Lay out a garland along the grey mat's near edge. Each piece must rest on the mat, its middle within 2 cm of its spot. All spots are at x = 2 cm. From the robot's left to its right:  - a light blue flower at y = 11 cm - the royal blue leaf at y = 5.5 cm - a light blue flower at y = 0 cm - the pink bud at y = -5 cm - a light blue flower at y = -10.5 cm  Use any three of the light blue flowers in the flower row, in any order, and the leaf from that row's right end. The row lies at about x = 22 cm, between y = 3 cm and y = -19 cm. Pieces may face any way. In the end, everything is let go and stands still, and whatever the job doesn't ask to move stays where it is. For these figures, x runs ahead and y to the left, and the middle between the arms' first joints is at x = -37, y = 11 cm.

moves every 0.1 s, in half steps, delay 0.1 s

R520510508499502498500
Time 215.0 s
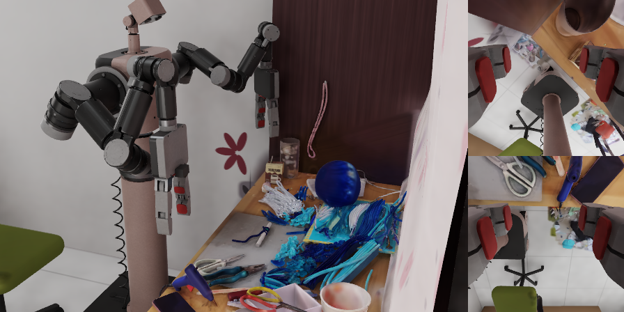C519 R454662582502600497465498406103e424610571 L529661785504600503537501407104e496605762

R543518518500506494500 L497498497
R565528532500508489500e502504499 L499498496
R582536538500510487500e504506505
R587542534498512490500
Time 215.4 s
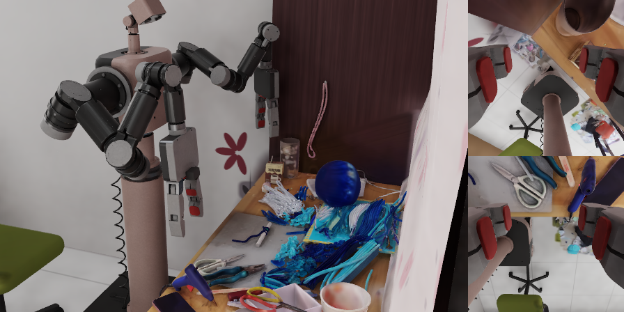C519 R466668587508600496460500408106e425612573 L529661785504600503537501407106e496605762

R594544542500514487500
R597544539501514485500
R598544535502512487500
R599544526499514485500
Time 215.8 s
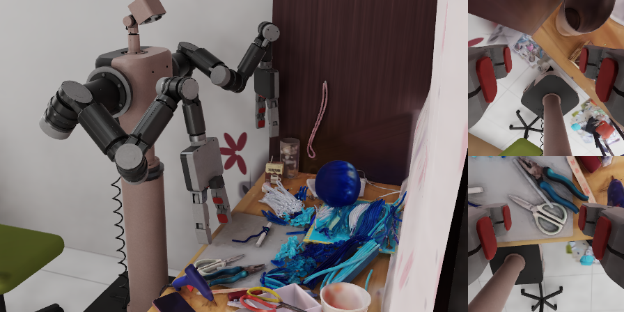C519 R486678595517598496451505413106e428616578 L529661785504600503537501407106e496605762

R600542519499514481500
R603544509501514478500
R603544501499516479500
R587538500500516483500
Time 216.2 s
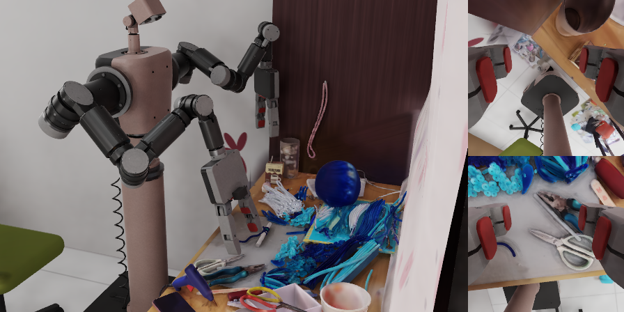C519 R508688597531595493443512419106e430621583 L529661785504600503537501407106e496605762

R577530500501512485500
R556520501500508489500
R537514502499506492500
R522504501
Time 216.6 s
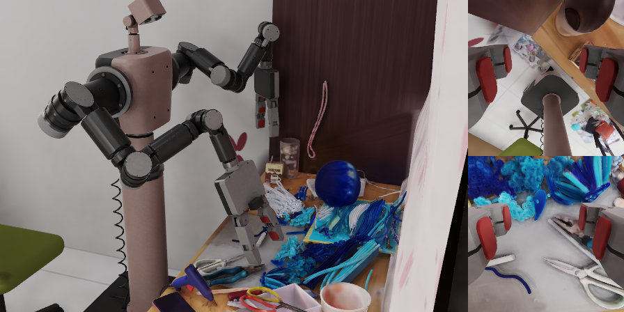C519 R520694597538592490439517423106e430624586 L529661785504600503537501407106e496605762

R508498499
R506494500
R504494501
R504494501
R504496501
hold
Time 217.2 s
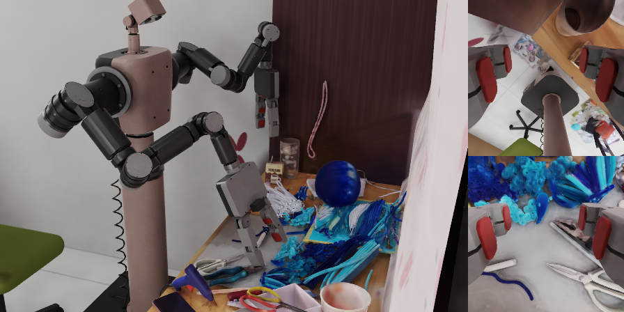C519 R521694598538592490439517423106e430625587 L529661785504600503537501407106e496605762

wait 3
R519494499502502495500
R540488498505504490500
R558482496508506482490
R571476496511506479490
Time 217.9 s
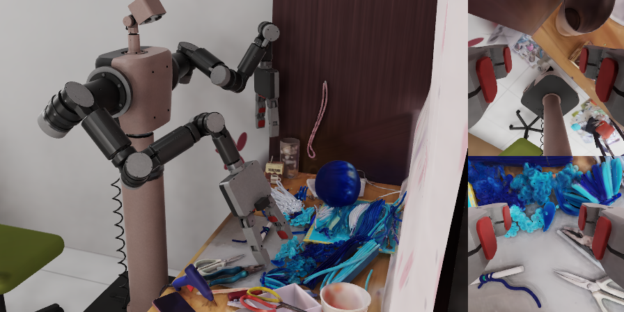C519 R530690598546588493439526425092e430625587 L529661785504600503537501407106e496605762

R566484495510504479496
R562492494508506482494
R537510495505504492500
R519522493
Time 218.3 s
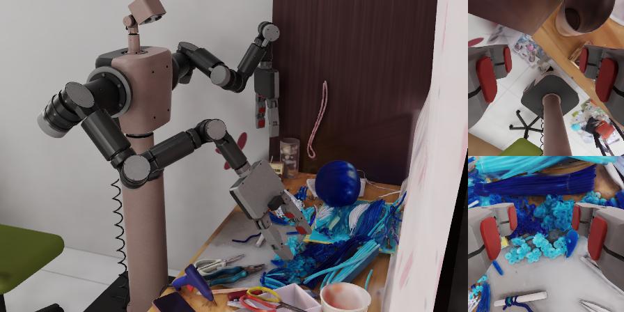C519 R542689596556583496440537429090e429626587 L529661785504600503537501407106e496605762

R508516497
hold
hold
hold
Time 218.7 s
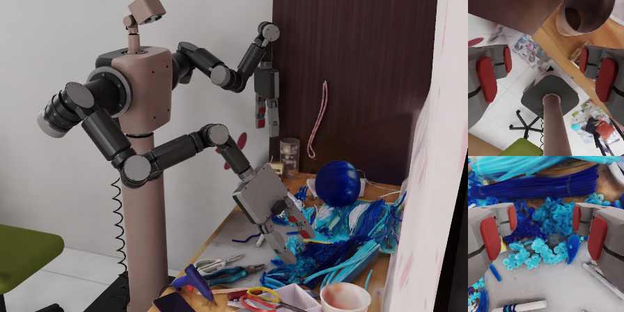C519 R543691596556583496440537429090e429627587 L529661785504600503537501407106e496605762

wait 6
R498504501
R498506501
R500506500
R501504502
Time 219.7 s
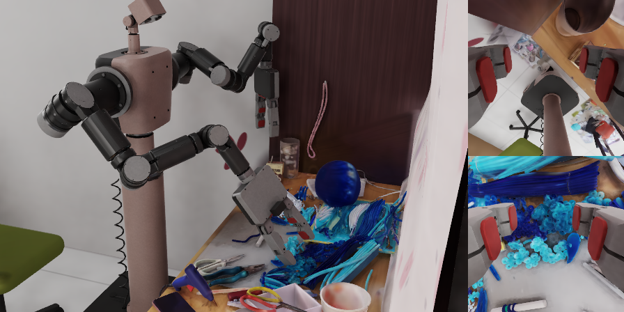C519 R542692596556583496440537429091e429627588 L529661785504600503537501407106e496605762

hold
R498504501
R498506501
R498506501
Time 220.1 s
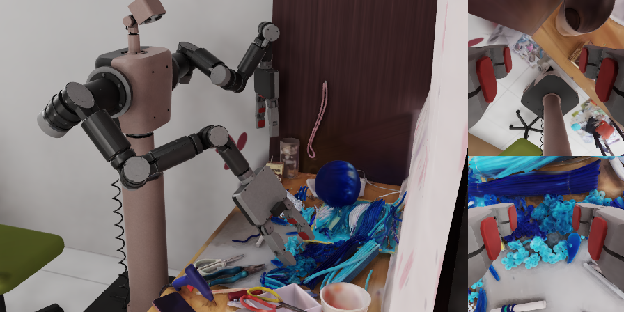C519 R542693596556583496440537429091e429627588 L529661785504600503537501407106e496605762

R500504500
R500504500
R498504501
R498504501
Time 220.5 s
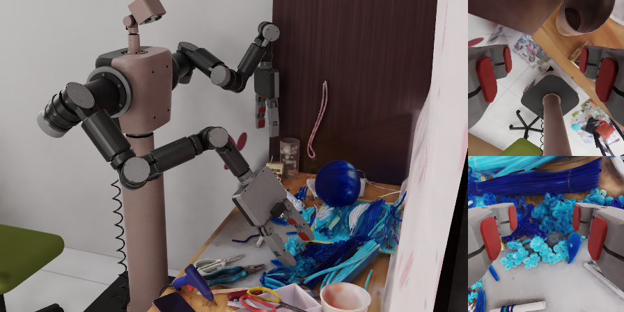C519 R542694596556583496440537429091e429628588 L529661785504600503537501407106e496605762

R500506500
R500506500
R498504501
R498504501
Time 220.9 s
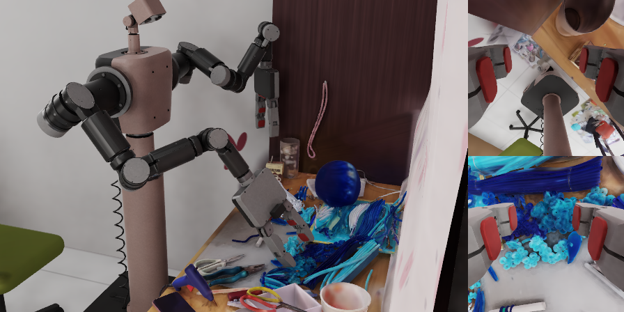C519 R542694597556583496440537429091e428629588 L529661785504600503537501407106e496605762

R500504500
R500506500
R500506500
hold
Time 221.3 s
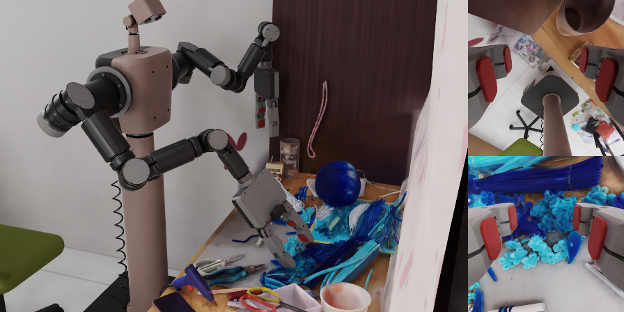C519 R542695597556583496440537429091e428629588 L529661785504600503537501407106e496605762

hold
R500504500
hold
R499504498
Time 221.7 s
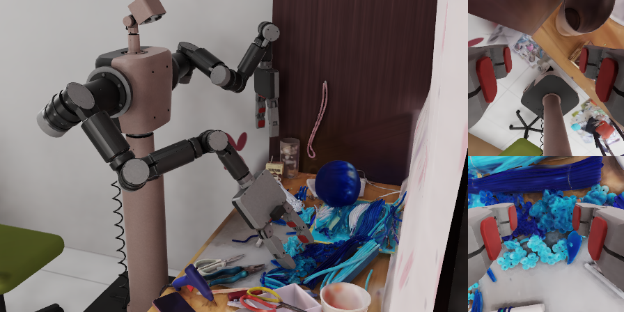C519 R542696597556583496440537429091e428629588 L529661785504600503537501407106e496605762

R500504500
hold
R500502500
R499504498
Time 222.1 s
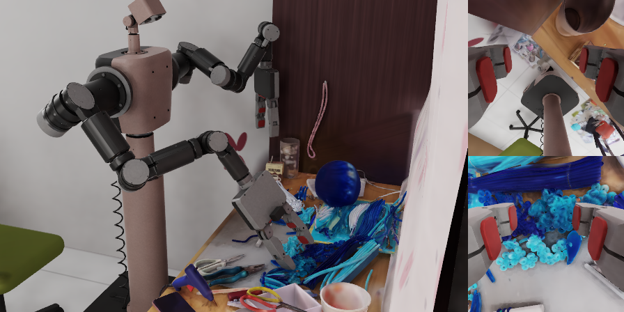C519 R542696597556583496440537429091e428629588 L529661785504600503537501407106e496605762

R499504498
R500504500
R498506501
hold
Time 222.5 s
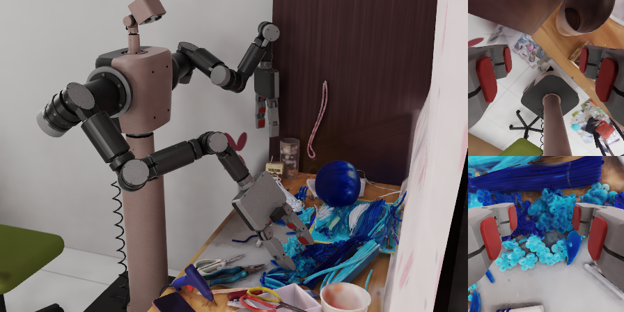C519 R542697597556583496440537429091e428630588 L529661785504600503537501407106e496605762

R500502500
R500504500
R500504500
R500504500
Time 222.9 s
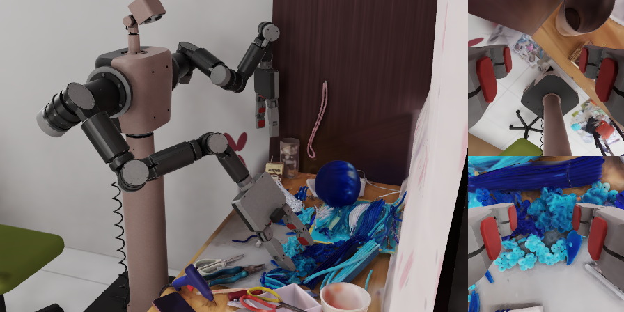C519 R542698597556583496440537429091e427630588 L529661785504600503537501407106e496605762

R500506500
hold
hold
R500504500
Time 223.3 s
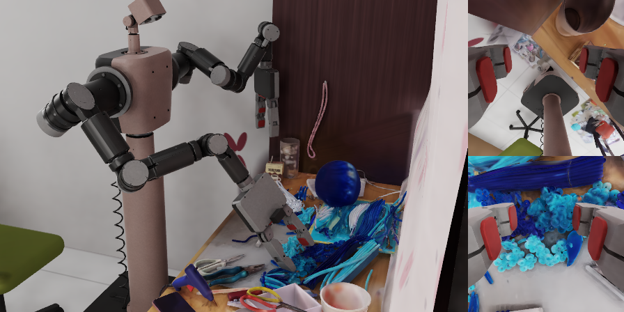C519 R542698597556583496440538429091e427630588 L529661785504600503537501407106e496605762

R500504500
R500500500
hold
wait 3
R496496501
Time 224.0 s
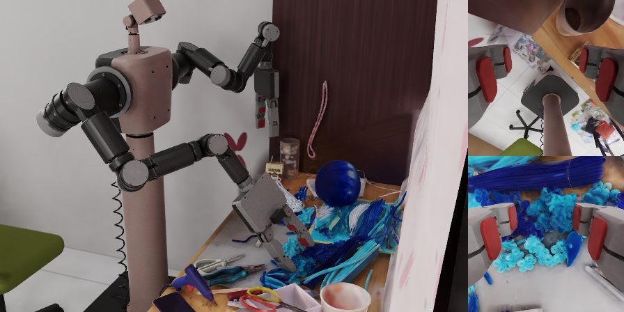C519 R542698597556582496440538429090e427631588 L529661785504600503537501407106e496605762

R492492503499498498500
R485496505
R481500507
R479500512
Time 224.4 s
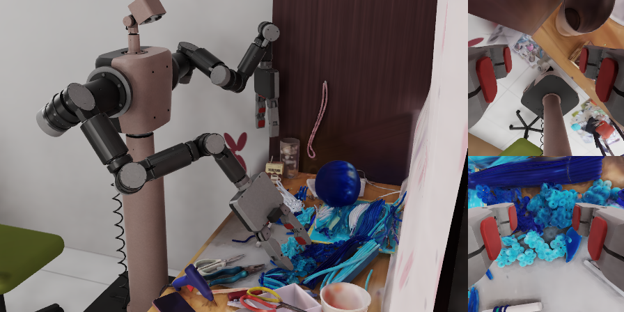C519 R540698598557582497441538429090e425632588 L529661785504600503537501407106e496605762

R478500516
R482500515
R483500517
R482500519
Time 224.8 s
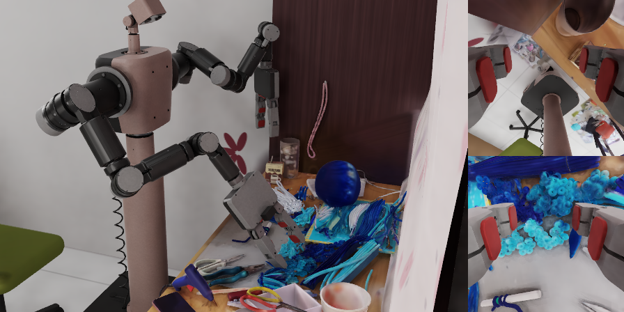C519 R535698602557582497441538429090e423635588 L529661785504600503537501407106e496605762

R485500518
R486500520
R485500523
R484500521
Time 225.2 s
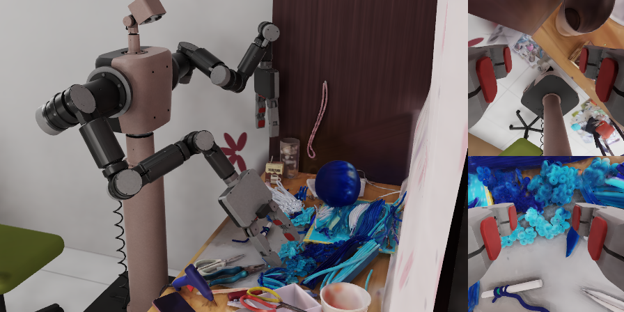C519 R532698605556582496441537429090e422637588 L529661785504600503537501407106e496605762

R486500520
R488500519
R490500519
R493500515e501512519
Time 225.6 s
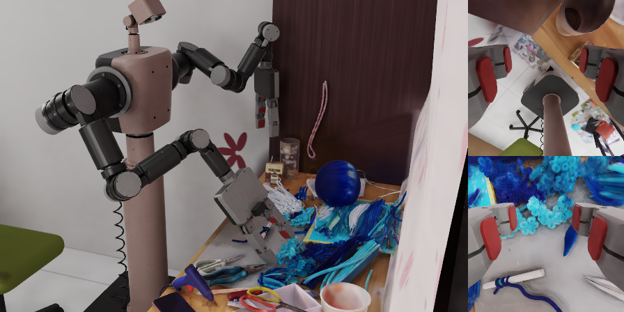C519 R529698609556582496441537429090e421639590 L529661785504600503537501407106e496605762

R492500514e499514522
R490500514
R492500514
R492500514
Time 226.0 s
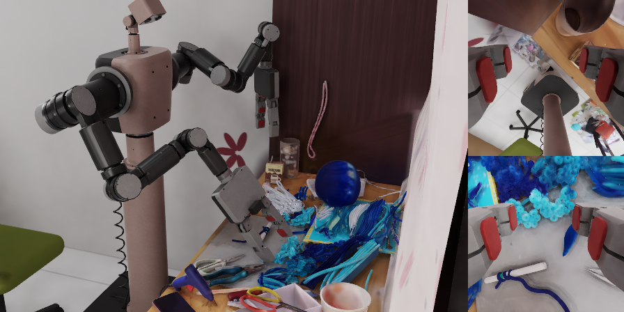C519 R527698612556582496441537429090e420641593 L529661785504600503537501407106e496605762

R493500511
R495500508
R495500508e500508517
R496500508500498500500e498510518
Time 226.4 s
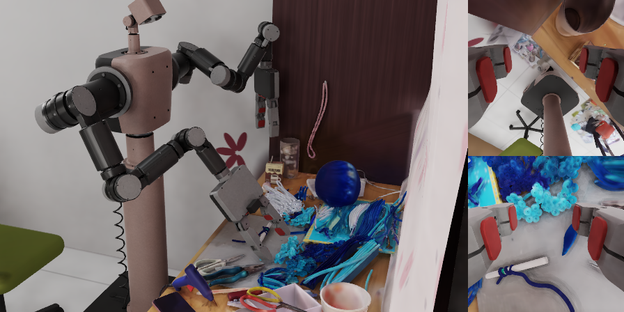C519 R526698614556582496441537429090e420642594 L529661785504600503537501407106e496605762

R497500510
R496500506500498500500
R496498506500496500500
R498500505
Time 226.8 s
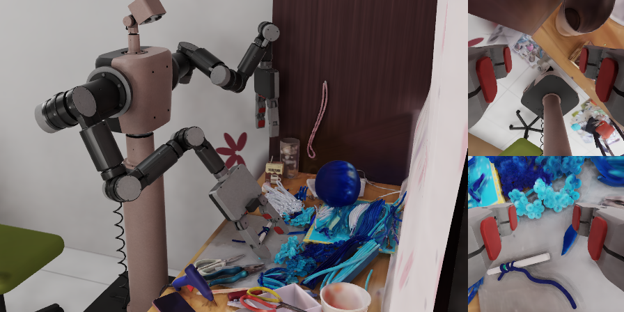C519 R525697615557582498442538428090e419644596 L529661785504600503537501407106e496605762

R497500503
R497500503500498500500
R498498505
R497500503500498500500e498506511
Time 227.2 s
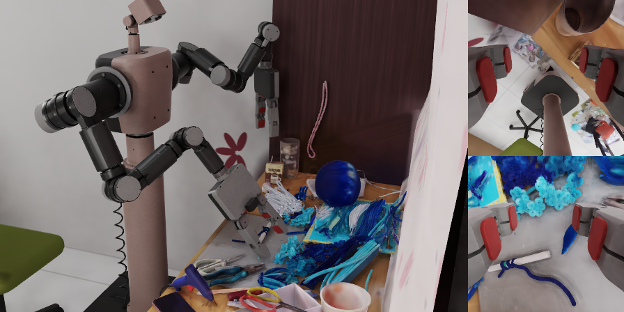C519 R525697616557582498443538427090e419644596 L529661785504600503537501407106e496605762

R497500503e498508513
R498500505500498500500
R498500505
R498500505500498500500
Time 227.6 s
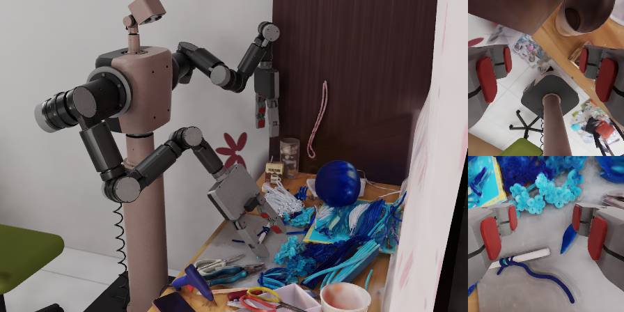C519 R524698617557582499444537426090e418645597 L529661785504600503537501407106e496605762

R498500505
R497500503500498500500
hold
hold
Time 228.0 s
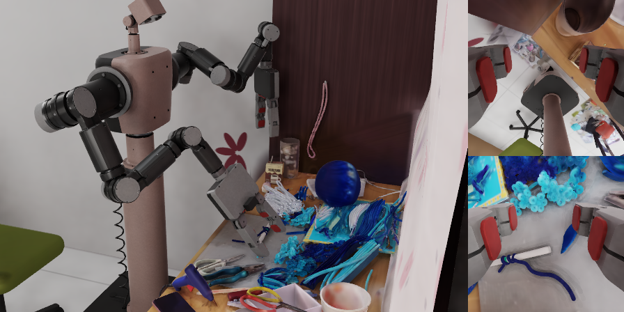C519 R524698618557582500445538425090e418645597 L529661785504600503537501407106e496605762

hold
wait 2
R502488495499498503490
R506476487498500505490
R501486478494502513481
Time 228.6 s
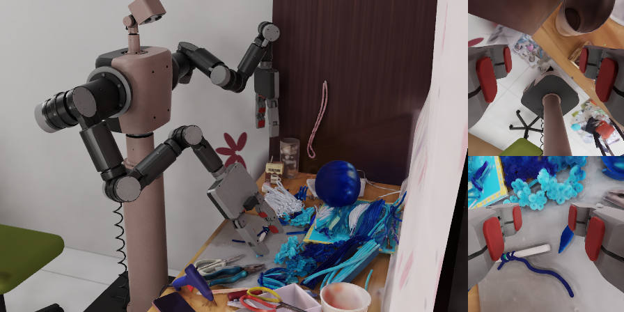C519 R524695616555583499444536425081e421642597 L529661785504600503537501407106e496605762

R491504476490504521481
R493506475489504521482
R494508477490504521486
R494510477490504521510
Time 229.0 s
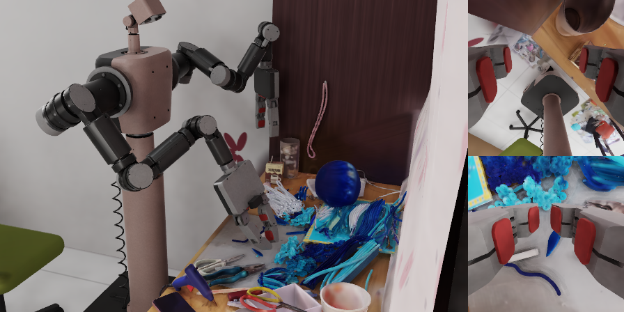C519 R522698610541591491438520424044e430633599 L529661785504600503537501407106e496605762

R494510479490504521493
R496512478490504521500
R496512478492504520494
R498510482493502515493
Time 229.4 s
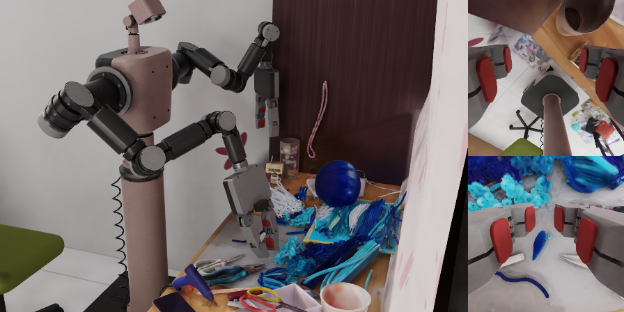C519 R520701605526595483433505426023e438623604 L529661785504600503537501407106e496605762

R498510488493502511500
R498506494498502505500
hold
hold
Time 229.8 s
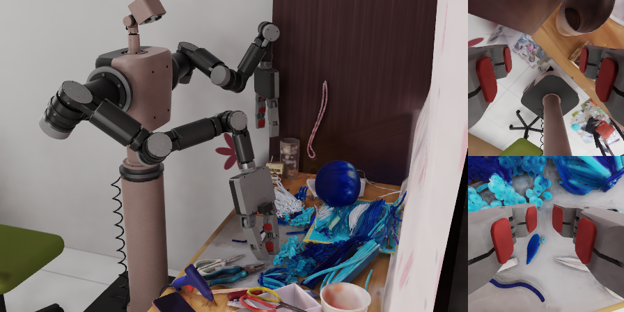C519 R520702604521596481433500426029e441617607 L529661785504600503537501407106e496605762

hold
hold
hold
hold
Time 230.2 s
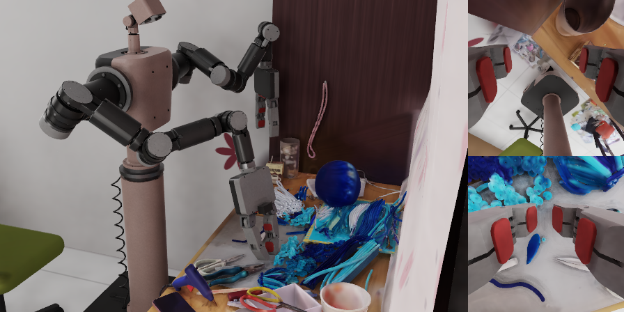C519 R520702604521596481433500426025e441617607 L529661785504600503537501407106e496605762

hold
hold
hold
hold
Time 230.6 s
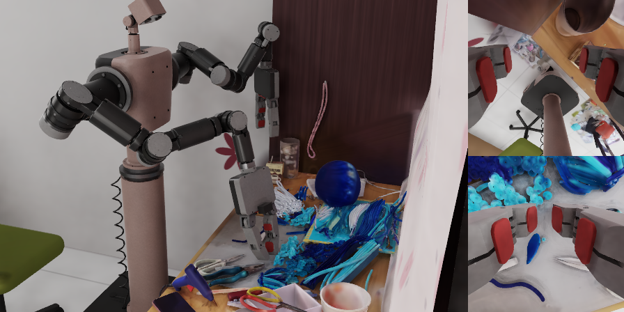C519 R520702604521596481433500426024e441617607 L529661785504600503537501407106e496605762

R502500499500500500505
hold
hold
hold
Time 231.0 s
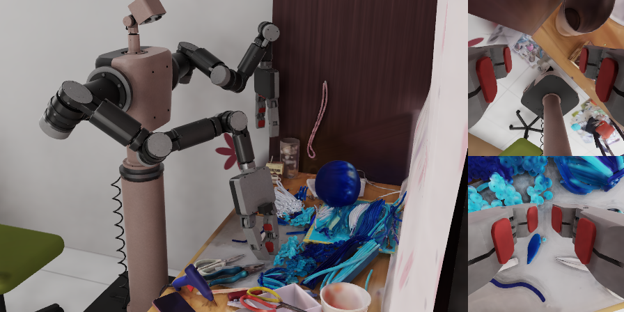C519 R520702604521596481433500426025e441617607 L529661785504600503537501407106e496605762

R500500500500500500505
hold
hold
hold
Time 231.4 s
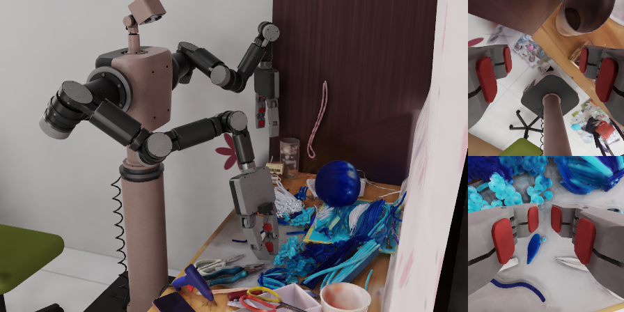C519 R520702604521596481433500426030e441617607 L529661785504600503537501407106e496605762

hold
hold
hold
hold
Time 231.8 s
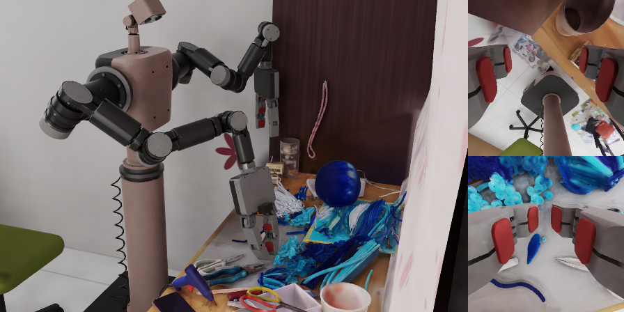C519 R520702604521596481433500426030e441617607 L529661785504600503537501407106e496605762

hold
hold
hold
hold
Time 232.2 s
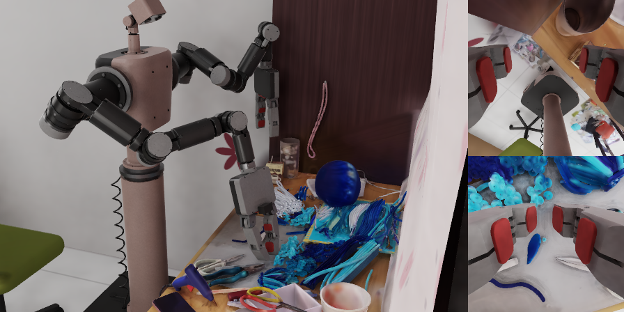C519 R520702604521596481433500426030e441617607 L529661785504600503537501407106e496605762

hold
hold
hold
hold
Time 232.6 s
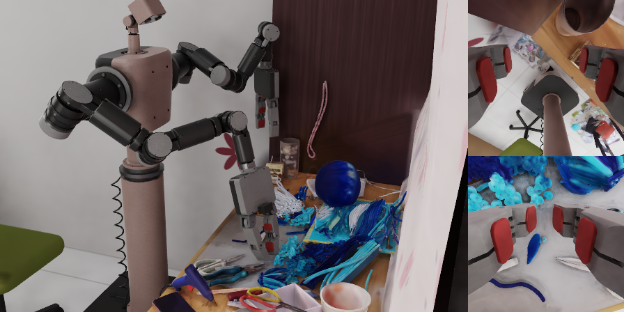C519 R520702604521596481433500426030e441617607 L529661785504600503537501407106e496605762

hold
hold
hold
hold
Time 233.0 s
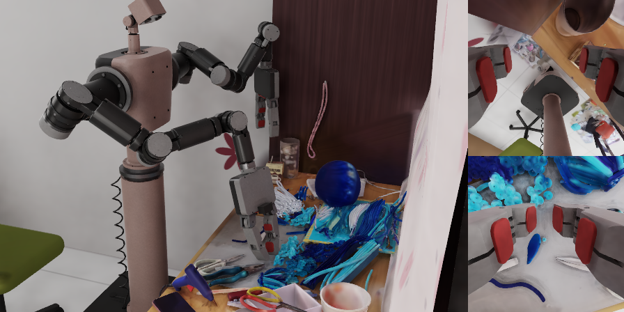C519 R520702604521596481433500426026e441617607 L529661785504600503537501407106e496605762

hold
hold
hold
hold
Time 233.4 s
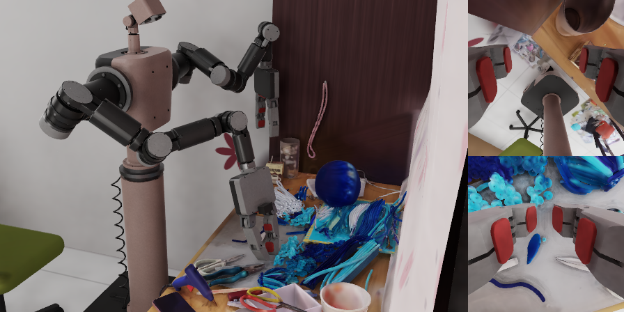C519 R520702604521596481433500426024e441617607 L529661785504600503537501407106e496605762

hold
hold
hold
hold
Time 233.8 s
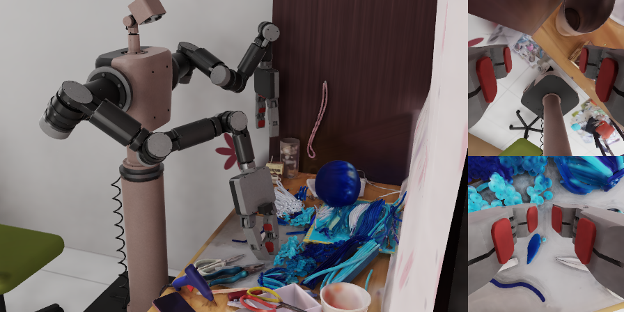C519 R520702604521596481433500426026e441617607 L529661785504600503537501407106e496605762

hold
hold
hold
hold
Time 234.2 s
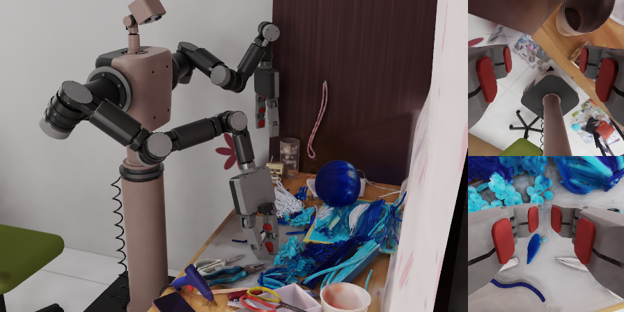C519 R520702604521596481433500426029e441617607 L529661785504600503537501407106e496605762

hold
hold
hold
hold
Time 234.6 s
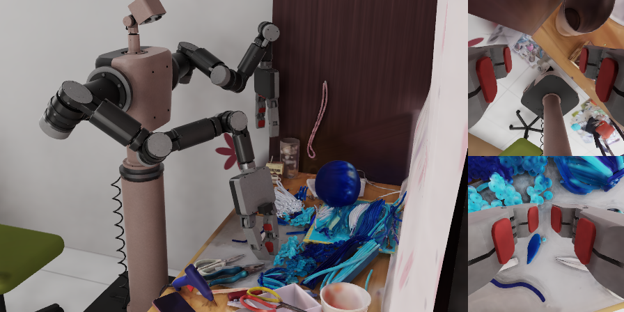C519 R520702604521596481433500426030e441617607 L529661785504600503537501407106e496605762

hold
hold
hold
hold
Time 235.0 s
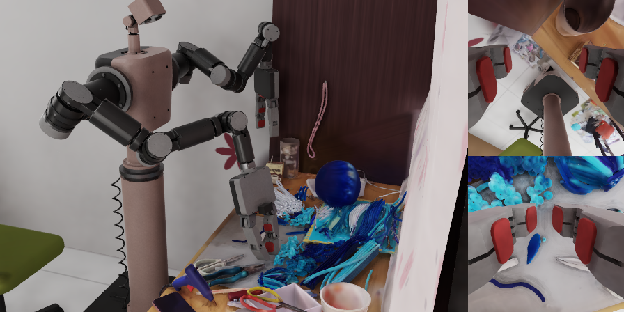C519 R520702604521596481433500426030e441617607 L529661785504600503537501407106e496605762

hold
hold
hold
hold
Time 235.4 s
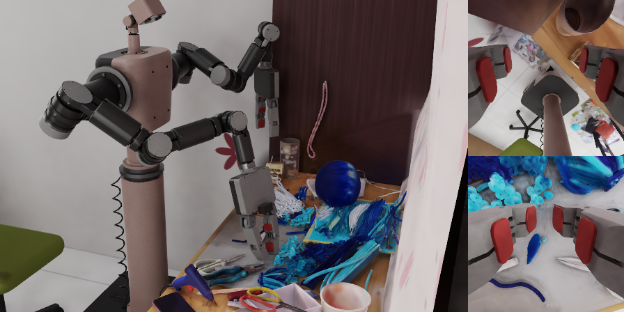C519 R520702604521596481433500426030e441617607 L529661785504600503537501407106e496605762

hold
hold
hold
hold
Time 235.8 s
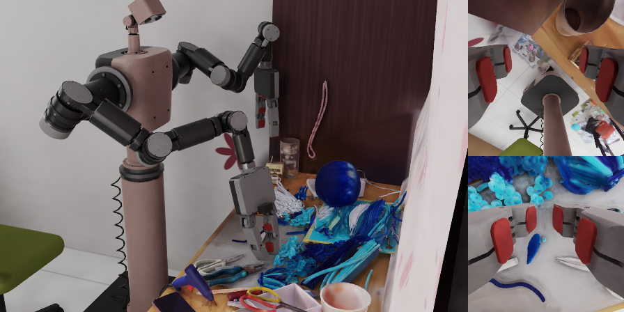C519 R520702604521596481433500426027e441617607 L529661785504600503537501407106e496605762

hold
R498502501500500500486
R499504503500500500480
R499504503
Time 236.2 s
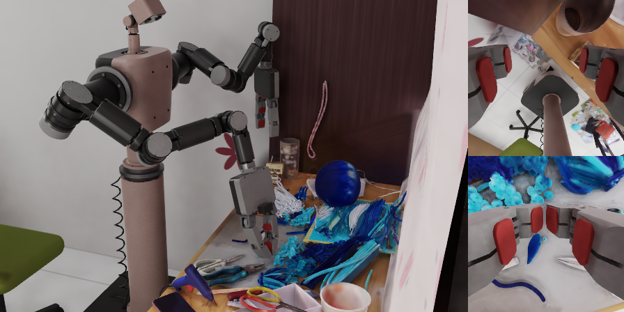C519 R520702604521596481433500426006e441617607 L529661785504600503537501407106e496605762

R497504503500500500505
R497504503
R497504503
hold
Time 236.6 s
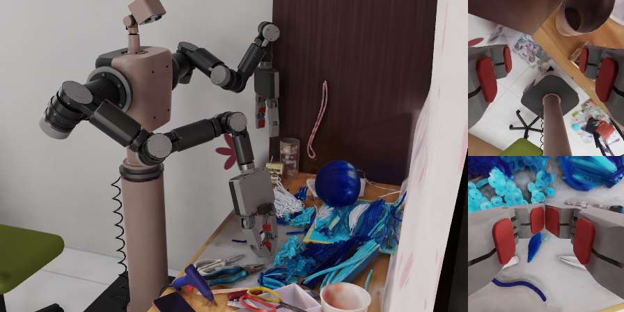C519 R519703605521596482433500426010e441618607 L529661785504600503537501407106e496605762

hold
R498502501
R497504503
R497504503
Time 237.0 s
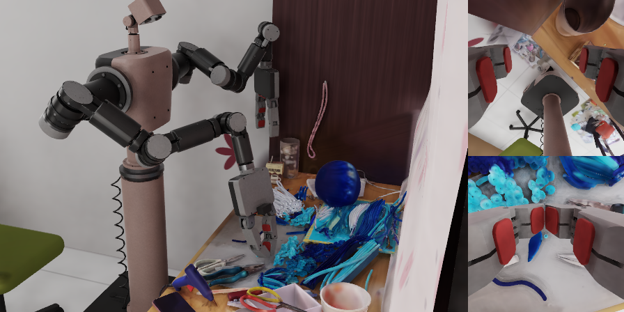C519 R519704606521596482433500426010e441618608 L529661785504600503537501407106e496605762

R497504503
R497504503
hold
R500502500
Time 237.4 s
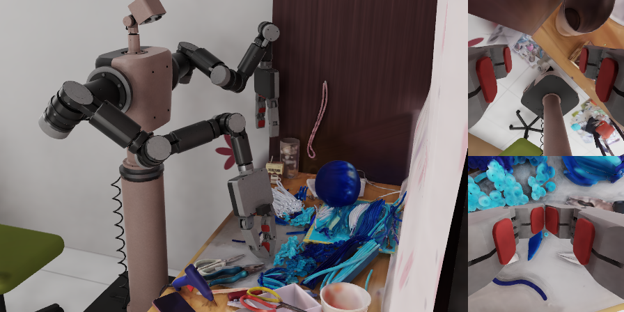C519 R519704606521596482433501426010e441619608 L529661785504600503537501407106e496605762

R500504500
R500504500
R500504500
hold
R500504500
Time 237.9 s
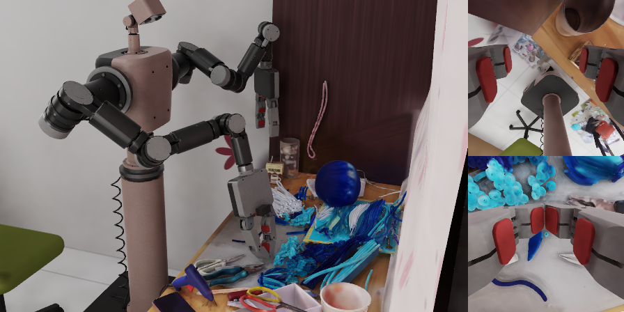C519 R519705606521596482433501426010e440620608 L529661785504600503537501407106e496605762

R500504500
R498504501
R500504500
R500500500
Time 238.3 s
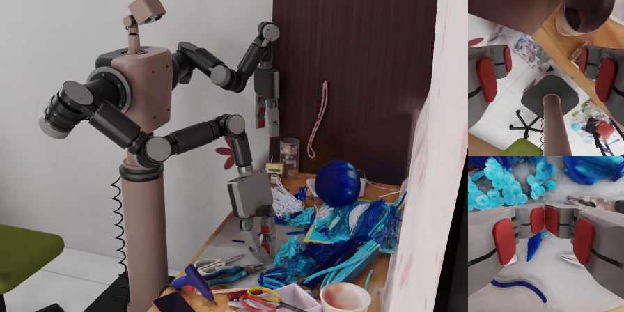C519 R519705606521596482433501426010e440620608 L529661785504600503537501407106e496605762

R500500500
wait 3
R498498501
R497496503
R493498505
R490500508
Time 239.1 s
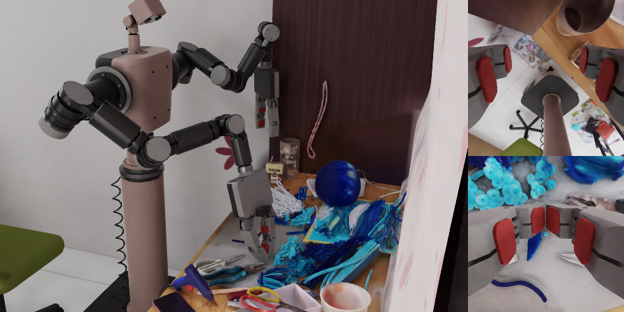C519 R518705607521596482433500426010e440621608 L529661785504600503537501407106e496605762

R488500509
R487500511
R486500520500490500500
R486500531500482500500
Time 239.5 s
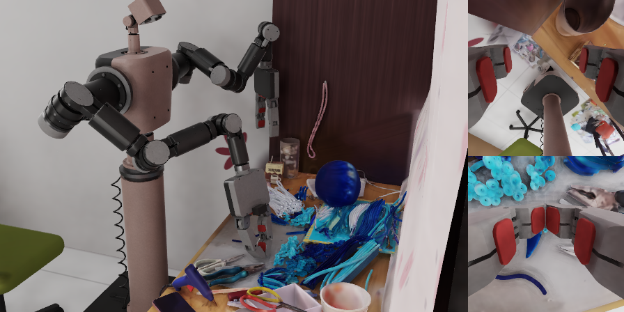C519 R515705609522596482435501424010e438624607 L529661785504600503537501407106e496605762

R483502534500468500500
R480502533500456500500
R475502524500452500500
R471502521500452500500
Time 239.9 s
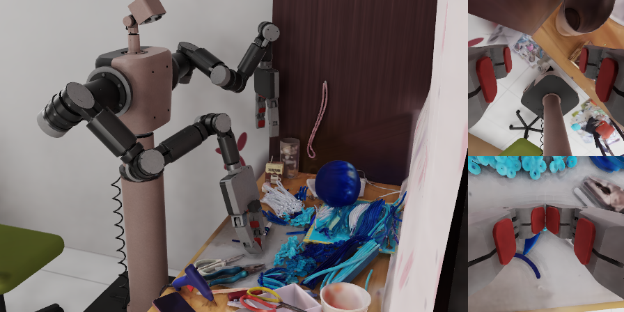C519 R511705616526596489460501408010e434629602 L529661785504600503537501407106e496605762

R467502514500458500500e470532477
R464502513500462500500e470530481
R465502510500474500500
R463500503500484500500
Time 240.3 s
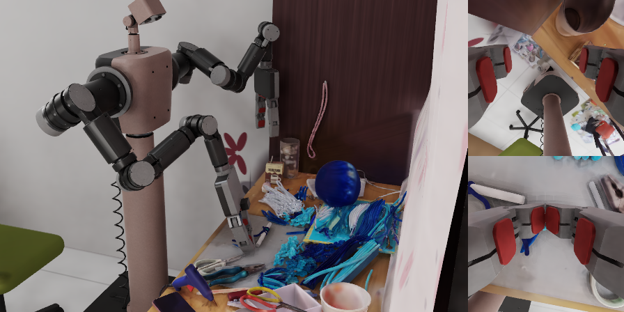C519 R504705619529596497487501401010e428635597 L529661785504600503537501407106e496605762

R462500501500490500500
R463502503501494502500
R472500504e485522512
R475500503e487522516
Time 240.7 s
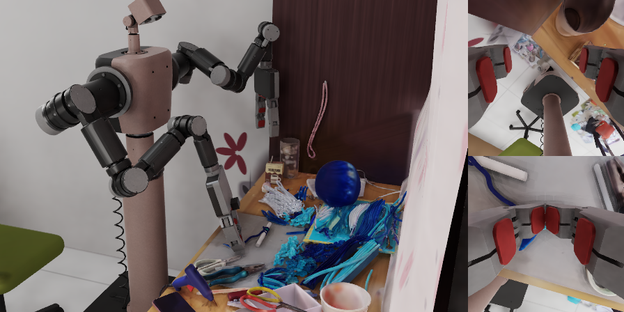C519 R497705619528596498492501400010e424638595 L529661785504600503537501407106e496605762

R481502507
R488502502
R494502502
R496500501
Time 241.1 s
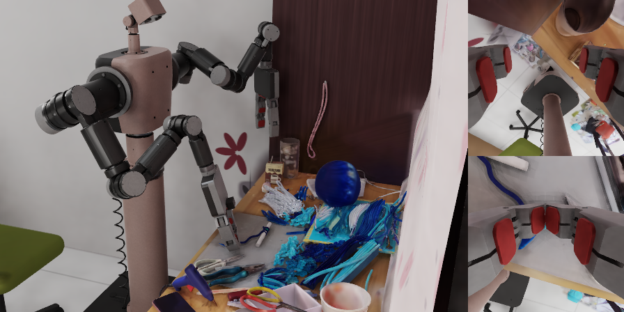C519 R495705620529596499492501400010e423641596 L529661785504600503537501407106e496605762

hold
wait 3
R496500501
R494500502
R491502503
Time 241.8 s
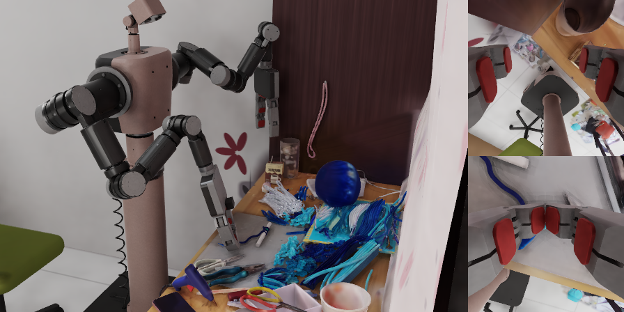C519 R494705620528596499492501400010e422641596 L529661785504600503537501407106e496605762

R488500502
R494500500e496510512
Re498508513
R501486502
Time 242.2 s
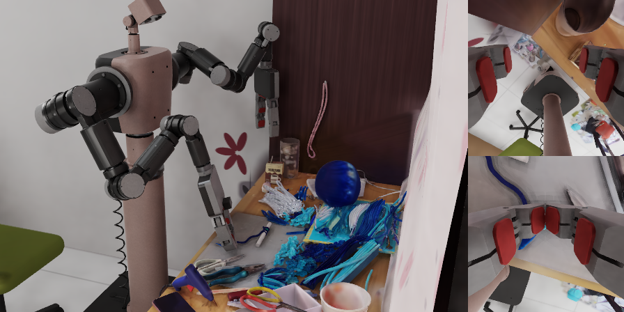C519 R493705620528596499492501400010e423641598 L529661785504600503537501407106e496605762

R504470501501502504500
R495468508512516515518
R483472517522526526518
R480474522525528529520
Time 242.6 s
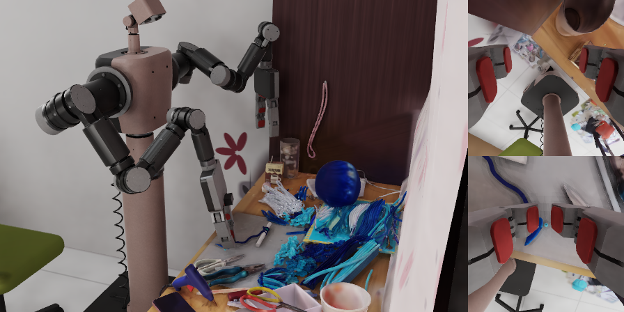C519 R491700621520598502484505401025e427638600 L529661785504600503537501407106e496605762

R480474520525528527514
R487488517515518518531
R497502516507508508525
R498512513503502503526
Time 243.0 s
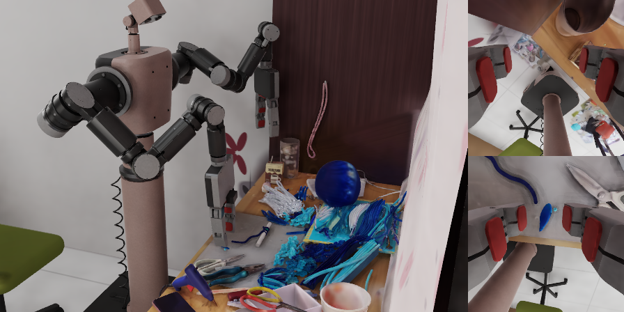C519 R487697625504599514466515407069e433630602 L529661785504600503537501407106e496605762

R501514508500500500518
R500516506500500500511
R499516504
R501510502
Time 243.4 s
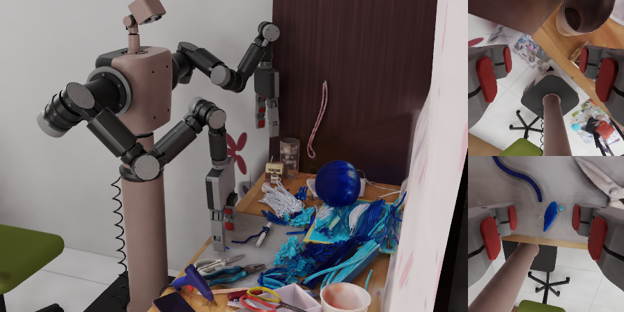C519 R488700627504599515466516407091e433630603 L529661785504600503537501407106e496605762

hold
hold
hold
hold
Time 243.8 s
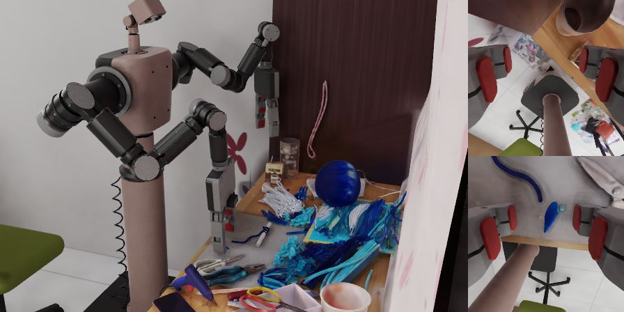C519 R488701627504599515466516407091e433631603 L529661785504600503537501407106e496605762

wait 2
R500502500
R500504500
R500504500
R500504500
R500504500
R500504500
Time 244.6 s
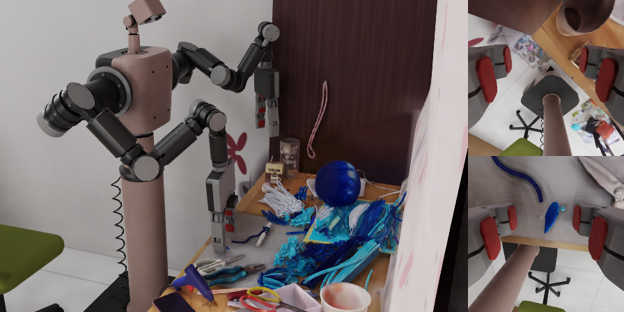C519 R488701627504599515466516407091e433631603 L529661785504600503537501407106e496605762

R500504500
R500504500
R500504500
R500504500
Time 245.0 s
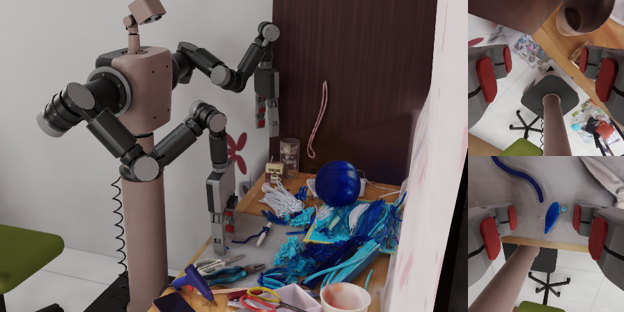C519 R488702627504599515466516407091e432631603 L529661785504600503537501407106e496605762

R500504500
R500500500
hold
hold
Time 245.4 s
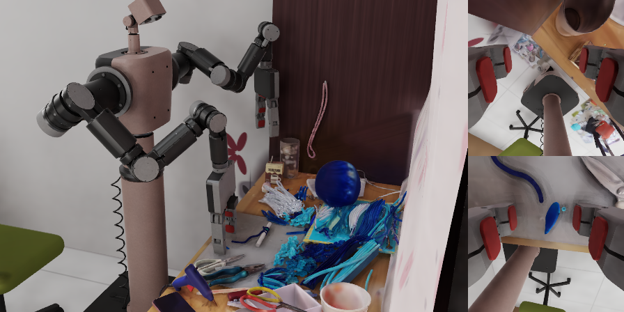C519 R488702627504599515466516407091e433631603 L529661785504600503537501407106e496605762

R498498501
R498496501
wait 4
R498496505500492500500
R495494510500484500500
R502496516500492500500
R508500521500504500500
R513500529500510500500
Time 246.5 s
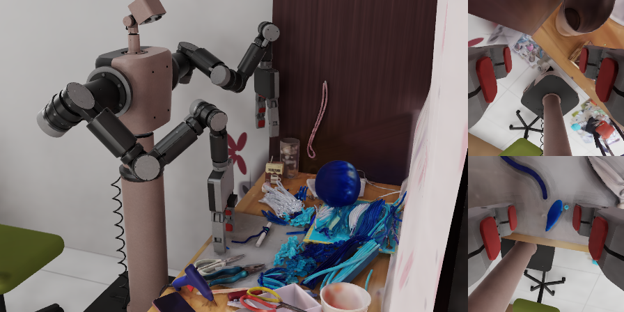C519 R488701630503599515471516406091e434630605 L529661785504600503537501407106e496605762

R519500540500512500500
R519500546
R515500548
R515498546
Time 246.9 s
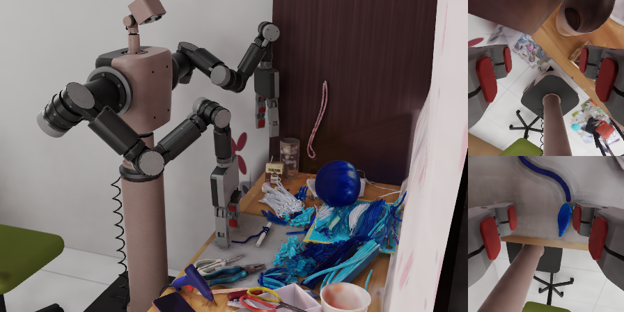C519 R491702638504599515466515407091e436629609 L529661785504600503537501407106e496605762

R516498545
R516500545e514478510
R516500545502502499500e513478506
R517498541504502499500
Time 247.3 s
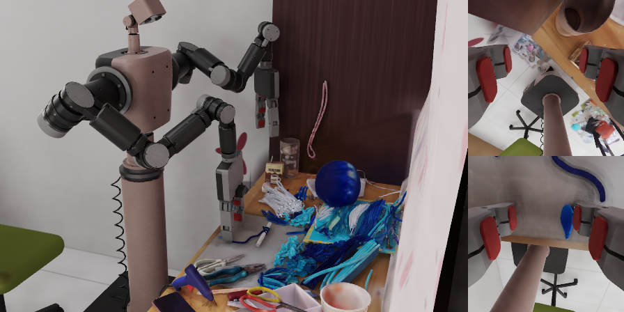C519 R495701649504599516465516408091e438625614 L529661785504600503537501407106e496605762

R516496543508500497500
R515496546508498497500
R515496546508500497500
R510496535e508484493
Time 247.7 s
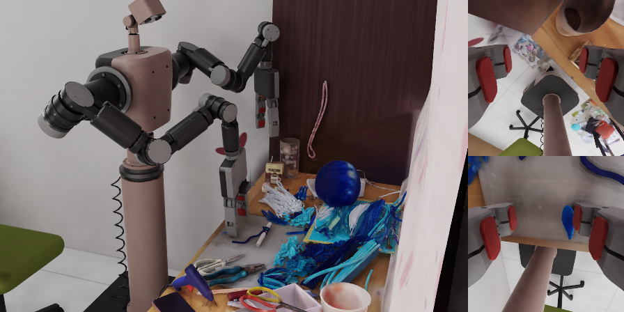C519 R499701657507598520465522409091e440623616 L529661785504600503537501407106e496605762

R508498523504500499500e507482485
R506500506
R505500507
R502500506
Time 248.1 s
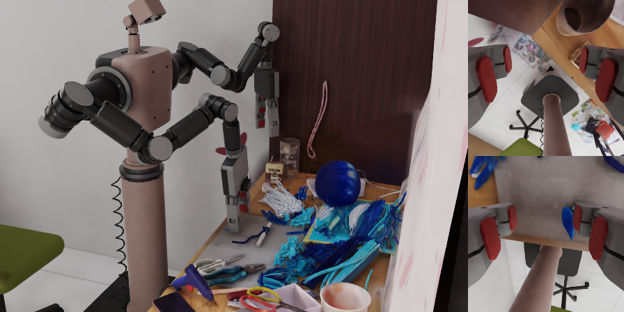C519 R500701661507597522465523409091e440621615 L529661785504600503537501407106e496605762

hold
hold
hold
R503500501502504499500
R506500504502510499500
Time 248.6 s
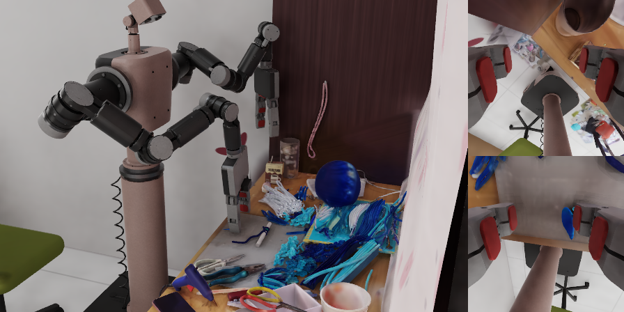C519 R500700662507597523464524410091e441621616 L529661785504600503537501407106e496605762

R507498512504508499500
R509498520
R513498529506500498500e508484497
R516498537506500498500e509482495
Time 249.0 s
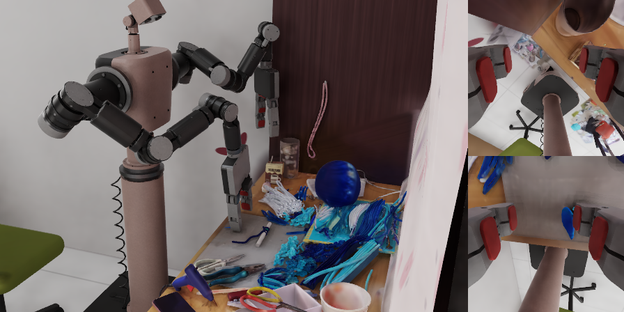C519 R502700667509596526462527412091e441621616 L529661785504600503537501407106e496605762

R513498525
R509498520504500499500
R506498517
R504500511
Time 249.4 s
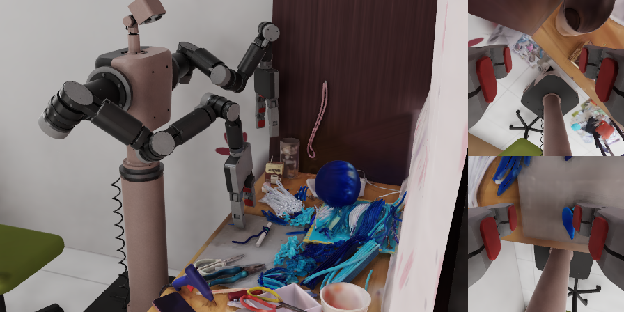C519 R504700671510596528462529412091e442619617 L529661785504600503537501407106e496605762

R502500506
hold
hold
hold
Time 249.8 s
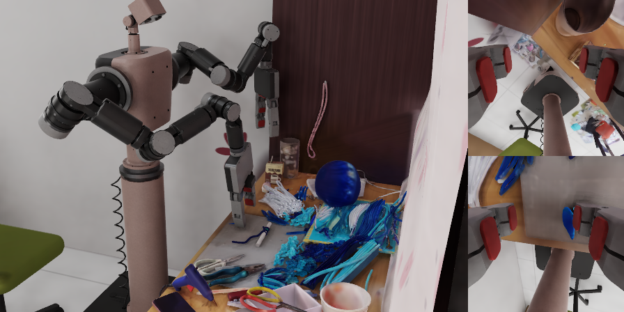C519 R504700671510596528462529412091e442619616 L529661785504600503537501407106e496605762

R499484485500510500500
R498466471500518500500
R508452459502532499500
R518442451504548499500
R528462432504554499494
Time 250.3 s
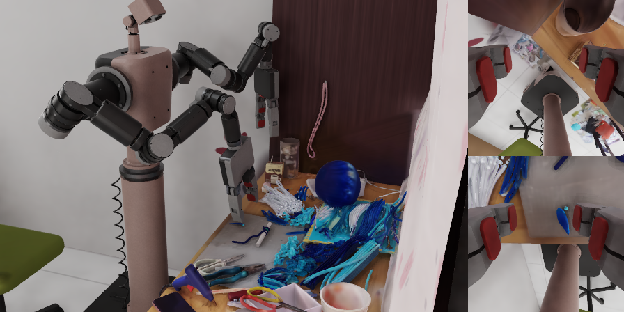C519 R506690664517595526442531425091e441620612 L529661785504600503537501407106e496605762

R536486417504554499494e493504458
R537498408503556501495e491502458
R539500407503556501500
R539498409504556499495
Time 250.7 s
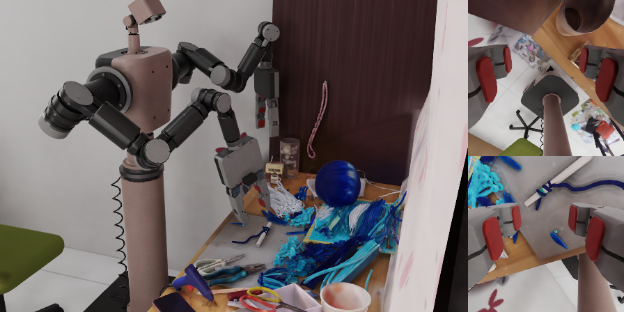C519 R514688646526595519416532456078e439621606 L529661785504600503537501407106e496605762

R539500407502554499495
R537500410503554501496
R539498409504556501494
R545506426504552499500
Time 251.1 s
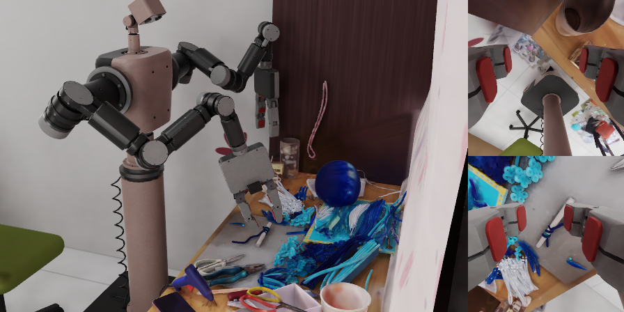C519 R523688627532594509405532495067e439620605 L529661785504600503537501407106e496605762

R552514443502548499500
R542512468503534501500
R528510483500522500500
R514506493500510500500
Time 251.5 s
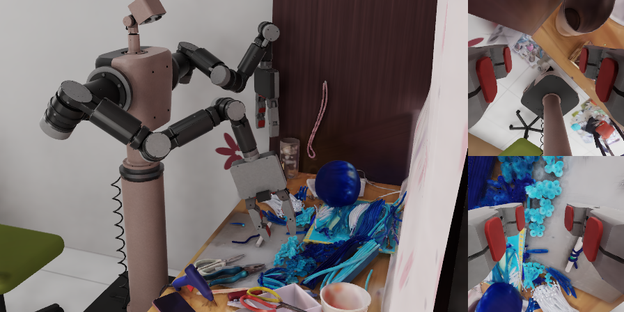C519 R532691617533594501408532522067e441615606 L529661785504600503537501407106e496605762

hold
hold
hold
hold
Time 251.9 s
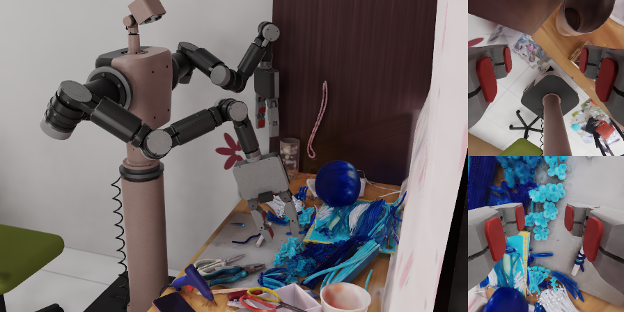C519 R533691617533594500408532522067e440617607 L529661785504600503537501407106e496605762

R503514503500500489483
R505530507501500478483
R501538504500500487500
R504534501
R511526500
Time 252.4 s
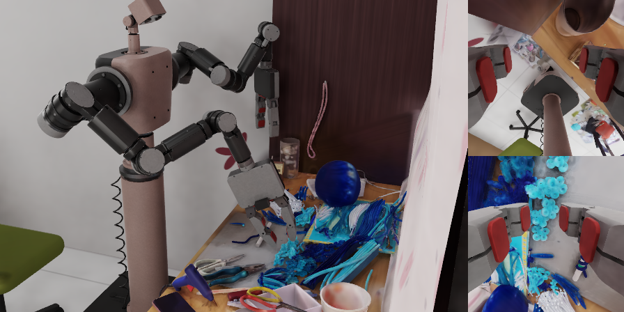C519 R534697618542591501412541522049e436627605 L529661785504600503537501407106e496605762

R510524498
R506512500
hold
hold
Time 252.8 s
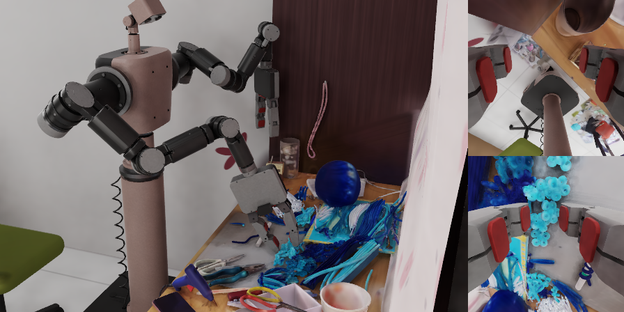C519 R535700618542591501411541522048e436627606 L529661785504600503537501407106e496605762

hold
hold
hold
hold
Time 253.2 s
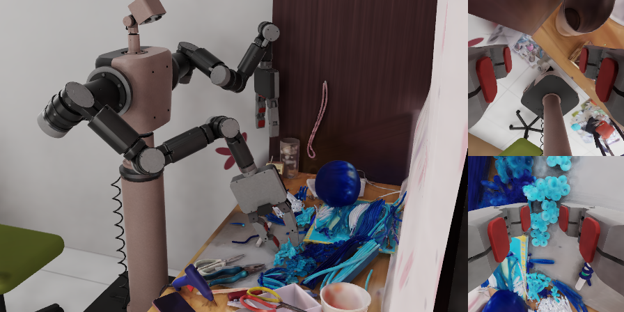C519 R535700618542591501411541522047e436627606 L529661785504600503537501407106e496605762

hold
hold
hold
R500502500
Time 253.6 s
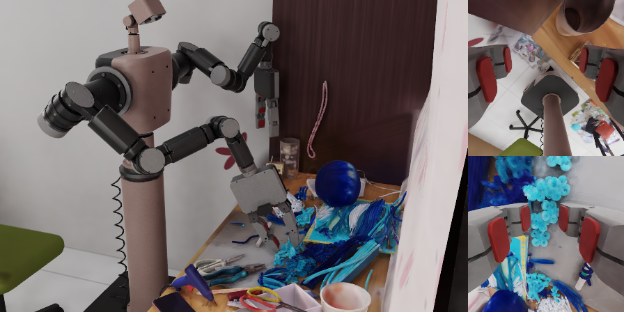C519 R535700618542591500411541522047e436627606 L529661785504600503537501407106e496605762

R500504500
R500504500
R500504500
R499504498
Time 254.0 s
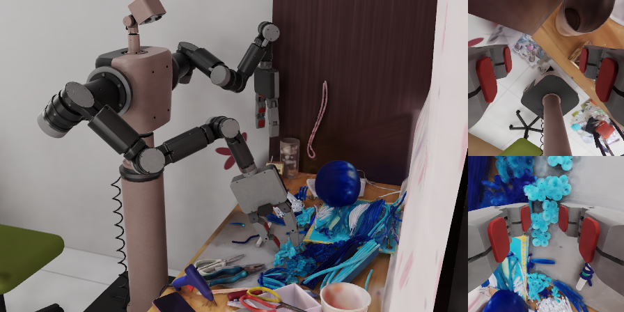C519 R536700618542591501412541522047e436627606 L529661785504600503537501407106e496605762

R499504498
R500504500
R500504500
R498504501
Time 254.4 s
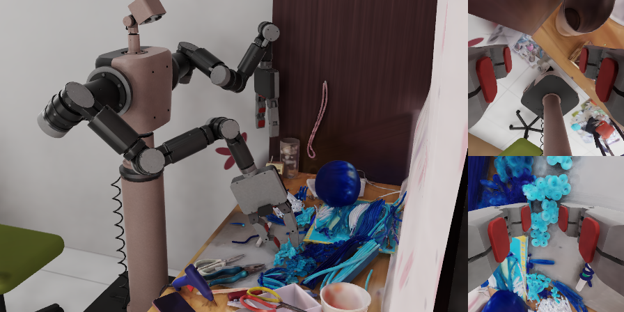C519 R536701618542591501412541522048e436627606 L529661785504600503537501407106e496605762

R500504500
R500504500
hold
R501504497
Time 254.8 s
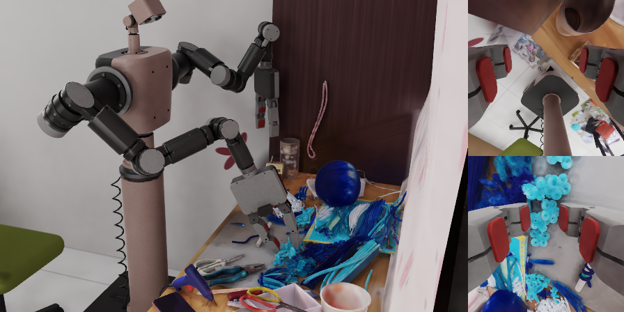C519 R536701618542591501411541521049e436627606 L529661785504600503537501407106e496605762

R497504499
R500500500
R500500500500500500500
hold
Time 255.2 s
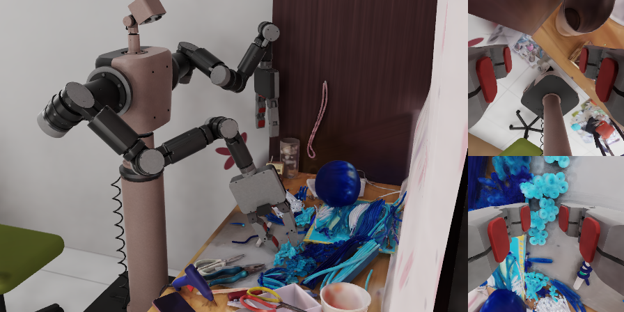C519 R535701619542591501411541521049e436628606 L529661785504600503537501407106e496605762

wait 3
R499500498
R498498494
R498500494
R500502494
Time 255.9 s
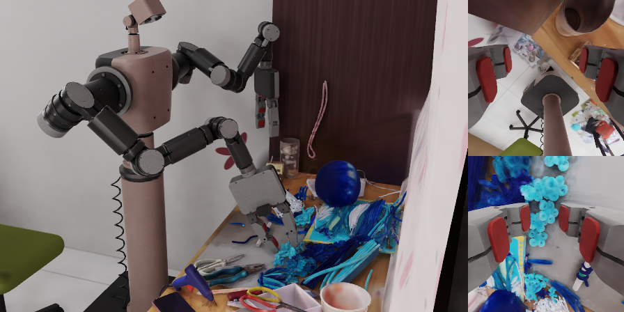C519 R535701618542591500411541521049e436628605 L529661785504600503537501407106e496605762

R497504497500500500488
R494506500500500500488
R494508502500500500491
R494508502500500500494
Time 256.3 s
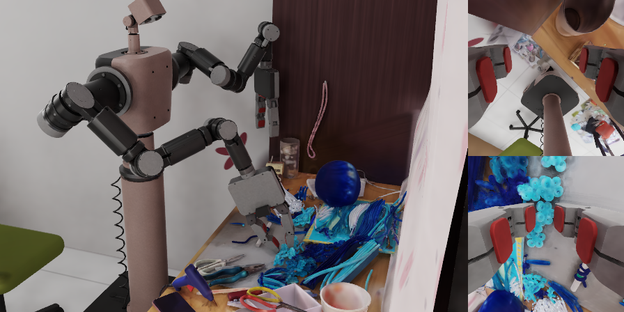C519 R534702618542591501411541521026e435629605 L529661785504600503537501407106e496605762

R496502501
R497498499500500500495
R497496499500500500491
R498494501
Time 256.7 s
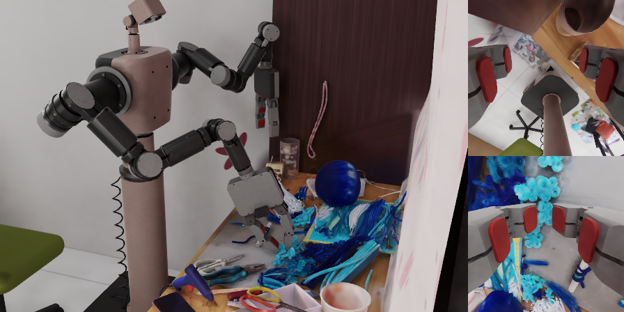C519 R533702618542591501411541521014e434629605 L529661785504600503537501407106e496605762

R500494500500500500496
hold
R500498500500500500506
hold
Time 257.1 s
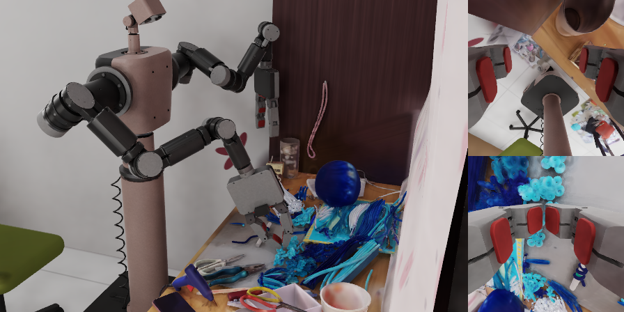C519 R533701618542591501411541520008e435629605 L529661785504600503537501407106e496605762

R500498500
R500496500
R498490501
R498484501
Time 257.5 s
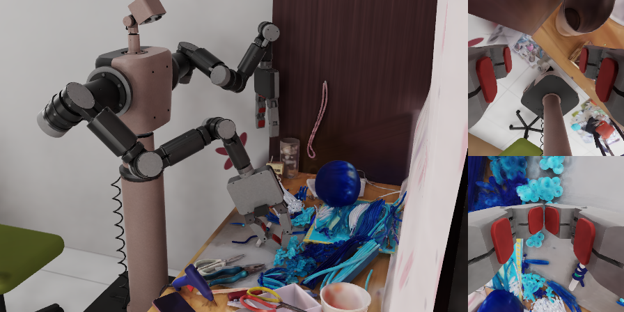C519 R532701618541591500411540520008e435629605 L529661785504600503537501407106e496605762

R497474503
R492466503
R489464506
R486462507
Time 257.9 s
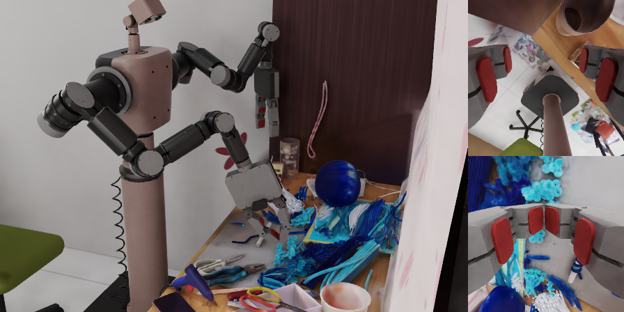C519 R531694618541591500411540521008e435628604 L529661785504600503537501407106e496605762

R491478505
R498492501
hold
hold
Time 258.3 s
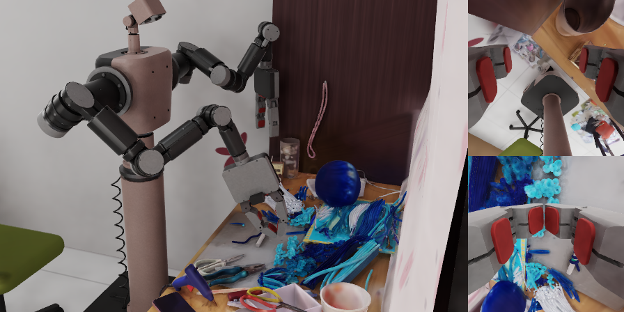C519 R530692618542591500411541520008e437625605 L529661785504600503537501407106e496605762

R500504494501502515540
R497506486502502529540
R501496491501502519526
R503492497499502504513
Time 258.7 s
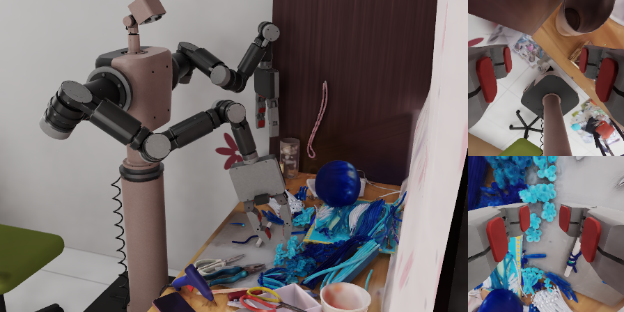C519 R529692616530595500407529522052e441616606 L529661785504600503537501407106e496605762

R501498502500500500505
hold
hold
hold
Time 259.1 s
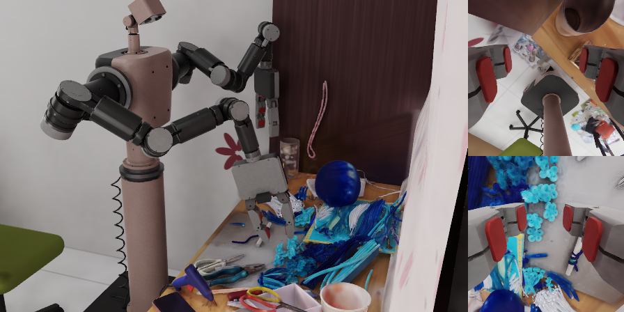C519 R530692616529596500407529522062e442613607 L529661785504600503537501407106e496605762

hold
hold
hold
hold
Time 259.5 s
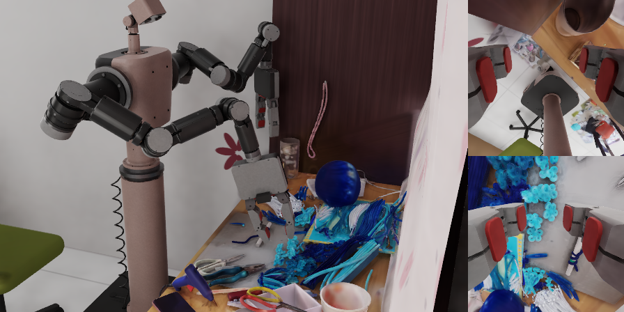C519 R530692616529596500407529522061e442613607 L529661785504600503537501407106e496605762

hold
hold
hold
hold
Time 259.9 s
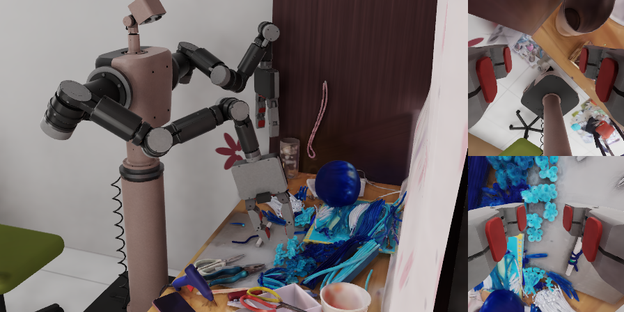C519 R530692616529596500407529522060e442613607 L529661785504600503537501407106e496605762

hold
hold
hold
hold
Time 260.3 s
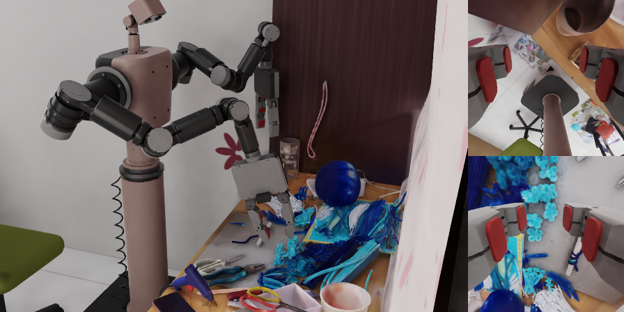C519 R530692616529596500407529522059e442613607 L529661785504600503537501407106e496605762

hold
hold
hold
hold
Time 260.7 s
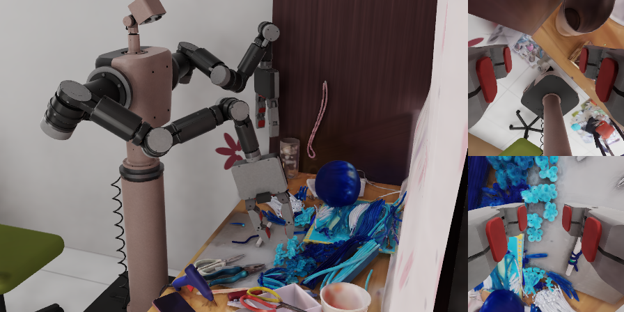C519 R530692616529596500407529522059e442613607 L529661785504600503537501407106e496605762

hold
hold
hold
hold
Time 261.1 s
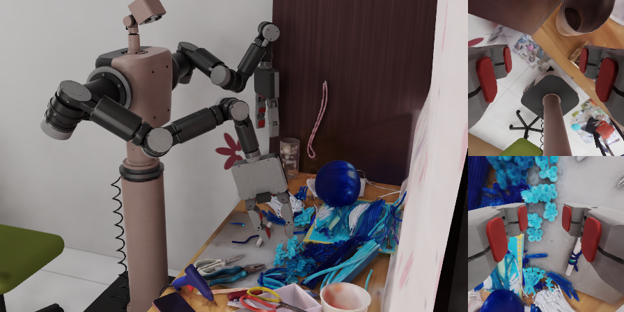C519 R530692616529596500407529522061e442613607 L529661785504600503537501407106e496605762

hold
hold
hold
hold
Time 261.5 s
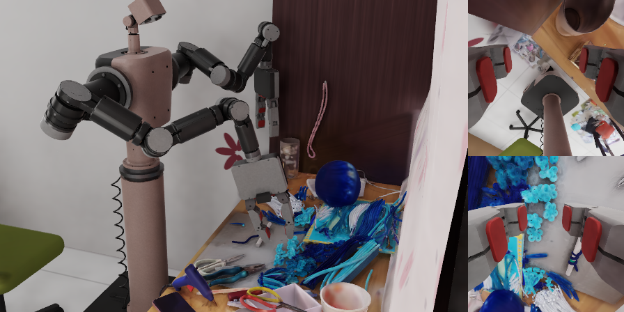C519 R530692616529596500407529522061e442613607 L529661785504600503537501407106e496605762

hold
hold
hold
hold
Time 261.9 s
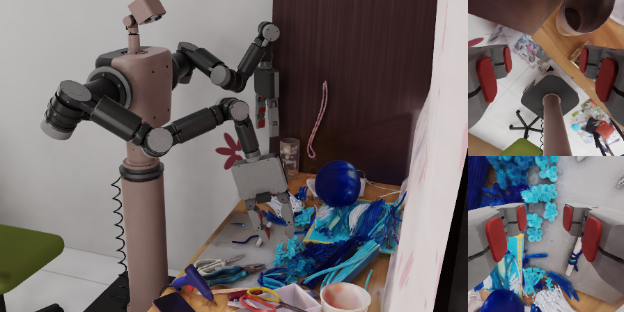C519 R530692616529596500407529522062e442613607 L529661785504600503537501407106e496605762

hold
hold
hold
hold
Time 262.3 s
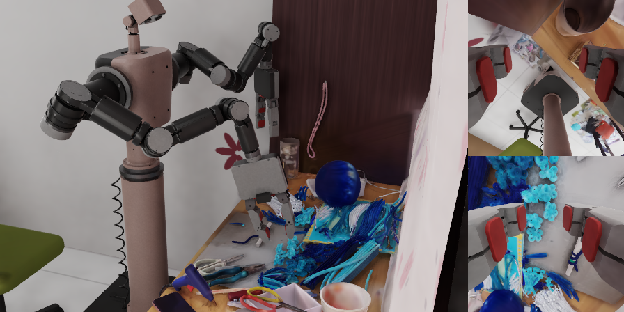C519 R530692616529596500407529522060e442613607 L529661785504600503537501407106e496605762

hold
hold
hold
hold
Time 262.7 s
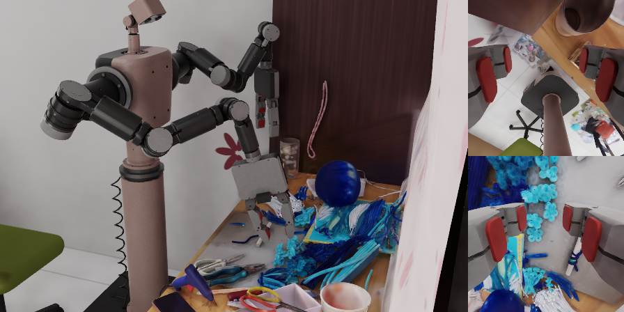C519 R530692616529596500407529522059e442613607 L529661785504600503537501407106e496605762

hold
hold
hold
hold
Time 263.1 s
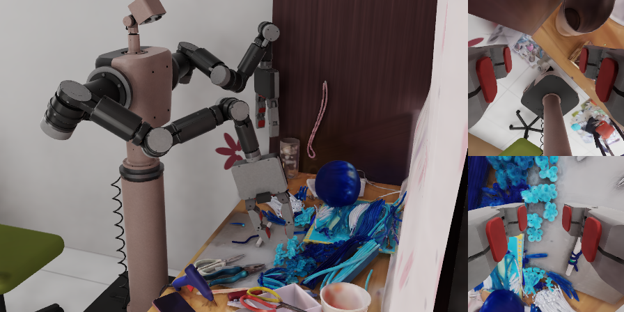C519 R530692616529596500407529522059e442613607 L529661785504600503537501407106e496605762

hold
hold
hold
hold
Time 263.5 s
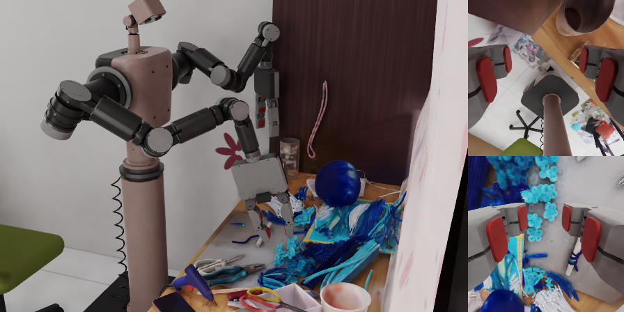C519 R530692616529596500407529522061e442613607 L529661785504600503537501407106e496605762

hold
hold
hold
hold
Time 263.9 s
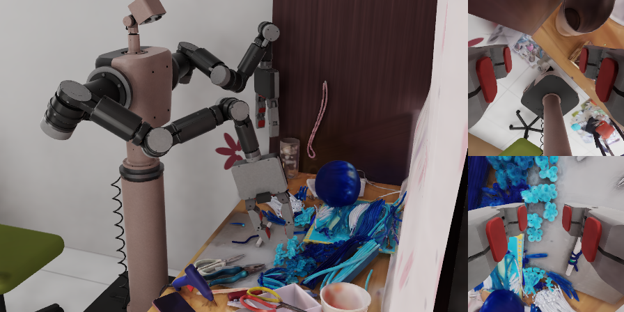C519 R530692616529596500407529522062e442613607 L529661785504600503537501407106e496605762

hold
hold
hold
hold
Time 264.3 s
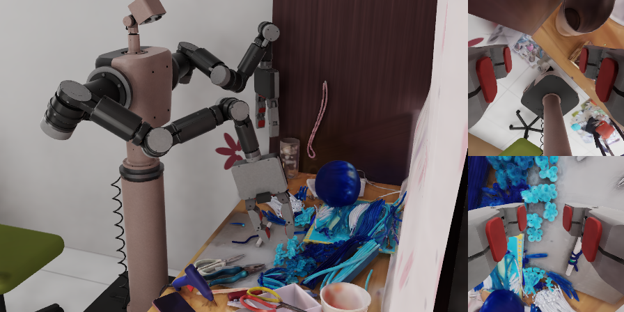C519 R530692616529596500407529522062e442613607 L529661785504600503537501407106e496605762

hold
hold
hold
hold
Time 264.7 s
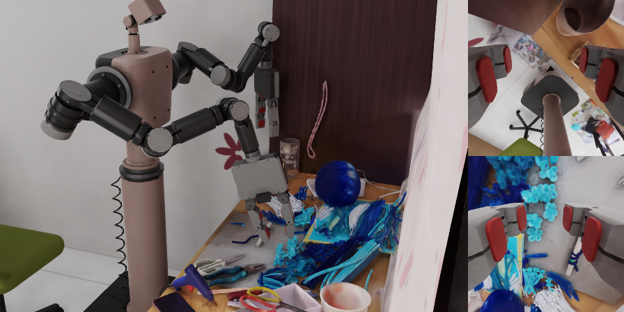C519 R530692616529596500407529522061e442613607 L529661785504600503537501407106e496605762

hold
hold
hold
hold
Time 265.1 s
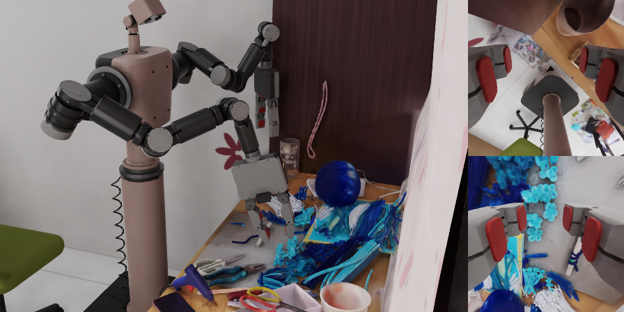C519 R530692616529596500407529522060e442613607 L529661785504600503537501407106e496605762

hold
R503514501500500500487
R506530504500498500485
R507534502
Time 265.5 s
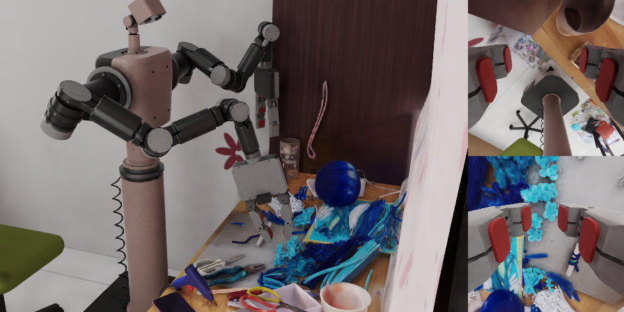C519 R530695617529596501407529522043e442613608 L529661785504600503537501407106e496605762

R506528500
R506526500
R506524500
R502514499
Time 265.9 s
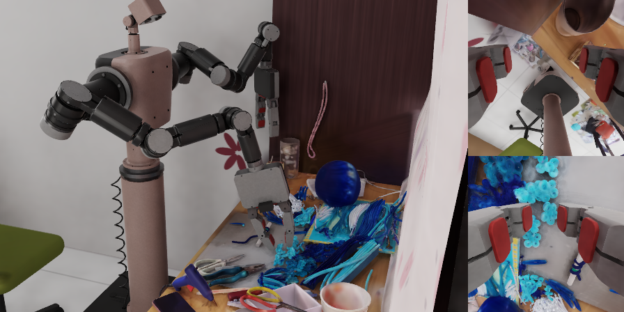C519 R532700617530595501407529521046e442614608 L529661785504600503537501407106e496605762

hold
hold
hold
hold
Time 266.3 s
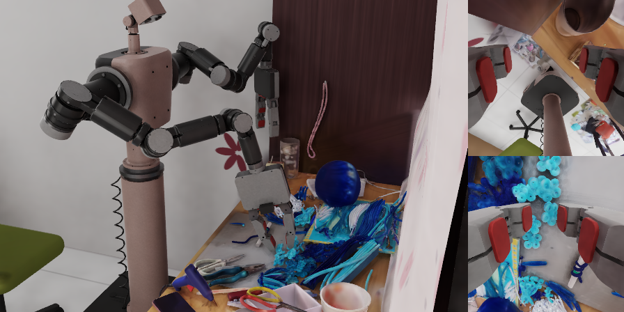C519 R532701617530595501407529521045e442614609 L529661785504600503537501407106e496605762

hold
hold
hold
hold
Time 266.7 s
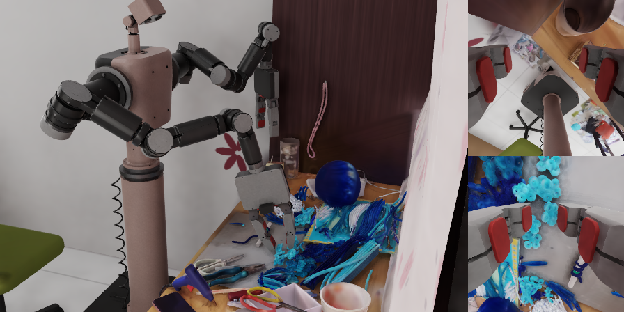C519 R532701617530595501407529521047e442614609 L529661785504600503537501407106e496605762

hold
hold
hold
hold
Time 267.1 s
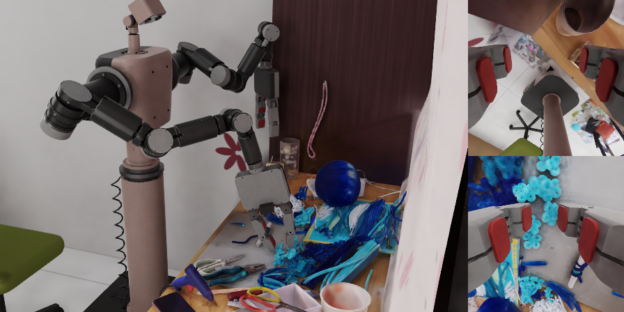C519 R532701617530595501407529521047e442614609 L529661785504600503537501407106e496605762

hold
hold
R500502500
R500504500
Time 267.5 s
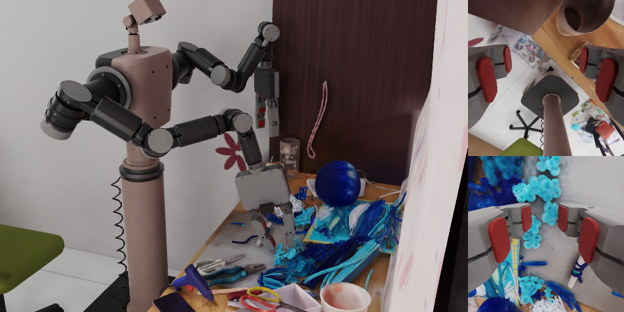C519 R532701617530596501407529521047e442614609 L529661785504600503537501407106e496605762

R500504500
R500504500
R500504500
R500504500
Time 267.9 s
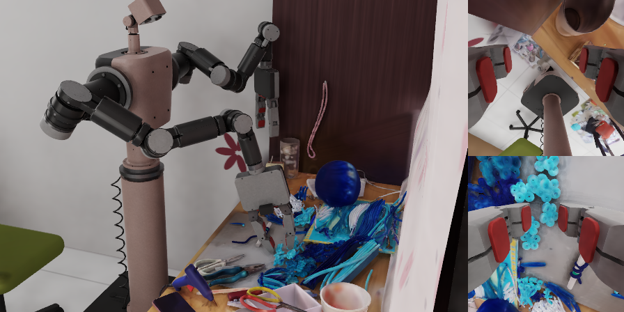C519 R532702617529596501407528521047e442614609 L529661785504600503537501407106e496605762

R500504500
R500504500e502492493
R500504500e501492491
R499504498
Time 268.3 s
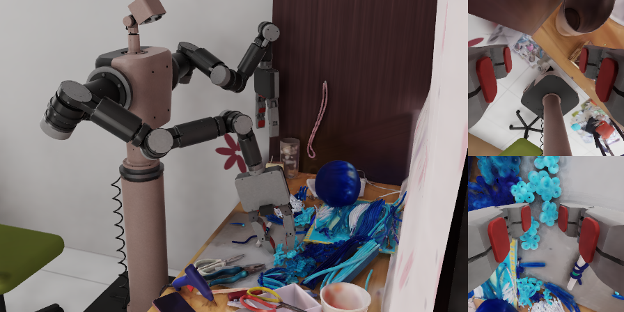C519 R532702618530596501407529521046e442614608 L529661785504600503537501407106e496605762

R500504500
R500500500
hold
R498500501
R498496501
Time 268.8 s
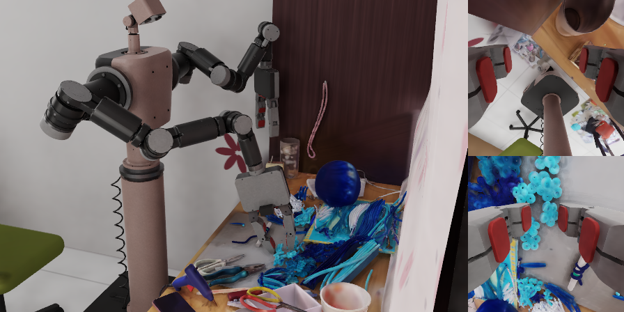C519 R532702618530595501407529521045e442614608 L529661785504600503537501407106e496605762

hold
hold
hold
hold
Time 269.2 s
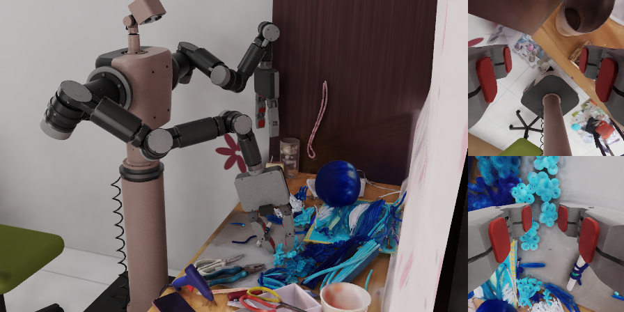C519 R532702618529596501407529521047e442614608 L529661785504600503537501407106e496605762

hold
hold
hold
hold
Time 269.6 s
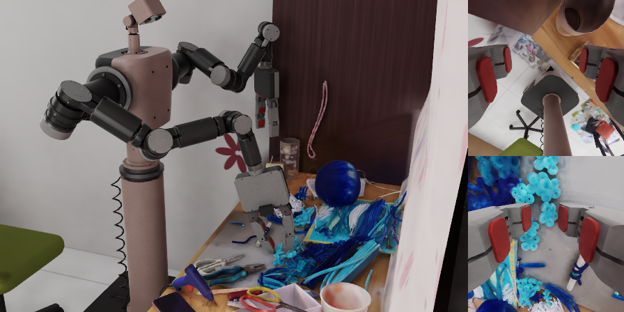C519 R532702618529596501407529521046e442614608 L529661785504600503537501407106e496605762

hold
hold
hold
hold
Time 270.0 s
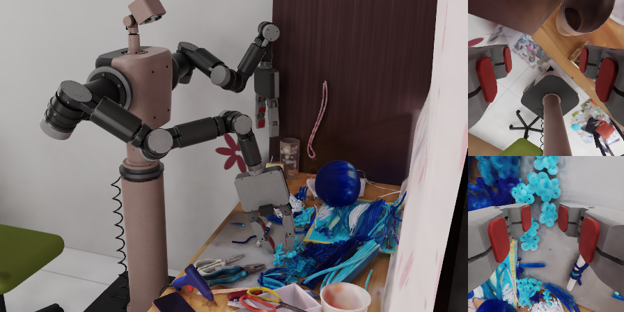C519 R532702618529596501407529521046e442614608 L529661785504600503537501407106e496605762

hold
hold
hold
hold
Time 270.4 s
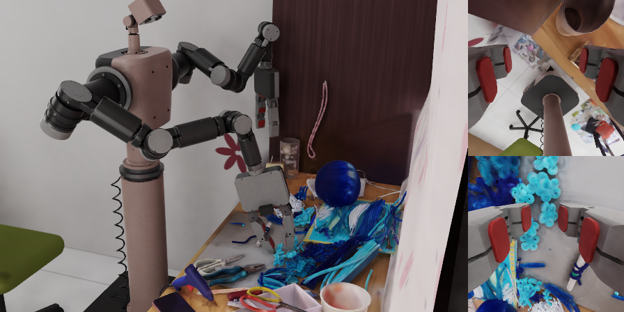C519 R532702618529596501407529521045e442614608 L529661785504600503537501407106e496605762

hold
hold
hold
hold
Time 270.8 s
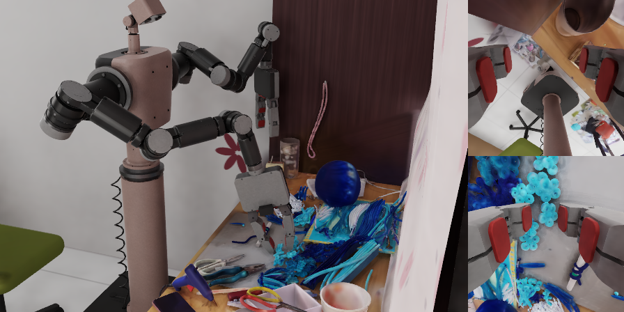C519 R532702618529596501407529521045e442614608 L529661785504600503537501407106e496605762

hold
hold
hold
hold
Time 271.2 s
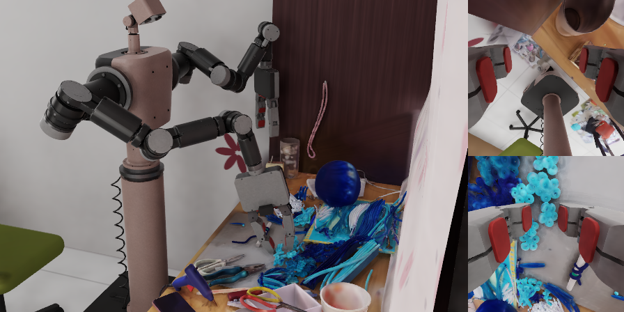C519 R532702618529596501407528521046e442614607 L529661785504600503537501407106e496605762

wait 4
R496502499500500500491
R494504500500500500491
R494508500500500500490
R496506501500500500495
R496502501
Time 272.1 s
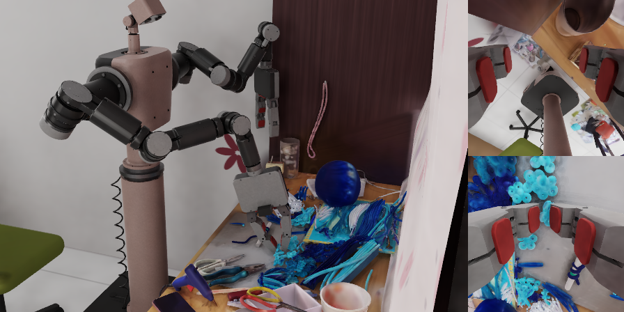C519 R531703618529596501407529521024e442616607 L529661785504600503537501407106e496605762

R496496501500500500496
R498492501500500500490
R498492501500500500495
R500494500500500500496
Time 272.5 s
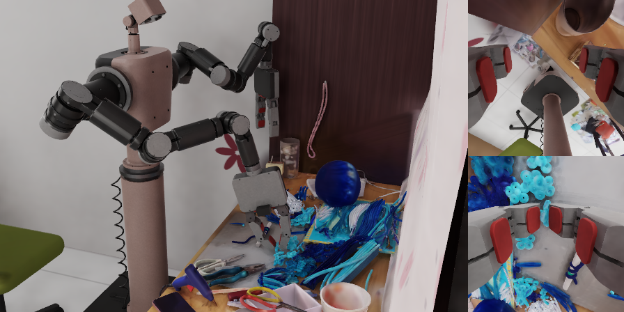C519 R530702618529596501406528521016e441616607 L529661785504600503537501407106e496605762

R500494500500500500494
R500496500500500500508
hold
R500498500
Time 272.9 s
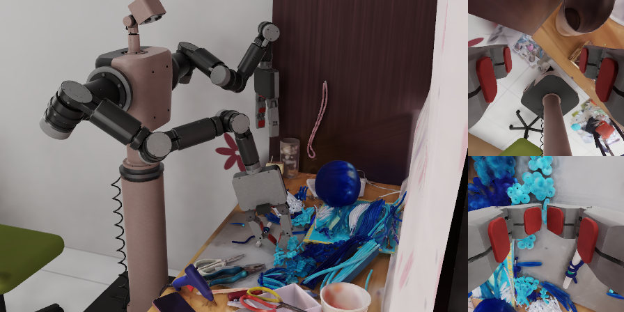C519 R530702618529596501406528521008e441616607 L529661785504600503537501407106e496605762

R500496500
R500490500
R498484501
R496474501
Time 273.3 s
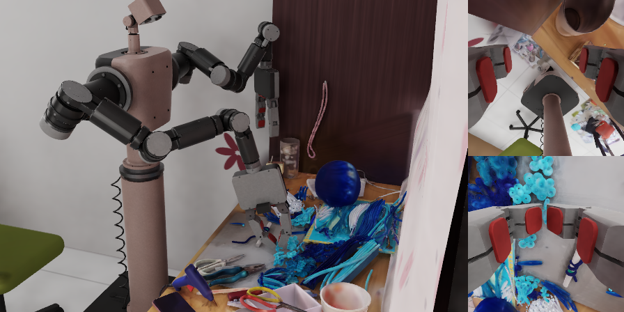C519 R530700618529596501406528521007e442615606 L529661785504600503537501407106e496605762

R492468503
R489464504
R485462505
R491478505
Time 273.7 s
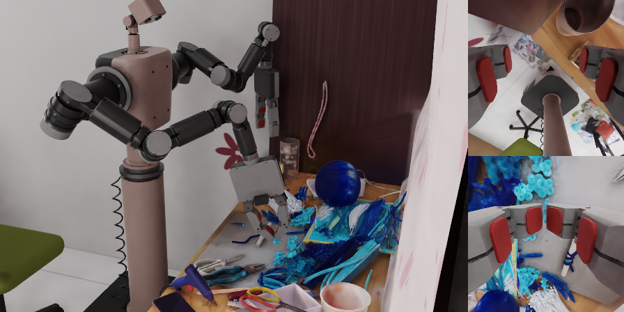C519 R527693619529596501406528521007e442615606 L529661785504600503537501407106e496605762

R499494503
Re499496492
hold
hold
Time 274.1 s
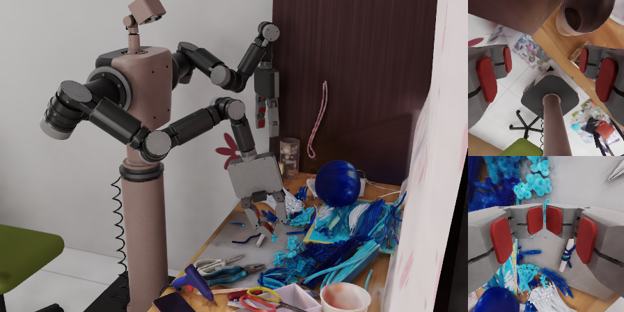C519 R526692619529596501406528521008e442614605 L529661785504600503537501407106e496605762

hold
hold
hold
R495498521503502501500
R488498543506502504500
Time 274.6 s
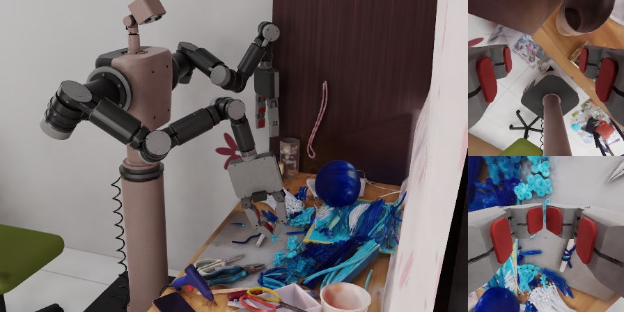C519 R526692620529596501407528523008e442614606 L529661785504600503537501407106e496605762

R483496570508502505500
R478494587511504507500
R476494603514502508500
R473494606514504510500
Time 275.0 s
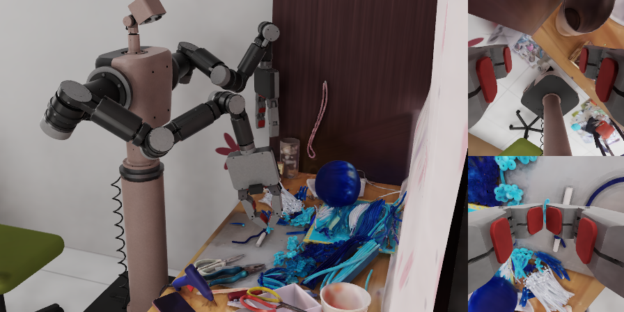C519 R523691635525597507406522526008e443613611 L529661785504600503537501407106e496605762

R471494606514504510500
R473492608514502508500e508480527
R473492608514504508500e506476523
R473494601514504508500
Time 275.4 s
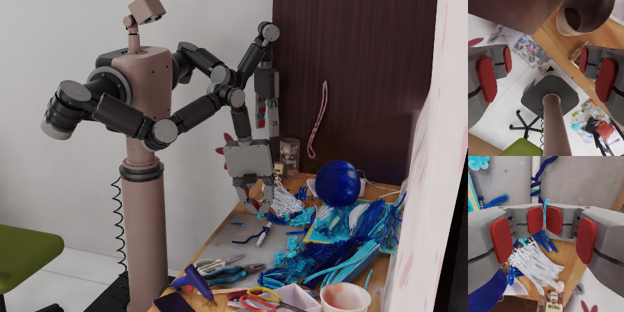C519 R516689660518597518406512532008e444610620 L529661785504600503537501407106e496605762

R465504596514504510500
R458516590514504510500
R458530560512502509500e495528491
R459540534511502507500e492540473
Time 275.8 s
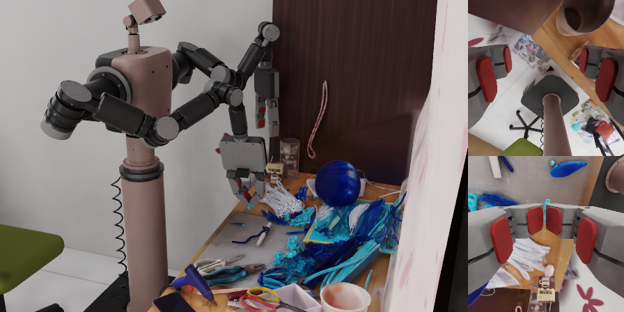C519 R508691679512595528406502534008e444611624 L529661785504600503537501407106e496605762

R474538510506502504500
R487530505
R494524502
R496524499
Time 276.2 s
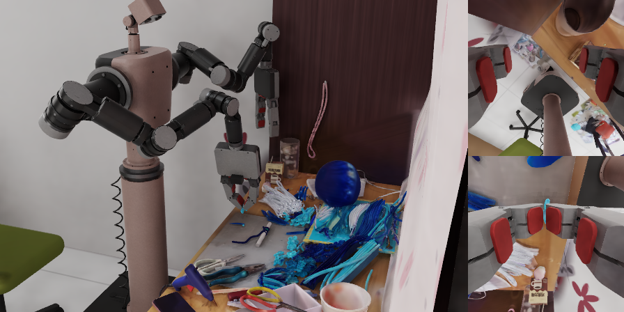C519 R504699680510595530406499535008e443616621 L529661785504600503537501407106e496605762

R497512499
hold
R500500500500500500512
R500500500500500500512
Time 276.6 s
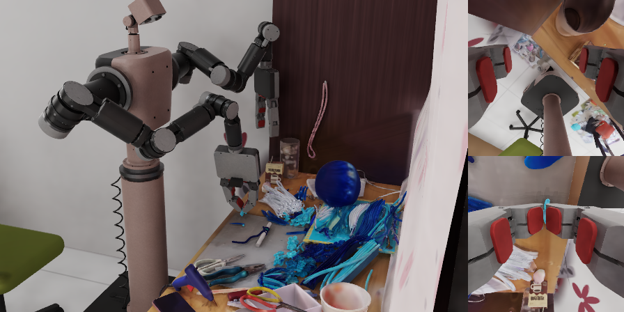C519 R504700680510595530406499535016e442618621 L529661785504600503537501407106e496605762

R500500500500500500512
R500500500500500500509
R500498500500500500509
R500496500500500500506
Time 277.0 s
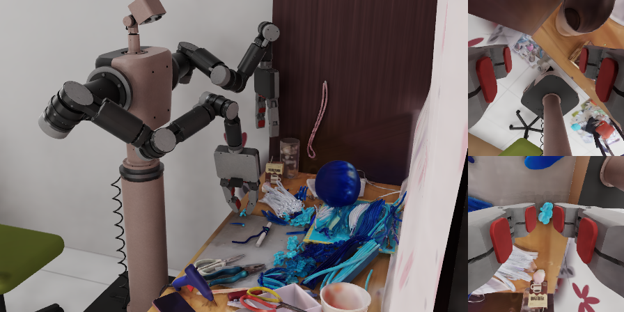C519 R504700680510595530406499535033e442618621 L529661785504600503537501407106e496605762

R500488500500500500506
R500482500500500500508
R503474501500500500509
R503468501500500500511
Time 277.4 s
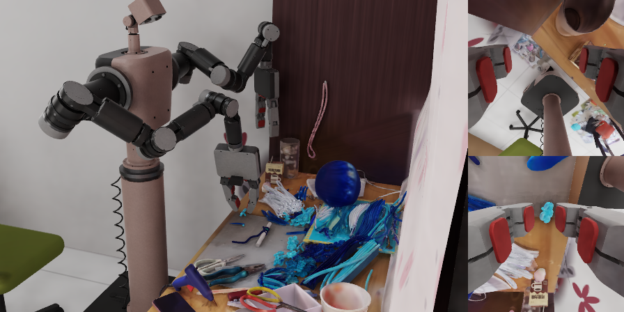C519 R504697679511595529406500535041e443616621 L529661785504600503537501407106e496605762

R501464502500500500514
R500462500500500500513e509474488
R501478502e506482487
R503494497
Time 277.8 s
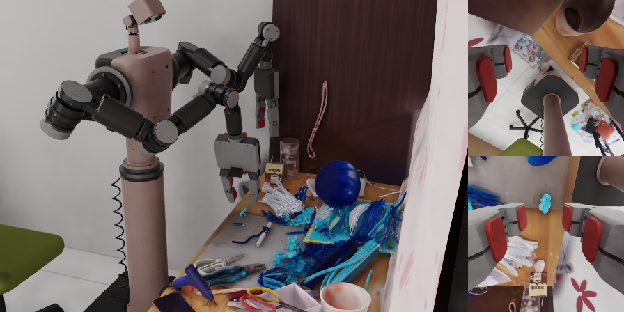C519 R504690680510595530406499535059e444612621 L529661785504600503537501407106e496605762

hold
hold
hold
hold
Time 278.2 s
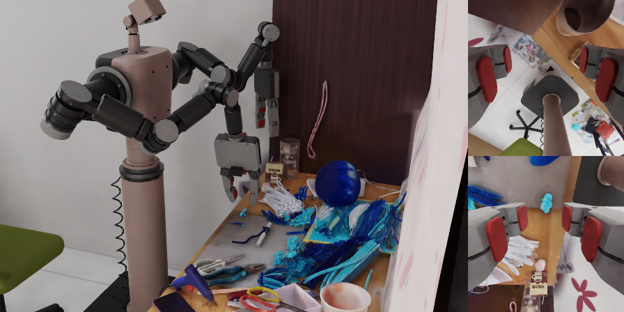C519 R504690680510595530406499535057e444611620 L529661785504600503537501407106e496605762

hold
hold
hold
hold
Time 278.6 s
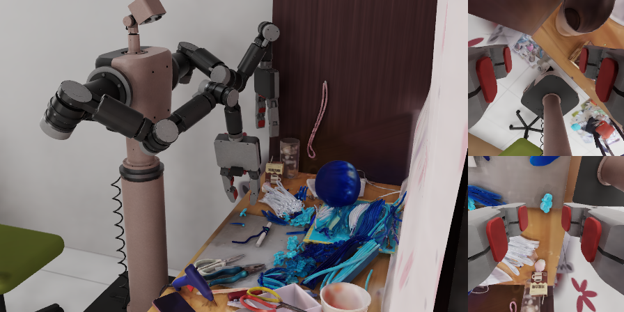C519 R504690680510595530406499535057e444611620 L529661785504600503537501407106e496605762

hold
hold
hold
hold
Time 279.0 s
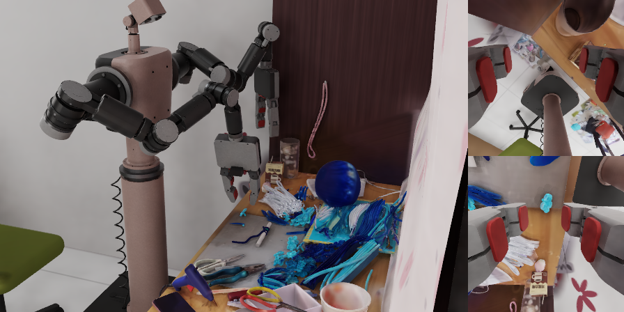C519 R504690680510595530406499535058e444611620 L529661785504600503537501407106e496605762

hold
hold
hold
hold
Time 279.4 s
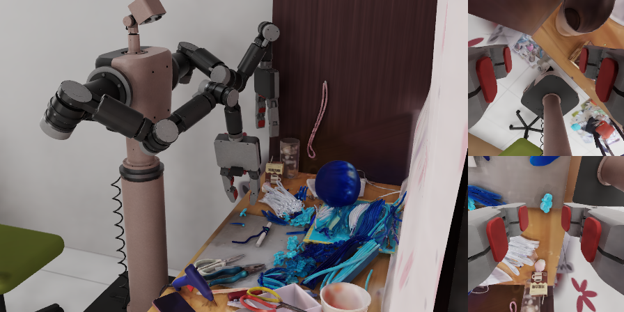C519 R504690680510595530406499535059e444611620 L529661785504600503537501407106e496605762

hold
hold
hold
hold
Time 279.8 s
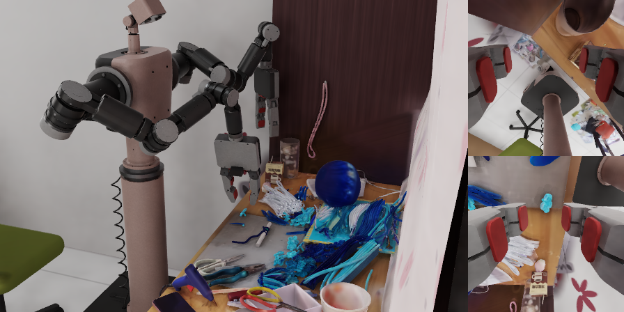C519 R504690680510595530406499535060e444611620 L529661785504600503537501407106e496605762

hold
hold
hold
hold
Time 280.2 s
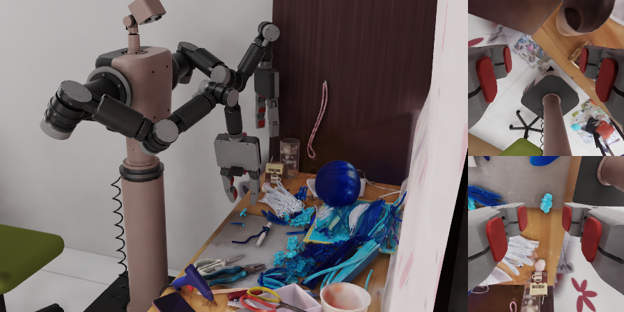C519 R504690680510595530406499535059e444611620 L529661785504600503537501407106e496605762

hold
hold
hold
hold
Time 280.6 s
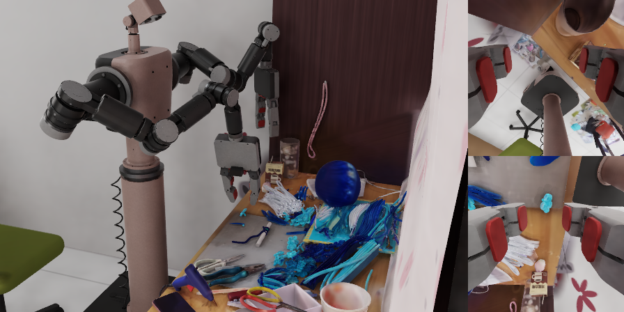C519 R504690680510595530406499535058e444611620 L529661785504600503537501407106e496605762

hold
hold
hold
hold
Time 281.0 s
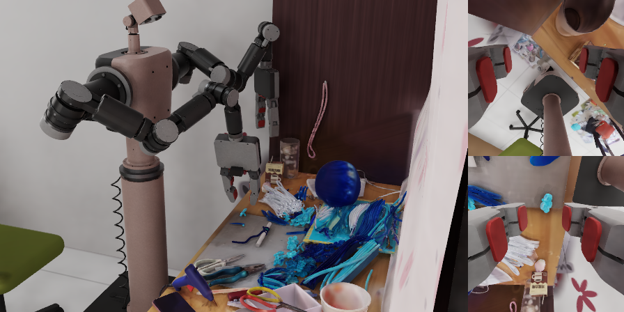C519 R504690680510595530406499535057e444611620 L529661785504600503537501407106e496605762

hold
hold
hold
hold
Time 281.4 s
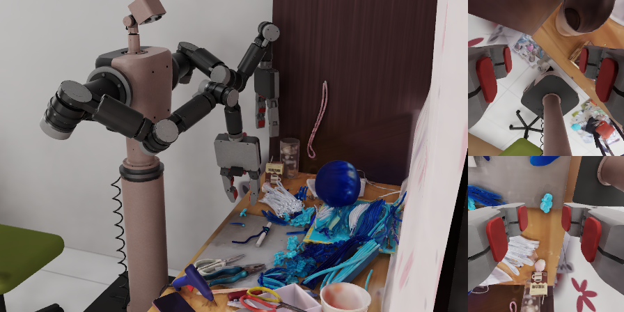C519 R504690680510595530406499535056e444611620 L529661785504600503537501407106e496605762

hold
hold
hold
hold
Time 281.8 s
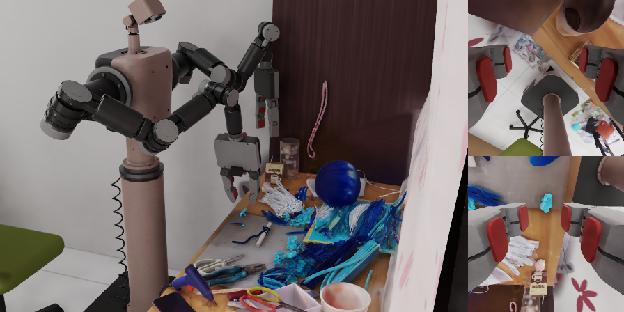C519 R504690680510595530406499535058e444611620 L529661785504600503537501407106e496605762

hold
hold
hold
hold
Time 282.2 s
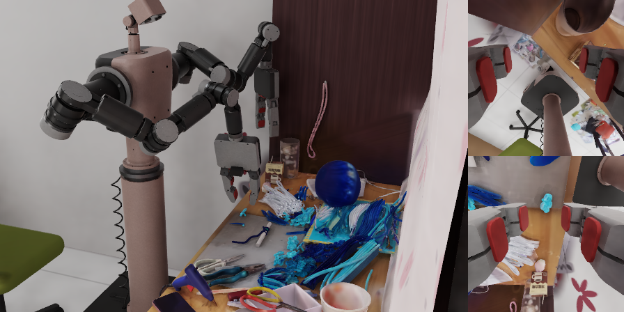C519 R504690680510595530406499535059e444611620 L529661785504600503537501407106e496605762

hold
hold
hold
hold
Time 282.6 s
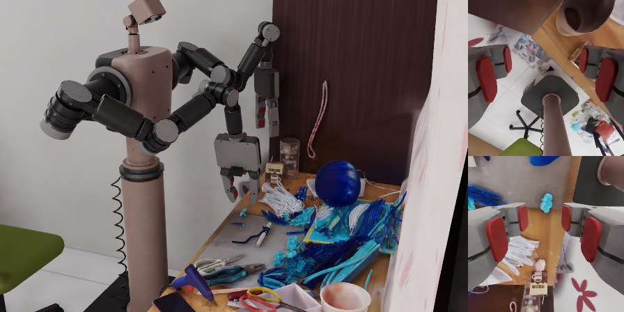C519 R504690680510595530406499535060e444611620 L529661785504600503537501407106e496605762

hold
hold
hold
hold
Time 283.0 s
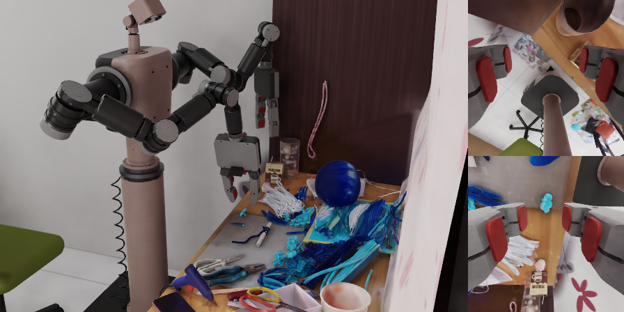C519 R504690680510595530406499535059e444611620 L529661785504600503537501407106e496605762

hold
hold
hold
hold
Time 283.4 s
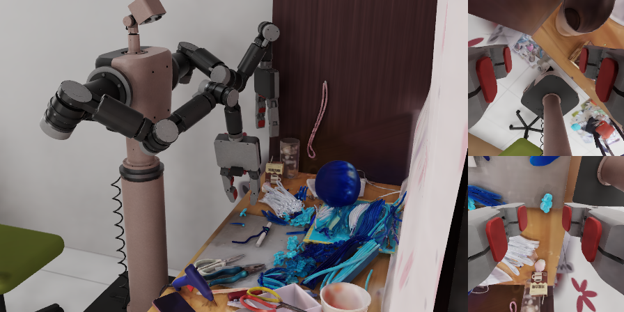C519 R504690680510595530406499535058e444611620 L529661785504600503537501407106e496605762

hold
hold
hold
R508500482496490495500
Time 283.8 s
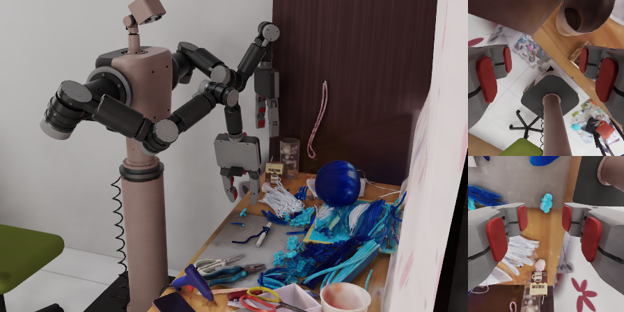C519 R504690680510595530406499535057e445610620 L529661785504600503537501407106e496605762

R518498462491480493500
R529498438485472488500
R536496423482464485500
R539496414479460484500
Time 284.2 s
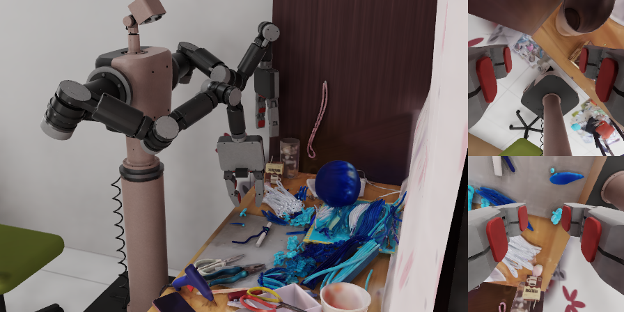C519 R510690668513597523401510513056e445607617 L529661785504600503537501407106e496605762

R542496410479458482506
R542496410479458482505
R543496408477458483500
R544496410477456483500
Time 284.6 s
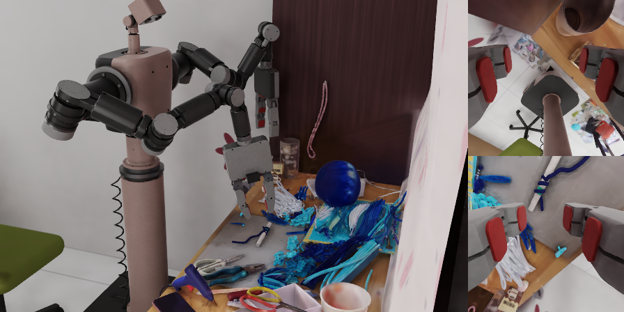C519 R518689650520597512405522478062e445605610 L529661785504600503537501407106e496605762

R541496408479456482500e490524465
R541498408479458482500e487534464
R541502415479458482500
R546506432481462483500
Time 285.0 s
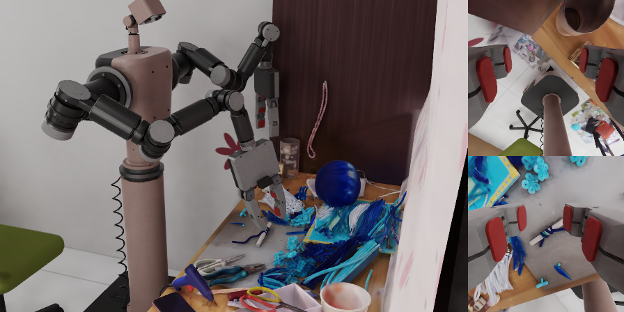C519 R527688631531595505422528443062e443608604 L529661785504600503537501407106e496605762

R547514447483466487500
R538514469488476491500e498516505
R525512482492486495500e498520513
R513508500497494497500
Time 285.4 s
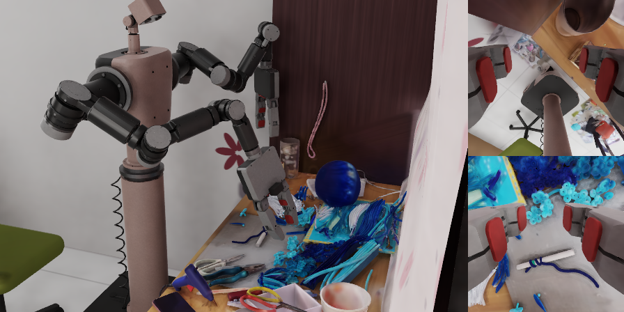C519 R535691623537593502437527427062e442610600 L529661785504600503537501407106e496605762

hold
hold
hold
R506514498504506499482
R511530494506514500482
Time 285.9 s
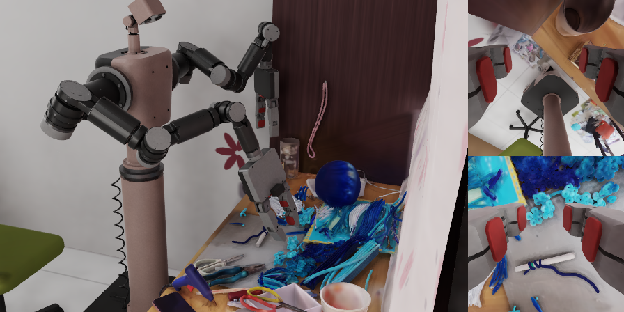C519 R537692623538592503437528428042e442612601 L529661785504600503537501407106e496605762

R509532495504510501496
R508524499502506499500
R509522501
R509522501
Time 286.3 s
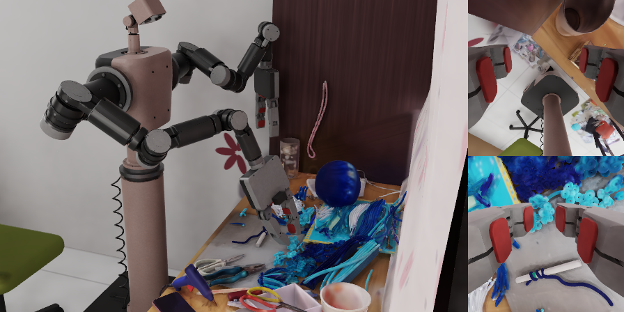C519 R539698622538592502432530433035e442614603 L529661785504600503537501407106e496605762

R508520499500498500505
R506518500e501506519
R504510501e502506516
R499504504
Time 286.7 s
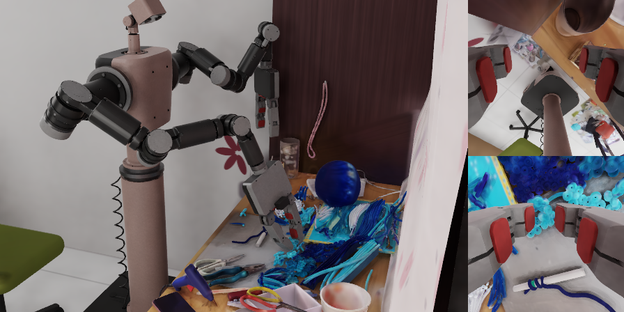C519 R540701622539592502433530432038e442614605 L529661785504600503537501407106e496605762

hold
hold
hold
hold
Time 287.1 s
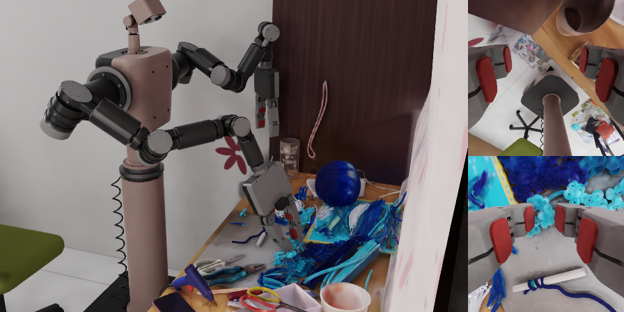C519 R540701622539592502433530432039e442614606 L529661785504600503537501407106e496605762

hold
hold
R500502500
hold
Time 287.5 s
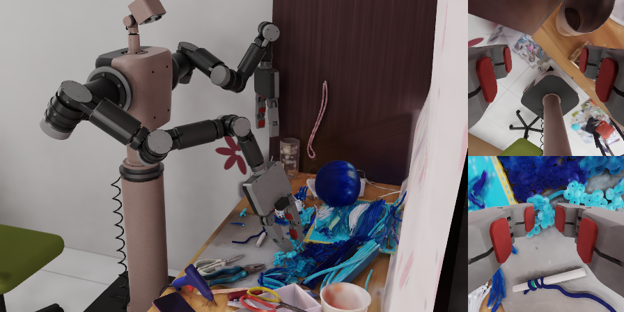C519 R540701622538592502433530432039e442615606 L529661785504600503537501407106e496605762

R500502500
R500504500
R500504500
hold
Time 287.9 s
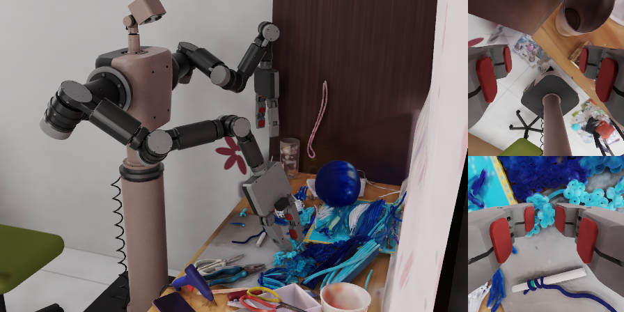C519 R540702622538592503433530432040e442615606 L529661785504600503537501407106e496605762

hold
hold
hold
hold
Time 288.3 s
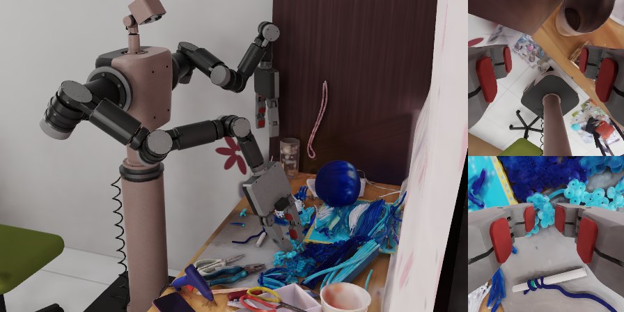C519 R540702622539592503433530432040e442615606 L529661785504600503537501407106e496605762

hold
hold
hold
hold
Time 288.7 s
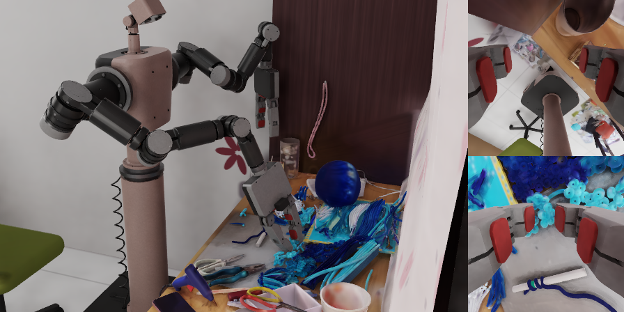C519 R540702622539592503433530432040e442615606 L529661785504600503537501407106e496605762

hold
hold
hold
hold
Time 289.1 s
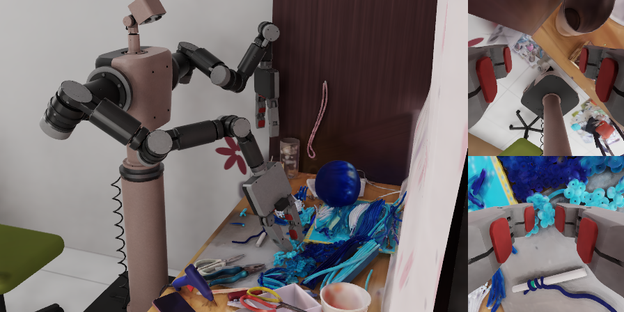C519 R540702622539592503433530432040e442615606 L529661785504600503537501407106e496605762

hold
hold
hold
hold
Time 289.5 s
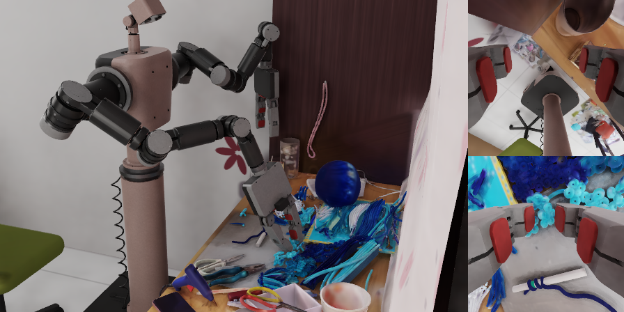C519 R540702622539592503433530432040e442615606 L529661785504600503537501407106e496605762

hold
hold
hold
hold
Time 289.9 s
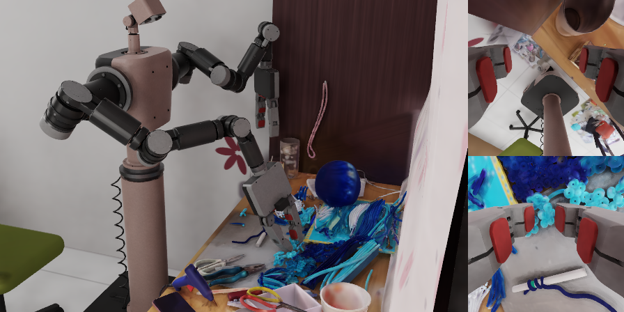C519 R540702622539592503433530432038e442615606 L529661785504600503537501407106e496605762

hold
hold
hold
hold
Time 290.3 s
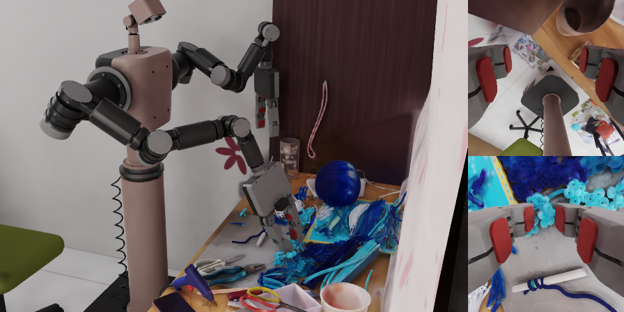C519 R540702622539592503433530432039e442615606 L529661785504600503537501407106e496605762

hold
hold
hold
hold
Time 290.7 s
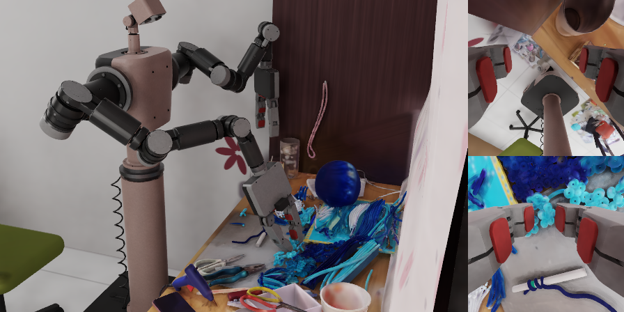C519 R540702622539592503433530432040e442615606 L529661785504600503537501407106e496605762

hold
hold
hold
hold
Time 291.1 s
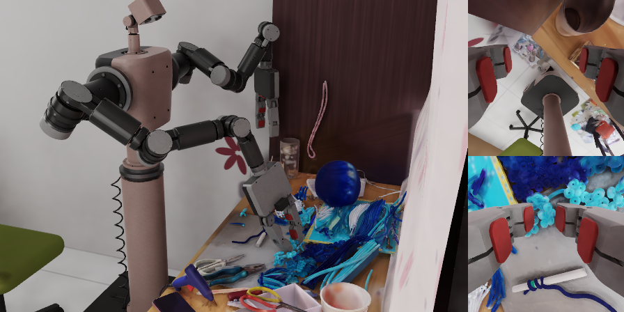C519 R540702622539592503433530432040e442615606 L529661785504600503537501407106e496605762

hold
hold
hold
hold
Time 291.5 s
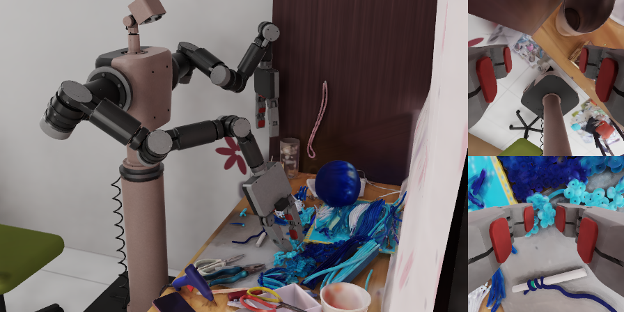C519 R540702622539592503433530432040e442615606 L529661785504600503537501407106e496605762

hold
hold
hold
hold
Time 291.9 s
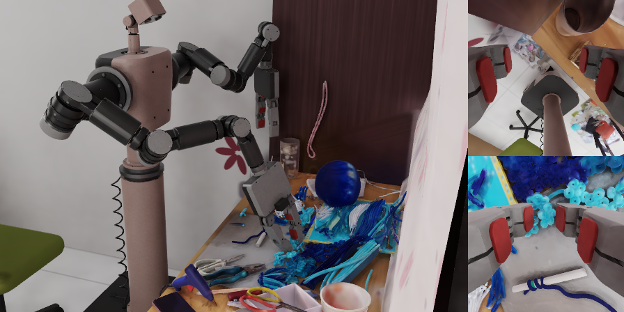C519 R540702622539592503433530432040e442615606 L529661785504600503537501407106e496605762

hold
hold
hold
hold
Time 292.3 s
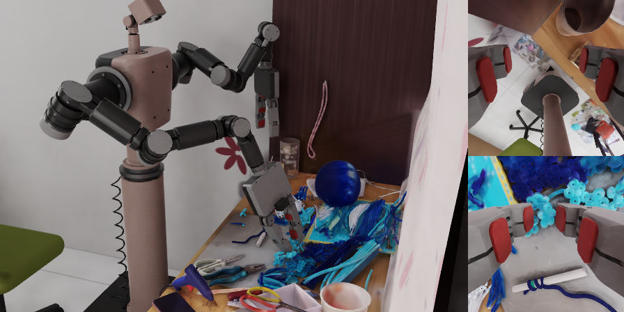C519 R540702622539592503433530432040e442615606 L529661785504600503537501407106e496605762

hold
hold
hold
hold
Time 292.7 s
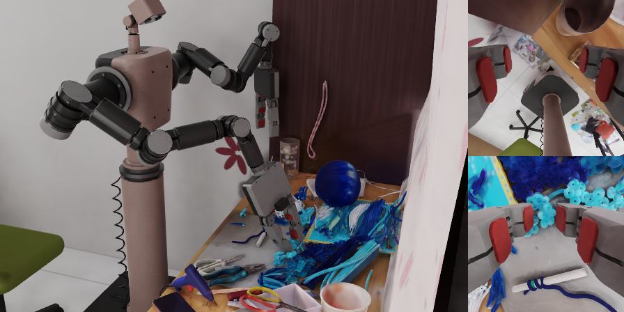C519 R540702622539592503433530432040e442615606 L529661785504600503537501407106e496605762

hold
hold
hold
hold
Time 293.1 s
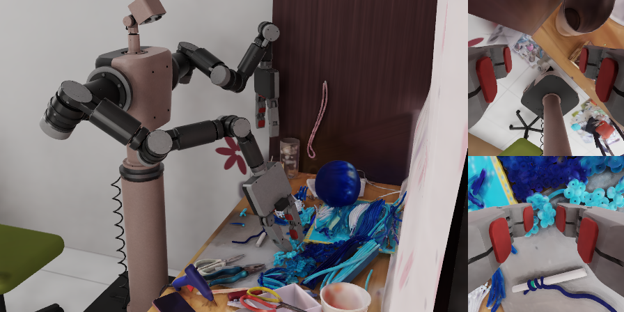C519 R540702622539592503433530432040e442615606 L529661785504600503537501407106e496605762

hold
hold
hold
hold
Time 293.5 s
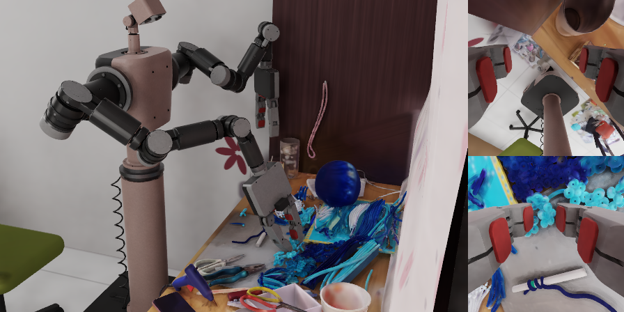C519 R540702622539592503433530432040e442615606 L529661785504600503537501407106e496605762

hold
hold
hold
hold
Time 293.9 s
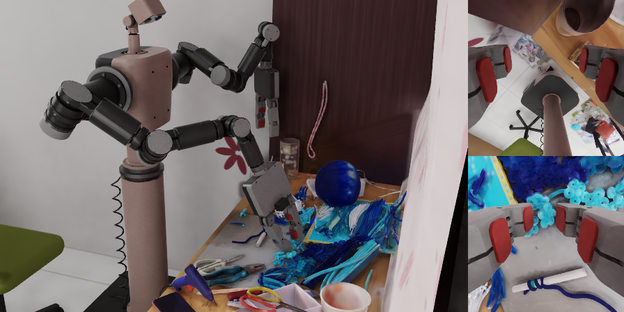C519 R540702622539592503433530432040e442615606 L529661785504600503537501407106e496605762

hold
hold
hold
hold
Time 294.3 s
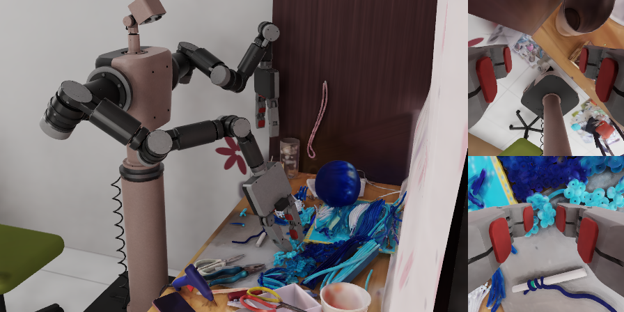C519 R540702622539592503433530432040e442615606 L529661785504600503537501407106e496605762

hold
hold
hold
hold
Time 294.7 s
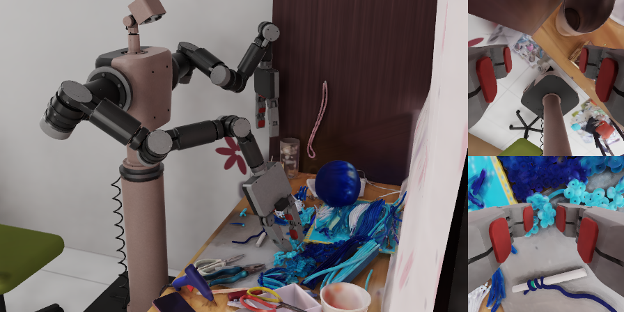C519 R540702622539592503433530432039e442615606 L529661785504600503537501407106e496605762

hold
hold
hold
hold
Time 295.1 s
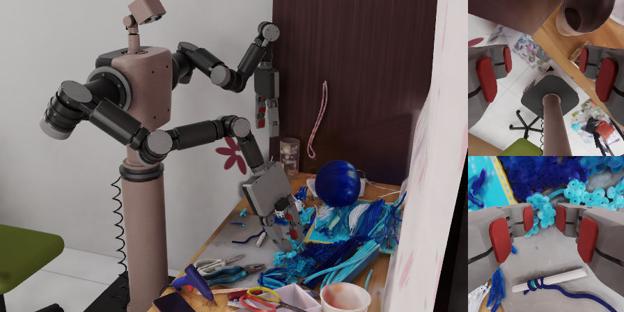C519 R540702622539592503433530432040e442615606 L529661785504600503537501407106e496605762

hold
hold
hold
R499502498
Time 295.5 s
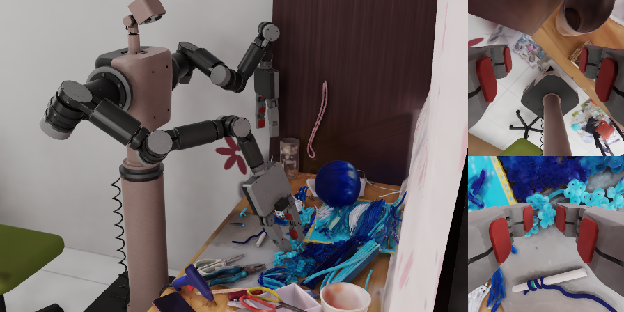C519 R540702622539592503433530432039e442615606 L529661785504600503537501407106e496605762

R496504495
R494506496500500500490
R496506495500502500486
R497502497500502500496
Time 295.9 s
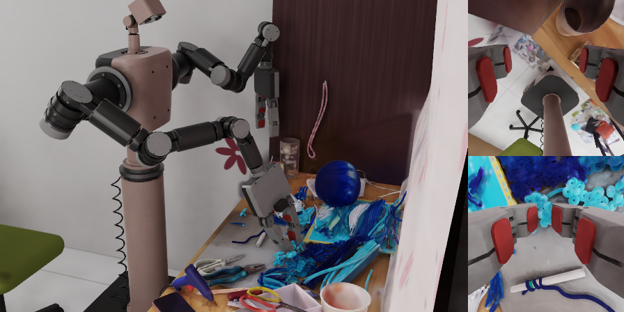C519 R540703622539592503433530433022e441616605 L529661785504600503537501407106e496605762

R497498499
R499496498
R497496497500500500495
R499496498500500500490
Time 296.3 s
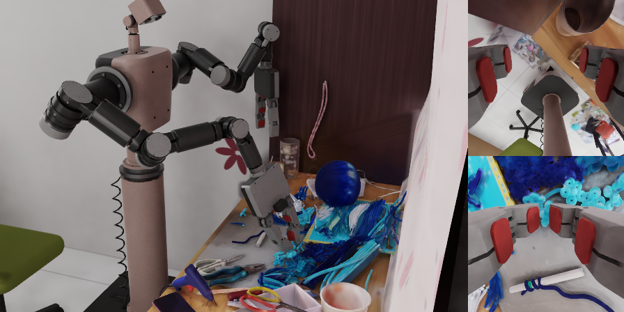C519 R539702621539592502433530433015e441616605 L529661785504600503537501407106e496605762

R500496500
R500496500500500500505
hold
hold
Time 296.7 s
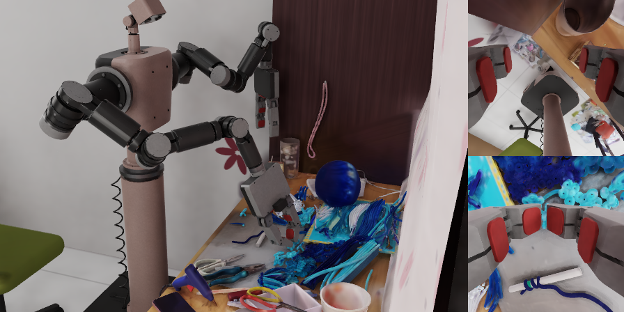C519 R539702621539592502432530433008e441616604 L529661785504600503537501407106e496605762

R500496500
R500490500
R498486501
R494476502
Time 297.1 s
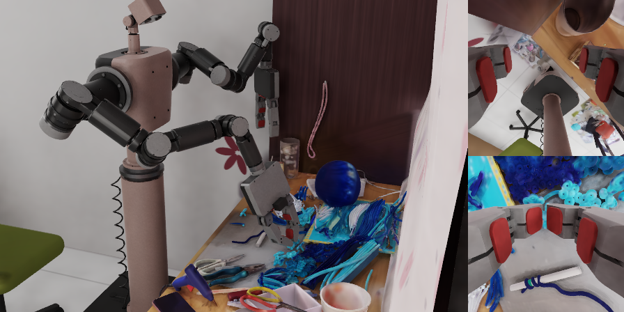C519 R539700621539592502432530432008e441616604 L529661785504600503537501407106e496605762

R492466503
R489462506
R485462505
R492480503
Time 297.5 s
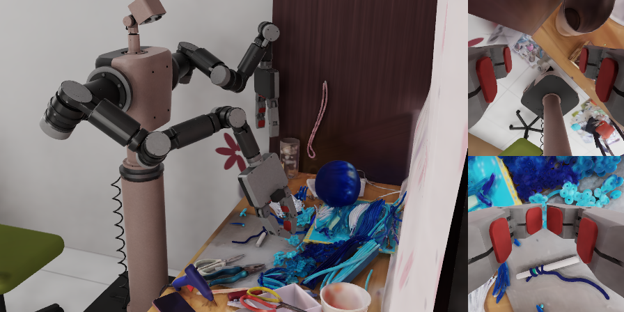C519 R536693622538592502432530433008e441615603 L529661785504600503537501407106e496605762

R500496500
hold
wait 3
R480498503504512505500
R459498504505524509500
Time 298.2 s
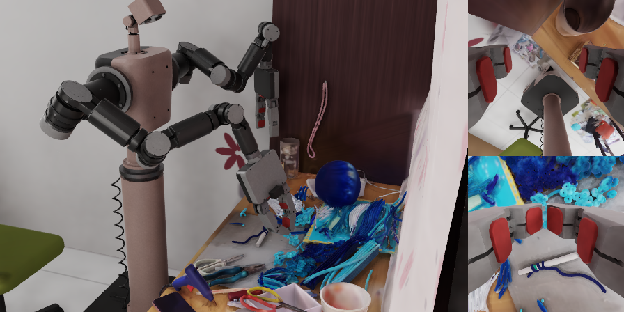C519 R534692621537593501429529436008e441616602 L529661785504600503537501407106e496605762

R442496504508534510500
R426494508511542513500
R422496509512546515500
R421496510512546515500
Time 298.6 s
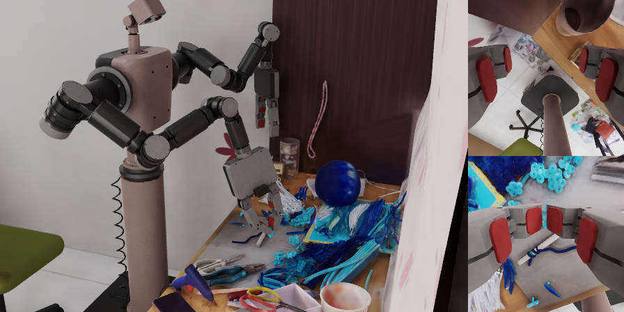C519 R519691623527596498410525463008e440618604 L529661785504600503537501407106e496605762

R421494510512546515500
R421494510512546515500
R421496512512546515500
R421498512514548514500
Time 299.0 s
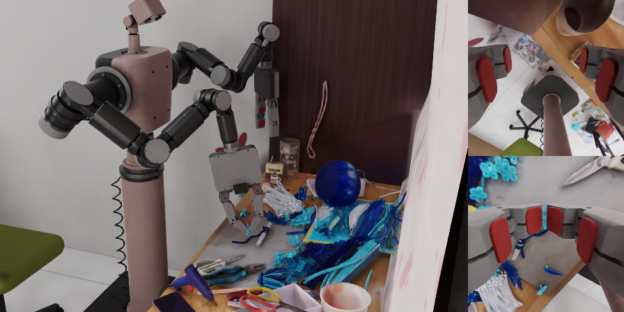C519 R502690624515599498401515500008e439622608 L529661785504600503537501407106e496605762

R428512513514548514500
R433524516512546515500
R446532515511538513500
R461536516510532511500e486524497
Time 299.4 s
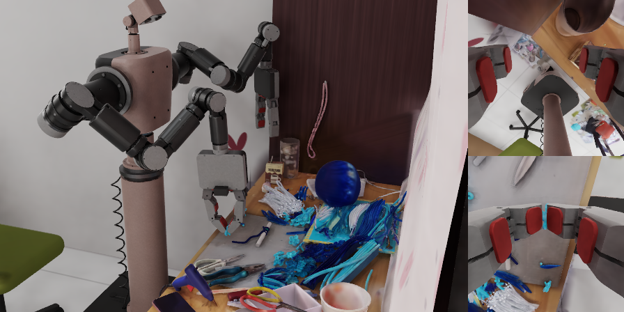C519 R488694626505600503406504534008e437628611 L529661785504600503537501407106e496605762

R477530508505520507500e489516487
R490524502501508502500
R496522501
R498522501
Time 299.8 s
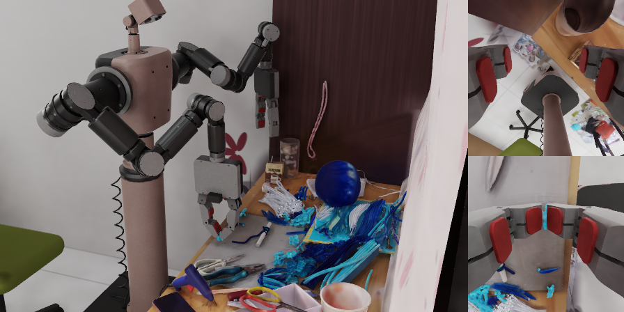C519 R485699628503600506410500543008e435631611 L529661785504600503537501407106e496605762

R499512498
hold
R500500500500500500512
R500500500500500500512
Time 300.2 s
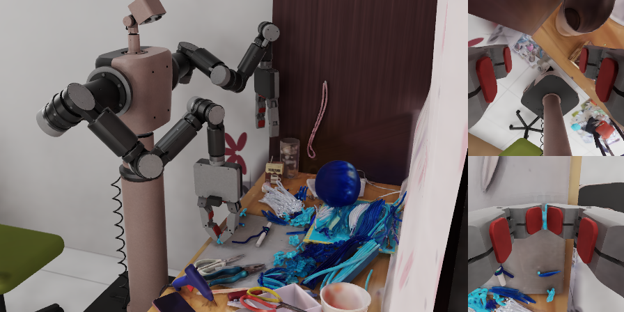C519 R485701628503600506410500543016e434632610 L529661785504600503537501407106e496605762

R500498500500500500512
R500498500500500500509
R500498500500500500508e502494489
R500496500500500500507e504492488
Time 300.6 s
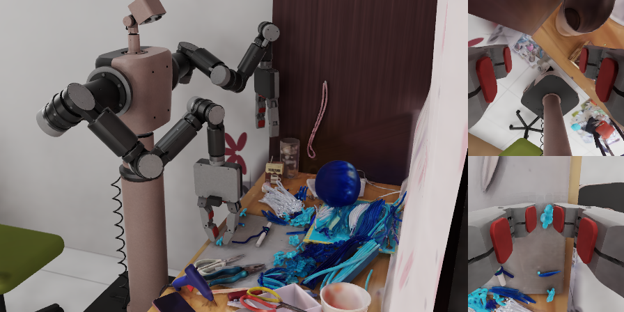C519 R485701628503600506410500543033e434632610 L529661785504600503537501407106e496605762

R501488497500500500506
R500482500500500500507
R500476500500500500509
R501468502500500500511
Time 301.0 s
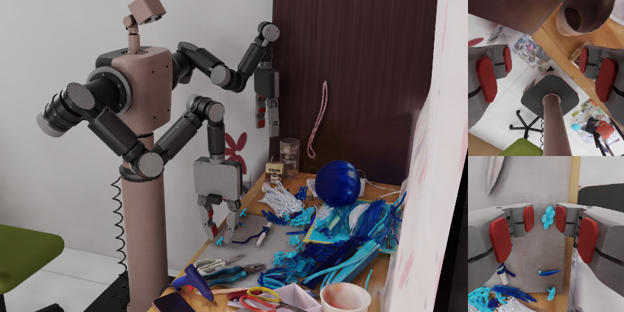C519 R485698627503600505410500543045e435630609 L529661785504600503537501407106e496605762

R503464501500500500514
R503462501500500500512
R500478500
R501494502
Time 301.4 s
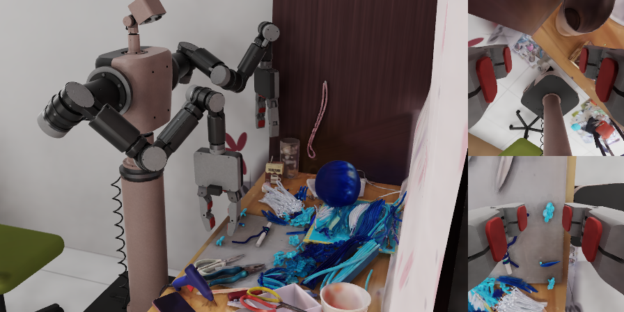C519 R486691627503600505410501543058e437626609 L529661785504600503537501407106e496605762

hold
Re501496491
Re501496491
R501498496
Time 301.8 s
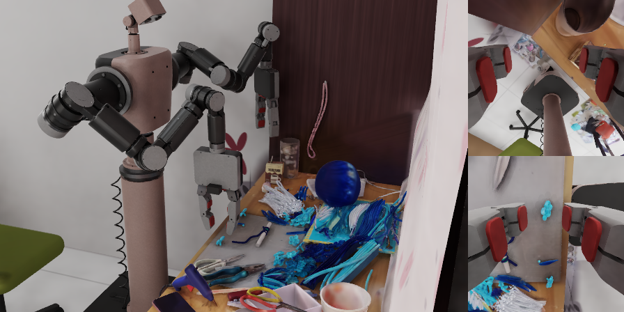C519 R485691628502600506410499543057e437626609 L529661785504600503537501407106e496605762

hold
hold
hold
hold
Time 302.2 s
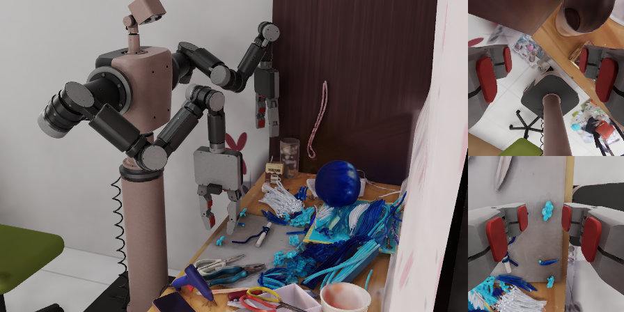C519 R485691628502600505410500543056e437626609 L529661785504600503537501407106e496605762

hold
hold
hold
hold
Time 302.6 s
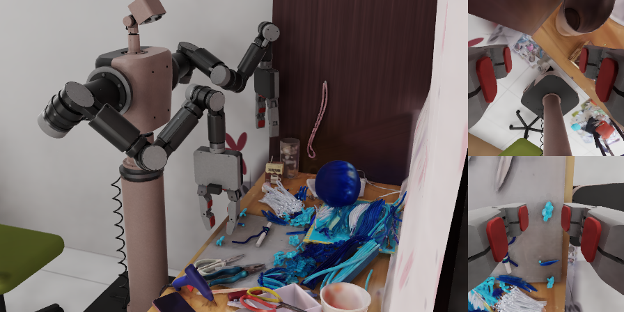C519 R485691628502600505410500543058e437626609 L529661785504600503537501407106e496605762

hold
hold
hold
hold
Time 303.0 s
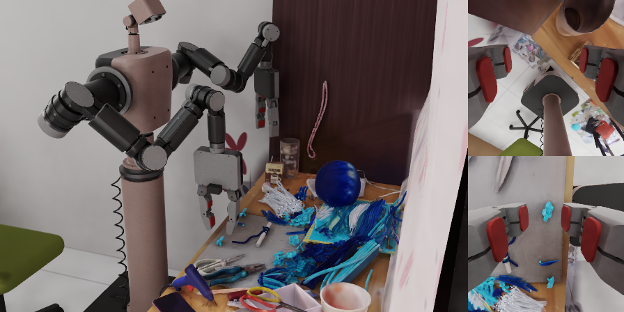C519 R485691628502600505410500543059e437626609 L529661785504600503537501407106e496605762

hold
hold
hold
hold
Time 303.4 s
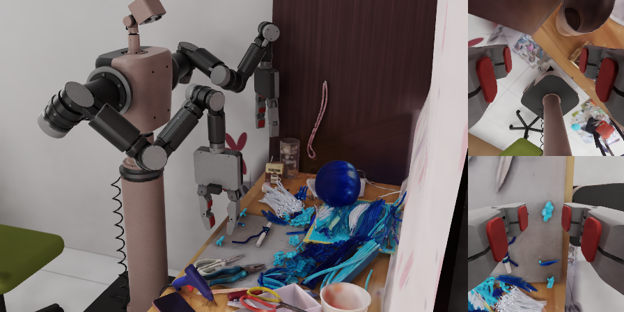C519 R485691628502600505410500543059e437626609 L529661785504600503537501407106e496605762

hold
hold
hold
hold
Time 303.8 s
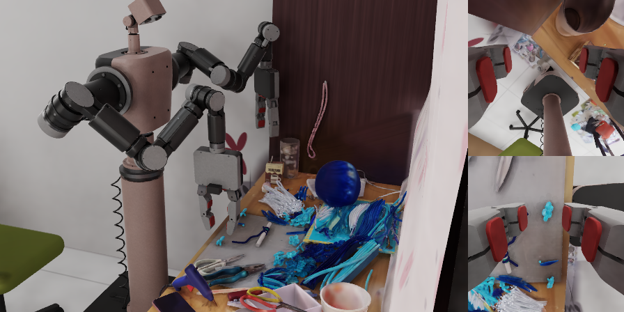C519 R485691628502600505410500543059e437626609 L529661785504600503537501407106e496605762

hold
hold
hold
hold
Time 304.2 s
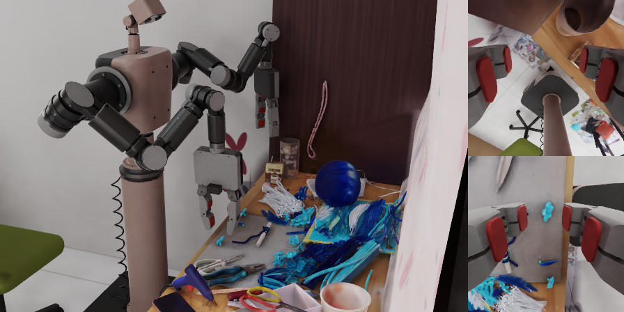C519 R485691628502600505410500543058e437626609 L529661785504600503537501407106e496605762

hold
hold
hold
hold
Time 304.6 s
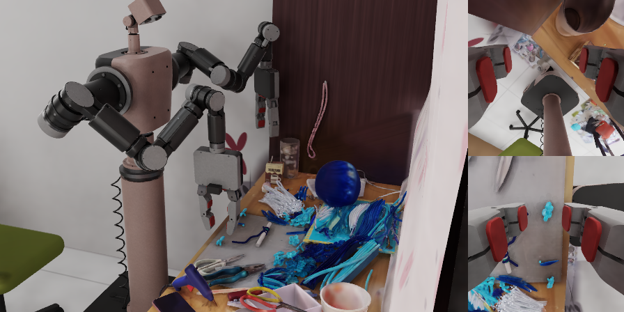C519 R485691628502600505410500543058e437626609 L529661785504600503537501407106e496605762

hold
hold
hold
hold
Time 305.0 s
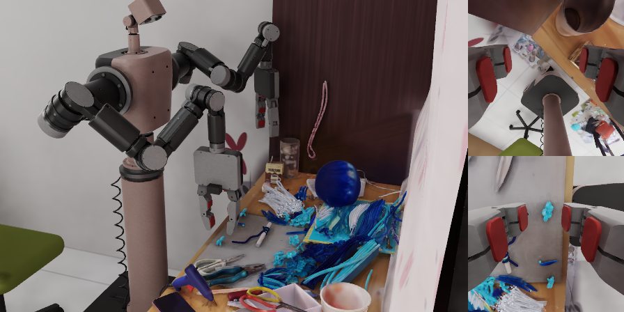C519 R485691628502600505410500543056e437626609 L529661785504600503537501407106e496605762

hold
hold
hold
hold
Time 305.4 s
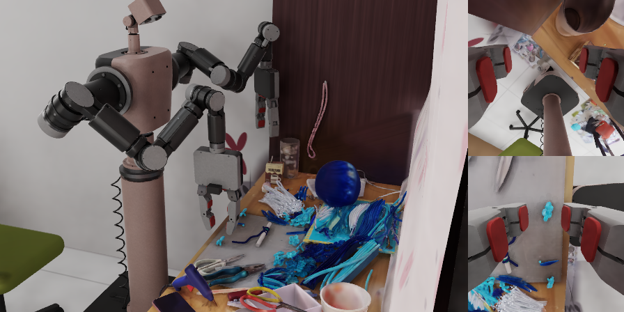C519 R485691628502600505410500543058e437626609 L529661785504600503537501407106e496605762

hold
hold
hold
hold
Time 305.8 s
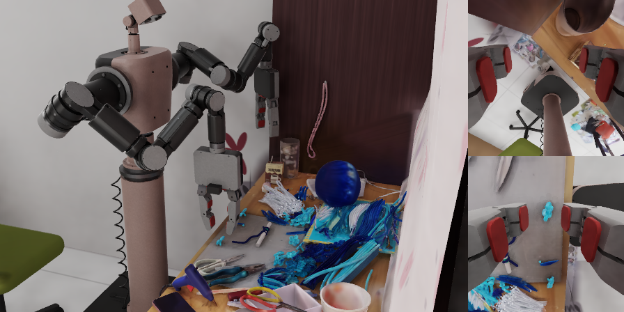C519 R485691628502600505410500543059e437626609 L529661785504600503537501407106e496605762

hold
hold
hold
hold
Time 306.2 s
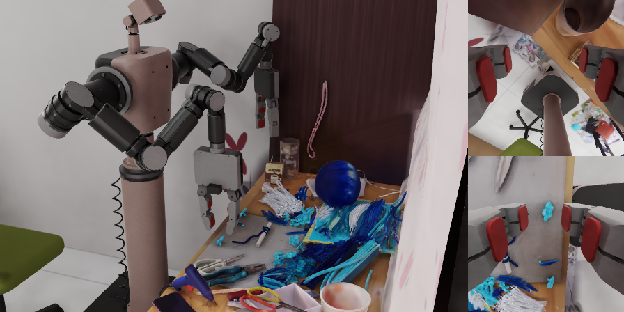C519 R485691628502600505410500543059e437626609 L529661785504600503537501407106e496605762

hold
hold
hold
hold
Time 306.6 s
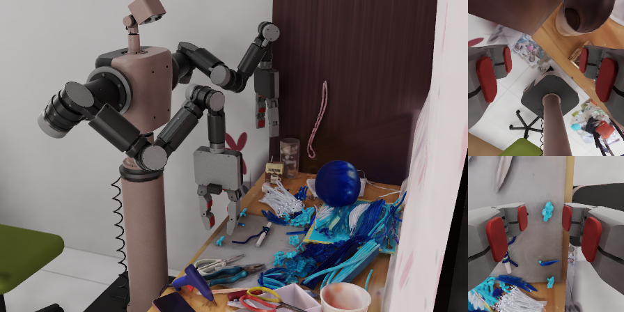C519 R485691628502600505410500543059e437626609 L529661785504600503537501407106e496605762

hold
hold
hold
hold
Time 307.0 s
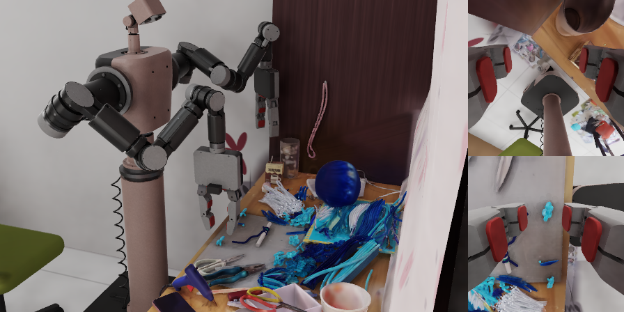C519 R485691628502600505410500543058e437626609 L529661785504600503537501407106e496605762

hold
hold
hold
hold
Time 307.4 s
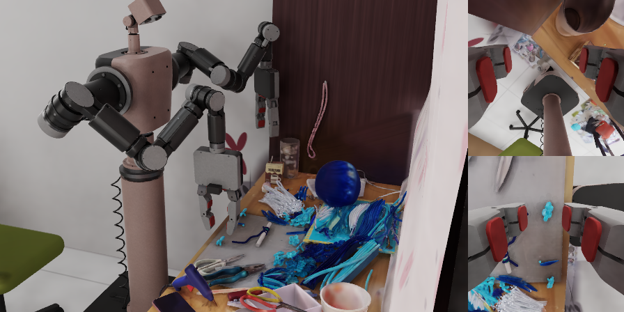C519 R485691628502600505410500543056e437626609 L529661785504600503537501407106e496605762

hold
hold
hold
R513492502497488497500
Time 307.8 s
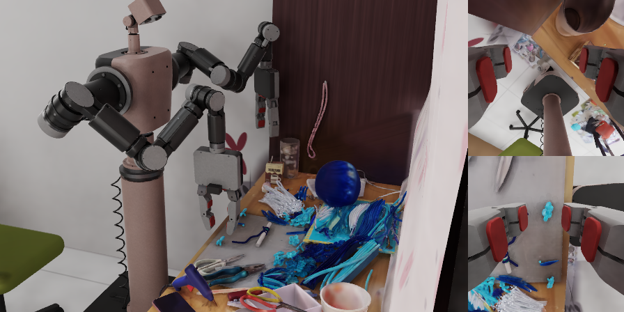C519 R485691628502600505410500543056e438624609 L529661785504600503537501407106e496605762

R529482502492478496500
R548490502487466494495
R562500505484454491494
R563504503484452491500
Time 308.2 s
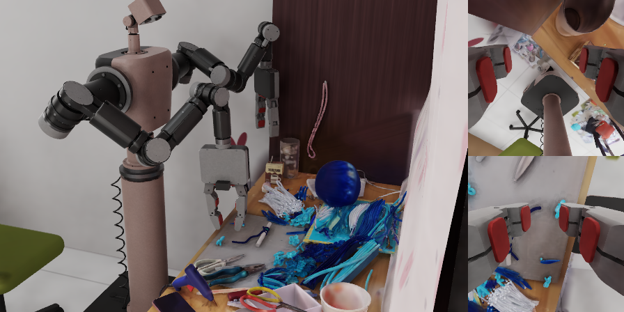C519 R495689628507600498402507518053e441619609 L529661785504600503537501407106e496605762

R565504502484452491500
R565504502483452489492
R563504505483452489493
R563504503482452492500
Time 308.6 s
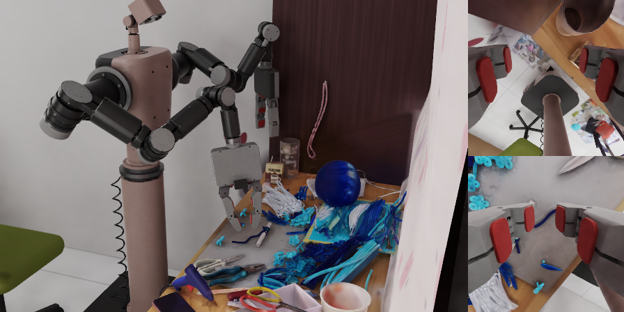C519 R508691630516598491403514480046e443614611 L529661785504600503537501407106e496605762

R565504502482452492495
R565504504484452491493
R563504503484452491500
R565504502484452491500e499510515
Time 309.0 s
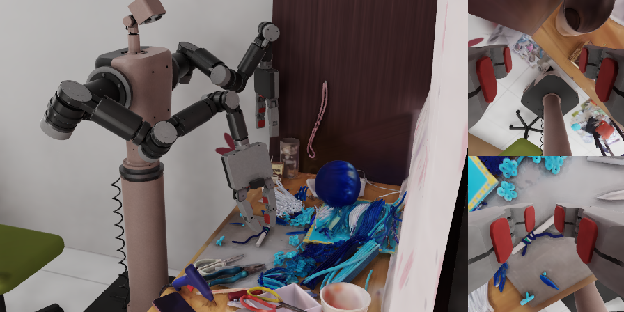C519 R522692631527595487419516444038e444611613 L529661785504600503537501407106e496605762

R563504503484452491500e497516516
R561508510484452491496
R563506505484452491492
R561506499484454491500
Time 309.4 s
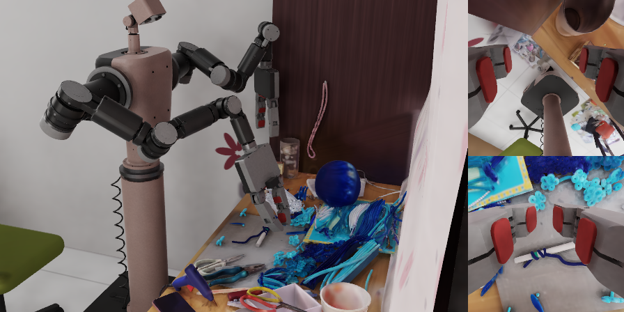C519 R536693633539591489447512416023e444612615 L529661785504600503537501407106e496605762

R563508496484454491500e494516502
R559512491484454491495e494522500
R552520492486454492495
R540516488489466493500
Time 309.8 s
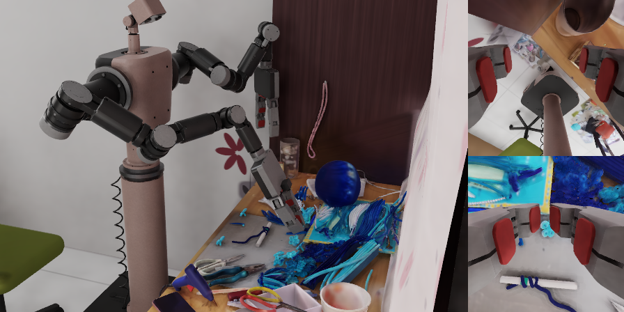C519 R549695632549587494482504402026e443614614 L529661785504600503537501407106e496605762

R525512482492478495500
R514506493495488498500
R503502497e500504511
Re498508511
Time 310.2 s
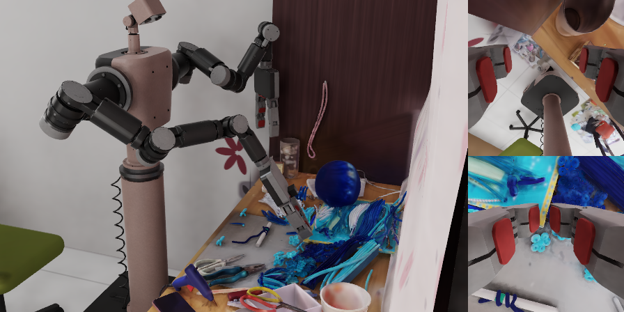C519 R552697628551586495491500400025e443615611 L529661785504600503537501407106e496605762

R497502503
R498500501
hold
hold
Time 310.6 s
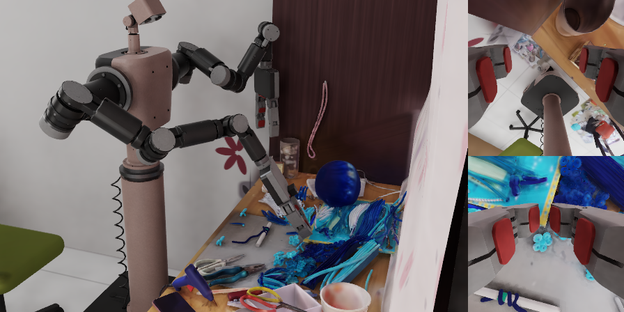C519 R552697629551586496491500400025e443615613 L529661785504600503537501407106e496605762

hold
hold
hold
hold
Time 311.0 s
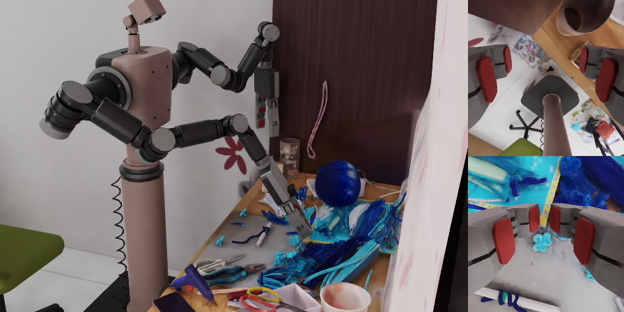C519 R552697629551586496491501400025e443615613 L529661785504600503537501407106e496605762

hold
hold
hold
hold
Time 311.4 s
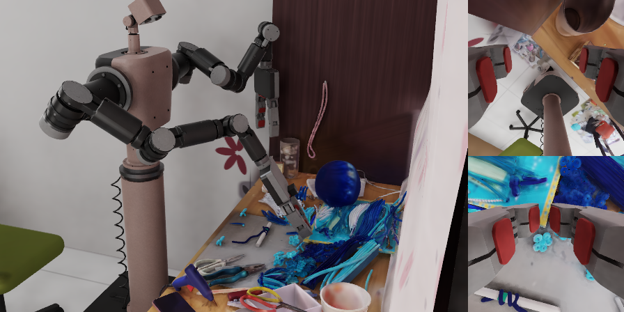C519 R552697629551586496491501400025e443615613 L529661785504600503537501407106e496605762

hold
hold
hold
hold
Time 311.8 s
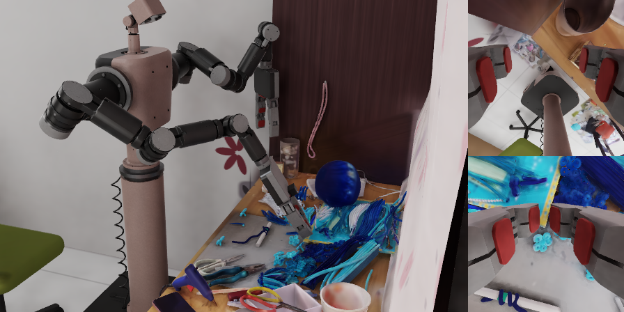C519 R552697629551586496491501400024e443615613 L529661785504600503537501407106e496605762

hold
hold
hold
hold
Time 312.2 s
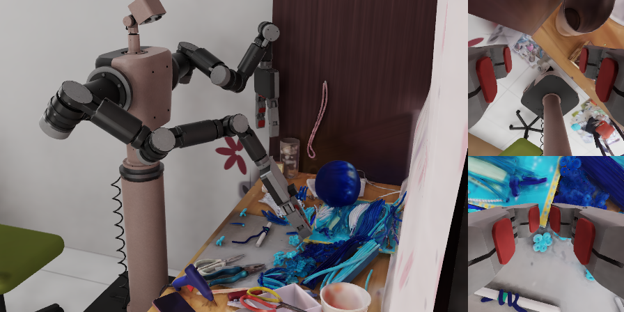C519 R552697629551586496491501400024e443615613 L529661785504600503537501407106e496605762

hold
hold
hold
hold
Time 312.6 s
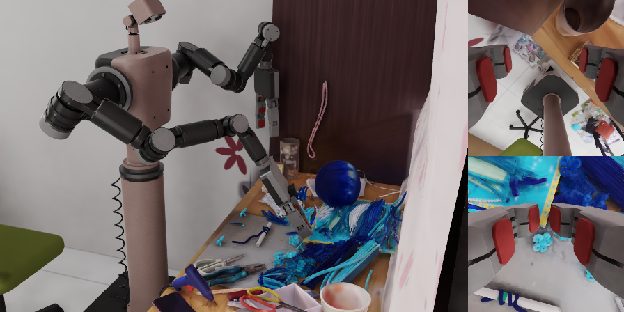C519 R552697629551586496491501400023e443615613 L529661785504600503537501407106e496605762

hold
hold
hold
hold
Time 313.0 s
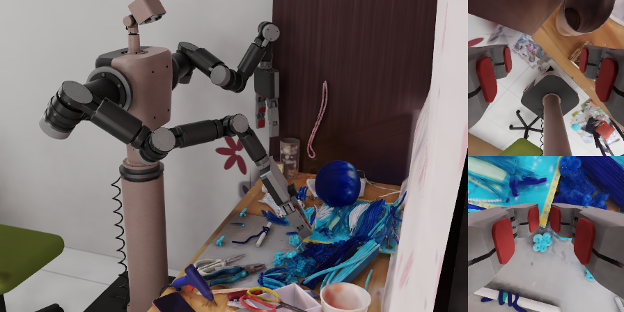C519 R552697629551586496491501400023e443615613 L529661785504600503537501407106e496605762

hold
hold
hold
hold
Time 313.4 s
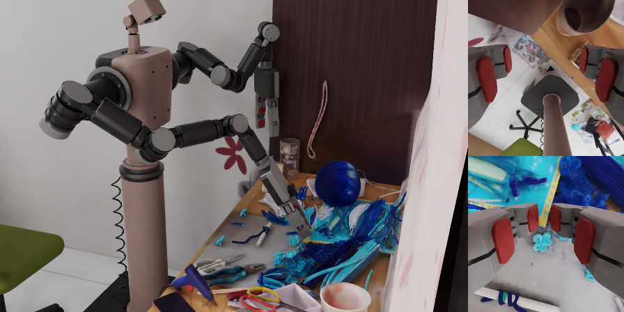C519 R552697629551586496491501400022e443615613 L529661785504600503537501407106e496605762

hold
hold
hold
hold
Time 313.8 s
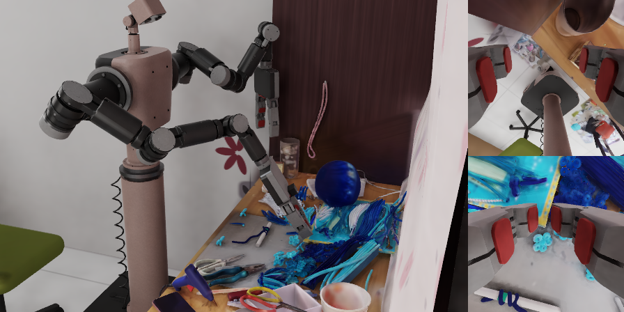C519 R552697629551586496491501400023e443615613 L529661785504600503537501407106e496605762

hold
hold
hold
hold
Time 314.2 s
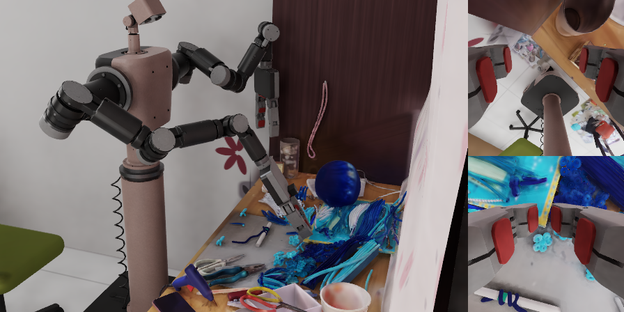C519 R552697629551586496491501400023e443615613 L529661785504600503537501407106e496605762

hold
hold
hold
hold
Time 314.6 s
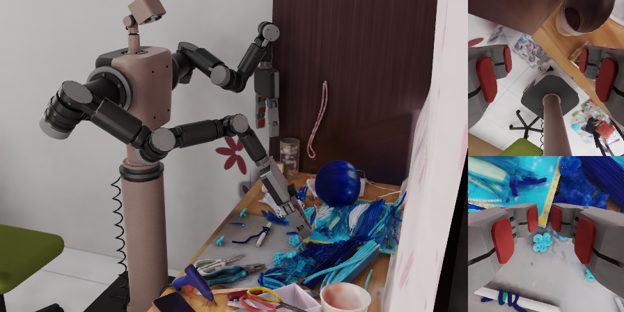C519 R552697629551586496491501400023e443615613 L529661785504600503537501407106e496605762

hold
hold
hold
hold
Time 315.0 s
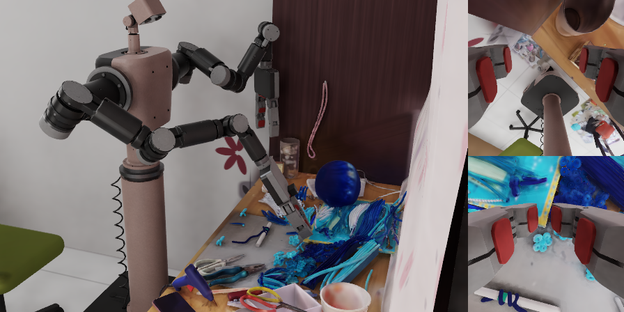C519 R552697629551586496491501400024e443615613 L529661785504600503537501407106e496605762

hold
hold
hold
hold
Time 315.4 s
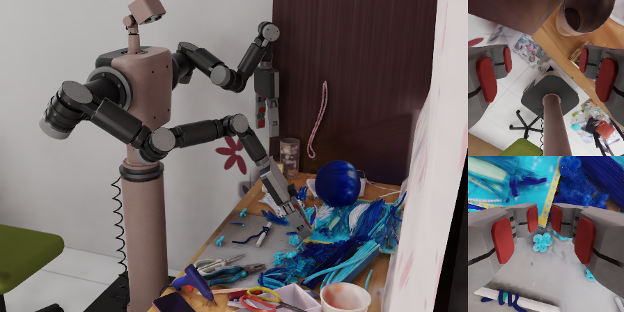C519 R552697629551586496491501400024e443615613 L529661785504600503537501407106e496605762

hold
hold
hold
hold
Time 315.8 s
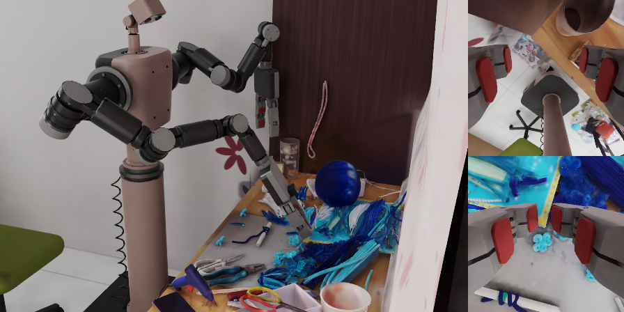C519 R552697629551586496491501400025e443615613 L529661785504600503537501407106e496605762

hold
hold
hold
hold
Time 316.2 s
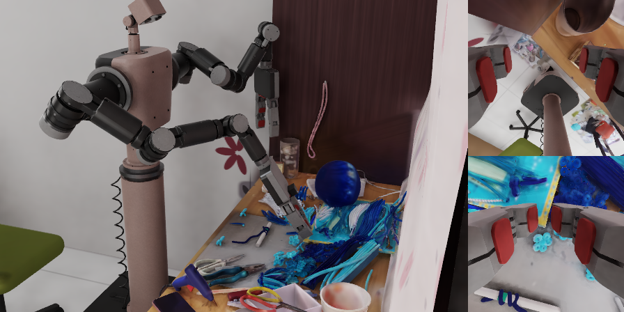C519 R552697629551586496491501400026e443615613 L529661785504600503537501407106e496605762

hold
hold
hold
hold
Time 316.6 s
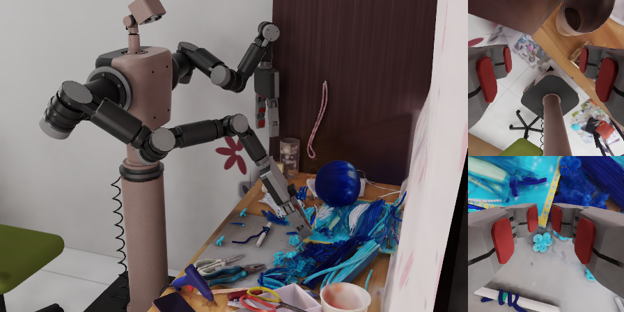C519 R552697629551586496491501400025e443615613 L529661785504600503537501407106e496605762

hold
hold
hold
hold
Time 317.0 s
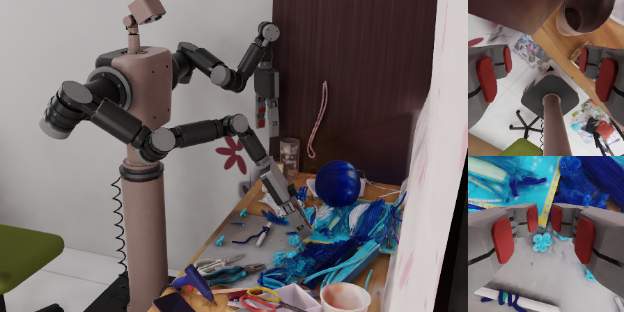C519 R552697629551586496491501400026e443615613 L529661785504600503537501407106e496605762

hold
hold
hold
hold
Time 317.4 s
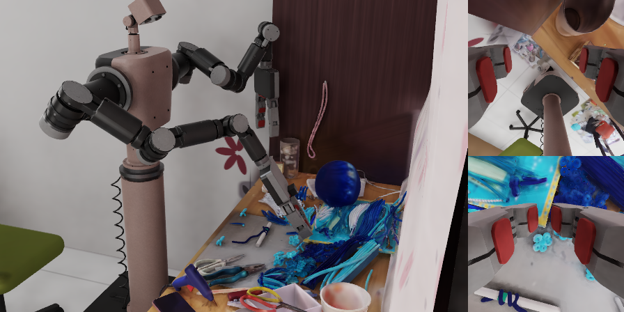C519 R552697629551586496491501400026e443615613 L529661785504600503537501407106e496605762

hold
hold
hold
hold
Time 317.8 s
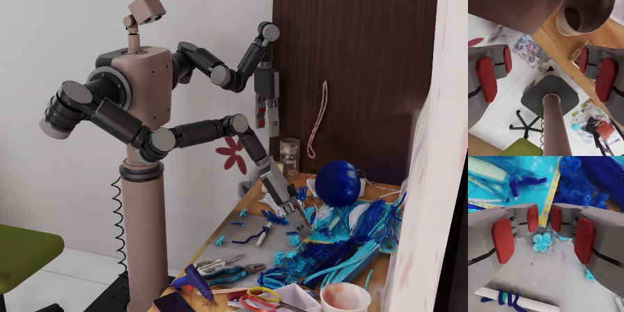C519 R552697629551586496491501400026e443615613 L529661785504600503537501407106e496605762

hold
hold
hold
hold
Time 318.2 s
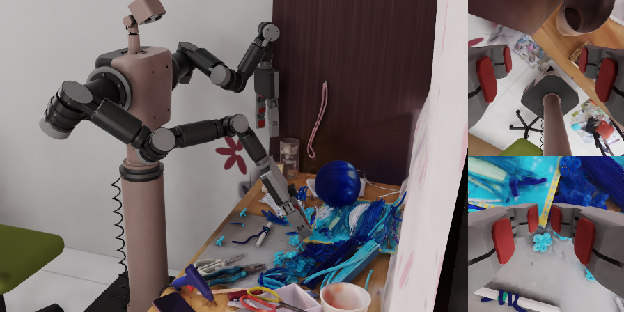C519 R552697629551586496491501400026e443615613 L529661785504600503537501407106e496605762

hold
hold
hold
hold
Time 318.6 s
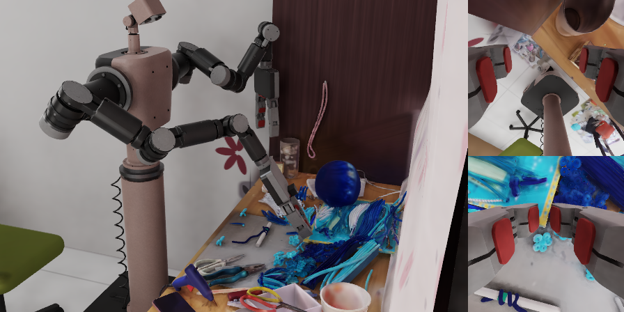C519 R552697629551586496491501400025e443615613 L529661785504600503537501407106e496605762

hold
hold
hold
hold
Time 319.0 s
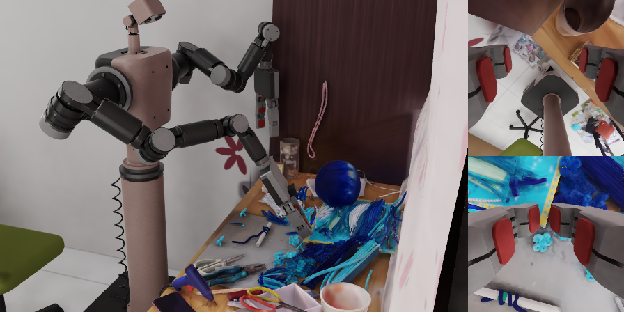C519 R552697629551586496491501400025e443615613 L529661785504600503537501407106e496605762

hold
hold
hold
hold
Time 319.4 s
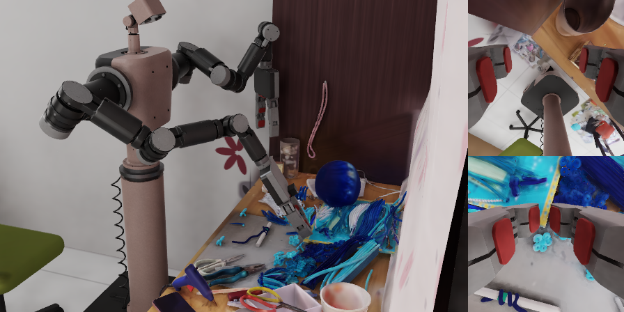C519 R552697629551586496491501400025e443615613 L529661785504600503537501407106e496605762

hold
hold
hold
hold
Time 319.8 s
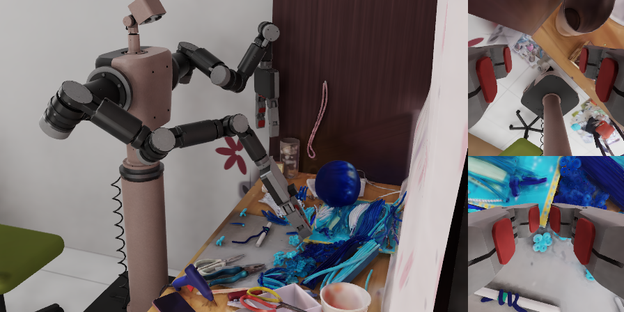C519 R552697629551586496491501400025e443615613 L529661785504600503537501407106e496605762

hold
hold
hold
hold
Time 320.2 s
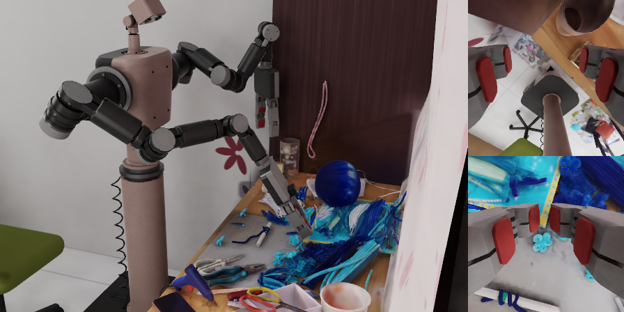C519 R552697629551586496491501400025e443615613 L529661785504600503537501407106e496605762

hold
hold
hold
hold
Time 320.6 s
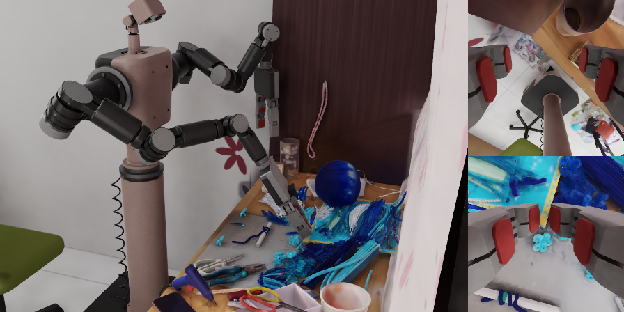C519 R552697629551586496491501400025e443615613 L529661785504600503537501407106e496605762

hold
hold
hold
hold
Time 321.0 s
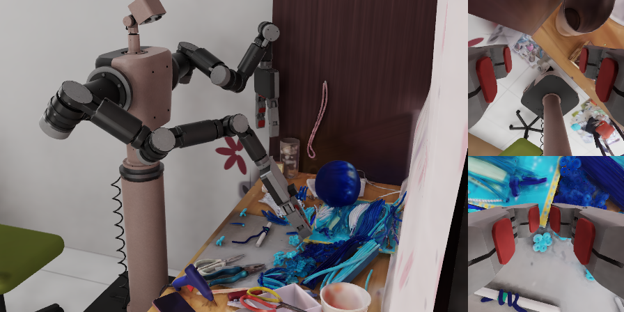C519 R552697629551586496491501400023e443615613 L529661785504600503537501407106e496605762

hold
hold
hold
hold
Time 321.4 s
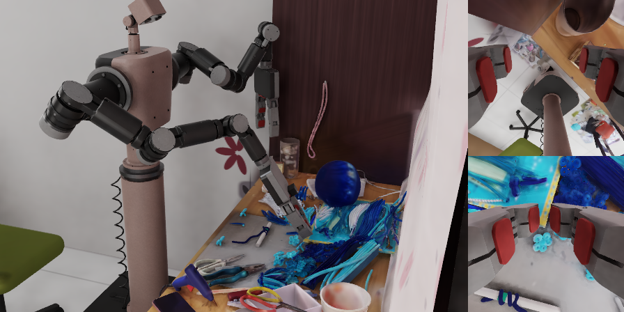C519 R552697629551586496491501400023e443615613 L529661785504600503537501407106e496605762

L502502499e500502500
L507506495499496498500e500508500
L513508489498492494500e498514501
L520512484497490492500e499520503
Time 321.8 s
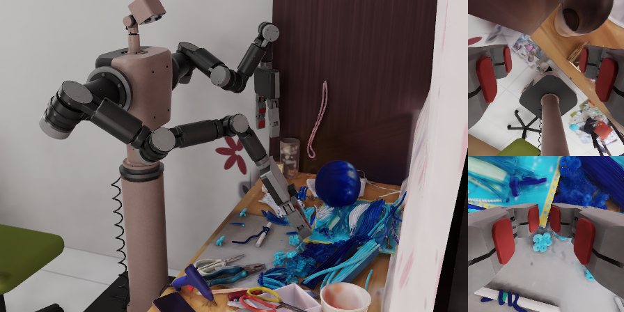C519 R552697629551586496491501400023e443615613 L531662784505600502540500408106e496606763

L524516478495490493500e497526503
L526520473495488491500e496530506
L526522467494486489500e493536505
L524524459492488490500e491538505
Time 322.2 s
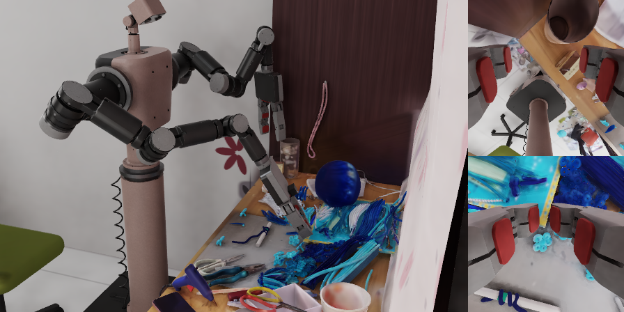C519 R552697629551586496491501400023e443615613 L536665778512599499549493413106e495612763

L519526453491488493500e492538507
L514528446489488493500e490540508
L507528442488492496500e488542507
L498528437489494498500e486540507
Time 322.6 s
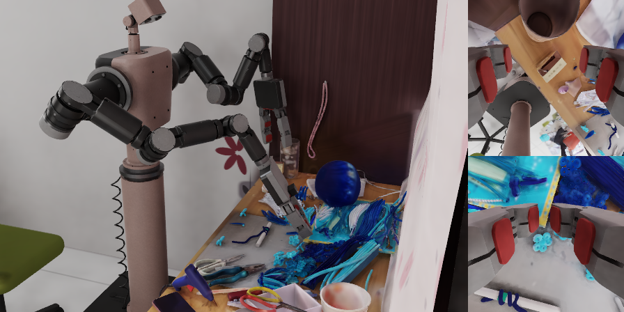C519 R552697629551586496491501400023e443615613 L539671766517598491556483419106e493621765

L489530434487494498500e483540506
L479530435487496500500e481540507
L470528436489496504500e484536508
L465526440489498506500e484532508
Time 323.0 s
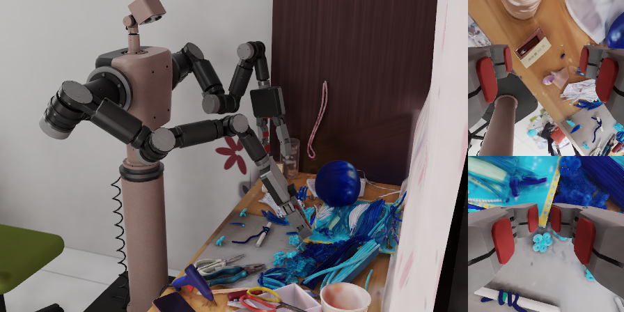C519 R552697629551586496491501400022e443615613 L535677752517597483560476424106e489628766

L463524445489500506500e483528506
L462520454491500505500e484524504
L465516464494500506500e487520505
L473512474496500506500e491514503
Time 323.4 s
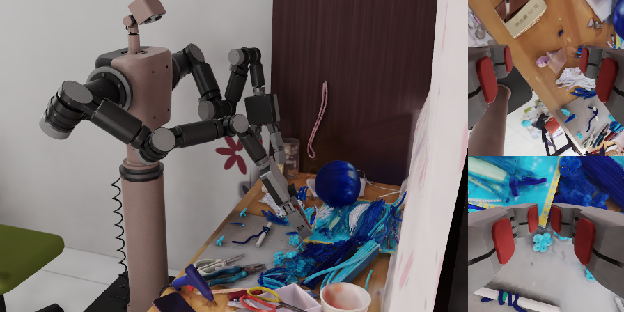C519 R552697629551586496491501400023e443615613 L528681741513596476562474426106e486633767

L484508485e494508502
L494504494e496504501
hold
hold
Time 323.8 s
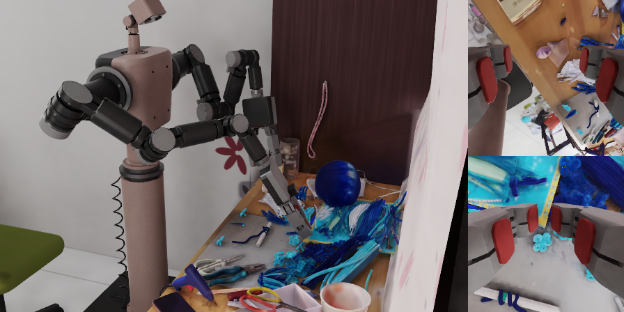C519 R552697629551586496491501400023e443615613 L526682740512596476562474426106e485635767

hold
hold
hold
hold
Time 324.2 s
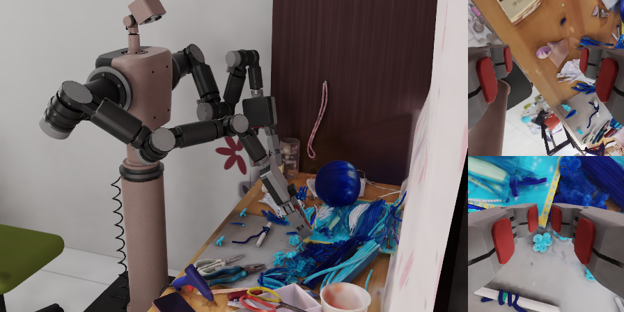C519 R552697629551586496491501400023e443615613 L526682740512596476562474426106e485635767

hold
hold
hold
hold
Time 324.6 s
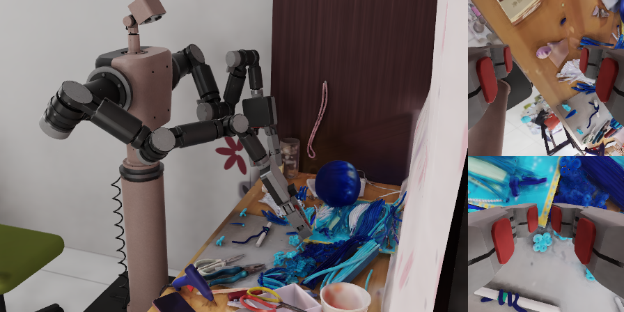C519 R552697629551586496491501400023e443615613 L526682740512596476562474426106e485635767

hold
hold
hold
hold
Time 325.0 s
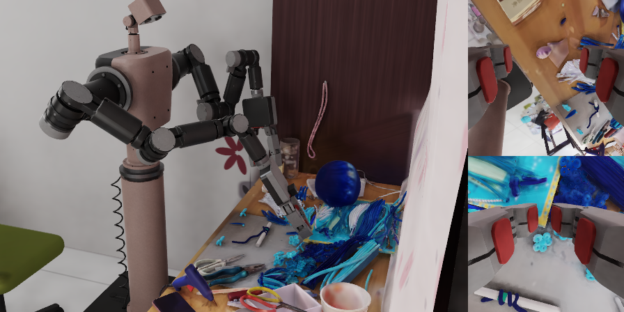C519 R552697629551586496491501400023e443615613 L526682740512596476562474426106e485635767

hold
hold
hold
hold
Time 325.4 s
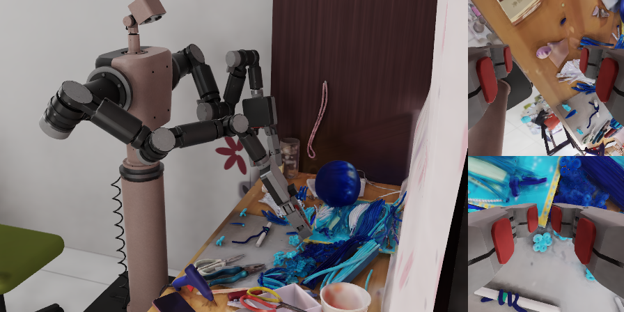C519 R552697629551586496491501400024e443615613 L526682740512596476562474426106e485635767

hold
hold
hold
hold
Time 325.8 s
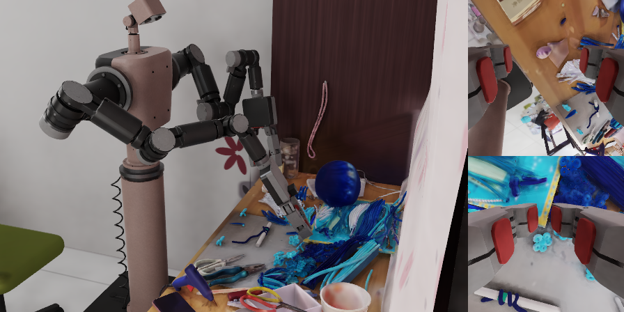C519 R552697629551586496491501400024e443615613 L526682740512596476562474426106e485635767

hold
hold
hold
hold
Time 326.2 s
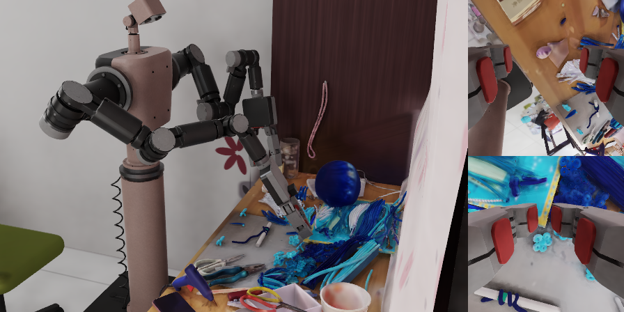C519 R552697629551586496491501400025e443615613 L526682740512596476562474426106e485635767

hold
hold
hold
hold
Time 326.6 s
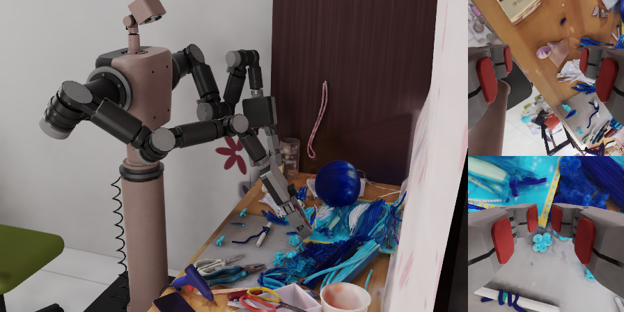C519 R552697629551586496491501400025e443615613 L526682740512596476562474426106e485635767

hold
hold
hold
hold
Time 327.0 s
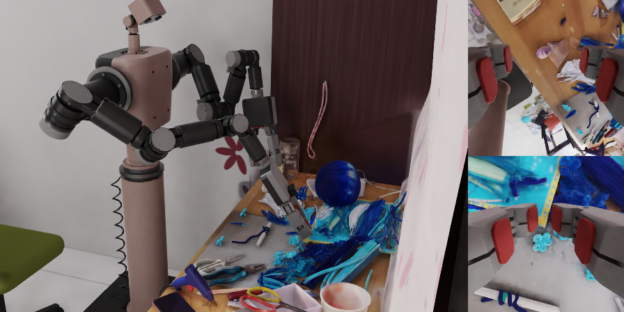C519 R552697629551586496491501400025e443615613 L526682740512596476562474426106e485635767

hold
hold
hold
hold
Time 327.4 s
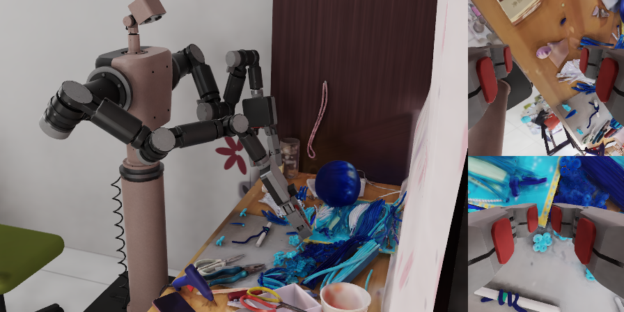C519 R552697629551586496491501400025e443615613 L526682740512596476562474426106e485635767

hold
hold
hold
hold
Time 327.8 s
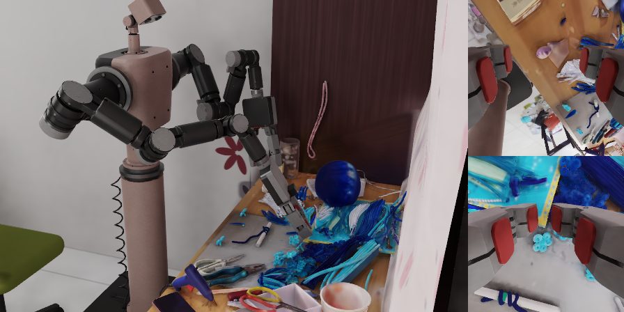C519 R552697629551586496491501400025e443615613 L526682740512596476562474426106e485635767

hold
hold
hold
hold
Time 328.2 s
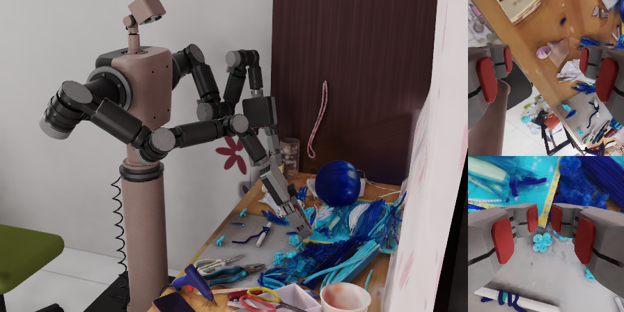C519 R552697629551586496491501400025e443615613 L526682740512596476562474426106e485635767

hold
hold
hold
hold
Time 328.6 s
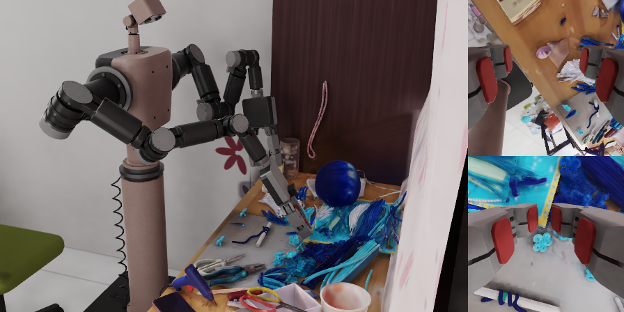C519 R552697629551586496491501400025e443615613 L526682740512596476562474426106e485635767

hold
hold
hold
hold
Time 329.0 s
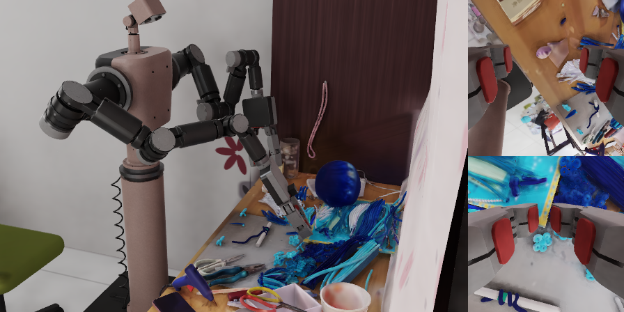C519 R552697629551586496491501400026e443615613 L526682740512596476562474426106e485635767

hold
hold
hold
hold
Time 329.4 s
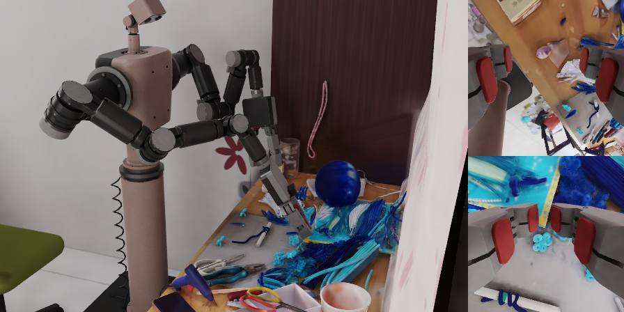C519 R552697629551586496491501400026e443615613 L526682740512596476562474426106e485635767

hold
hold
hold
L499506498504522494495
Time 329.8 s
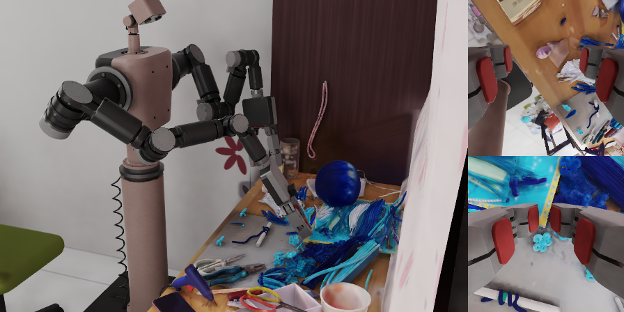C519 R552697629551586496491501400026e443615613 L526682740512596476562474426106e486635768

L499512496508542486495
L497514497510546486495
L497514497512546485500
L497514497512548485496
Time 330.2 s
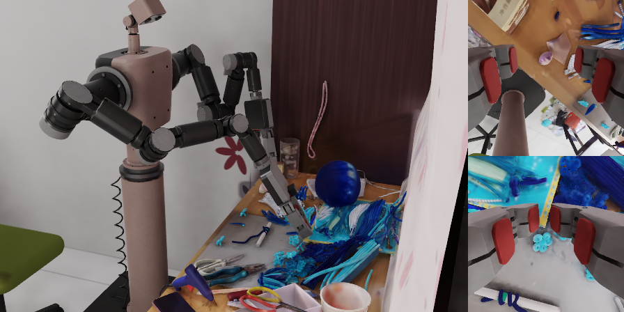C519 R552697629551586496491501400026e443615613 L525684739514597478532475409094e486638772

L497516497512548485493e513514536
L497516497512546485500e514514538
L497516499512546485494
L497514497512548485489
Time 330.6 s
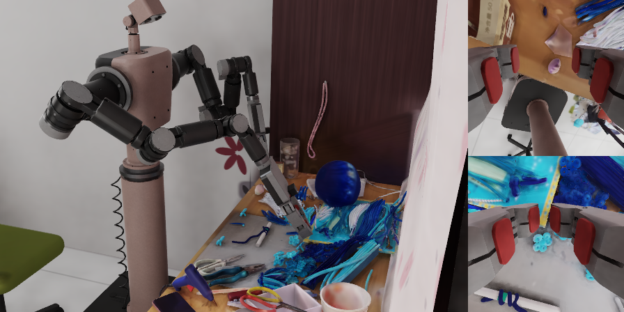C519 R552697629551586496491501400026e443615613 L525687738518596480494481402074e488641778

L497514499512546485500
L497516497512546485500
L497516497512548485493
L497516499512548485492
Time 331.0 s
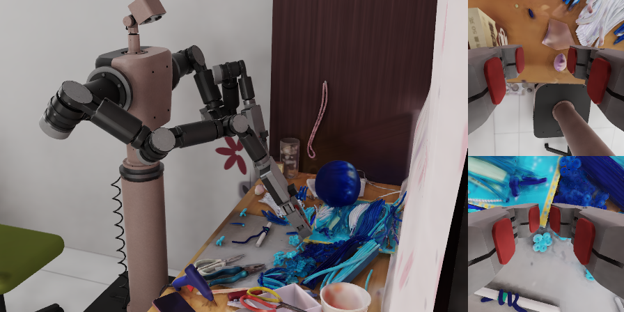C519 R552697629551586496491501400026e443615613 L524690737522596481458492410059e490642784

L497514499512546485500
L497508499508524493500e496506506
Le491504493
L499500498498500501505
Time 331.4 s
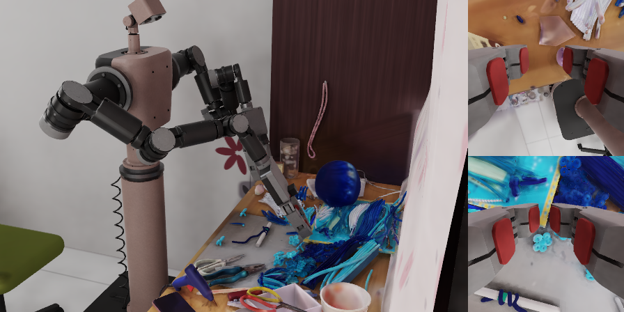C519 R552697629551586496491501400025e443615613 L524692736524595482440500420063e490643787

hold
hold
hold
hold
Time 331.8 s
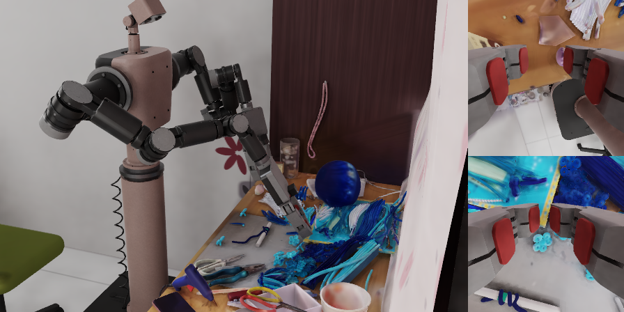C519 R552697629551586496491501400024e443615613 L524692737524595482440500420062e490643787

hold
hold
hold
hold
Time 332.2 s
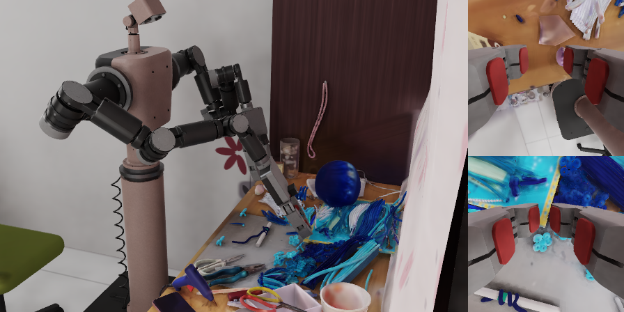C519 R552697629551586496491501400023e443615613 L524692737524595482440500420062e490643787

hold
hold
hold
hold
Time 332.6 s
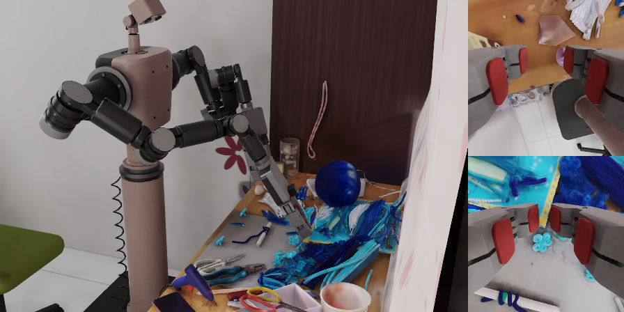C519 R552697629551586496491501400022e443615613 L524692737524595482440500420062e490643787

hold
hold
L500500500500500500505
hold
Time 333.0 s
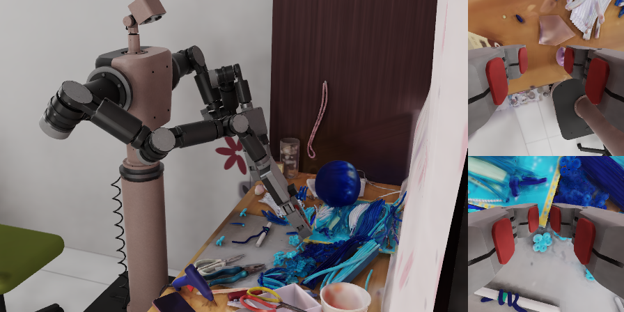C519 R552697629551586496491501400023e443615613 L524692737524595482440500420062e490643787

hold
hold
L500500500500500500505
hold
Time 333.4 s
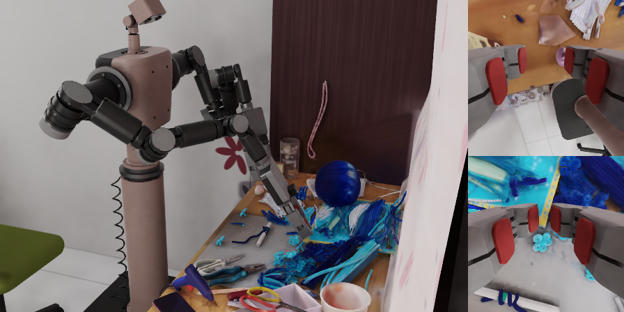C519 R552697629551586496491501400022e443615613 L524692737524595482440500420062e490643787

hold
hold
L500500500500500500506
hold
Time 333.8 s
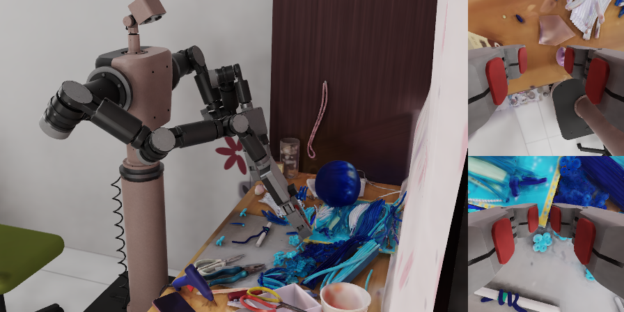C519 R552697629551586496491501400022e443615613 L524692737524595482440500420062e490643787

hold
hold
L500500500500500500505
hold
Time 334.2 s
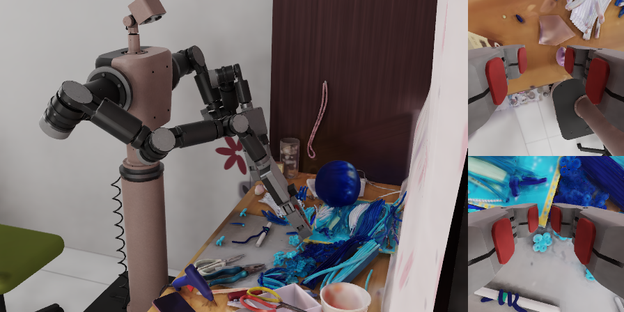C519 R552697629551586496491501400023e443615613 L524692737524595482440500420062e490643787

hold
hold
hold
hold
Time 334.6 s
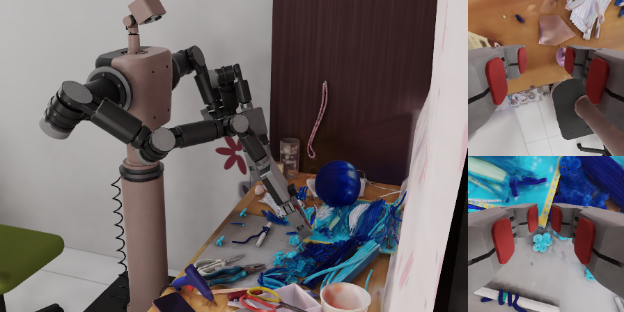C519 R552697629551586496491501400023e443615613 L524692737524595482440500420061e490643787

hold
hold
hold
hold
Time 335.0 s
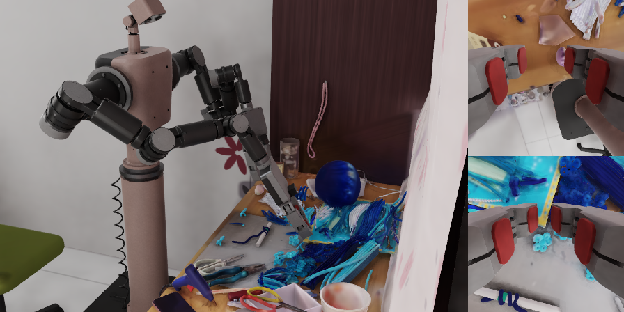C519 R552697629551586496491501400023e443615613 L524692737524595482440500420061e490643787

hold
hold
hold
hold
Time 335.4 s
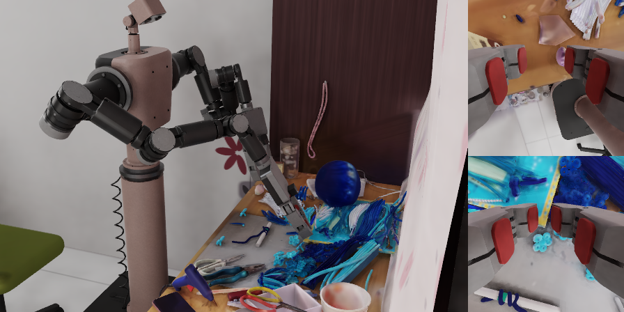C519 R552697629551586496491501400023e443615613 L524692737524595482440500420061e490643787

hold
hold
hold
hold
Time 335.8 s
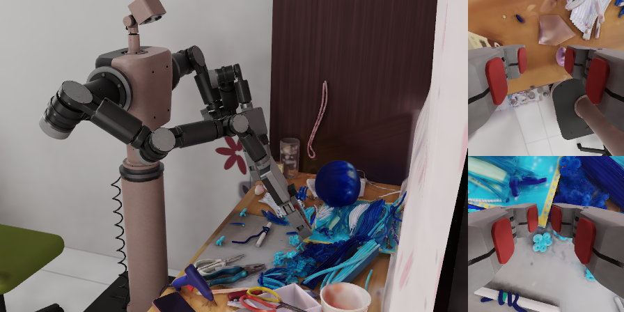C519 R552697629551586496491501400023e443615613 L524692737524595482440500420061e490643787

hold
hold
hold
hold
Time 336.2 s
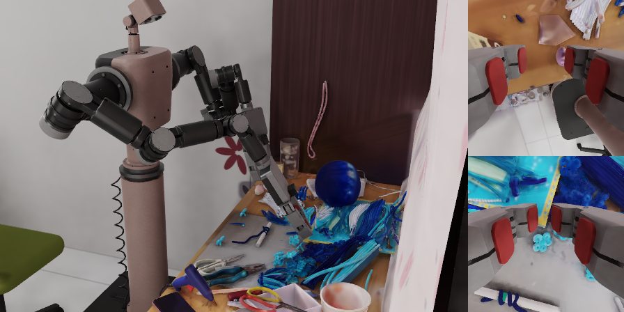C519 R552697629551586496491501400024e443615613 L524692737524595482440500420059e490643787

hold
L500500500500500500505
hold
hold
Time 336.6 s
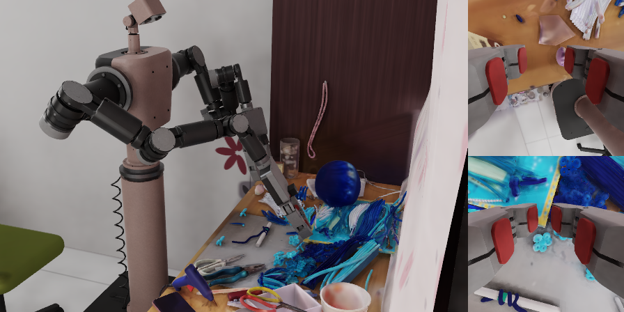C519 R552697629551586496491501400024e443615613 L524692737524595482440500420059e490643787

hold
L500500500500500500505
hold
hold
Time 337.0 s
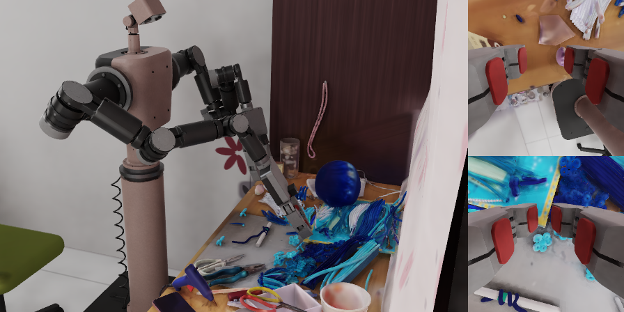C519 R552697629551586496491501400024e443615613 L524692737524595482440500420057e490643787

hold
L500500500500500500505
hold
hold
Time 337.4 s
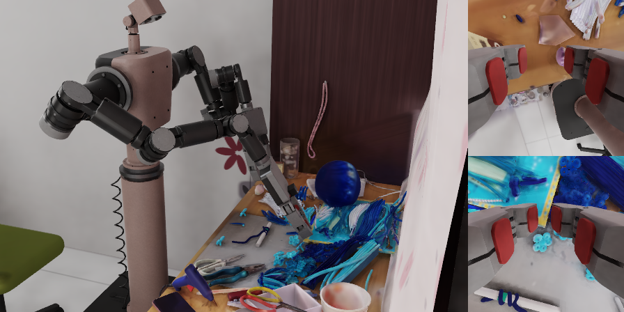C519 R552697629551586496491501400025e443615613 L524692737524595482440500420057e490643787

hold
hold
hold
hold
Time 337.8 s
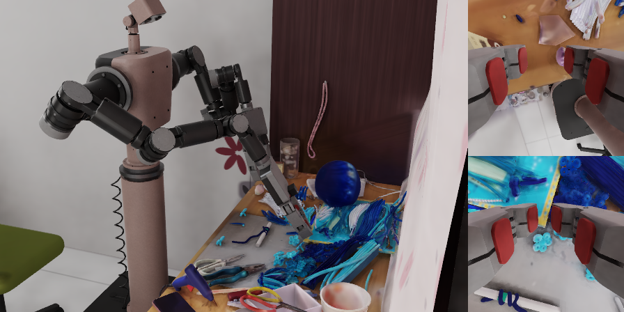C519 R552697629551586496491501400025e443615613 L524692737524595482440500420057e490643787

hold
hold
hold
hold
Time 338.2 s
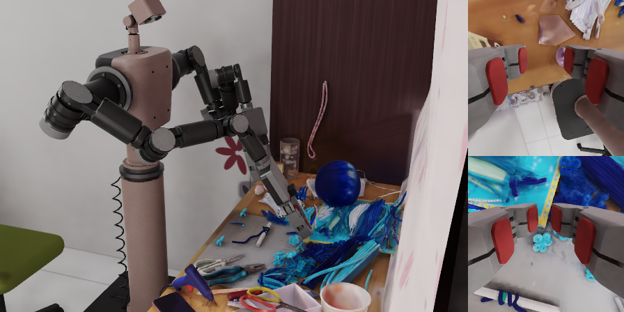C519 R552697629551586496491501400025e443615613 L524692737524595482440500420056e490643787

L500500500500500500505
hold
L484498485502496499500
L467496467501490497500
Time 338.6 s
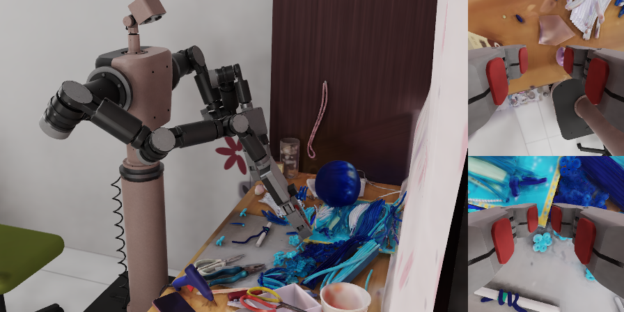C519 R552697629551586496491501400025e443615613 L523692736525595483442500418057e489643785

L466498466499492498505
L471504472500494500500
L484504485e475508471
L496500495e481508483
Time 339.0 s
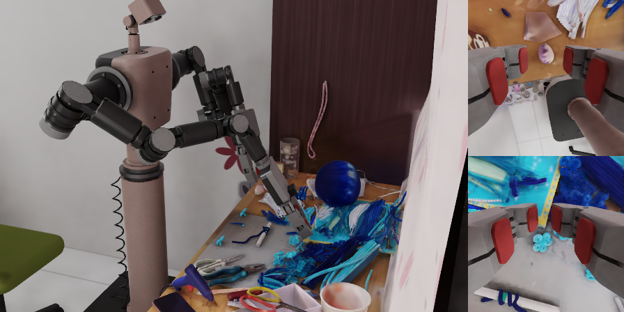C519 R552697629551586496491501400025e443615613 L517692730526595484445501416057e486644779

L497500499500500500505
hold
hold
hold
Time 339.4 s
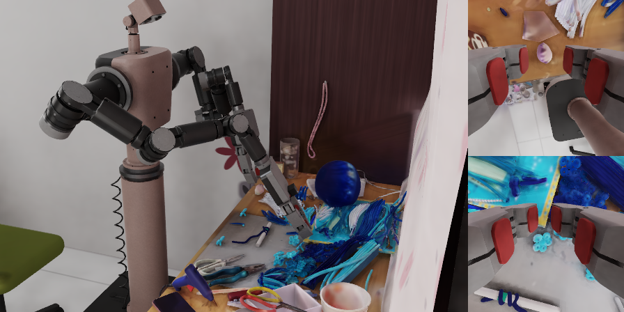C519 R552697629551586496491501400026e443615613 L517692730526595484446501416056e484645778

L500500500500500500506
hold
hold
hold
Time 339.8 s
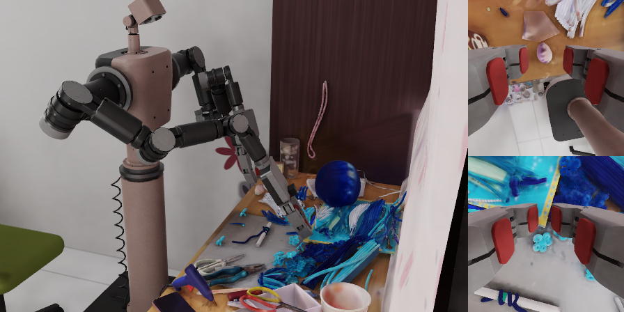C519 R552697629551586496491501400026e443615613 L517692730526595484446501416058e484645778

hold
hold
hold
hold
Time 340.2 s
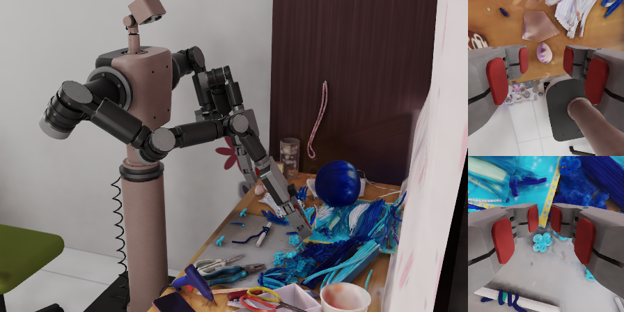C519 R552697629551586496491501400026e443615613 L517692730526595484446501416057e484645778

L500500500500500500505
hold
hold
hold
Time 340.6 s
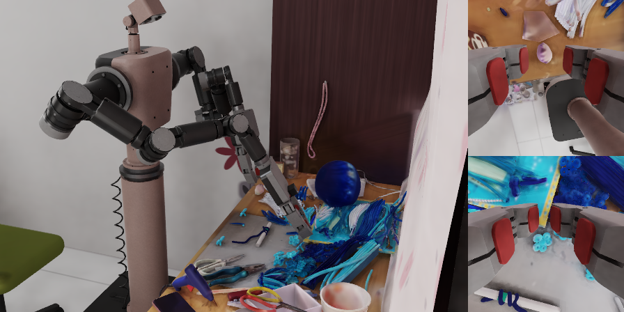C519 R552697629551586496491501400026e443615613 L517692730526595484446501416057e484645778

L500500500500500500505
hold
hold
hold
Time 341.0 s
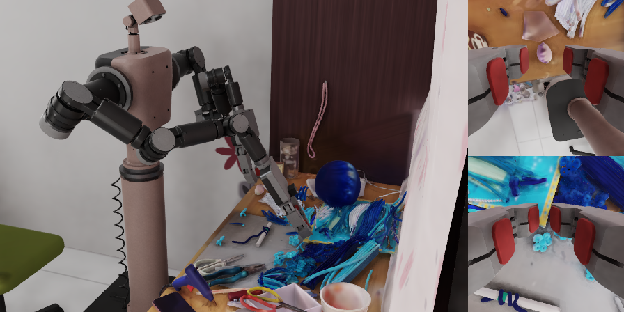C519 R552697629551586496491501400026e443615613 L517692730526595484446501416059e484645778

hold
hold
hold
hold
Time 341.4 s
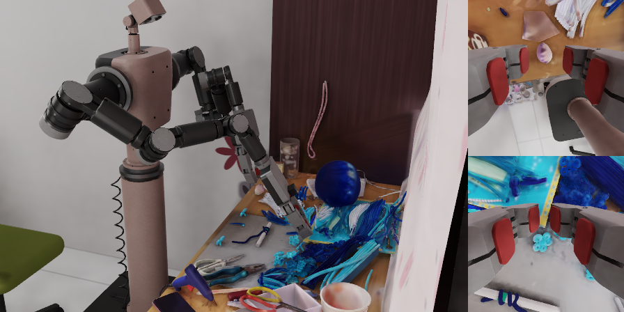C519 R552697629551586496491501400026e443615613 L517692730526595484446501416060e484645778

hold
hold
hold
L500500500500500500505
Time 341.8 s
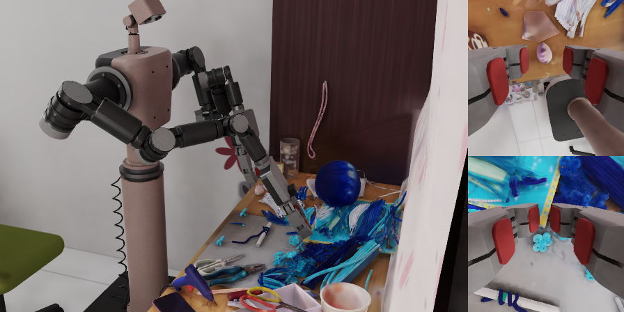C519 R552697629551586496491501400026e443615613 L517692730526595484446501416061e484645778

hold
hold
hold
L500500500500500500506
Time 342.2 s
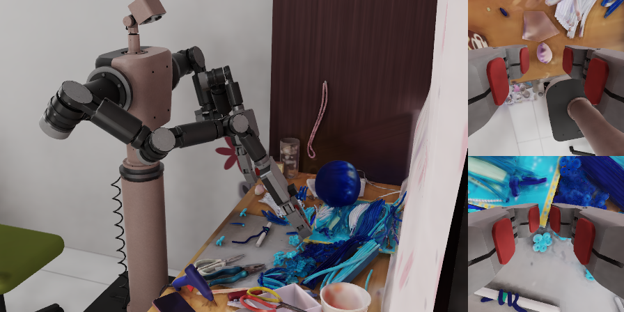C519 R552697629551586496491501400025e443615613 L517692730526595484446501416062e484645778

hold
hold
hold
L500500500500500500505
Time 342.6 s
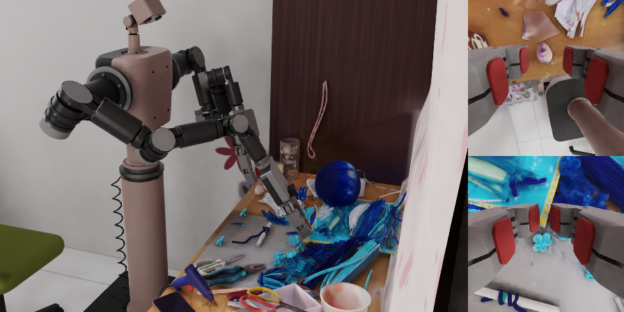C519 R552697629551586496491501400025e443615613 L517692730526595484446501416062e484645778

hold
hold
hold
hold
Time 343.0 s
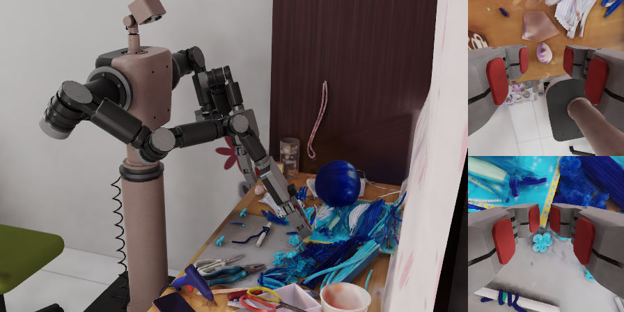C519 R552697629551586496491501400024e443615613 L517692730526595484446501416062e484645778

hold
hold
hold
hold
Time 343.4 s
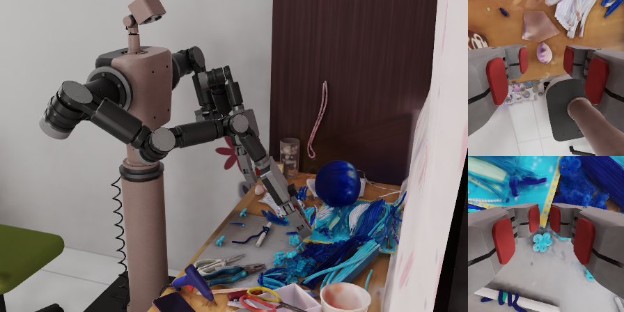C519 R552697629551586496491501400024e443615613 L517692730526595484446501416062e484645778

hold
hold
hold
hold
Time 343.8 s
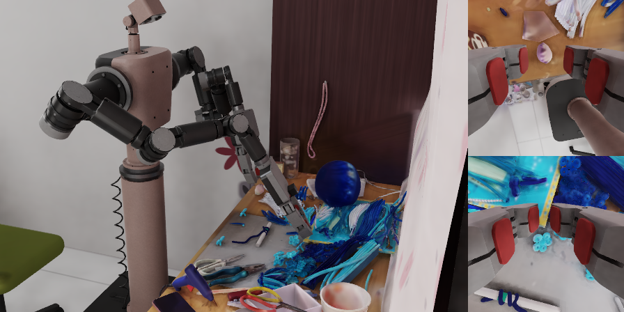C519 R552697629551586496491501400023e443615613 L517692730526595484446501416062e484645778

hold
hold
hold
hold
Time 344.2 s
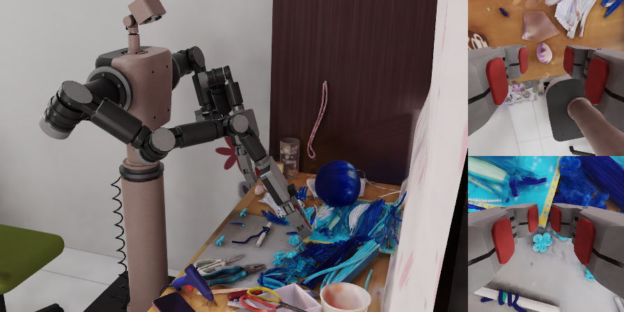C519 R552697629551586496491501400023e443615613 L517692730526595484446501416062e484645778

hold
hold
hold
hold
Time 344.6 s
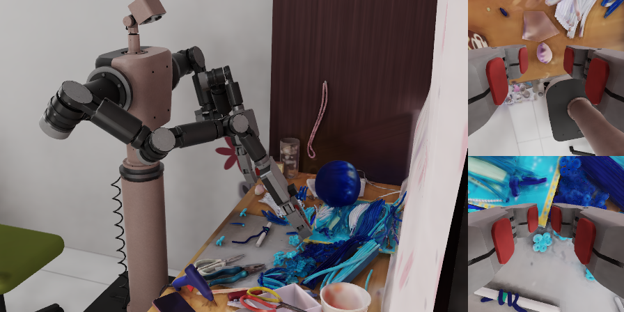C519 R552697629551586496491501400023e443615613 L517692730526595484446501416062e484645778

hold
hold
L500500500500500500505
hold
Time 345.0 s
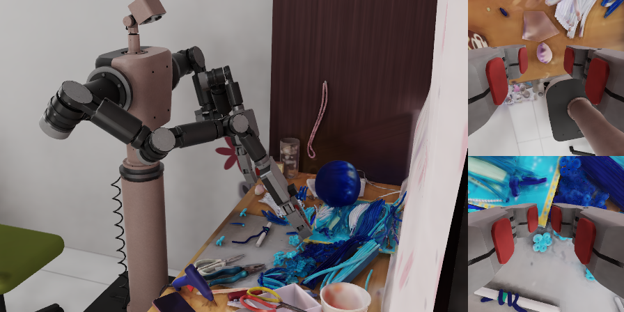C519 R552697629551586496491501400024e443615613 L517692730526595484446501416063e484645778

hold
hold
L500500500500500500505
hold
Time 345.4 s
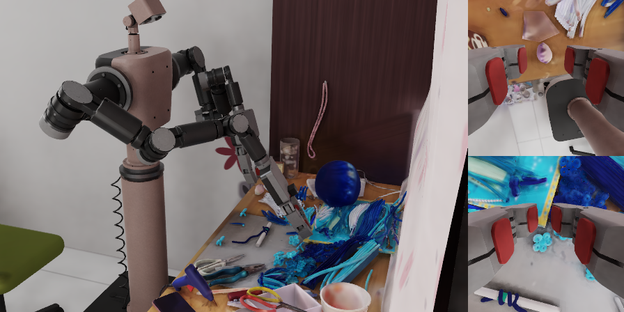C519 R552697629551586496491501400024e443615613 L517692730526595484446501416062e484645778

hold
hold
L500500500500500500505
hold
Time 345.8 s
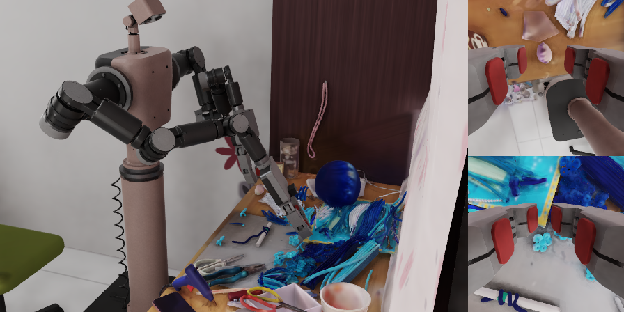C519 R552697629551586496491501400025e443615613 L517692730526595484446501416061e484645778

hold
hold
L500500500500500500505
hold
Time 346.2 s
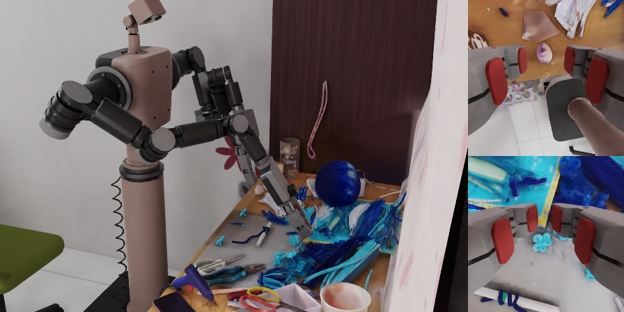C519 R552697629551586496491501400025e443615613 L517692730526595484446501416061e484645778

hold
L504516499500488500496
L509532497498478501495
L507534495498488501505
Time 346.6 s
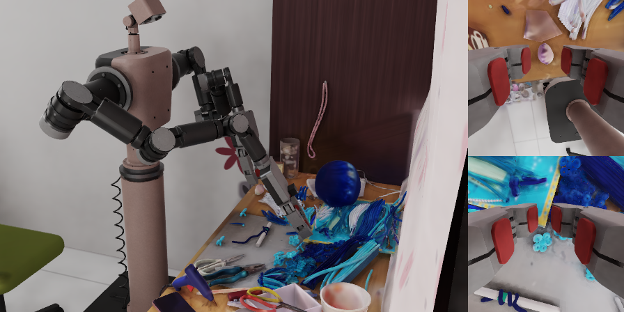C519 R552697629551586496491501400026e443615613 L518695729527595485453500412054e482646778

L507530495e475518501
L509528497e473516497
L507526495501498502505
L504514501
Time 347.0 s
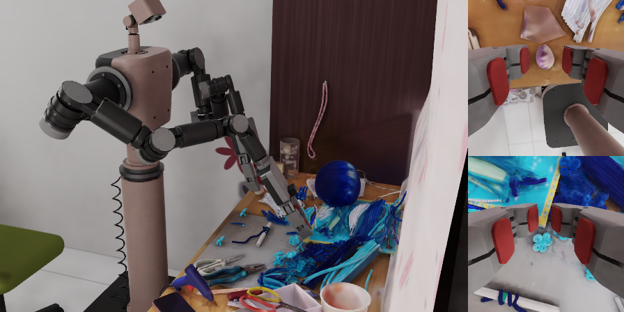C519 R552697629551586496491501400026e443615613 L520701728528595485454500411054e479649779

L501504502
hold
L500500500500500500506
hold
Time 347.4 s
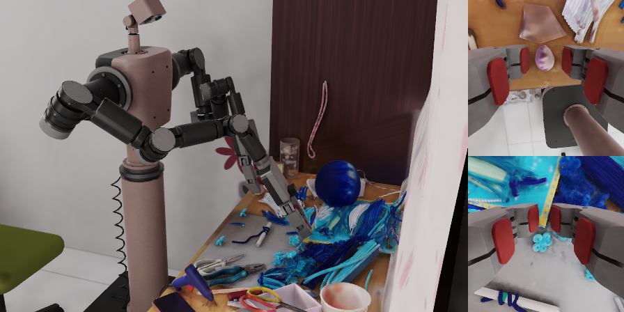C519 R552697629551586496491501400026e443615613 L520702728527595486454500411054e479649779

hold
hold
L500500500500500500505
hold
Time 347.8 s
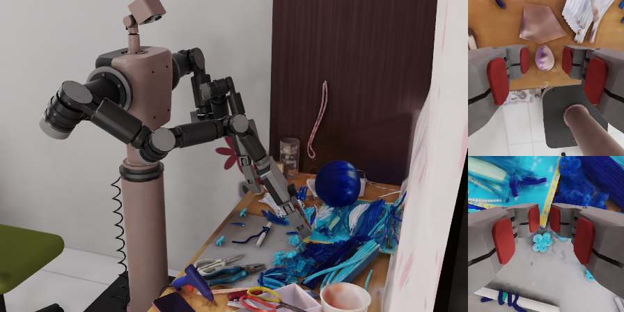C519 R552697629551586496491501400025e443615613 L520702728527595486454500411054e479649779

hold
hold
L500500500500500500506
hold
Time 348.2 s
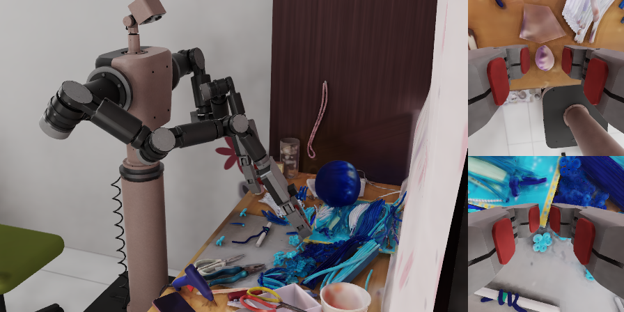C519 R552697629551586496491501400025e443615613 L520702728527595486454500411054e479649779

hold
hold
L499500498500500500505
hold
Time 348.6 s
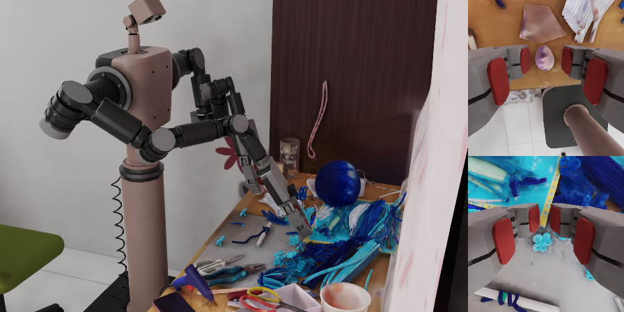C519 R552697629551586496491501400024e443615613 L520702728527595486454500411054e479649779

hold
hold
hold
hold
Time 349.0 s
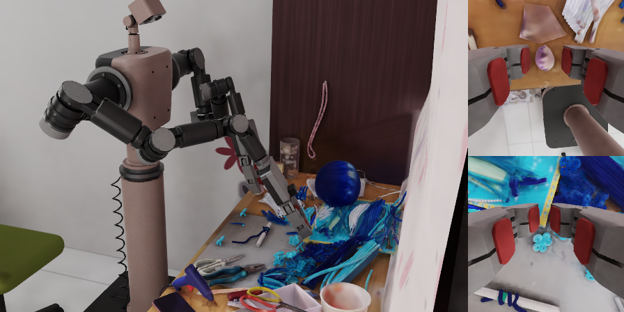C519 R552697629551586496491501400023e443615613 L520702728527595486454500411055e479649779

hold
hold
L501500502500500500505
hold
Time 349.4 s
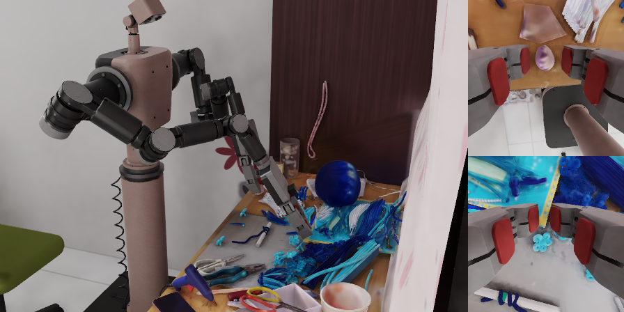C519 R552697629551586496491500400022e443615613 L520702728527595486454500411055e479649779

hold
hold
hold
L500502500
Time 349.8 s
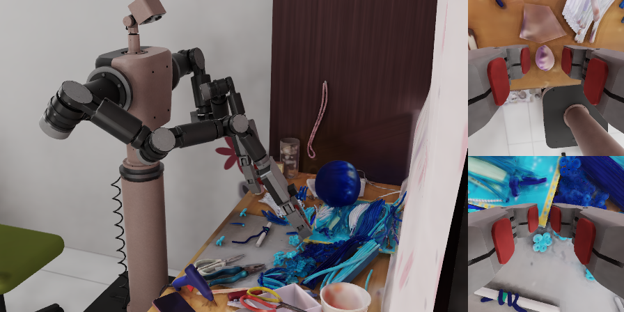C519 R552697629551586496491500400023e443615613 L520702728527595486454500411055e479649779

L500504500
hold
L500504500e481506490
L500504500e476508487
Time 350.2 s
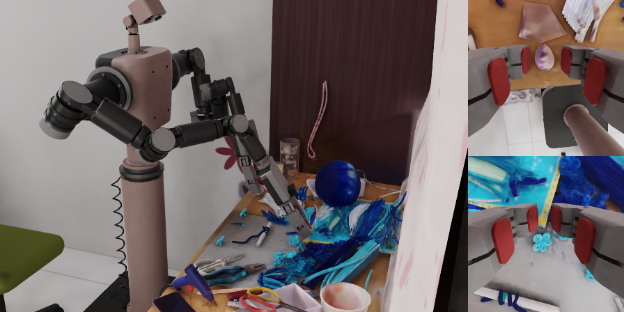C519 R552697629551586496491500400023e443615613 L521702729528595486454500411055e478649779

L497506499
L499504498
L500504500
L500504500500500500505
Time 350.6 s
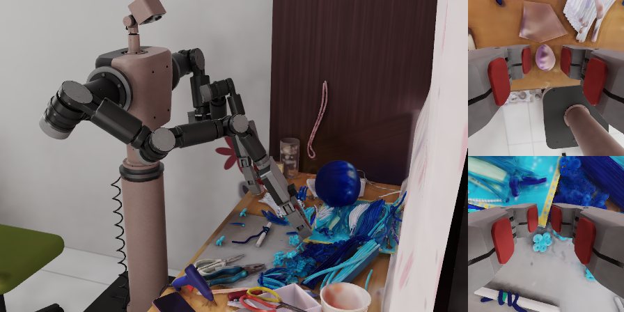C519 R552697629551586496491500400023e443615613 L520703728527595486454500411054e475650778

Le485506493
L500504500e482506492
L497506499
L500504500500500500506
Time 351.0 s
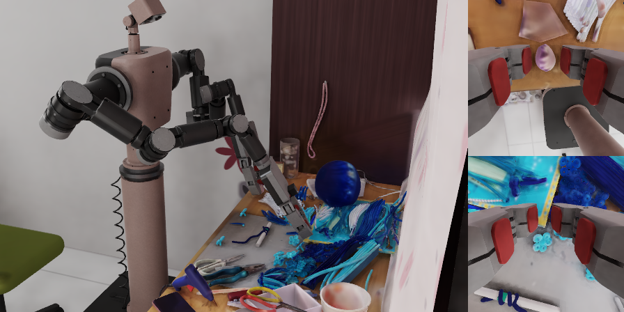C519 R552697629551586496491500400024e443615613 L520704729528595486454500411054e474651777

L500504500
hold
L500504500
L500504500500500500505
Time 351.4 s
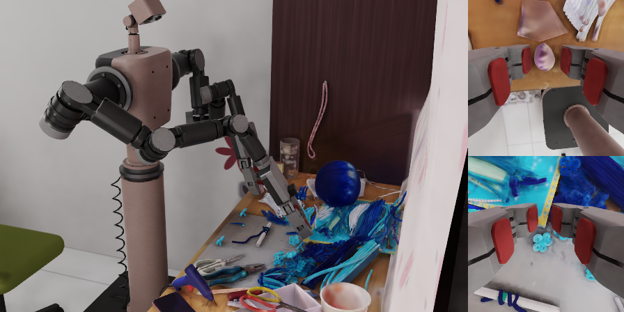C519 R552697629551586496491500400025e443615613 L520705728527595485454500411054e473651777

L500504500e488504496
L500504500e485504495
L498504501
hold
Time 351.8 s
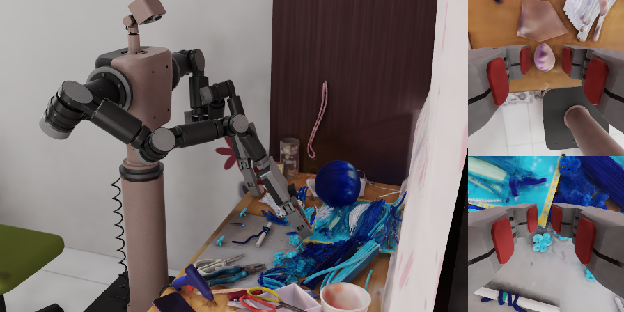C519 R552697629551586496491500400025e443615613 L520705728528595486454500411052e472652777

hold
hold
hold
hold
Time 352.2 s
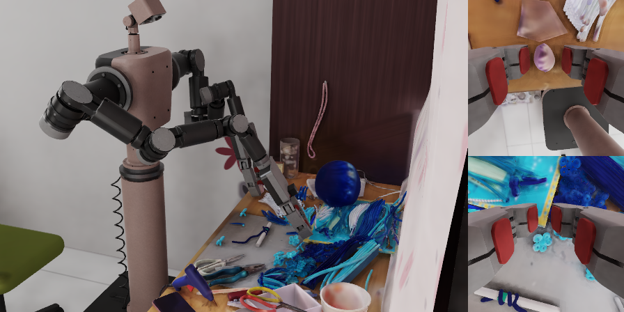C519 R552697629551586496491500400025e443615613 L520705728528595486454500411052e471652777

L500498500
L498496501
hold
hold
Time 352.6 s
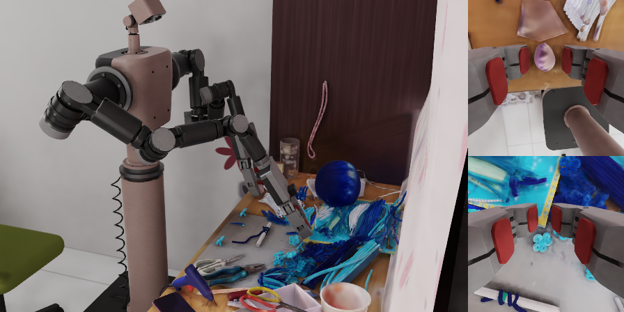C519 R552697629551586496491500400025e443615613 L520705728528595486454500411052e471652777

hold
hold
hold
hold
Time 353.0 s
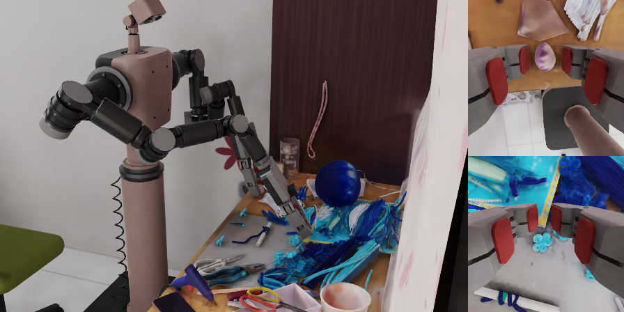C519 R552697629551586496491500400026e443615613 L520705728528595486454500411052e471652777

hold
L500498500500500500486
L500498500500500500486
L500498500500500500487
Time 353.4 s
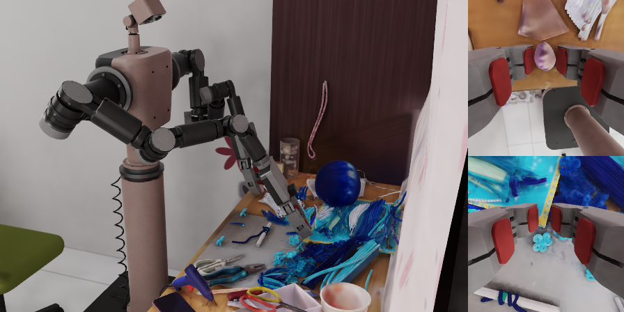C519 R552697629551586496491500400026e443615613 L520705729528595486454500411029e471652777

L500500500500500500494
L500500500500500500507
hold
hold
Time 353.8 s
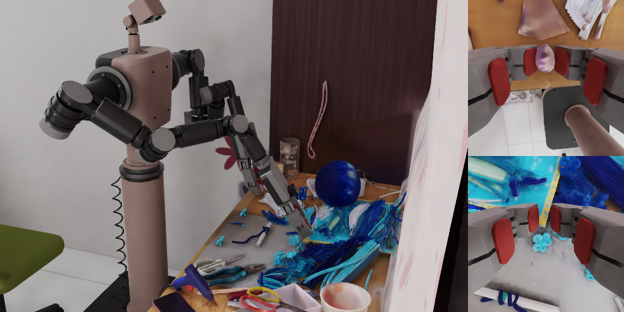C519 R552697629551586496491500400026e443615613 L520705729527595486454500411021e471652777

hold
hold
hold
hold
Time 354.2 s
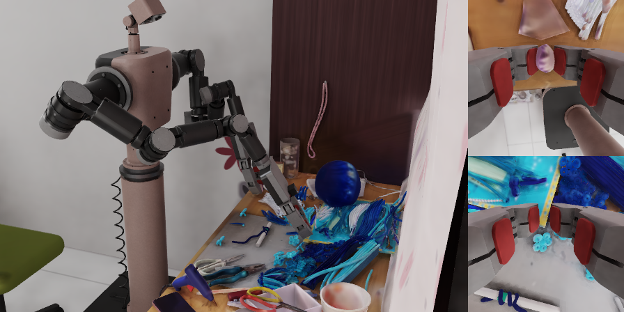C519 R552697629551586496491500400026e443615613 L520705729527595486454500411023e471652777

hold
hold
hold
hold
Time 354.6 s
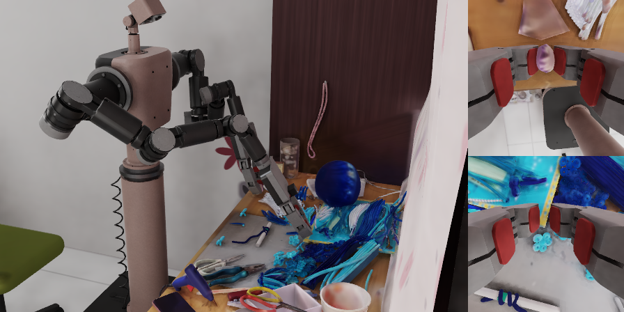C519 R552697629551586496491500400024e443615613 L520705729527595486454500411023e471652777

hold
hold
hold
hold
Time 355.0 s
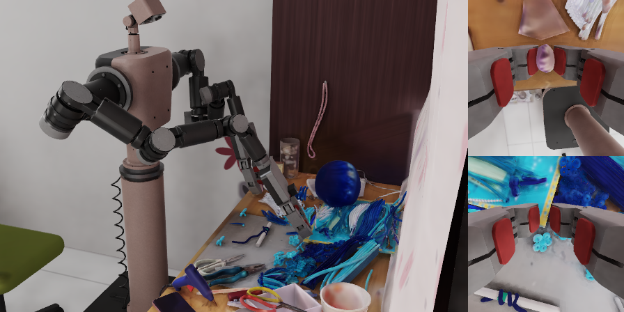C519 R552697629551586496491500400025e443615613 L520705729527595486454500411023e471652777

hold
hold
hold
hold
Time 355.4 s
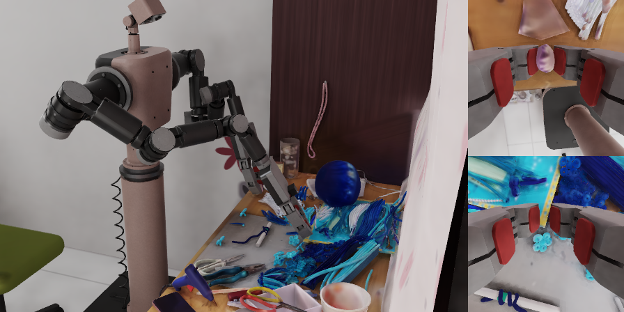C519 R552697629551586496491500400025e443615613 L520705729527595486454500411023e471652777

hold
hold
hold
hold
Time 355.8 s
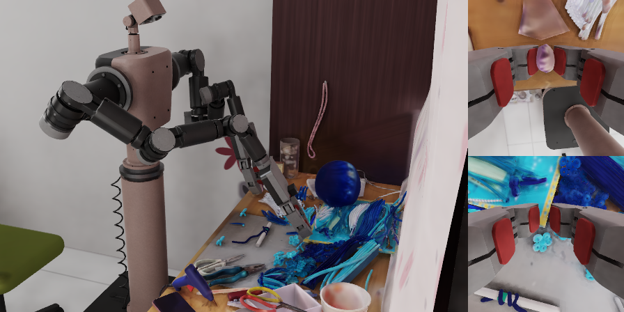C519 R552697629551586496491500400023e443615613 L520705729527595486454500411023e471652777

hold
hold
hold
hold
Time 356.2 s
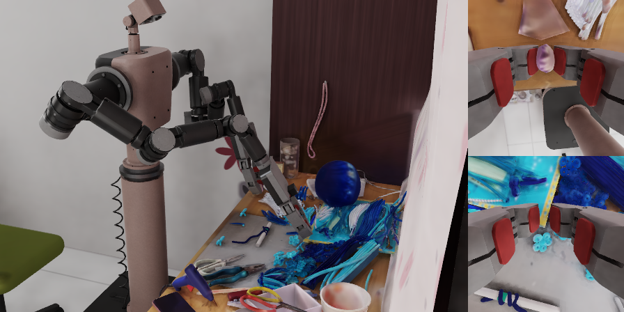C519 R552697629551586496491500400023e443615613 L520705729527595486454500411023e471652777

hold
hold
hold
hold
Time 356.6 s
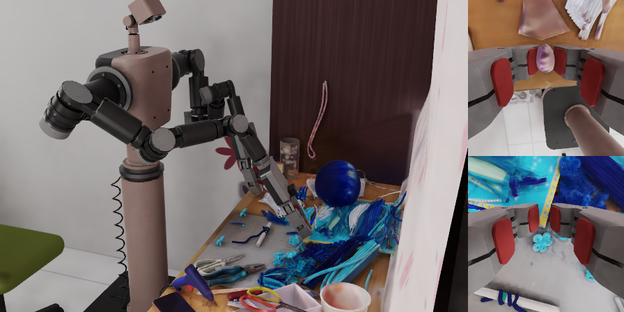C519 R552697629551586496491500400023e443615613 L520705729527595486454500411023e471652777

hold
hold
hold
hold
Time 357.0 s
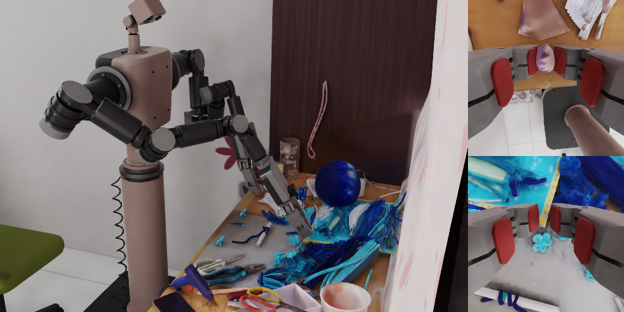C519 R552697629551586496491500400022e443615613 L520705729527595486454500411023e471652777

hold
hold
hold
hold
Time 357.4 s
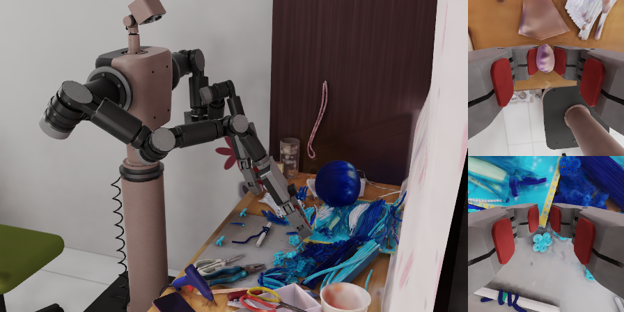C519 R552697629551586496491500400023e443615613 L520705729527595486454500411023e471652777

hold
L500500500500500500488
L500500500500500500488
hold
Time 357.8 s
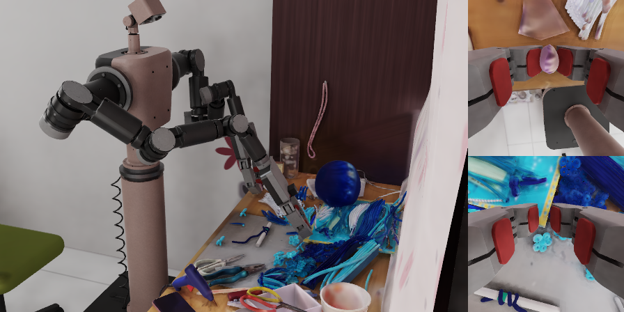C519 R552697629551586496491500400022e443615613 L520705729527595486454500411005e471652777

L500500500500500500505
hold
L500500500500500500505
hold
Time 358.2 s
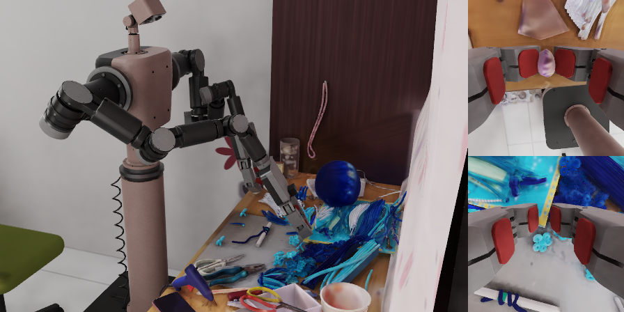C519 R552697629551586496491500400022e443615613 L520705729527595486454500411010e471652777

hold
L500500500500500500505
hold
L500500500500500500505
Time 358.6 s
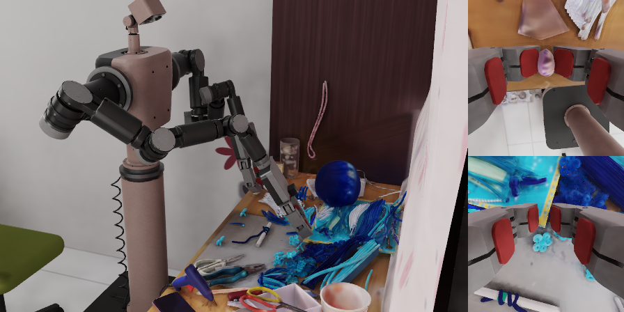C519 R552697629551586496491500400022e443615613 L520705729527595486454500411008e471652777

hold
hold
hold
hold
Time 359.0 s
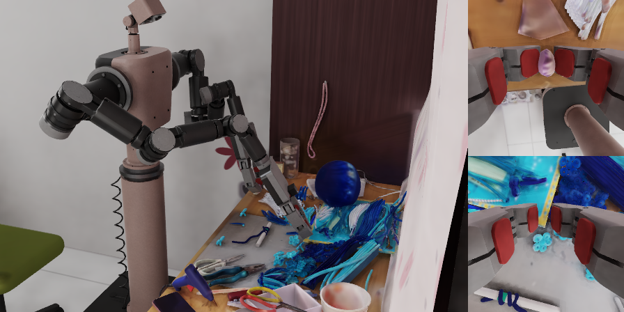C519 R552697629551586496491500400023e443615613 L520705729527595486454500411009e471652777

hold
hold
hold
hold
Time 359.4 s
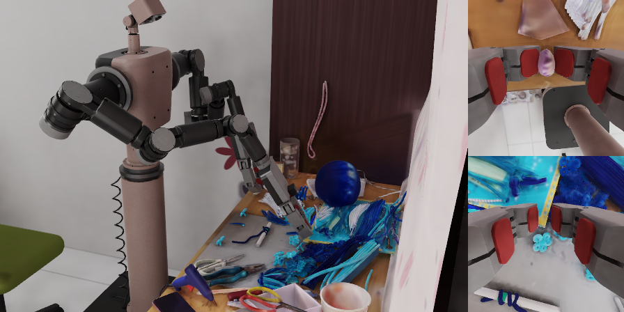C519 R552697629551586496491500400024e443615613 L520705729527595486454500411009e471652777

hold
hold
hold
hold
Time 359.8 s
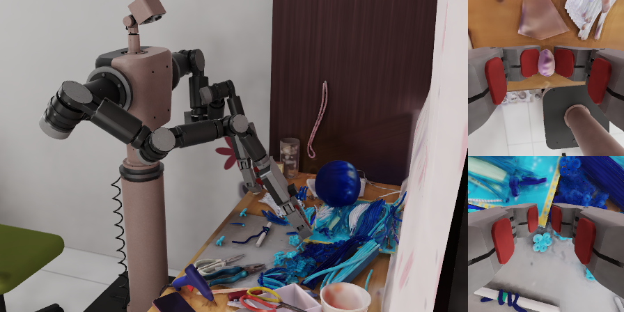C519 R552697629551586496491500400023e443615613 L520705729527595486454500411009e471652777

hold
hold
hold
hold
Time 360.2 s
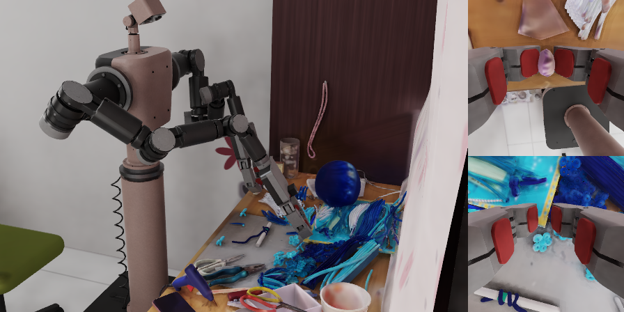C519 R552697629551586496491500400024e443615613 L520705729527595486454500411009e471652777

hold
hold
hold
hold
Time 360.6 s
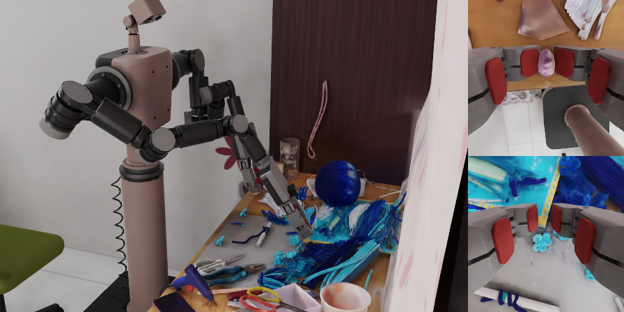C519 R552697629551586496491500400025e443615613 L520705729527595486454500411009e471652777

hold
hold
hold
hold
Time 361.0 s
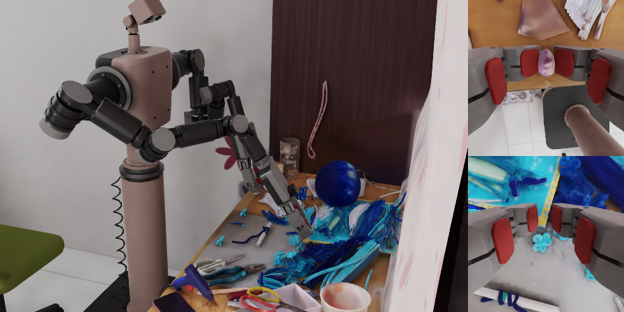C519 R552697629551586496491500400025e443615613 L520705729527595486454500411009e471652777

hold
hold
hold
hold
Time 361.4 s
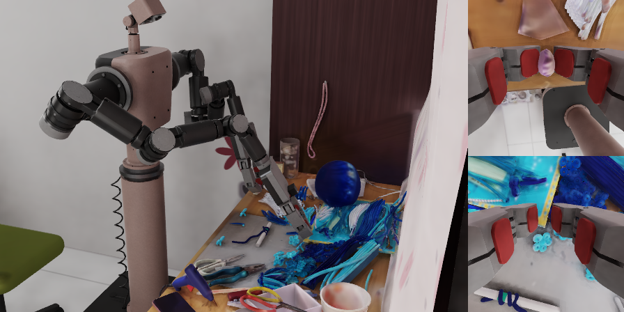C519 R552697629551586496491500400025e443615613 L520705729527595486454500411009e471652777

hold
hold
hold
L500498500
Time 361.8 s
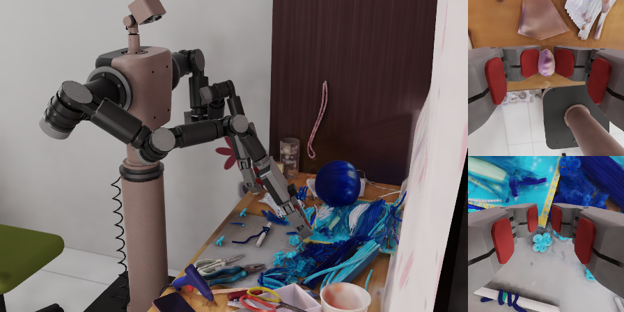C519 R552697629551586496491500400025e443615613 L520705729527595486454500411009e471652776

hold
L500488500
L500478500
L501460496
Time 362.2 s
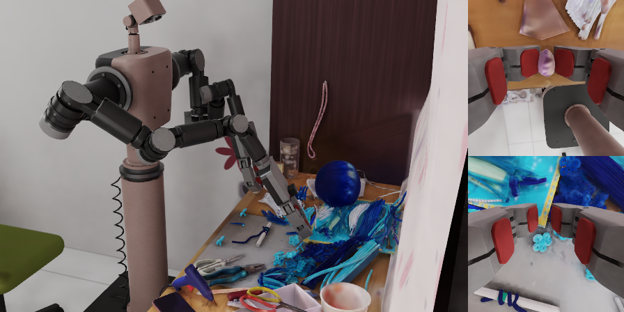C519 R552697629551586496491500400026e443615613 L520703729527595486454500411009e472650774

L499444492
L498438484
L497440480
L498466488
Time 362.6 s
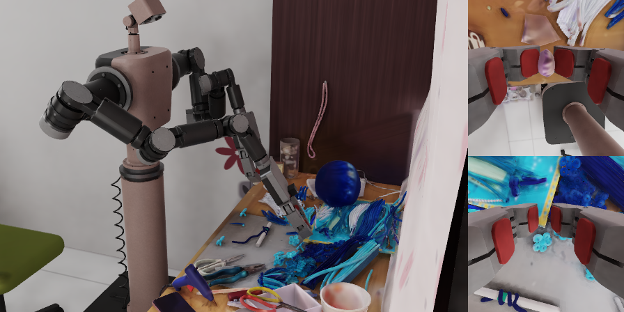C519 R552697629551586496491500400026e443615613 L519691727527595486454500411009e475645768

L501490496
hold
hold
hold
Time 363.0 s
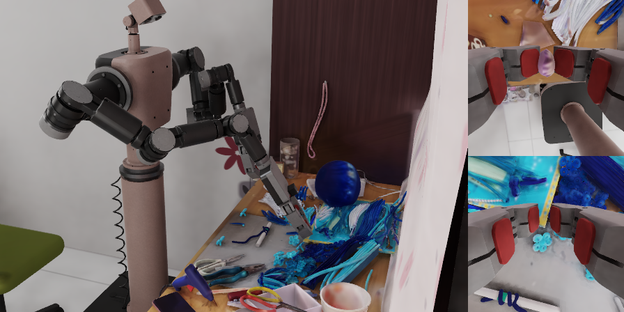C519 R552697629551586496491500400026e443615613 L519689726528595485454500411009e475643765

hold
hold
hold
hold
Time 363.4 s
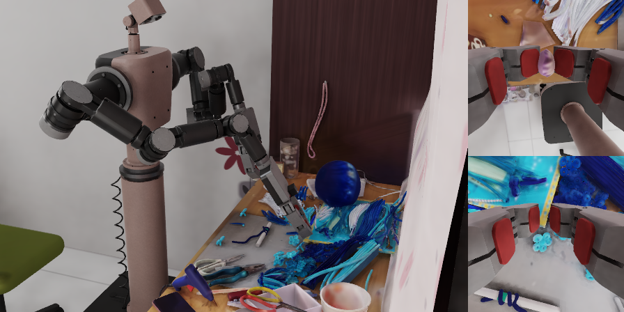C519 R552697629551586496491500400025e443615613 L519689726528595486454500411009e475643765

hold
hold
hold
hold
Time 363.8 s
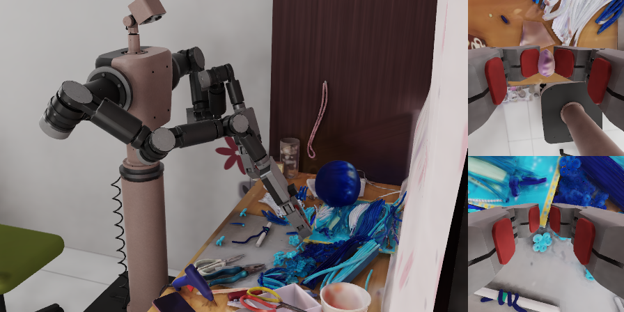C519 R552697629551586496491500400024e443615613 L519689726528595486454500411009e475643765

hold
hold
hold
hold
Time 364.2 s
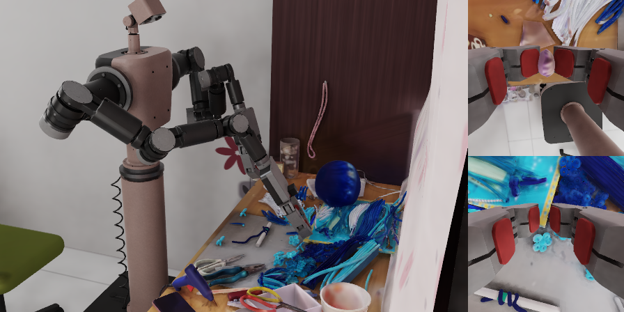C519 R552697629551586496491500400023e443615613 L519689726528595486454500411009e475643765

hold
hold
hold
hold
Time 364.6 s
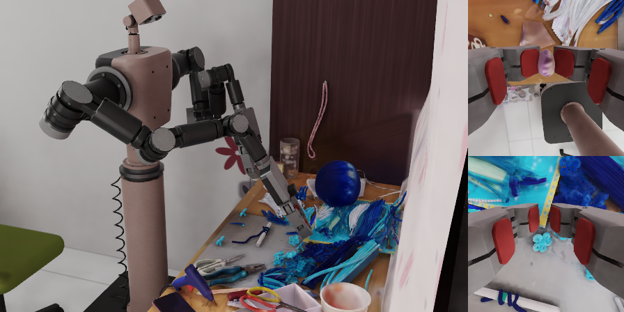C519 R552697629551586496491500400023e443615613 L519689726528595486454500411009e475643765

hold
hold
hold
hold
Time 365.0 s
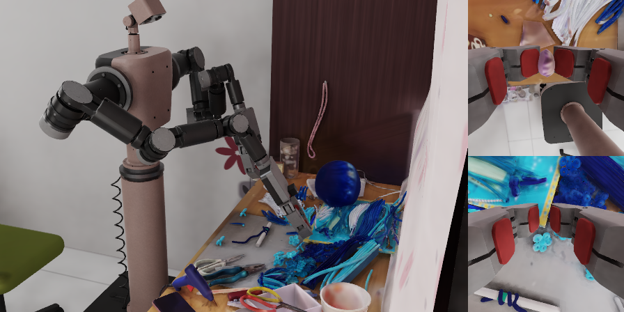C519 R552697629551586496491500400023e443615613 L519689726528595486454500411009e475643765

hold
hold
hold
hold
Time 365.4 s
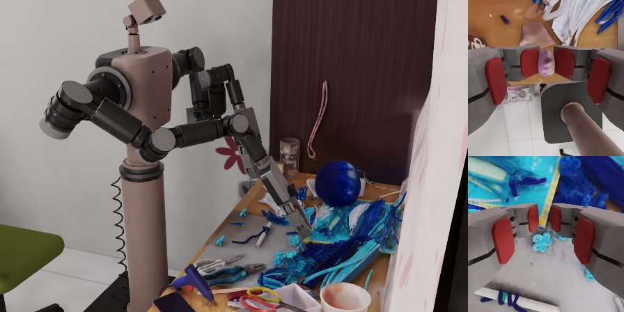C519 R552697629551586496491500400022e443615613 L519689726528595486454500411009e475643765

hold
hold
hold
hold
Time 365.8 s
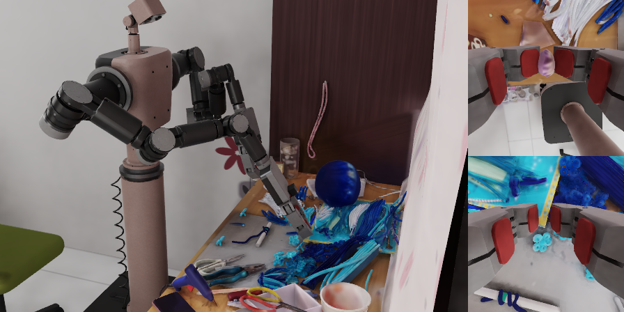C519 R552697629551586496491500400022e443615613 L519689726528595486454500411009e475643765

hold
hold
hold
hold
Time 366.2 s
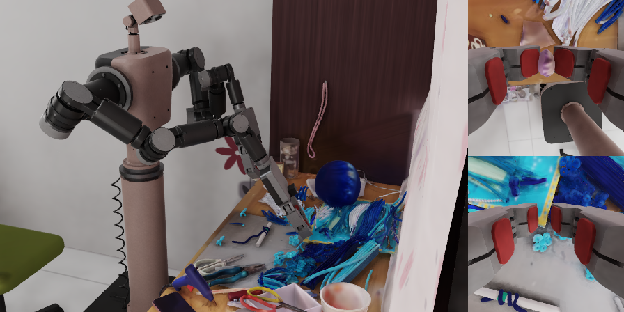C519 R552697629551586496491500400023e443615613 L519689726528595486454500411009e475643765

hold
hold
hold
hold
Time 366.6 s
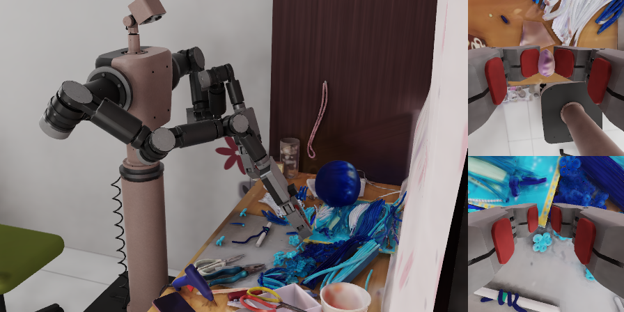C519 R552697629551586496491500400023e443615613 L519689726528595486454500411009e475643765

hold
hold
hold
hold
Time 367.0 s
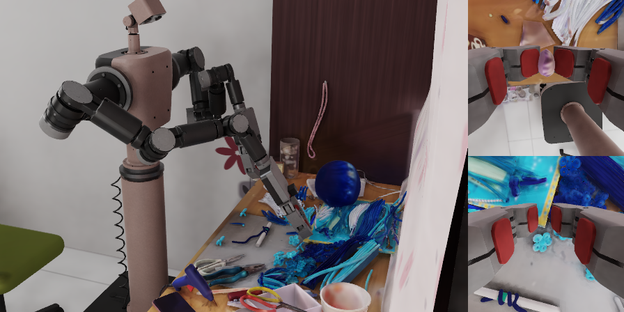C519 R552697629551586496491500400023e443615613 L519689726528595486454500411009e475643765

hold
hold
hold
hold
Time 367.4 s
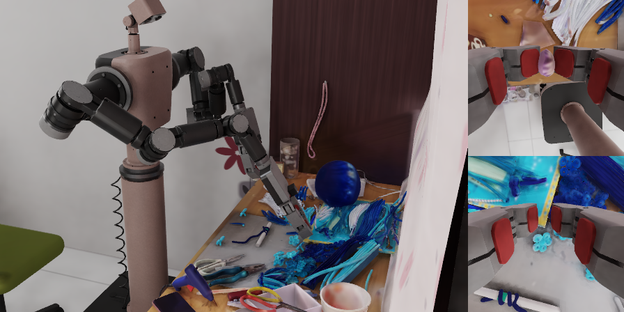C519 R552697629551586496491500400025e443615613 L519689726528595486454500411009e475643765

hold
hold
hold
hold
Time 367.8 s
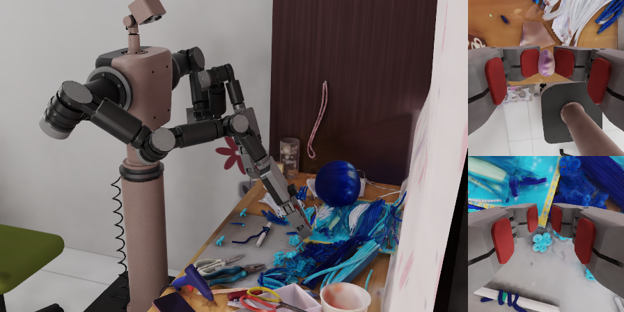C519 R552697629551586496491500400024e443615613 L519689726528595486454500411009e475643765

hold
L492500479497506499500
L486498461497512497500
L476498439494520496500
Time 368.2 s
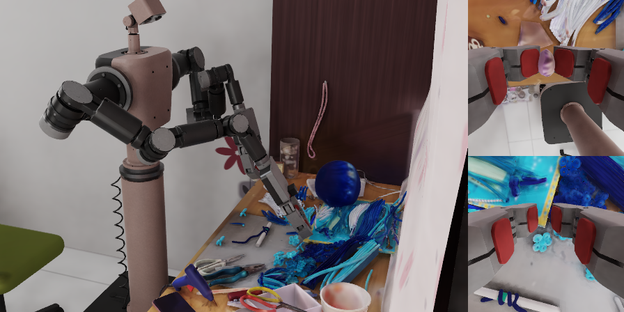C519 R552697629551586496491500400025e443615613 L518689722528595484451500413009e475643765

L469496422492526495500
L465496410492530495500e507498502
L463496403492532495500e511496502
L466496406491532493500
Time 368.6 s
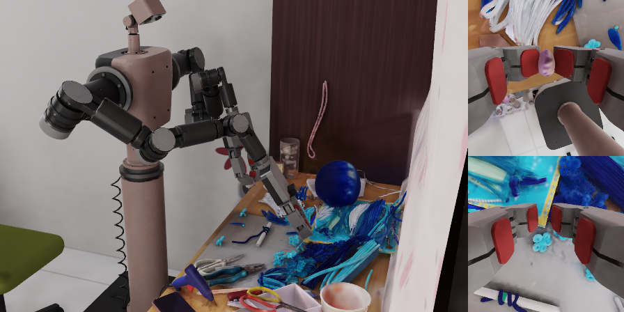C519 R552697629551586496491500400025e443615613 L510689703526592471433496426009e474643764

L465496404491532493500
L465496404491532493500
L464494407491530493500
L463496405492530495500
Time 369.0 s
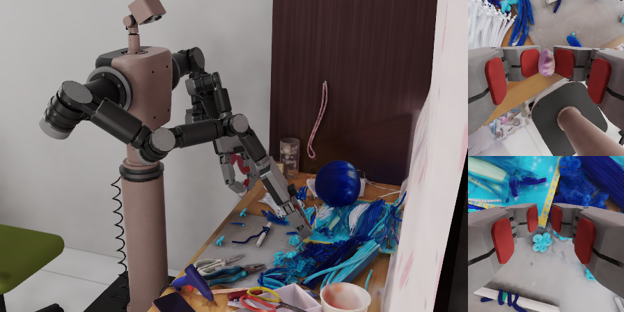C519 R552697629551586496491500400025e443615613 L503688682523588459417496444009e475642763

L464496402492532495500e514482491
L466498408491530493500e514484493
L468500407491532493500
L472514423492528495500
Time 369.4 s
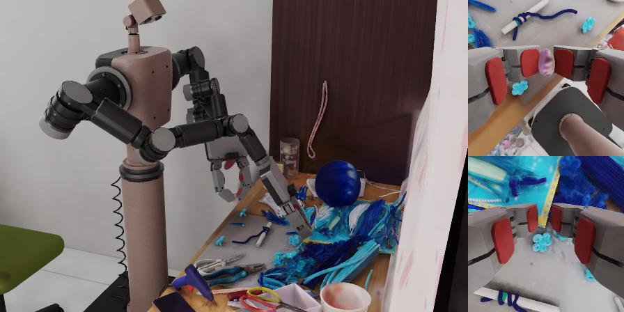C519 R552697629551586496491500400025e443615613 L495688661516584448406497466009e476639761

L477522432492524495500
L480534446494522496500
L484542450494522496500
L488544460496518495500
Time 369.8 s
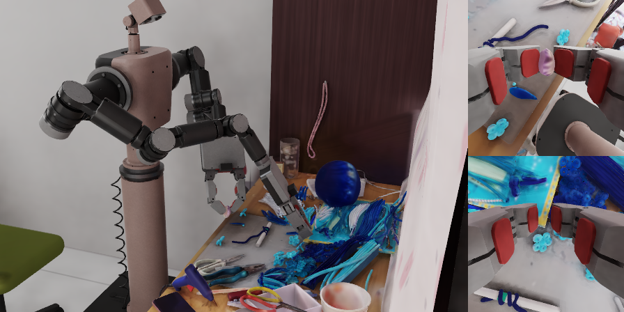C519 R552697629551586496491500400025e443615613 L490693647509580441401499484009e476639761

L490544465497516497500
L494534479497510499500e480512499
L499524492e476514498
L497520497
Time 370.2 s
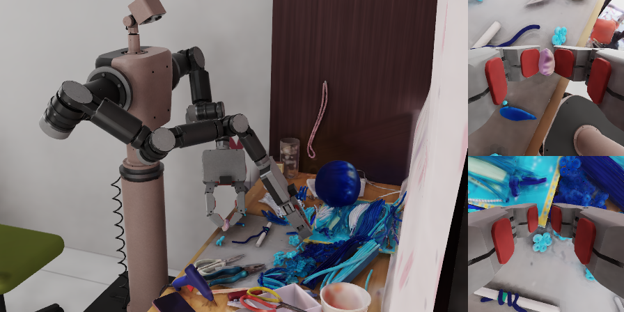C519 R552697629551586496491500400026e443615613 L489701642506579439400500491009e475640761

L498520501
L500512500
hold
L500500500500502500522
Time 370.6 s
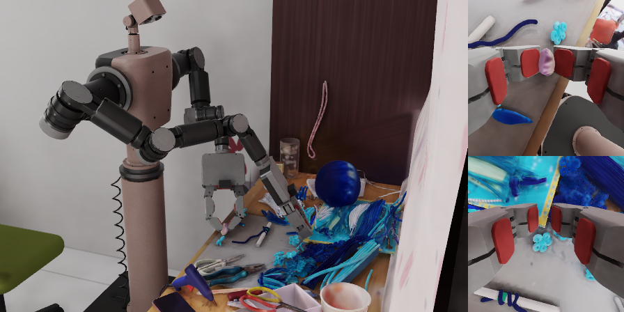C519 R552697629551586496491500400025e443615613 L489703642505579439400500491009e473641761

L500498500500502500522
L500498500500500500522e484506497
L500500500499500498518e482508496
L496500499498500501508
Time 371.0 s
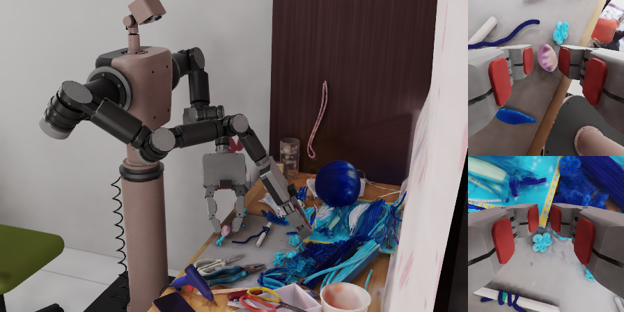C519 R552697629551586496491500400026e443615613 L489703642505579439400500492047e473641761

L500498500
L501488508500500500505
L498478513500500500508
L498462524500500500507
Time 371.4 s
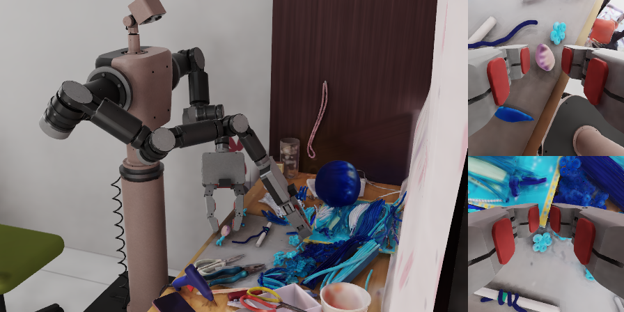C519 R552697629551586496491500400026e443615613 L489700643505579438400500492050e472642762

L498448537500500500509
L499466522
L501492504
hold
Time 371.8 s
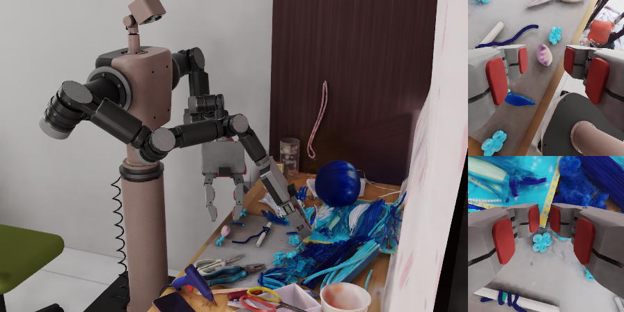C519 R552697629551586496491500400025e443615613 L488694648505579439400500492061e473642763

hold
hold
L501498502499500498505
L500500500
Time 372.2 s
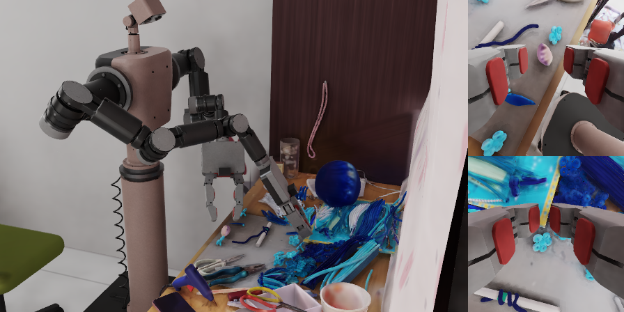C519 R552697629551586496491500400024e443615613 L489694648505579438400500492060e473642763

hold
hold
L501500502500500500505
hold
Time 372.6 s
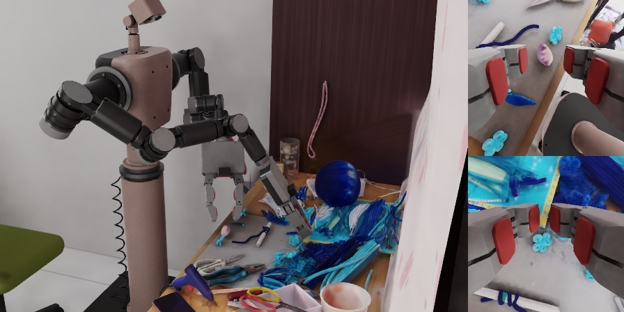C519 R552697629551586496491500400024e443615613 L488694648505579438400500492060e473642763

hold
hold
L500500500500500500506
hold
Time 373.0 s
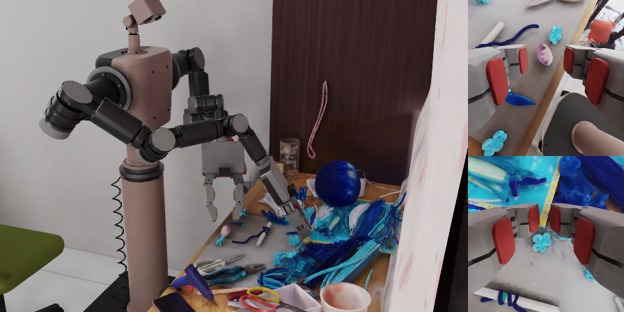C519 R552697629551586496491500400023e443615613 L488694648505579438400500492060e473643763

hold
hold
L500498500500500500505
hold
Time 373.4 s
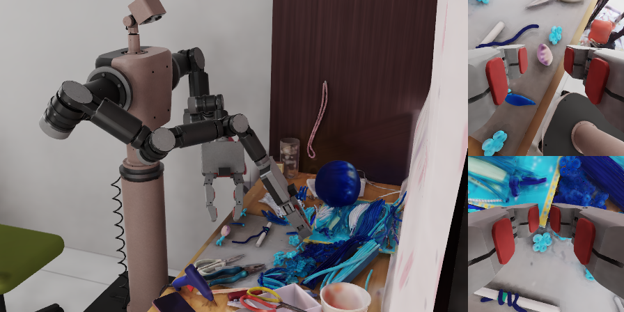C519 R552697629551586496491500400023e443615613 L488694648505579438400500492060e473643763

hold
hold
L500500500500500500505
hold
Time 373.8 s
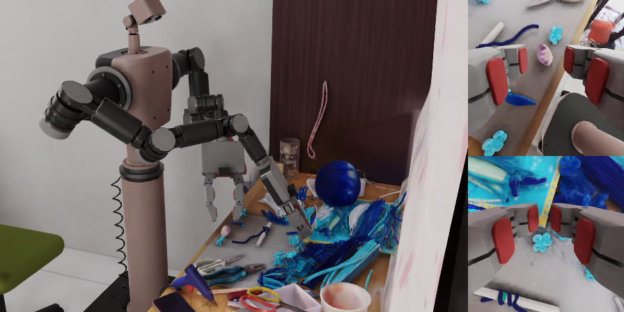C519 R552697629551586496491500400022e443615613 L488694648505579438400500492060e473643763

hold
hold
hold
hold
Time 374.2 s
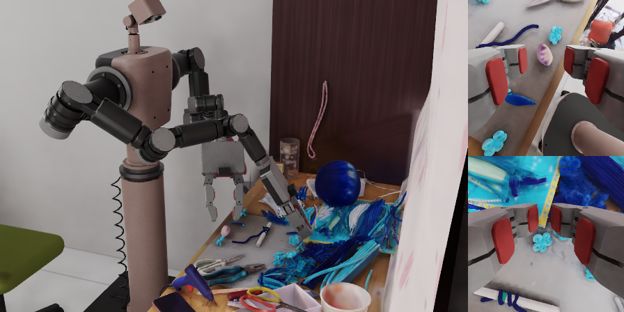C519 R552697629551586496491500400023e443615613 L488694648505579438400500492060e473643763

hold
hold
hold
hold
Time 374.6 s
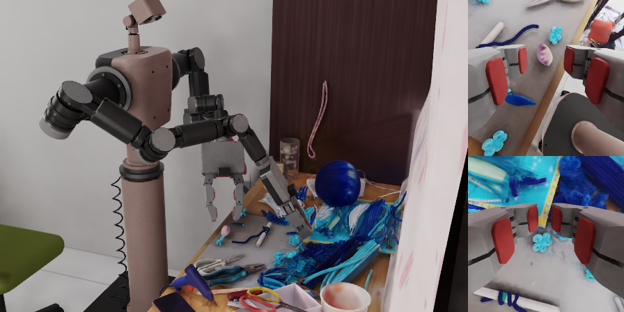C519 R552697629551586496491500400023e443615613 L488694648505579438400500492059e473643763

hold
hold
hold
hold
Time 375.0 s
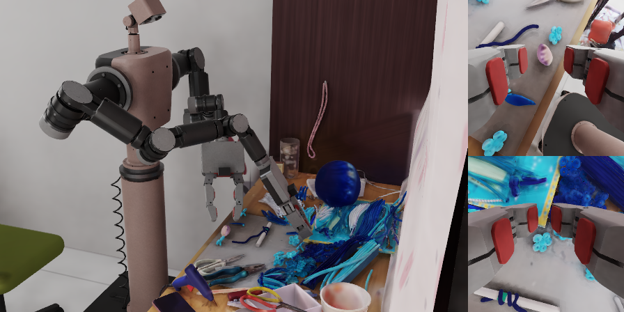C519 R552697629551586496491500400023e443615613 L488694648505579438400500492059e473643763

hold
hold
hold
hold
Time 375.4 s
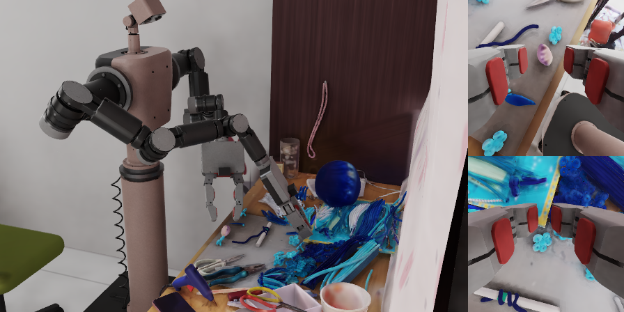C519 R552697629551586496491500400024e443615613 L488694648505579438400500492059e473643763

hold
hold
hold
hold
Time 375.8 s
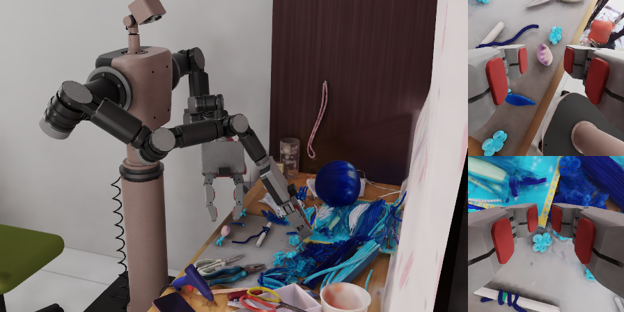C519 R552697629551586496491500400024e443615613 L488694648505579438400500492058e473643763

hold
L500500500500500500505
hold
hold
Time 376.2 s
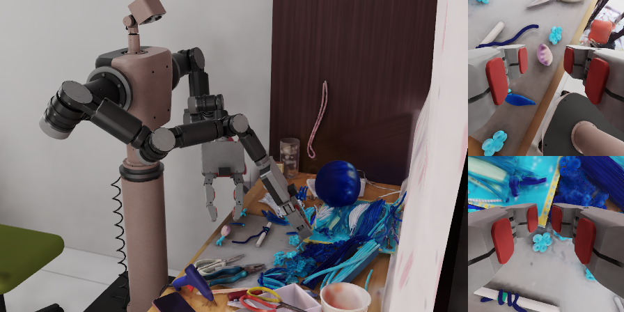C519 R552697629551586496491500400025e443615613 L488694648505579438400500492058e473643763

hold
L500500500500500500505
hold
hold
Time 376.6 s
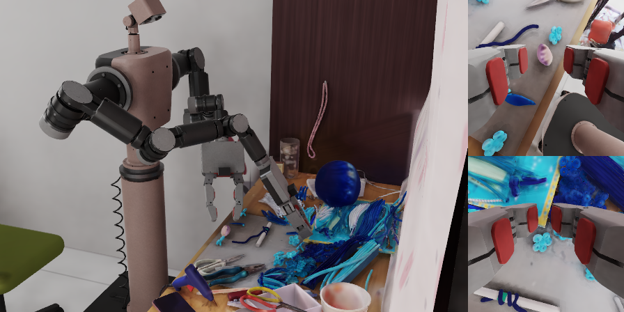C519 R552697629551586496491500400025e443615613 L488694648505579438400500492057e473643763

hold
L500500500500500500506
hold
hold
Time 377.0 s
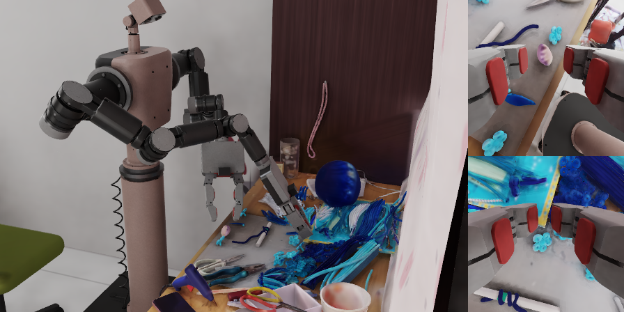C519 R552697629551586496491500400025e443615613 L488694648505579438400500492056e473643763

hold
hold
hold
hold
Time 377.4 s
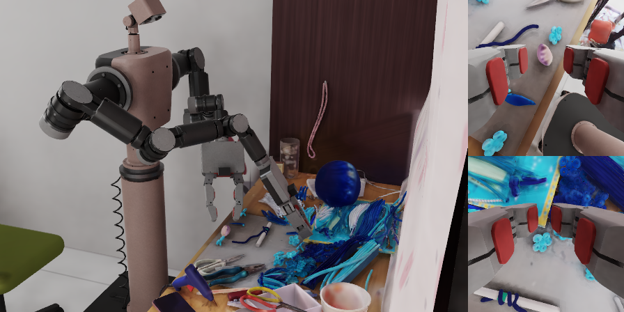C519 R552697629551586496491500400026e443615613 L488694648505579438400500492057e473643763

hold
L500500500500500500505
hold
hold
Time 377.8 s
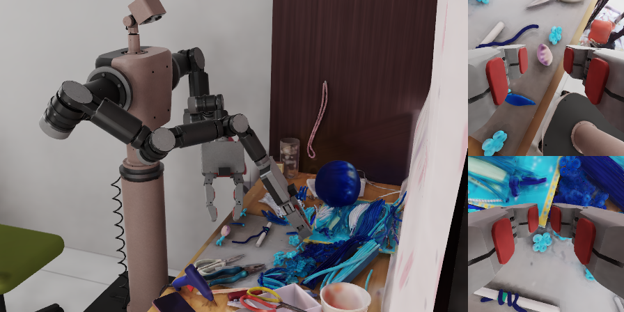C519 R552697629551586496491500400026e443615613 L488694648505579438400500492056e473643763

hold
L500500500500500500505
hold
hold
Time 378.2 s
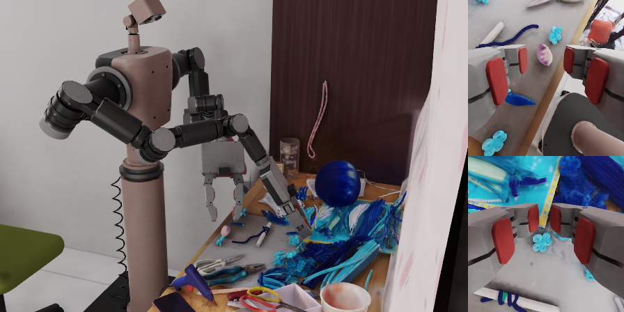C519 R552697629551586496491500400025e443615613 L488694648505579438400500492058e473643763

hold
hold
hold
hold
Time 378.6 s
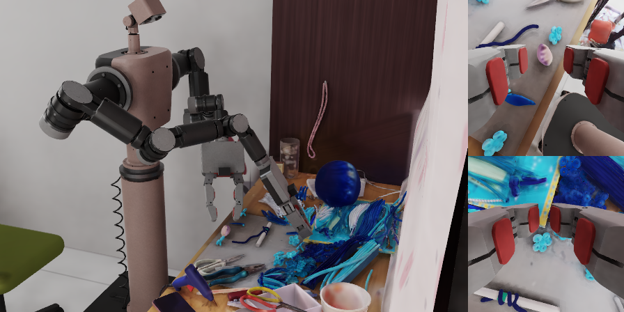C519 R552697629551586496491500400026e443615613 L488694648505579438400500492055e473643763

hold
hold
hold
hold
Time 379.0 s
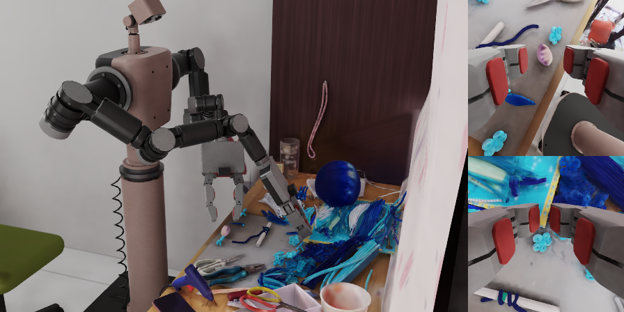C519 R552697629551586496491500400025e443615613 L488694648505579438400500492056e473643763

hold
hold
hold
hold
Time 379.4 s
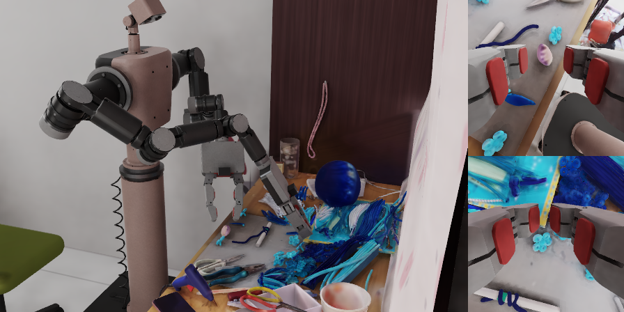C519 R552697629551586496491500400025e443615613 L488694648505579438400500492055e473643763

hold
L503484514
L506466528503496501500
L511456549504494501500
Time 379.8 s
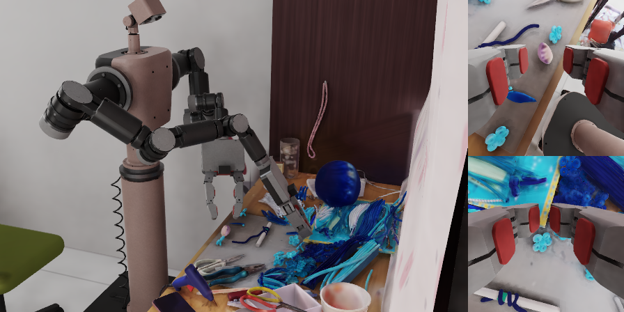C519 R552697629551586496491500400024e443615613 L489692652506580440400500491055e474643764

L519448563504492501507
L528458581504492501500
L532468595503492501500
L534476600504490501500
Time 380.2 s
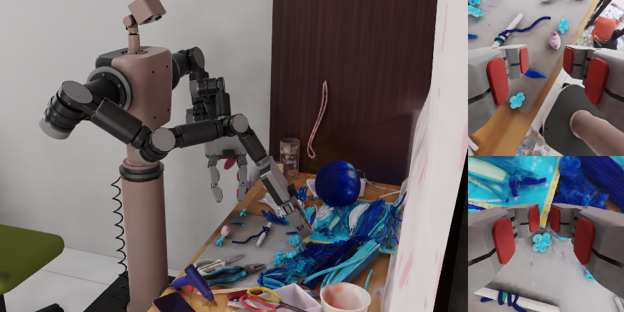C519 R552697629551586496491500400023e443615613 L494682668509581443401500485059e476643766

L534478598504490501500
L529480585504492501500e524502525
L526482571504492501500e522498520
L520486550
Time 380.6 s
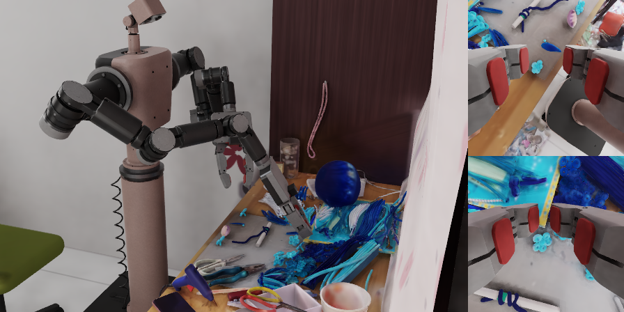C519 R552697629551586496491500400022e443615613 L500678687512584447402500478061e480644771

L512490534
L506496517
L501500504
L500500500500498500505
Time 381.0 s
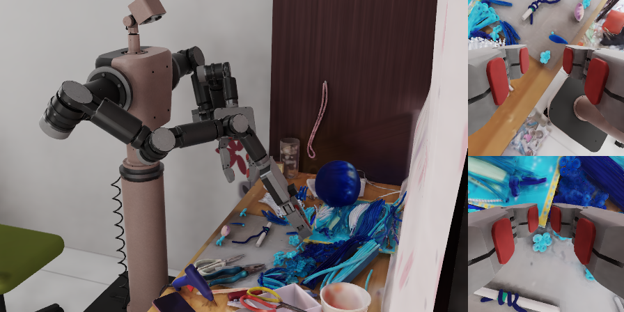C519 R552696629551586496491500400022e443615613 L502677692512584447403500478062e481644772

hold
hold
hold
hold
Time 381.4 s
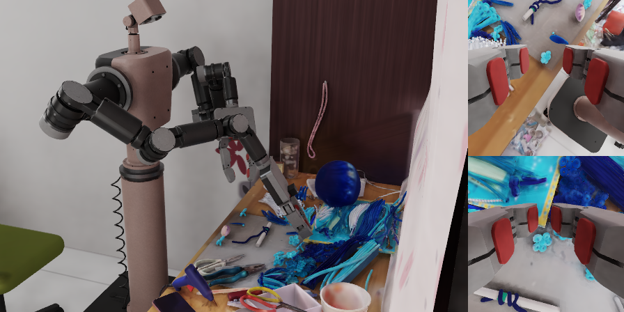C519 R552696629551586496491500400023e443615613 L502677692513584447403500477062e481644772

hold
hold
hold
L500500500500500500505
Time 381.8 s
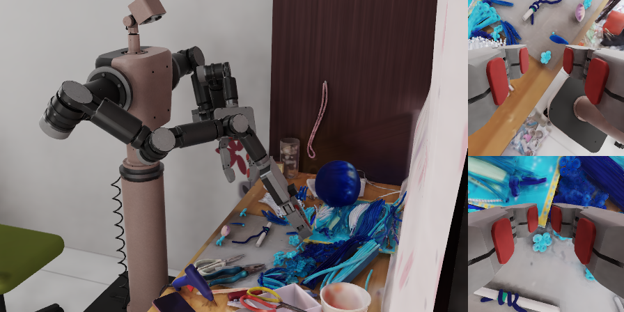C519 R552696629551586496491500400023e443615613 L502677692513584447403500477062e481644772

hold
hold
hold
hold
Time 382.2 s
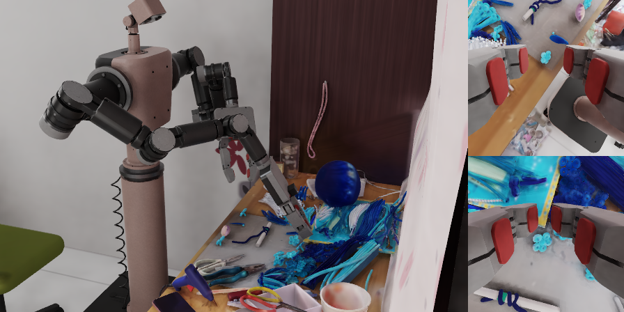C519 R552696629551586496491500400024e443615613 L502677692513584447403500477062e481644772

hold
hold
hold
hold
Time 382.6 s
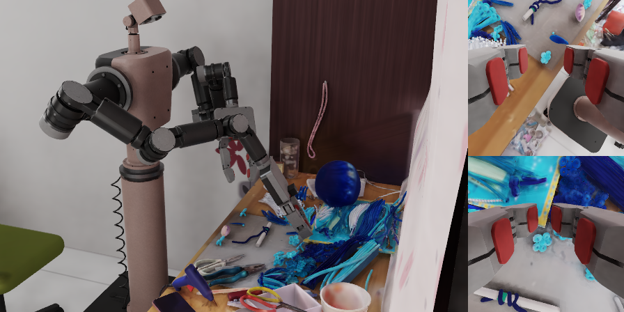C519 R552696629551586496491500400024e443615613 L502677692513584447403500477062e481644772

hold
hold
hold
hold
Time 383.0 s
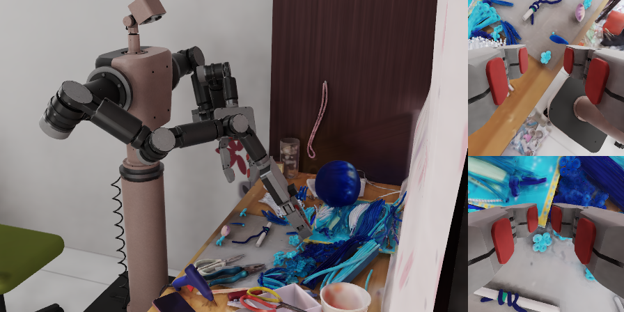C519 R552696629551586496491500400025e443615613 L502677692513584447403500477062e481644772

hold
hold
L500500500500500500505
hold
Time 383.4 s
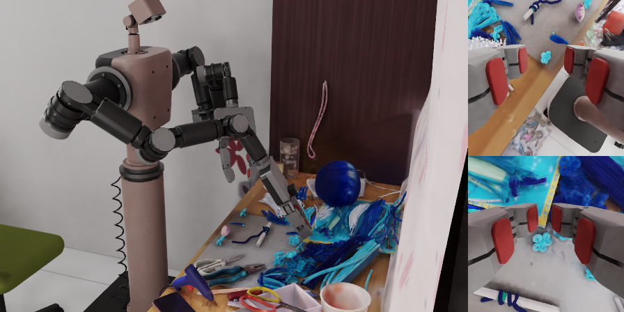C519 R552696629551586496491500400025e443615613 L502677692513584447403500477062e481644772

hold
hold
L500500500500500500505
hold
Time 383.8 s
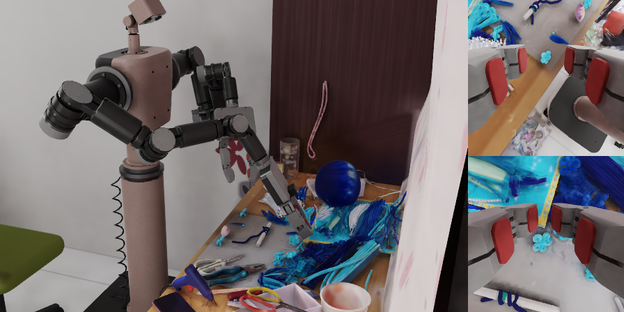C519 R552696629551586496491500400025e443615613 L502677692513584447403500477062e481644772

hold
hold
L500500500500500500506
hold
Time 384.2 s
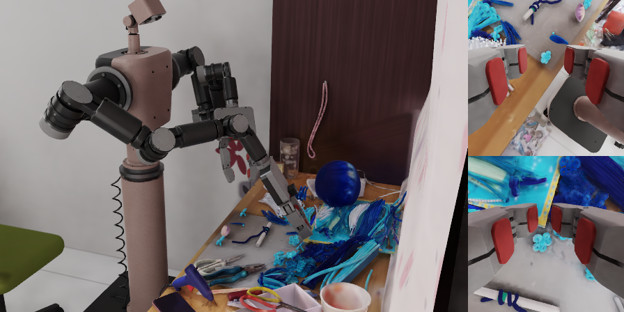C519 R552696629551586496491500400025e443615613 L502677692513584447403500477062e481644772

hold
hold
L500500500500500500506
hold
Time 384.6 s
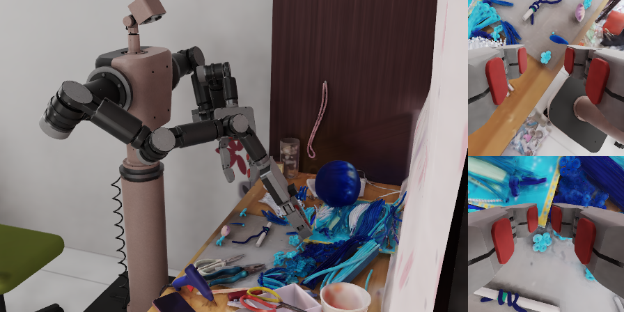C519 R552696629551586496491500400025e443615613 L502677692513584447403500477062e481644772

hold
hold
hold
hold
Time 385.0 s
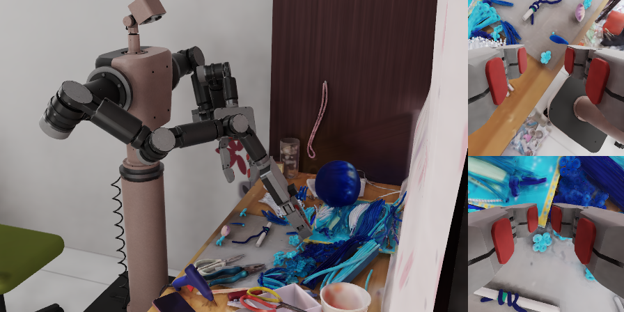C519 R552696629551586496491500400025e443615613 L502677692513584447403500477062e481644772

hold
hold
hold
hold
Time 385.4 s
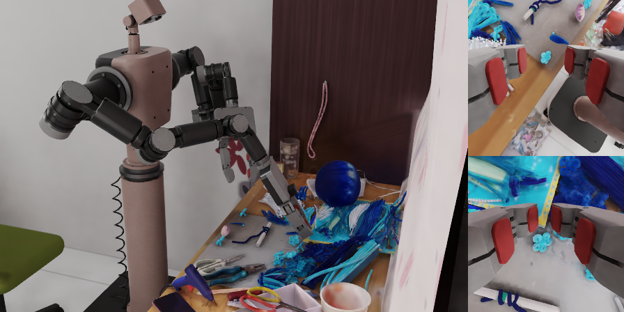C519 R552696629551586496491500400025e443615613 L502677692513584447403500477062e481644772

hold
hold
hold
hold
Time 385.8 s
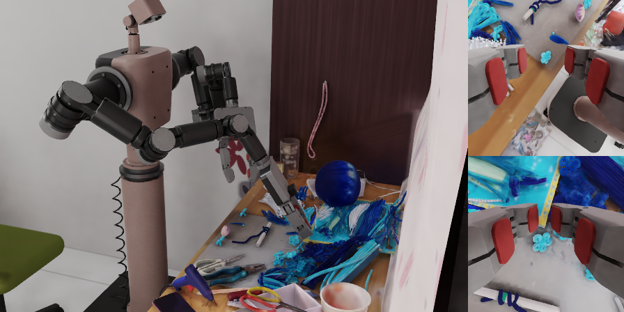C519 R552696629551586496491500400026e443615613 L502677692513584447403500477062e481644772

hold
hold
hold
hold
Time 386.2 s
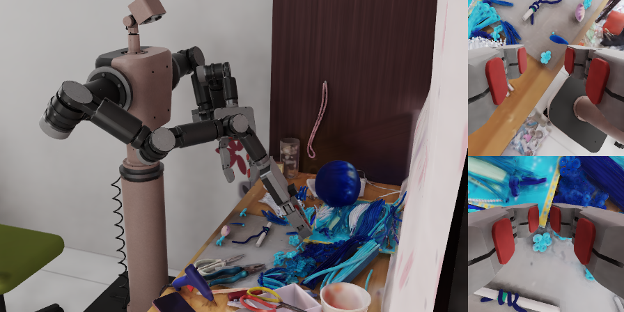C519 R552696629551586496491500400026e443615613 L502677692513584447403500477062e481644772

hold
hold
hold
hold
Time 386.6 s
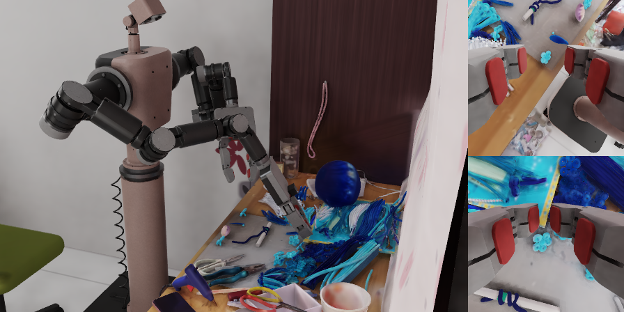C519 R552696629551586496491500400026e443615613 L502677692513584447403500477061e481644772

hold
hold
hold
hold
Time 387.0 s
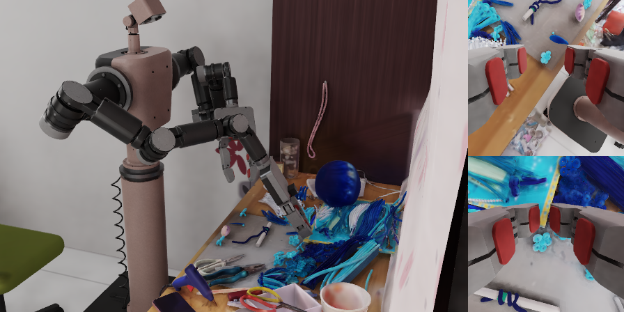C519 R552696629551586496491500400025e443615613 L502677692513584447403500477061e481644772

R500502500500500500486
R500504500500500500486
R501506502
R503506501
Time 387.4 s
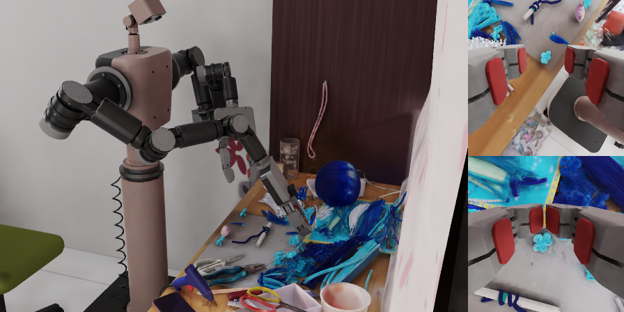C519 R552697629551586496491500400010e443615613 L502677692513584447403500477061e481644772

R503504501
R501504502
hold
R500504500e497508510
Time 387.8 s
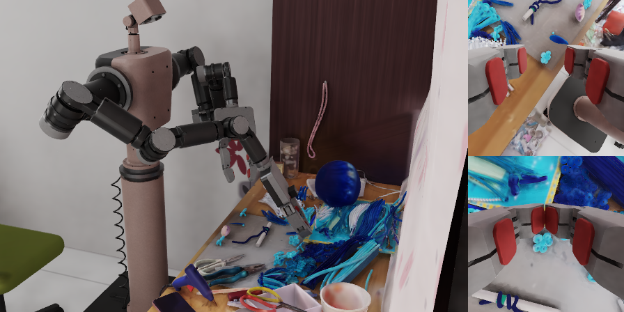C519 R552698629551586496491501400011e443616614 L502677692513584447403500477059e481644772

R500506500e497508510
R499506504 L500500500500500500505
R501504502
R501506502
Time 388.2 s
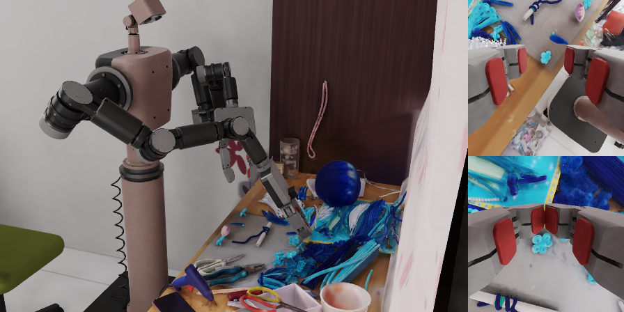C519 R553699629551586496491500400011e443616615 L502677692513584447403500477059e481644772

R501506502
L500500500500500500505
R500504500
R500504500
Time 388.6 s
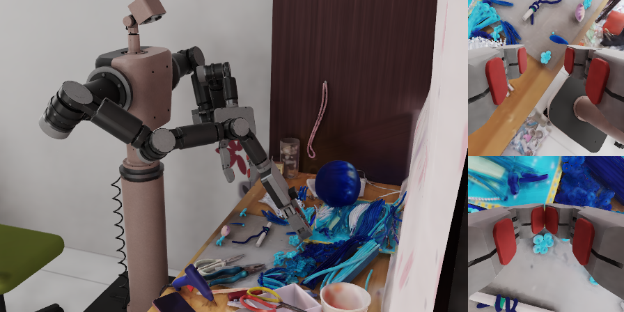C519 R553700629551586496491500400011e443616615 L502677692513584447403500477058e481644772

R501504502
R501504502 L500498500500500500505
R501506502
R501506502
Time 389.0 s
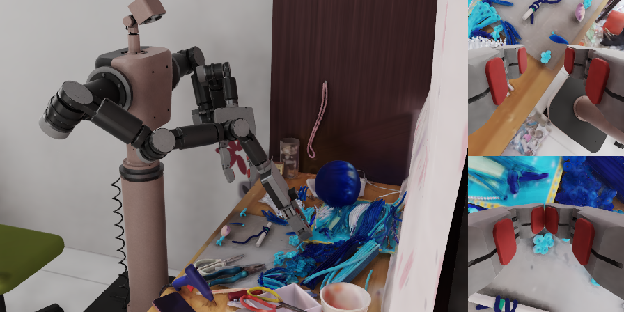C519 R553700630551586496491500400011e443616615 L502677692513584447403500477058e481644772

hold
R500504500 L500500500500500500505
R501504502
R500504500
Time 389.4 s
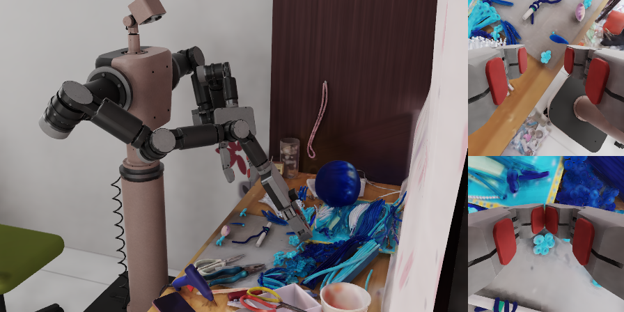C519 R553701630551586496491500400011e443616616 L502677692513584447403500477058e481644772

R503504501
R501506502
R500500500
R500500500
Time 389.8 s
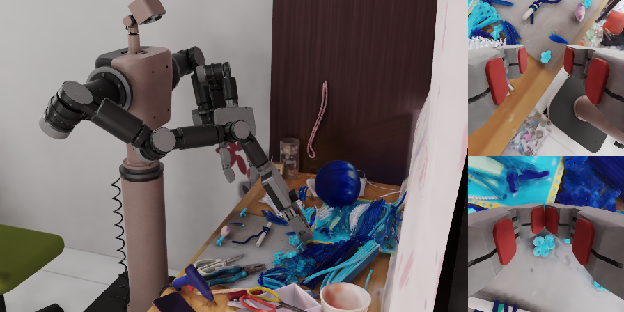C519 R554702630552585495491500400011e443616616 L502677692513584447403500477059e481644772

hold
hold
hold
hold
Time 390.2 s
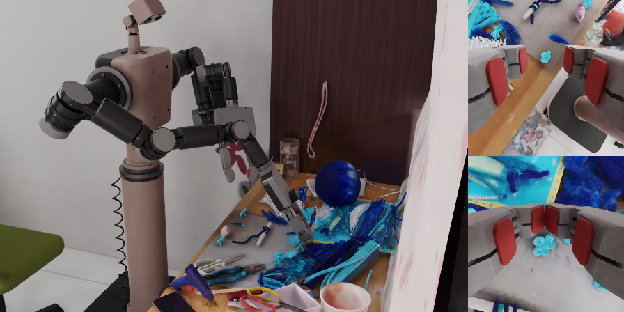C519 R554702630552586495491500400011e443616616 L502677692513584447403500477057e481644772

L500500500500500500505
hold
hold
hold
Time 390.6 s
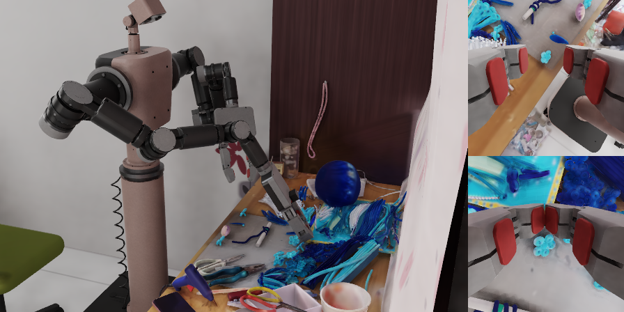C519 R554702630552586495491500400011e443617616 L502677692513584447403500477056e481644772

R498498501 L500500500500500500506
R494496500499502498500
R492498501500502500500
R489502500501500504500
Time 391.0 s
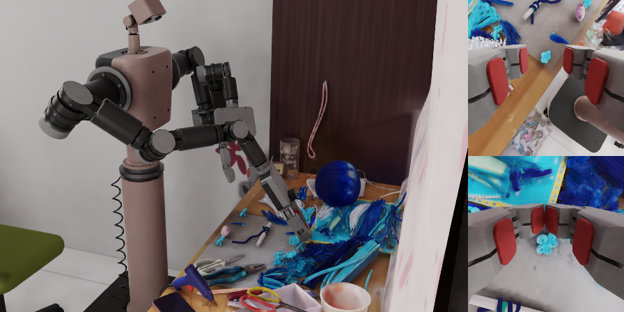C519 R553702631552585495490500400011e442617616 L502677692513584447403500477058e481644772

R483502500502500506500 L500500500500500500505
R478504499501500508500
R477506502501498508500
R478508499501500508500
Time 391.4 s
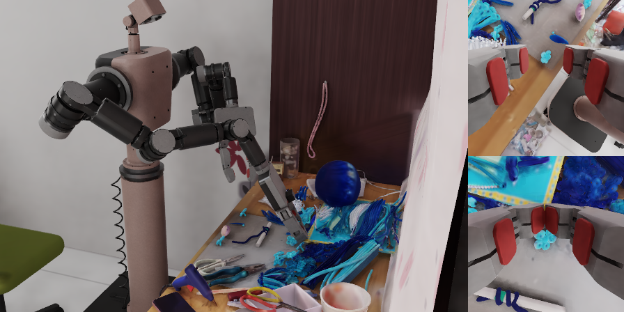C519 R548703630547588496490500400011e443617615 L502677692513584447403500477058e481644772

R479506501501500508500 L500500500500500500505
R476502498501500508500
R477500502500500506500
R479500501500500506500
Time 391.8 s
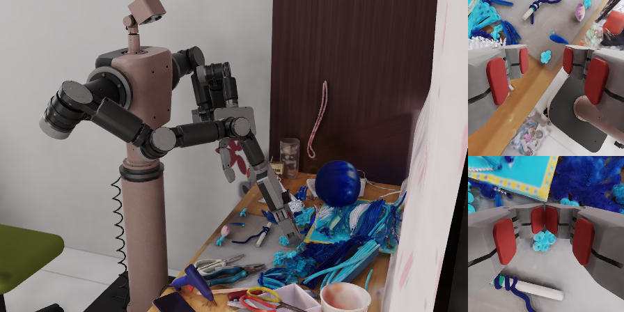C519 R543704630542591496490500400011e443615616 L502677692513584447403500477059e481644772

R479500501501500508500
R481498501500500506500
R485498501499500504500
R490500502
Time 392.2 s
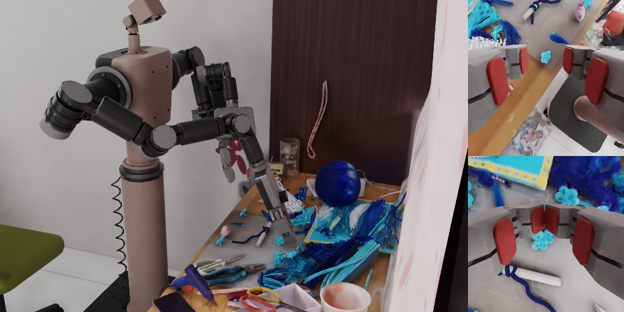C519 R539704630537593496490500400011e443614616 L502677692513584447403500477059e481644772

R494500500
Re503492497
Re504490499
hold
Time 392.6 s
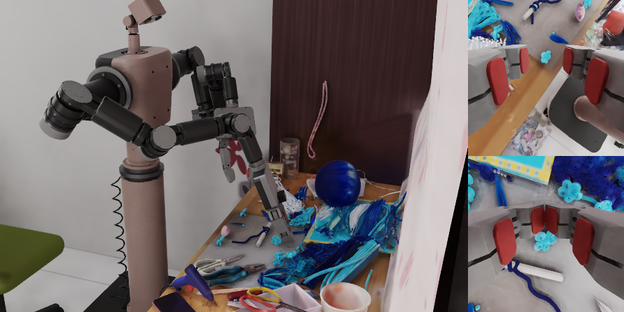C519 R538704631536593497490500400011e443614615 L502677692513584447403500477061e481644772

hold
hold
hold
hold
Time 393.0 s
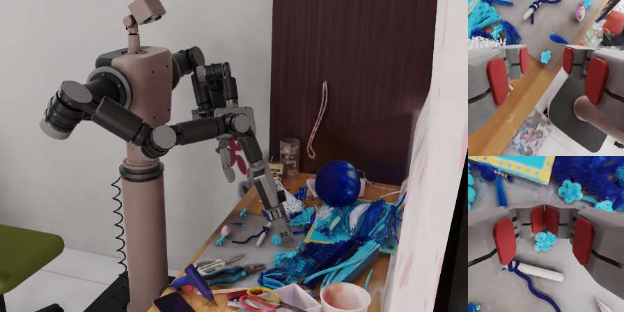C519 R538704631536593497490500400011e443614615 L502677692513584447403500477061e481644772

hold
hold
hold
L500500500500500500505
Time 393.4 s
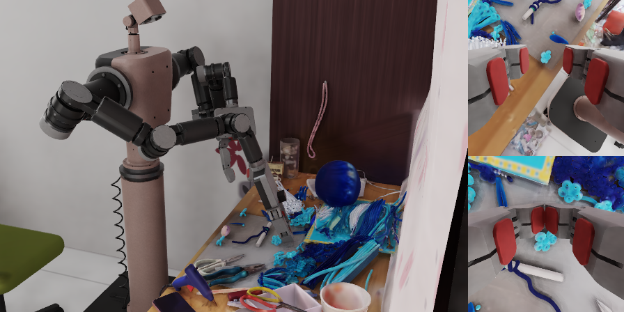C519 R538704631536593497490500400011e443614615 L502677692513584447403500477062e481644772

hold
hold
hold
L500500500500500500506
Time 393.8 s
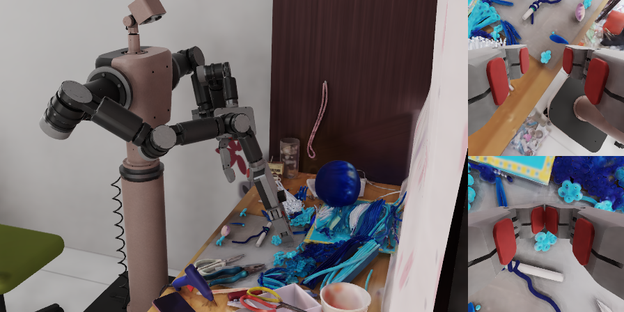C519 R538704631536593497490500400011e443614615 L502677692513584447403500477062e481644772

hold
hold
hold
hold
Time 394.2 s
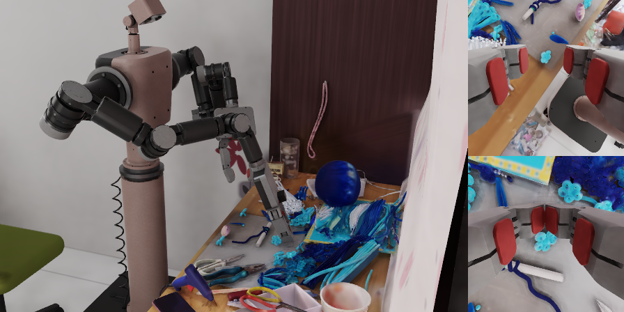C519 R538704631536593497490500400011e443614615 L502677692513584447403500477063e481644772

hold
hold
hold
hold
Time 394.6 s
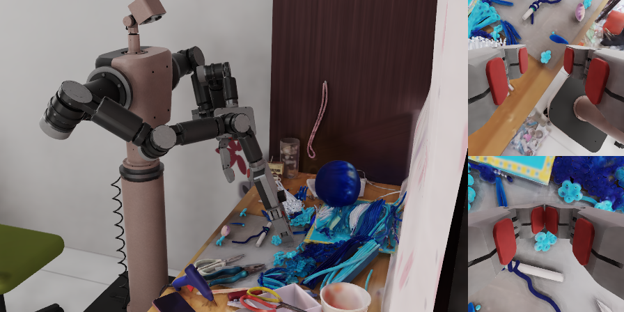C519 R538704631536593497490500400011e443614615 L502677692513584447403500477063e481644772

hold
hold
hold
hold
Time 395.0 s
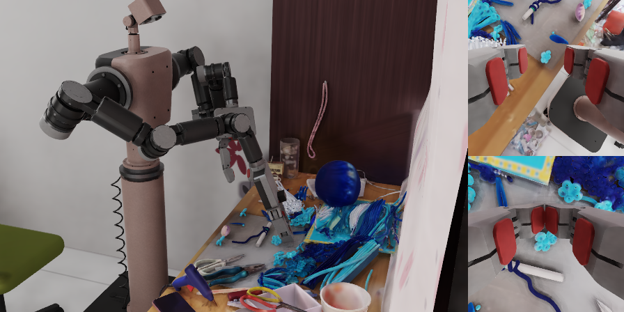C519 R538704631536593497490500400011e443614615 L502677692513584447403500477063e481644772

hold
hold
L500500500500500500505
hold
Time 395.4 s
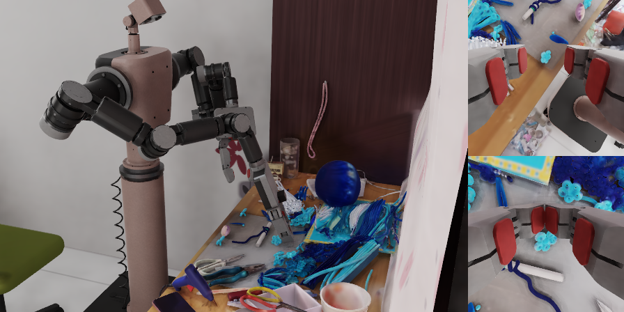C519 R538704631536593497490500400011e443614615 L502677692513584447403500477062e481644772

hold
hold
L500500500500500500505
hold
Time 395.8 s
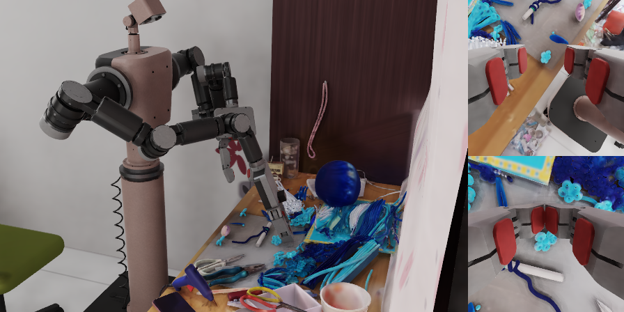C519 R538704631536593497490500400011e443614615 L502677692513584447403500477062e481644772

hold
hold
L500500500500500500506
hold
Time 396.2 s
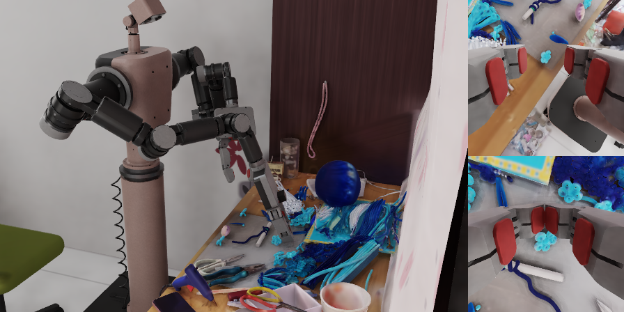C519 R538704631536593497490500400011e443614615 L502677692513584447403500477062e481644772

hold
hold
hold
hold
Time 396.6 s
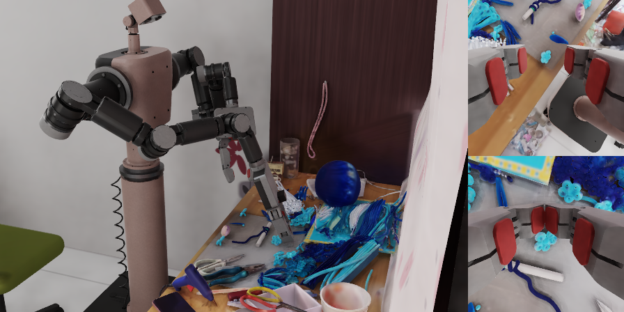C519 R538704631536593497490500400011e443614615 L502677692513584447403500477061e481644772

hold
hold
hold
hold
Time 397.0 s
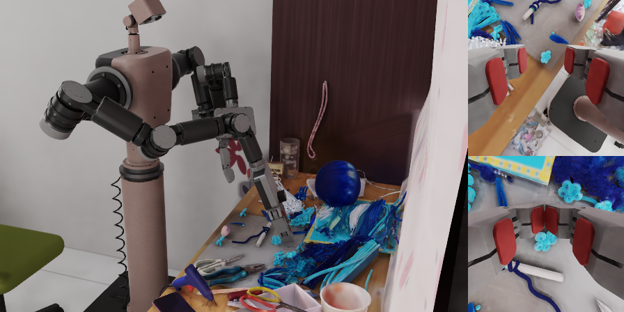C519 R538704631536593497490500400011e443614615 L502677692513584447403500477061e481644772

hold
hold
hold
hold
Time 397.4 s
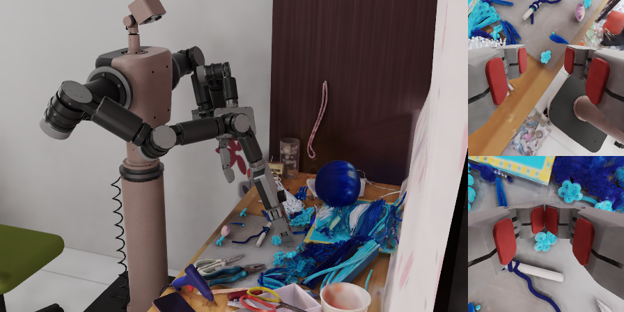C519 R538704631536593497490500400011e443614615 L502677692513584447403500477060e481644772

hold
hold
hold
hold
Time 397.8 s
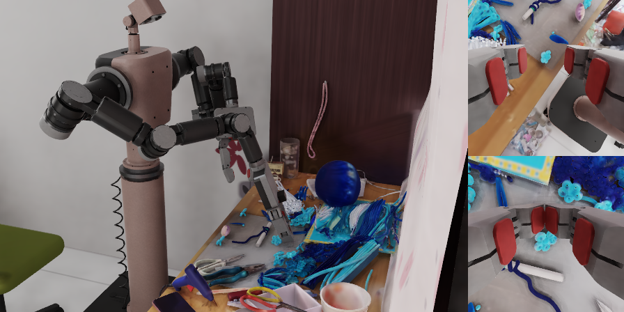C519 R538704631536593497490500400011e443614615 L502677692513584447403500477061e481644772

hold
hold
hold
hold
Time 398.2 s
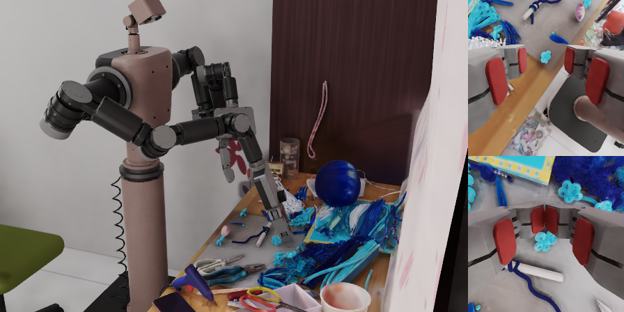C519 R538704631536593497490500400011e443614615 L502677692513584447403500477060e481644772

hold
L500500500500500500506
hold
hold
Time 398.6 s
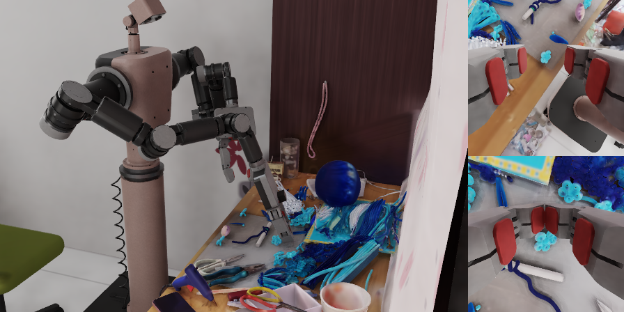C519 R538704631536593497490500400011e443614615 L502677692513584447403500477059e481644772

hold
hold
hold
hold
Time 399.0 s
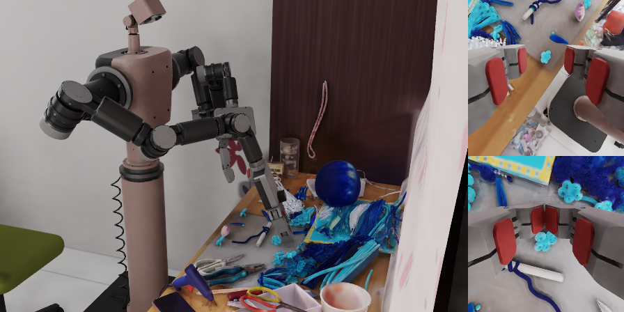C519 R538704631536593497490500400011e443614615 L502677692513584447403500477058e481644772

hold
hold
hold
hold
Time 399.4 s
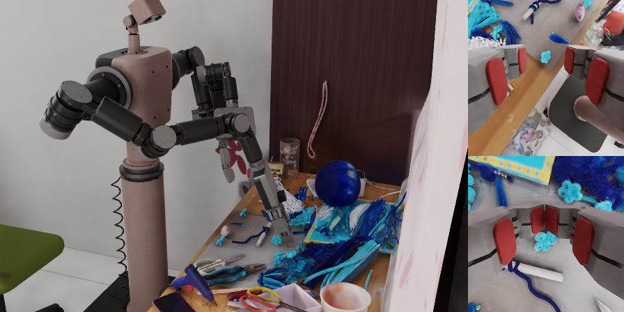C519 R538704631536593497490500400011e443614615 L502677692513584447403500477058e481644772

hold
hold
hold
hold
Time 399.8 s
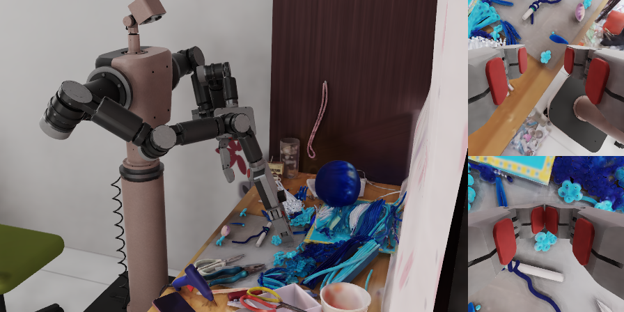C519 R538704631536593497490500400011e443614615 L502677692513584447403500477058e481644772

hold
hold
R502498499501500502527
R504496499501500502527
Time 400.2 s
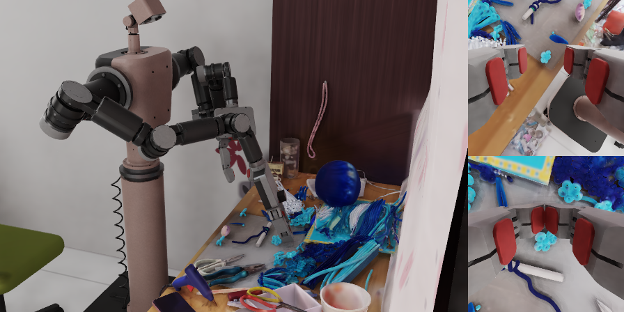C519 R538704630536593496490500401029e444613615 L502677692513584447403500477057e481644772

R504494499500500500526
R503494501500500500517
R497496499501502502510
R496498499501504502500
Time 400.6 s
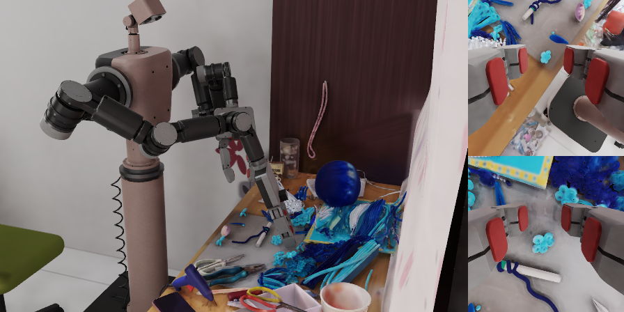C519 R539702630536593496489500401058e444612616 L502677692513584447403500477057e481644772

R491500499501510502500 L500500500500500500505
R487500498501516504500
R480502499501520504500
R479500501501522504500
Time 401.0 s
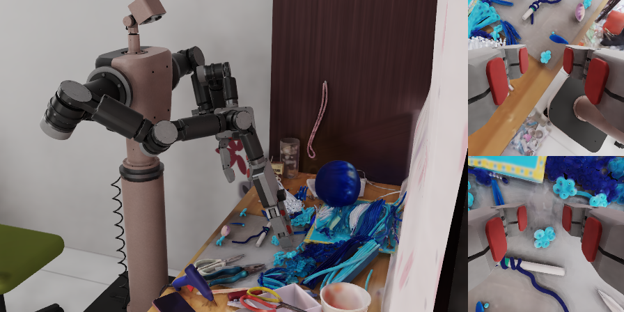C519 R536702629533594493478501403057e444611618 L502677692513584447403500477057e481644772

R481502505501522504500e504486522
R479502506501524504500
R482500504501520502492
R486502507501518502492
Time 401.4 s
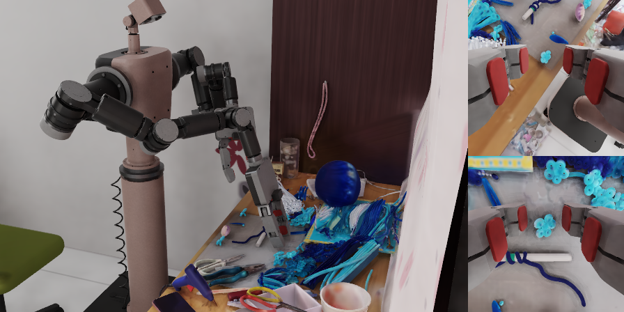C519 R532703630530595488461501408046e445610621 L502677692513584447403500477058e481644772

R489502506501512502500e502488518 L500500500500500500505
R493500505501506502500 L500500500
L500500500
L500500500
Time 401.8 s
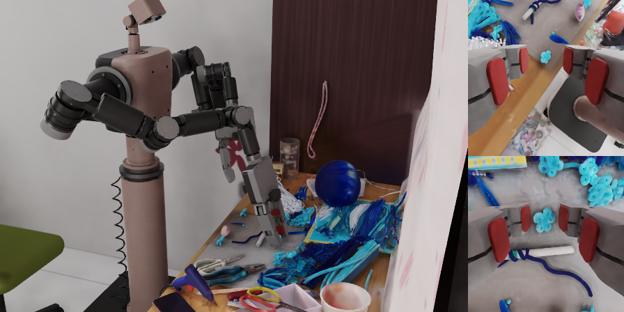C519 R530703631528595486455501410051e445610623 L502677692513584447403500477059e481644772

hold
hold
hold
hold
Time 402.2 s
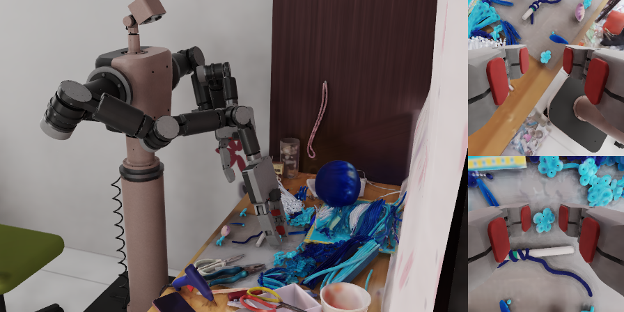C519 R530703631528595486455501411051e445609623 L502677692513584447403500477060e481644772

hold
hold
hold
hold
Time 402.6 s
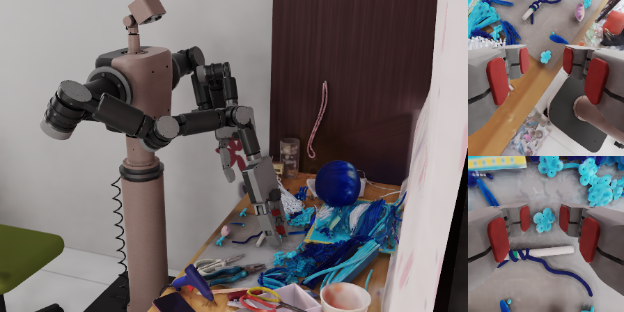C519 R530703631528595486455501411051e445609623 L502677692513584447403500477060e481644772

hold
hold
hold
hold
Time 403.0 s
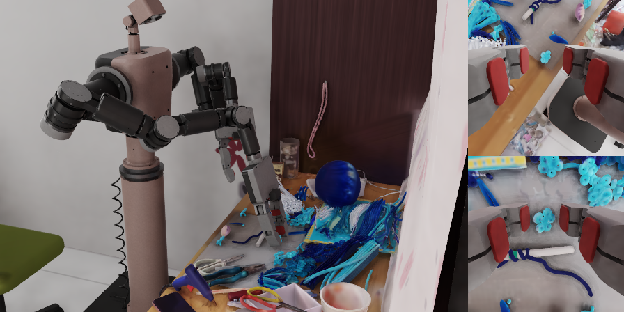C519 R530703631528595486455501411051e445609623 L502677692513584447403500477061e481644772

hold
hold
hold
hold
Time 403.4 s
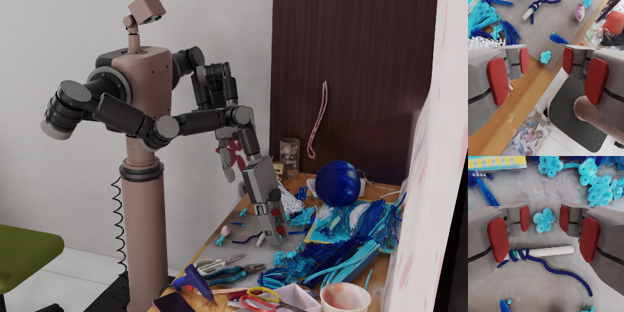C519 R530703631528595486455501411051e445609623 L502677692513584447403500477061e481644772

hold
hold
hold
L500500500500500500505
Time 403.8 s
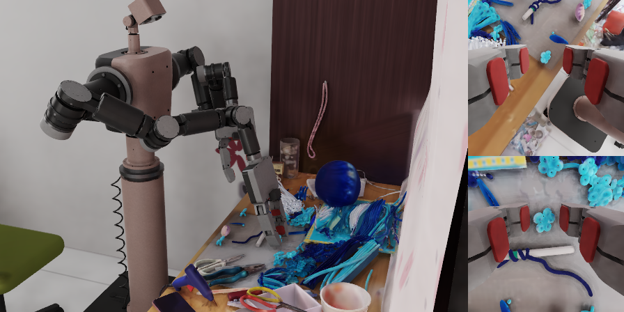C519 R530703631528595486455501411050e445609623 L502677692513584447403500477062e481644772

hold
hold
hold
L500500500500500500505
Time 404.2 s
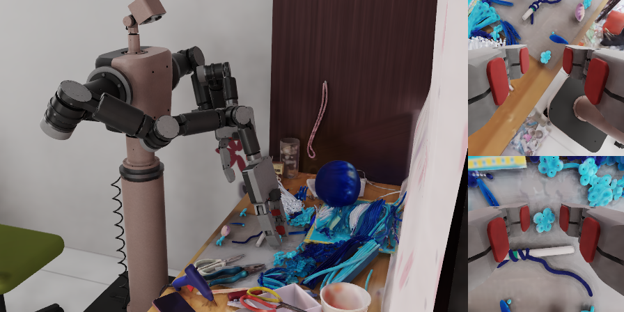C519 R530703631528595486455501411050e445609623 L502677692513584447403500477061e481644772

hold
hold
hold
L500500500500500500506
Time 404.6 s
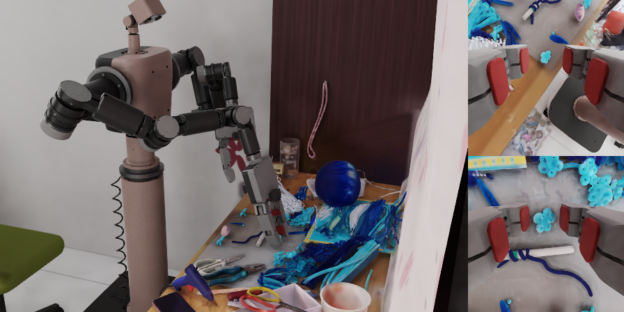C519 R530703631528595486455501411049e445609623 L502677692513584447403500477060e481644772

hold
hold
hold
L500500500500500500505
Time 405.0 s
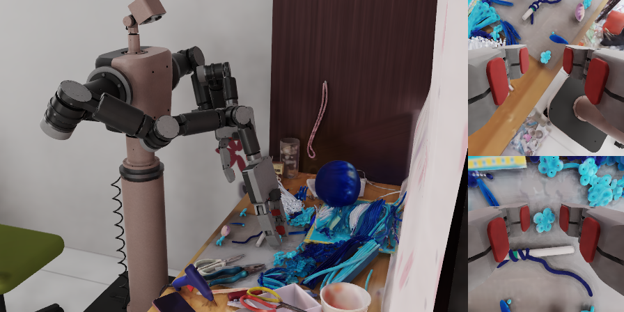C519 R530703631528595486455501411049e445609623 L502677692513584447403500477062e481644772

hold
hold
hold
L500500500500500500505
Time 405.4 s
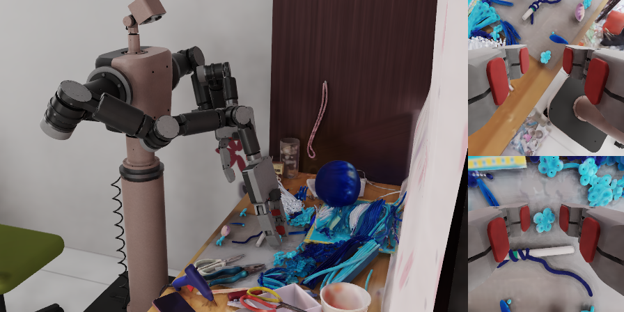C519 R530703631528595486455501411048e445609623 L502677692513584447403500477062e481644772

hold
hold
hold
hold
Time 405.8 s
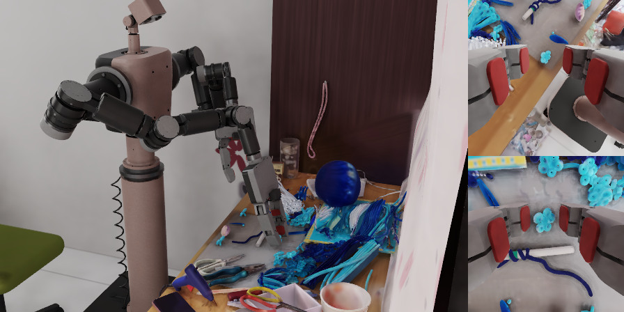C519 R530703631528595486455501411048e445609623 L502677692513584447403500477062e481644772

hold
hold
hold
L500500500500500500506
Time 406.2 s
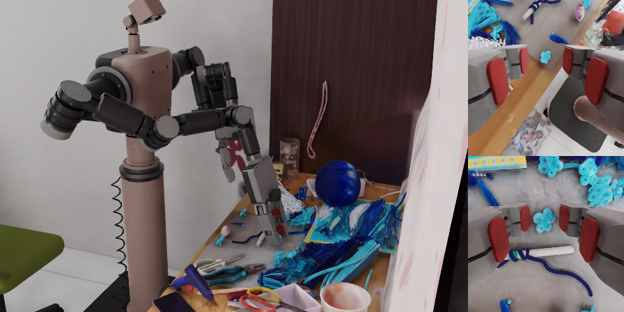C519 R530703631528595486455501411048e445609623 L502677692513584447403500477062e481644772

hold
hold
hold
hold
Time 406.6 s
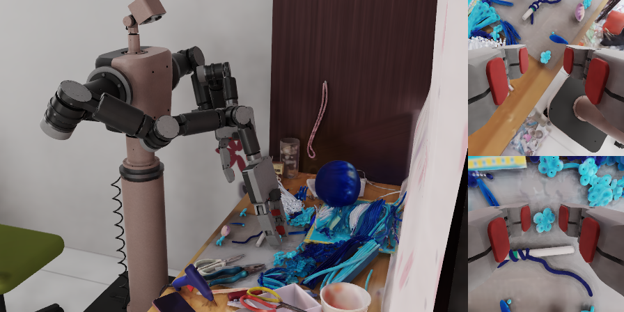C519 R530703631528595486455501411049e445609623 L502677692513584447403500477063e481644772

hold
hold
hold
hold
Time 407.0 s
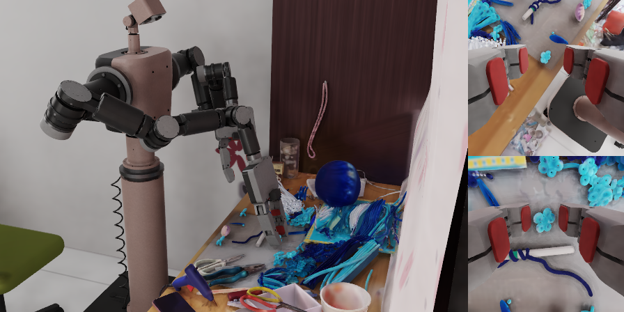C519 R530703631528595486455501411050e445609623 L502677692513584447403500477063e481644772

hold
hold
hold
hold
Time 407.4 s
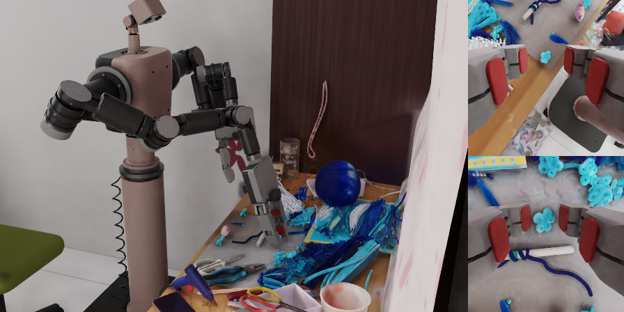C519 R530703631528595486455501411051e445609623 L502677692513584447403500477063e481644772

hold
hold
hold
hold
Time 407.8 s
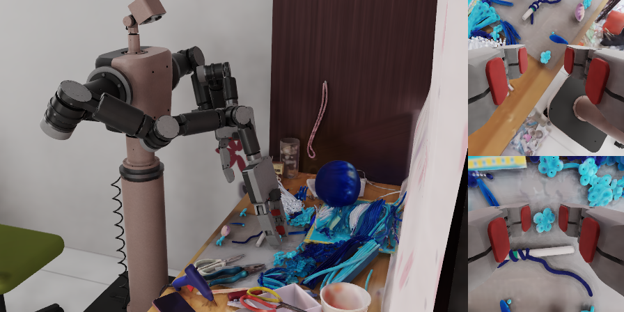C519 R530703631528595486455501411051e445609623 L502677692513584447403500477063e481644772

hold
hold
L500500500500500500505
hold
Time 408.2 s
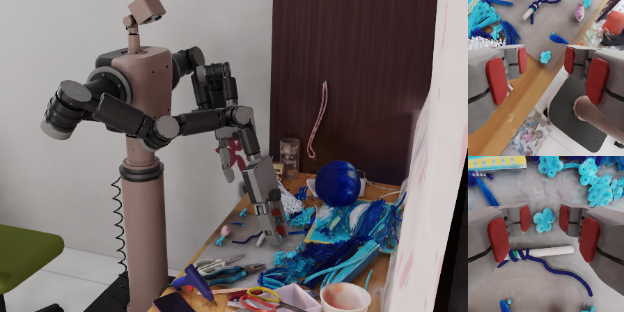C519 R530703631528595486455501411051e445609623 L502677692513584447403500477062e481644772

hold
hold
L500500500500500500505
hold
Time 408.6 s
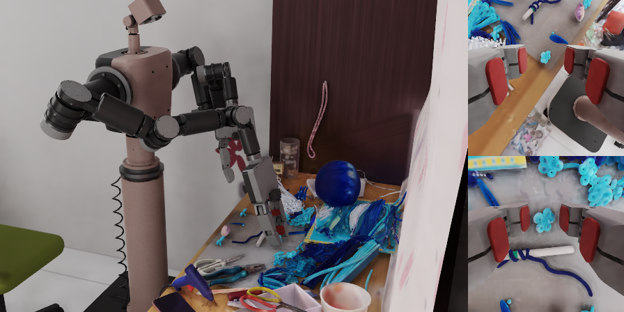C519 R530703631528595486455501411051e445609623 L502677692513584447403500477062e481644772

hold
hold
L500500500500500500506
hold
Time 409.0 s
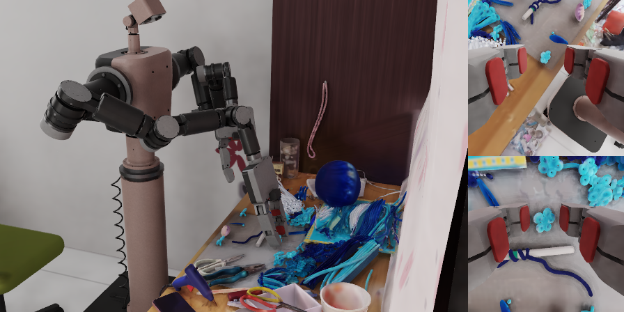C519 R530703631528595486455501411051e445609623 L502677692513584447403500477062e481644772

hold
hold
hold
hold
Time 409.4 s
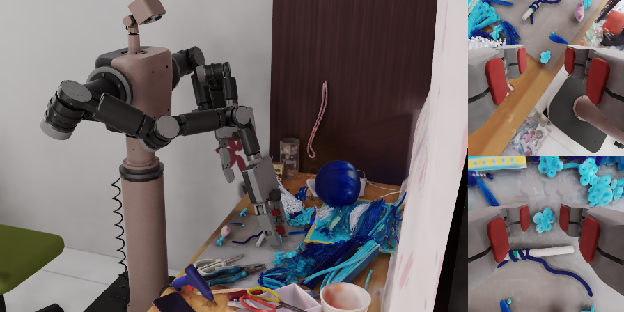C519 R530703631528595486455501411051e445609623 L502677692513584447403500477061e481644772

hold
R500502500
R499504498
hold
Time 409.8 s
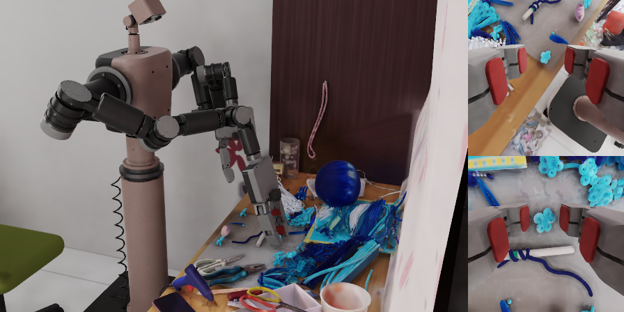C519 R530703631528595487455501411051e445609623 L502677692513584447403500477061e481644772

R500504500
R500504500 L500500500500500500505
R500504500
R500504500
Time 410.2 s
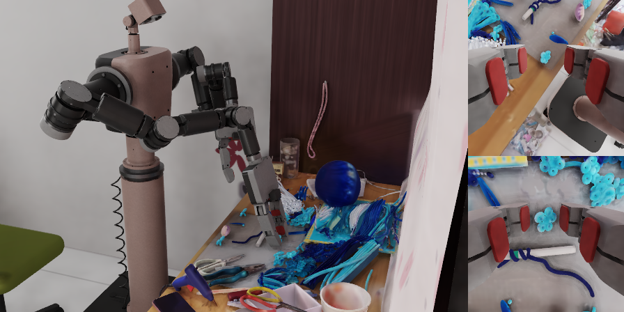C519 R531703631528595487455501411049e445609623 L502677692513584447403500477058e481644772

R500504500
R500504500 L500500500500500500506
R500504500
R500506500
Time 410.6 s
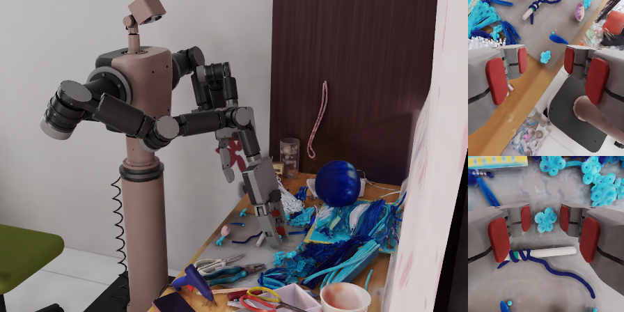C519 R531704631529595487456501410049e445609623 L502677692513584447403500477058e481644772

R500500500
R500500500 L500500500500500500505
R497502499
R498498501
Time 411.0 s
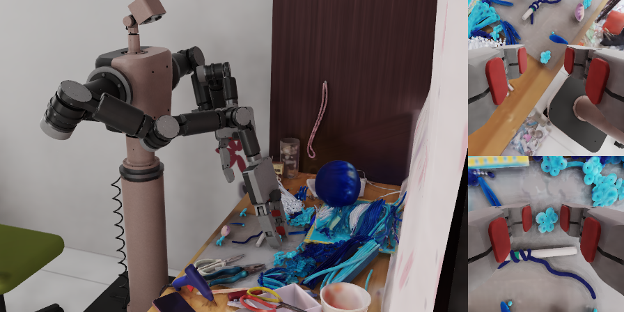C519 R531704632529595487456501410048e445609624 L502677692513584447403500477058e481644772

R498498501
L500500500500500500505
hold
hold
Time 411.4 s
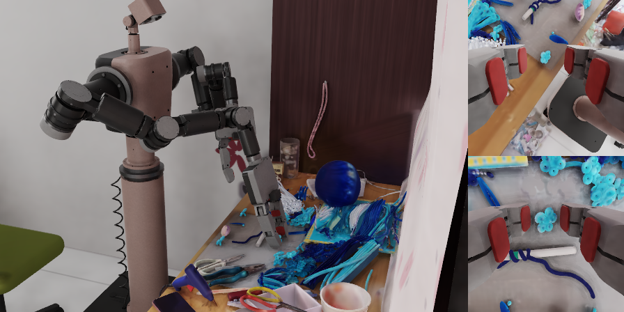C519 R531704631529595487456501410050e445610623 L502677692513584447403500477058e481644772

hold
hold
hold
hold
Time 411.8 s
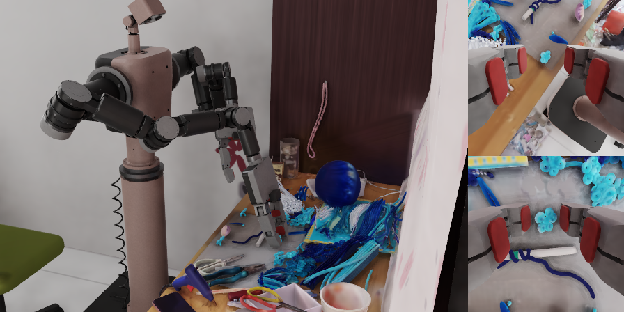C519 R531704631529595487456501410050e445610623 L502677692513584447403500477058e481644772

R499500498500500500486
R499502498500500500486
R499502498500500500493
R500502500500500500491
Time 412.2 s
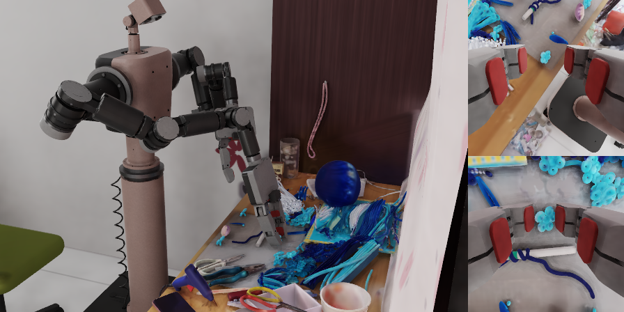C519 R530704631528595487456501410030e445610623 L502677692513584447403500477058e481644772

R500504500500500500489
R500504500500500500492
R500502500500500500496
R500500500500500500491
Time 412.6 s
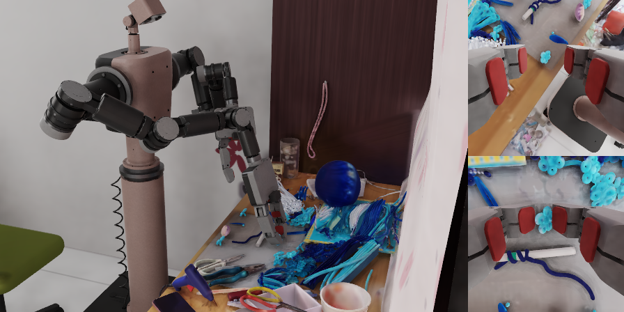C519 R531704631528595487456501410009e445610623 L502677692513584447403500477058e481644772

R500496500500500500506
R499492498
R500490500
R501492502500500500505
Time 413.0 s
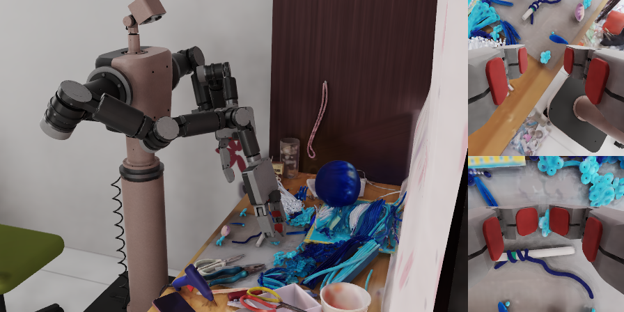C519 R530704631528595487456501410009e445610623 L502677692513584447403500477057e481644772

R500492500
R500490500500500500506
R502494499
hold
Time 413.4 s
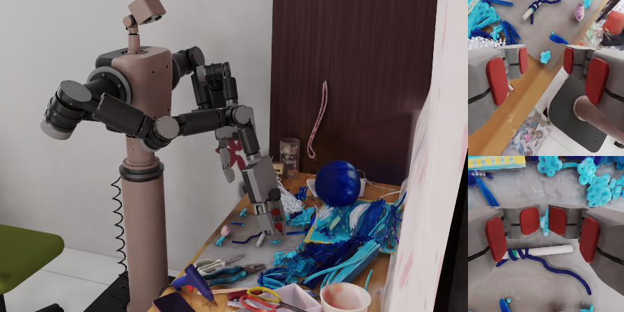C519 R530702630528595486455500411008e445609623 L502677692513584447403500477058e481644772

R500498500 L500500500500500500505
R501496502
R498490501
R498484501
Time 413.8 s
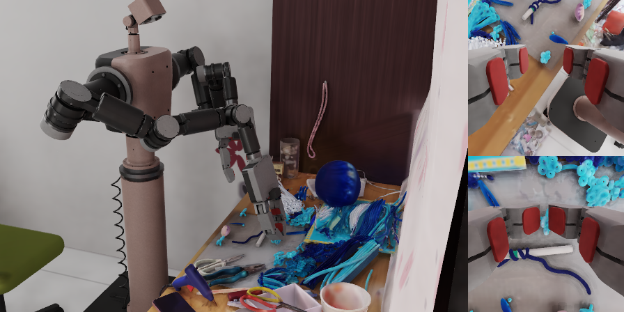C519 R530701630528595486455500411008e445609623 L502677692513584447403500477056e481644772

R497474503 L500500500500500500506
R492466503
R489464506
R485464505
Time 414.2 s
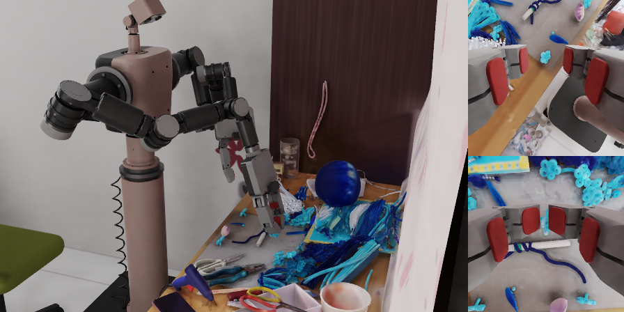C519 R528695632528595486455500410009e445608622 L502677692513584447403500477058e481644772

R492478503 L500500500500500500505
R501494502
hold
hold
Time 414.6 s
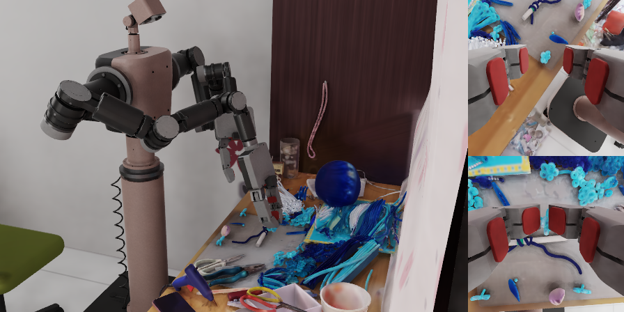C519 R527692632528595486455500411008e445609621 L502677692513584447403500477058e481644772

L500500500500500500505
hold
hold
hold
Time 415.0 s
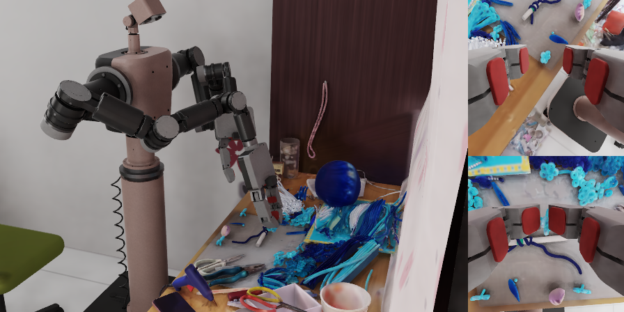C519 R527692632528595486455500411008e445609621 L502677692513584447403500477059e481644772

hold
hold
hold
hold
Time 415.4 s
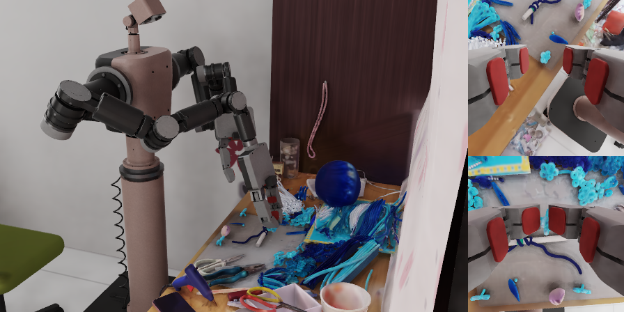C519 R527692632528595487455500411008e445609621 L502677692513584447403500477059e481644772

hold
hold
hold
hold
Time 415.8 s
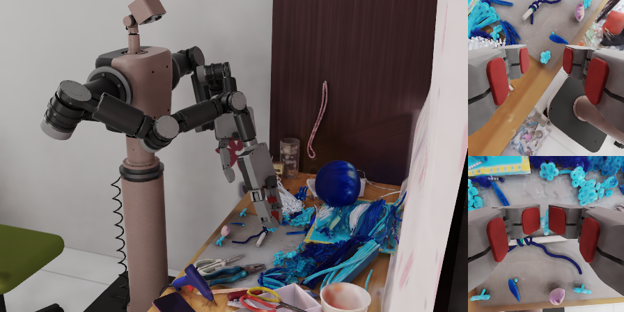C519 R527692632528595487455500411008e445609621 L502677692513584447403500477060e481644772

hold
hold
hold
hold
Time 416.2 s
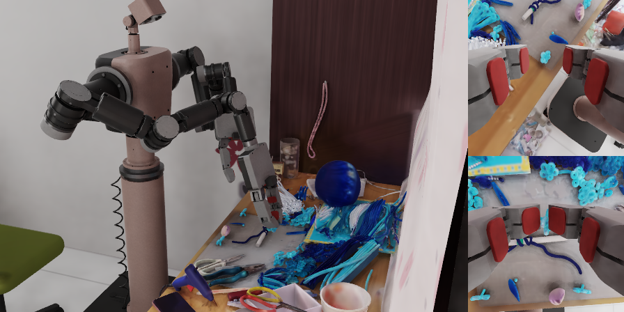C519 R527692632528595487455500411008e445609621 L502677692513584447403500477060e481644772

hold
hold
hold
L500500500500500500505
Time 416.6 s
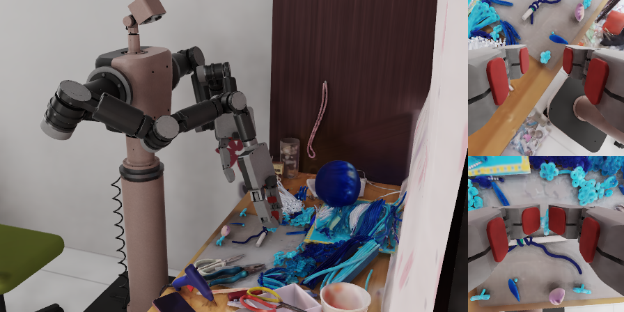C519 R527692632528595487455500411008e445609621 L502677692513584447403500477061e481644772

hold
hold
hold
L500500500500500500505
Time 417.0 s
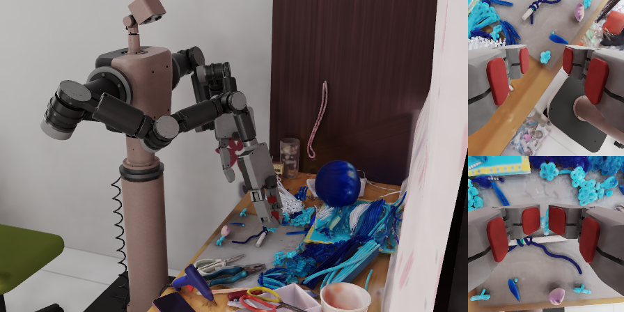C519 R527692632528595487455500411008e445609621 L502677692513584447403500477062e481644772

hold
hold
hold
L500500500500500500506
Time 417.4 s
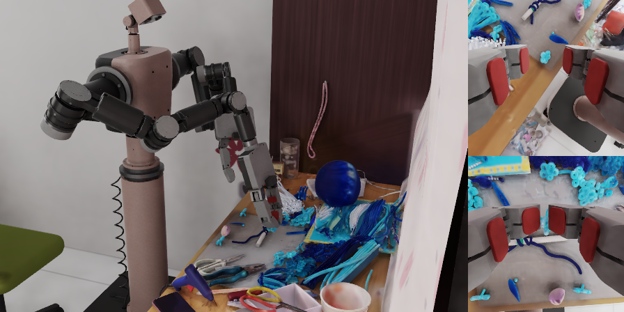C519 R527692632528595487455500411008e445609621 L502677692513584447403500477062e481644772

hold
hold
hold
hold
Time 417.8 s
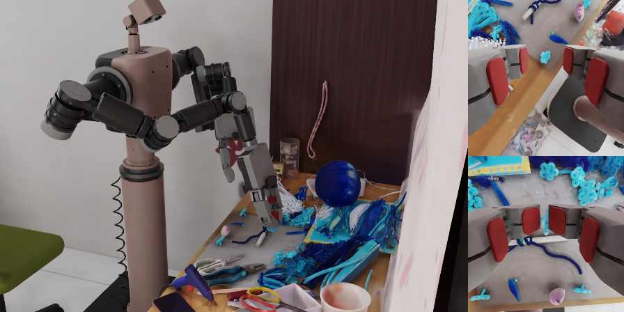C519 R527692632528595487455500411008e445609621 L502677692513584447403500477063e481644772

hold
hold
hold
hold
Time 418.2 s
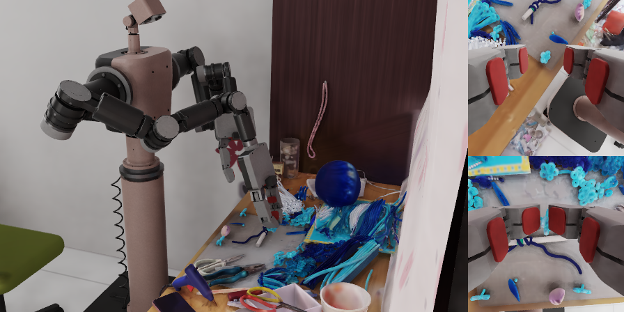C519 R527692632528595487455500411008e445609621 L502677692513584447403500477061e481644772

hold
hold
hold
hold
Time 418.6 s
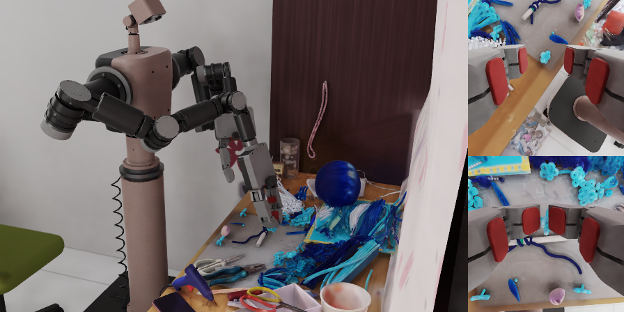C519 R527692632528595487455500411008e445609621 L502677692513584447403500477063e481644772

hold
hold
L500500500500500500505
hold
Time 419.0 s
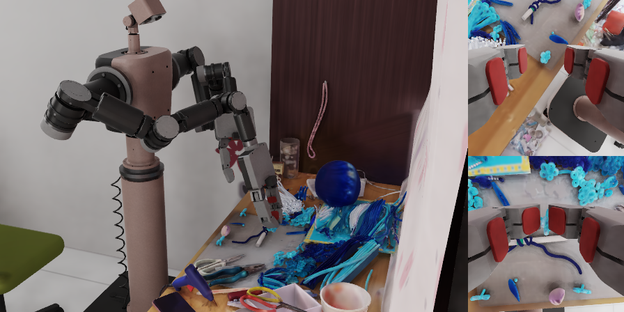C519 R527692632528595487455500411008e445609621 L502677692513584447403500477062e481644772

hold
hold
L500500500500500500506
hold
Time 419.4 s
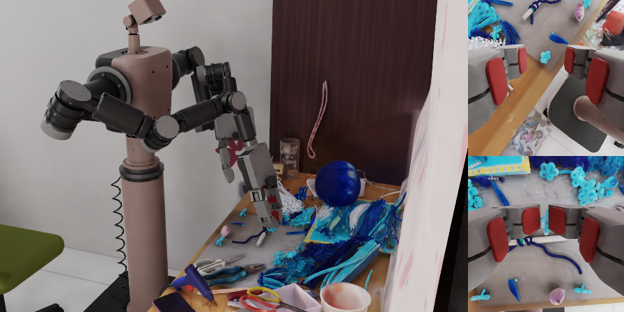C519 R527692632528595487455500411008e445609621 L502677692513584447403500477062e481644772

hold
hold
L500500500500500500505
hold
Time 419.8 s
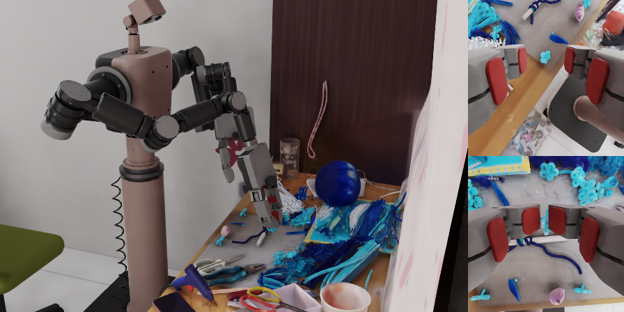C519 R527692632528595487455500411008e445609621 L502677692513584447403500477062e481644772

hold
hold
hold
hold
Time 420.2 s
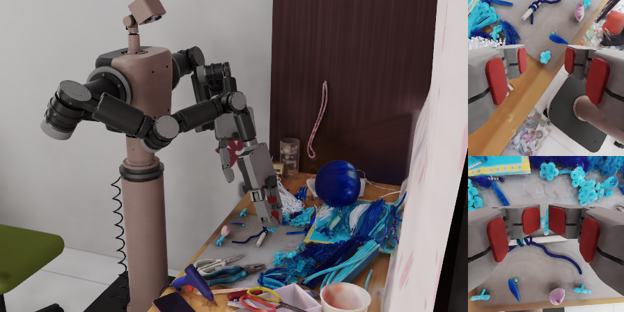C519 R527692632528595487455500411008e445609621 L502677692513584447403500477062e481644772

hold
hold
hold
hold
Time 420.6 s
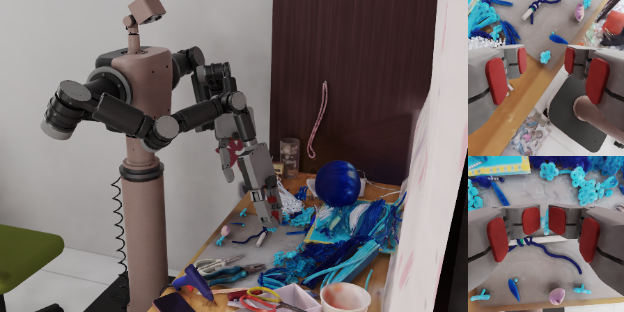C519 R527692632528595487455500411008e445609621 L502677692513584447403500477062e481644772

hold
R481500511507518502500
R463500522515536505500
R457500528517544506500
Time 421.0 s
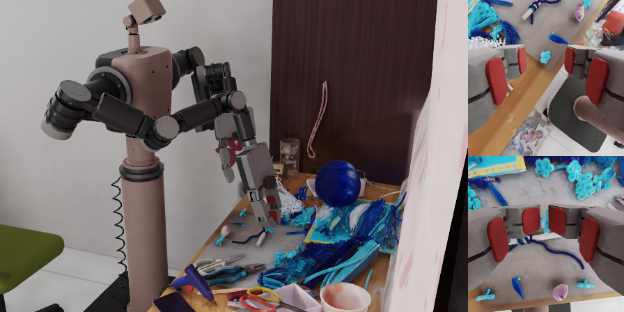C519 R524692634525596488443504418008e445609621 L502677692513584447403500477062e481644772

R454500532520548508500
R453498534520548508500e502494495
R452498532520550508500e502498487
R455498529517548506500
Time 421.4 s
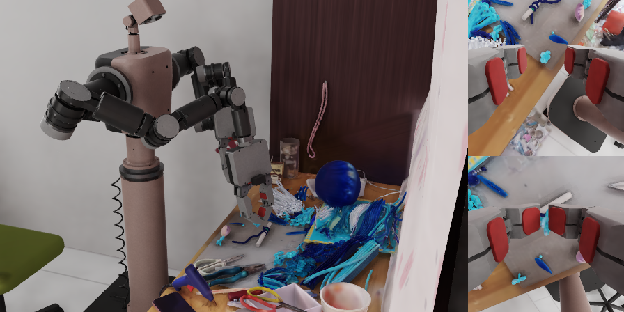C519 R513691641516599495416511446008e445609622 L502677692513584447403500477062e481644772

R453500530520548508500
R453504530520548508500
R455506529520550508500e491530476
R456514527520548508500e488536466
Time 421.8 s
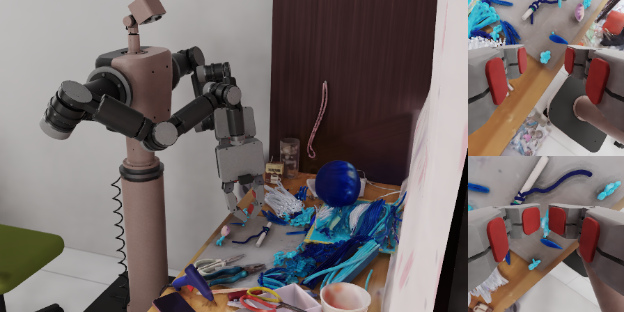C519 R504692648510599505402511484008e443615620 L502677692513584447403500477061e481644772

R457522518520548508500
R459530517520548508500
R463536516517546506500
R476534509512530504500
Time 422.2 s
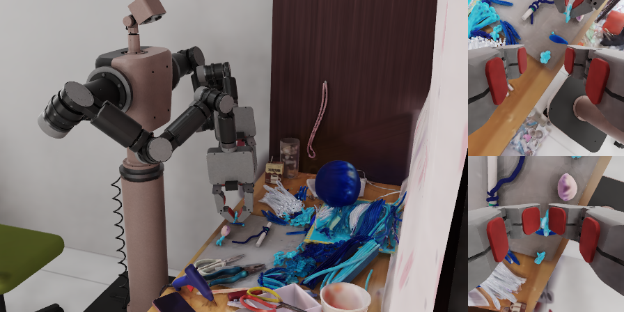C519 R497696651508599515401506516008e439623616 L502677692513584447403500477061e481644772

R487528505507514502500e487522475
R494524502503506501500e494506472 L500500500500500500505
R496524495
R499514498
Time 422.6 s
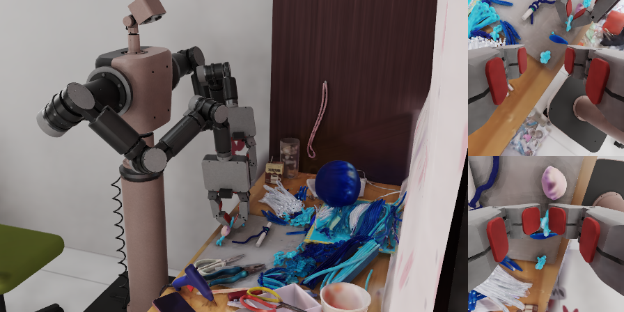C519 R494702652509598518404503527008e436629613 L502677692513584447403500477059e481644772

hold
R500500500500500500512
R499498498500500500512
R499498498500500500512
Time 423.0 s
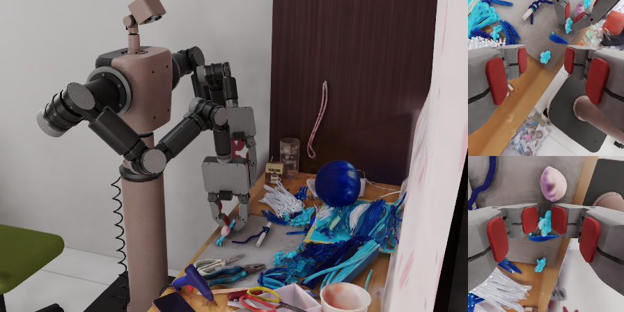C519 R494703652508598518404503527018e436630612 L502677692513584447403500477060e481644772

R500500500500500500509
R500498500500500500508e504490488 L500500500500500500505
R500496500500500500509e505488485
R501488497498500501507
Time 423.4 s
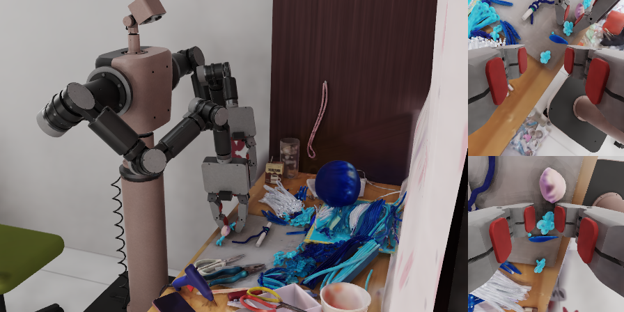C519 R494703652508598518404503527034e436629611 L502677692513584447403500477057e481644772

R500482500500500500506
R500474500500500500509
R498470501500500500511
R501464504500500500514
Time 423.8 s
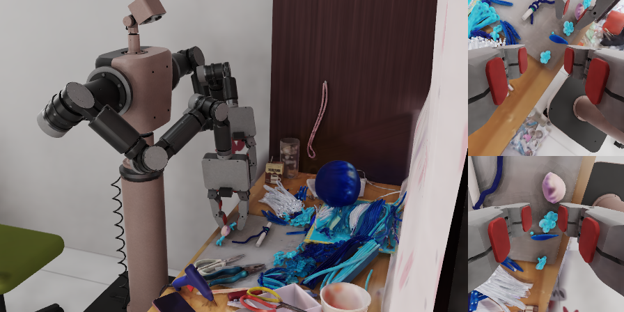C519 R494698651508598517404503527048e438626611 L502677692513584447403500477057e481644772

R501462502500500500513
R501476502e509482488
R500494500e503490486
hold
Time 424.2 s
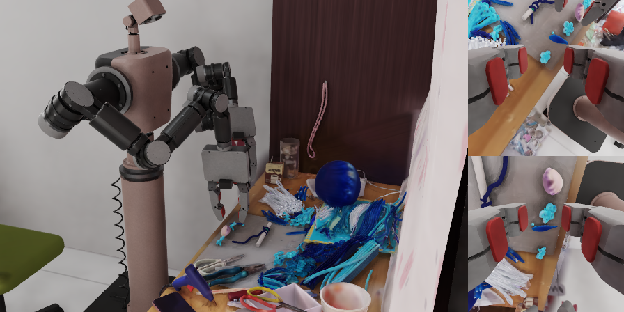C519 R494693652508598518404503527058e439623611 L502677692513584447403500477057e481644772

hold
hold
hold
hold
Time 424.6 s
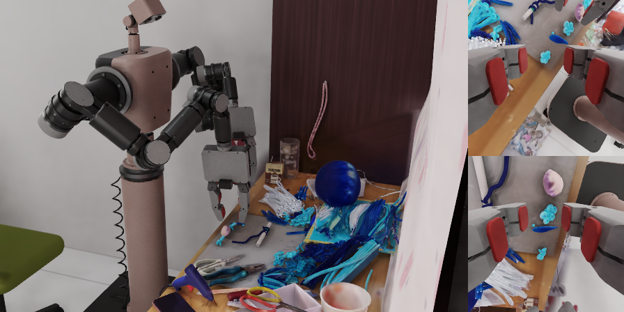C519 R494693651508598517404503527060e439623610 L502677692513584447403500477057e481644772

hold
hold
hold
hold
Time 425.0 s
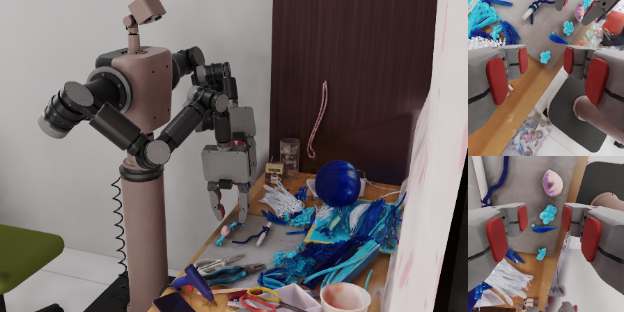C519 R494693651508598517404503527060e439623610 L502677692513584447403500477057e481644772

L500500500500500500505
hold
hold
hold
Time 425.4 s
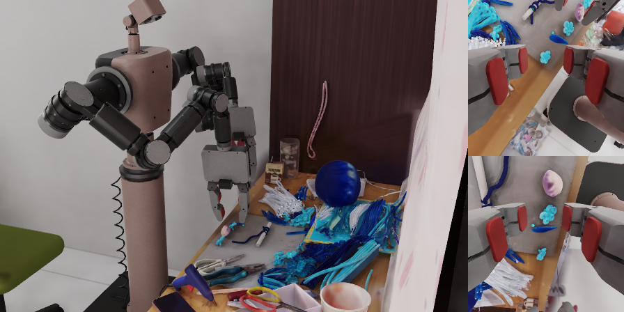C519 R494693651508598517404503527060e439623610 L502677692513584447403500477057e481644772

L500500500500500500506
hold
hold
hold
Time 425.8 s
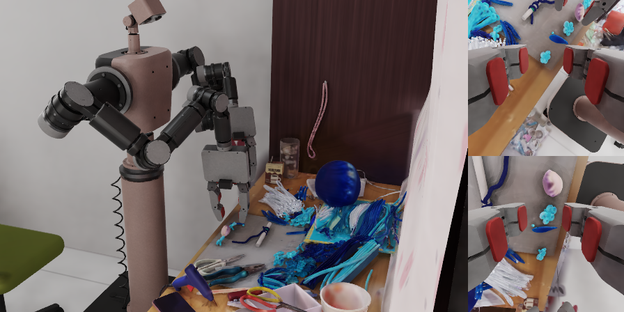C519 R494693651508598517404503527058e439623610 L502677692513584447403500477058e481644772

L500500500500500500505
hold
hold
hold
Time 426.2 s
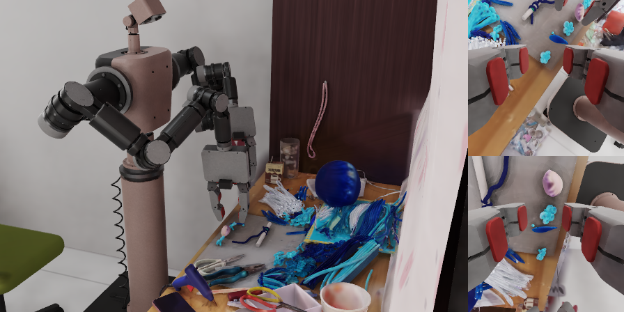C519 R494693651508598517404503527057e439623610 L502677692513584447403500477059e481644772

hold
hold
hold
hold
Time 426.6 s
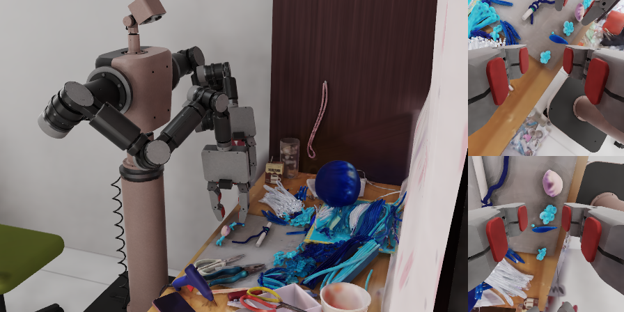C519 R494693651508598517404503527057e439623610 L502677692513584447403500477059e481644772

hold
hold
hold
hold
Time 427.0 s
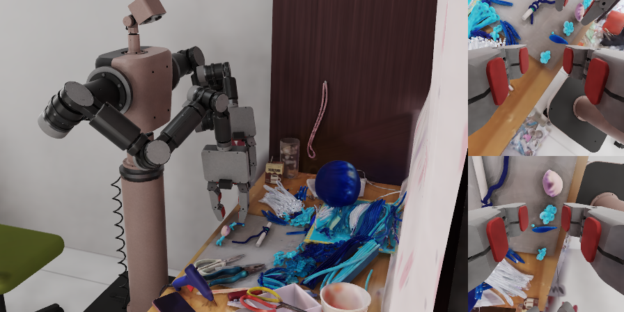C519 R494693651508598517404503527058e439623610 L502677692513584447403500477060e481644772

hold
hold
hold
hold
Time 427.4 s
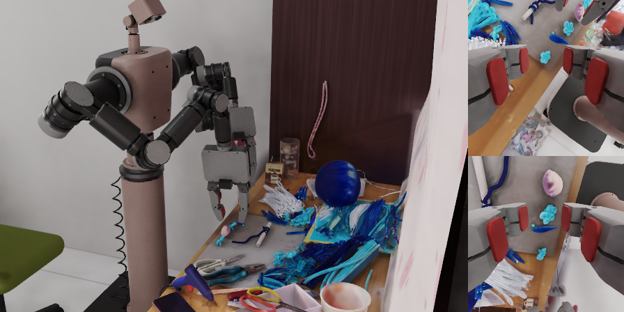C519 R494693651508598517404503527060e439623610 L502677692513584447403500477060e481644772

hold
hold
hold
L500500500500500500505
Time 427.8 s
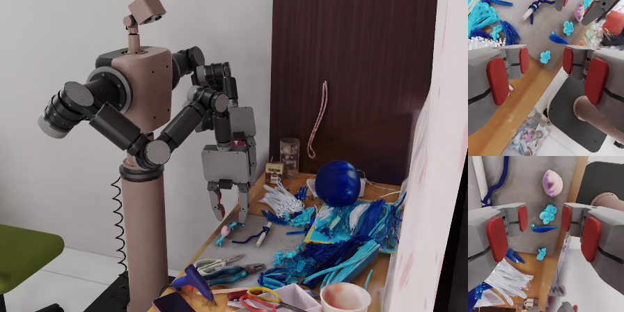C519 R494693651508598517404503527060e439623610 L502677692513584447403500477062e481644772

hold
hold
hold
L500500500500500500505
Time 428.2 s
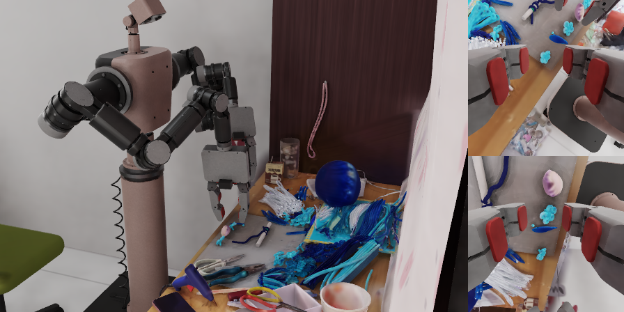C519 R494693651508598517404503527059e439623610 L502677692513584447403500477062e481644772

hold
hold
hold
L500500500500500500506
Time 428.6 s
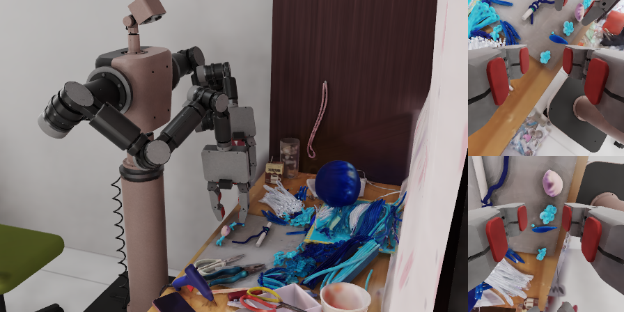C519 R494693651508598517404503527059e439623610 L502677692513584447403500477062e481644772

hold
hold
hold
L500500500500500500505
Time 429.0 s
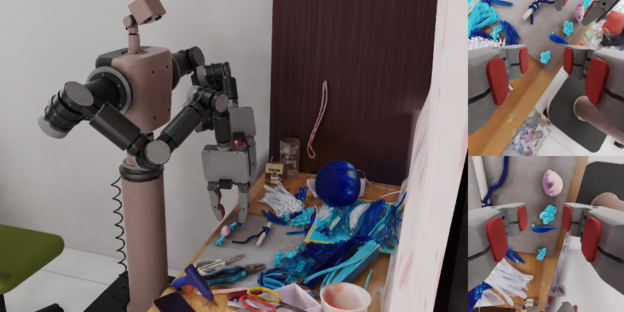C519 R494693651508598517404503527057e439623610 L502677692513584447403500477063e481644772

hold
hold
hold
L500500500500500500505
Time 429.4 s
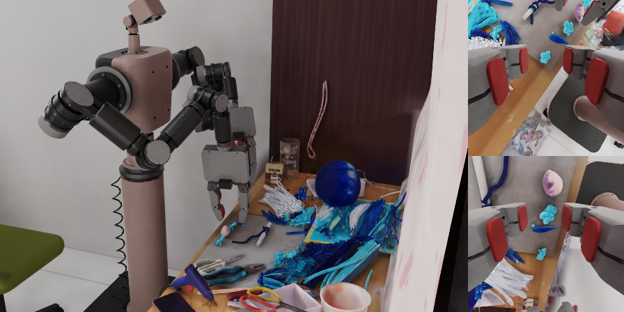C519 R494693651508598517404503527057e439623610 L502677692513584447403500477063e481644772

hold
hold
hold
hold
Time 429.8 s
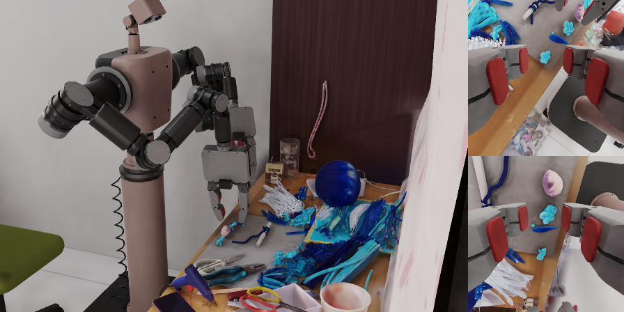C519 R494693651508598517404503527058e439623610 L502677692513584447403500477062e481644772

hold
hold
hold
hold
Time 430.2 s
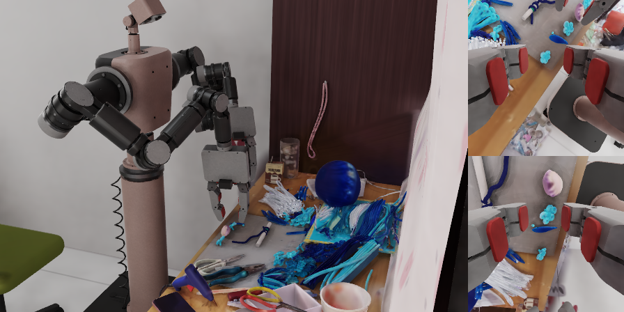C519 R494693651508598517404503527060e439623610 L502677692513584447403500477062e481644772

hold
hold
hold
hold
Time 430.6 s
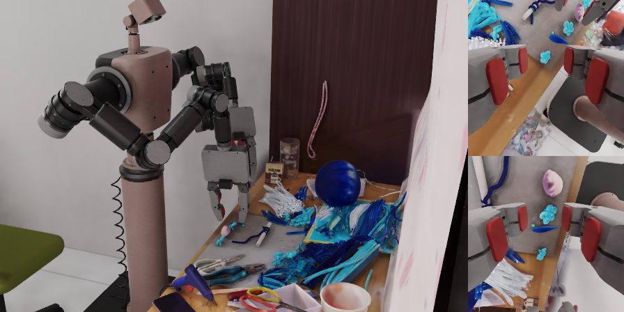C519 R494693651508598517404503527060e439623610 L502677692513584447403500477062e481644772

hold
hold
L500500500500500500505
hold
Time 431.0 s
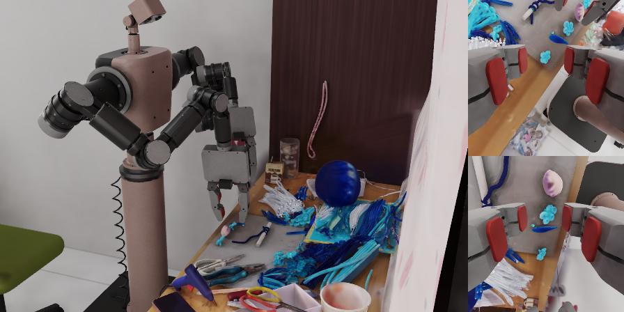C519 R494693651508598517404503527059e439623610 L502677692513584447403500477062e481644772

hold
hold
L500500500500500500505
hold
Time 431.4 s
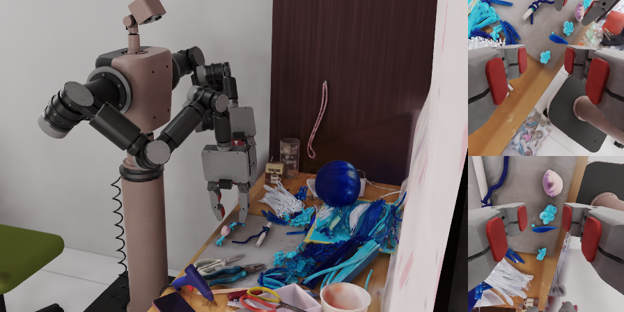C519 R494693651508598517404503527059e439623610 L502677692513584447403500477062e481644772

hold
hold
L500500500500500500505
hold
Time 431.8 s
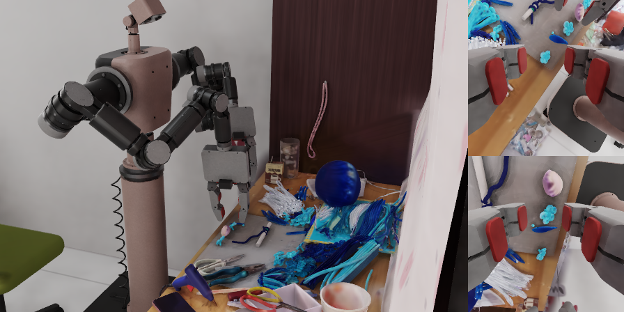C519 R494693651508598517404503527057e439623610 L502677692513584447403500477062e481644772

hold
hold
L500500500500500500505
hold
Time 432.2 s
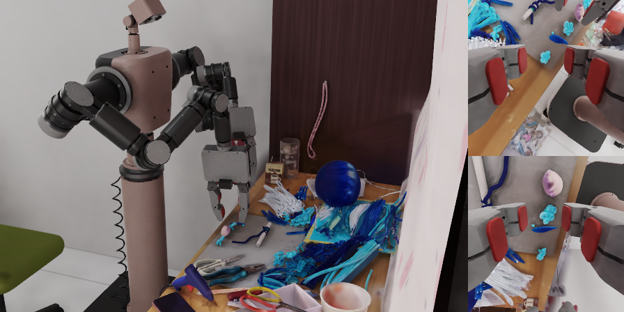C519 R494693651508598517404503527057e439623610 L502677692513584447403500477061e481644772

hold
hold
hold
hold
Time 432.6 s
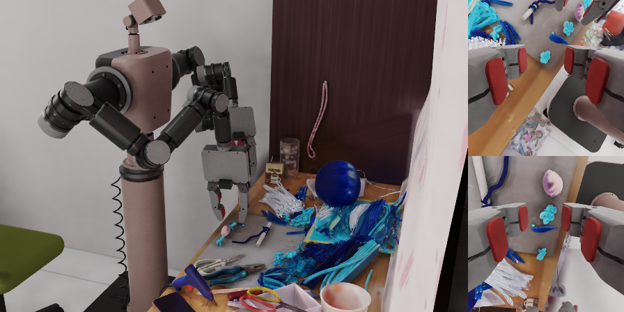C519 R494693651508598517404503527058e439623610 L502677692513584447403500477061e481644772

hold
hold
hold
hold
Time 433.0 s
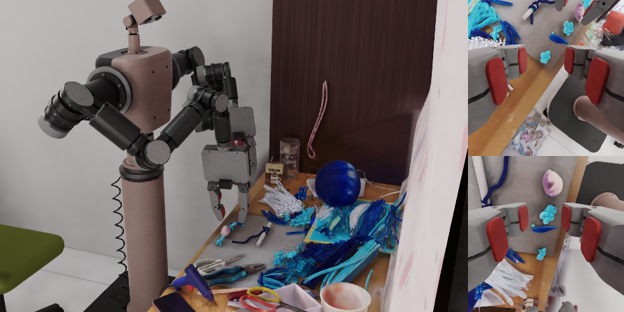C519 R494693651508598517404503527060e439623610 L502677692513584447403500477060e481644772

hold
L500500500500500500506
hold
hold
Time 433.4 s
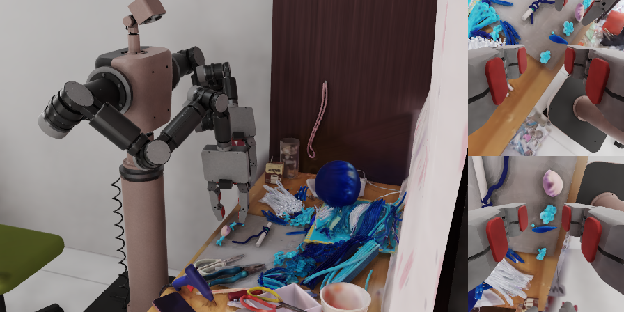C519 R494693651508598517404503527059e439623610 L502677692513584447403500477061e481644772

hold
L500500500500500500505
hold
hold
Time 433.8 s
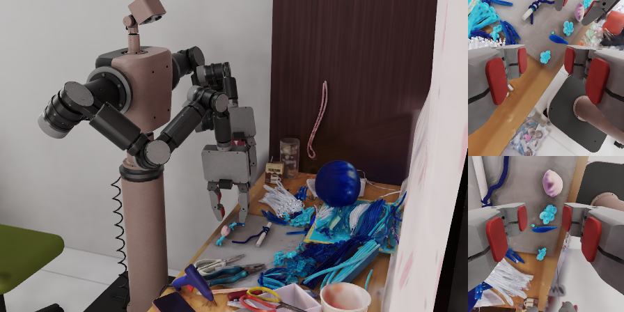C519 R494693651508598517404503527059e439623610 L502677692513584447403500477060e481644772

hold
L500500500500500500505
hold
hold
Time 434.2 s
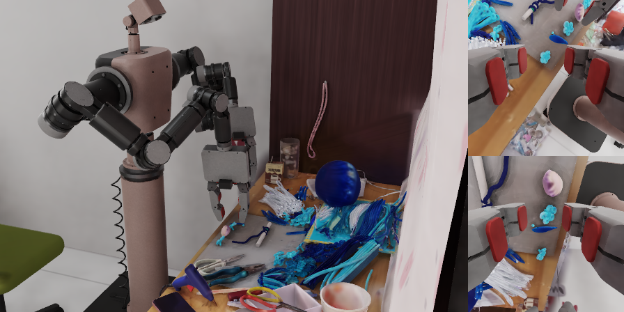C519 R494693651508598517404503527059e439623610 L502677692513584447403500477059e481644772

hold
L500500500500500500506
hold
hold
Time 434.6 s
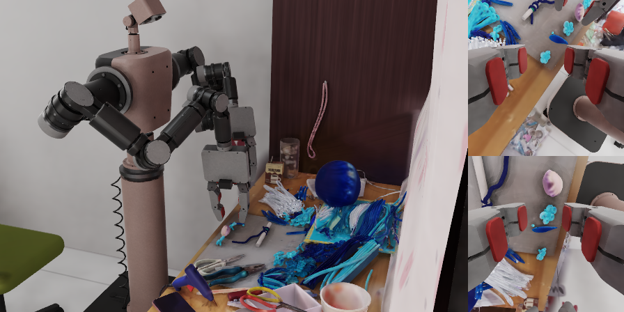C519 R494693651508598517404503527058e439623610 L502677692513584447403500477060e481644772

hold
hold
hold
hold
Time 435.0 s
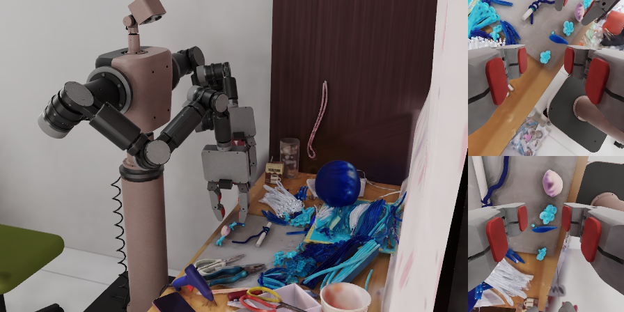C519 R494693651508598517404503527057e439623610 L502677692513584447403500477057e481644772

hold
hold
hold
R503482497
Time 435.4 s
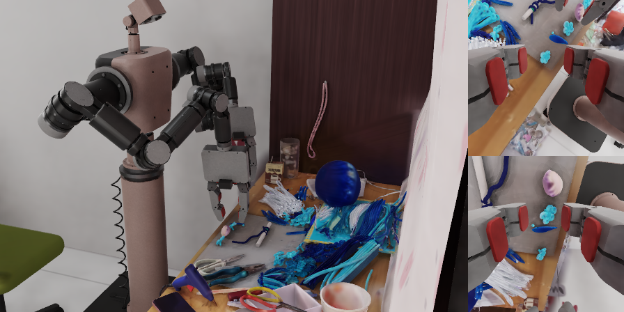C519 R494693651508598517404503527059e440622610 L502677692513584447403500477057e481644772

R506466494
R507454491
R507448489
R507458491500500500505
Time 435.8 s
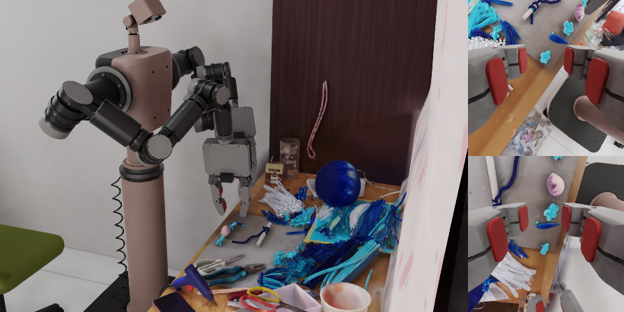C519 R495684649508598517404503527060e441617609 L502677692513584447403500477057e481644772

R506470494
R501486497e504484488
R502496499e500494487
hold
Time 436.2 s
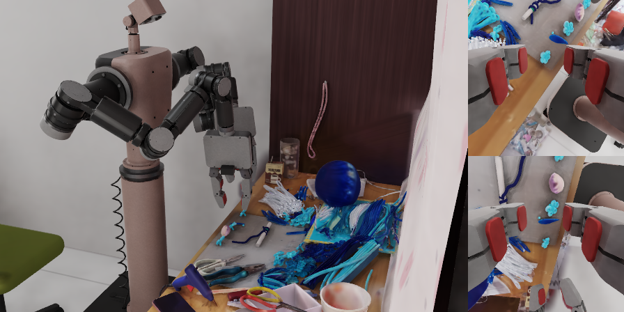C519 R495680649508598518404503527061e443613609 L502677692513584447403500477057e481644772

hold
hold
hold
hold
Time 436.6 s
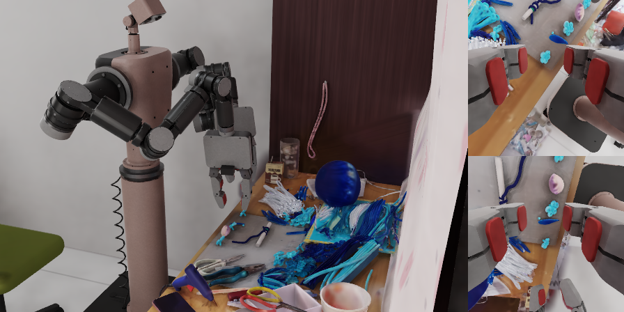C519 R495681649508598518404503527060e443613609 L502677692513584447403500477057e481644772

hold
hold
hold
hold
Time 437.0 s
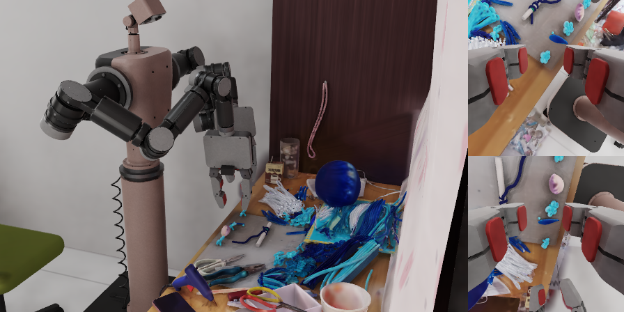C519 R495681649508598518404503527059e443613609 L502677692513584447403500477057e481644772

L500502500500500500505
hold
hold
hold
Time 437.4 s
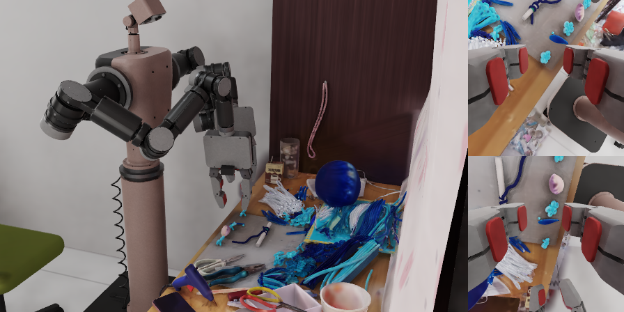C519 R495681649508598518404503527058e443613609 L502677692513584447403500477056e481644772

L500500500500500500506
hold
hold
hold
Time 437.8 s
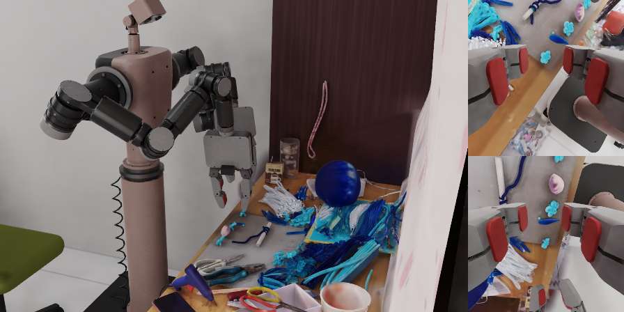C519 R495681649508598518404503527060e443613609 L502677692513584447403500477058e481644772

hold
hold
hold
hold
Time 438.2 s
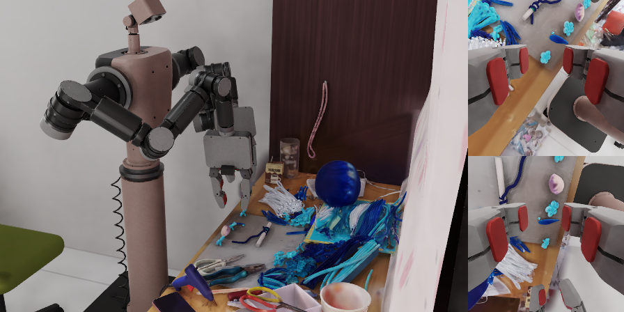C519 R495681649508598518404503527061e443613609 L502677692513584447403500477058e481644772

hold
hold
hold
hold
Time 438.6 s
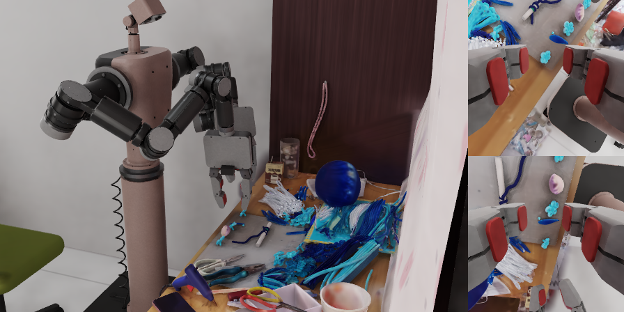C519 R495681649508598518404503527061e443613609 L502677692513584447403500477059e481644772

hold
hold
hold
hold
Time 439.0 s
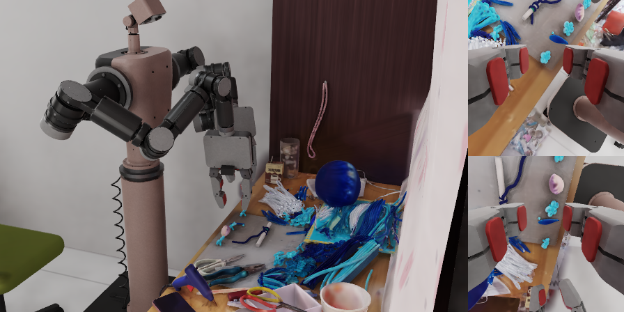C519 R495681649508598518404503527061e443613609 L502677692513584447403500477059e481644772

hold
hold
hold
hold
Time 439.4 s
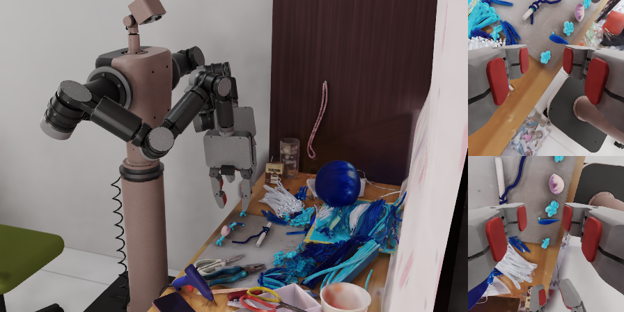C519 R495681649508598518404503527060e443613609 L502677692513584447403500477059e481644772

hold
hold
hold
hold
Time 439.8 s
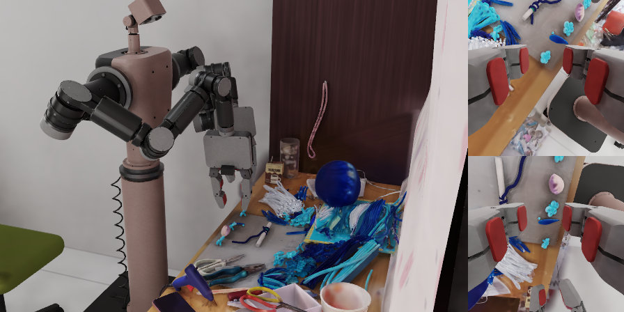C519 R495681649508598518404503527059e443613609 L502677692513584447403500477060e481644772

hold
hold
hold
hold
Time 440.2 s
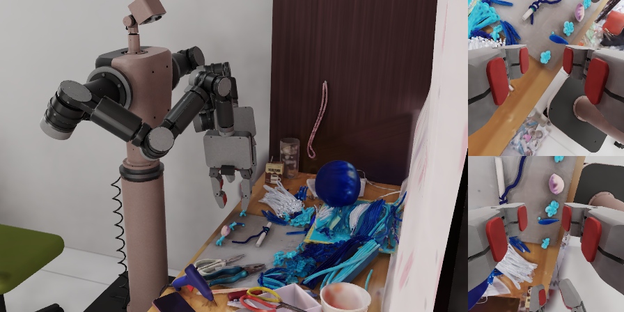C519 R495681649508598518404503527058e443613609 L502677692513584447403500477060e481644772

hold
hold
hold
L500500500500500500505
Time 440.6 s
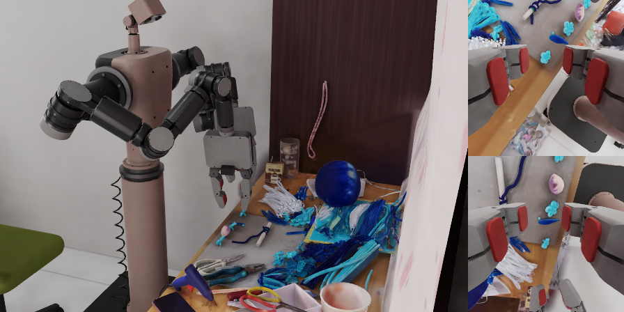C519 R495681649508598518404503527060e443613609 L502677692513584447403500477062e481644772

hold
hold
hold
L500500500500500500506
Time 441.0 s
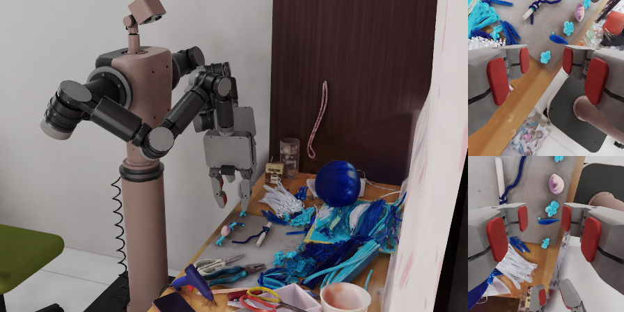C519 R495681649508598518404503527061e443613609 L502677692513584447403500477062e481644772

hold
hold
hold
L500500500500500500505
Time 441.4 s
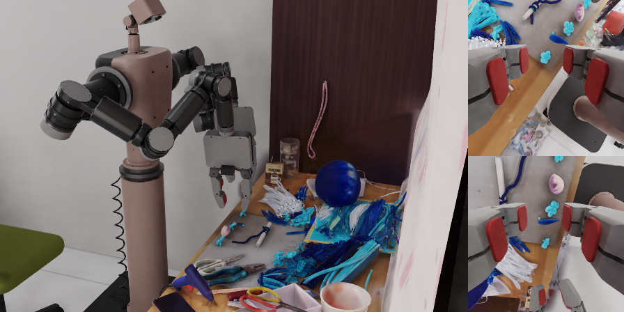C519 R495681649508598518404503527061e443613609 L502677692513584447403500477062e481644772

hold
hold
hold
hold
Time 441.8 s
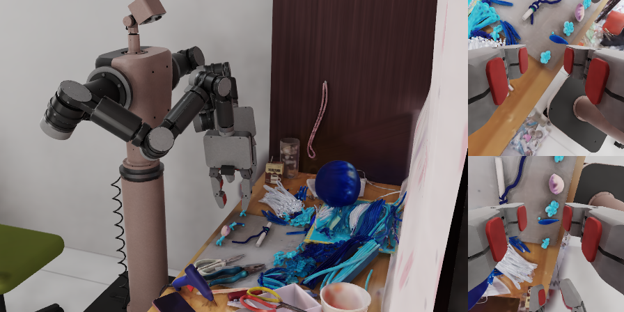C519 R495681649508598518404503527061e443613609 L502677692513584447403500477061e481644772

hold
hold
L500500500500500500505
hold
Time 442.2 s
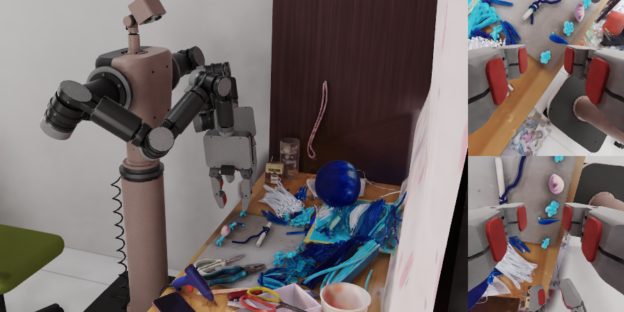C519 R495681649508598518404503527060e443613609 L502677692513584447403500477062e481644772

hold
hold
L500500500500500500505
hold
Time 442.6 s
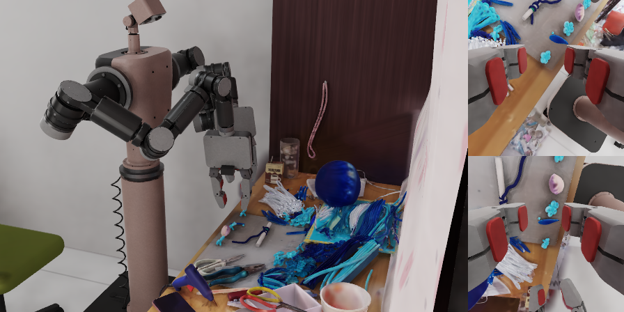C519 R495681649508598518404503527058e443613609 L502677692513584447403500477062e481644772

done
